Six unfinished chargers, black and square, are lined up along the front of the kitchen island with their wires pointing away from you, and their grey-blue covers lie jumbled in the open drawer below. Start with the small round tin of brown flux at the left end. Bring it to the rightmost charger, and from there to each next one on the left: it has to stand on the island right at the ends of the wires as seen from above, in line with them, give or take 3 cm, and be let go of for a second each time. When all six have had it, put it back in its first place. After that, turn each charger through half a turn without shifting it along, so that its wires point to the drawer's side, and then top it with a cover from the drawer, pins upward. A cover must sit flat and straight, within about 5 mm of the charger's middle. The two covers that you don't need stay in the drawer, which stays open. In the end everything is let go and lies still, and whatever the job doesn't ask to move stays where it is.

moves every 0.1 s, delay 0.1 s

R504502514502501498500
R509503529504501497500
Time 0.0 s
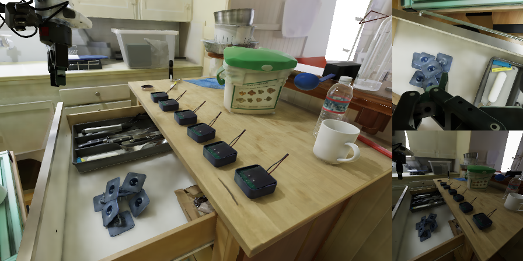C528 R404546384499593464433526569085e342446313

R513505543506502495500
R511504537504503496500
R511505540504504496500
R513506544505504496500
R516506550507504495500
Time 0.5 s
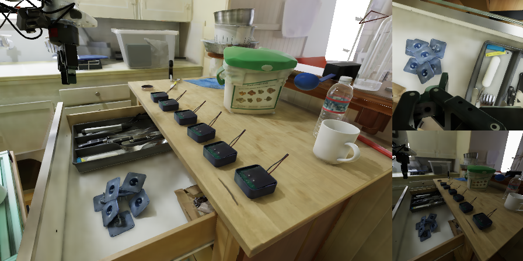C528 R407547395503595469434525571085e345444318

R513505539505504496500
R514505540505504496500
R516505543505504496500
R518505549506504495500
R515504538504503496500
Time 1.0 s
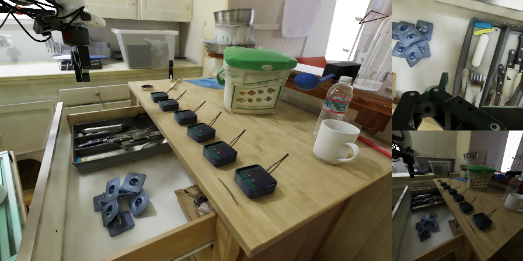C528 R410549409506597476437522575085e351442326

R516505540504504495500
R517505543505504495500
R519505550507504494500
R515504539505503495500
R516505540505503495500
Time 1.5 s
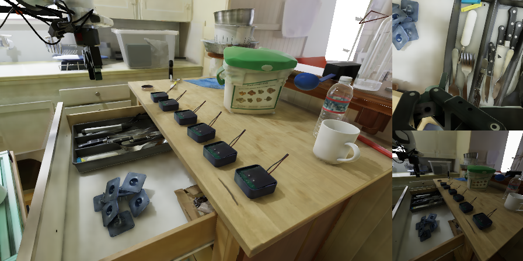C528 R414550423510598483440520578085e358441334

R517505543506504495500
R518505550507504495500
R514504539505504496500
R515505541505504496500
R516505544506504496500
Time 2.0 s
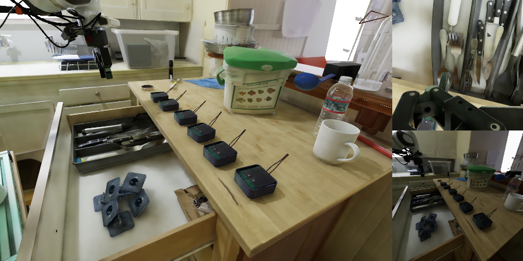C528 R419552437515598489444517581085e365441342

R518505551508504495500
R514504540506503496500
R515505541506503496500
R516505544507503496500
R518505551508504495500
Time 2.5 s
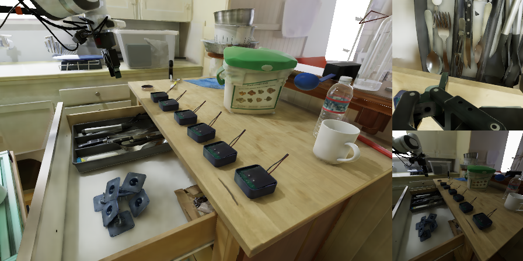C528 R423554449519598495446515583085e372442349

R514505540506503497500
R513506542506503497500
R514505546507504497500
R516504552508504496500
R511504542507503497500
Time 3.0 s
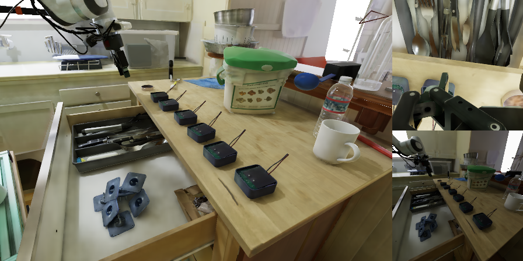C528 R428555463523597501449511585085e379445356

R511505544507503497500
R513505546508503496500
R514504549508503496500
R512504541507503497500
R512504538506503497500
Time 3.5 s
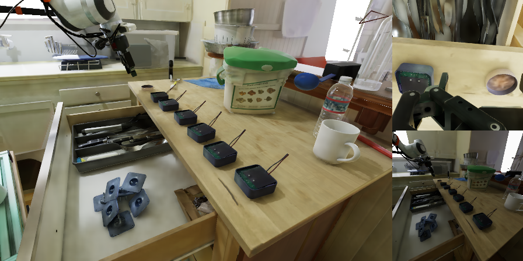C528 R431557476527596508451506587085e385450364

R512503534506503497500
R512502532505503497500
R510502528505502497500
R509501525505502498500
R508501521504502498500
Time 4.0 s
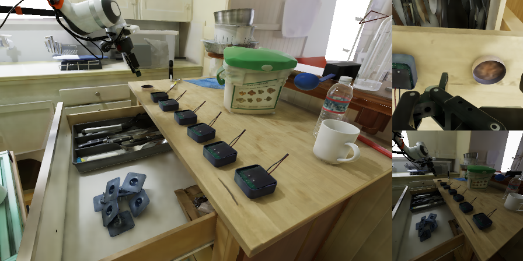C528 R434558486529595512453503588085e389454369

R508500519504502498500
R508500518504502497500
R507500518504502497500
R507500517504502498500
R506499514503501498500
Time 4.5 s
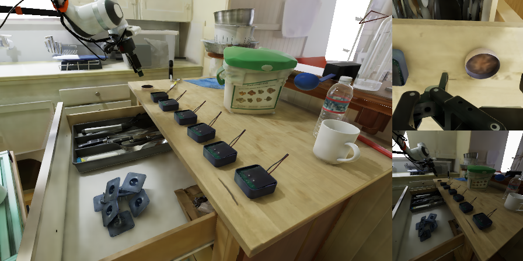C528 R435559490530594514454501589085e391456372

R505499511502501498500
R505498508502501498500
R504498507
R504498506
R504498506
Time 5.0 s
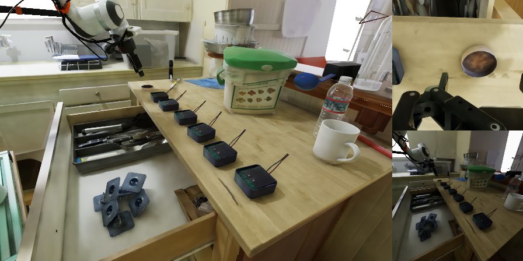C528 R436559492530594515454501589085e391456373

R503499505
R502500504
R501500502
hold
hold
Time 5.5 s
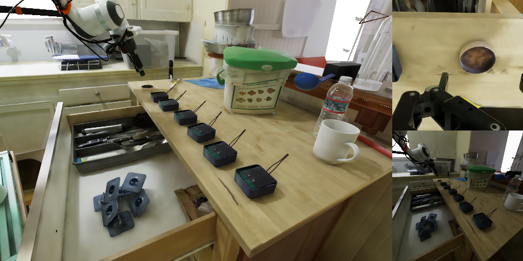C528 R437559493532593516455500589085e391457374

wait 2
R505513503
R510523506
R513531508
R512531509
R508522508
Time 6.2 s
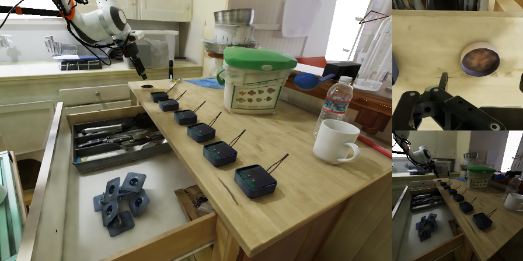C528 R439564494532593516455500589085e393459376

R506516507
R504512506
R504511504
R504510503
R504510503
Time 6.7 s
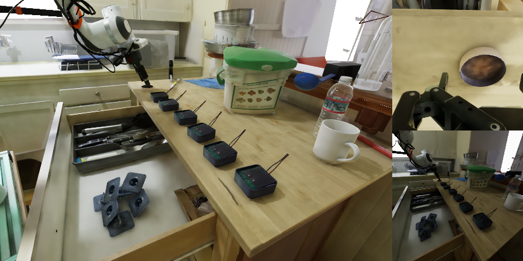C528 R441571496532593516455500589085e395463380

R503509503
R503509503
R503509503
R502507502
R502504502
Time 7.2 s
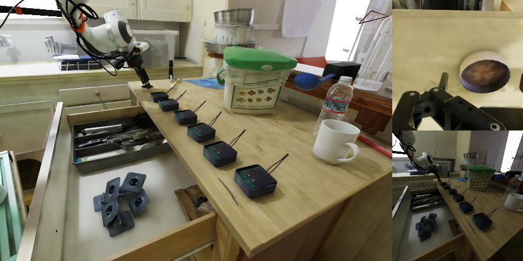C528 R442575496532593516455500589085e397465381

R501501501
hold
hold
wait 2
R501499500500500500461
R500499500500500500461
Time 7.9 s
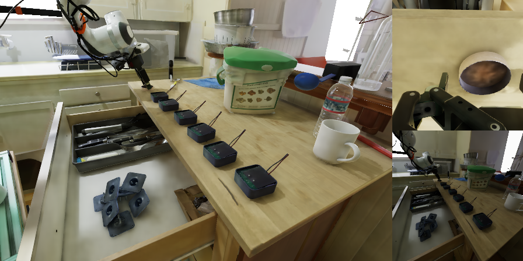C528 R443575497532593516455500589083e397466382

R500500500500500500465
R500500500500500500474
R500500500500500500482
R500500499500500500486
R500476499500500500486
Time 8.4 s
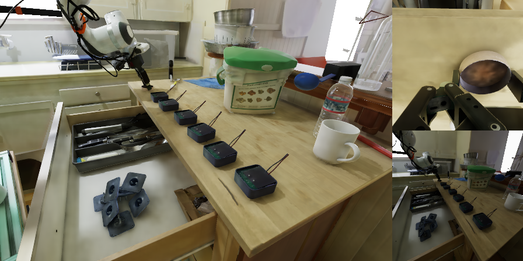C528 R443575497532593516455500589060e397465381

R500452499500500500486
R504432492
R505421480
R510435465497499502490
R515455455496498502490
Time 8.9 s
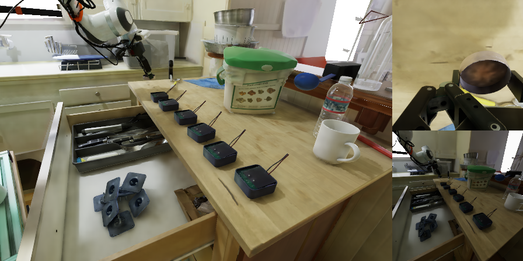C528 R446558498534592519456498590060e394461378

R518474447496498503490
R510490455495498503490
R509496455496498503490
R508498455497497503490
R511498452498497503490
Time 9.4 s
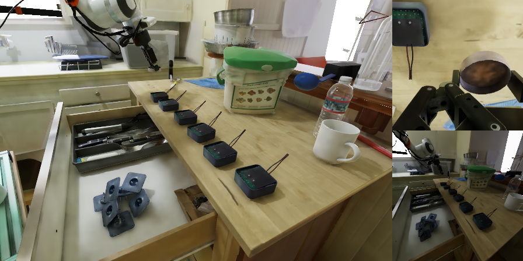C528 R456549486534592516458500591060e392454369

R509497459499497502490
R511497458499497502490
R511497457499496502490
R514497453499496502490
R511496460500497502490
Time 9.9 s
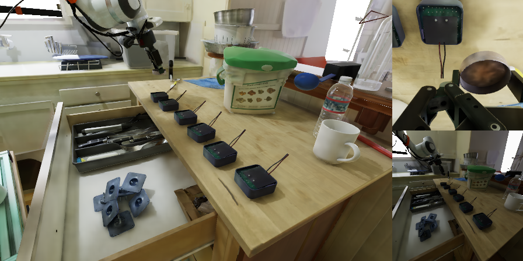C528 R463549473533593515457500590060e392451362

R512496458500497501490
R512496457500497501490
R514497454500497501490
R510497461499497501490
R511497460499497501490
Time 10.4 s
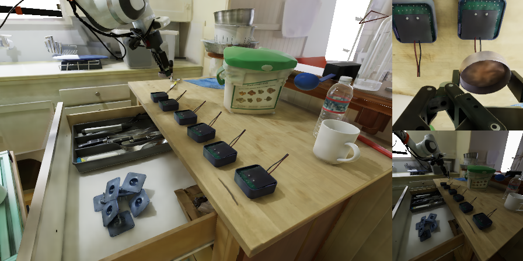C528 R472549460533593516457500591060e390448357

R512497459500497501490
R515497455500497502490
R511497462500497501490
R512497461500497501490
R512498461500497501490
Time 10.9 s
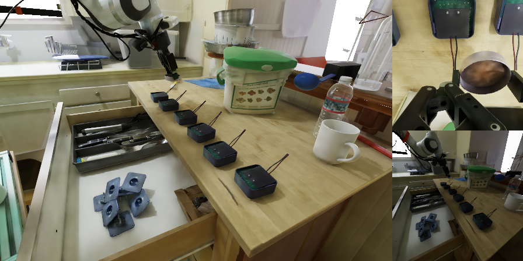C528 R481548447533593515458500591060e389447352

R514498457500496501490
R510498464500497501490
R511497463500497501490
R512497462500497501490
R515497459500496501490
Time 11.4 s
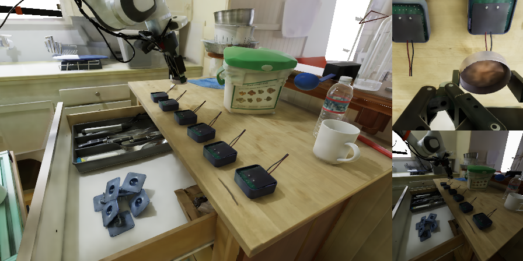C528 R489548435533593515458500591060e389446349

R511497465500497500490
R512498464500497500490
R512498464501497501490
R515498460501497501490
R511498467501497501490
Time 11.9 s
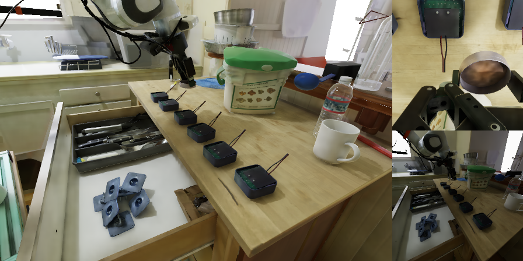C528 R497548422532593515458500591060e389445346

R512498466500497500490
R512498465500496500490
R515498462500496500490
R511498468501496500490
R513498468501497500490
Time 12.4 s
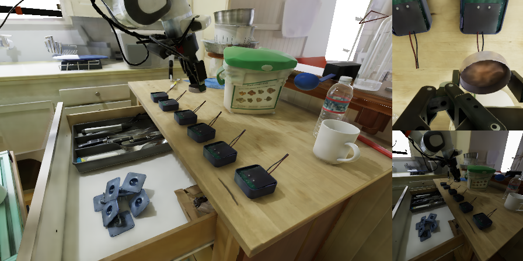C528 R506548409533593514457501590060e390445344

R514498468501497501490
R518498464501497501490
R515498471501497501490
R518498471501497501490
R520499472501496501490
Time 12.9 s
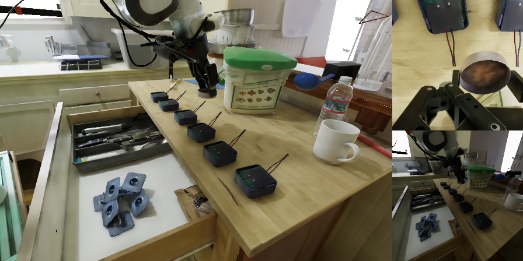C528 R513547396533593515458501591060e392445342

R524501469501496501490
R520502476500496501490
R522503475500497502490
R524503475500496502490
R528503471501496503490
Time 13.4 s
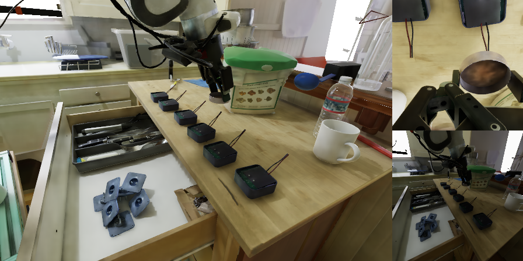C528 R522546384534593514458502591060e395446340

R522503477501496503490
R524504476501497503490
R525504476501496503490
R528504474501496503490
R523503479501496503490
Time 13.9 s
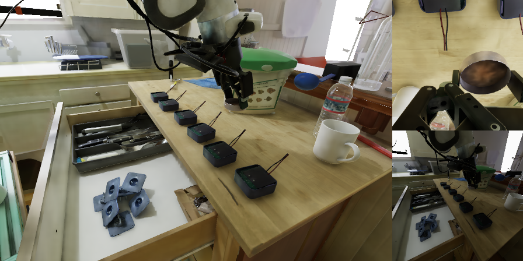C528 R532547373535593514458502591060e401449339

R526504479501496503490
R528504479502496503490
R532504476502496503490
R526504481502496503490
R529505481502496503490
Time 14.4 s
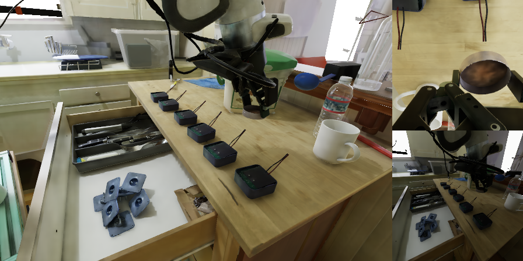C528 R542548362534593514458502591060e408453337

R531505481502496503490
R535505479502496503490
R529504483502496502490
R531506482502496502490
R533507482503496502490
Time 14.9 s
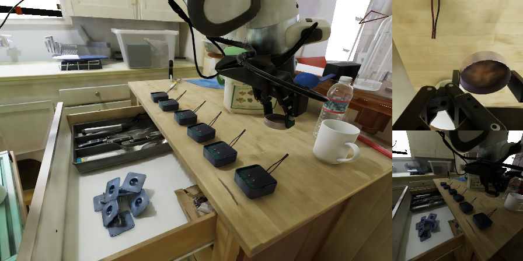C528 R553549352534593513458503591060e417459335

R536508479503496503490
R530507483503496502490
R525518485503496502490
R521529488503496502490
R518537489503496502490
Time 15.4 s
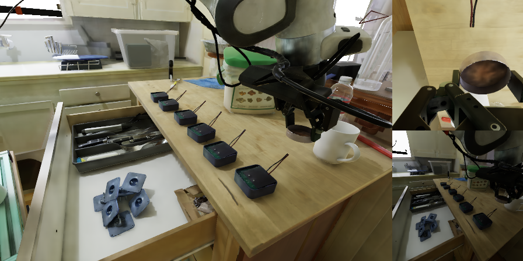C528 R564553344534593513458503591060e425467333

R509542491503496502490
R502541493503497501490
R497536496503497500490
R495528499503497499490
R489519499503497499490
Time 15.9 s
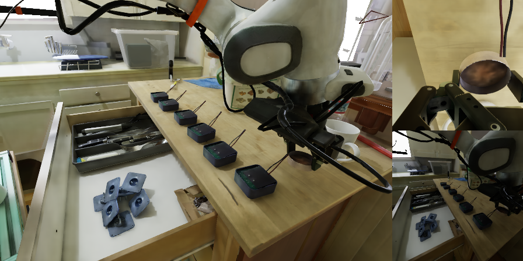C528 R566568339531594512457502590060e431474332

R486512498504497499490
R484507498504497499490
R484504498504497499490
R483502500503497499490
R482500502503497499490
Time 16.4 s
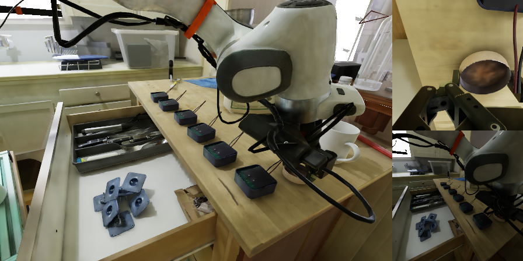C528 R564574337532594513457502590060e432474331

R482499503503497500490
R480500502503497500490
R482500502503497500490
R483500502503497500490
R485500503503497501490
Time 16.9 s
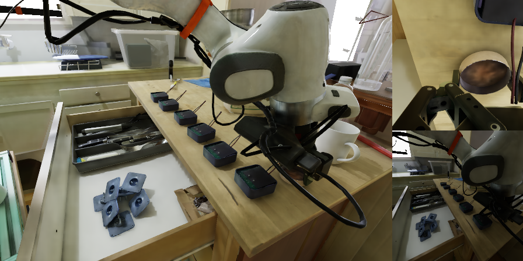C528 R562575336533594512457503590060e430473330

R486500504504497501490
R487500504504497501490
R487500504503497501490
R489500503502497501490
R491500503
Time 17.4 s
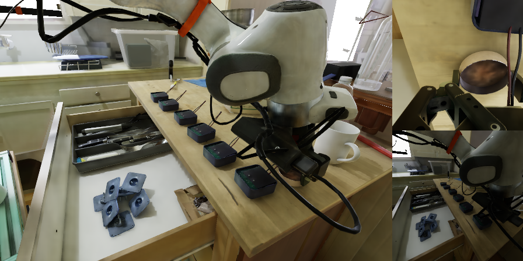C528 R560575336532594515456501590060e430472330

R495500503
R498500502
hold
hold
R502500500
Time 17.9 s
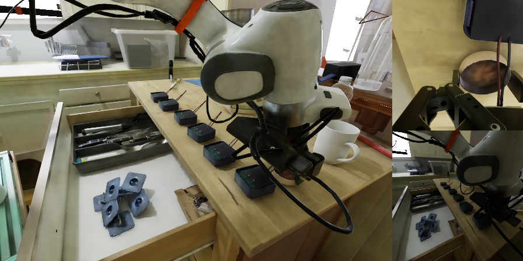C528 R558575337531594516455500589060e428470329

R502500500
R502500500
R502500500
R502500500
R502500500
R502500500
R502499500500500500525
R502499500500500500525
R502499500500500500524
R502499500500500500516
R502500500500500500507
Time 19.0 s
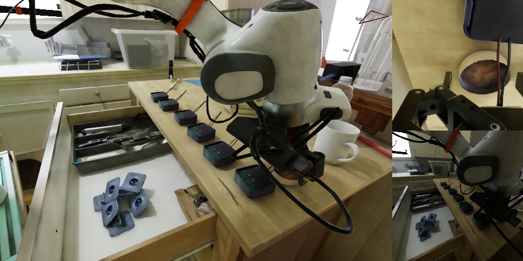C528 R558575337531594516455500589081e428470329

hold
R501502499
R500502499
R500503499
R500503499
R500503499
R499504499
R499504499
R500503499
R500502499
hold
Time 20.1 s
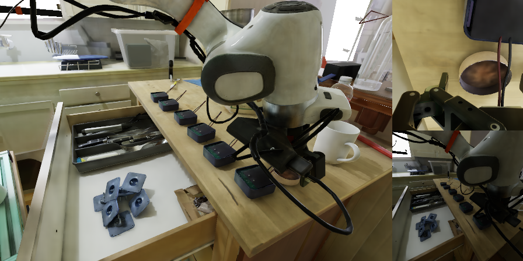C528 R558575337531594516455500589085e429470329

hold
hold
hold
R501499499500500499461
R501499500500500499461
R501499500500500499465
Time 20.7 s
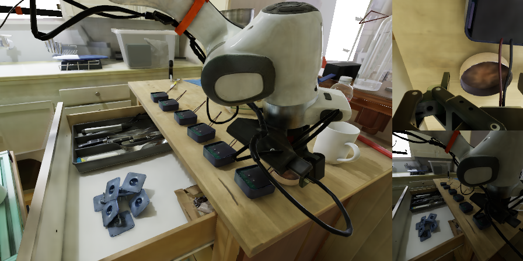C528 R558575337531594516455500589077e429471329

R501499500500500499474
R500499500500500499482
R500500500500500500486
R508484504500500500486
R516468508500500500486
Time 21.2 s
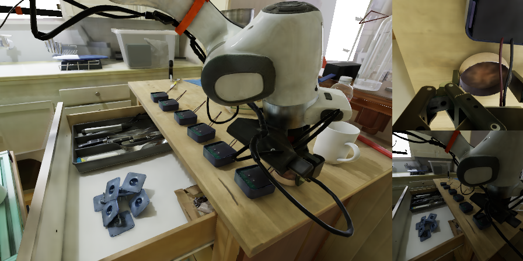C528 R558575337531594516455500589061e429470329

R513461522
R504460534
R490473542
R478484544499502503490
R472492538498503503490
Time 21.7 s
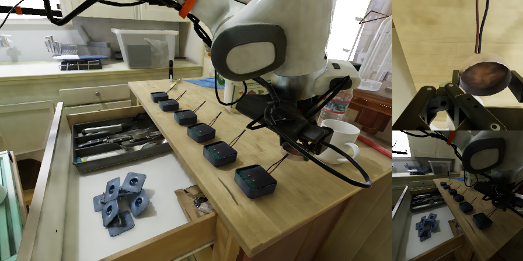C528 R563564347534592519453499588061e428469332

R466496534497503503490
R465496532497503502490
R467495529497503502490
R464500527497504501490
R462505524497504501490
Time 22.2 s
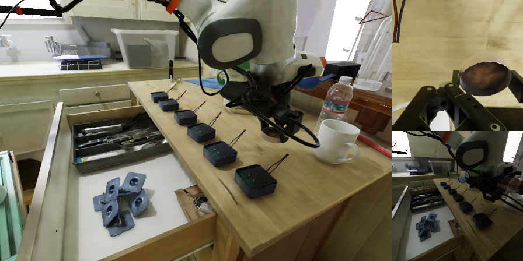C528 R555563363531593520452498588061e424465337

R467506516497504500490
R470512504497503500490
R475514494497503500490
R478516488497503500490
R482511489498503500490
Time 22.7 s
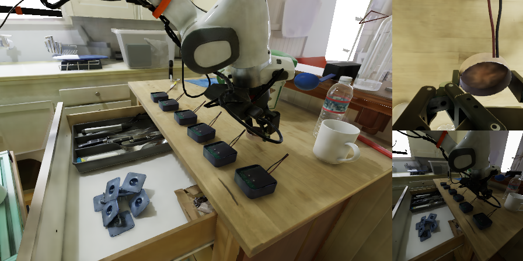C528 R547568369531593519453498588061e420462339

R484508490498503500490
R486505491
R486504493
R486504493
R487504494
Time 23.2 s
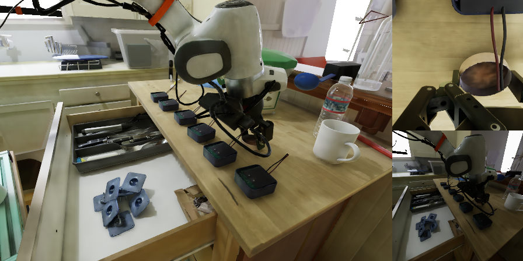C528 R544573367531593517454499589061e420462339

R487504494
R487503494
R489501495
R490499496
R491498497
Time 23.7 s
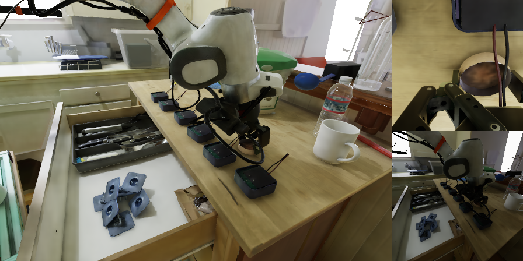C528 R543575365532593517455499589061e420462339

R491498498
R491498498
R491498498
R492498498
R494498499
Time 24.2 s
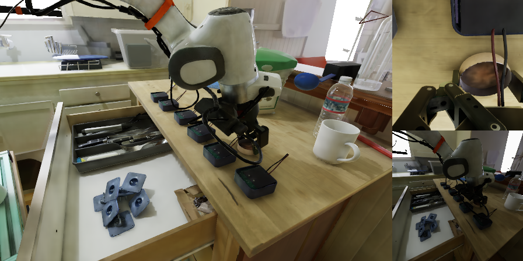C528 R542575365532593517455500589061e420461339

R497498499
R499498500
R501498500
R502499501
R502500501
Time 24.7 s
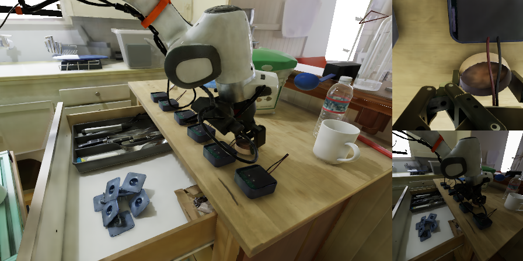C528 R540575364532593516455500589061e418460339

hold
hold
hold
hold
hold
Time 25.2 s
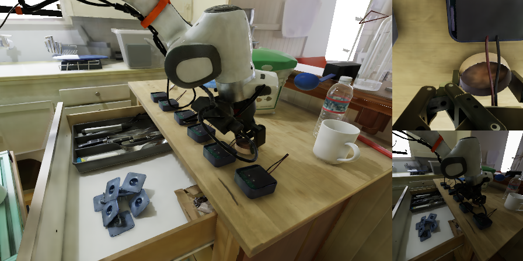C528 R540575365532593516455500589061e418460339

hold
R502500500500500500524
R502500500500500500524
R502500500500500500524
R502500500500500500516
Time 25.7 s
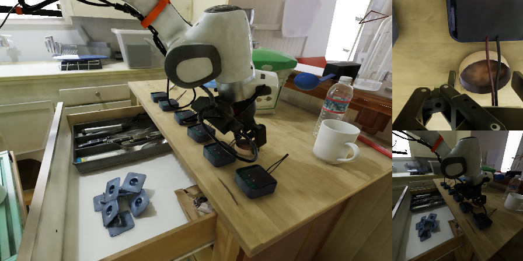C528 R540575365532593516455500589073e418460339

R501501500500500500507
hold
R500502500
R500502500
R500502500
R500503500
R500503500
R500503500
hold
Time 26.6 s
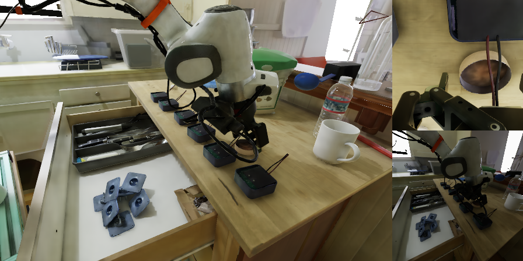C528 R540575365532593516455500589085e418460339

hold
hold
hold
hold
R500499500500499500461
R500499500500499500461
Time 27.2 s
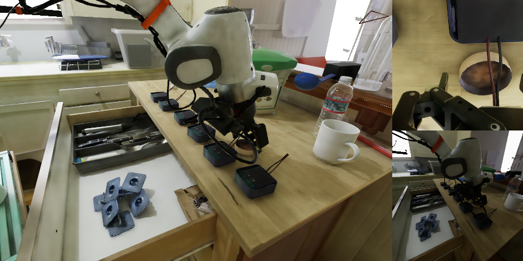C528 R540575365532593516455500590083e419460339

R500499500500499500465
R500499500500499500474
R500499500500499500482
R500500500500499500486
R510485506500499500486
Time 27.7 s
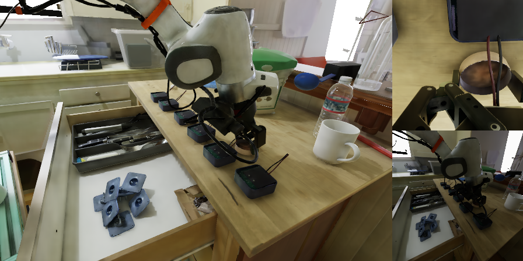C528 R540575365532593516455500590060e419460339

R521470512500499500486
R516468525
R506473537
R497483540500501503490
R487491543499502503490
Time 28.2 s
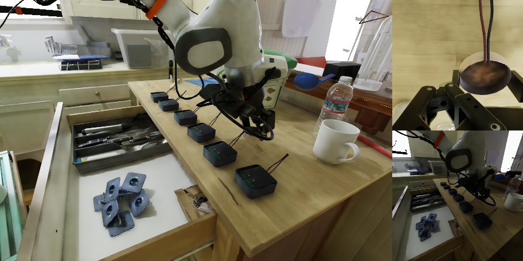C528 R546566371534592517454500589060e418461340

R481495542499502503490
R479496538499502503490
R476496537499502503490
R474496536498502502490
R474496533498503502490
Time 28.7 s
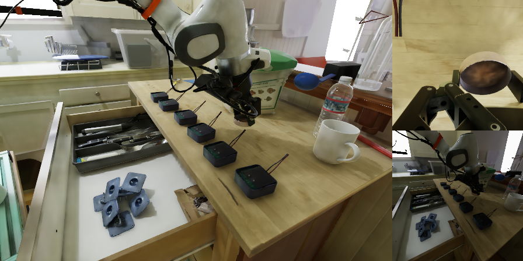C528 R541565389533593518453499588060e417460345

R471504520498503502490
R471510507498503502490
R473514496498503501490
R479510491499503500490
R482508489
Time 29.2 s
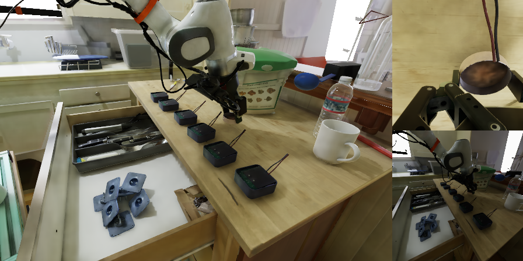C528 R535569398531593518453499588060e416460349

R483505490
R484504490
R485503490
R485502490
R486502491
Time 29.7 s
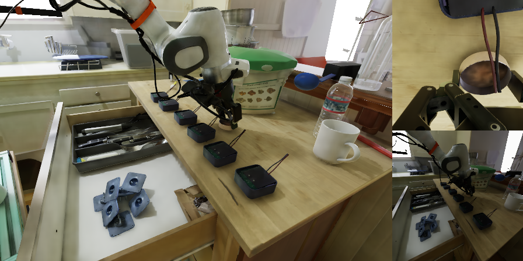C528 R532574397531593517453499588060e416460349

R486501491
R487500491
R489498492
R489498492
R489498492
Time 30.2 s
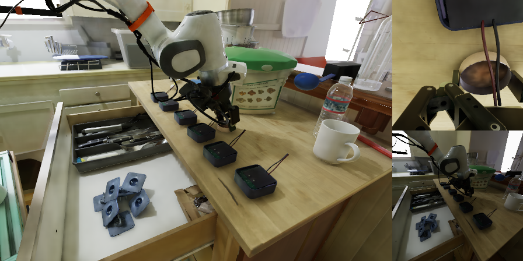C528 R531575396532593517454500589060e415460349

R490498492
R490498493
R490498493
R491498494
R493498496
R496498500
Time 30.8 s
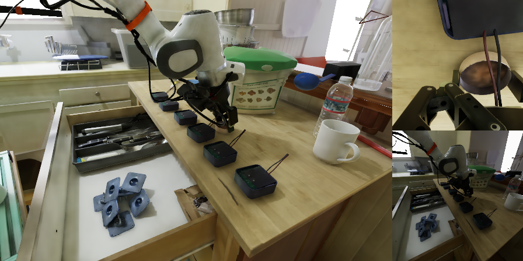C528 R529575394532593516454500589060e414459348

R498498502
R501498504
R502499503
R503499502
R503500500
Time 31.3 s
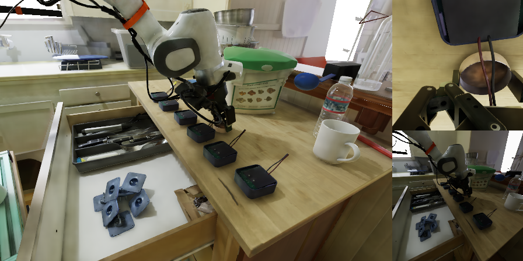C528 R527575394532594516455500589060e413458348

R503500500
R502500500
R502500501
R502500501
R502500501
R502500501
R502501501
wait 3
R501502501500499500525
R501502500500499500525
R501501501500499500524
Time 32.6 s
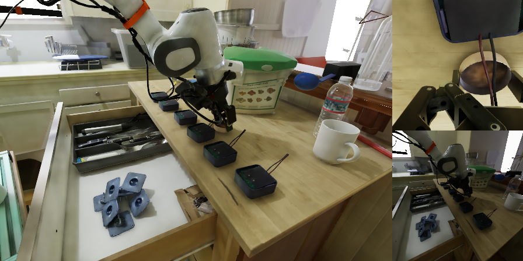C528 R528574394532593516455500589065e413458348

R501501500500499500516
R500502500500499500507
R500502500
R500502500
hold
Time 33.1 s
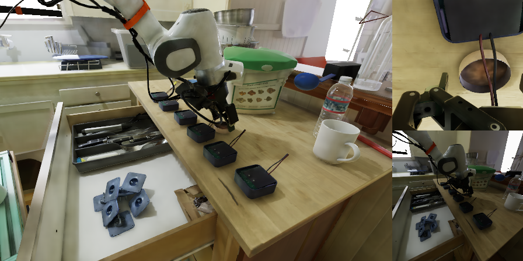C528 R528575394532593516455500589085e413458349

R500501500
hold
R499500500
R499501499
R499501499
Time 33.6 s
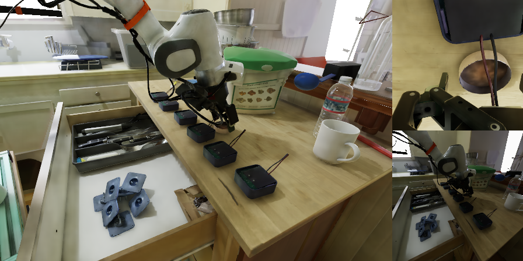C528 R528575394532593517455500589085e413458349

hold
hold
hold
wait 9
R499498500500501500461
R499498500500501500461
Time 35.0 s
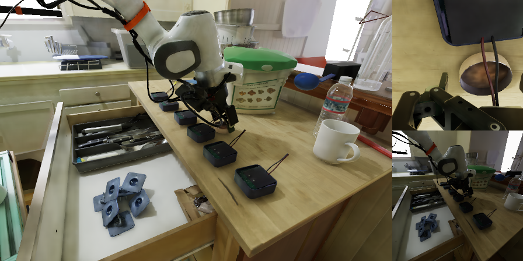C528 R528575394532593517455500589083e413458348

R499498500500501500465
R499498500500500500474
R499498500500500500482
R499498500500500501486
R509485505500500501486
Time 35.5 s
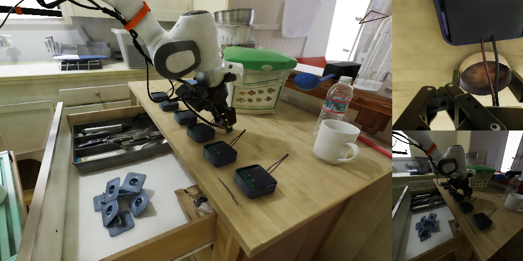C528 R528575394532593517455500589060e413458348

R518471510500500501486
R516467524
R509469535
R503479533
R494489536498501502490
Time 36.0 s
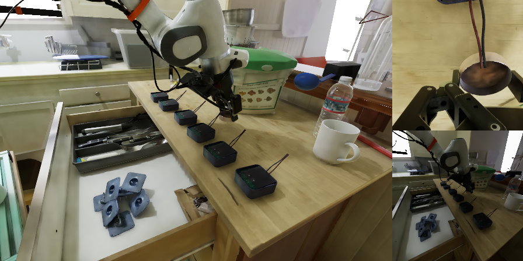C528 R531566401533593519454499589060e412458349

R489496535497502502490
R487499531496502502490
R484502532496502502490
R483503530496502502490
R486504524497502501490
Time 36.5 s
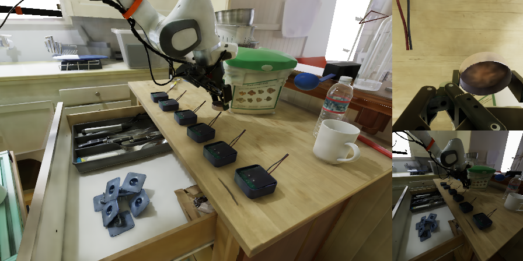C528 R526564416532593520453498588060e410458354

R487511511497502501490
R489517499496502501490
R490521491496502501490
R494517491497502500490
R496514492498502499490
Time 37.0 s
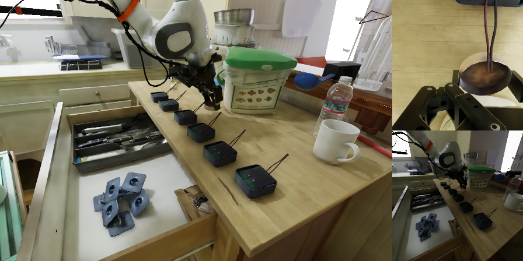C528 R519568421530594518453498588060e409457356

R498512493498502498490
R498511494498502498490
R498511494498502498490
R498510494
R498510494
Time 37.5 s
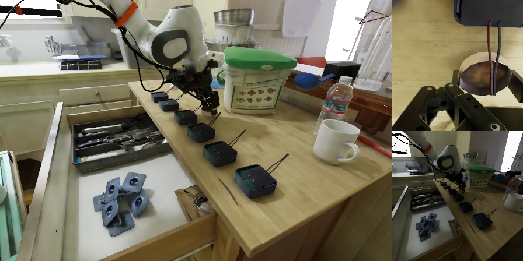C528 R517572419530594518454498589060e409457356

R498509494
R499507496
R501504497
R502502498
R503501498
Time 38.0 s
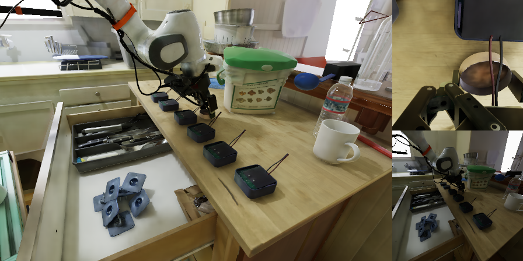C528 R516574418531594518454498589060e409457356

R503501497
R503501497
R503501498
R502501499
hold
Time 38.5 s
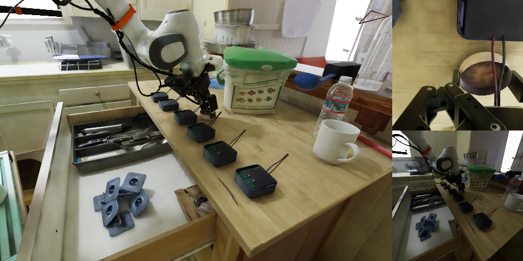C528 R516574418532593516455500589060e409457356

hold
hold
hold
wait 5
R501501501500500500525
R501501501500500500525
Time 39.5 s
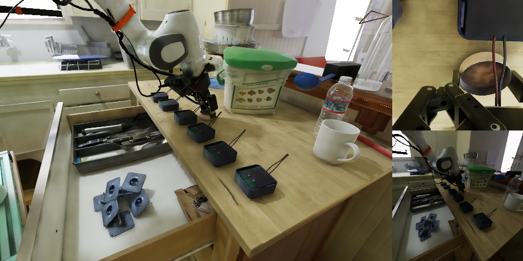C528 R516574417532593516455500589060e409458357

R501500501500500500524
R501500501500500500516
R500500501500500500507
R500501501
hold
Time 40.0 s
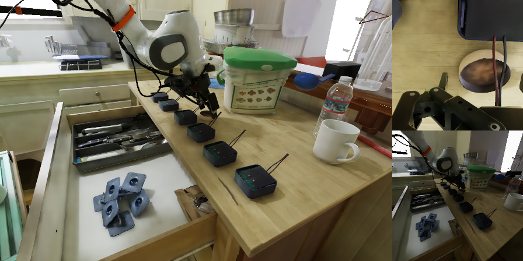C528 R516575418532593516455500589085e409458357

hold
hold
R500501500
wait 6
R500500500500500500461
R500500500500500500461
R500500500500500500465
R500500500500500500474
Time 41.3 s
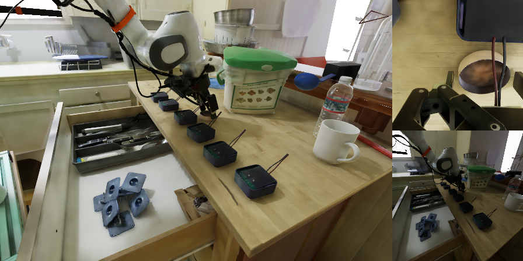C528 R516575418532593516455500589064e409458357

R500500500500500500482
R500500499500500500486
R511484506500500500486
R522469513500500500486
R515467525
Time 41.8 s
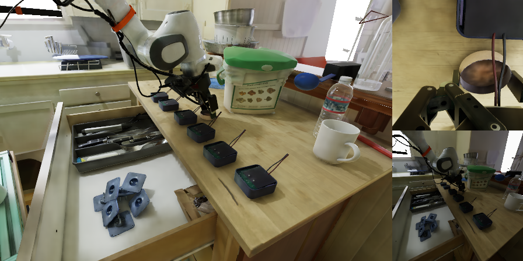C528 R518573418533593517455500589060e409458357

R502473535
R490483539499500503490
R481492541498500503490
R478497540498500503490
R477499538498500503490
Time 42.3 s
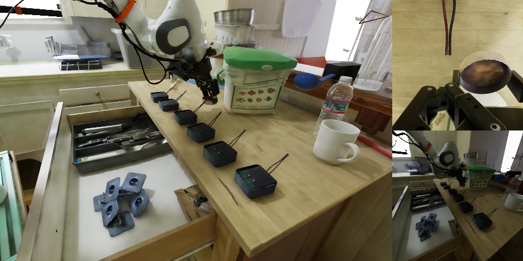C528 R517564432534592518455499589060e408458360

R476499537498500502490
R476499536498501502490
R476499534498501502490
R476507522498501502490
R478514509497501502490
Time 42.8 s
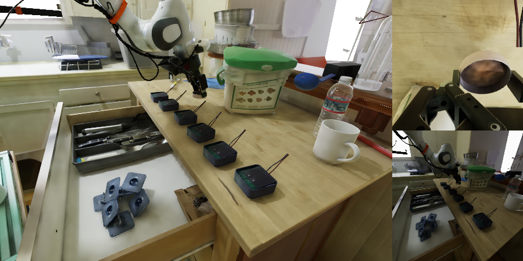C528 R508564448533593518454499589060e405459365

R481518499497501502490
R487515494498501502490
R489512491
R490509491
R490509491
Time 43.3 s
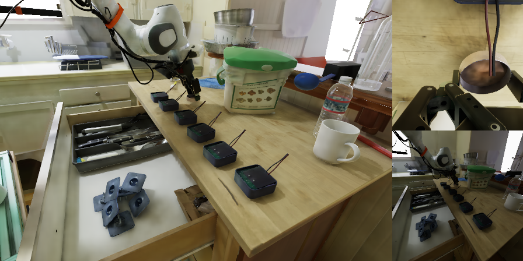C528 R502570450532593516455500589060e404460368

R490508491
R490507492
R490506492
R490505492
R491504493
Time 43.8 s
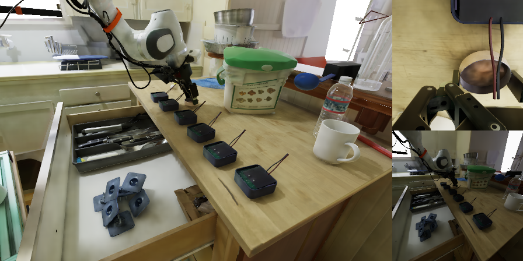C528 R500574449532593516455500589060e404460368

R493502493
R494499494
R494499494
R494499494
R494499494
R494499494
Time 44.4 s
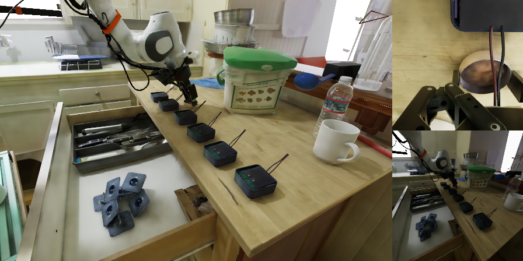C528 R500575448532593517455500589060e404460368

R494499494
R495499495
R496499496
R497499498
R499499499
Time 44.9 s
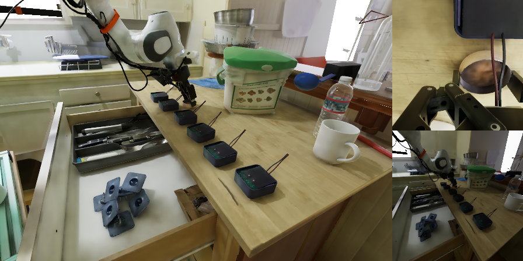C528 R498575447532593516455500589060e403459367

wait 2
R501499501
R501499501
R501499501
R501499501
R501499501
R501499501
R501499501
R501498501500500500525
R501498501500500500525
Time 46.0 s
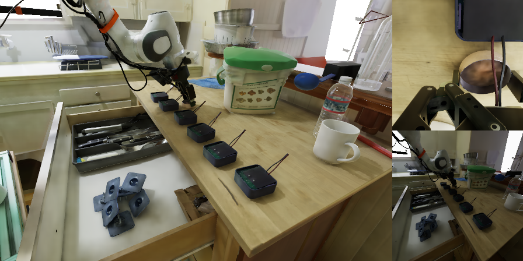C528 R498575447532593516455500589060e403459367

R501499501500500500524
R501500501499500500516
R500501500499500500508
R499502500
R499502499
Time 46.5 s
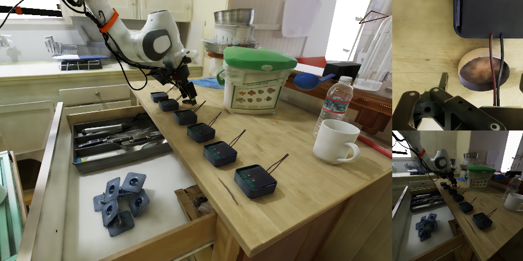C528 R498574447532593516455500589085e403459367

R500502499
R500502499
R500503499
R500503499
R499503499
R499503499
R499503499
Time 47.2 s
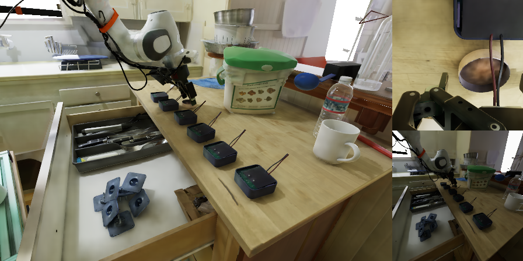C528 R498574447532593516455500589085e403459367

R499503499
R499503499
R499503499
R499502500
hold
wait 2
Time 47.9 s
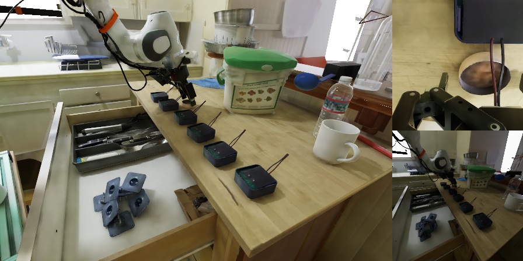C528 R497575446532594515455500589085e403459367

hold
R501500501501500500461
R501500501501500500461
R501500501501500500465
R501500501501500500474
R501500501501500500482
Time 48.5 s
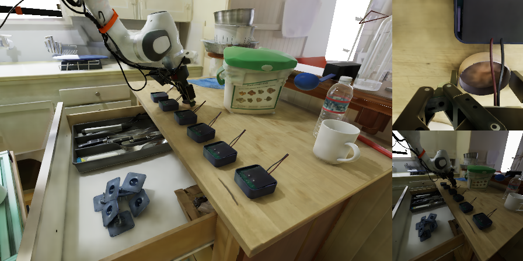C528 R497575446532594515455500589062e403459367

R501500501501500500486
R512484508501500500486
R523468515501500500486
R517466528
R505471537
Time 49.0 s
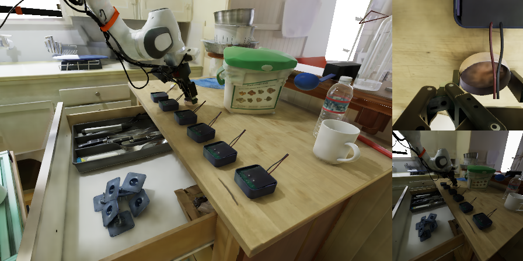C528 R501571448533593516456500590060e403459367

R492482544
R482492548499499503490
R478497549
R478499548
R485499534
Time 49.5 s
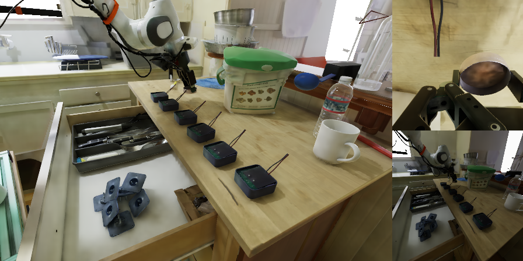C528 R497564463533593518454499589060e402461371

R486506521
R486512511
R485516505
R488512504
R489511500
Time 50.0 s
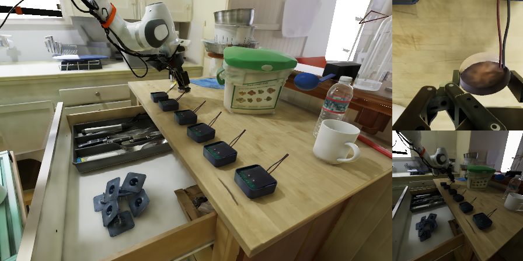C528 R490568471531593517455499589060e401463375

R492509497
R493508495
R494507495
R494506495
R494505496
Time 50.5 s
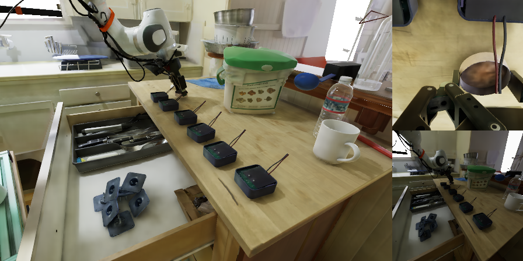C528 R487573470530594516455499589060e401464376

R494505496
R494504496
R496502497
R497499498
R498499498
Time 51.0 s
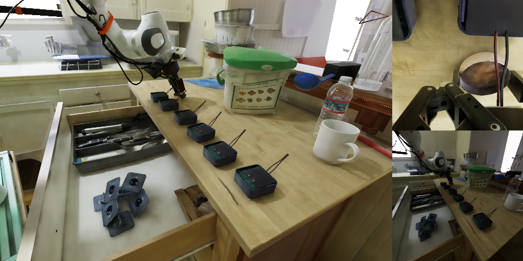C528 R486575470531594516455499589060e401464376

R498499498
R498499498
R498499498
R497499497
R497499497
R497499497
R498499497
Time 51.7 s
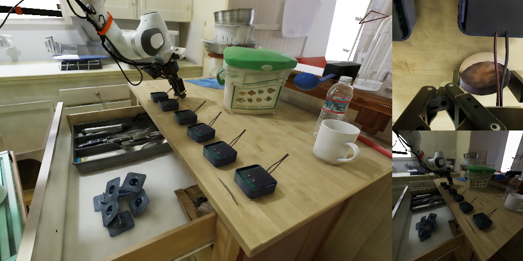C528 R486575470532593517455499589060e401463376

R498499498
R499499498
hold
hold
hold
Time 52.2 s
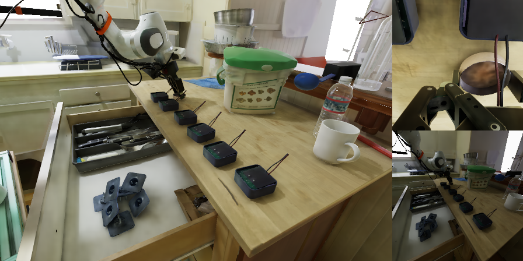C528 R485575469531593516455500589060e400463376

hold
hold
R500499500500500500525
R500498500500500500525
R500498500500500500524
R500498500500500500516
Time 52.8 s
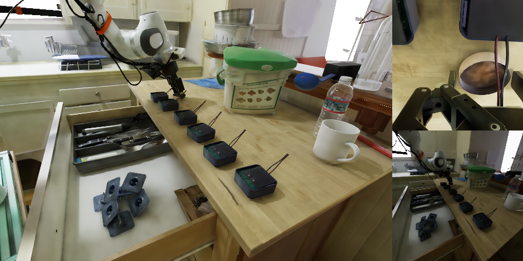C528 R485575469531593517455500589073e400463376

R500499500499500500508
R500501500
hold
hold
R501502500
R501502501
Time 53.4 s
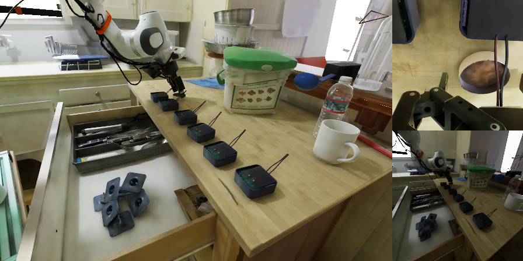C528 R485575469531594516455500589085e400463376

R501502501
R502502502
R502501502
R502501502
R502501502
R502501502
R502501502
R502502502
R501502502
R501502501
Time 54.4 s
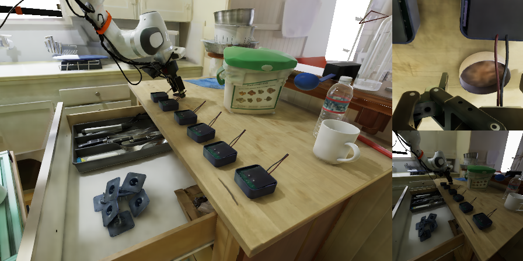C528 R485575469531594516455500589085e400463376

hold
hold
hold
hold
R500499500501500500461
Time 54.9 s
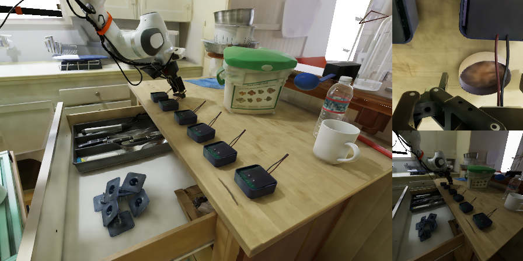C528 R486575469531594516455500589085e400463377

R500499500501500500461
R500499500501500500465
R500499500501500500474
R500499500501500500482
R500499500501500500486
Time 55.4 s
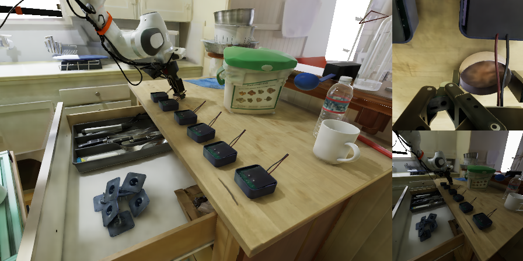C528 R486575469532594516455500589060e400463376

R511484506501500500486
R522469512501500500486
R516464524
R505466534
R493475539
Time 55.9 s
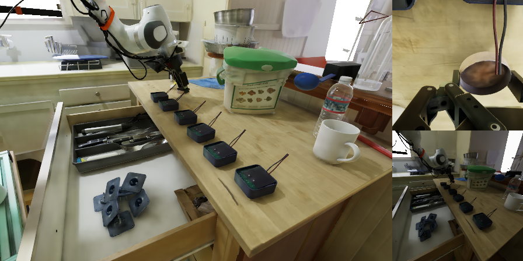C528 R491567472534593516456500590060e400464377

R481485543499498503490
R474492543499499503490
R469495543
R477498531
R473499524
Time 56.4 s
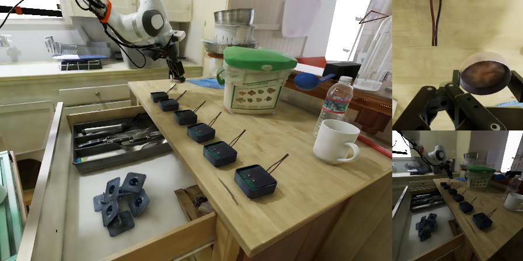C528 R483560486533593517455500589060e398466381

R469500519
R461500518
R469500513
R465500509
R462500504
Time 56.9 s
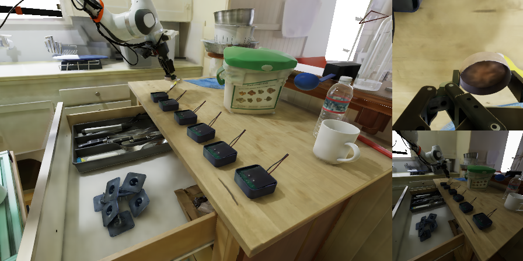C528 R472560495532593517455499589060e395466384

R455500502
R463500498
R460499496
R458498495
R453499495
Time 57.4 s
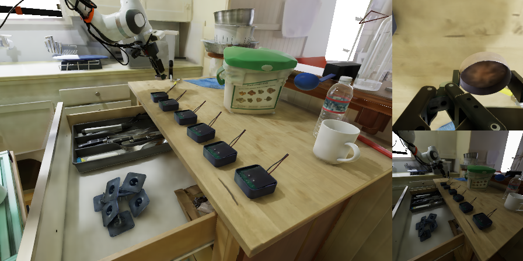C528 R459561499532593517455499589060e390465385

R454508494
R459514492
R468518490
R479515490
R488514491
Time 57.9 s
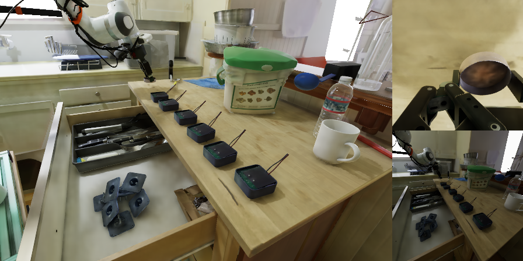C528 R445566500531594515455501589060e386464385

R494512492
R497512493
R497511494
R498510496
R498510497
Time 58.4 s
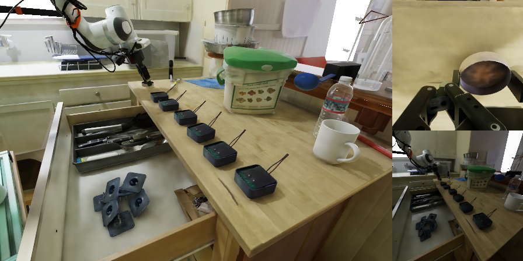C528 R443571498531594515456501590060e386464385

R498511498
R498512498
R498509499
R498506499
R499503500
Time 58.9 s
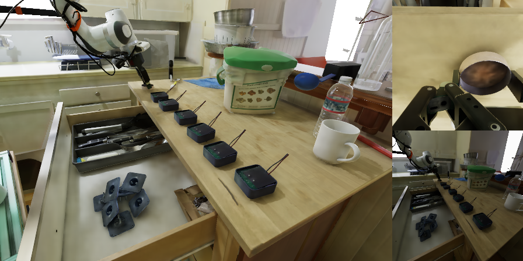C528 R443574497531594515456501590060e386464386

R499502500
R499502500
R498502500
R498502500
hold
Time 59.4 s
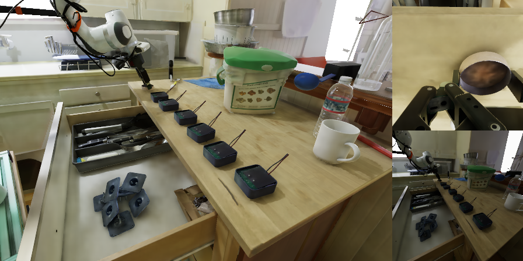C528 R443574497531594516455500589060e386464386

hold
hold
hold
hold
hold
R500498499500500500525
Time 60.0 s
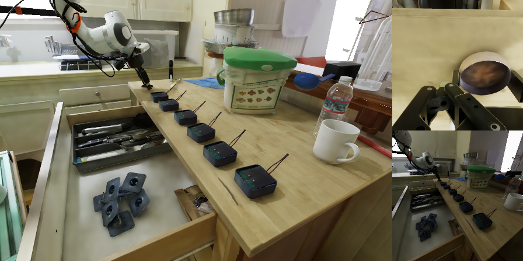C528 R443575497532594516455500589060e386464386

R500498499500500500525
R500498499500500500524
R500498499500500500516
R501478497498500504508
R501457495496501508500
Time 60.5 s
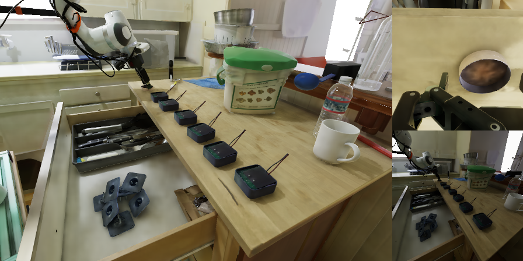C528 R443575497532593516455500589085e386464385

R508456481494501511500
R512463470494500513500
R514478464494499513500
R515492459494498513500
R513501456494498513500
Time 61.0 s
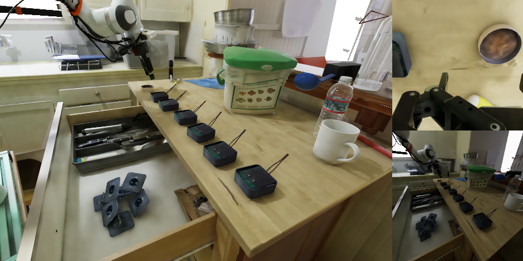C528 R449561490524596511459500591085e388459379

R510503456494498513500
R509502456494498513500
R508500456495497513500
R507499459496497513500
R502499470497497511500
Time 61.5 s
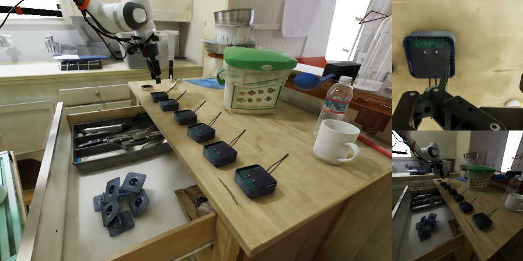C528 R458562474514599505460501592085e391457374

R499499475497497510500
R496499479498497509500
R495499481498497509500
R496498483498497509500
R496498485499497508500
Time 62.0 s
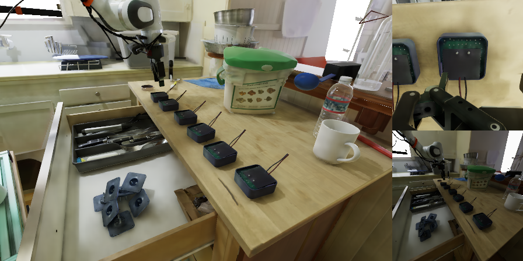C528 R463563465508600502461502592085e393456371

R495498488499497508500
R494498490499497507500
R493498490499497507500
R493498491500497507500
R493497492500497507500
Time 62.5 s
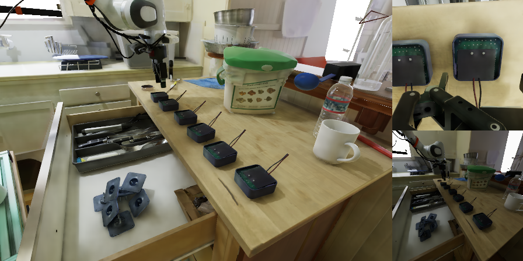C528 R465563460506600500461502592085e394456370

R492497494500497507500
R491497496500496506500
R490497498500496506500
R490498499500497506500
R490498499501497505500
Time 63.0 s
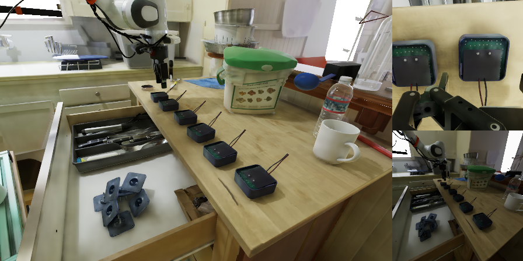C528 R466563459504600499461502592085e394455369

R490497500501497505500
R492497500501497504500
R495498499500498503500
R498499500
hold
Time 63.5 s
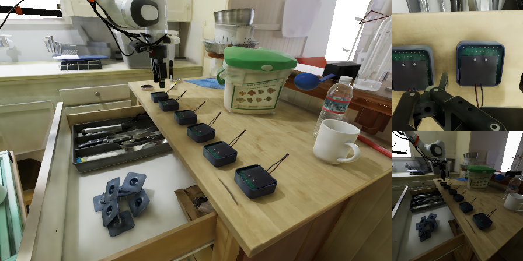C528 R463562458500600500458500591085e395455368

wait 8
R501511501
R501520501
R501526501
R501527502
R502520503
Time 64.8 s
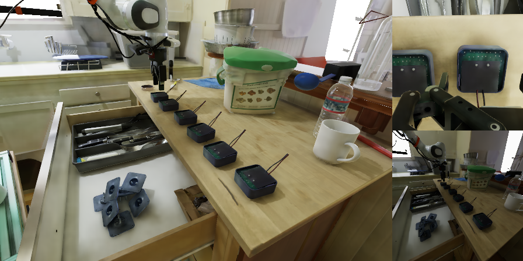C528 R462566458498600498458501591085e395456369

R503517503
R503514503502500498500
R503513503502500498500
R503514503502500498500
R503515503503500498500
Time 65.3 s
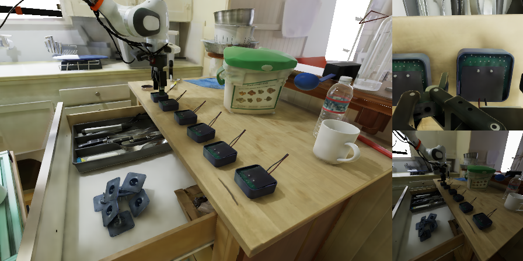C528 R462570458498600498458501591085e397458371

R502515502503500498500
R502514502502500498500
R502510502502500498500
R502507502502500498500
R502505502503500498500
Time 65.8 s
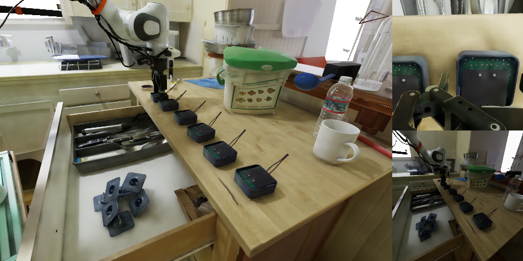C528 R462574458498600498458501591085e398459372

R502504502503500498500
R502504502503500498500
R501504501
R500502500
hold
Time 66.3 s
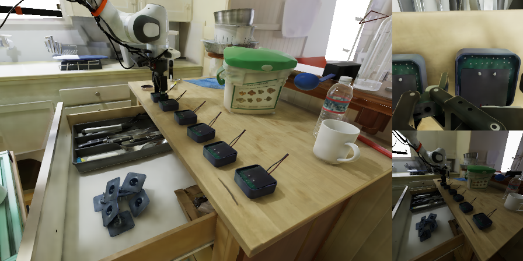C528 R463575459499600500458500591085e398459372

hold
hold
R499498499
R499498499
R499498499
R499498499
R499498499
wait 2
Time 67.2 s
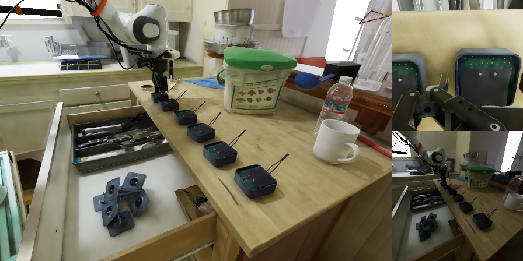C528 R463575459500600500458499591085e398459372

R499500499499500500465
R499500500499500500465
R500500500499500500469
R500500500499500500478
R500501500499500500479
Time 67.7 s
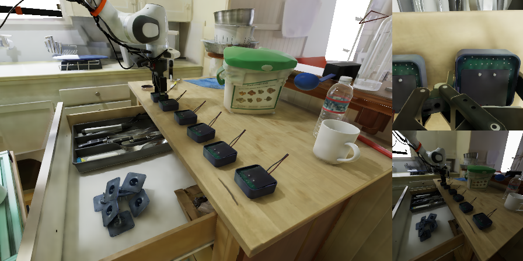C528 R463575459500600500458499591071e398458372

R500500500499500500479
R500496500499500500479
R500492500
R500492500499478500490
R500492499499455500490
R501494499499438500490
R504495497499430499490
R505496496499427499490
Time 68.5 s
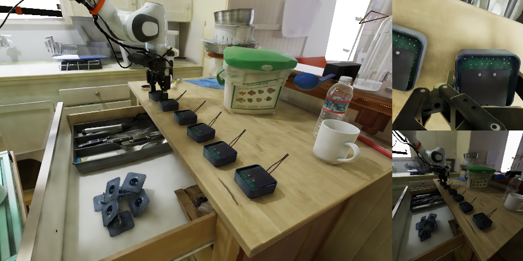C528 R462573459499600501424498565070e398458370

R505497497499425499490
R504498497499425499490
R504498498499424498490
R505499499499424498490
R505500499499424498490
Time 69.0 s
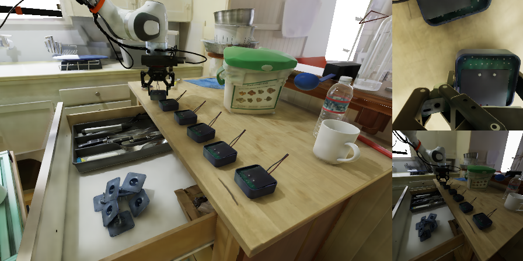C528 R462572459499600501403499474071e401458367

R505502499499424499490
R505503500499425499490
R506504500499425499490
R506504501499425499490
R506503501499424500490
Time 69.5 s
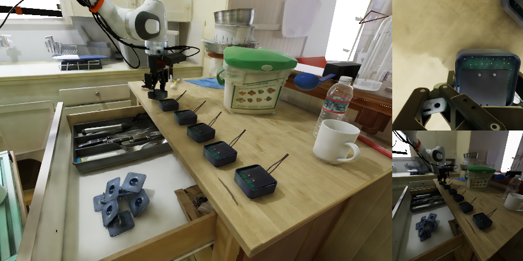C528 R462572458500600501468501405071e404458365

R506503502499424500490
R507505502499447500490
R507508503500470500490
R507509503500487500490
R506508504500494500490
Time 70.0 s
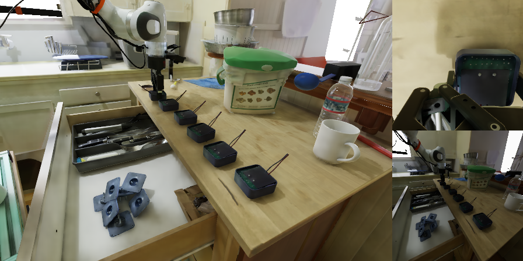C528 R462573457500600500538500408070e407459363

R507505504500497500490
R507503505
R507502505
R508502505
R507502505
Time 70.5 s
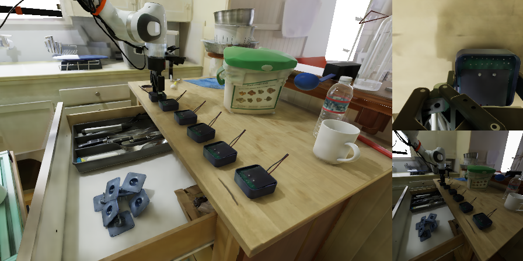C528 R462574457500600500542500409070e408460363

R505502504
R503502503
hold
hold
hold
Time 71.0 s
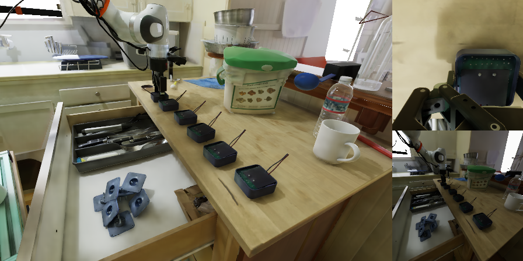C528 R464575459500600500542500409070e409461364

R499499498
R499499498
R499499498
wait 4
R499499499500500499514
R499499499500500499514
R499499499500500499514
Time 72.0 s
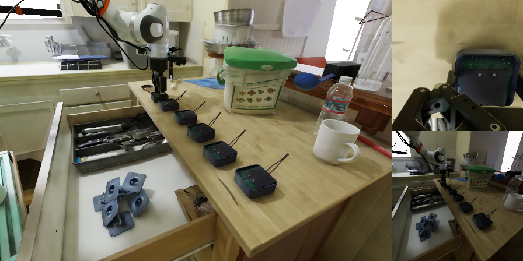C528 R463575459500600500542500409074e409461364

R499499499500500499508
R500481498
R500463497500499500500
R507458485
R513460474500498500500
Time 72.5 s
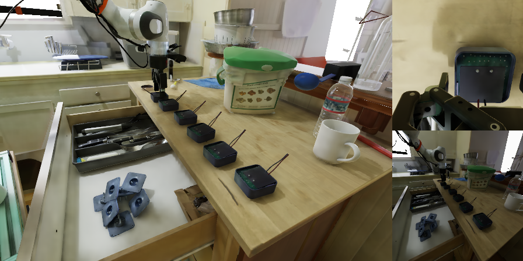C528 R464570458501600499543499410085e408460363

R512473474
R513487468
R511498467501499503500
R510503467502499503500
R506502476502500503500
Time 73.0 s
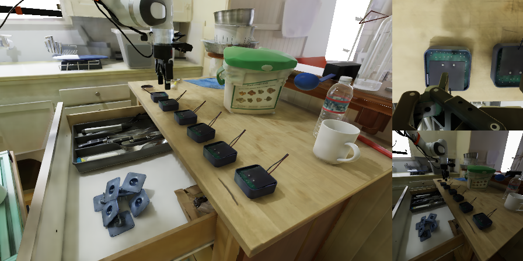C528 R471562448502600498544497410085e405455358

R505501481
R503500485
R503500487e499495487
R503500488503499500500e500496486
R503500489503499500500
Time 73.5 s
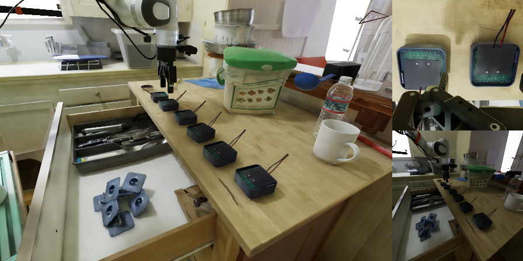C528 R474562440500600498544498410085e405454354

R505500490
R505501491
R505500492
R505500493
R504500495
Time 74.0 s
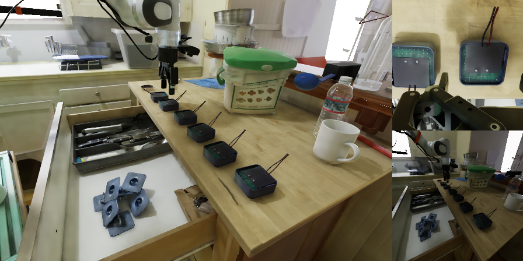C528 R476562436499600498545499411085e405454351

R502500498e500498493
Re500498494
hold
R502502501
R502502501
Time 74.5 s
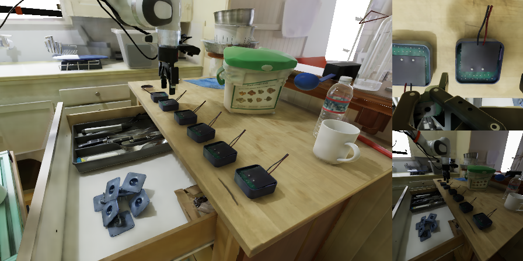C528 R476562435499600498546499411085e405453350

R502502501
hold
hold
hold
hold
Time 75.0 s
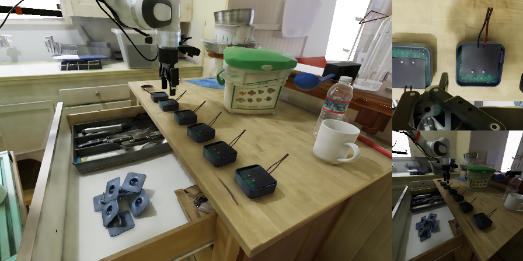C528 R476562436500600500545500411085e406453350

hold
hold
R500510500
R500519500
R500524501
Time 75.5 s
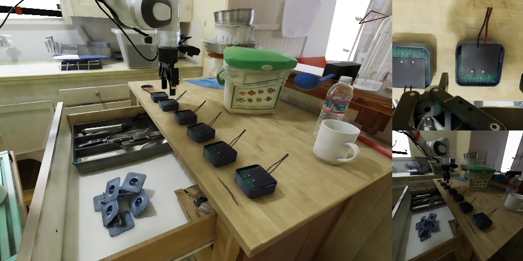C528 R476563435500600500546500411085e405453349

R501526502
R503521503
R504519503e518511498
R504517504e518511498
R503517505
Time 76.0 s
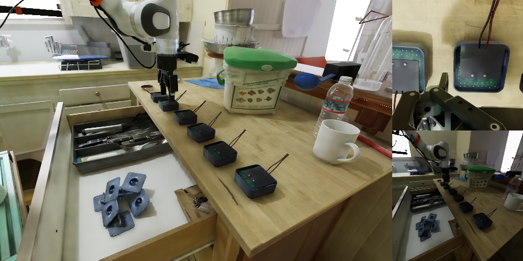C528 R476569434501600499547499412085e407454349

R502517506
R502516506
R502516506
R502514506
R502511505e515510497
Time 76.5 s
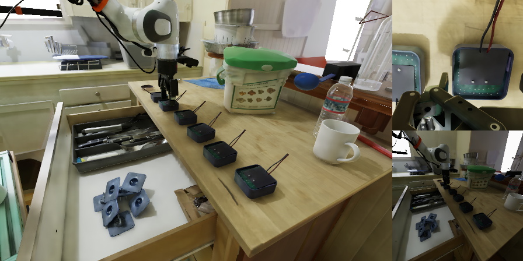C528 R476572434501600499547499412085e410456349

R502509505e513509497
R502507505
R502506505
R501506505
R502505505
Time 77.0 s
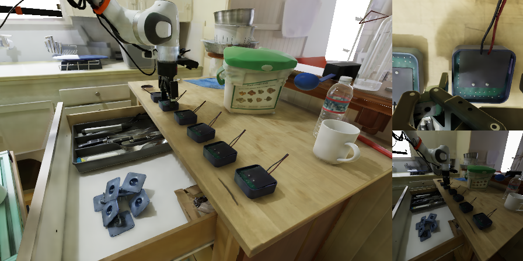C528 R476574434501600499546499411085e412457348

R502503505
R503501504
R503500503
R502499501
hold
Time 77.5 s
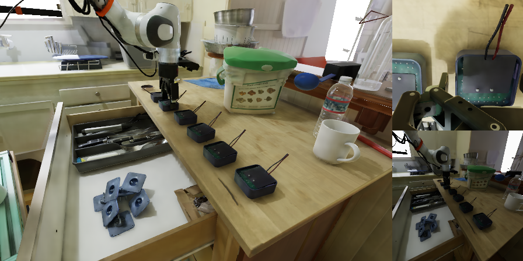C528 R477575436500600500545500411085e413458348

hold
R498499498
R498499498
R498499498
R499499498
R499500497
R499500497
R499499497499500500465
R499499497499500500465
R499499497499500500469
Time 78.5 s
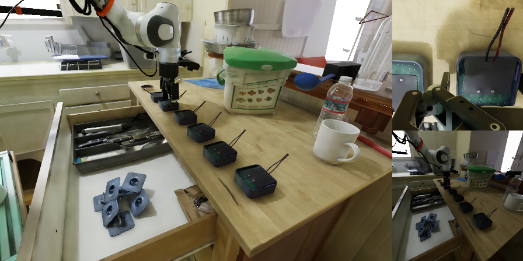C528 R477575436500600501545501411077e414458348

R499499498499500500478
R499499498499500500479
R499499498499500500479
R499495498500500500479
R500490499
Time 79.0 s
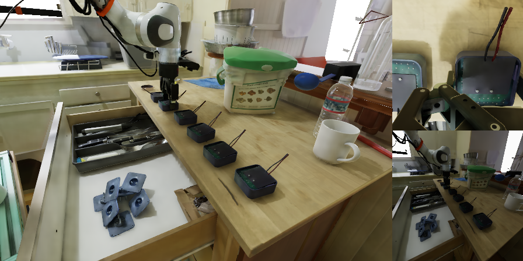C528 R477575436500600500545500411071e414458348

R500491500500522500490
R500492500500545500490
R499494502501562500490
R499496502501570500490
R499496503501574500490
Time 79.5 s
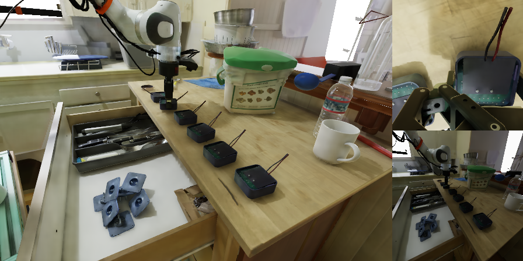C528 R477574435500600499504499400071e412457349

R500496504501575499490
R501495505502576499490
R501496506502576498490
R502496506502576498490
R502496507503576497490
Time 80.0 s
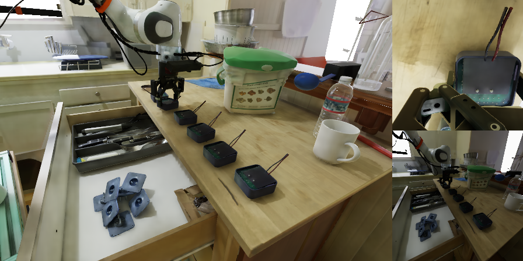C528 R476573434498600497420497440071e409456352

R503497507503577497490
R502497507503577497490
R502498506503577497490
R502498505503576497490
R501498505503576497490
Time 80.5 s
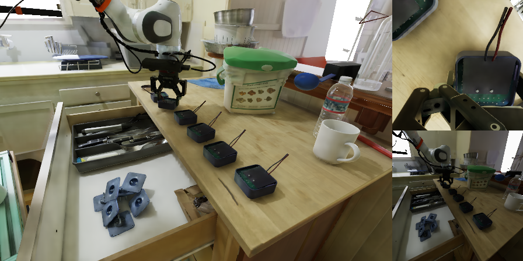C528 R476573434498600497406499533071e406455355

R501498504503576497490
R500501504503554498490
R499505503503531498490
R499506503503515498490
R500505503503507499490
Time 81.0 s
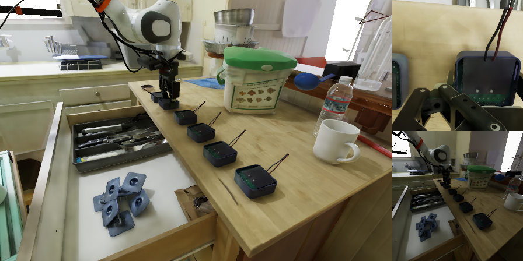C528 R476573435498600497450502587071e404455357

R500503503503504499490
R501502504504502499490
R501502505504502499490
R500502505503502499490
R500501503
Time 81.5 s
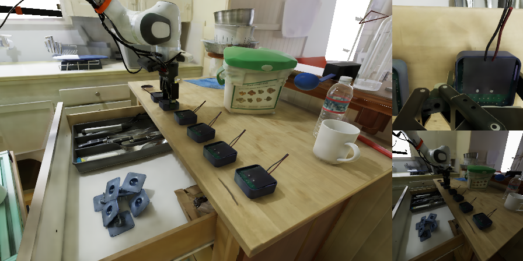C528 R476574435499600498454501589071e404455358

R499500502
hold
hold
hold
hold
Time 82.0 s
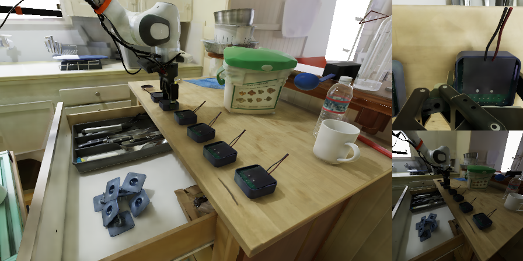C528 R476575436499600500455500589071e403455358

hold
hold
hold
R500501500500500500514
R500500500500500500514
R500500500500500500514
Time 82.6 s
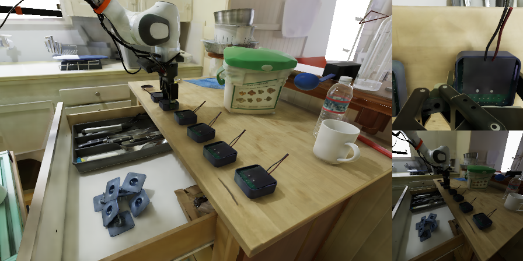C528 R476574435499600500455500589074e403454358

R500500500500500500507
R502479498
R503458495
R511457483
R517464469499500501500
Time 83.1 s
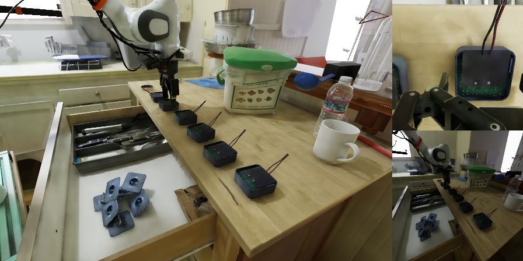C528 R477570435501600501456500590085e402453357

R521477461
R524491456499499502500
R523499455499498503500
R520502458499498503500
R513502469499497503500
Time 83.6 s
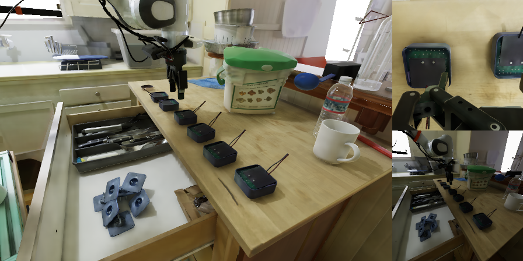C528 R486562422502600501459500591085e399450352

R510501475499497503500
R508500479499497502500
R507500480499497502500
R507500481499497502500
R506500483500497502500
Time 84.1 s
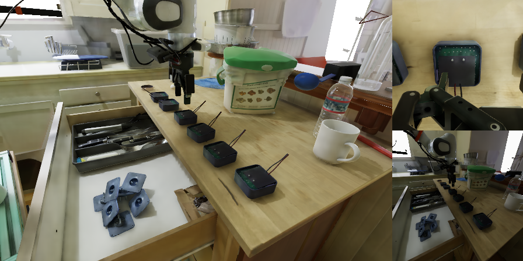C528 R491562414502600500460500592085e400450349

R504499485500497502500
R503499487500497502500
R503499488500497502500
R503500489499496502500
R503500489499496502500
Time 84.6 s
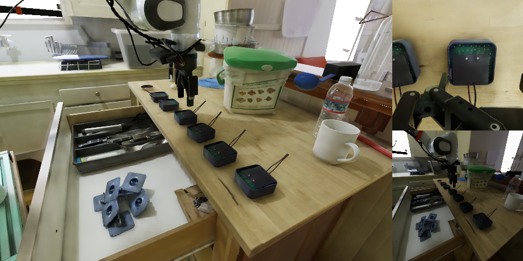C528 R494562410502600500460500592085e400450348

R502500491499497502500
R500500493499497502500
R500500495500497502500
R499500496500496502500
R499500496500496502500
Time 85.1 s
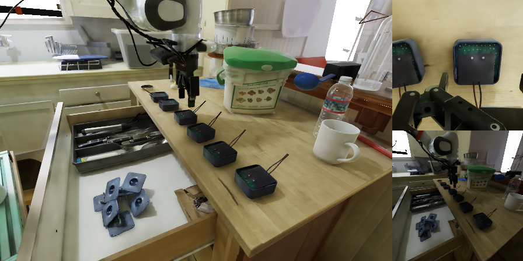C528 R495562408502600500460500592085e400450348

R499500496499496502500
R499500496499497502500
R498500498
hold
R499499502
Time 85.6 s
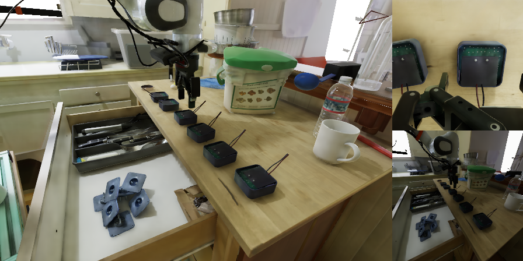C528 R495562406500600500457500590085e401450348

R500499502
R501499502
R502499501
hold
hold
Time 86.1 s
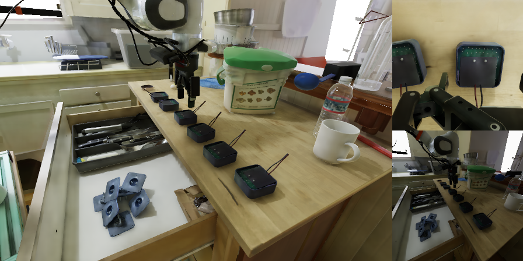C528 R494562407500600500457500590085e401450348

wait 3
R500512501
R500520501
R500526501
R501527501
R503520501
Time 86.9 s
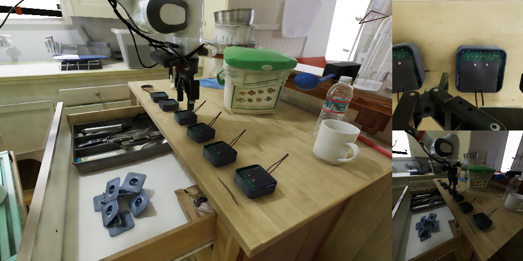C528 R493565407498600499457500590085e402451348

R504517501
R504515501501501497500
R504515500501501497500
R504515500501501497500
R504515500501500496500
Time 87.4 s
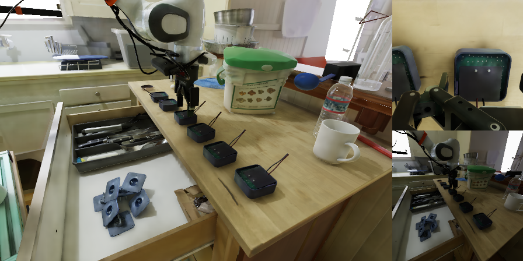C528 R493570407497600499457499590085e405452349

R504515500501500496500
R503514500500500496500
R503511500500500497500
R504508499500500497500
R505506500500500496500
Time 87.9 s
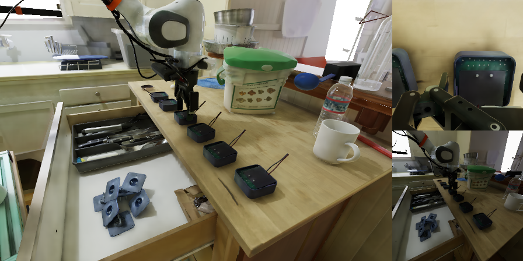C528 R493573407496600500457499590085e406453349

R505505500500500496500
R505505500500500496500
R505505499500500496500
R503505499500500497500
R502504498
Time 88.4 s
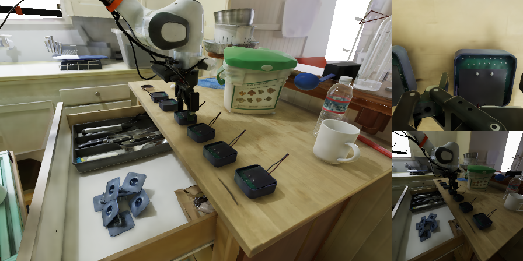C528 R494574407498600500457499590085e406453349

R501502498
R501500498
hold
hold
hold
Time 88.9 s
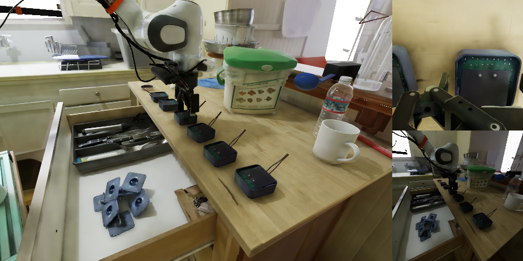C528 R494575407499600500457499590085e406453349

hold
R499499500500501500465
R499499500500500500465
R499499500500500500469
R499498500500500500478
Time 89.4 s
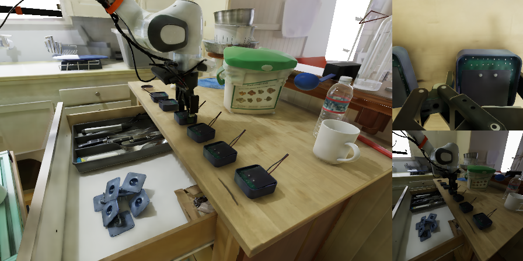C528 R494575407500600500457499590072e406453349

R499499500500500500479
R499499500500500500479
R499494500500500500479
R499490500
R499490500500522500490
R499491500499545500490
R498494500500562501490
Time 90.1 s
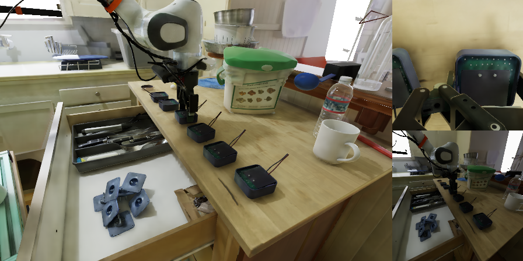C528 R495574407500600500468500595071e405453349

R496496501500570501490
R495497502501573502490
R495497502501575502490
R495497502502576502490
R495496502502576502490
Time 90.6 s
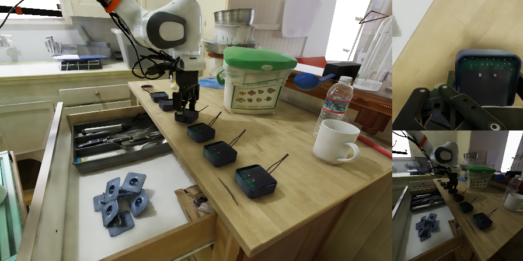C528 R496574407502600499553500585071e404453352

R494496502502576502490
R494496502502576502490
R494497502502576503490
R493497503502576503490
R493497503502576503490
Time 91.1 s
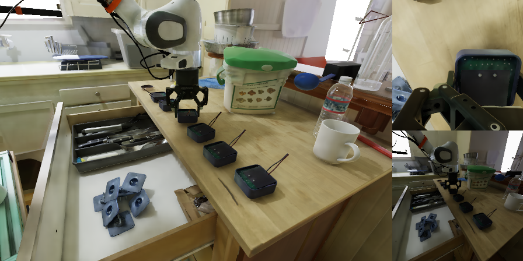C528 R496573406503600499600497502071e402453354

R493497503502576503490
R493498503502576503490
R493498503502576504490
R493501504502557504490e453525589
R496503508501542502490e456528586
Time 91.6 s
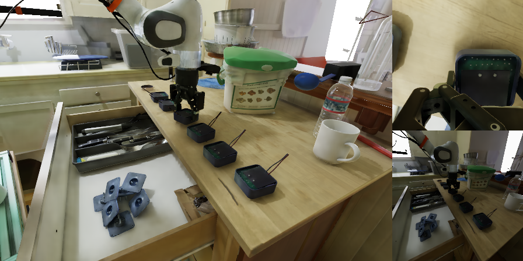C528 R495574405500600500569499427071e399453359

R502500511500531499490e460529579
R504498512499521498490e467526564
R505498512498512498490e477522549
R505499511498505498490
R504501508
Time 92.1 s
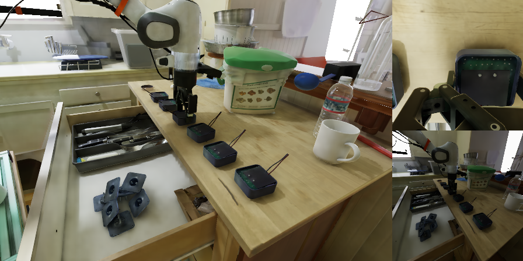C528 R494574405501600501544500410071e389457376

R503501506
R502500506
R501500508
R500500508
R500501506
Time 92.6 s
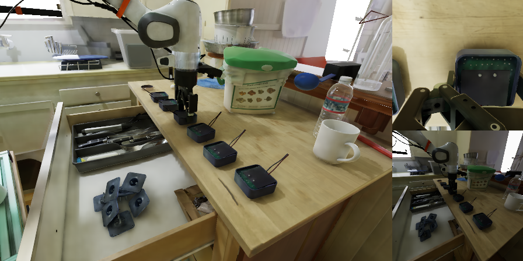C528 R494574406501600500542500409071e388459379

R500502503
hold
hold
hold
hold
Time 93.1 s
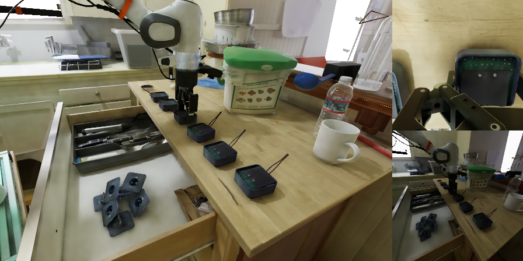C528 R495575407501600499542499409071e388461381

hold
hold
hold
hold
hold
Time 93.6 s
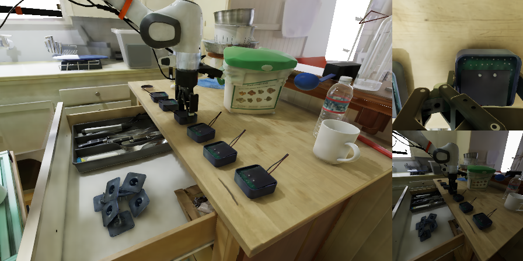C528 R495575407501600500543499410071e388461381

R499499500500500501514
R499499500500500501514
R499499500500500500514
R500499500500500500508e496503506
R500479499500497500500e491498502
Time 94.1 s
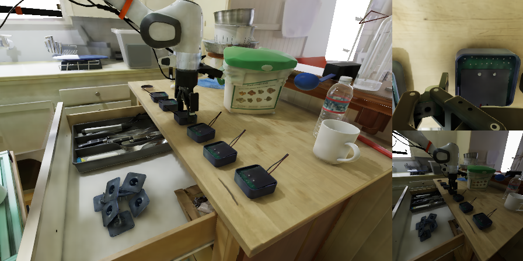C528 R495575407500600500543500410085e388460380

R501460497500495500500
R508459486500493499500
R513467475500492499500
R512480468499493500500e499497497
R514490461498493500500e504501499
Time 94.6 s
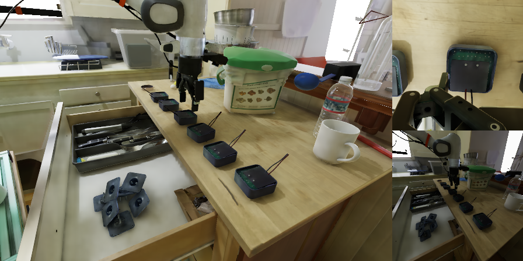C528 R498563403500600501549501413085e387459379

R515497461498494500500
R516502464498494500500
R512505473498496500500
R511505477498497500500
R509505481498497500500
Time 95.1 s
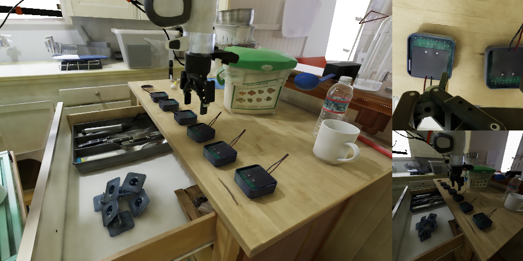C528 R503561390500600501555501416085e389458376

R509505483498497500500
R509505485
R508505487
R508505490498498500500
R507505491
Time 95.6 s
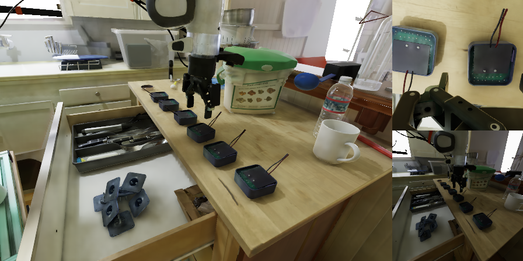C528 R505561383500600501557501418085e392458375

R507505492
R507505492498498500500
R507505494
R506505497
R505505499
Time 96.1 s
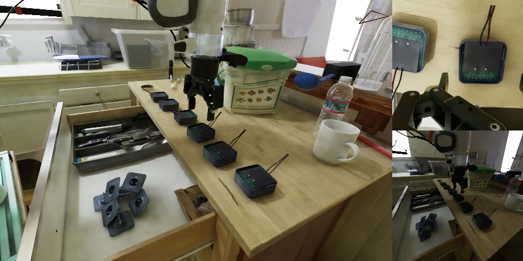C528 R507561380500600501559501419085e393458375

R504505500
R503505501
R503505500
R502503500
R502502499
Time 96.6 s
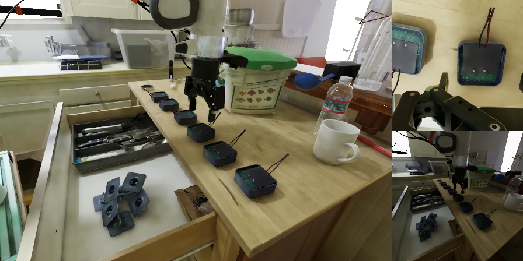C528 R508562380500600500560500420085e394459375

R501500500
hold
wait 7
R498509500
R498517499
R499524499
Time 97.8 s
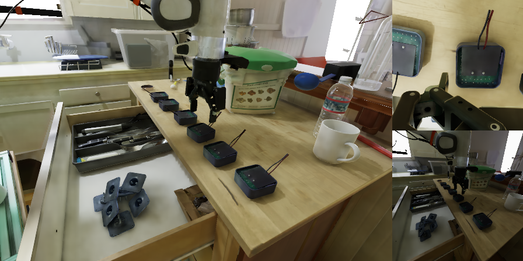C528 R508563380500600500559500419085e394460376

R500526497
R503520495
R505518495499499497500
R506516495499499496500
R505516496499499496500
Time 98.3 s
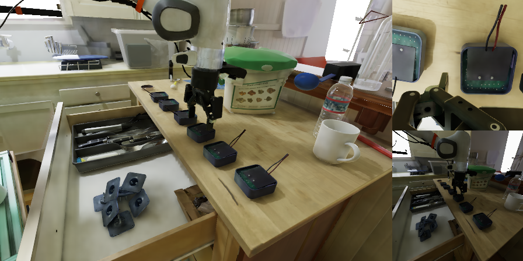C528 R507569381497600501558502418085e396461377

R505516495499498497500
R505516495499498497500
R505516495499498497500
R506515495499498497500
R505512495498498497500
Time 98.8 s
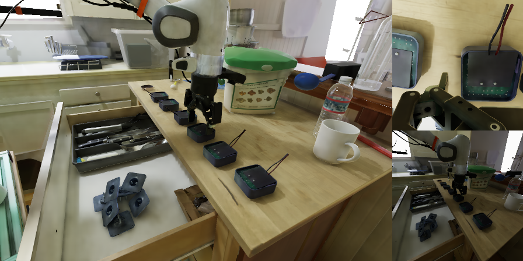C528 R507572381497600501557503418085e397463378

R505509495498498496500
R506506495498498496500
R505505496499498496500
R504505496499498497500
R504505496499498497500
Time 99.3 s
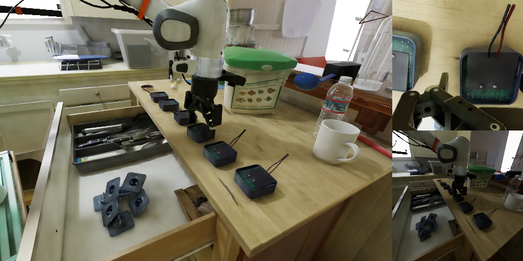C528 R507574381498600501558502418085e397463379

R503505496499499497500
R502504498
R500503499
hold
hold
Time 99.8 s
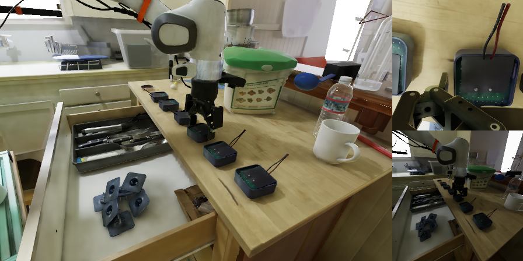C528 R508575379500600500558500419085e397464379

hold
hold
hold
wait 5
R500499500500500501465
R499499500500500501465
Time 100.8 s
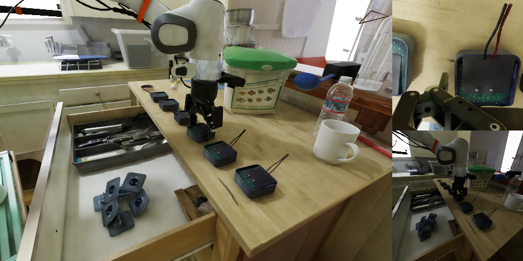C528 R508575380501600500559500419083e397464379

R499499501500500501469
R499499501500500501478
R499499501500500501479
R499499501500500501479
R499495501500500501479
R499490501
R499491501500477501490
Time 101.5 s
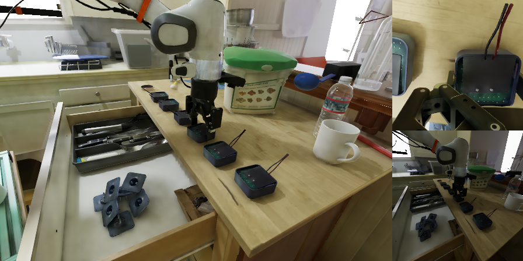C528 R508575380501600500559500419071e397463379

R499492501500455501490
R499494500500437501490
R499494501501429501490
R501494501502426500490
R502493501503424500490
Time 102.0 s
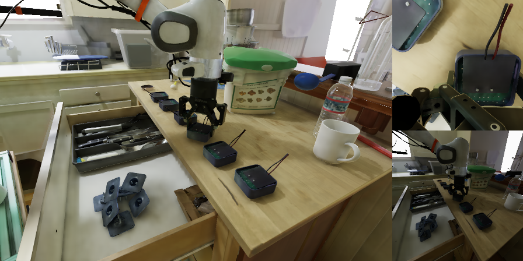C528 R507574379499600498595500468071e398462377

R501493501503423500490
R501493501503423499490e507481461
R500493502503423499490e506482462
R500493502503423499490
R499492501503423499490
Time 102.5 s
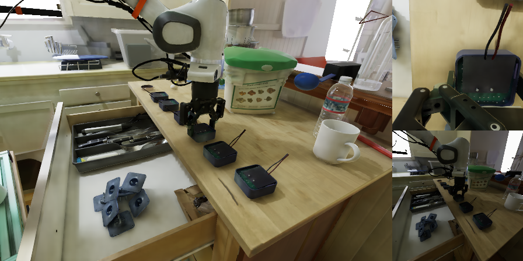C528 R508575380498600499580503560070e401458368

R500492500502423498490
R500493500502423498490
R500494500502423498490
R500494500502423498490
R501494499502423497490
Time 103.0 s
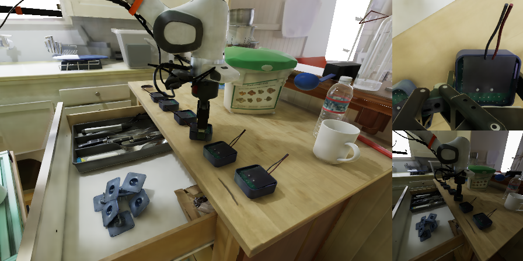C528 R507574380497600500495500600070e403456362

R502496498501445497490
R502499498501468497490
R501500498500484497490
R501499499500492497490
R501499499500495497490
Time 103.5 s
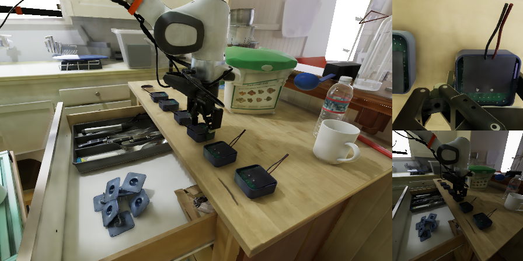C528 R507575380497600500444498583070e404456359

R501499499500496497490
R501499499500497497490
R501499499500497497490
hold
hold
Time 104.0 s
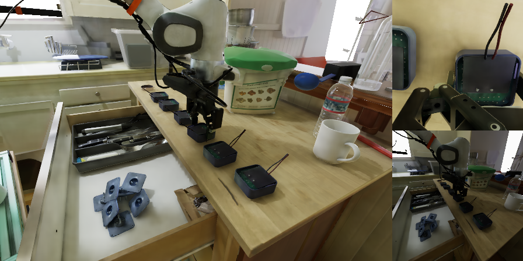C528 R508575380499600500442499581070e404455358

R500498499
R500498499500500500514
R500498499500501500514
R501498499500501500514
R501498500500501500508
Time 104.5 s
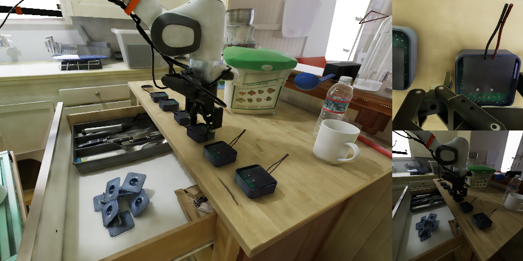C528 R507575380500600500441500581081e404454357

R501480498500502500500
R501461497499504500500
R506458484499505501500
R509462472500507502500
R510474468499507502500
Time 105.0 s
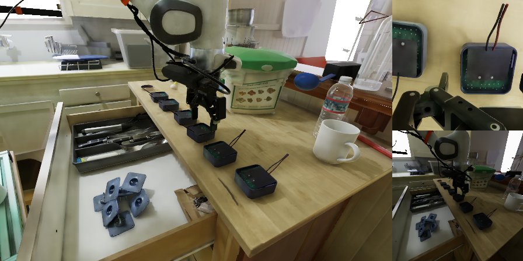C528 R509567378502600501442500581085e402452354

R513488462499507503500
R514496462498506503500
R515500464498504503500
R512501475498502503500
R512502480499502503500
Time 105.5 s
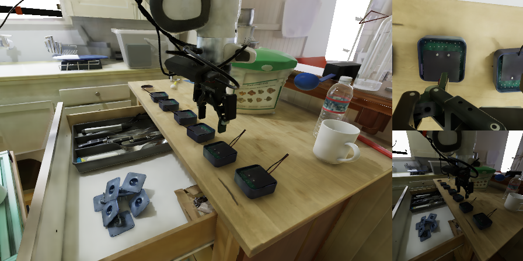C528 R513561363502600501448500585085e401451350

R512503484499502503500
R512504485499502503500
R512504486499501503500
R511504489499501503500
R510504491500501503500
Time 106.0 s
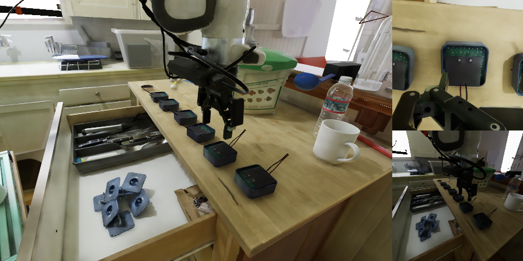C528 R516561356503600500450501586085e403451349

R509503493500501503500
R509503494500501503500
R509503494500501503500
R508503496501501503500
R507503498501501504500
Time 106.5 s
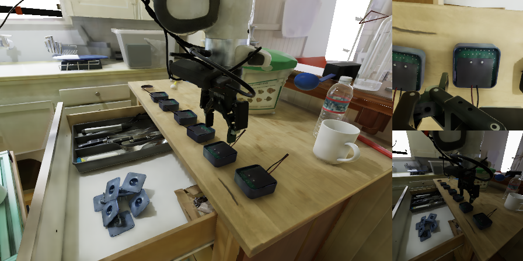C528 R517561353503600499450502587085e404452348

R506503500501501504500
R506503502500501503500
R506503503
R505503503
R505503503
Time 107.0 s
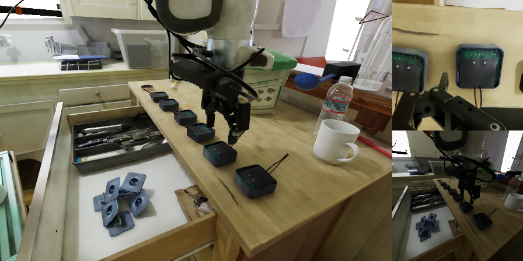C528 R518561352501600500451501587085e405453349

R504502502
R503501502
hold
hold
R498499499
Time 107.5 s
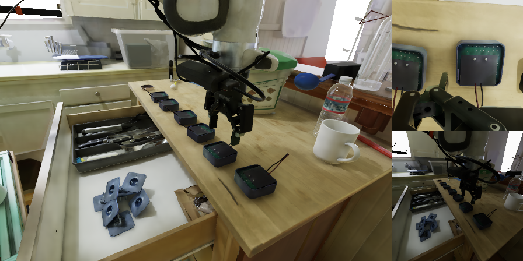C528 R520562353500600499451501587085e407455351

R498499499
R498499499
R497499500
R497499500
R497499500
R497499500
R497509500
R497518500
R498523500
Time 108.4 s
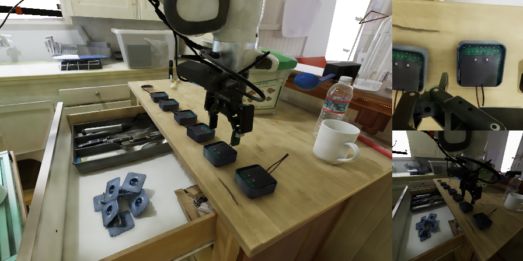C528 R519563352499600499451500587085e407455351

R501525500
R505520501
R507518501
R508517501
R508516501
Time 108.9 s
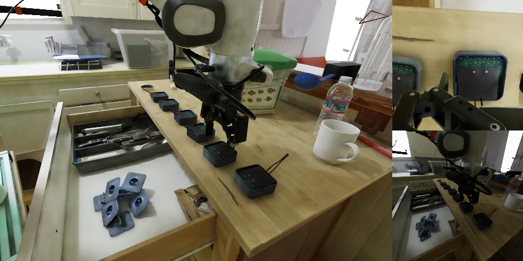C528 R517568352497600500451499587085e408456352

R508517500
R508517500
R508517500
R508515500
R508512500
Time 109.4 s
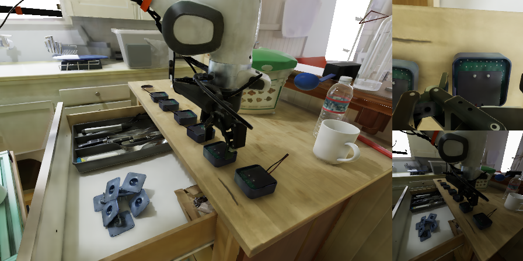C528 R517572352497600500451499587085e409457353

R508510500
R508508500
R508507500
R508507500
R508507500
R506506499
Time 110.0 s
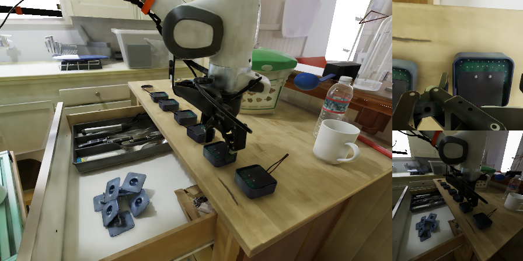C528 R518573352498600500451499587085e410457353

R504505499
R502502500
hold
hold
hold
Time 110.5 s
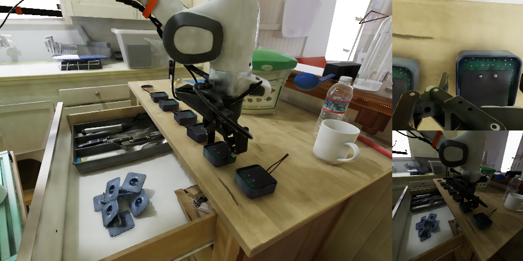C528 R519575352500600499451500587085e411458353

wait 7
R500498500500500500465
R500498500500500500465
R500498500500500500469
R500498500500500500478
R499499500500500501479
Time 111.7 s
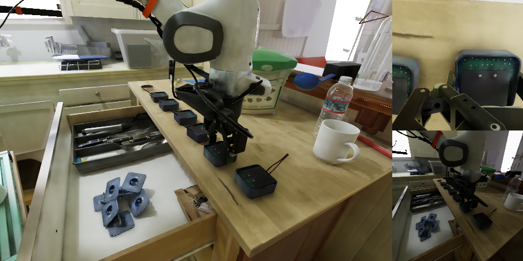C528 R519575352500600500451500587071e411458353

R499499500500500501479
R499495500500500501479
R499491500
R499491500500522501490
R497493499500545501490
R496495499500563502490
R495498501500572502490
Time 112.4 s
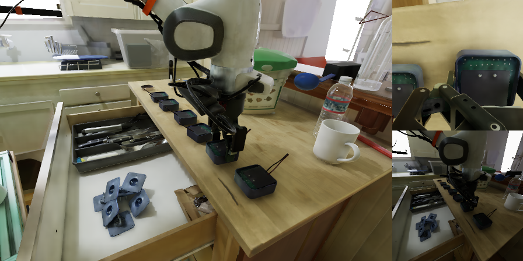C528 R520573352501600501473500596071e410458354

R495501501500575502490
R495504500499577503490
R495506498499578503490
R496506497498578503490e501508517
R497506497498578503490e501508517
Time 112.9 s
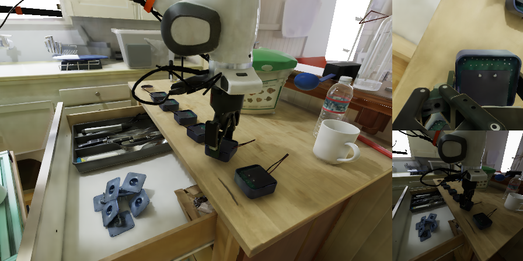C528 R520571353502600503562497578071e409458358

R496505497498578503490
R496504498499579503490
R497504498499578503490
R498504498498578503490
R498504498498578503490
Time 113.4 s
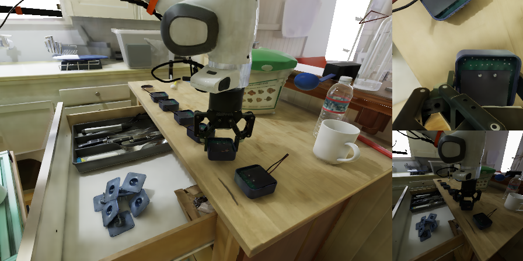C528 R519572353502600503600498492071e408460363

R499504498498578503490
R500503499498578503490e503516524
R501505499497556503490e504514518
R501507499497533503490
R501508499498517503490
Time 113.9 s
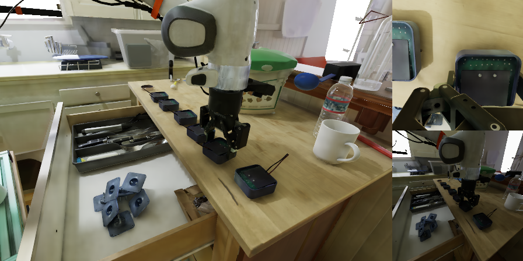C528 R519573353502600502559500419071e408463368

R500506499498509502490
R500504499498506502490
R501502499498504502490
R501501500499504502490
R501501500499504502490
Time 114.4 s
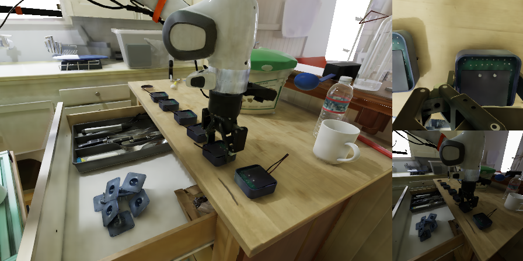C528 R519574352502600501552500415071e408464370

R501501500499504502490
R501501499498503502490
hold
R501501499499501501514
R500500499500500500514
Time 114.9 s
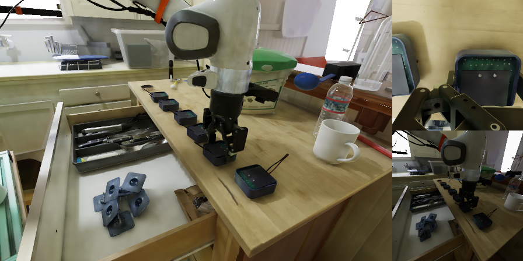C528 R519574352500600500549500413071e409465371

R500499500500500500514
R499499500500500500508
R500480499500501500500
R500461498500503500500
R508458487500505500500
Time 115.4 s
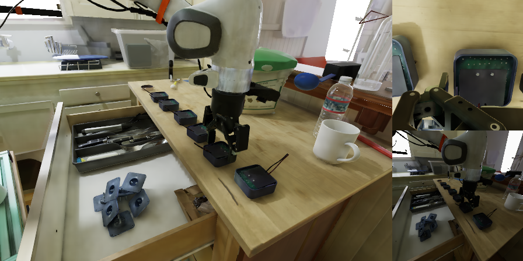C528 R520573352500600500548500412085e409465371

R513463476500505500500
R513476473501504500500
R516488466500504501500
R518495464500504501500
R520500466499503501500
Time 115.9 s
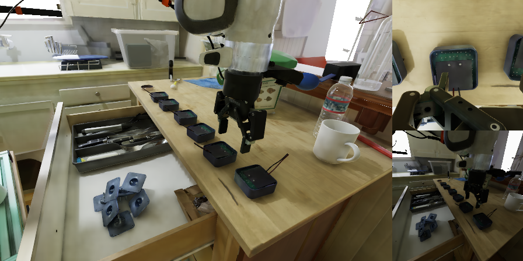C528 R525562343501600501541500409085e411465368

R517503476
R516505481
R515505486500500500500
R514504487
R513504488
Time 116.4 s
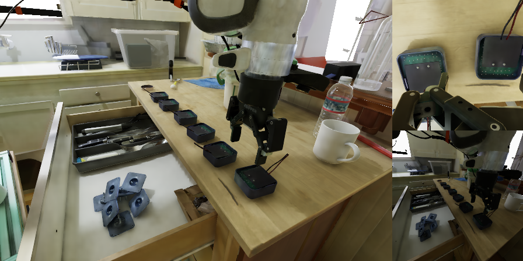C528 R531561334500600499537499407085e417468364

R511503490
R510503492501499500500
R509502493
R509502493
R509502493
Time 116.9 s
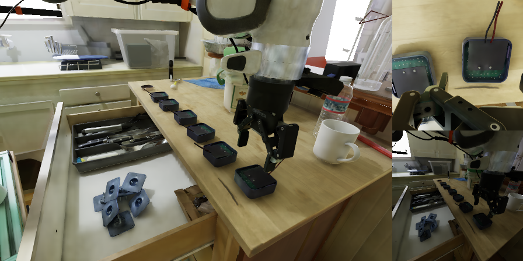C528 R533562329500600498535499407085e420470363

R508503495
R506503497
R504503499
R503502500502498500500
R502502501502498500500
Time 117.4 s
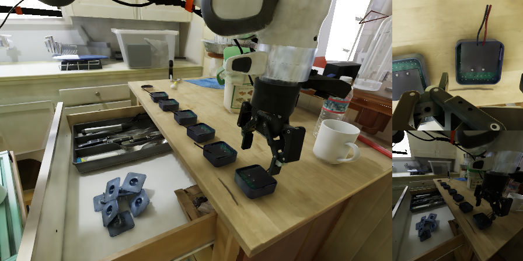C528 R535562328500600498535498406085e422472362

R502501500
hold
hold
hold
hold
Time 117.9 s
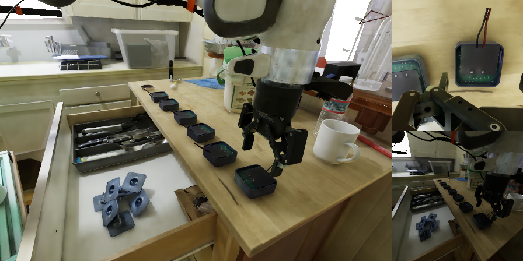C528 R536562327500600500536500407085e423472361

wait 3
R499509501
R499518500
R499523499
R500526497
R501524495
R503521495
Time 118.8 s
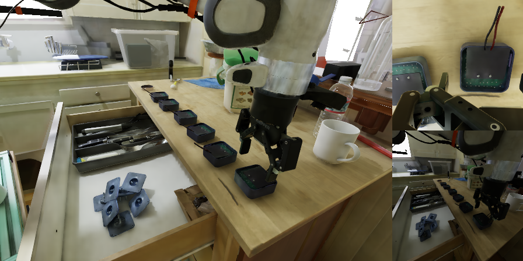C528 R535567329498600502537502407085e424473361

R504517495498500497500
R504515495498500497500
R504514495498500497500
R503514495498500497500
R503513494498500497500
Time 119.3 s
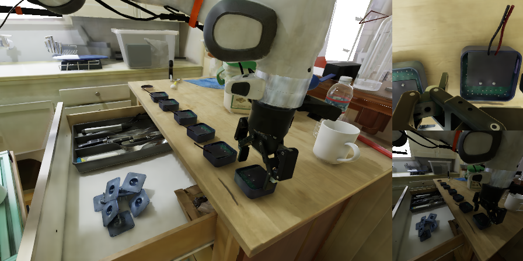C528 R535572329498600501537502407085e425475362

R503510494498500497500
R503508494498500497500
R503506495499500497500
R503505495499500497500
R503505495498500497500
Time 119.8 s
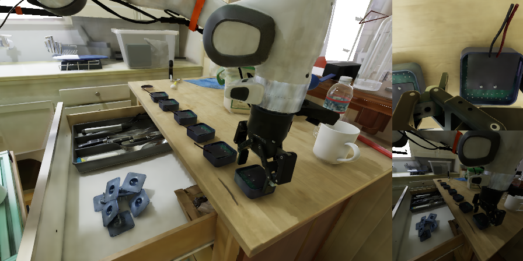C528 R535574329498600501537502407085e425476362

R503505495498500497500
R502504496
R501503498
hold
hold
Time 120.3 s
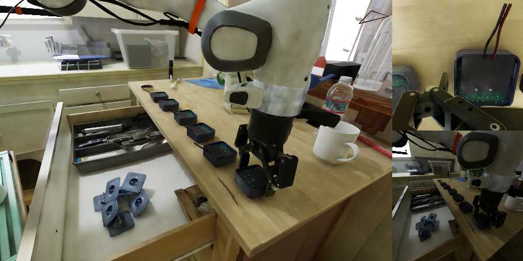C528 R536575327500600500537500407085e426476362

hold
hold
hold
hold
hold
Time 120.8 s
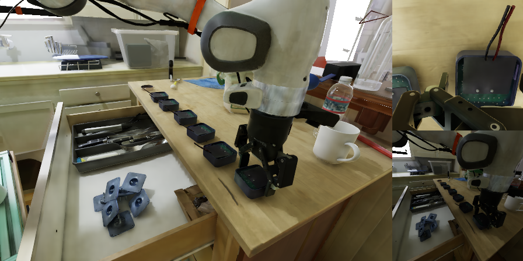C528 R536575328500600500537500407085e425476362

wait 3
R499499499500501500465
R499499499500501500465
R499499500500501500469
R499499501500500501478
R500499501500500501479
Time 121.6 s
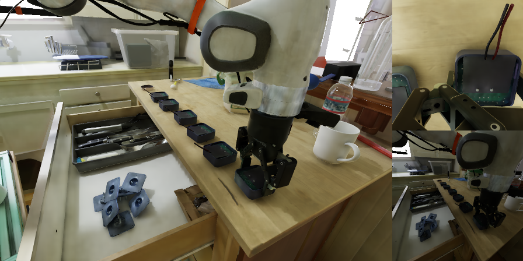C528 R536575327500600500537500407071e425476363

R500499501500500501479
R500495500500500501479
R500490500
R500491500500478501490
R499492501500455501490
R498493501500437501490
R498494502501429501490
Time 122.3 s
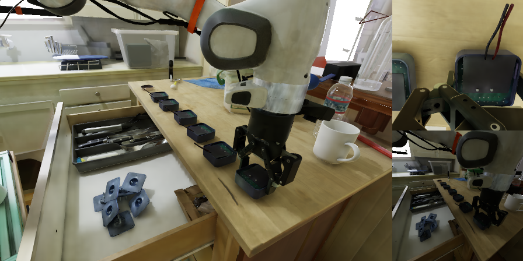C528 R536574327500600499558499419071e425475362

R499494501501426501490
R499494500502424500490
R499493500502423500490e495479468
R499493501502423500490e495479468
R498492501502423500490
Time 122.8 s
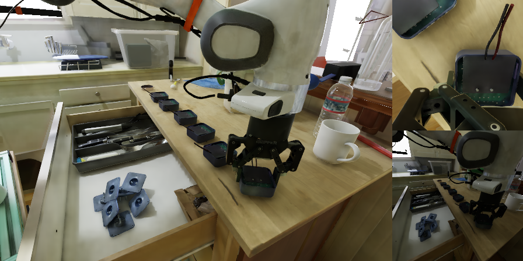C528 R536575327499600498600501499071e425472357

R498492501502423500490
R498492501502423500490
R498492500501422499490
R498493499501422499490
R498493499501422499490
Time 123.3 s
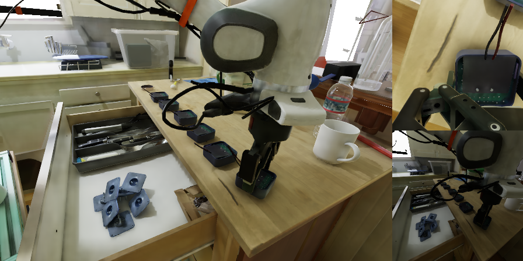C528 R536574328499600500556501583071e425469349

R498492498501423499490
R499492497500423499490
R500495497500445498490
R500497497500468498490
R500499497499485498490
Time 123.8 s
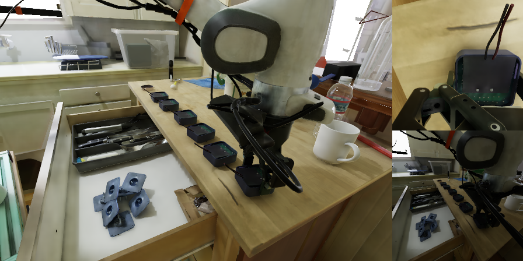C528 R535575328498600501473499596071e425467344

R499499497499492499490
R499499498499495499490
R499499498499496499490
R499499498499497499490
R499499498
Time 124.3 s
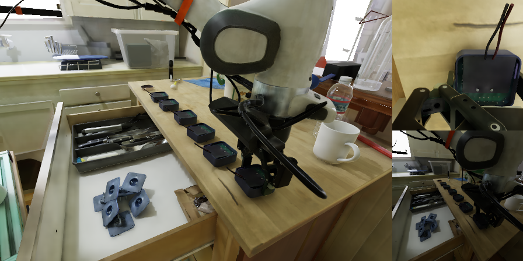C528 R535575328499600500466499594071e425467343

R499499498
R499498498
R499498498
R499498498
R499498498
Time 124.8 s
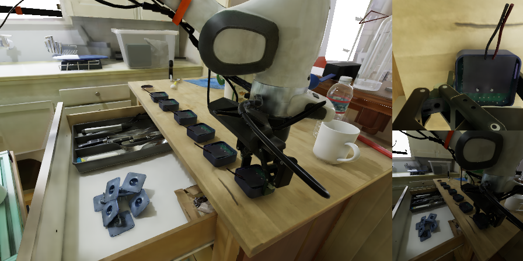C528 R535575328499600500464500593071e424467343

R500498498
R500498499
R501498499
R501498499
R501498500500500500514
R501498500500500500514
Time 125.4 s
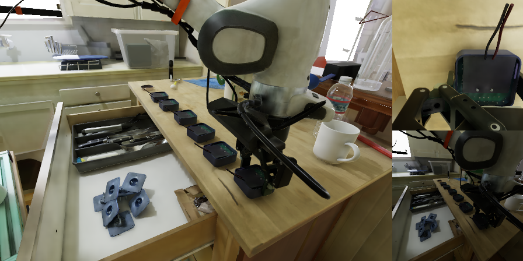C528 R535575328499600500463500593071e424466342

R501499500500500500514
R501499500500500500507
R499478500500499500500
R497456501500498500500
R489437503499494501500
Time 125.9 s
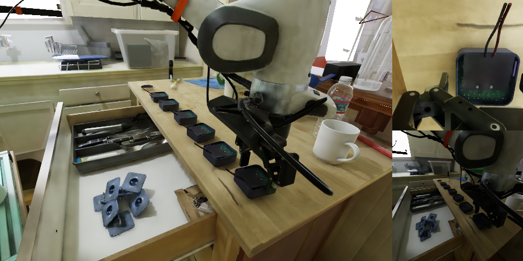C528 R536572328500600500463501593085e423465342

R480426505499491503500
R466441506498490503500
R456461506498491504500
R448480505498492504500
R442495504498492504500
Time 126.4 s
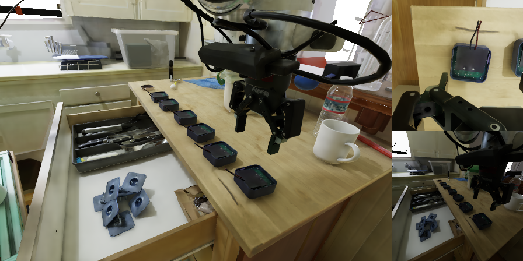C528 R529551329501600497453503588085e412456339

R440500503499492504500
R440501503499492503500
R457501502500495501500
R458500502500495500500
R457500502500494499500
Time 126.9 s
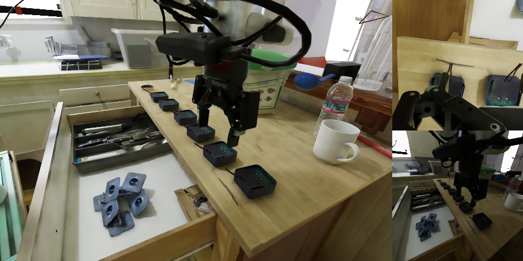C528 R511550330496600495445502584085e398448336

R452501502499493499500
R463500502500495499500
R461500503501495499500
R459500502500495500500
R454501502500495500500
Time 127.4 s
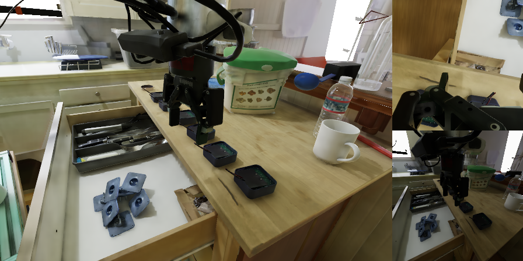C528 R496550330495600493438503579085e386443331

R465500502500496499500
R464503504500496499500
R462506505500495499500
R457509506500494500500
R468507505500496499500
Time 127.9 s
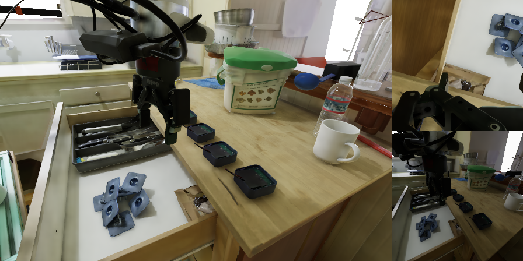C528 R481551330494599491432503573085e374441326

R469513506500496499500
R469519506500495499500
R466526507499494500500
R475520506500496500500
R480524506500496500500
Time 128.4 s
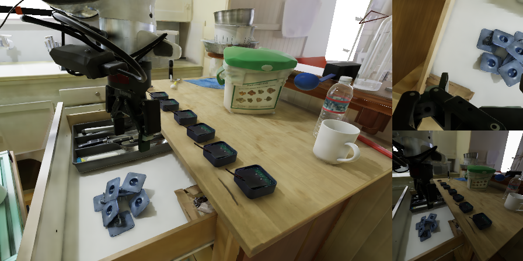C528 R468558332493599489425502567085e366441322

R484529506500495500500
R484536507499494500500
R489529506500495500500
R493532505499495501500
R497537505499495501500
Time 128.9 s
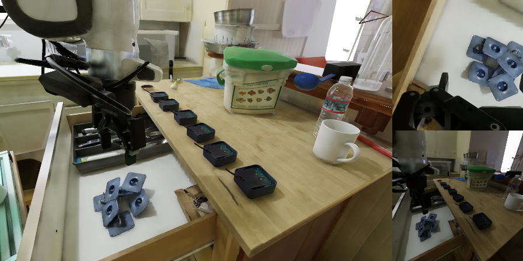C528 R460568334494599488420502560085e365441322

R498545505499494502500
R500537503499496502500
R501540502498496502500
R502542501498496502500
R501545502498495502500
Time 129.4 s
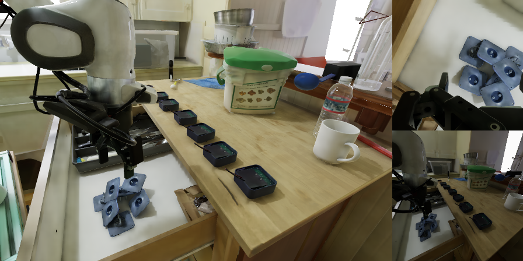C528 R457581337493599488416501554085e372441325

R502538500498497502500
R503535499498497502500
R504530499
R505527499499498501500
R504525499
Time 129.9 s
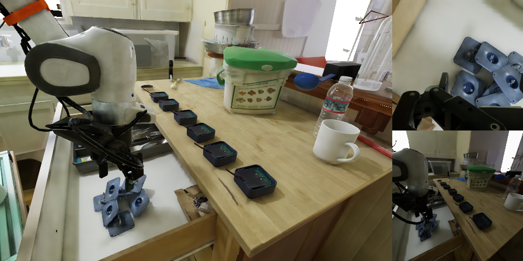C528 R454593339493599485412501548085e382442331

R504522499
R505519499500500501500
R505517499
R505515500
R505515500500501501500
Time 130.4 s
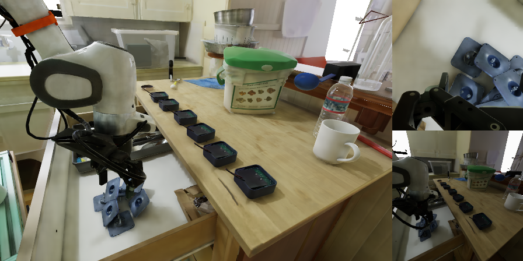C528 R454599339492599485411500545085e388444335

R505515501
R505512500
R506510500
R507507500
R507506500
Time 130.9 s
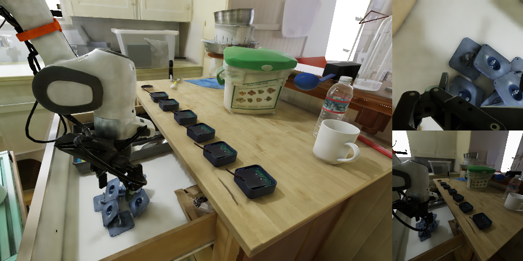C528 R453601339492598484410500544085e391445337

R507505500
R507505500
R507504499
R507503499
R505502498
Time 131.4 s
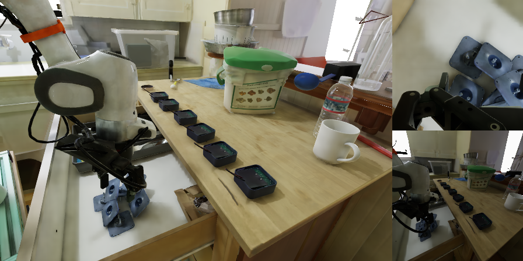C528 R454602340492599485411499546085e392445337

R503501498
R501500498
hold
hold
hold
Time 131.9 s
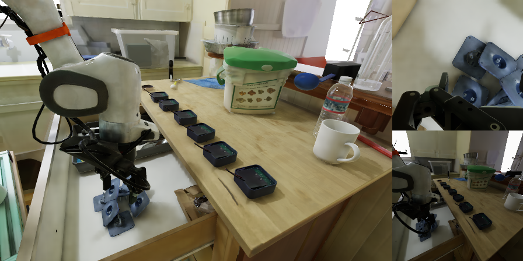C528 R455603339491598484411499546085e393446339

hold
hold
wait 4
R497495505500492501460
R496492510501485503460
R494489514501479505460
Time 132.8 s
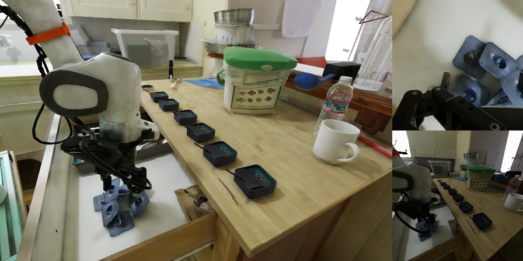C528 R455603340492598485410499543077e393446339

R492487515501477506460
R490485515501476507462
R490484515501476508471
R490484515501475508479
R491484515501475508488
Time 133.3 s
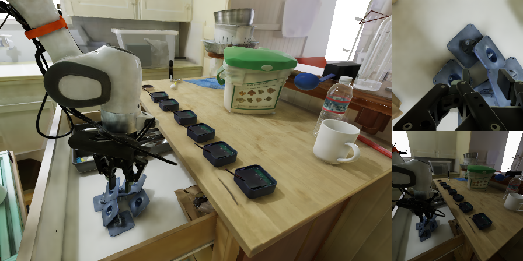C528 R454600345491598484401493515034e390444338

R492484516501476508500
R492484516501476508500
R492484516501476508500
R492484516502476508500
R492484515502476509500
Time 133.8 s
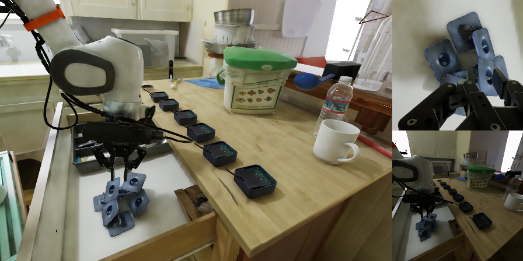C528 R452596351489598484403486482026e386443337

R492484515502476509500
R492486515502476509500
R492489516502476508500
R493503512501481507500
R494514508500486506500
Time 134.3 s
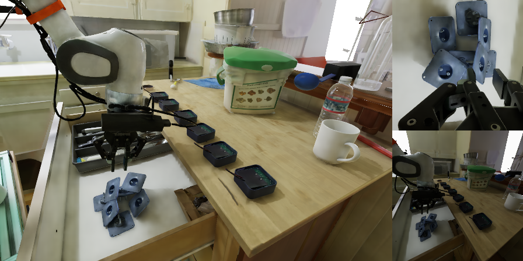C528 R450592357486598484414480453026e384443337

R494522504499490505500
R497522502499494504500
R499523502499497502500
R500521501
R501519501
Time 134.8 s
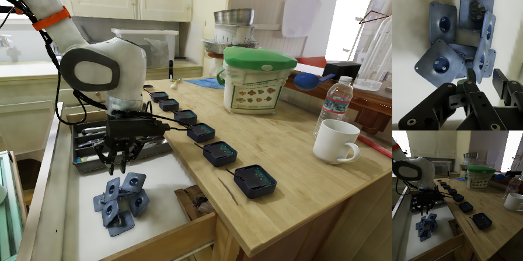C528 R448597357484597483420477444026e388444340

R500518501
R500516501
R499515501
R499515501
R499514501
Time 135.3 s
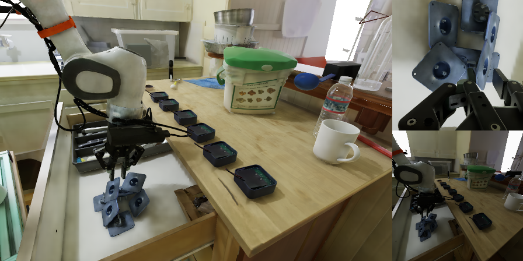C528 R448602357484597483421477444026e391445343

R499512501
R499509502
R499506502
R500505502
R500505502
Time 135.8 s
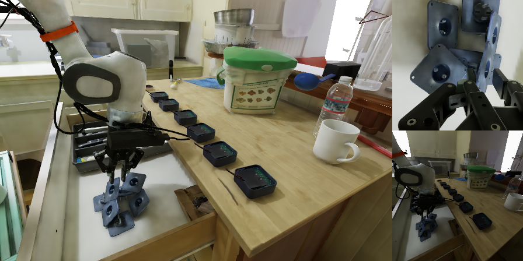C528 R447604357484597482421477444026e393446345

R500505502
R500504502
R501503500
R502502499
R502500499
hold
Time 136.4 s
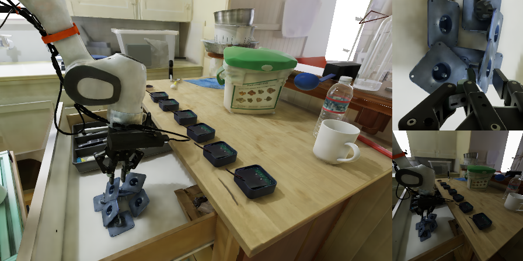C528 R447605357484597482421476444026e394447346

hold
hold
R500499500500499500474
R499499500500499500474
R500499500500500500477
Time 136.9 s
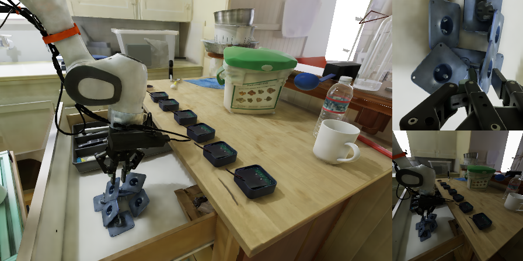C528 R448605357484597482421477444018e394447346

R500499500500500500486
R499499500500500500494
hold
R499485500
R499471500
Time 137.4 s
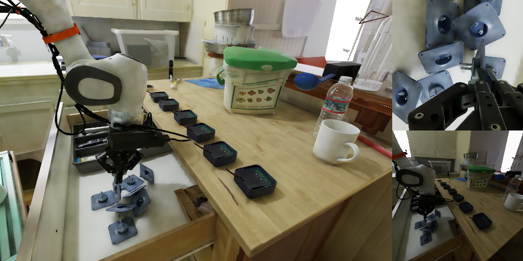C528 R448605357484597482421477444003e393447345

R501453499499502499497
R501439497497503498497
R504426493494509493497
R506419489492514489497
R507416487491518486497
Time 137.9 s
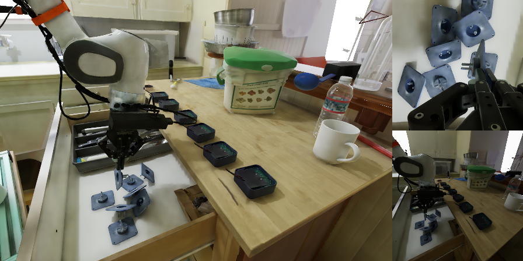C528 R451590358486597481419478446003e383443337

R507415486491519485497
R508416486491520484497
R510418486491521483497
R515423486490521482497
R520428486490522481497
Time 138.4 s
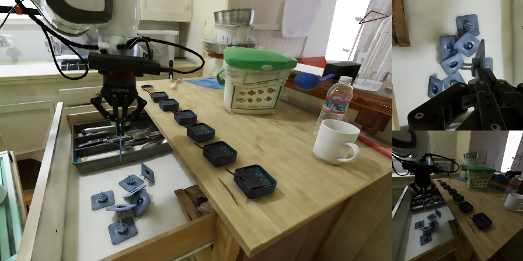C528 R456558356500596474405492469003e363441324

R529439488491522481497
R536447489491522481497
R542461491492521482497
R546472493492520483497
R542482494493518486497
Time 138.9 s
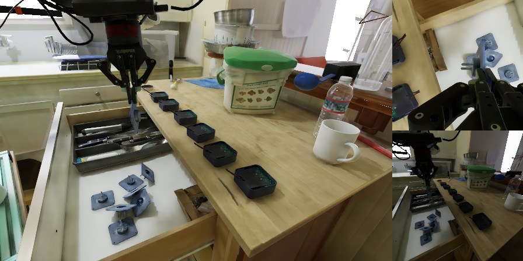C528 R467540354515593467401512489003e357441323

R545491497494517487497
R550497499495516487497
R555499501495515486497
R558503502496514486497
R559505503496514485497
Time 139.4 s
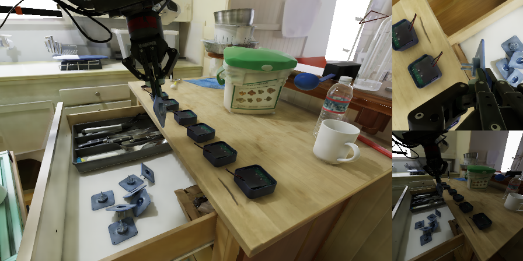C528 R482537354522589460404526505003e366441329

R559506504497514485497
R545505503497511488497
R546504503498510488497
R548503503498510487497
R554503503498511485497
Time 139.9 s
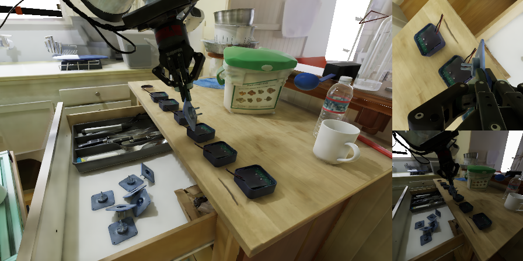C528 R498539355529585455409539516003e378442336

R543502502498509488497
R545504502498510488497
R549504503499510487497
R555504503499511485497
R545503501499509488497
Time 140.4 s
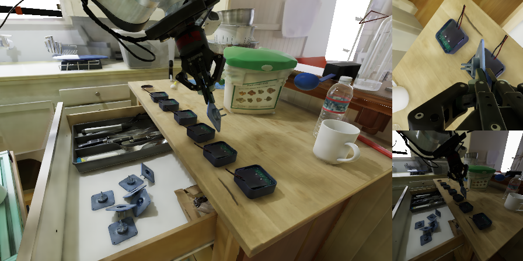C528 R512540357534580451417550524003e389444341

R547504501499509487497
R550504501499509485497
R555504502499510483497
R544503501499508487497
R545508502500509486497
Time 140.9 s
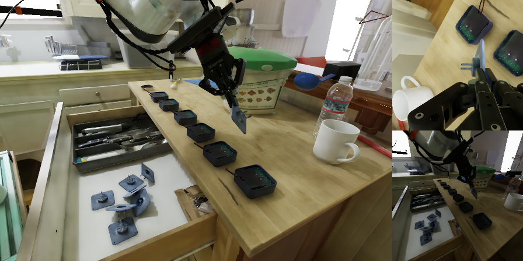C528 R527542358540576448427560531003e399449346

R548511502500510484497
R550512502500510482497
R545523502500510481497
R537529503500510481497
R530531503500509482497
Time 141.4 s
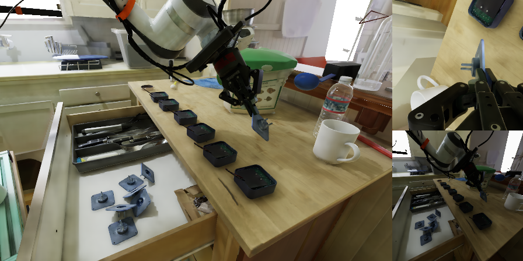C528 R540549359546570445441570540003e409456351

R523525503499507485497e521521514
R518519502499505488497e516517510
R515513501500504490497
R512510500500503491497
R510508500500502492497
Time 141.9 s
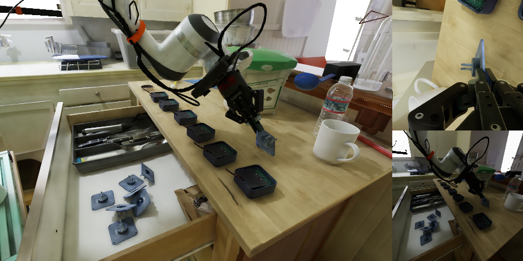C528 R545560360549564442452576544003e416463356

R509507500500502493497
R508507499500502493497
R509506499500501494497
R509506500500501494497
R509505499500501494497
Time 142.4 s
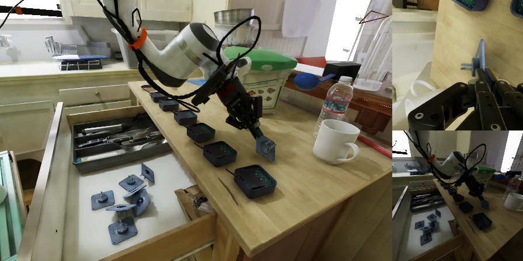C528 R546564360550563441455577545003e418464357

R508502499499501494497
R508500499499501495497
R507499499499501495497
R507499499500501496497
R506499498499501496497
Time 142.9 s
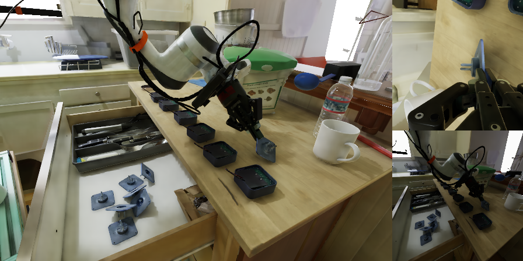C528 R546565360551563441457578545003e418465357

R506499498499501496497
R506499498499500496497
R504499499
R502498501
R501498501
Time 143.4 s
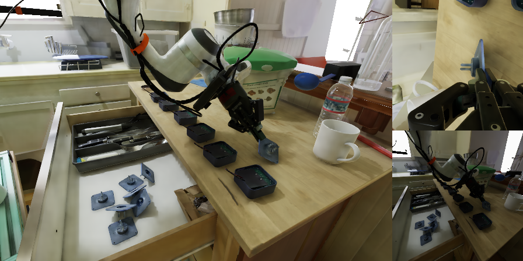C528 R548565360553560440460580545003e419466358

R500497501
hold
hold
R499499499500500501540
R499500500500500501540
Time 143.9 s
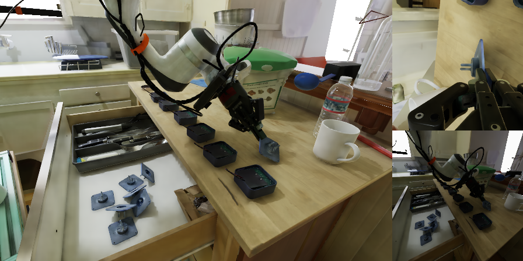C528 R548565360553560440460580545005e419466358

R499500500500500501540
R499500500500500501535
R499499500500500501527
R499499500500500501519
R496495503507502504511
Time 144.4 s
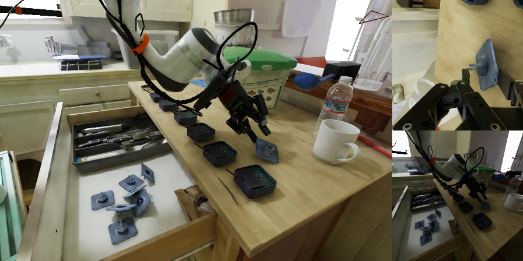C528 R548565360553560440460580545043e419466358

R493491505515504507500
R491486507520505511500
R490481508523505513500
R491482506524506513500
R492485506524506514500
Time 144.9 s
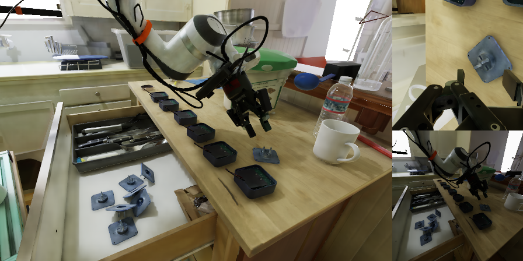C528 R547561362544574449457567561050e418464354

R496492502523506514500
R498496499523506515500
R501501494522507516500
R504504492521508517500
R507506492520507517500
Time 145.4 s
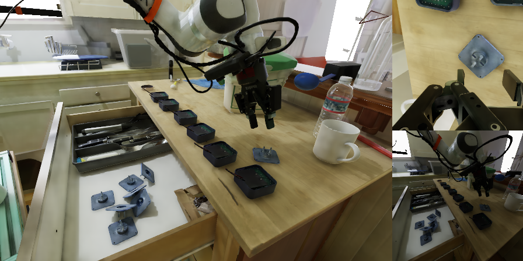C528 R547557360527592471457538582050e420463346

R509509495518506516500
R509509498516505514500
R507508503511503510500
R506507505510502509500
R504506505510502510500
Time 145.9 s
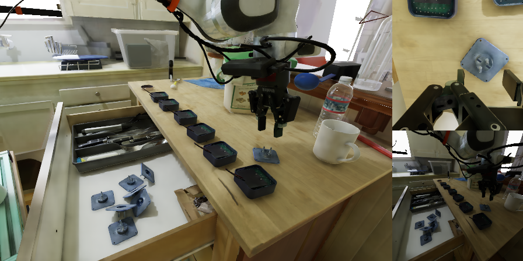C528 R550558355512598487461517590050e426468340

R504505503511502511500
R505504500512503511500
R504504501510502509500
R503503503507500506500
R501503506505499505500
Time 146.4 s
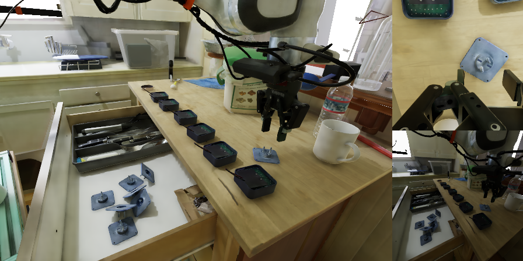C528 R551559354503600496464505593050e431474338

R498502508504499504500
R497501508504499504500
R496501507503499503500
R497501504503499503500
R498501502
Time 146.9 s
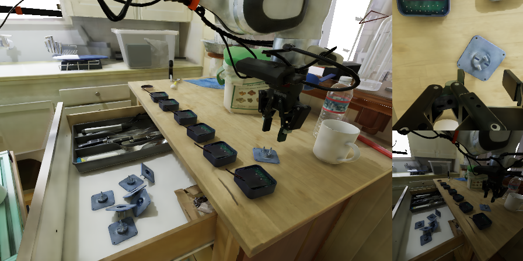C528 R552560356501600499464502593050e433477338

hold
hold
hold
hold
hold
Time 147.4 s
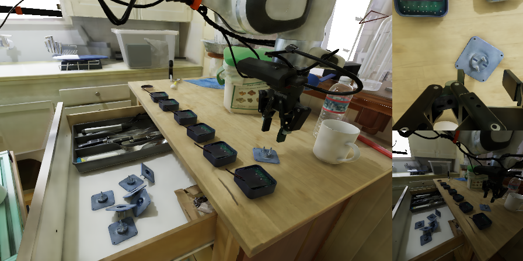C528 R552560356499600500463499593050e434478337

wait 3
R499512501
R500521503
R500528504
R501529504
R503526503
R503521502499501497500
R503517502499501497500
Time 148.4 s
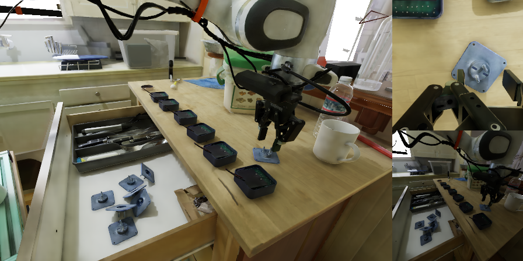C528 R551568357497600501463498593050e436481337

R503514501499501497500
R503512501499501497500
R503512501499501497500
R503513500499501497500
R503511500499501497500
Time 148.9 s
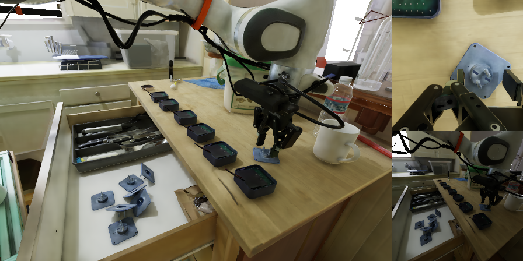C528 R551573357497600501463498593050e436482337

R503508500499501497500
R503505500499501497500
R503504500499501497500
R502503499498501497500
hold
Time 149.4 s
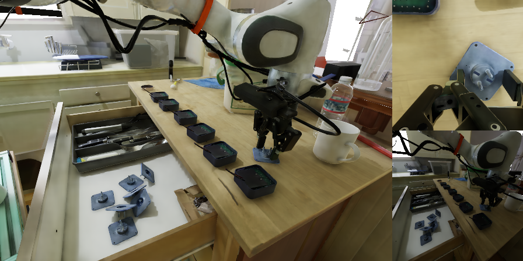C528 R552575357498600502463498593050e437483337

R499499498
R498497497
R497497497
R497497497
R498497498
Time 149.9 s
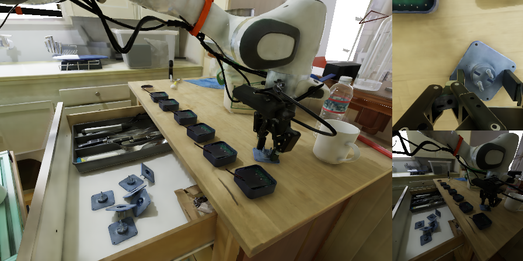C528 R552576357500600500463500593050e436482338

R499498499
hold
hold
R501501500501500500460
R501501500501500500460
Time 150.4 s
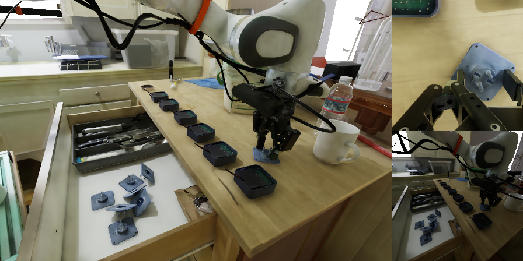C528 R551575357500600499464500593048e436481338

R501501500501500500460
R501500501501500500467
R501500501501500500475
R501500501501500500476
R501480501501494500476
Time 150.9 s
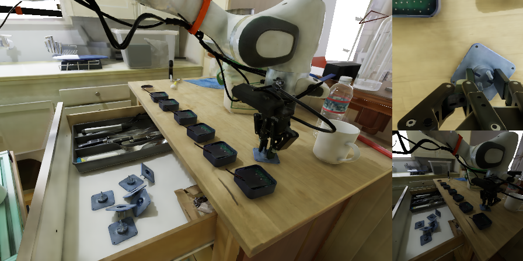C528 R551575357500600499464500593028e435481338

R501460501501489500476
R497445494501482501490
R490437488500478502490
R482450475500478503490
R476467465500479503490
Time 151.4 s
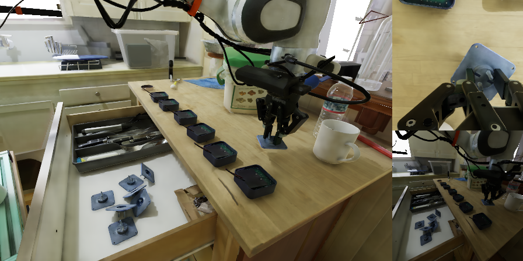C528 R552561355502600500451501587028e433477336

R473484463500481503490
R469495461500482503490
R469498463500483503490
R472498467501484501490
R478497479501487501490
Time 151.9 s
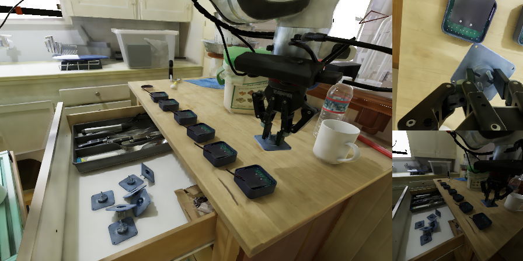C528 R545555340500600499435501576028e427468331

R481497483501489500490
R484497487501490500490
R486497489501490500490
R488497489501491500490
R490497491502492499490
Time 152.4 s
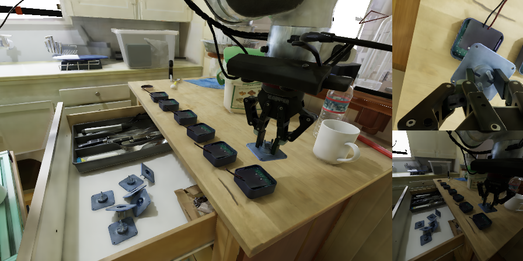C528 R539555332499600499428500569028e422463327

R492497493502493499490
R493497494502493499490
R493497495502493500490
R494496496502493500490
R495496497502494499490
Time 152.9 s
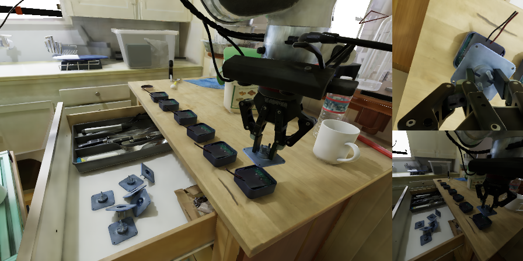C528 R536555328499600498425500566028e420462326

R497496500502495499490
R498497502502496499490
R499497504502496499490
R500497504502496499490
R500497504502496500490
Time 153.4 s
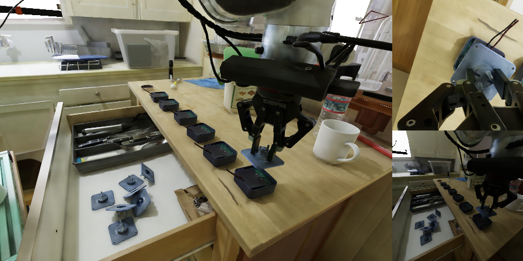C528 R535555327499600498424501565028e419461326

R500497504502497500490
R500497503502497500490
R500497502
R500498501
hold
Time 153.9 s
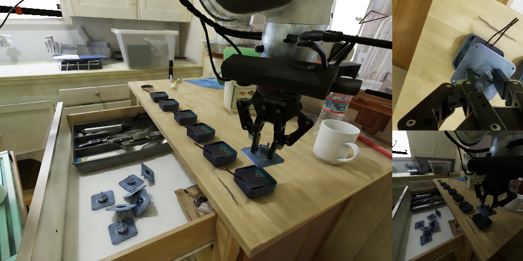C528 R536554327500600499422500562028e419461325

hold
hold
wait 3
R499511501
R499519502
R500526502499501500490
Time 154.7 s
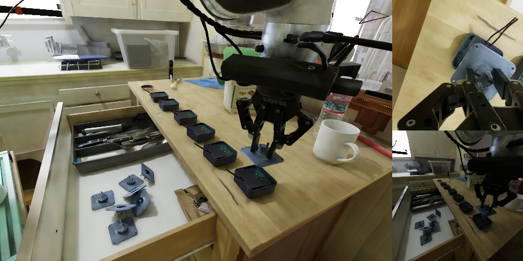C528 R535555328499600500422499562028e419461325

R503527502
R506523501
R506520500
R506517499
R506516499
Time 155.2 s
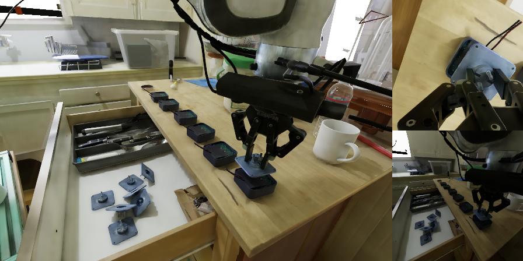C528 R534562328498600501421498562028e420461325

R506515498
R506515498
R506515498
R506514497
R506511497498501499490
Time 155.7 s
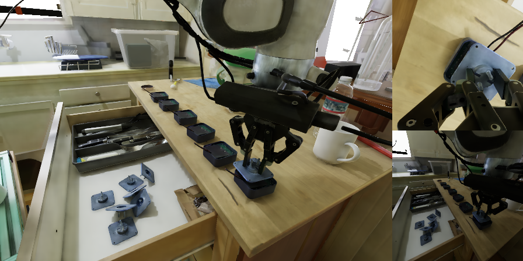C528 R533565329498600501421498562028e420462325

R506508497498501499490
R507507496498501498490
R507506496497501498490
R507506496497501498490
R506506496497501499490
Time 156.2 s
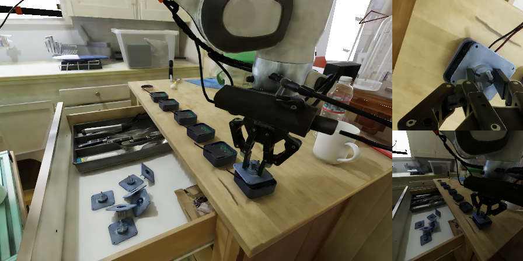C528 R534566329498600501421498562028e421462325

R504504497
R503502499
R503500500
R502499501
R502499500
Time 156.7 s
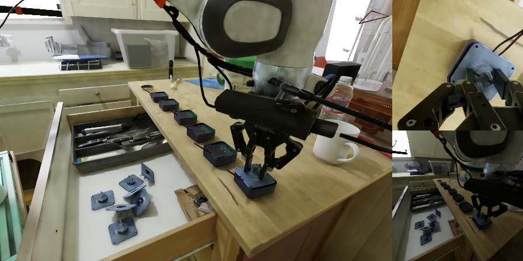C528 R534568328499600499422500562028e421463325

R502499500
hold
hold
hold
hold
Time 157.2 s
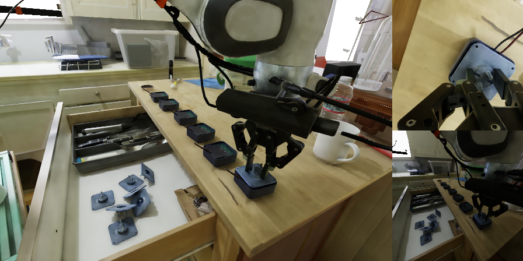C528 R535568328499600499422501562028e422463325

hold
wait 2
R498499500501500500522
R498499500501500500522
R498499500501500500522
R498499500501500500515
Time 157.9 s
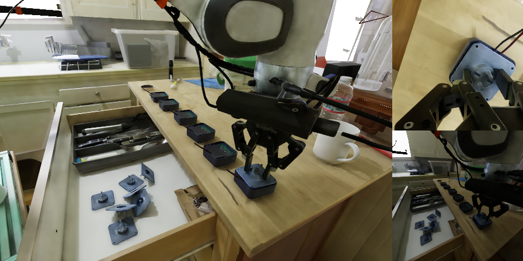C528 R535568328499600499422500562039e422463325

R496476501501498500507
R493453501501497500500
R474443502501491501500
R455441503501485501500
R442458504502484501500
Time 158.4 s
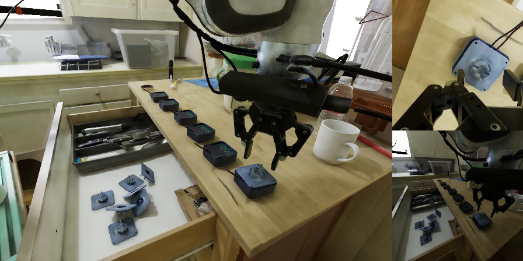C528 R535558327500600498420502560050e418460326

R434477503502485501500
R430492501502486502500
R444500501502489501500
R448502501502489500500
R449502501502489498500
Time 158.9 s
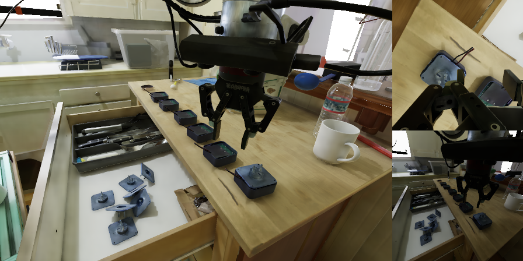C528 R517549327498600497412499547050e403450327

R445501501502488498500
R455499502502490497500
R453498501502490497500
R450498501502489497500
R445500500502488497500
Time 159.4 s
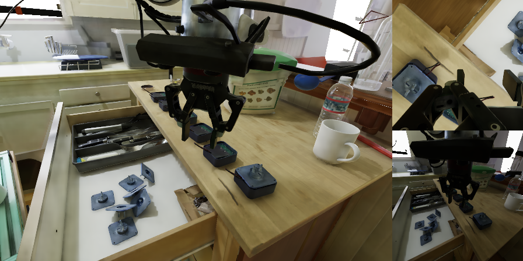C528 R502550327497600498407498537050e391445330

R455500500502490497500
R454502499502490497500
R453504499502489497500
R449507499502487497500
R459506500502490496500
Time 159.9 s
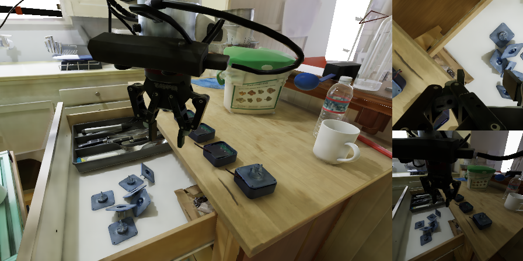C528 R487551326496600498404497526050e378441333

R459512501501489496500
R459518503502487496500
R456525505502485497500
R465520504502488497500
R470525505502488497500
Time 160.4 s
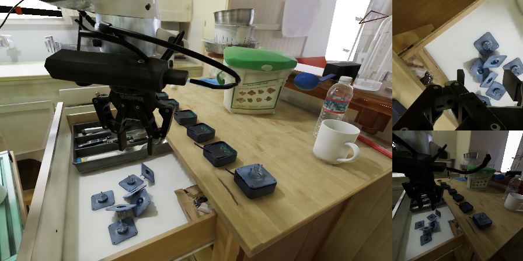C528 R473556326496600498401497513050e368440335

R474530506502487496500
R474538507502486496500
R479531506502489497500
R483534506502490497500
R488537507502489497500
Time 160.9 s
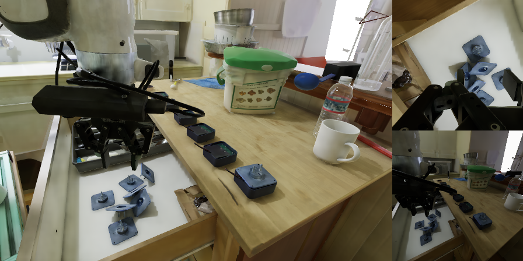C528 R464567327497600498400497500050e365440335

R489544507502488498500
R492538506502490498500
R493541506502490499500
R494543505502489499500
R493546505501488499500
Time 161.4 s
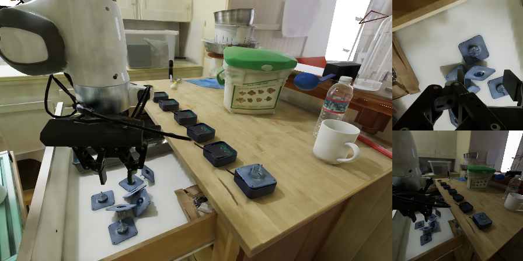C528 R461580329499600499401499489050e371441333

R494540504501490499500
R494537503501491499500
R496532502500491499500
R496528502500492498500
R496525501500492498500
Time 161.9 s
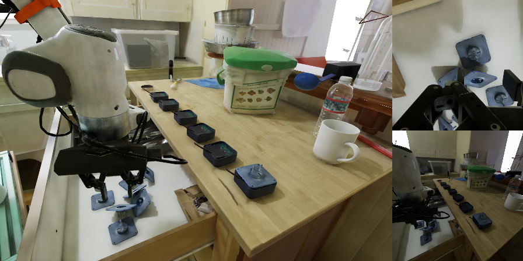C528 R459593331499600500402499481050e382442332

R496521501500493499500
R497517500500494499500
R498515500500494499500
R498514500500494498500
R498513500500494498500
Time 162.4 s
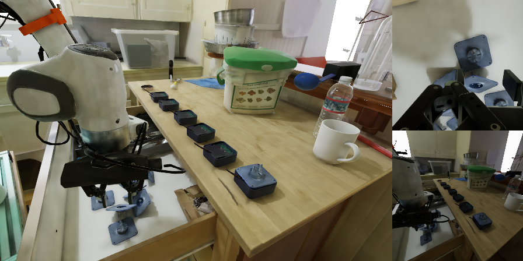C528 R458599331498600500403498476050e388444331

R498513500500495498500
R497511500500496499500
R498508500500496499500
R498505499500496498500
R500503499500497498500
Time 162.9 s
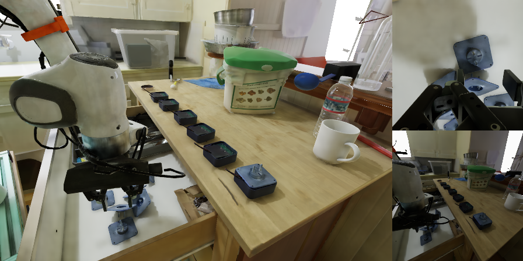C528 R457602332498600500403498474050e392445330

R500502499500497498500
R499502499500497498500
R498503499500497499500
R497502500
R498501500
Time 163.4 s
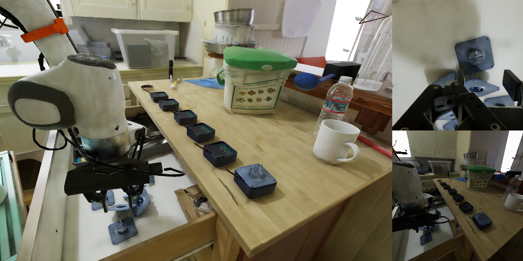C528 R457603332500600500404500472050e392445330

hold
hold
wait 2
R501514499506500502500
R501527499511500503500
R502528499511501503500
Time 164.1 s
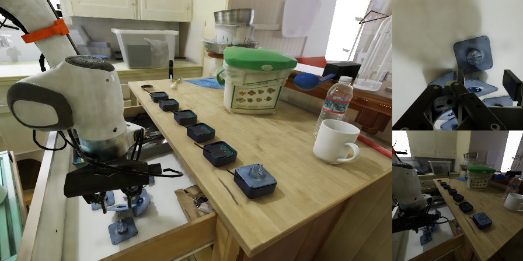C528 R457604331499600502405500470050e394446330

R505532500510501503500
R507531503509501503500
R507529506509501503500
R508525507508501502500
R508521508506501501500
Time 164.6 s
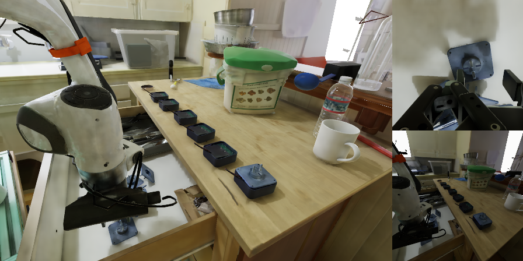C528 R455614330495599512405499470050e404451325

R507517509505501500500
R507514509504502500500
R506512509503502500500
R506511509503502500500
R506511509
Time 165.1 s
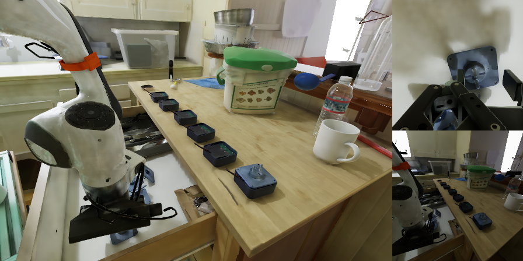C528 R456620330494599514405499470050e410455322

R506510509
R506507508
R506504507
R506502506
R506501506
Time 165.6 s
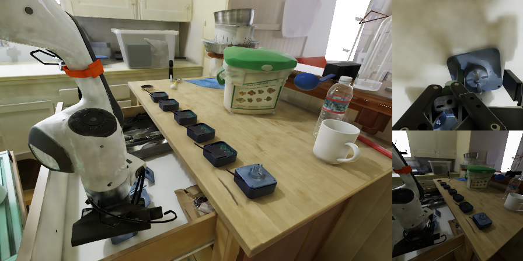C528 R456622331494599515405499470050e413457321

R505500505
R503501503
R501501502
hold
hold
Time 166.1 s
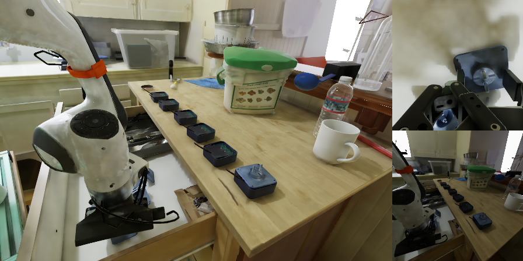C528 R457623332495598517404500471050e414458320

R499499500500500500460
R500499500500500500460
R500499500500500500460
R500499500500500500466
R500498500500500500475
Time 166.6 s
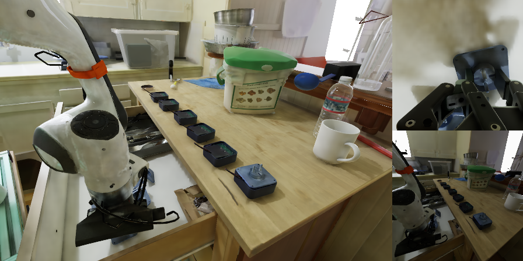C528 R457623333495598517404500471029e414458320

R499498500500500500476
R497486492500500500476
R495474485
R491456485499503500490
R487440488499505501490
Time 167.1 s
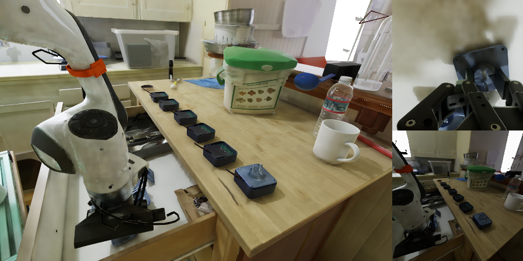C528 R458621331496598517404501472029e411456320

R484427504497511501490
R482419517496516501490
R480416528496520501490
R481437522496516501490
R480438522496517501490
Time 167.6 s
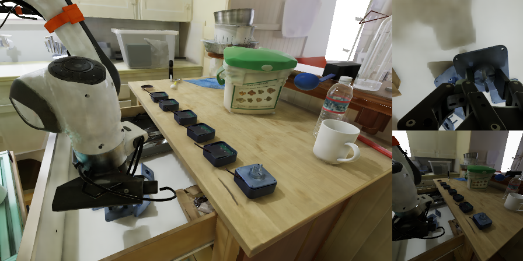C528 R457599333497598517401500485029e389444329

R480437523496519501490
R481431527496522501490
R482425532496524501490
R482422534496525500490
R483426539496527499490
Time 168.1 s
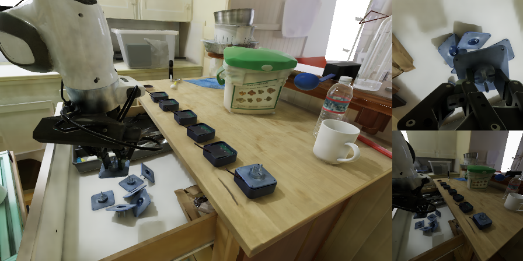C528 R454576344499599515400498507029e362441341

R486430544496528499490
R489444546497526499490
R492457545498524500490
R494467543498522500490
R495479531499517501490
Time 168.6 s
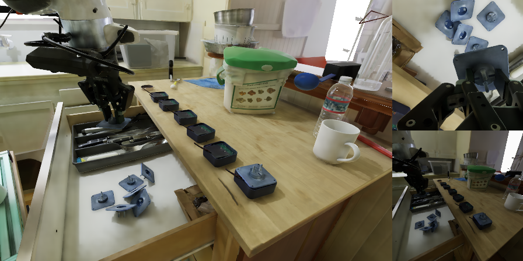C528 R452554360505599511406500535029e338447349

R498485533500516501490
R499488537500517502490
R500489544500518502490
R500491537500514502490
R501494539500514502490e505499506
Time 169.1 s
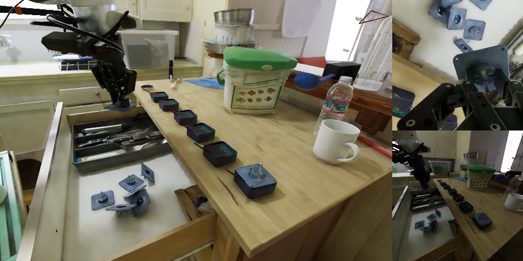C528 R453549373508599509414502551029e334449351

R502497542501515502490e510498506
R504499547500517502490
R505499536500514501490
R508499537500514501490
R511500539501516500490
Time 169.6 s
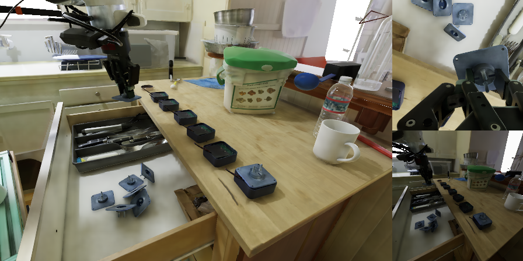C528 R452549388508599508422501562029e336449354

R513501545501517500490
R512501537501514500490
R512500539501514500490
R513500540501515499490
R513500545501517499490
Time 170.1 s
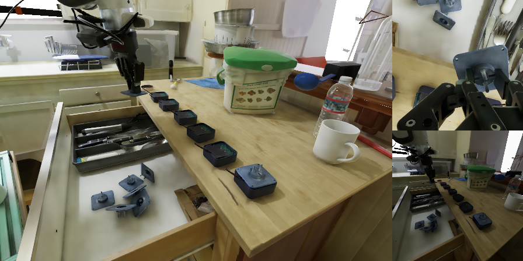C528 R454549402509599507431501573029e341448357

R511500536501514499490e525493501
R512499537500514499490e528493501
R513499538500514499490
R514500545500516499490
R512499536500513499490
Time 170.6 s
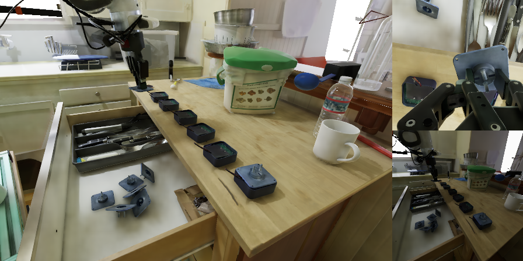C528 R456550417511599506443501582029e348447360

R512498537501513499490
R513497539501514498490
R514498545501516498490
R512497536501513498490
R512496537501513498490
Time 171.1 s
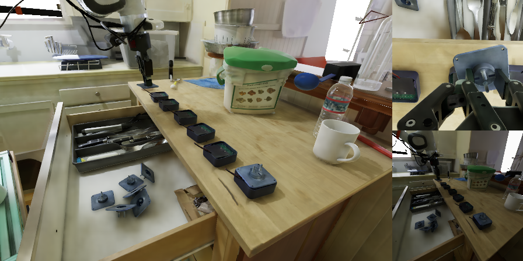C528 R458552432512599505455501589029e356448365

R512496538501514498490
R513496541500515498490
R511496533499514498490
R510497528498513498490
R508499524498513498490
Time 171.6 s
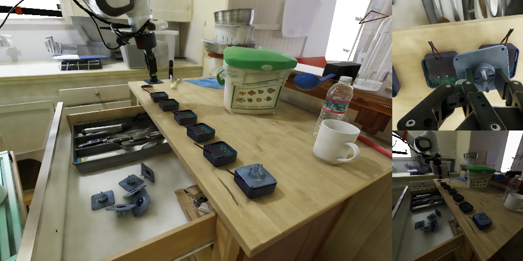C528 R461551447514599507467498594029e361451372

R507499522497512498490
R507499519497511498490
R507499515497509498490
R507499512497509499490
R506498510497508499490
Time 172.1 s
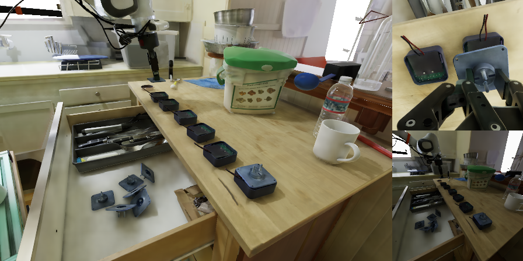C528 R462552455516599506474498597029e361455379

R505498509498508499490
R505497509498507499490
R504498509498507499490
R503498507498507500490
R503497504498506500490
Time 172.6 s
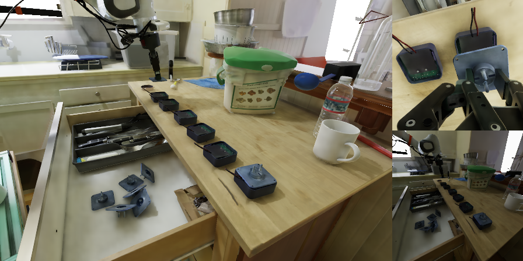C528 R463552458517598505478498598029e361458382

R503497501498505500490
R502497500498505500490
R502497500499505500490
R501497500499505500490
R501497500499503499490
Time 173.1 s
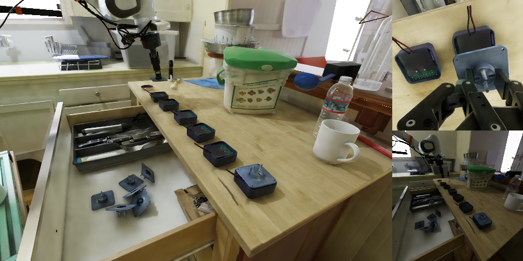C528 R463552459516599504481499598029e361459384

R501498499
R501499498
R501499498
R501499497
R501498498
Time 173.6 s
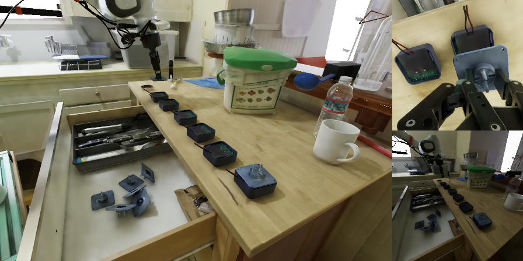C528 R463552460517599504483499599029e361460384

R501498498
R500498498
hold
hold
hold
hold
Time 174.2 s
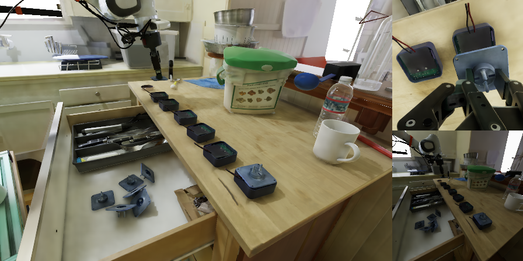C528 R464551459517598503483500599029e361460384

hold
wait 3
R500514499
R500525499500501500490
R500532501
R502533504
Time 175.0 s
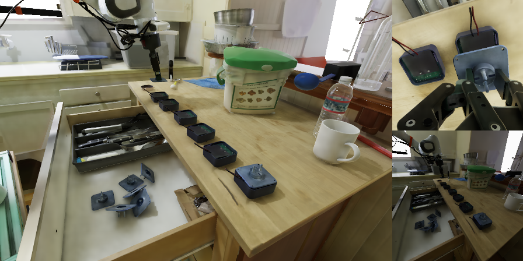C528 R463554458517599501483502599029e360460385

R505527507503501498490
R506523507503500498490
R506519507504500498490
R505517508504500498490
R505516507504500499490
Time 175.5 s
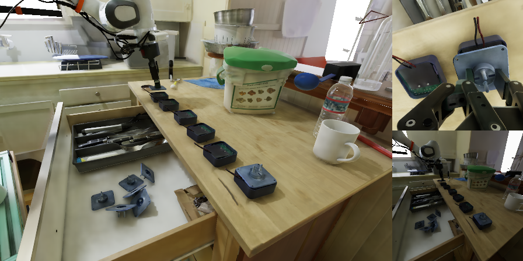C528 R462561457518598499484504599029e359463388

R504516507504499499490
R504516507504499499490
R504516507504499499490
R505513507504499499490
R505510507504499499490
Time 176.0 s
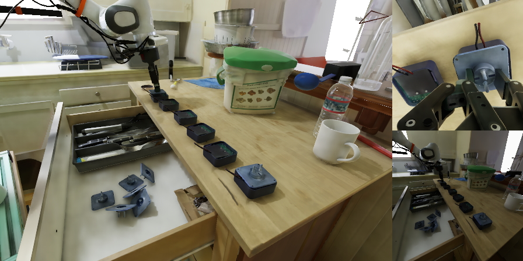C528 R462565457518598499485504599029e359464389

R506507507504499499490
R505507507504499499490
R505506508504499500490
R505506508504499500490
R504505506503498500490
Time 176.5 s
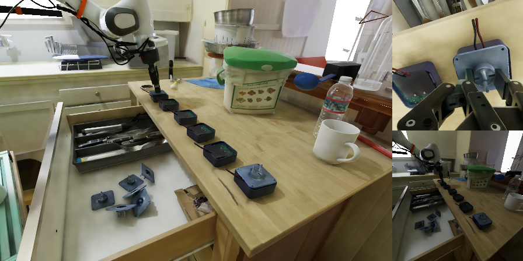C528 R462566457518598500485502599029e359464389

R503503504
R502501502
hold
hold
hold
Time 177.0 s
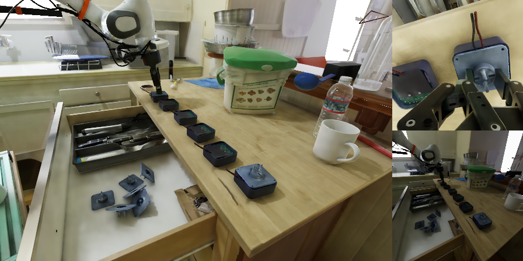C528 R464568458518598503483500599029e360465390

hold
R499499501500500500522
R499499501500500500522
R499499501500500500522
R499499501500500500514
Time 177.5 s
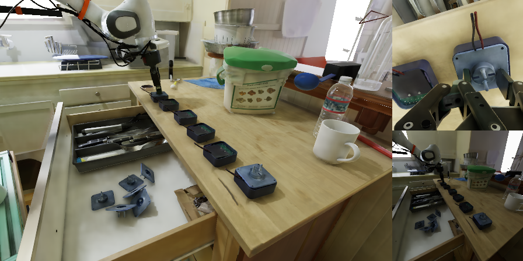C528 R464568458518598503483500599040e360465390

R499477497500500500506
R499455493500500501500
R494445475498498504500
R486443457496497508500
R478460447496497510500
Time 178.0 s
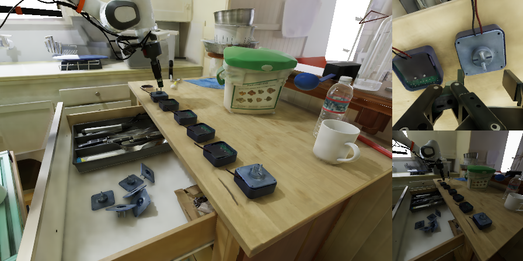C528 R465558457520598503482501598050e359462387

R473479442497497511500
R469495440497496511500
R472503454497497509500
R472506456497497509500
R473506455497497508500
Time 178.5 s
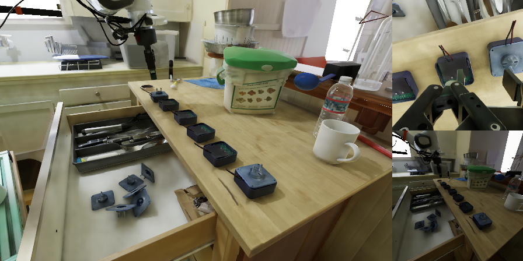C528 R461548441513599501479501598050e357452373

R473504448496497508500
R478504459496497507500
R478505458496497507500
R478505455496497507500
R476504448495497508500
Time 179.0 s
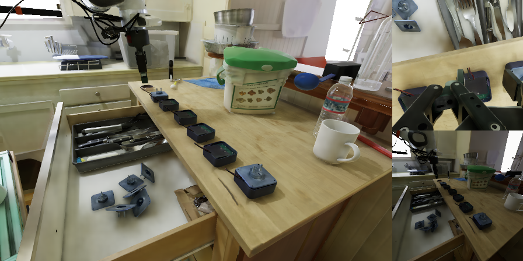C528 R455549428508600500476501597050e353449365

R480503458496498506500
R480502457496498505500
R479501454496498505500
R476500448496498506500
R480499459496499504500
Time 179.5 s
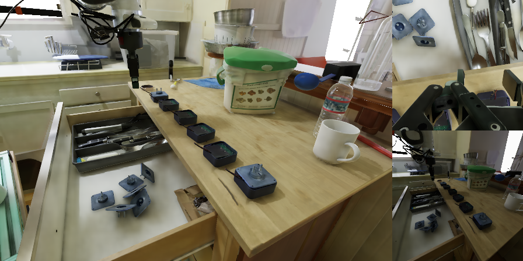C528 R450550414500600498472502596050e349447360

R479499458496499504500
R477500456496498504500
R474501449496498505500
R479501459497499504500
R479505459497499505500
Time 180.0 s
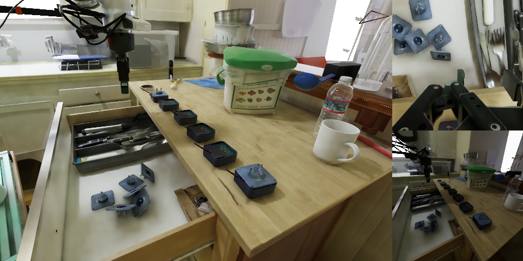C528 R445550400496600495469503595050e342448358

R479509458497498506500
R477513452497498507500
R480510462498499506500
R482515463498499506500e494499492
R483521464497498506500
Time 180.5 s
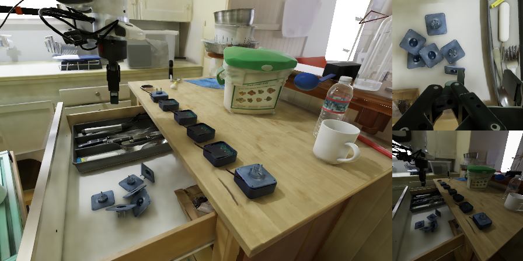C528 R441554387491599494467503594050e339449357

R483527460497497507500
R487522467497497505500
R492528470497497505500
R496534472497497505500
R498541470497497506500
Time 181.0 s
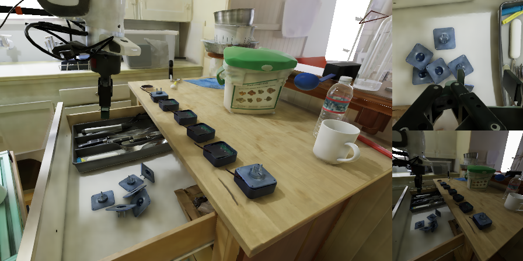C528 R437562378485599492464502593050e340448356

R499534476497498506500
R500537479497498506500
R501540481497497506500
R501546480497497506500
R499537484498498506500
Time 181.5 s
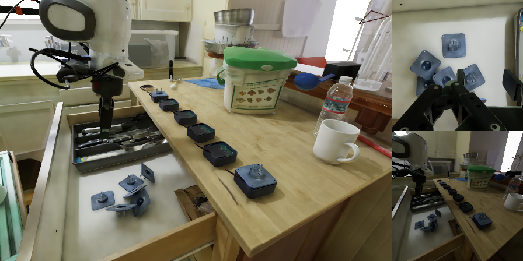C528 R438574370481598489461503592050e352445354

R499539485499498506500e560491477
R500541485499498506500
R500545485498499506500
R498539490499501506500
R497536494500501506500
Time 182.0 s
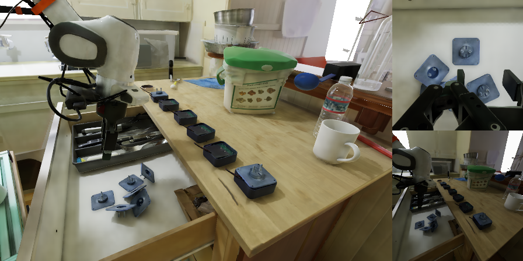C528 R439587363477596485456503590050e370442348

R498531496500501505500
R499527497500501504500
R500523498500502504500
R500519498500502503500
R501517497499502502500
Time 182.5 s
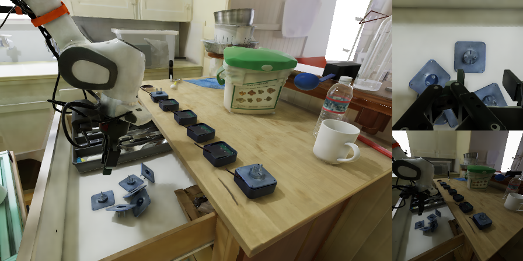C528 R438597361472595486455500589050e387444337

R501515496499502502500
R500514495498502502500
R500513495498502502500
R500513495498502501500
R499511496
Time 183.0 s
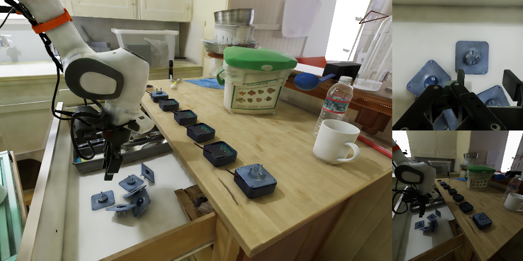C528 R439601360470594486454499589050e395446331

R499508497
R499506497497502500500
R499504497497502500500
R499503497497501500500
R499503497497501500500
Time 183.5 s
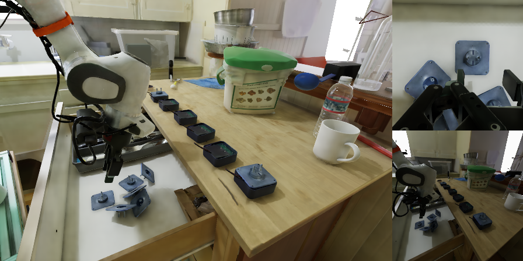C528 R439603360469594487455498589050e398447329

R499503497
R499502498
hold
hold
hold
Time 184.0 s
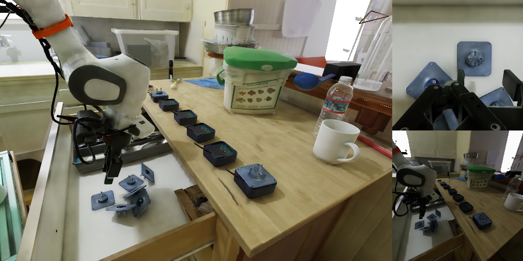C528 R439603359469594485456500590050e399448329

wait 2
R495513497
R491525495
R489529496
R488532500
R489530502503501500500
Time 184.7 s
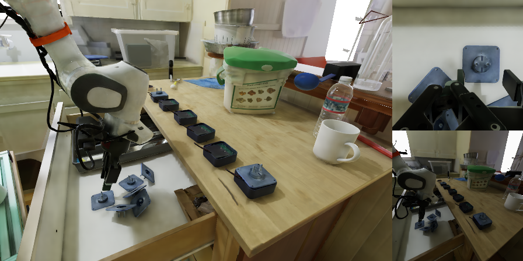C528 R437608356469593482455502589050e404450327

R491527503503501500500
R493521504503501499500
R495517504503501499500
R497513504
R498511504
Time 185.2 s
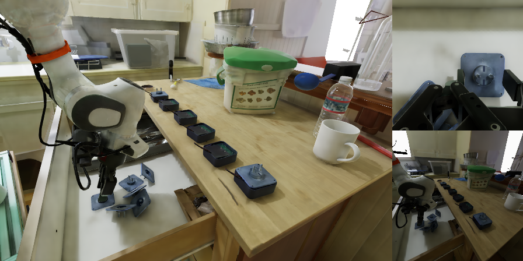C528 R434617355468593483455501589050e412455323

R499511504
R499510504
R499511504
R500509504
R501506505
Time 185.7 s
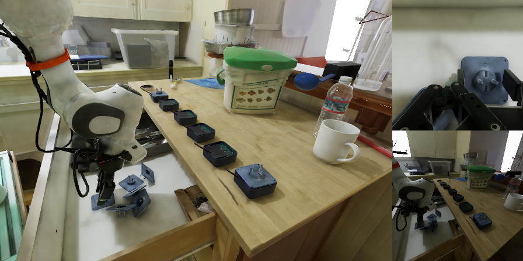C528 R432621355468593483455501589050e415458323

R502503506
R502501506
R502500505
R502500505
R501500503
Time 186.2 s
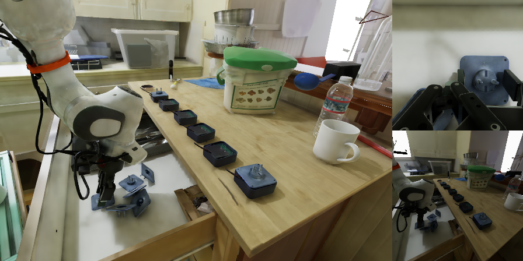C528 R433622355468593484456500590050e416459323

hold
hold
R497500500
R498500500
hold
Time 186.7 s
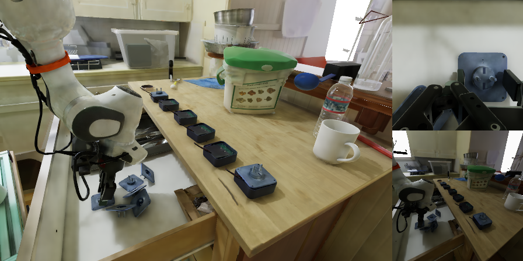C528 R433622356469594485456500590050e416459323

hold
R500499499500500500460
R500499499500500500460
R500499499500500500460
R500499499500500500467
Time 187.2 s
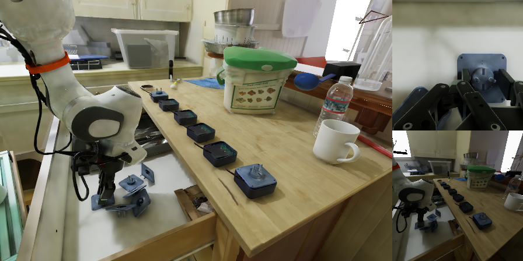C528 R433622356469594485456499590034e416459323

R500499499500500500475
R500499499500500500476
R500484499500500500476
R500469499500500500476
R500450501
R499436499
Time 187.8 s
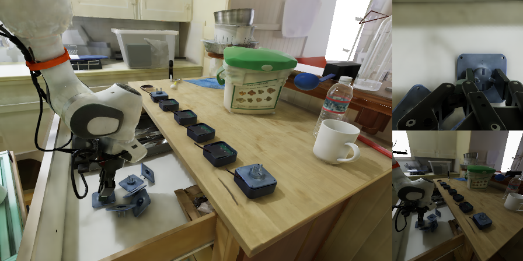C528 R433619358469594488458498591028e412456324

R498425499496497500490
R496419499495496500490
R495416499494495499490
R496415500494494498490
R498413504494494497490e380501567
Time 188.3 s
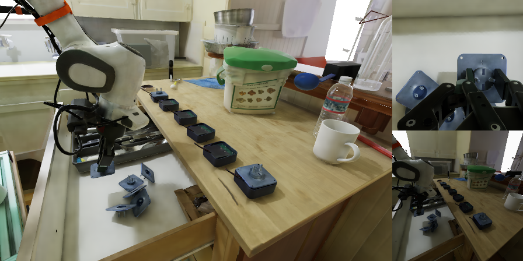C528 R434594363466594490460495592028e384444339

R499411511496494497490e397509544
R502413523499496499490
R503417531502497501490
R510427542503497503490
R515436551504497504490
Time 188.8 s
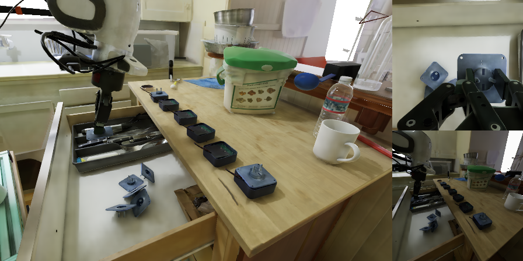C528 R436565367472594482457505590028e353445354

R519454554504498505490
R520469554504499506490
R520480552503499507490
R515489540502500508490
R517493540502500508490
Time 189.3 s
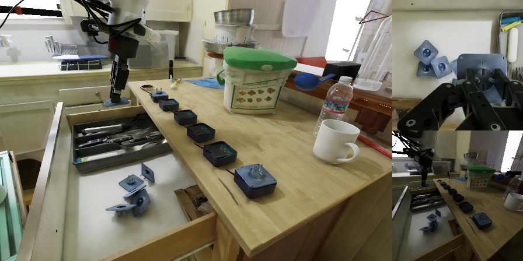C528 R445550383476595483455505589028e355444354

R520496541502500507490
R523496546502499507490
R518496541503500507490
R520497544504500507490
R523497545505500507490
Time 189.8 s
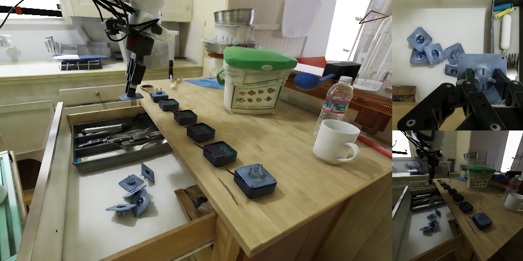C528 R452549394475595481455506589028e373443348

R525498549505500507490
R519497542505501508490
R518498543504501508490e574526481
R520498543503501508490e569531492
R523498545502500507490
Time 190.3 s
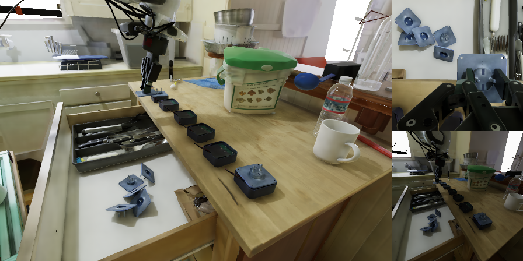C528 R461550407475595483455504589028e396447339

R518497537501500507490
R520498536501500507490
R523499536500500506490
R526499539500500506490
R521499533500501506490
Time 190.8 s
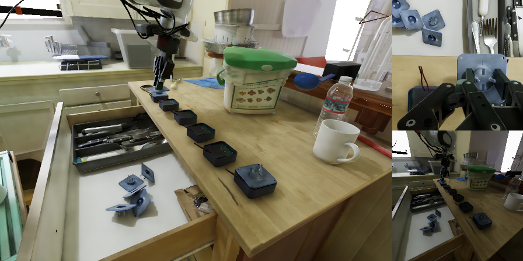C528 R469550421474595484454502589028e412456341

R518499530500501506490
R517499525500501506490
R516498522499501505490
R514498519499500505490
R511498515499500505490
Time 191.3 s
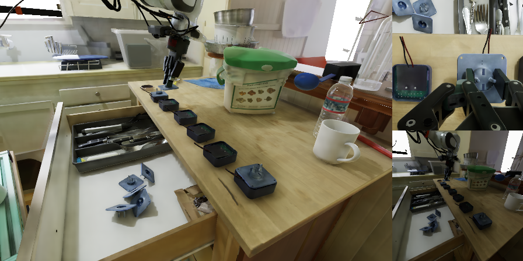C528 R476551432473595485455501589028e422465348

R509498512499500505490
R507498509499501504490
R507497508499501504490
R506497507499500504490
R506497506499500504490
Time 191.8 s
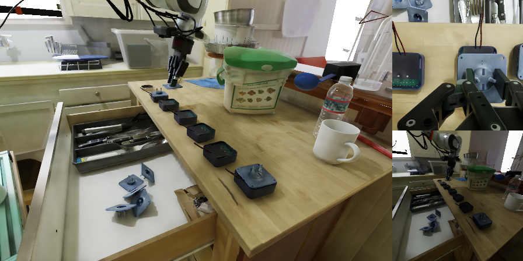C528 R479551436472595485455501589028e425470352

R504498504499500504490
R502498501499500504490
R501498499499500504490
R500498497498500504490
R500498497498500504490
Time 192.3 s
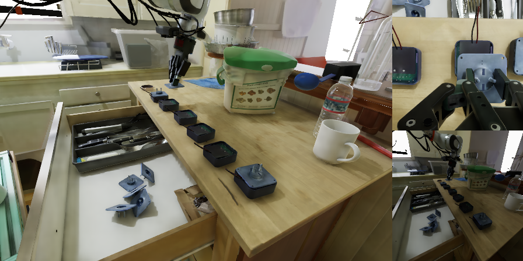C528 R480551438472595486455500589028e426472354

R499498497498500504490
R500498498499500503490
hold
hold
hold
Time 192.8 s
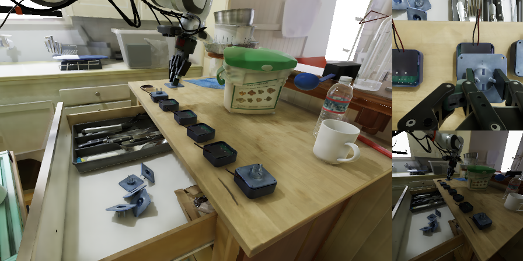C528 R480551437469594484455500589028e427474355

hold
hold
R490510495500500501490
R483518491
R482520490501500502490
R485523492
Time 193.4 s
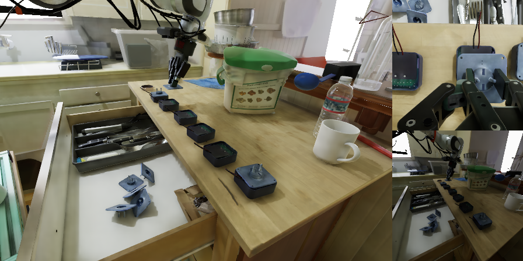C528 R479553437468593483454501589028e427474355

R489522495
R491520497503502499490
R493514499503502499490
R494512499502502499490
R495511500502502499490
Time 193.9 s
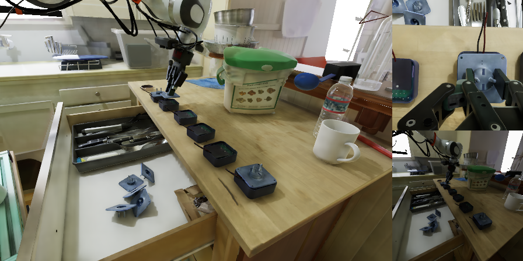C528 R476561435467593482454500589028e428474353

R496512500502502499490
R497513500502502499490
R498514500502502498490
R498515501502502498490
R498514501502502498490
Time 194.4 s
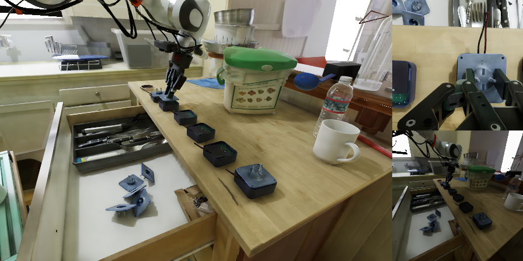C528 R475564435466592482454500589028e428475353

R499511500502502498490
R500508500502502498490
R500506500502502498490
R500505500502502498490
R500505500502502498490
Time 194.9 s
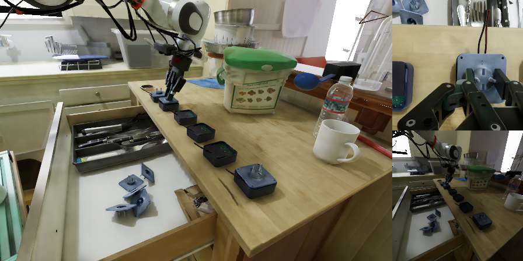C528 R475565435466592482454500589028e429475353

R500505500502502498490
R499503499501502498490
R498500499
R498499499
R498499499
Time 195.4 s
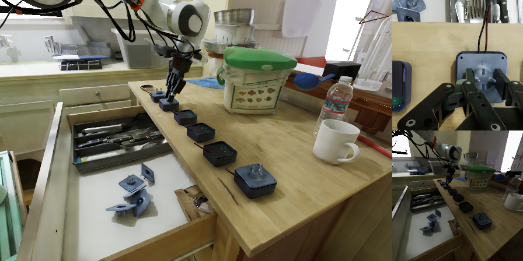C528 R476567435467593485455499589028e429475352

R498498499
R498498499
hold
hold
R501498500
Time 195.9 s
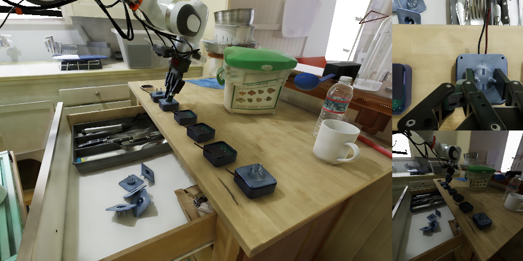C528 R475567435467593484455500589028e428474351

R501499500
R501499500
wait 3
R501499501501500500514
R501499501501500500514
R501500501501500500514
R500500500500500500508
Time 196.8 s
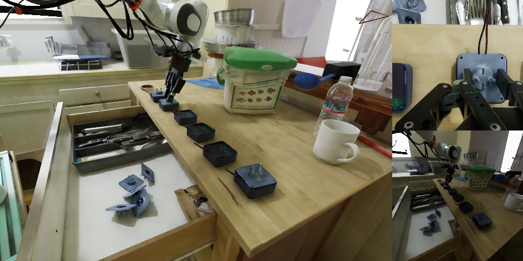C528 R475567435468593485455499590038e428473351

R499478498
R498456495500501499500
R490446479500503497500
R480444463500505496500
R472461450499506496500
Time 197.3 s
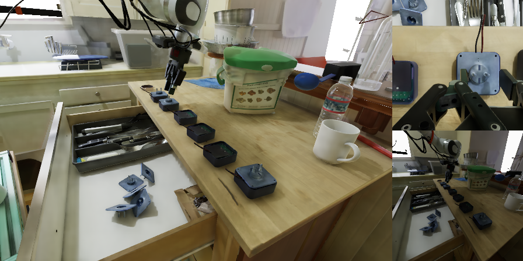C528 R475557434470595487457498590042e424469348

R468480444498505495500
R468496445499505495500
R475504459499502496500
R477504460500501496500e439465499
R477502461500501495500e430467508
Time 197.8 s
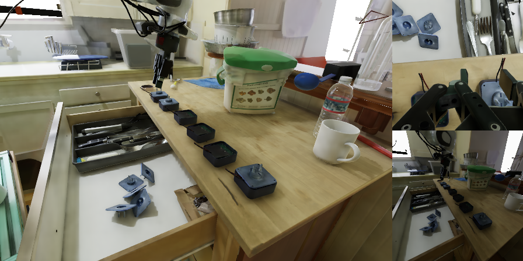C528 R467549418473596489464501593042e407453339

R475499458501502494500
R482497466500501494500
R482499464500501493500
R481502464500501493500
R479506460501501492500
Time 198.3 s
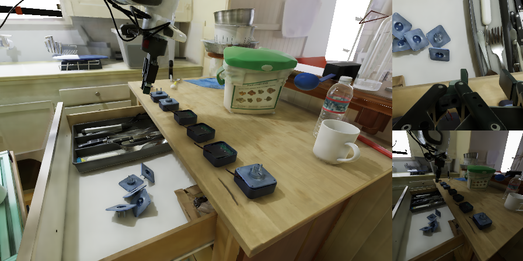C528 R459551405476597491468501595042e387444342

R486503468501500493500
R488508469501500492500
R488513471502501492500
R486520470503501492500
R489515480503500494500
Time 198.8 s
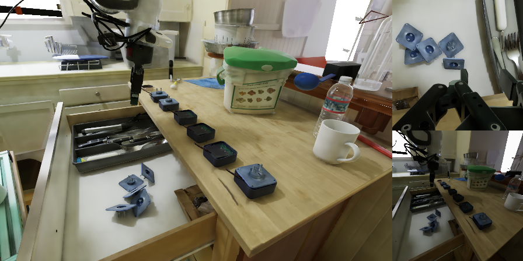C528 R453557392482598492474503596042e367442350

R491519485503500494500
R493525490503500494500
R493533490504500494500
R494525495504499496500
R496528499504499497500
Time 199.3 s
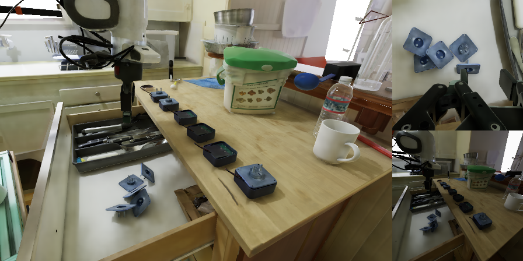C528 R450568382488599492479505598042e360443352

R498531502505499496500
R499539504505499496500
R498532508505499498500e530496487
R499535509505500499500
R501538509505501499500
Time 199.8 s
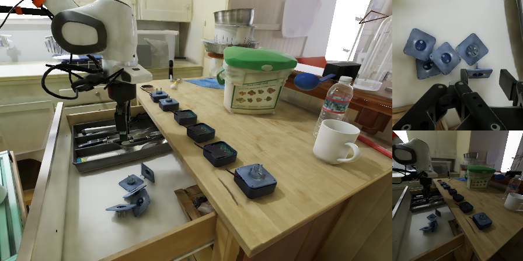C528 R449579377495600494482505598042e363443351

R502542508505501498500
R501536511505501500500
R500533514506501500500
R502528516506501500500
R502525516506501500500
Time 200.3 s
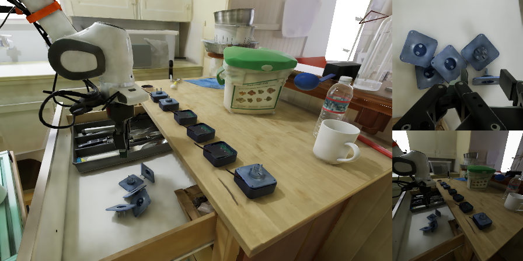C528 R449592374499600494484505599042e377442345

R501522516506501501500
R502519516506501501500
R503515514505501501500
R503513514505501501500
R503512514504500500500
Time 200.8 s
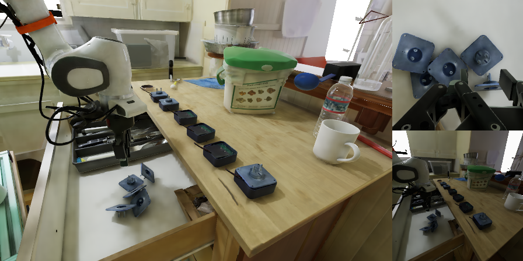C528 R449599373500600497486503599042e389444337

R504511514504500500500
R504511514503500500500
R504509513
R504506513
R506503514
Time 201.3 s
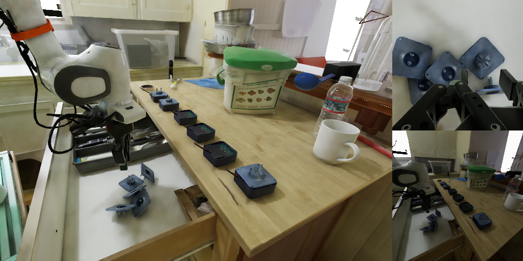C528 R448602373500600498487502599042e394446334

R507502513
R507501513
R507501513
R506501511
R504501508
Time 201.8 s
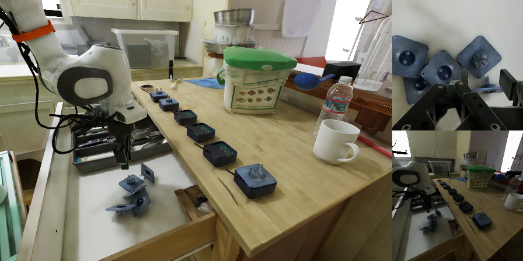C528 R449602375500600499487501599042e395446334

R502501503
hold
hold
R499500498
R499499498
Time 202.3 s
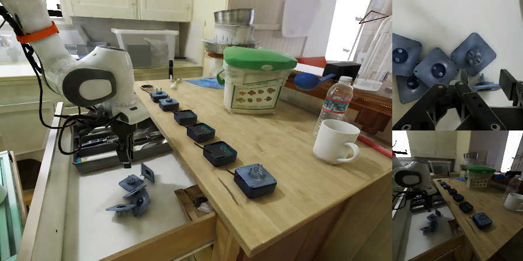C528 R450603377500600501487499599042e398447333

R499499498
R499499498
R499499498
R499499498
R499499498
R499499498
R499514498499500500508
R499527498499500500508
R499531500500500500505
R500535506503501502500
R501534510504501502500
R502532510504501502500
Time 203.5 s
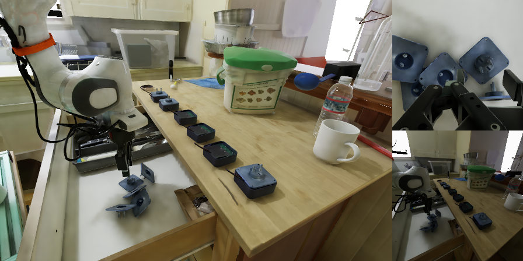C528 R449610374501600496486504599050e404450333

R502527510504501501500
R502523510504501501500
R502519509504501501500
R502517509504501500500
R502515508504500500500
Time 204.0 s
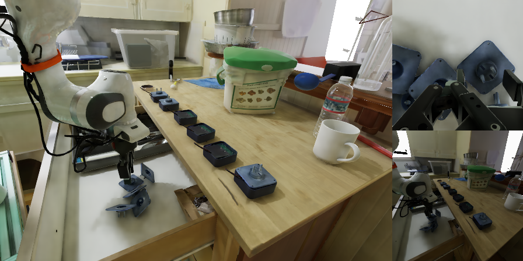C528 R450617375500600497487503599050e413456334

R501515508504500500500
R500515508504500501500
R500514507503501501500
R500511507503501501500
R500508507503500501500
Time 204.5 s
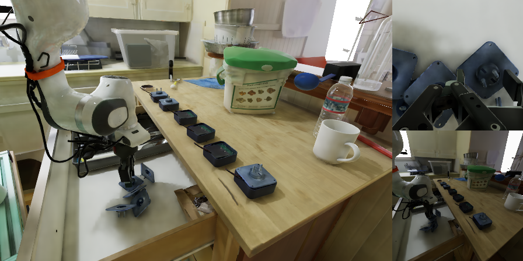C528 R450621375500600497487503599050e416458335

R500506507504500500500
R500505506504500500500
R500505506503500500500
R499504505
R499503504
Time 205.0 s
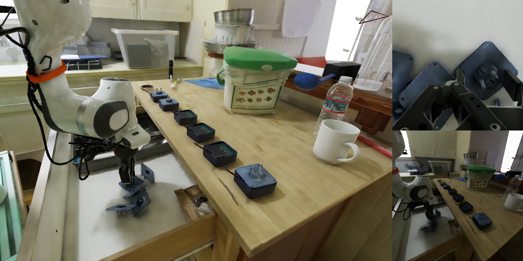C528 R450622376500600499487501599050e418459335

R500502503
hold
hold
hold
hold
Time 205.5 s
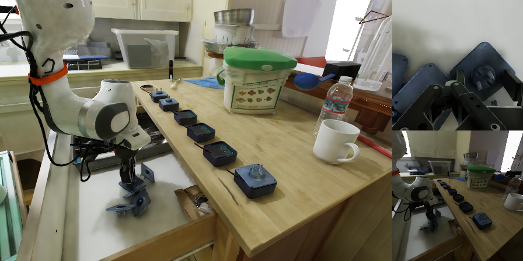C528 R450623377500600500487500599050e419460336

hold
R500499499500500500460
R500498499500500500460
R500498499500500500460
R500498499500500500466
R500498499500500500475
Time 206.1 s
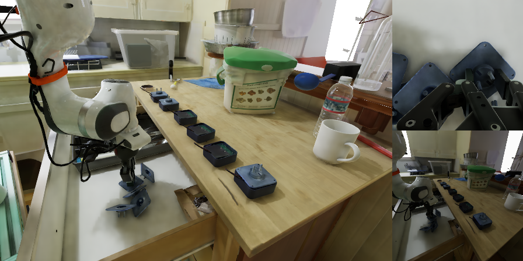C528 R450623377500600500487500599029e418460335

R500498499500500500476
R493486496500500500476
R486474492500500500476
R482457490500497500490
R480443487499494500490
R486430486498488499490
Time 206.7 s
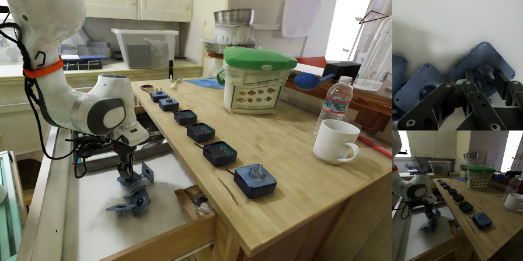C528 R448617379499600503488496599028e413456334

R490423482495483499490
R493420480493478498490e349462572
R494415482492474499490e342476576
R492429487494477499490e365486567
R493418496496474498490e363496556
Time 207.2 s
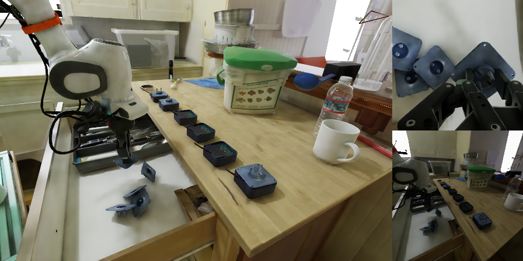C528 R449597376498600503477497597028e386444339

R495409505498472498490e370505541
R496427507499478497490
R501431507499479497490
R503436507500478500490
R514438515501475502490
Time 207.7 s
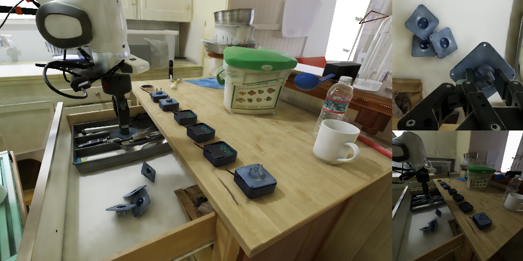C528 R450571377502600499452502588028e352444351

R524438522501473503490
R530453525500474504490
R533467527500476504490
R535480527501478505490
R525492520501484506490
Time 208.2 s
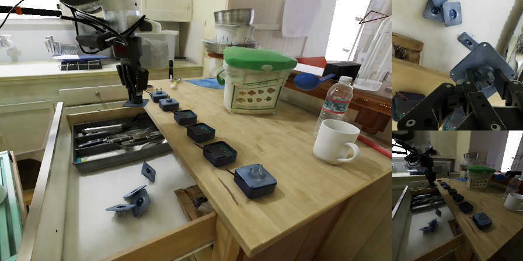C528 R460551384506600499430505571028e350444350

R527499522501485507490
R530503525501484507490e564494484
R536504529500483506490
R529504525501486506490
R530506528502487506490
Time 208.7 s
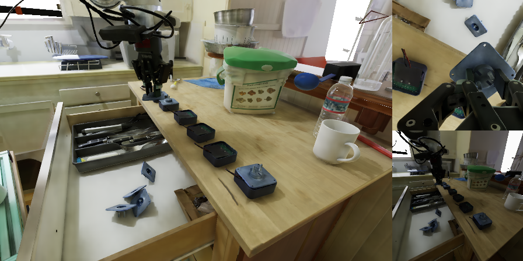C528 R472548390505600498419505558028e365442346

R533507529502486506490
R535506531501486505490
R529506527501489505490
R526506524501491505490
R523505521501492505490
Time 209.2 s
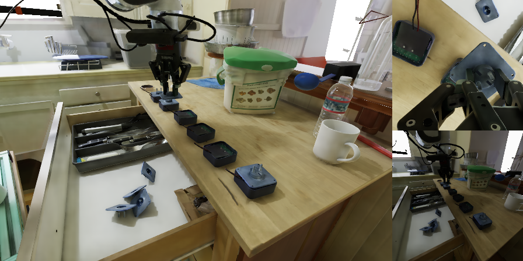C528 R484550398504600499411504545028e383443342

R520504520501493505490
R516503518501494504490
R512503517500495504490
R509502514500495504490
R507502512499496504490
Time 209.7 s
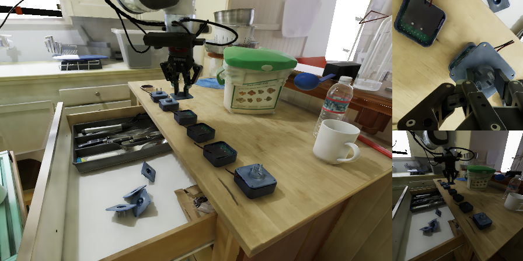C528 R491551403503600500408503538028e395446339

R507501511499496504490
R507501510499497503490
R507502510500497503490
R504502507500498503490
R502502505499498503490
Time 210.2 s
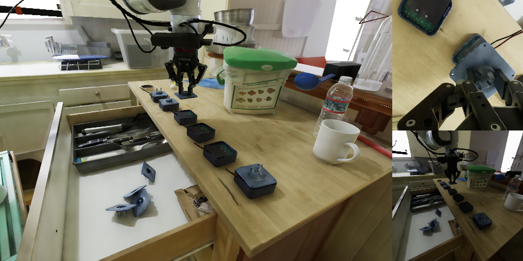C528 R494551406503600501406502534028e400448338

R500501503499499503490
R499501503499499503490
R498500502499499503490
R498501502499499503490
R499501502
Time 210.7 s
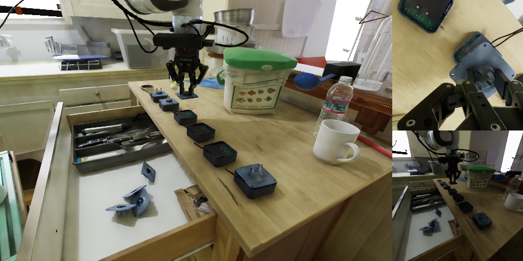C528 R495551406502600501406501534028e401449338

hold
hold
hold
hold
hold
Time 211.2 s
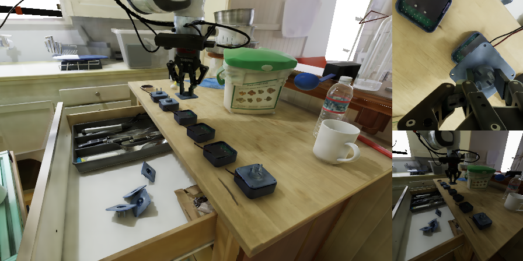C528 R495552407499600500406499533028e403450338

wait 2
R499512500499501500490
R500522500
R500529501498502499490
R500531501
R501526503
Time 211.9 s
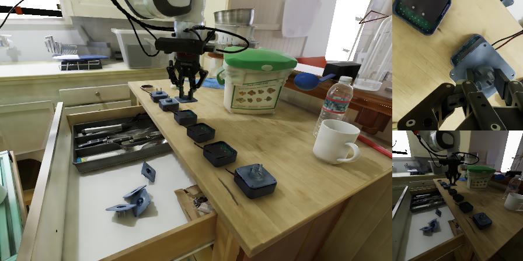C528 R494556407499600498406500533028e405451338

R502522503
R502518502502502498490
R502516501502502498490
R501514501501501497490
R501514501501501497490
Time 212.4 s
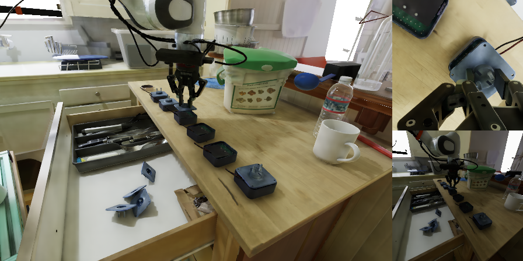C528 R494563407498600497406499534028e409453338

R500514501501501497490
R500514501502501497490
R501511501502501497490
R501508501502501497490
R502506501502501498490
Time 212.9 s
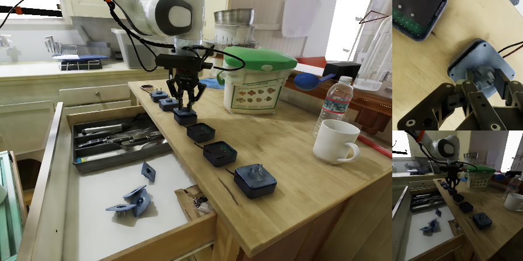C528 R494566407498600497406499534028e410454338

R502504501502501498490
R502504501502501498490
R502504501502501497490
R500504501
R499503500
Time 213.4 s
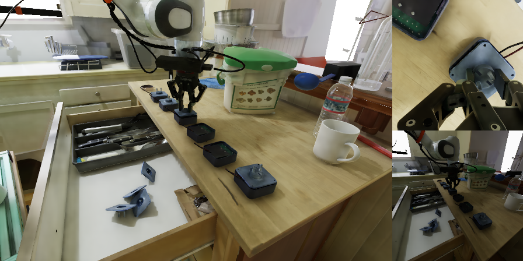C528 R494567407499600498406500535028e410454338

hold
R499498499
R500497498
R500497498
R499497498
R499498498
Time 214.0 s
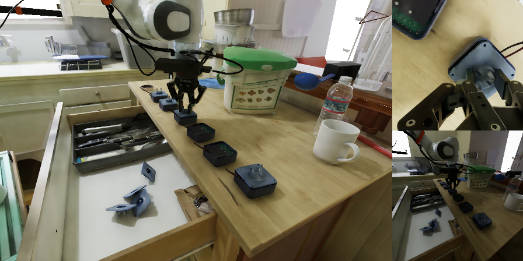C528 R494568407500600499406501535028e410454338

R499498499
hold
hold
hold
hold
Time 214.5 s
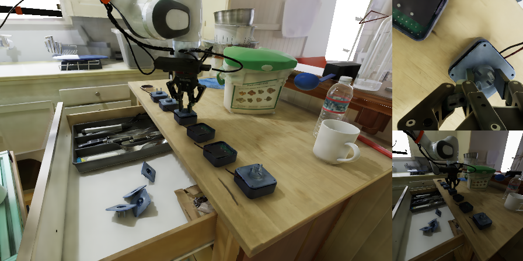C528 R494567407501600498406501535028e409453338

hold
R500501501500500501514
R500501501500500501514
R500500501500500501514
R500500501500500501508
R499479500499499500500
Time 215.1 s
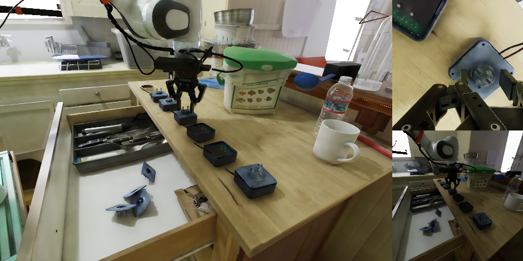C528 R494567407501600498406501535042e408453338

R497457499
R483445493498497496500
R468440487496494494500
R454457478495492493500
R445476470494492494500
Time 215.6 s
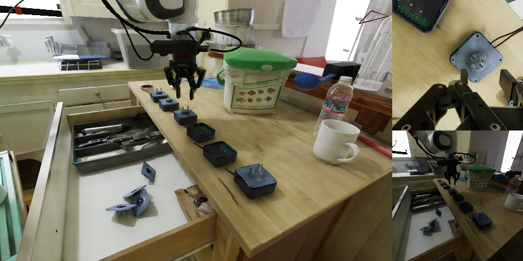C528 R492554408506600498406506534043e399449340

R444491467494493494500
R448499466495493493500
R451502467495493492500
R453503469495493492500
R454508471495492491500
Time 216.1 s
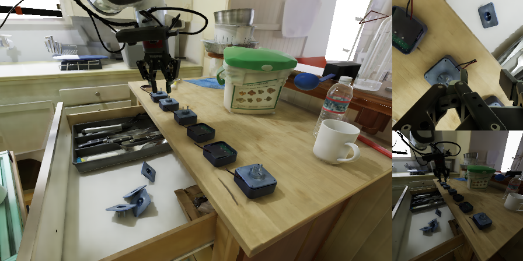C528 R474550400512599493405513527043e371442345

R456512473495492491500
R458516474495492491500e434509500
R464525477495492491500
R469533481495491491500
R474538484495491491500
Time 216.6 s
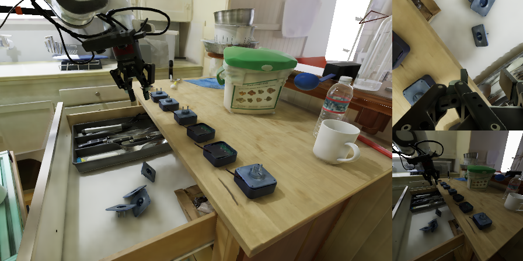C528 R459555392522597488405524520043e350443347

R481544488495492492500
R487548492495493492500
R493549494494493493500
R497551497495494494500
R500553501496495496500
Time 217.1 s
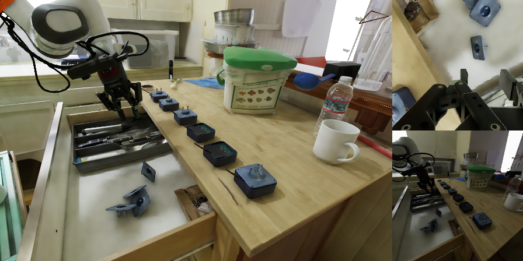C528 R452570388534593484407536510043e346445351

R500552504497495497500
R500541507499496499500
R499535509500497500500e534503522
R500529510500497500500e528505520
R500526511501497500500
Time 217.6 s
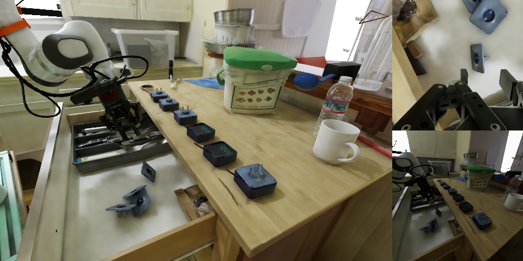C528 R453585386540589480409541504043e355447362

R500522512501497500500
R502518511501497499500
R503514511501497499500
R504512509500497498500
R504510509500498498500
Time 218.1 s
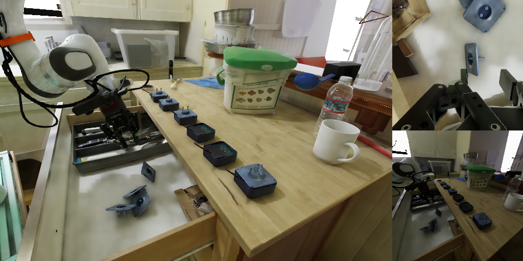C528 R452592386540589480409541502043e359449369

R504510509500498498500
R504509509500498498500
R504507509
R504504509
R504503510
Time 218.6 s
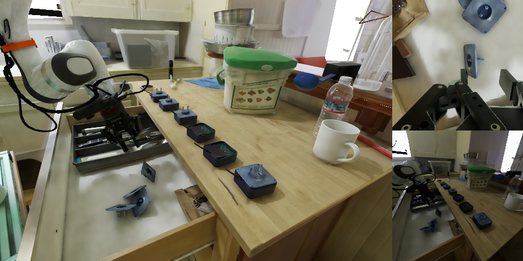C528 R452595386542588479410543501043e360452373

R503502511
R503502511
R503501511
R502501508
R502501505
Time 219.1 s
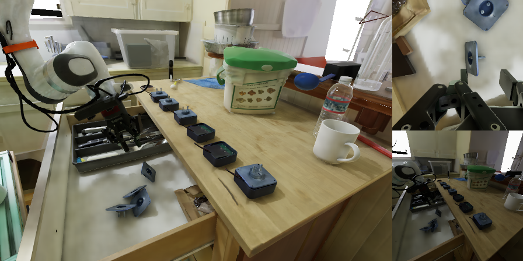C528 R452596387542588480410543500043e360452374

R501501503
R500500501
hold
hold
hold
R506513498500501506483
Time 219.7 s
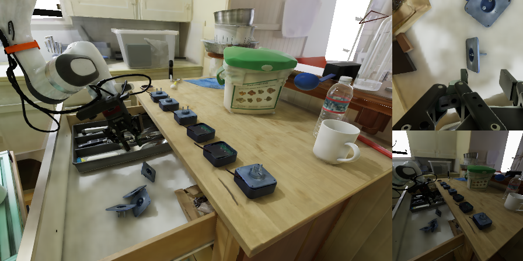C528 R453596388543588481410543500043e362453375

R512524496499502511483
R514523496500502511487
R516522497500502512495
R514519499500501511500
R509517501500500510500
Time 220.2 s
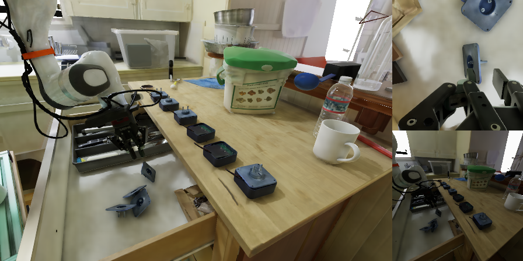C528 R457605386535591478407536503026e373455378

R506513501500500508500
R504510501500500506500
R503509500499499504500
R503508499499499503500
R503508499499499502500
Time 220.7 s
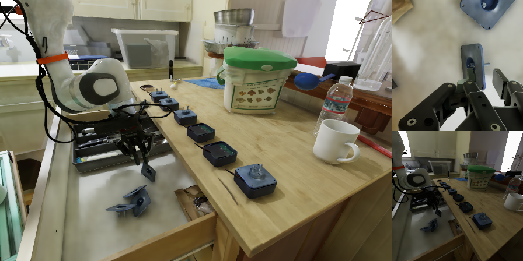C528 R459610386528594479405530504026e384457378

R505508499
R506508499
R506507499
R506504500
R505502501
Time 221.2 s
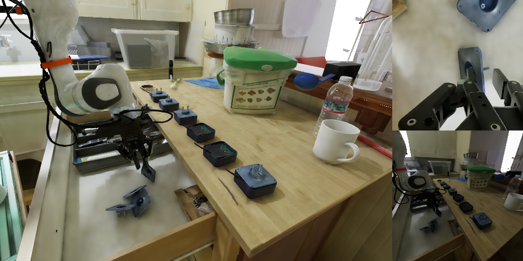C528 R459614385527594478404529504026e386459380

R505499502
R504498503
R504498502
R504498502
R503498502
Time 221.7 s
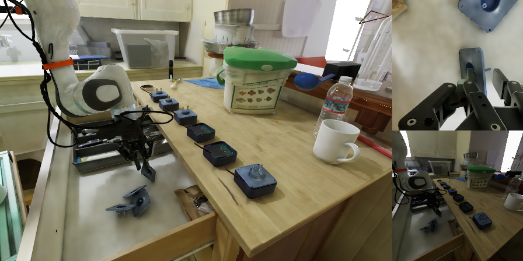C528 R460614385527594478404529504026e386460380

R502498501
hold
hold
R499499500500499501474
R499499500500500501474
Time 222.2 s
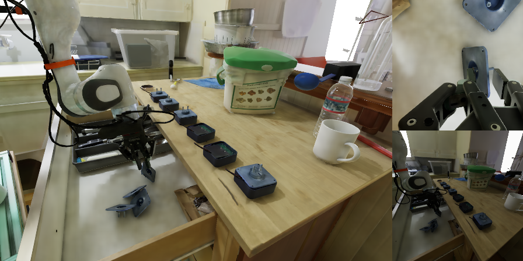C528 R461614385527594479404528503024e387460380

R499499500500500500478
R499499500500500500486
R498499500500500500491
R497500500500500500491
R491488496500500500491
R484476493
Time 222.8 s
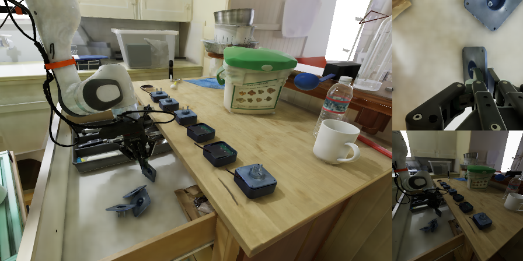C528 R461614385527594479404529503009e386459379

R478460489502502501492
R472449487503503503495
R474437487509508505500
R477430490515513507500
R478428491520517510500e450462409
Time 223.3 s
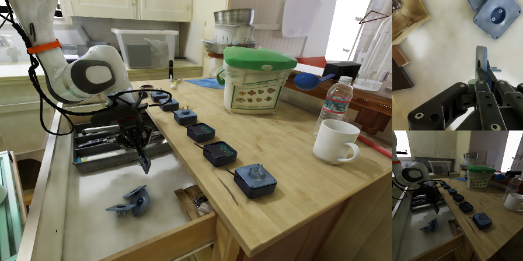C528 R461598382531593480406533504004e376451369

R479424491522519511497e433474423
R481415492525521512497e418484435
R484423497522517510497e423489448
R487431503520514508497e431493457
R489417506523514507497e422497457
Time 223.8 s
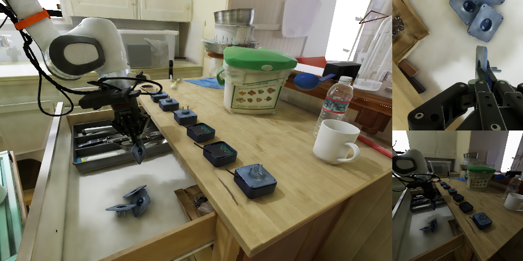C528 R459584377523597487406525522004e367443353

R489430508520511505497e432500464
R492422507520512505497e434503467
R496418505519513506497
R504422501518514507497
R512427500518515508497
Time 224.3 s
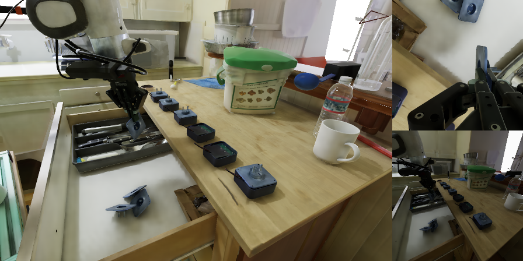C528 R459561378515599507410510543004e350443343

R522439502518516510497
R530450505518516512497
R538465506517515513497
R545477508516515514497
R543487508513514513497
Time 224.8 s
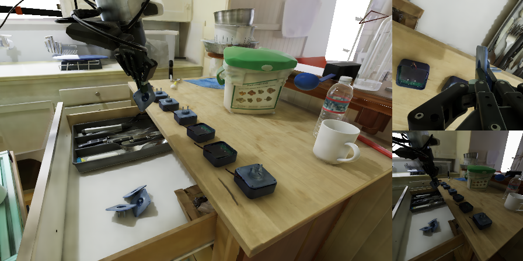C528 R468540378510596527419492559004e350442339

R545495510512513513497
R547499512511512513497
R549500512511512514497
R537499510508509511497
R538500509508509511497
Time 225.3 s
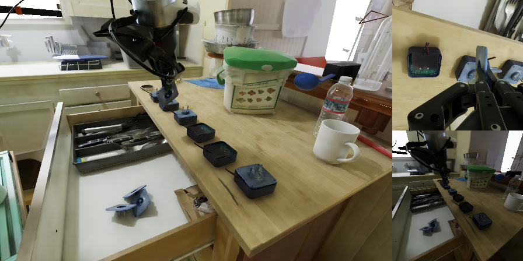C528 R484540381504592539430475567004e369441337

R540500509508509512497
R545499510509510513497
R536498507507508511497
R538500507507508511497
R540501508508509512497
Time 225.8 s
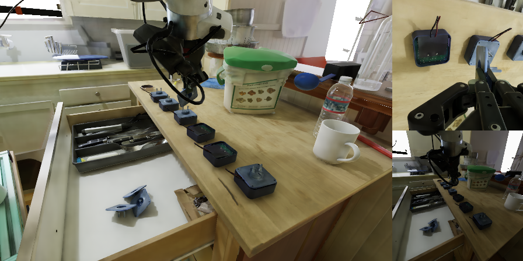C528 R498541383499588548439462569004e386443335

R545500510509510513497
R536499507507507511497
R538501507507507512497
R541501507507508513497
R546501509508509514497
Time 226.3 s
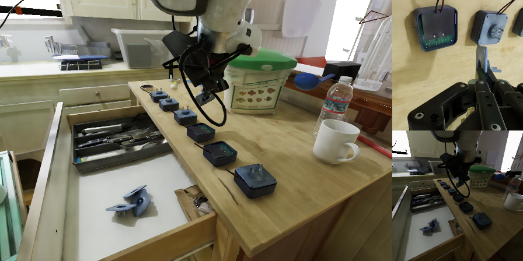C528 R511543386496583556449450570004e402449333

R537500506506507512497
R537505506507507513497
R539509507507508514497
R541511507508509515497
R537522506509509517497
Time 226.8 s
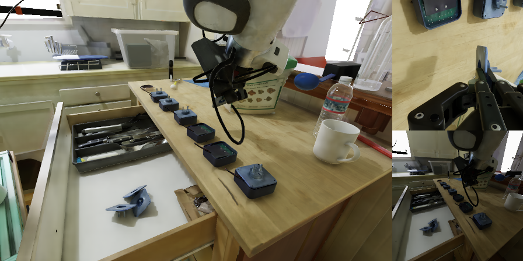C528 R525546389492576564462438569004e416459331

R530529505509508517497
R523531503508507516497e537542500
R517525503506506513497e529534502
R511519502503504511497
R506514503501503509497
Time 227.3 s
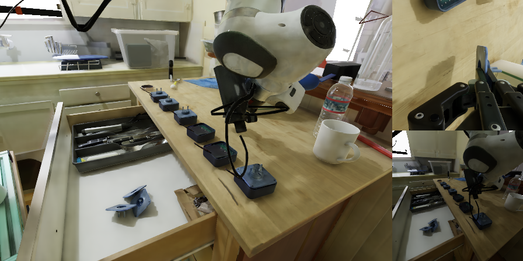C528 R534558389488567573478426564004e429472329

R502510504500502507497
R501507503500501507497
R500506502499501506497
R500506501499501506497
R499506501499501506497
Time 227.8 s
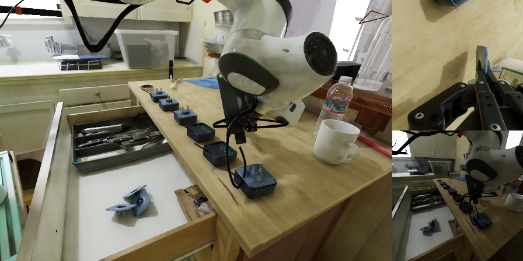C528 R536563390487564575482424562004e433477328

R499506501499501506497
R499505501499501506497
R499502501499501505497
R499499500498501505497
R499497500498501504497
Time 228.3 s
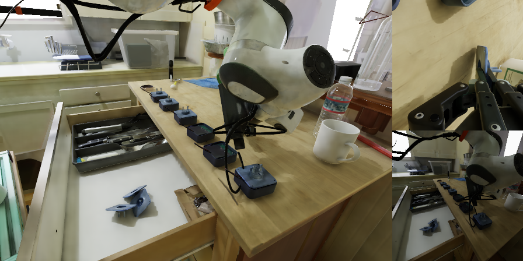C528 R536567391486563576484423561004e434479328

R499496500498500504497
R498497500498500504497
R498497500498500504497
R499499500498500503497
hold
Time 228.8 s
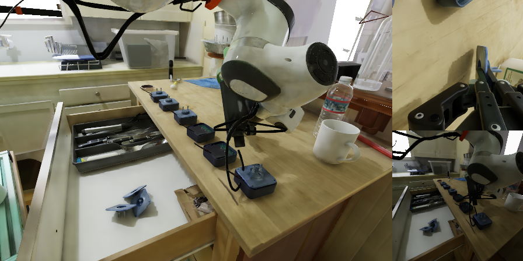C528 R536566391485564576487423562004e435479329

hold
R499502499
R499502498
R499501498
hold
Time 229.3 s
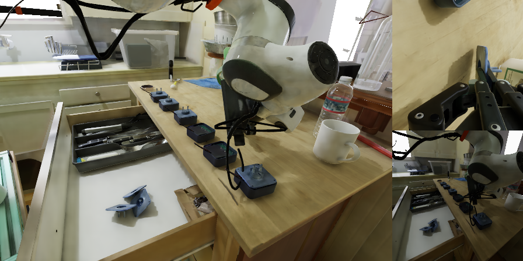C528 R536566391484564575488423563004e435479330

R499500499500499499540
R499500499500500499540
R499499499500500500540
R499499499500500500535
R499499499500500500528
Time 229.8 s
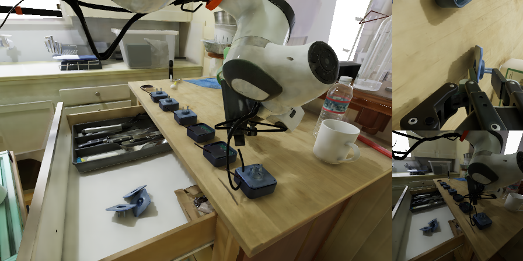C528 R536566391484564575488423563026e435479330

R499499500500500500519
R500495497493499497511
R501491493487499495500
R502486492481499494500
R503482492477499492500
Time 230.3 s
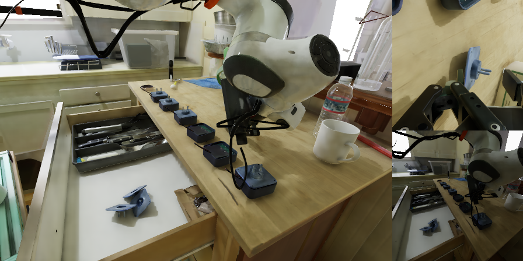C528 R535566389483569570485428567050e434478331

R503482494476500492500
R502484495475500491500
R500489497476500491500
R498493499476500491500
R495497503476499492500
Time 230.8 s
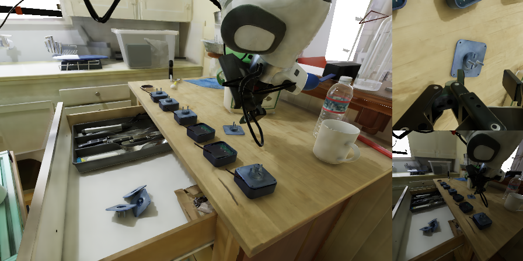C528 R536560387488588546477452585050e429472338

R493500506476499492500
R492501508478499492500
R492502509481500493500
R492502507484500494500
R494501503489500495500
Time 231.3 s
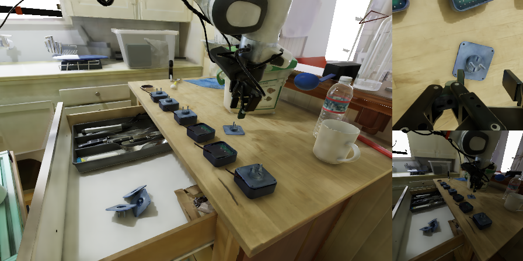C528 R535559390493598519471480594050e425469346

R495501502490500495500
R495501502490500495500
R494501504489500495500
R493501506490499495500
R494501506493500496500
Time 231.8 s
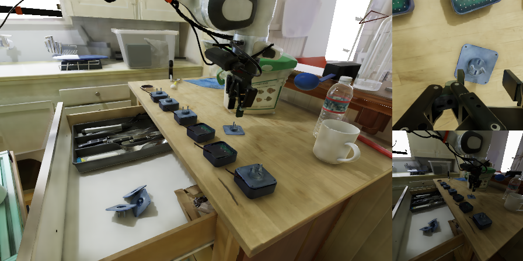C528 R533560391496600505469495595050e424468351

R495500503496500497500
R497500500499500497500
R497500498
R497500499
R497500500
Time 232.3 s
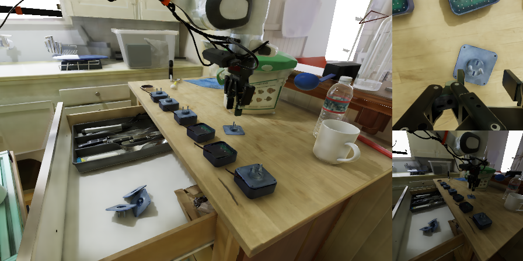C528 R533560392498600500469499595050e423468353

R496499501
R497499501
R498499501
hold
hold
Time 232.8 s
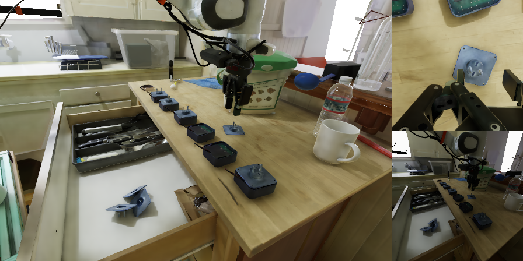C528 R532560392500600500469500595050e421466353

hold
R501501501
R501501501
R501501501
R501501501
R501501501
R501501501
R506513502500501500500
R510522502
R513529502
R514530502500502501500
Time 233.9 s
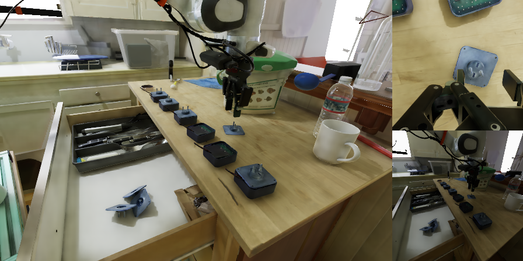C528 R532562392500600500469500595050e422467353

R513527502
R512521503
R510516503
R508512503
R508511503
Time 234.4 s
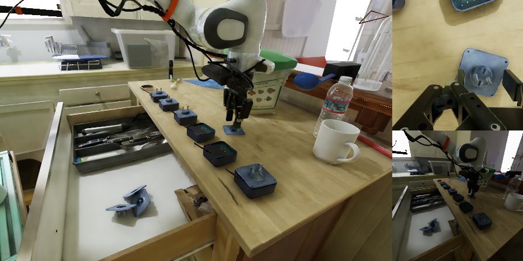C528 R534571392499600499469501595050e425471354

R507510503
R507511503
R506510503
R506508503
R506505503
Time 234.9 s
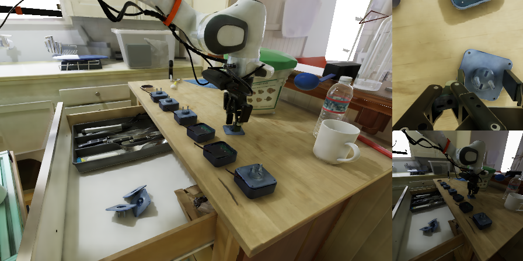C528 R534574392499600499469501595050e426472355

R506503502
R506502502
R506502502
R505502502
R504502502
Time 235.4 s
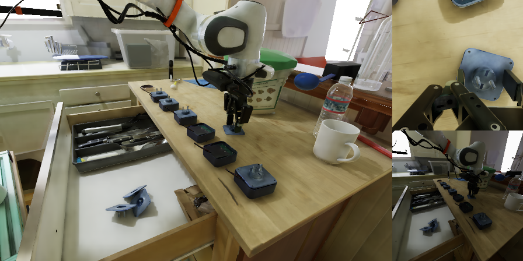C528 R535575392500600499470501595050e426473355

R502502501
hold
hold
R498499500
R498499501
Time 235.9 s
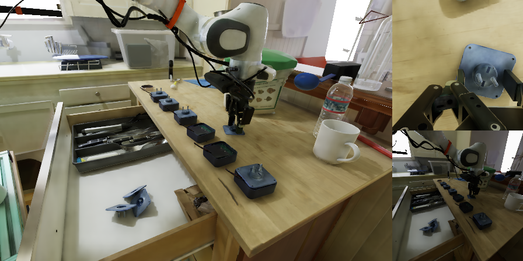C528 R536575393500600500471500596050e427474355

R498499500
R497499500
R497499500
R497499500
R497499500
R497499500500500500460
R497499500500500500460
R497499500500500500460
R498499500500500500467
R497500499500500500475
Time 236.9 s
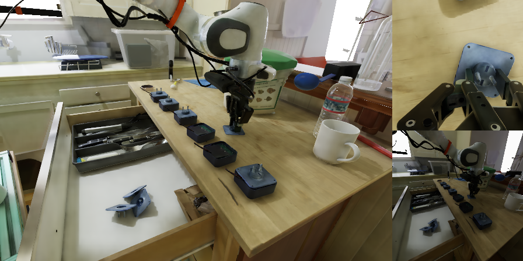C528 R536575393500600500471500596029e427474355

R498500499500500500476
R498476498500495500476
R498452498500490500476
R492438484500483500490
R488432470500479500490
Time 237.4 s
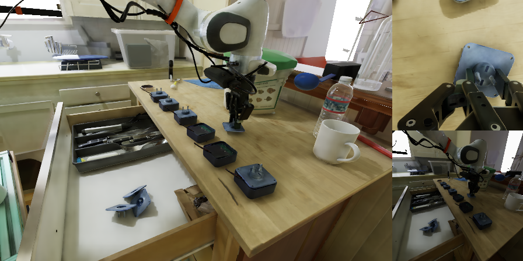C528 R535570393499600501467499594028e426472354

R484451457499480500490
R480473450499482500490
R477491448498484500490
R480500461498488499490
R482501463499488498490
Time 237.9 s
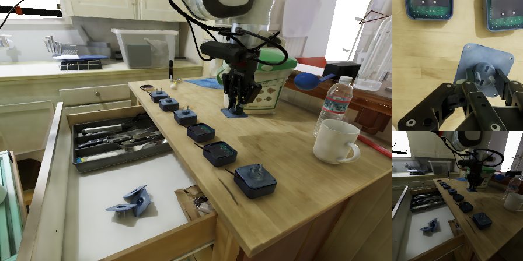C528 R530555378498600501450498586028e418462347

R484500463499487497490
R484498459499487496490
R488497464499489496490
R489496467499490496490
R491497472499490496490
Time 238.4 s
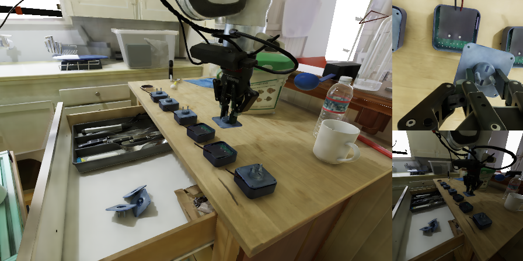C528 R524555365496600501441497580028e413456342

R494497475499491496490
R496498478499492496490
R498498480499492495490
R500498483499493495490
R501497485499494495490
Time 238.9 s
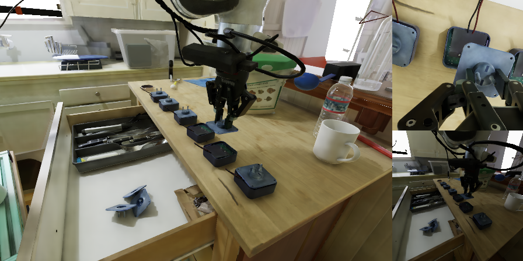C528 R519555358496600501435496576028e409453339

R502497486499494496490
R502497486499494496490
R503497486499495496490
R504498488499495496490
R506498491499496496490
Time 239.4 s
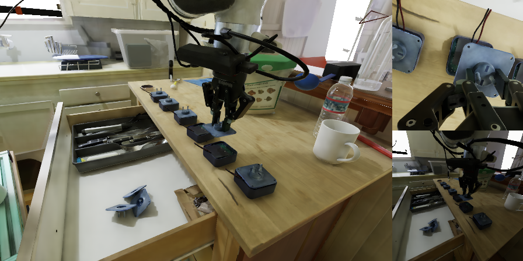C528 R517555354496600501432496574028e407452338

R507497493499497495490
R507497495499497495490
R507497495499497495490
R507497495499497496490
R506498495498497497490
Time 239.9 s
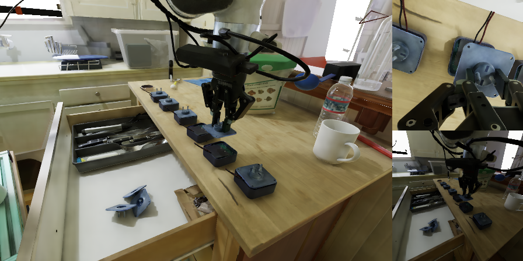C528 R518555353497600501432497573028e406452337

R504499495498498498490
R503500497
hold
hold
hold
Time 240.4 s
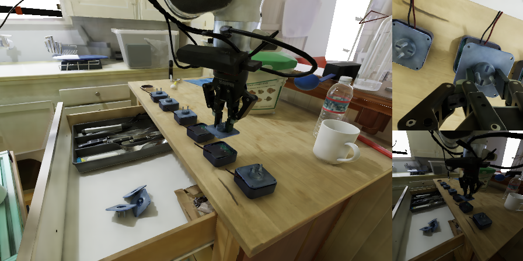C528 R519554352500600500430500571028e406451337

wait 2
R501511502
R502519503501501501490
R503525503
R505527503
R506523503
R505519503
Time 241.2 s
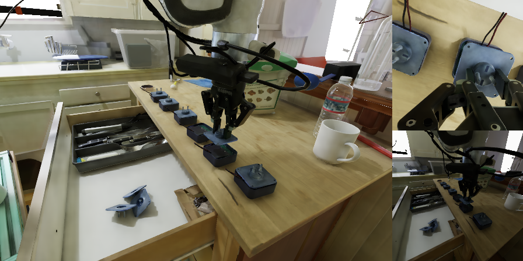C528 R519560352499600500430500571028e407452337

R504516503
R503514503
R503514503
R503514503
R503515502
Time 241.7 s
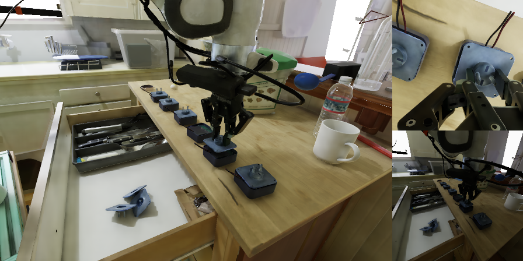C528 R519564352499600499430500571028e409453338

R503513502
R504510502
R504507503
R504505503
R504505503
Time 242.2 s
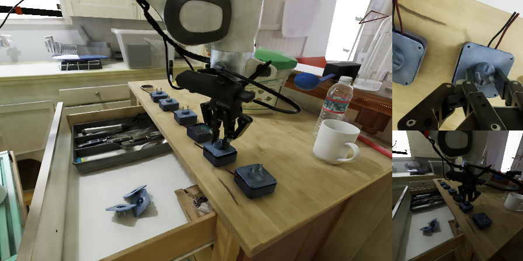C528 R519566352499600499430500571028e410454338

R504505503
R504504503
R504503503
R503501503
R503500502
R503499501
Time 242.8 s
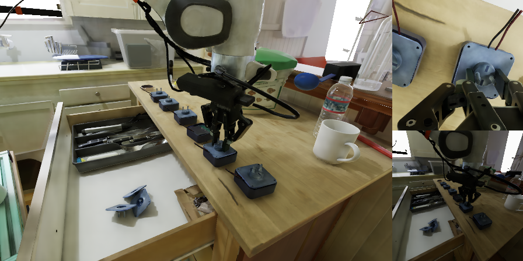C528 R519568352499600500430499572028e411454338

R502499501
hold
hold
hold
R498500499
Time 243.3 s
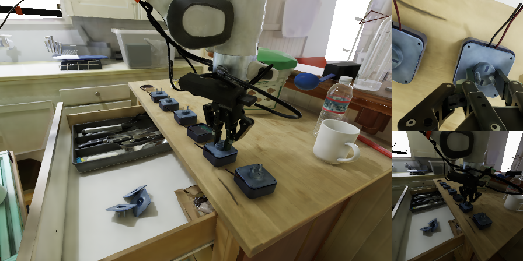C528 R520568353499600501431499572028e411455338

R498499499
R498499499
R498499499
R498499500
R498499500500500501514
R498499500500500501514
R498499500500500501514
R498499500500500501507
R497476499501501501500
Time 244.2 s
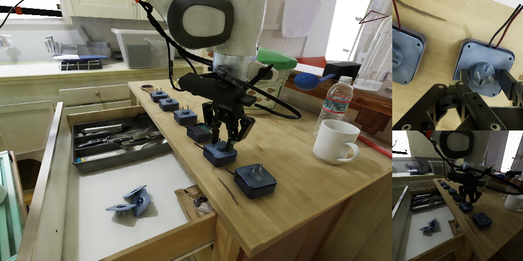C528 R520568353499600501431499572042e411454338

R495453499502502502500
R479443493505504504500
R462441487507507506500
R450460482507507506500
R445478480506506506500
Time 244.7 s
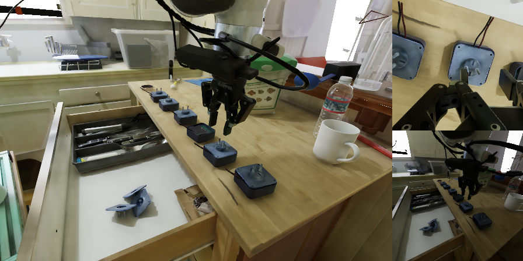C528 R515553351494600506435492575042e406451336

R442494481505505505500
R454502487503503504500
R454503488503503503500
R452503487504504503500
R447502485504505504500
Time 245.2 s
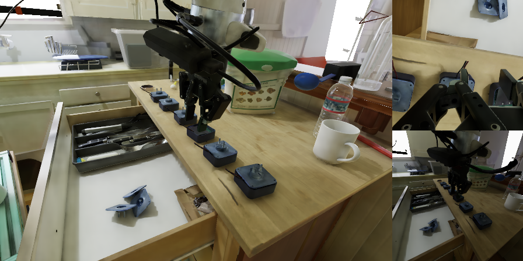C528 R500550345487598512440483579042e395446333

R456500486503504503500
R455504486504504503500
R454508487504504504500
R449514486505505505500
R459512488504504504500
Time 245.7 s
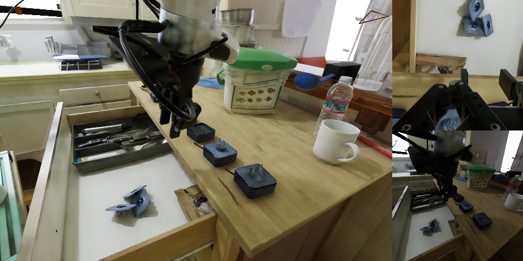C528 R486552341482597517447475581042e387443331

R462518490504505504500
R465525491504505505500
R463532491505506506500
R472526492504504504500
R478532493503504504500
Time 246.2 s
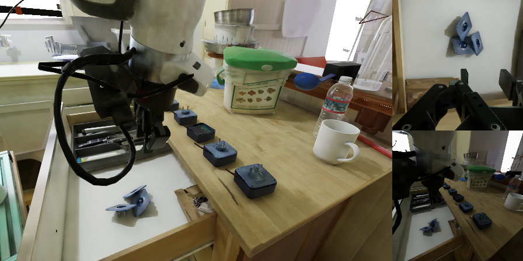C528 R473559337475594525455466582042e384442330

R485538495503505503500
R487547496503505504500
R492541496502504503500
R495545495501504503500
R497547496501504503500
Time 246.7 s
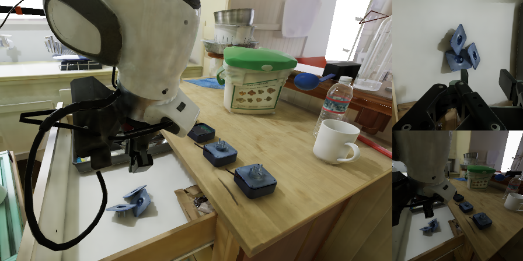C528 R467571336469590531462459583042e388444329

R497550496501505503500
R498543496501504502500
R498540495501503502500
R499535495501503502500
R500530496
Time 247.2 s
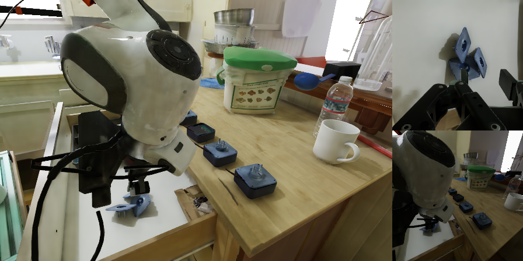C528 R465584336465587535469454583042e398447328

R502527496500502500500
R503523496500502500500
R504520496
R504518495
R504517495499501499500
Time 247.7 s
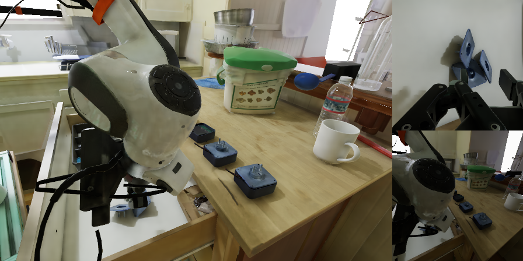C528 R464591336463585538472451583042e404450328

R503517496
R503517496499501500500
R503515496
R503512496
R504509497
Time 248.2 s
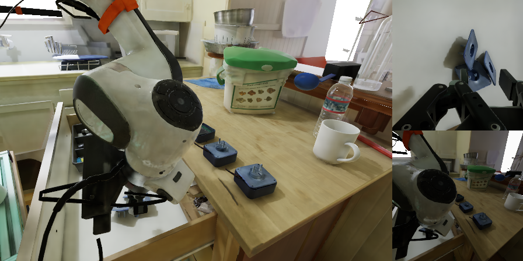C528 R463595336462584538474451583042e407452328

R504507497
R503506497
R503506497
R502506498
R501505499
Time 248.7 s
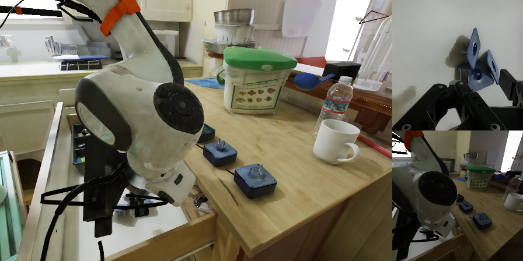C528 R464596335463585538474451583042e408453328

R500503500
hold
hold
hold
hold
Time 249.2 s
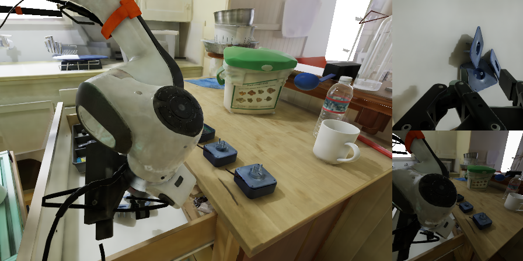C528 R465597335463585537473452584042e409453328

hold
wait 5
R492512502500500499484
R486523504500500499484
R484525504500500500488
R484527505
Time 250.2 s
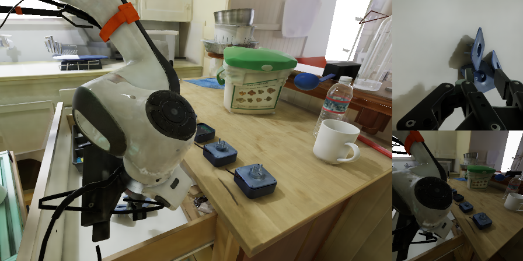C528 R462600336464586538473452584028e409453328

R488526505
R491524505
R493520504
R495517504
R497514504
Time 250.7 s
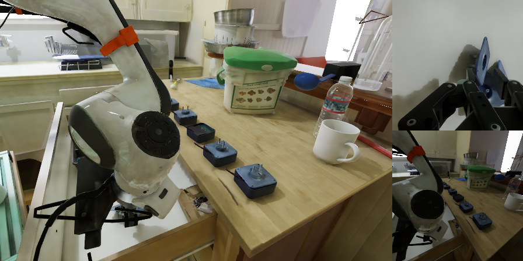C528 R457608338464585537474452584026e412455328

R498513504
R498512504
R498512504
R498512503
R498511503
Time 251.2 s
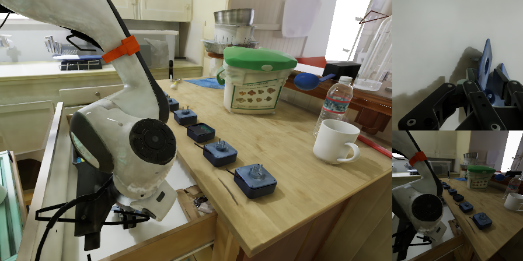C528 R456611339464585538474452584026e414457328

R499509502
R500506501
R501505501
R501504500
R502503500
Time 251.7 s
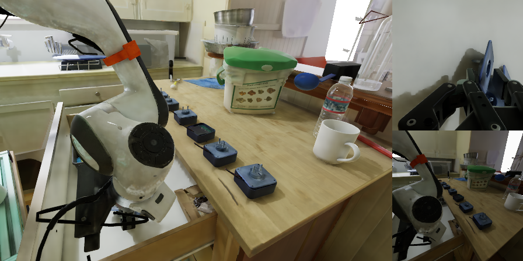C528 R455613340464585538474452584026e415457328

R502503500
R502502500
R503501501
R503500501
R502500501
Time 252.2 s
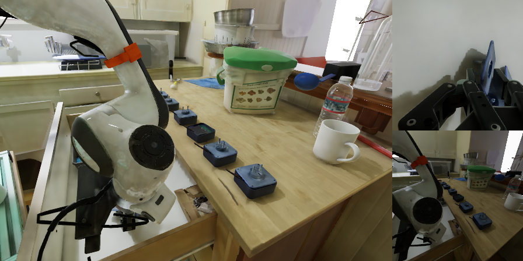C528 R455614340464585537473452584026e416458328

hold
hold
R499499501501500500474
R499499501501500500474
R499499500500500500477
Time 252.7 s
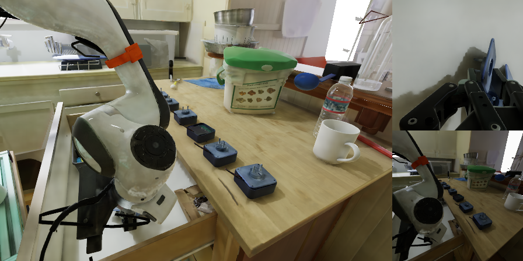C528 R456614340464585538473452584019e416458329

R499499500500500500485
R499499500500500500492
R499499500500500500492
R499484500500500500492
R499469500
R499451500499499498492
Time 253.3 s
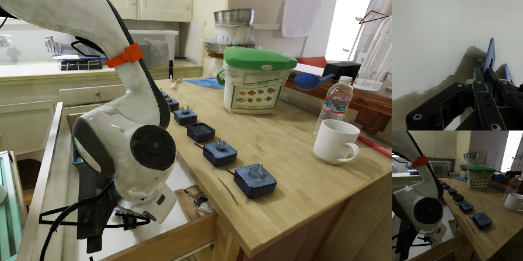C528 R456613340464585538473452583008e415457329

R499436499497498496493
R498423498493497491495
R495415500490496488500
R493410502489495485500
R488431501491497489500
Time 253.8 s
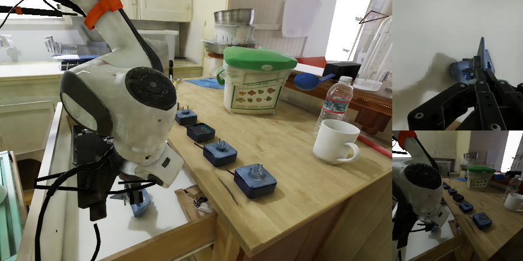C528 R462593341472590533464458583004e399448330

R487433501491497489497
R487433499489497488497
R491426499487496486497
R495420502486495484497
R498417504485494482497
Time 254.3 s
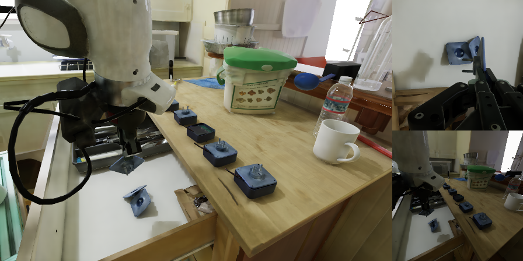C528 R464568343487597522451474584003e371441331

R506423508483494481497
R513431510482494480497
R521450513483495483497
R529464514484496484497e488502504
R535476513485497486497e505499504
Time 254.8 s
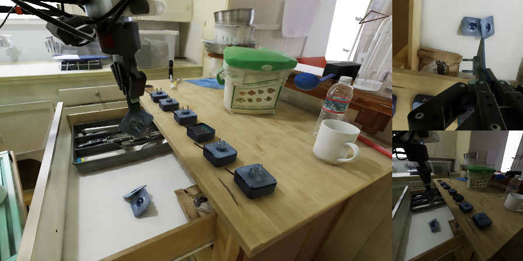C528 R469542349510599505439502579003e350442333

R541487515487497487497
R545494517487497488497
R549499519488497488497
R540502514491499492497
R541504513491500492497
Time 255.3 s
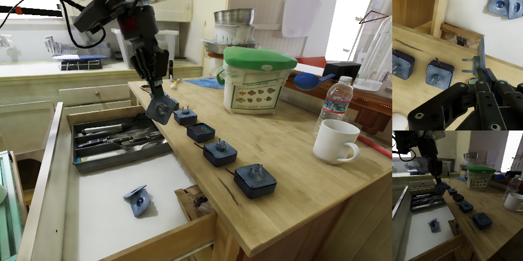C528 R482537357526596491435524572003e353441335

R545504512491500491497
R550504515490499490497
R541504513492500492497
R543505514492499492497
R546504515492499491497
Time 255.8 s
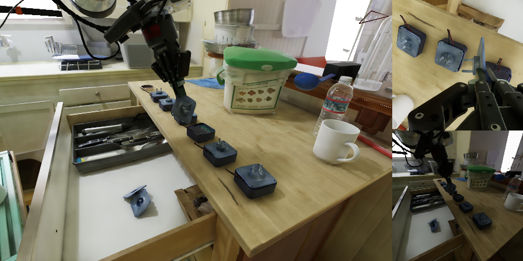C528 R494539364535592483435537567003e365441338

R550504518491499490497
R542504514493500492497
R544505516493499492497
R546504516492499491497
R551504518491499490497
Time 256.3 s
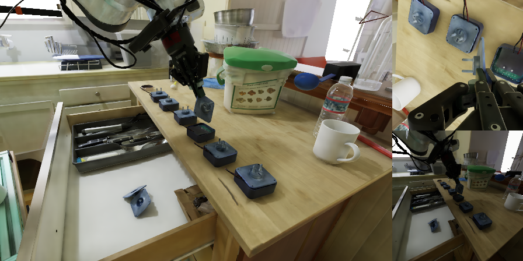C528 R507541371544586475436550559003e379442339

R541503513493500492497
R542506513492501492497
R543508513490501491497
R547510517488500490497
R539509514490501492497
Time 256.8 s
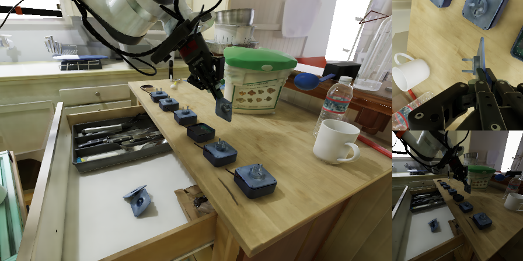C528 R520544377554579469439561550003e393446340

R534518511490501491497
R530524506489501490497
R527528504489500489497
R524525502490501490497
R521521499493501491497
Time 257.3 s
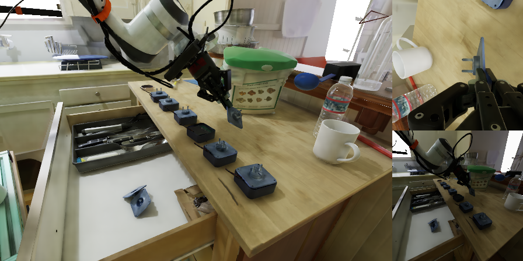C528 R528554383561570462442572539003e406452343

R518515497495502492497
R515510495496502493497
R513506494496502494497
R512503494496502494497
R511502494497502494497
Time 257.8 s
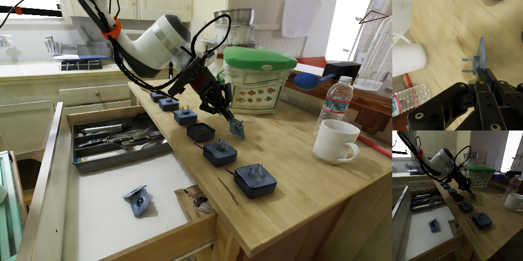C528 R531562384563566460444575535003e412457345

R511501494497503493497
R510502494497503493497
R510503494497502494497
R509502494498502495497
R509501493499502496497
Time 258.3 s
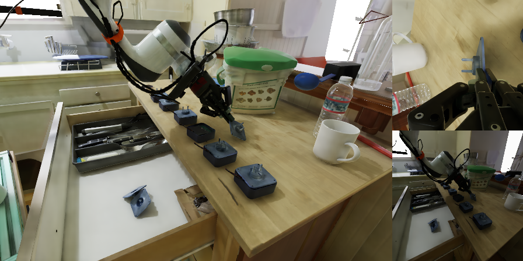C528 R531564384565563458446578533003e414458346

R508501493499503496497
R508501493499503496497
R508501493499503496497
R508501493499502496497
R507500494499502497497
R505499496
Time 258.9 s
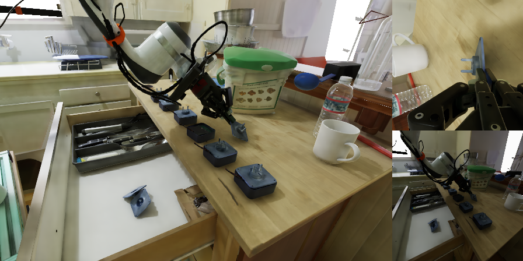C528 R532565383566562457448579533003e415459347

R503498499
R501497500
R500497501
R500497501
R500497500
R500497500
R499498500
R499498499
R499498499
R499498499
R499498499
R499498499500500500540
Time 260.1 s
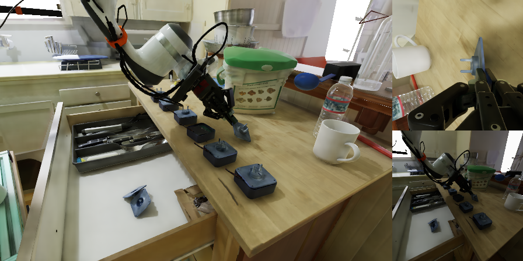C528 R534565383566560456449580533003e416459347

R499498499500500500540
R499498499500500500540
R499498499500500500535
R499498499500500500528
R499499499500500500519
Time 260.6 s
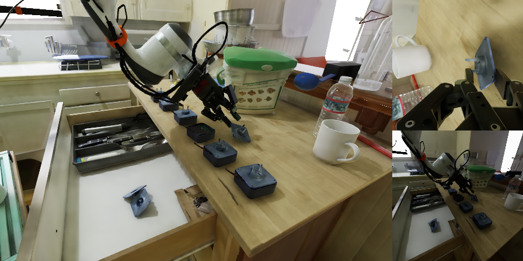C528 R534565383566560456450580533035e415459347

R495495501506502505511
R492492504512503510500
R489488506517505516500
R490484509520504518500
R493485509521504519500
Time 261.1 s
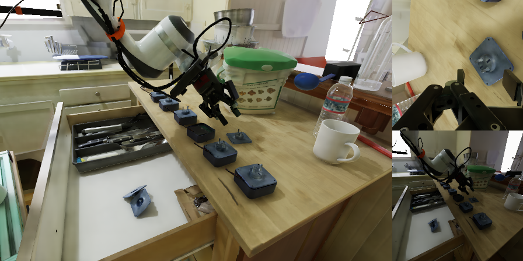C528 R531562383558570458446572544050e414458345

R496488509521504519500
R502494506521505519500
R507498505522505519500
R513502502521505520500
R518506500521506520500
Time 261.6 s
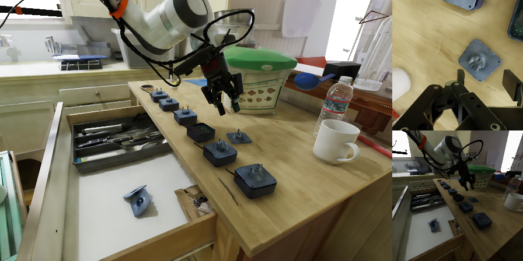C528 R529557382537589472438546564050e412456340

R520509500519506520500
R521511503517505518500
R520510505515504516500
R516509508512502512500
R514507508512501511500
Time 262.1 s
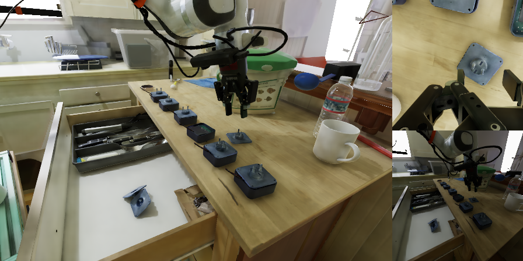C528 R533558379516598486438521576050e419461336

R513505507511502511500
R513504505512502511500
R515504503512503512500
R513504504511502509500
R512504505509500506500
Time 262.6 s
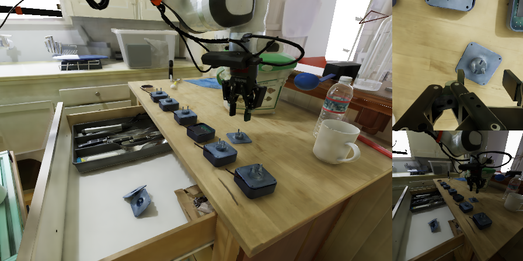C528 R535559378504600493441508580050e425466334

R509504507508499504500
R506502507506499503500
R505501507506499503500
R505501506506499502500
R505501504505499502500
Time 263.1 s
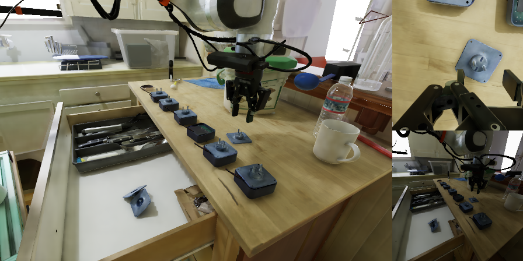C528 R537559379501600497441503581050e428470334

R503502501503499501500
R502502501
hold
hold
hold
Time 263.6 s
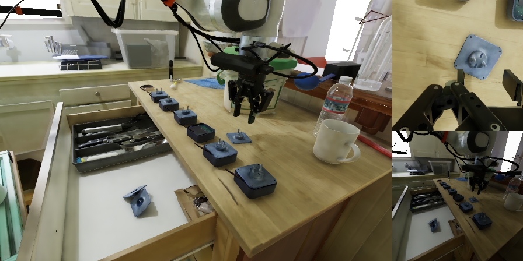C528 R538560380499600500440499580050e429472333

hold
R499499499
R499499498
R499499498
R499499498
R499499498
R498507498499506500500
R498515498499512500500
R498524498499515500500
R498529500499514499500
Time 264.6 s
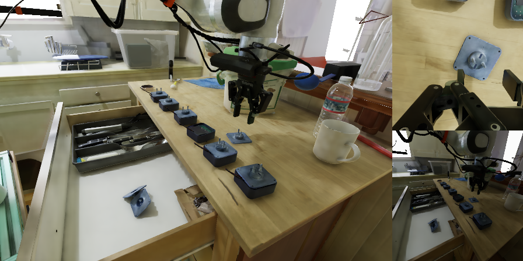C528 R538561379499600500444499583050e430472333

R501529502500512498500
R503523503501509498500
R504520503501507498500
R505517503501505497500
R505516503501504497500
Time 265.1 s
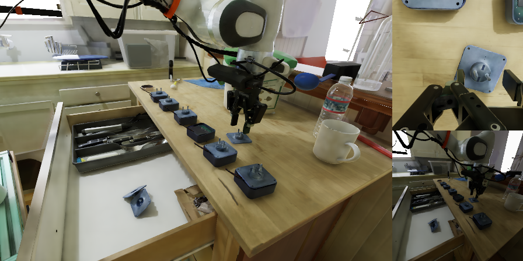C528 R536568379497600499452499588050e431473333

R504516504501504497500
R504516504500503497500
R504516504500503497500
R505515503500503497500
R505513503500503497500
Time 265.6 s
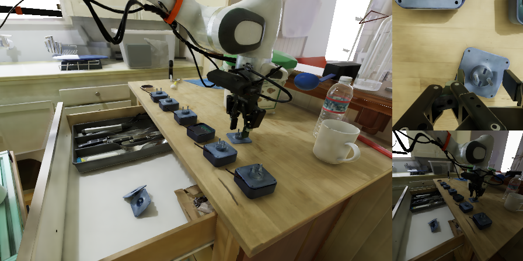C528 R536572379497600500452499588050e431474333

R505510502500503497500
R505508502500503497500
R505507502500503497500
R504506502500502497500
R503504501
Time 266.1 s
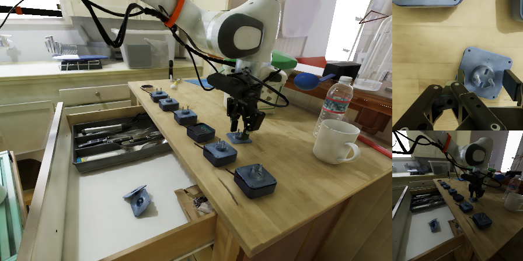C528 R537574379498600500454499589050e432475333

R501502500
hold
hold
R500499498
hold
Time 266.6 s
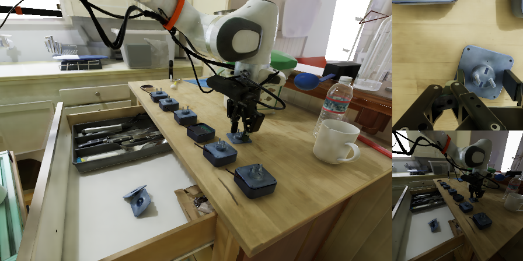C528 R537575380500600500455499589050e432475334

R500499499500500500460
R500499500500500500460
R500499500500500500460
R500498500500500500467
R500498500500500500475
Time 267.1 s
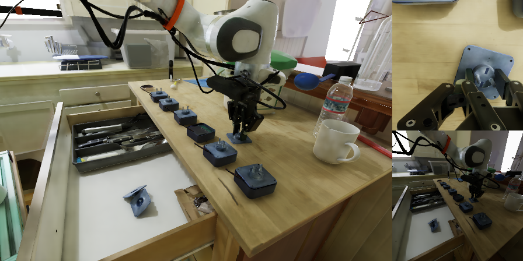C528 R538575380500600500455500589028e432474334

R500498500500500500477
R499476500500495500477
R499453500500489500477
R485438500500482501490
R469432499500477502490
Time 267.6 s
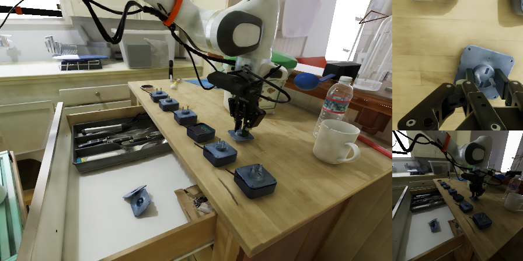C528 R539570380502600500451501587028e430472334

R453450499500478503490
R442471497501480504490
R438489495500483505490
R448498495501487504490
R456500497501489502490
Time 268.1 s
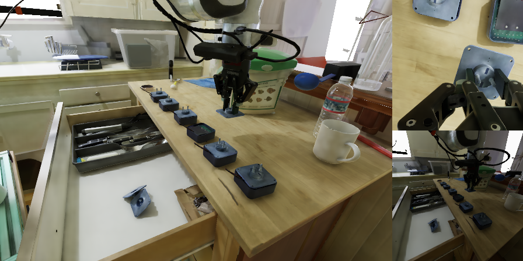C528 R526554380501600498433502575028e419461332

R463499499502490501490
R467498500503491501490
R471497501503492501490
R475496500503493501490
R479496501503493501490
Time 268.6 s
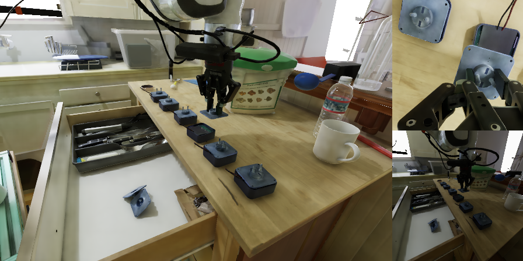C528 R515555379500600498428502569028e411454332

R482496502503494501490
R484496503503494500490
R485496504503494500490
R485496504503494500490
R487496504503495501490
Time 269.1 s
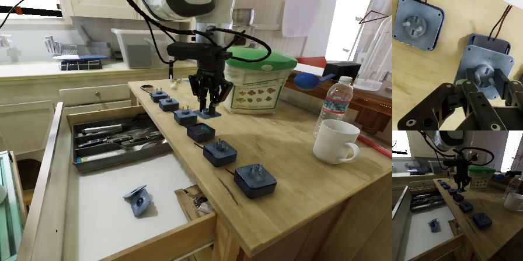C528 R510555379500600497425502566028e407452332

R491496504503496501490
R494496504503496501490
R495496504503496501490
R496496504504496501490
R496496505504497501490
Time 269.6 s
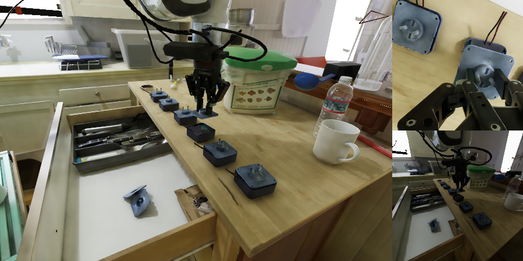C528 R509555378500600497424502565028e405451333

R497496504503498500490
R498497502
R499499502
hold
hold
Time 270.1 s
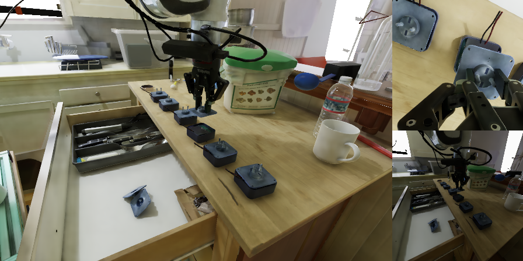C528 R508554379500600500423500563028e404450332

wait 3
R501511500500499500490
R501519501501498501490
R501525501
R503527501
R505523500
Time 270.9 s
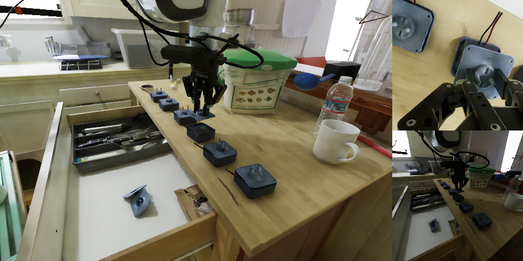C528 R507558380499600501422499562028e404450332

R505520499
R506517498
R505516497
R505515497499498499490
R505516497
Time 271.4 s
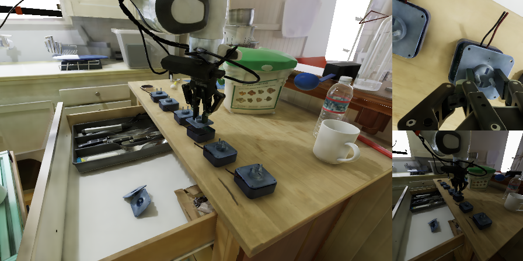C528 R506563380499600503422497562028e407452331

R505516497
R505514497
R506511498
R506508498
R506507498
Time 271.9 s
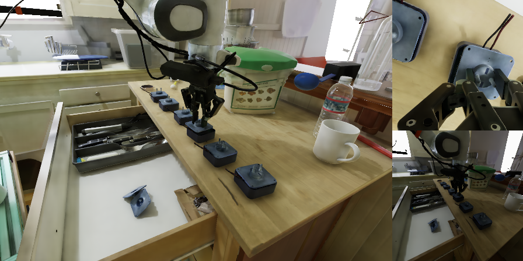C528 R506566380499600503422497562028e407452331

R506506498
R506506498
R505506499
R504504501
R504502503
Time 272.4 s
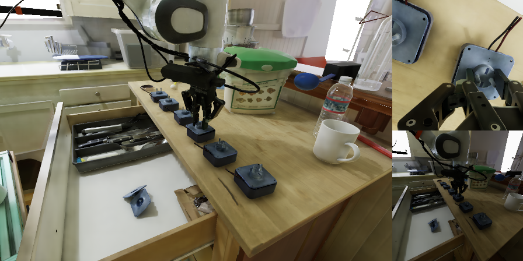C528 R507567379499600502421498561028e408453331

R503499503
R503498502
R501498500
hold
hold
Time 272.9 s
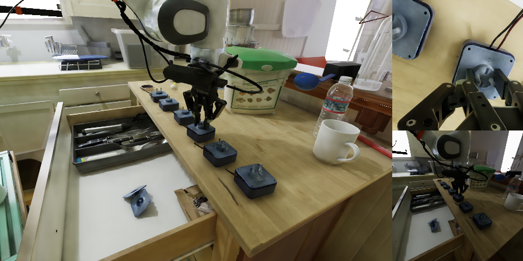C528 R508568380500600502420499560028e409453331

R498500499
R498500500
R498500500
R498500500
R498500499
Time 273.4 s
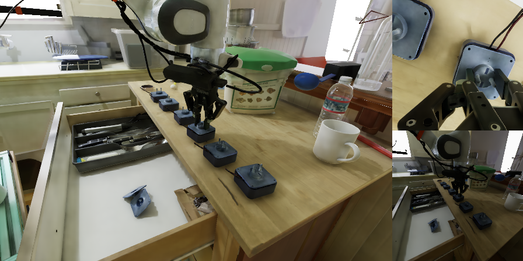C528 R508568380500600502421499561028e409453331

R498500499
R498500499
R498500499500500501540
R499499500500500501540
R499499500500500500540
R500499500500500500540
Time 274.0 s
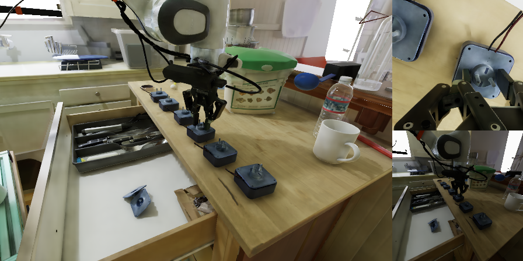C528 R507568379499600502421498561040e409453331

R500477500500500500540
R500456500500500500532
R491438500500500500524
R480427500501500500516
R466438497501498500508
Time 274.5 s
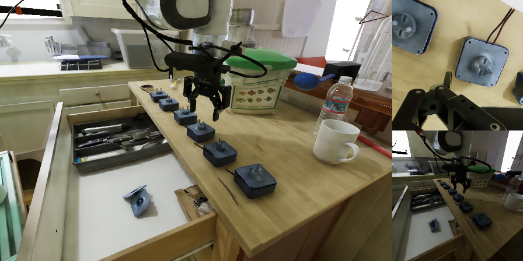C528 R508558380499600501422498563081e406451332

R456452494
R451468492
R446481489
R444488488
R446492487
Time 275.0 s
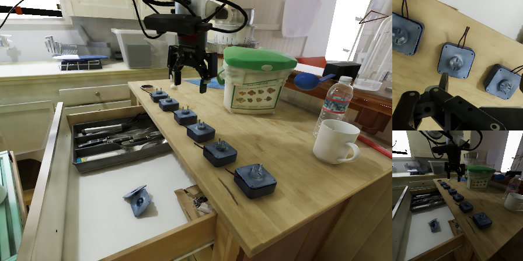C528 R496541380498600502422497562085e389444337

R457494487
R463495487
R468496487
R471497489
R474497491
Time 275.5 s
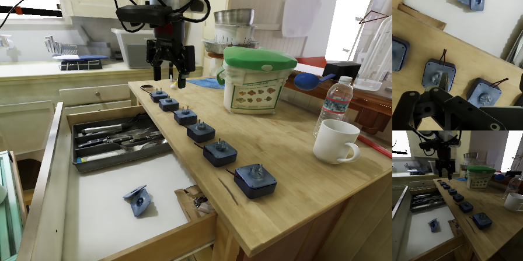C528 R483539378498600501422498562085e373441342

R477497493
R480498494
R482498495
R483499496
R483499496
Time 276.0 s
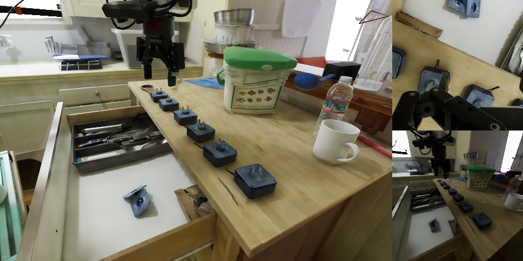C528 R477537376498600500422499562085e366441345

R484499497
R487500497
R490500497
R493501498
R494501498
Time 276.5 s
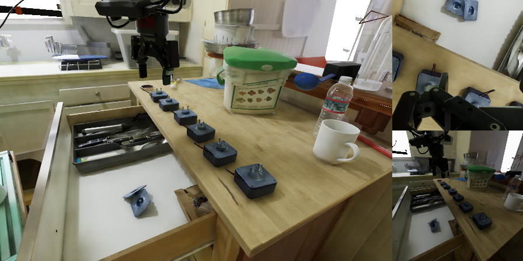C528 R474537376499600500422499562085e362442345

R494502499502498500500
R494502499503498500500
R495501499
R497500499
hold
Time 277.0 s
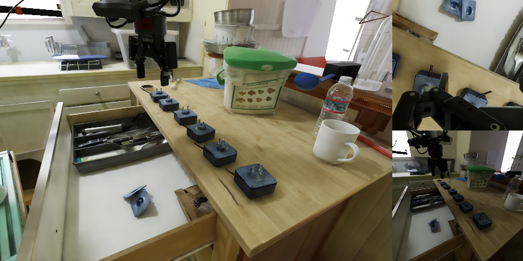C528 R473537376498600502421497561085e361442346

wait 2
R502501500
R503501500
R503501500
R503501501
R503501501
R502501501
R502501501
R502501501
R502501501
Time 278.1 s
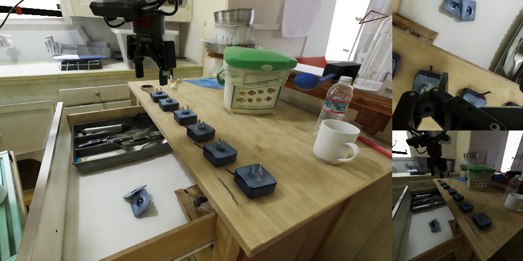C528 R472537375499600502421498561085e360442346

R501502501
hold
hold
hold
hold
hold
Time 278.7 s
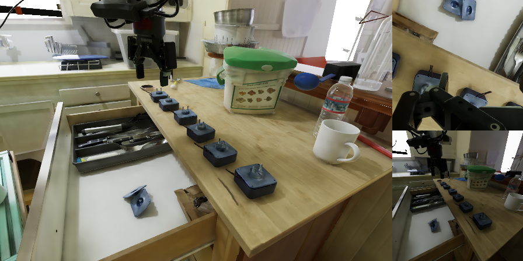C528 R473537376499600502421498561085e360442346

hold
hold
hold
hold
hold
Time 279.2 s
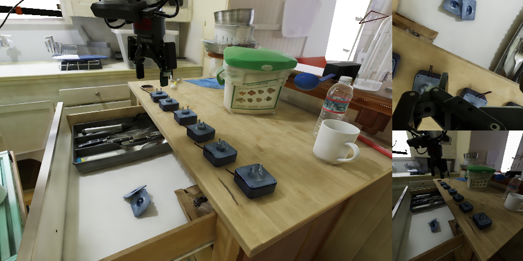C528 R473537376499600502421498561085e360442346

done
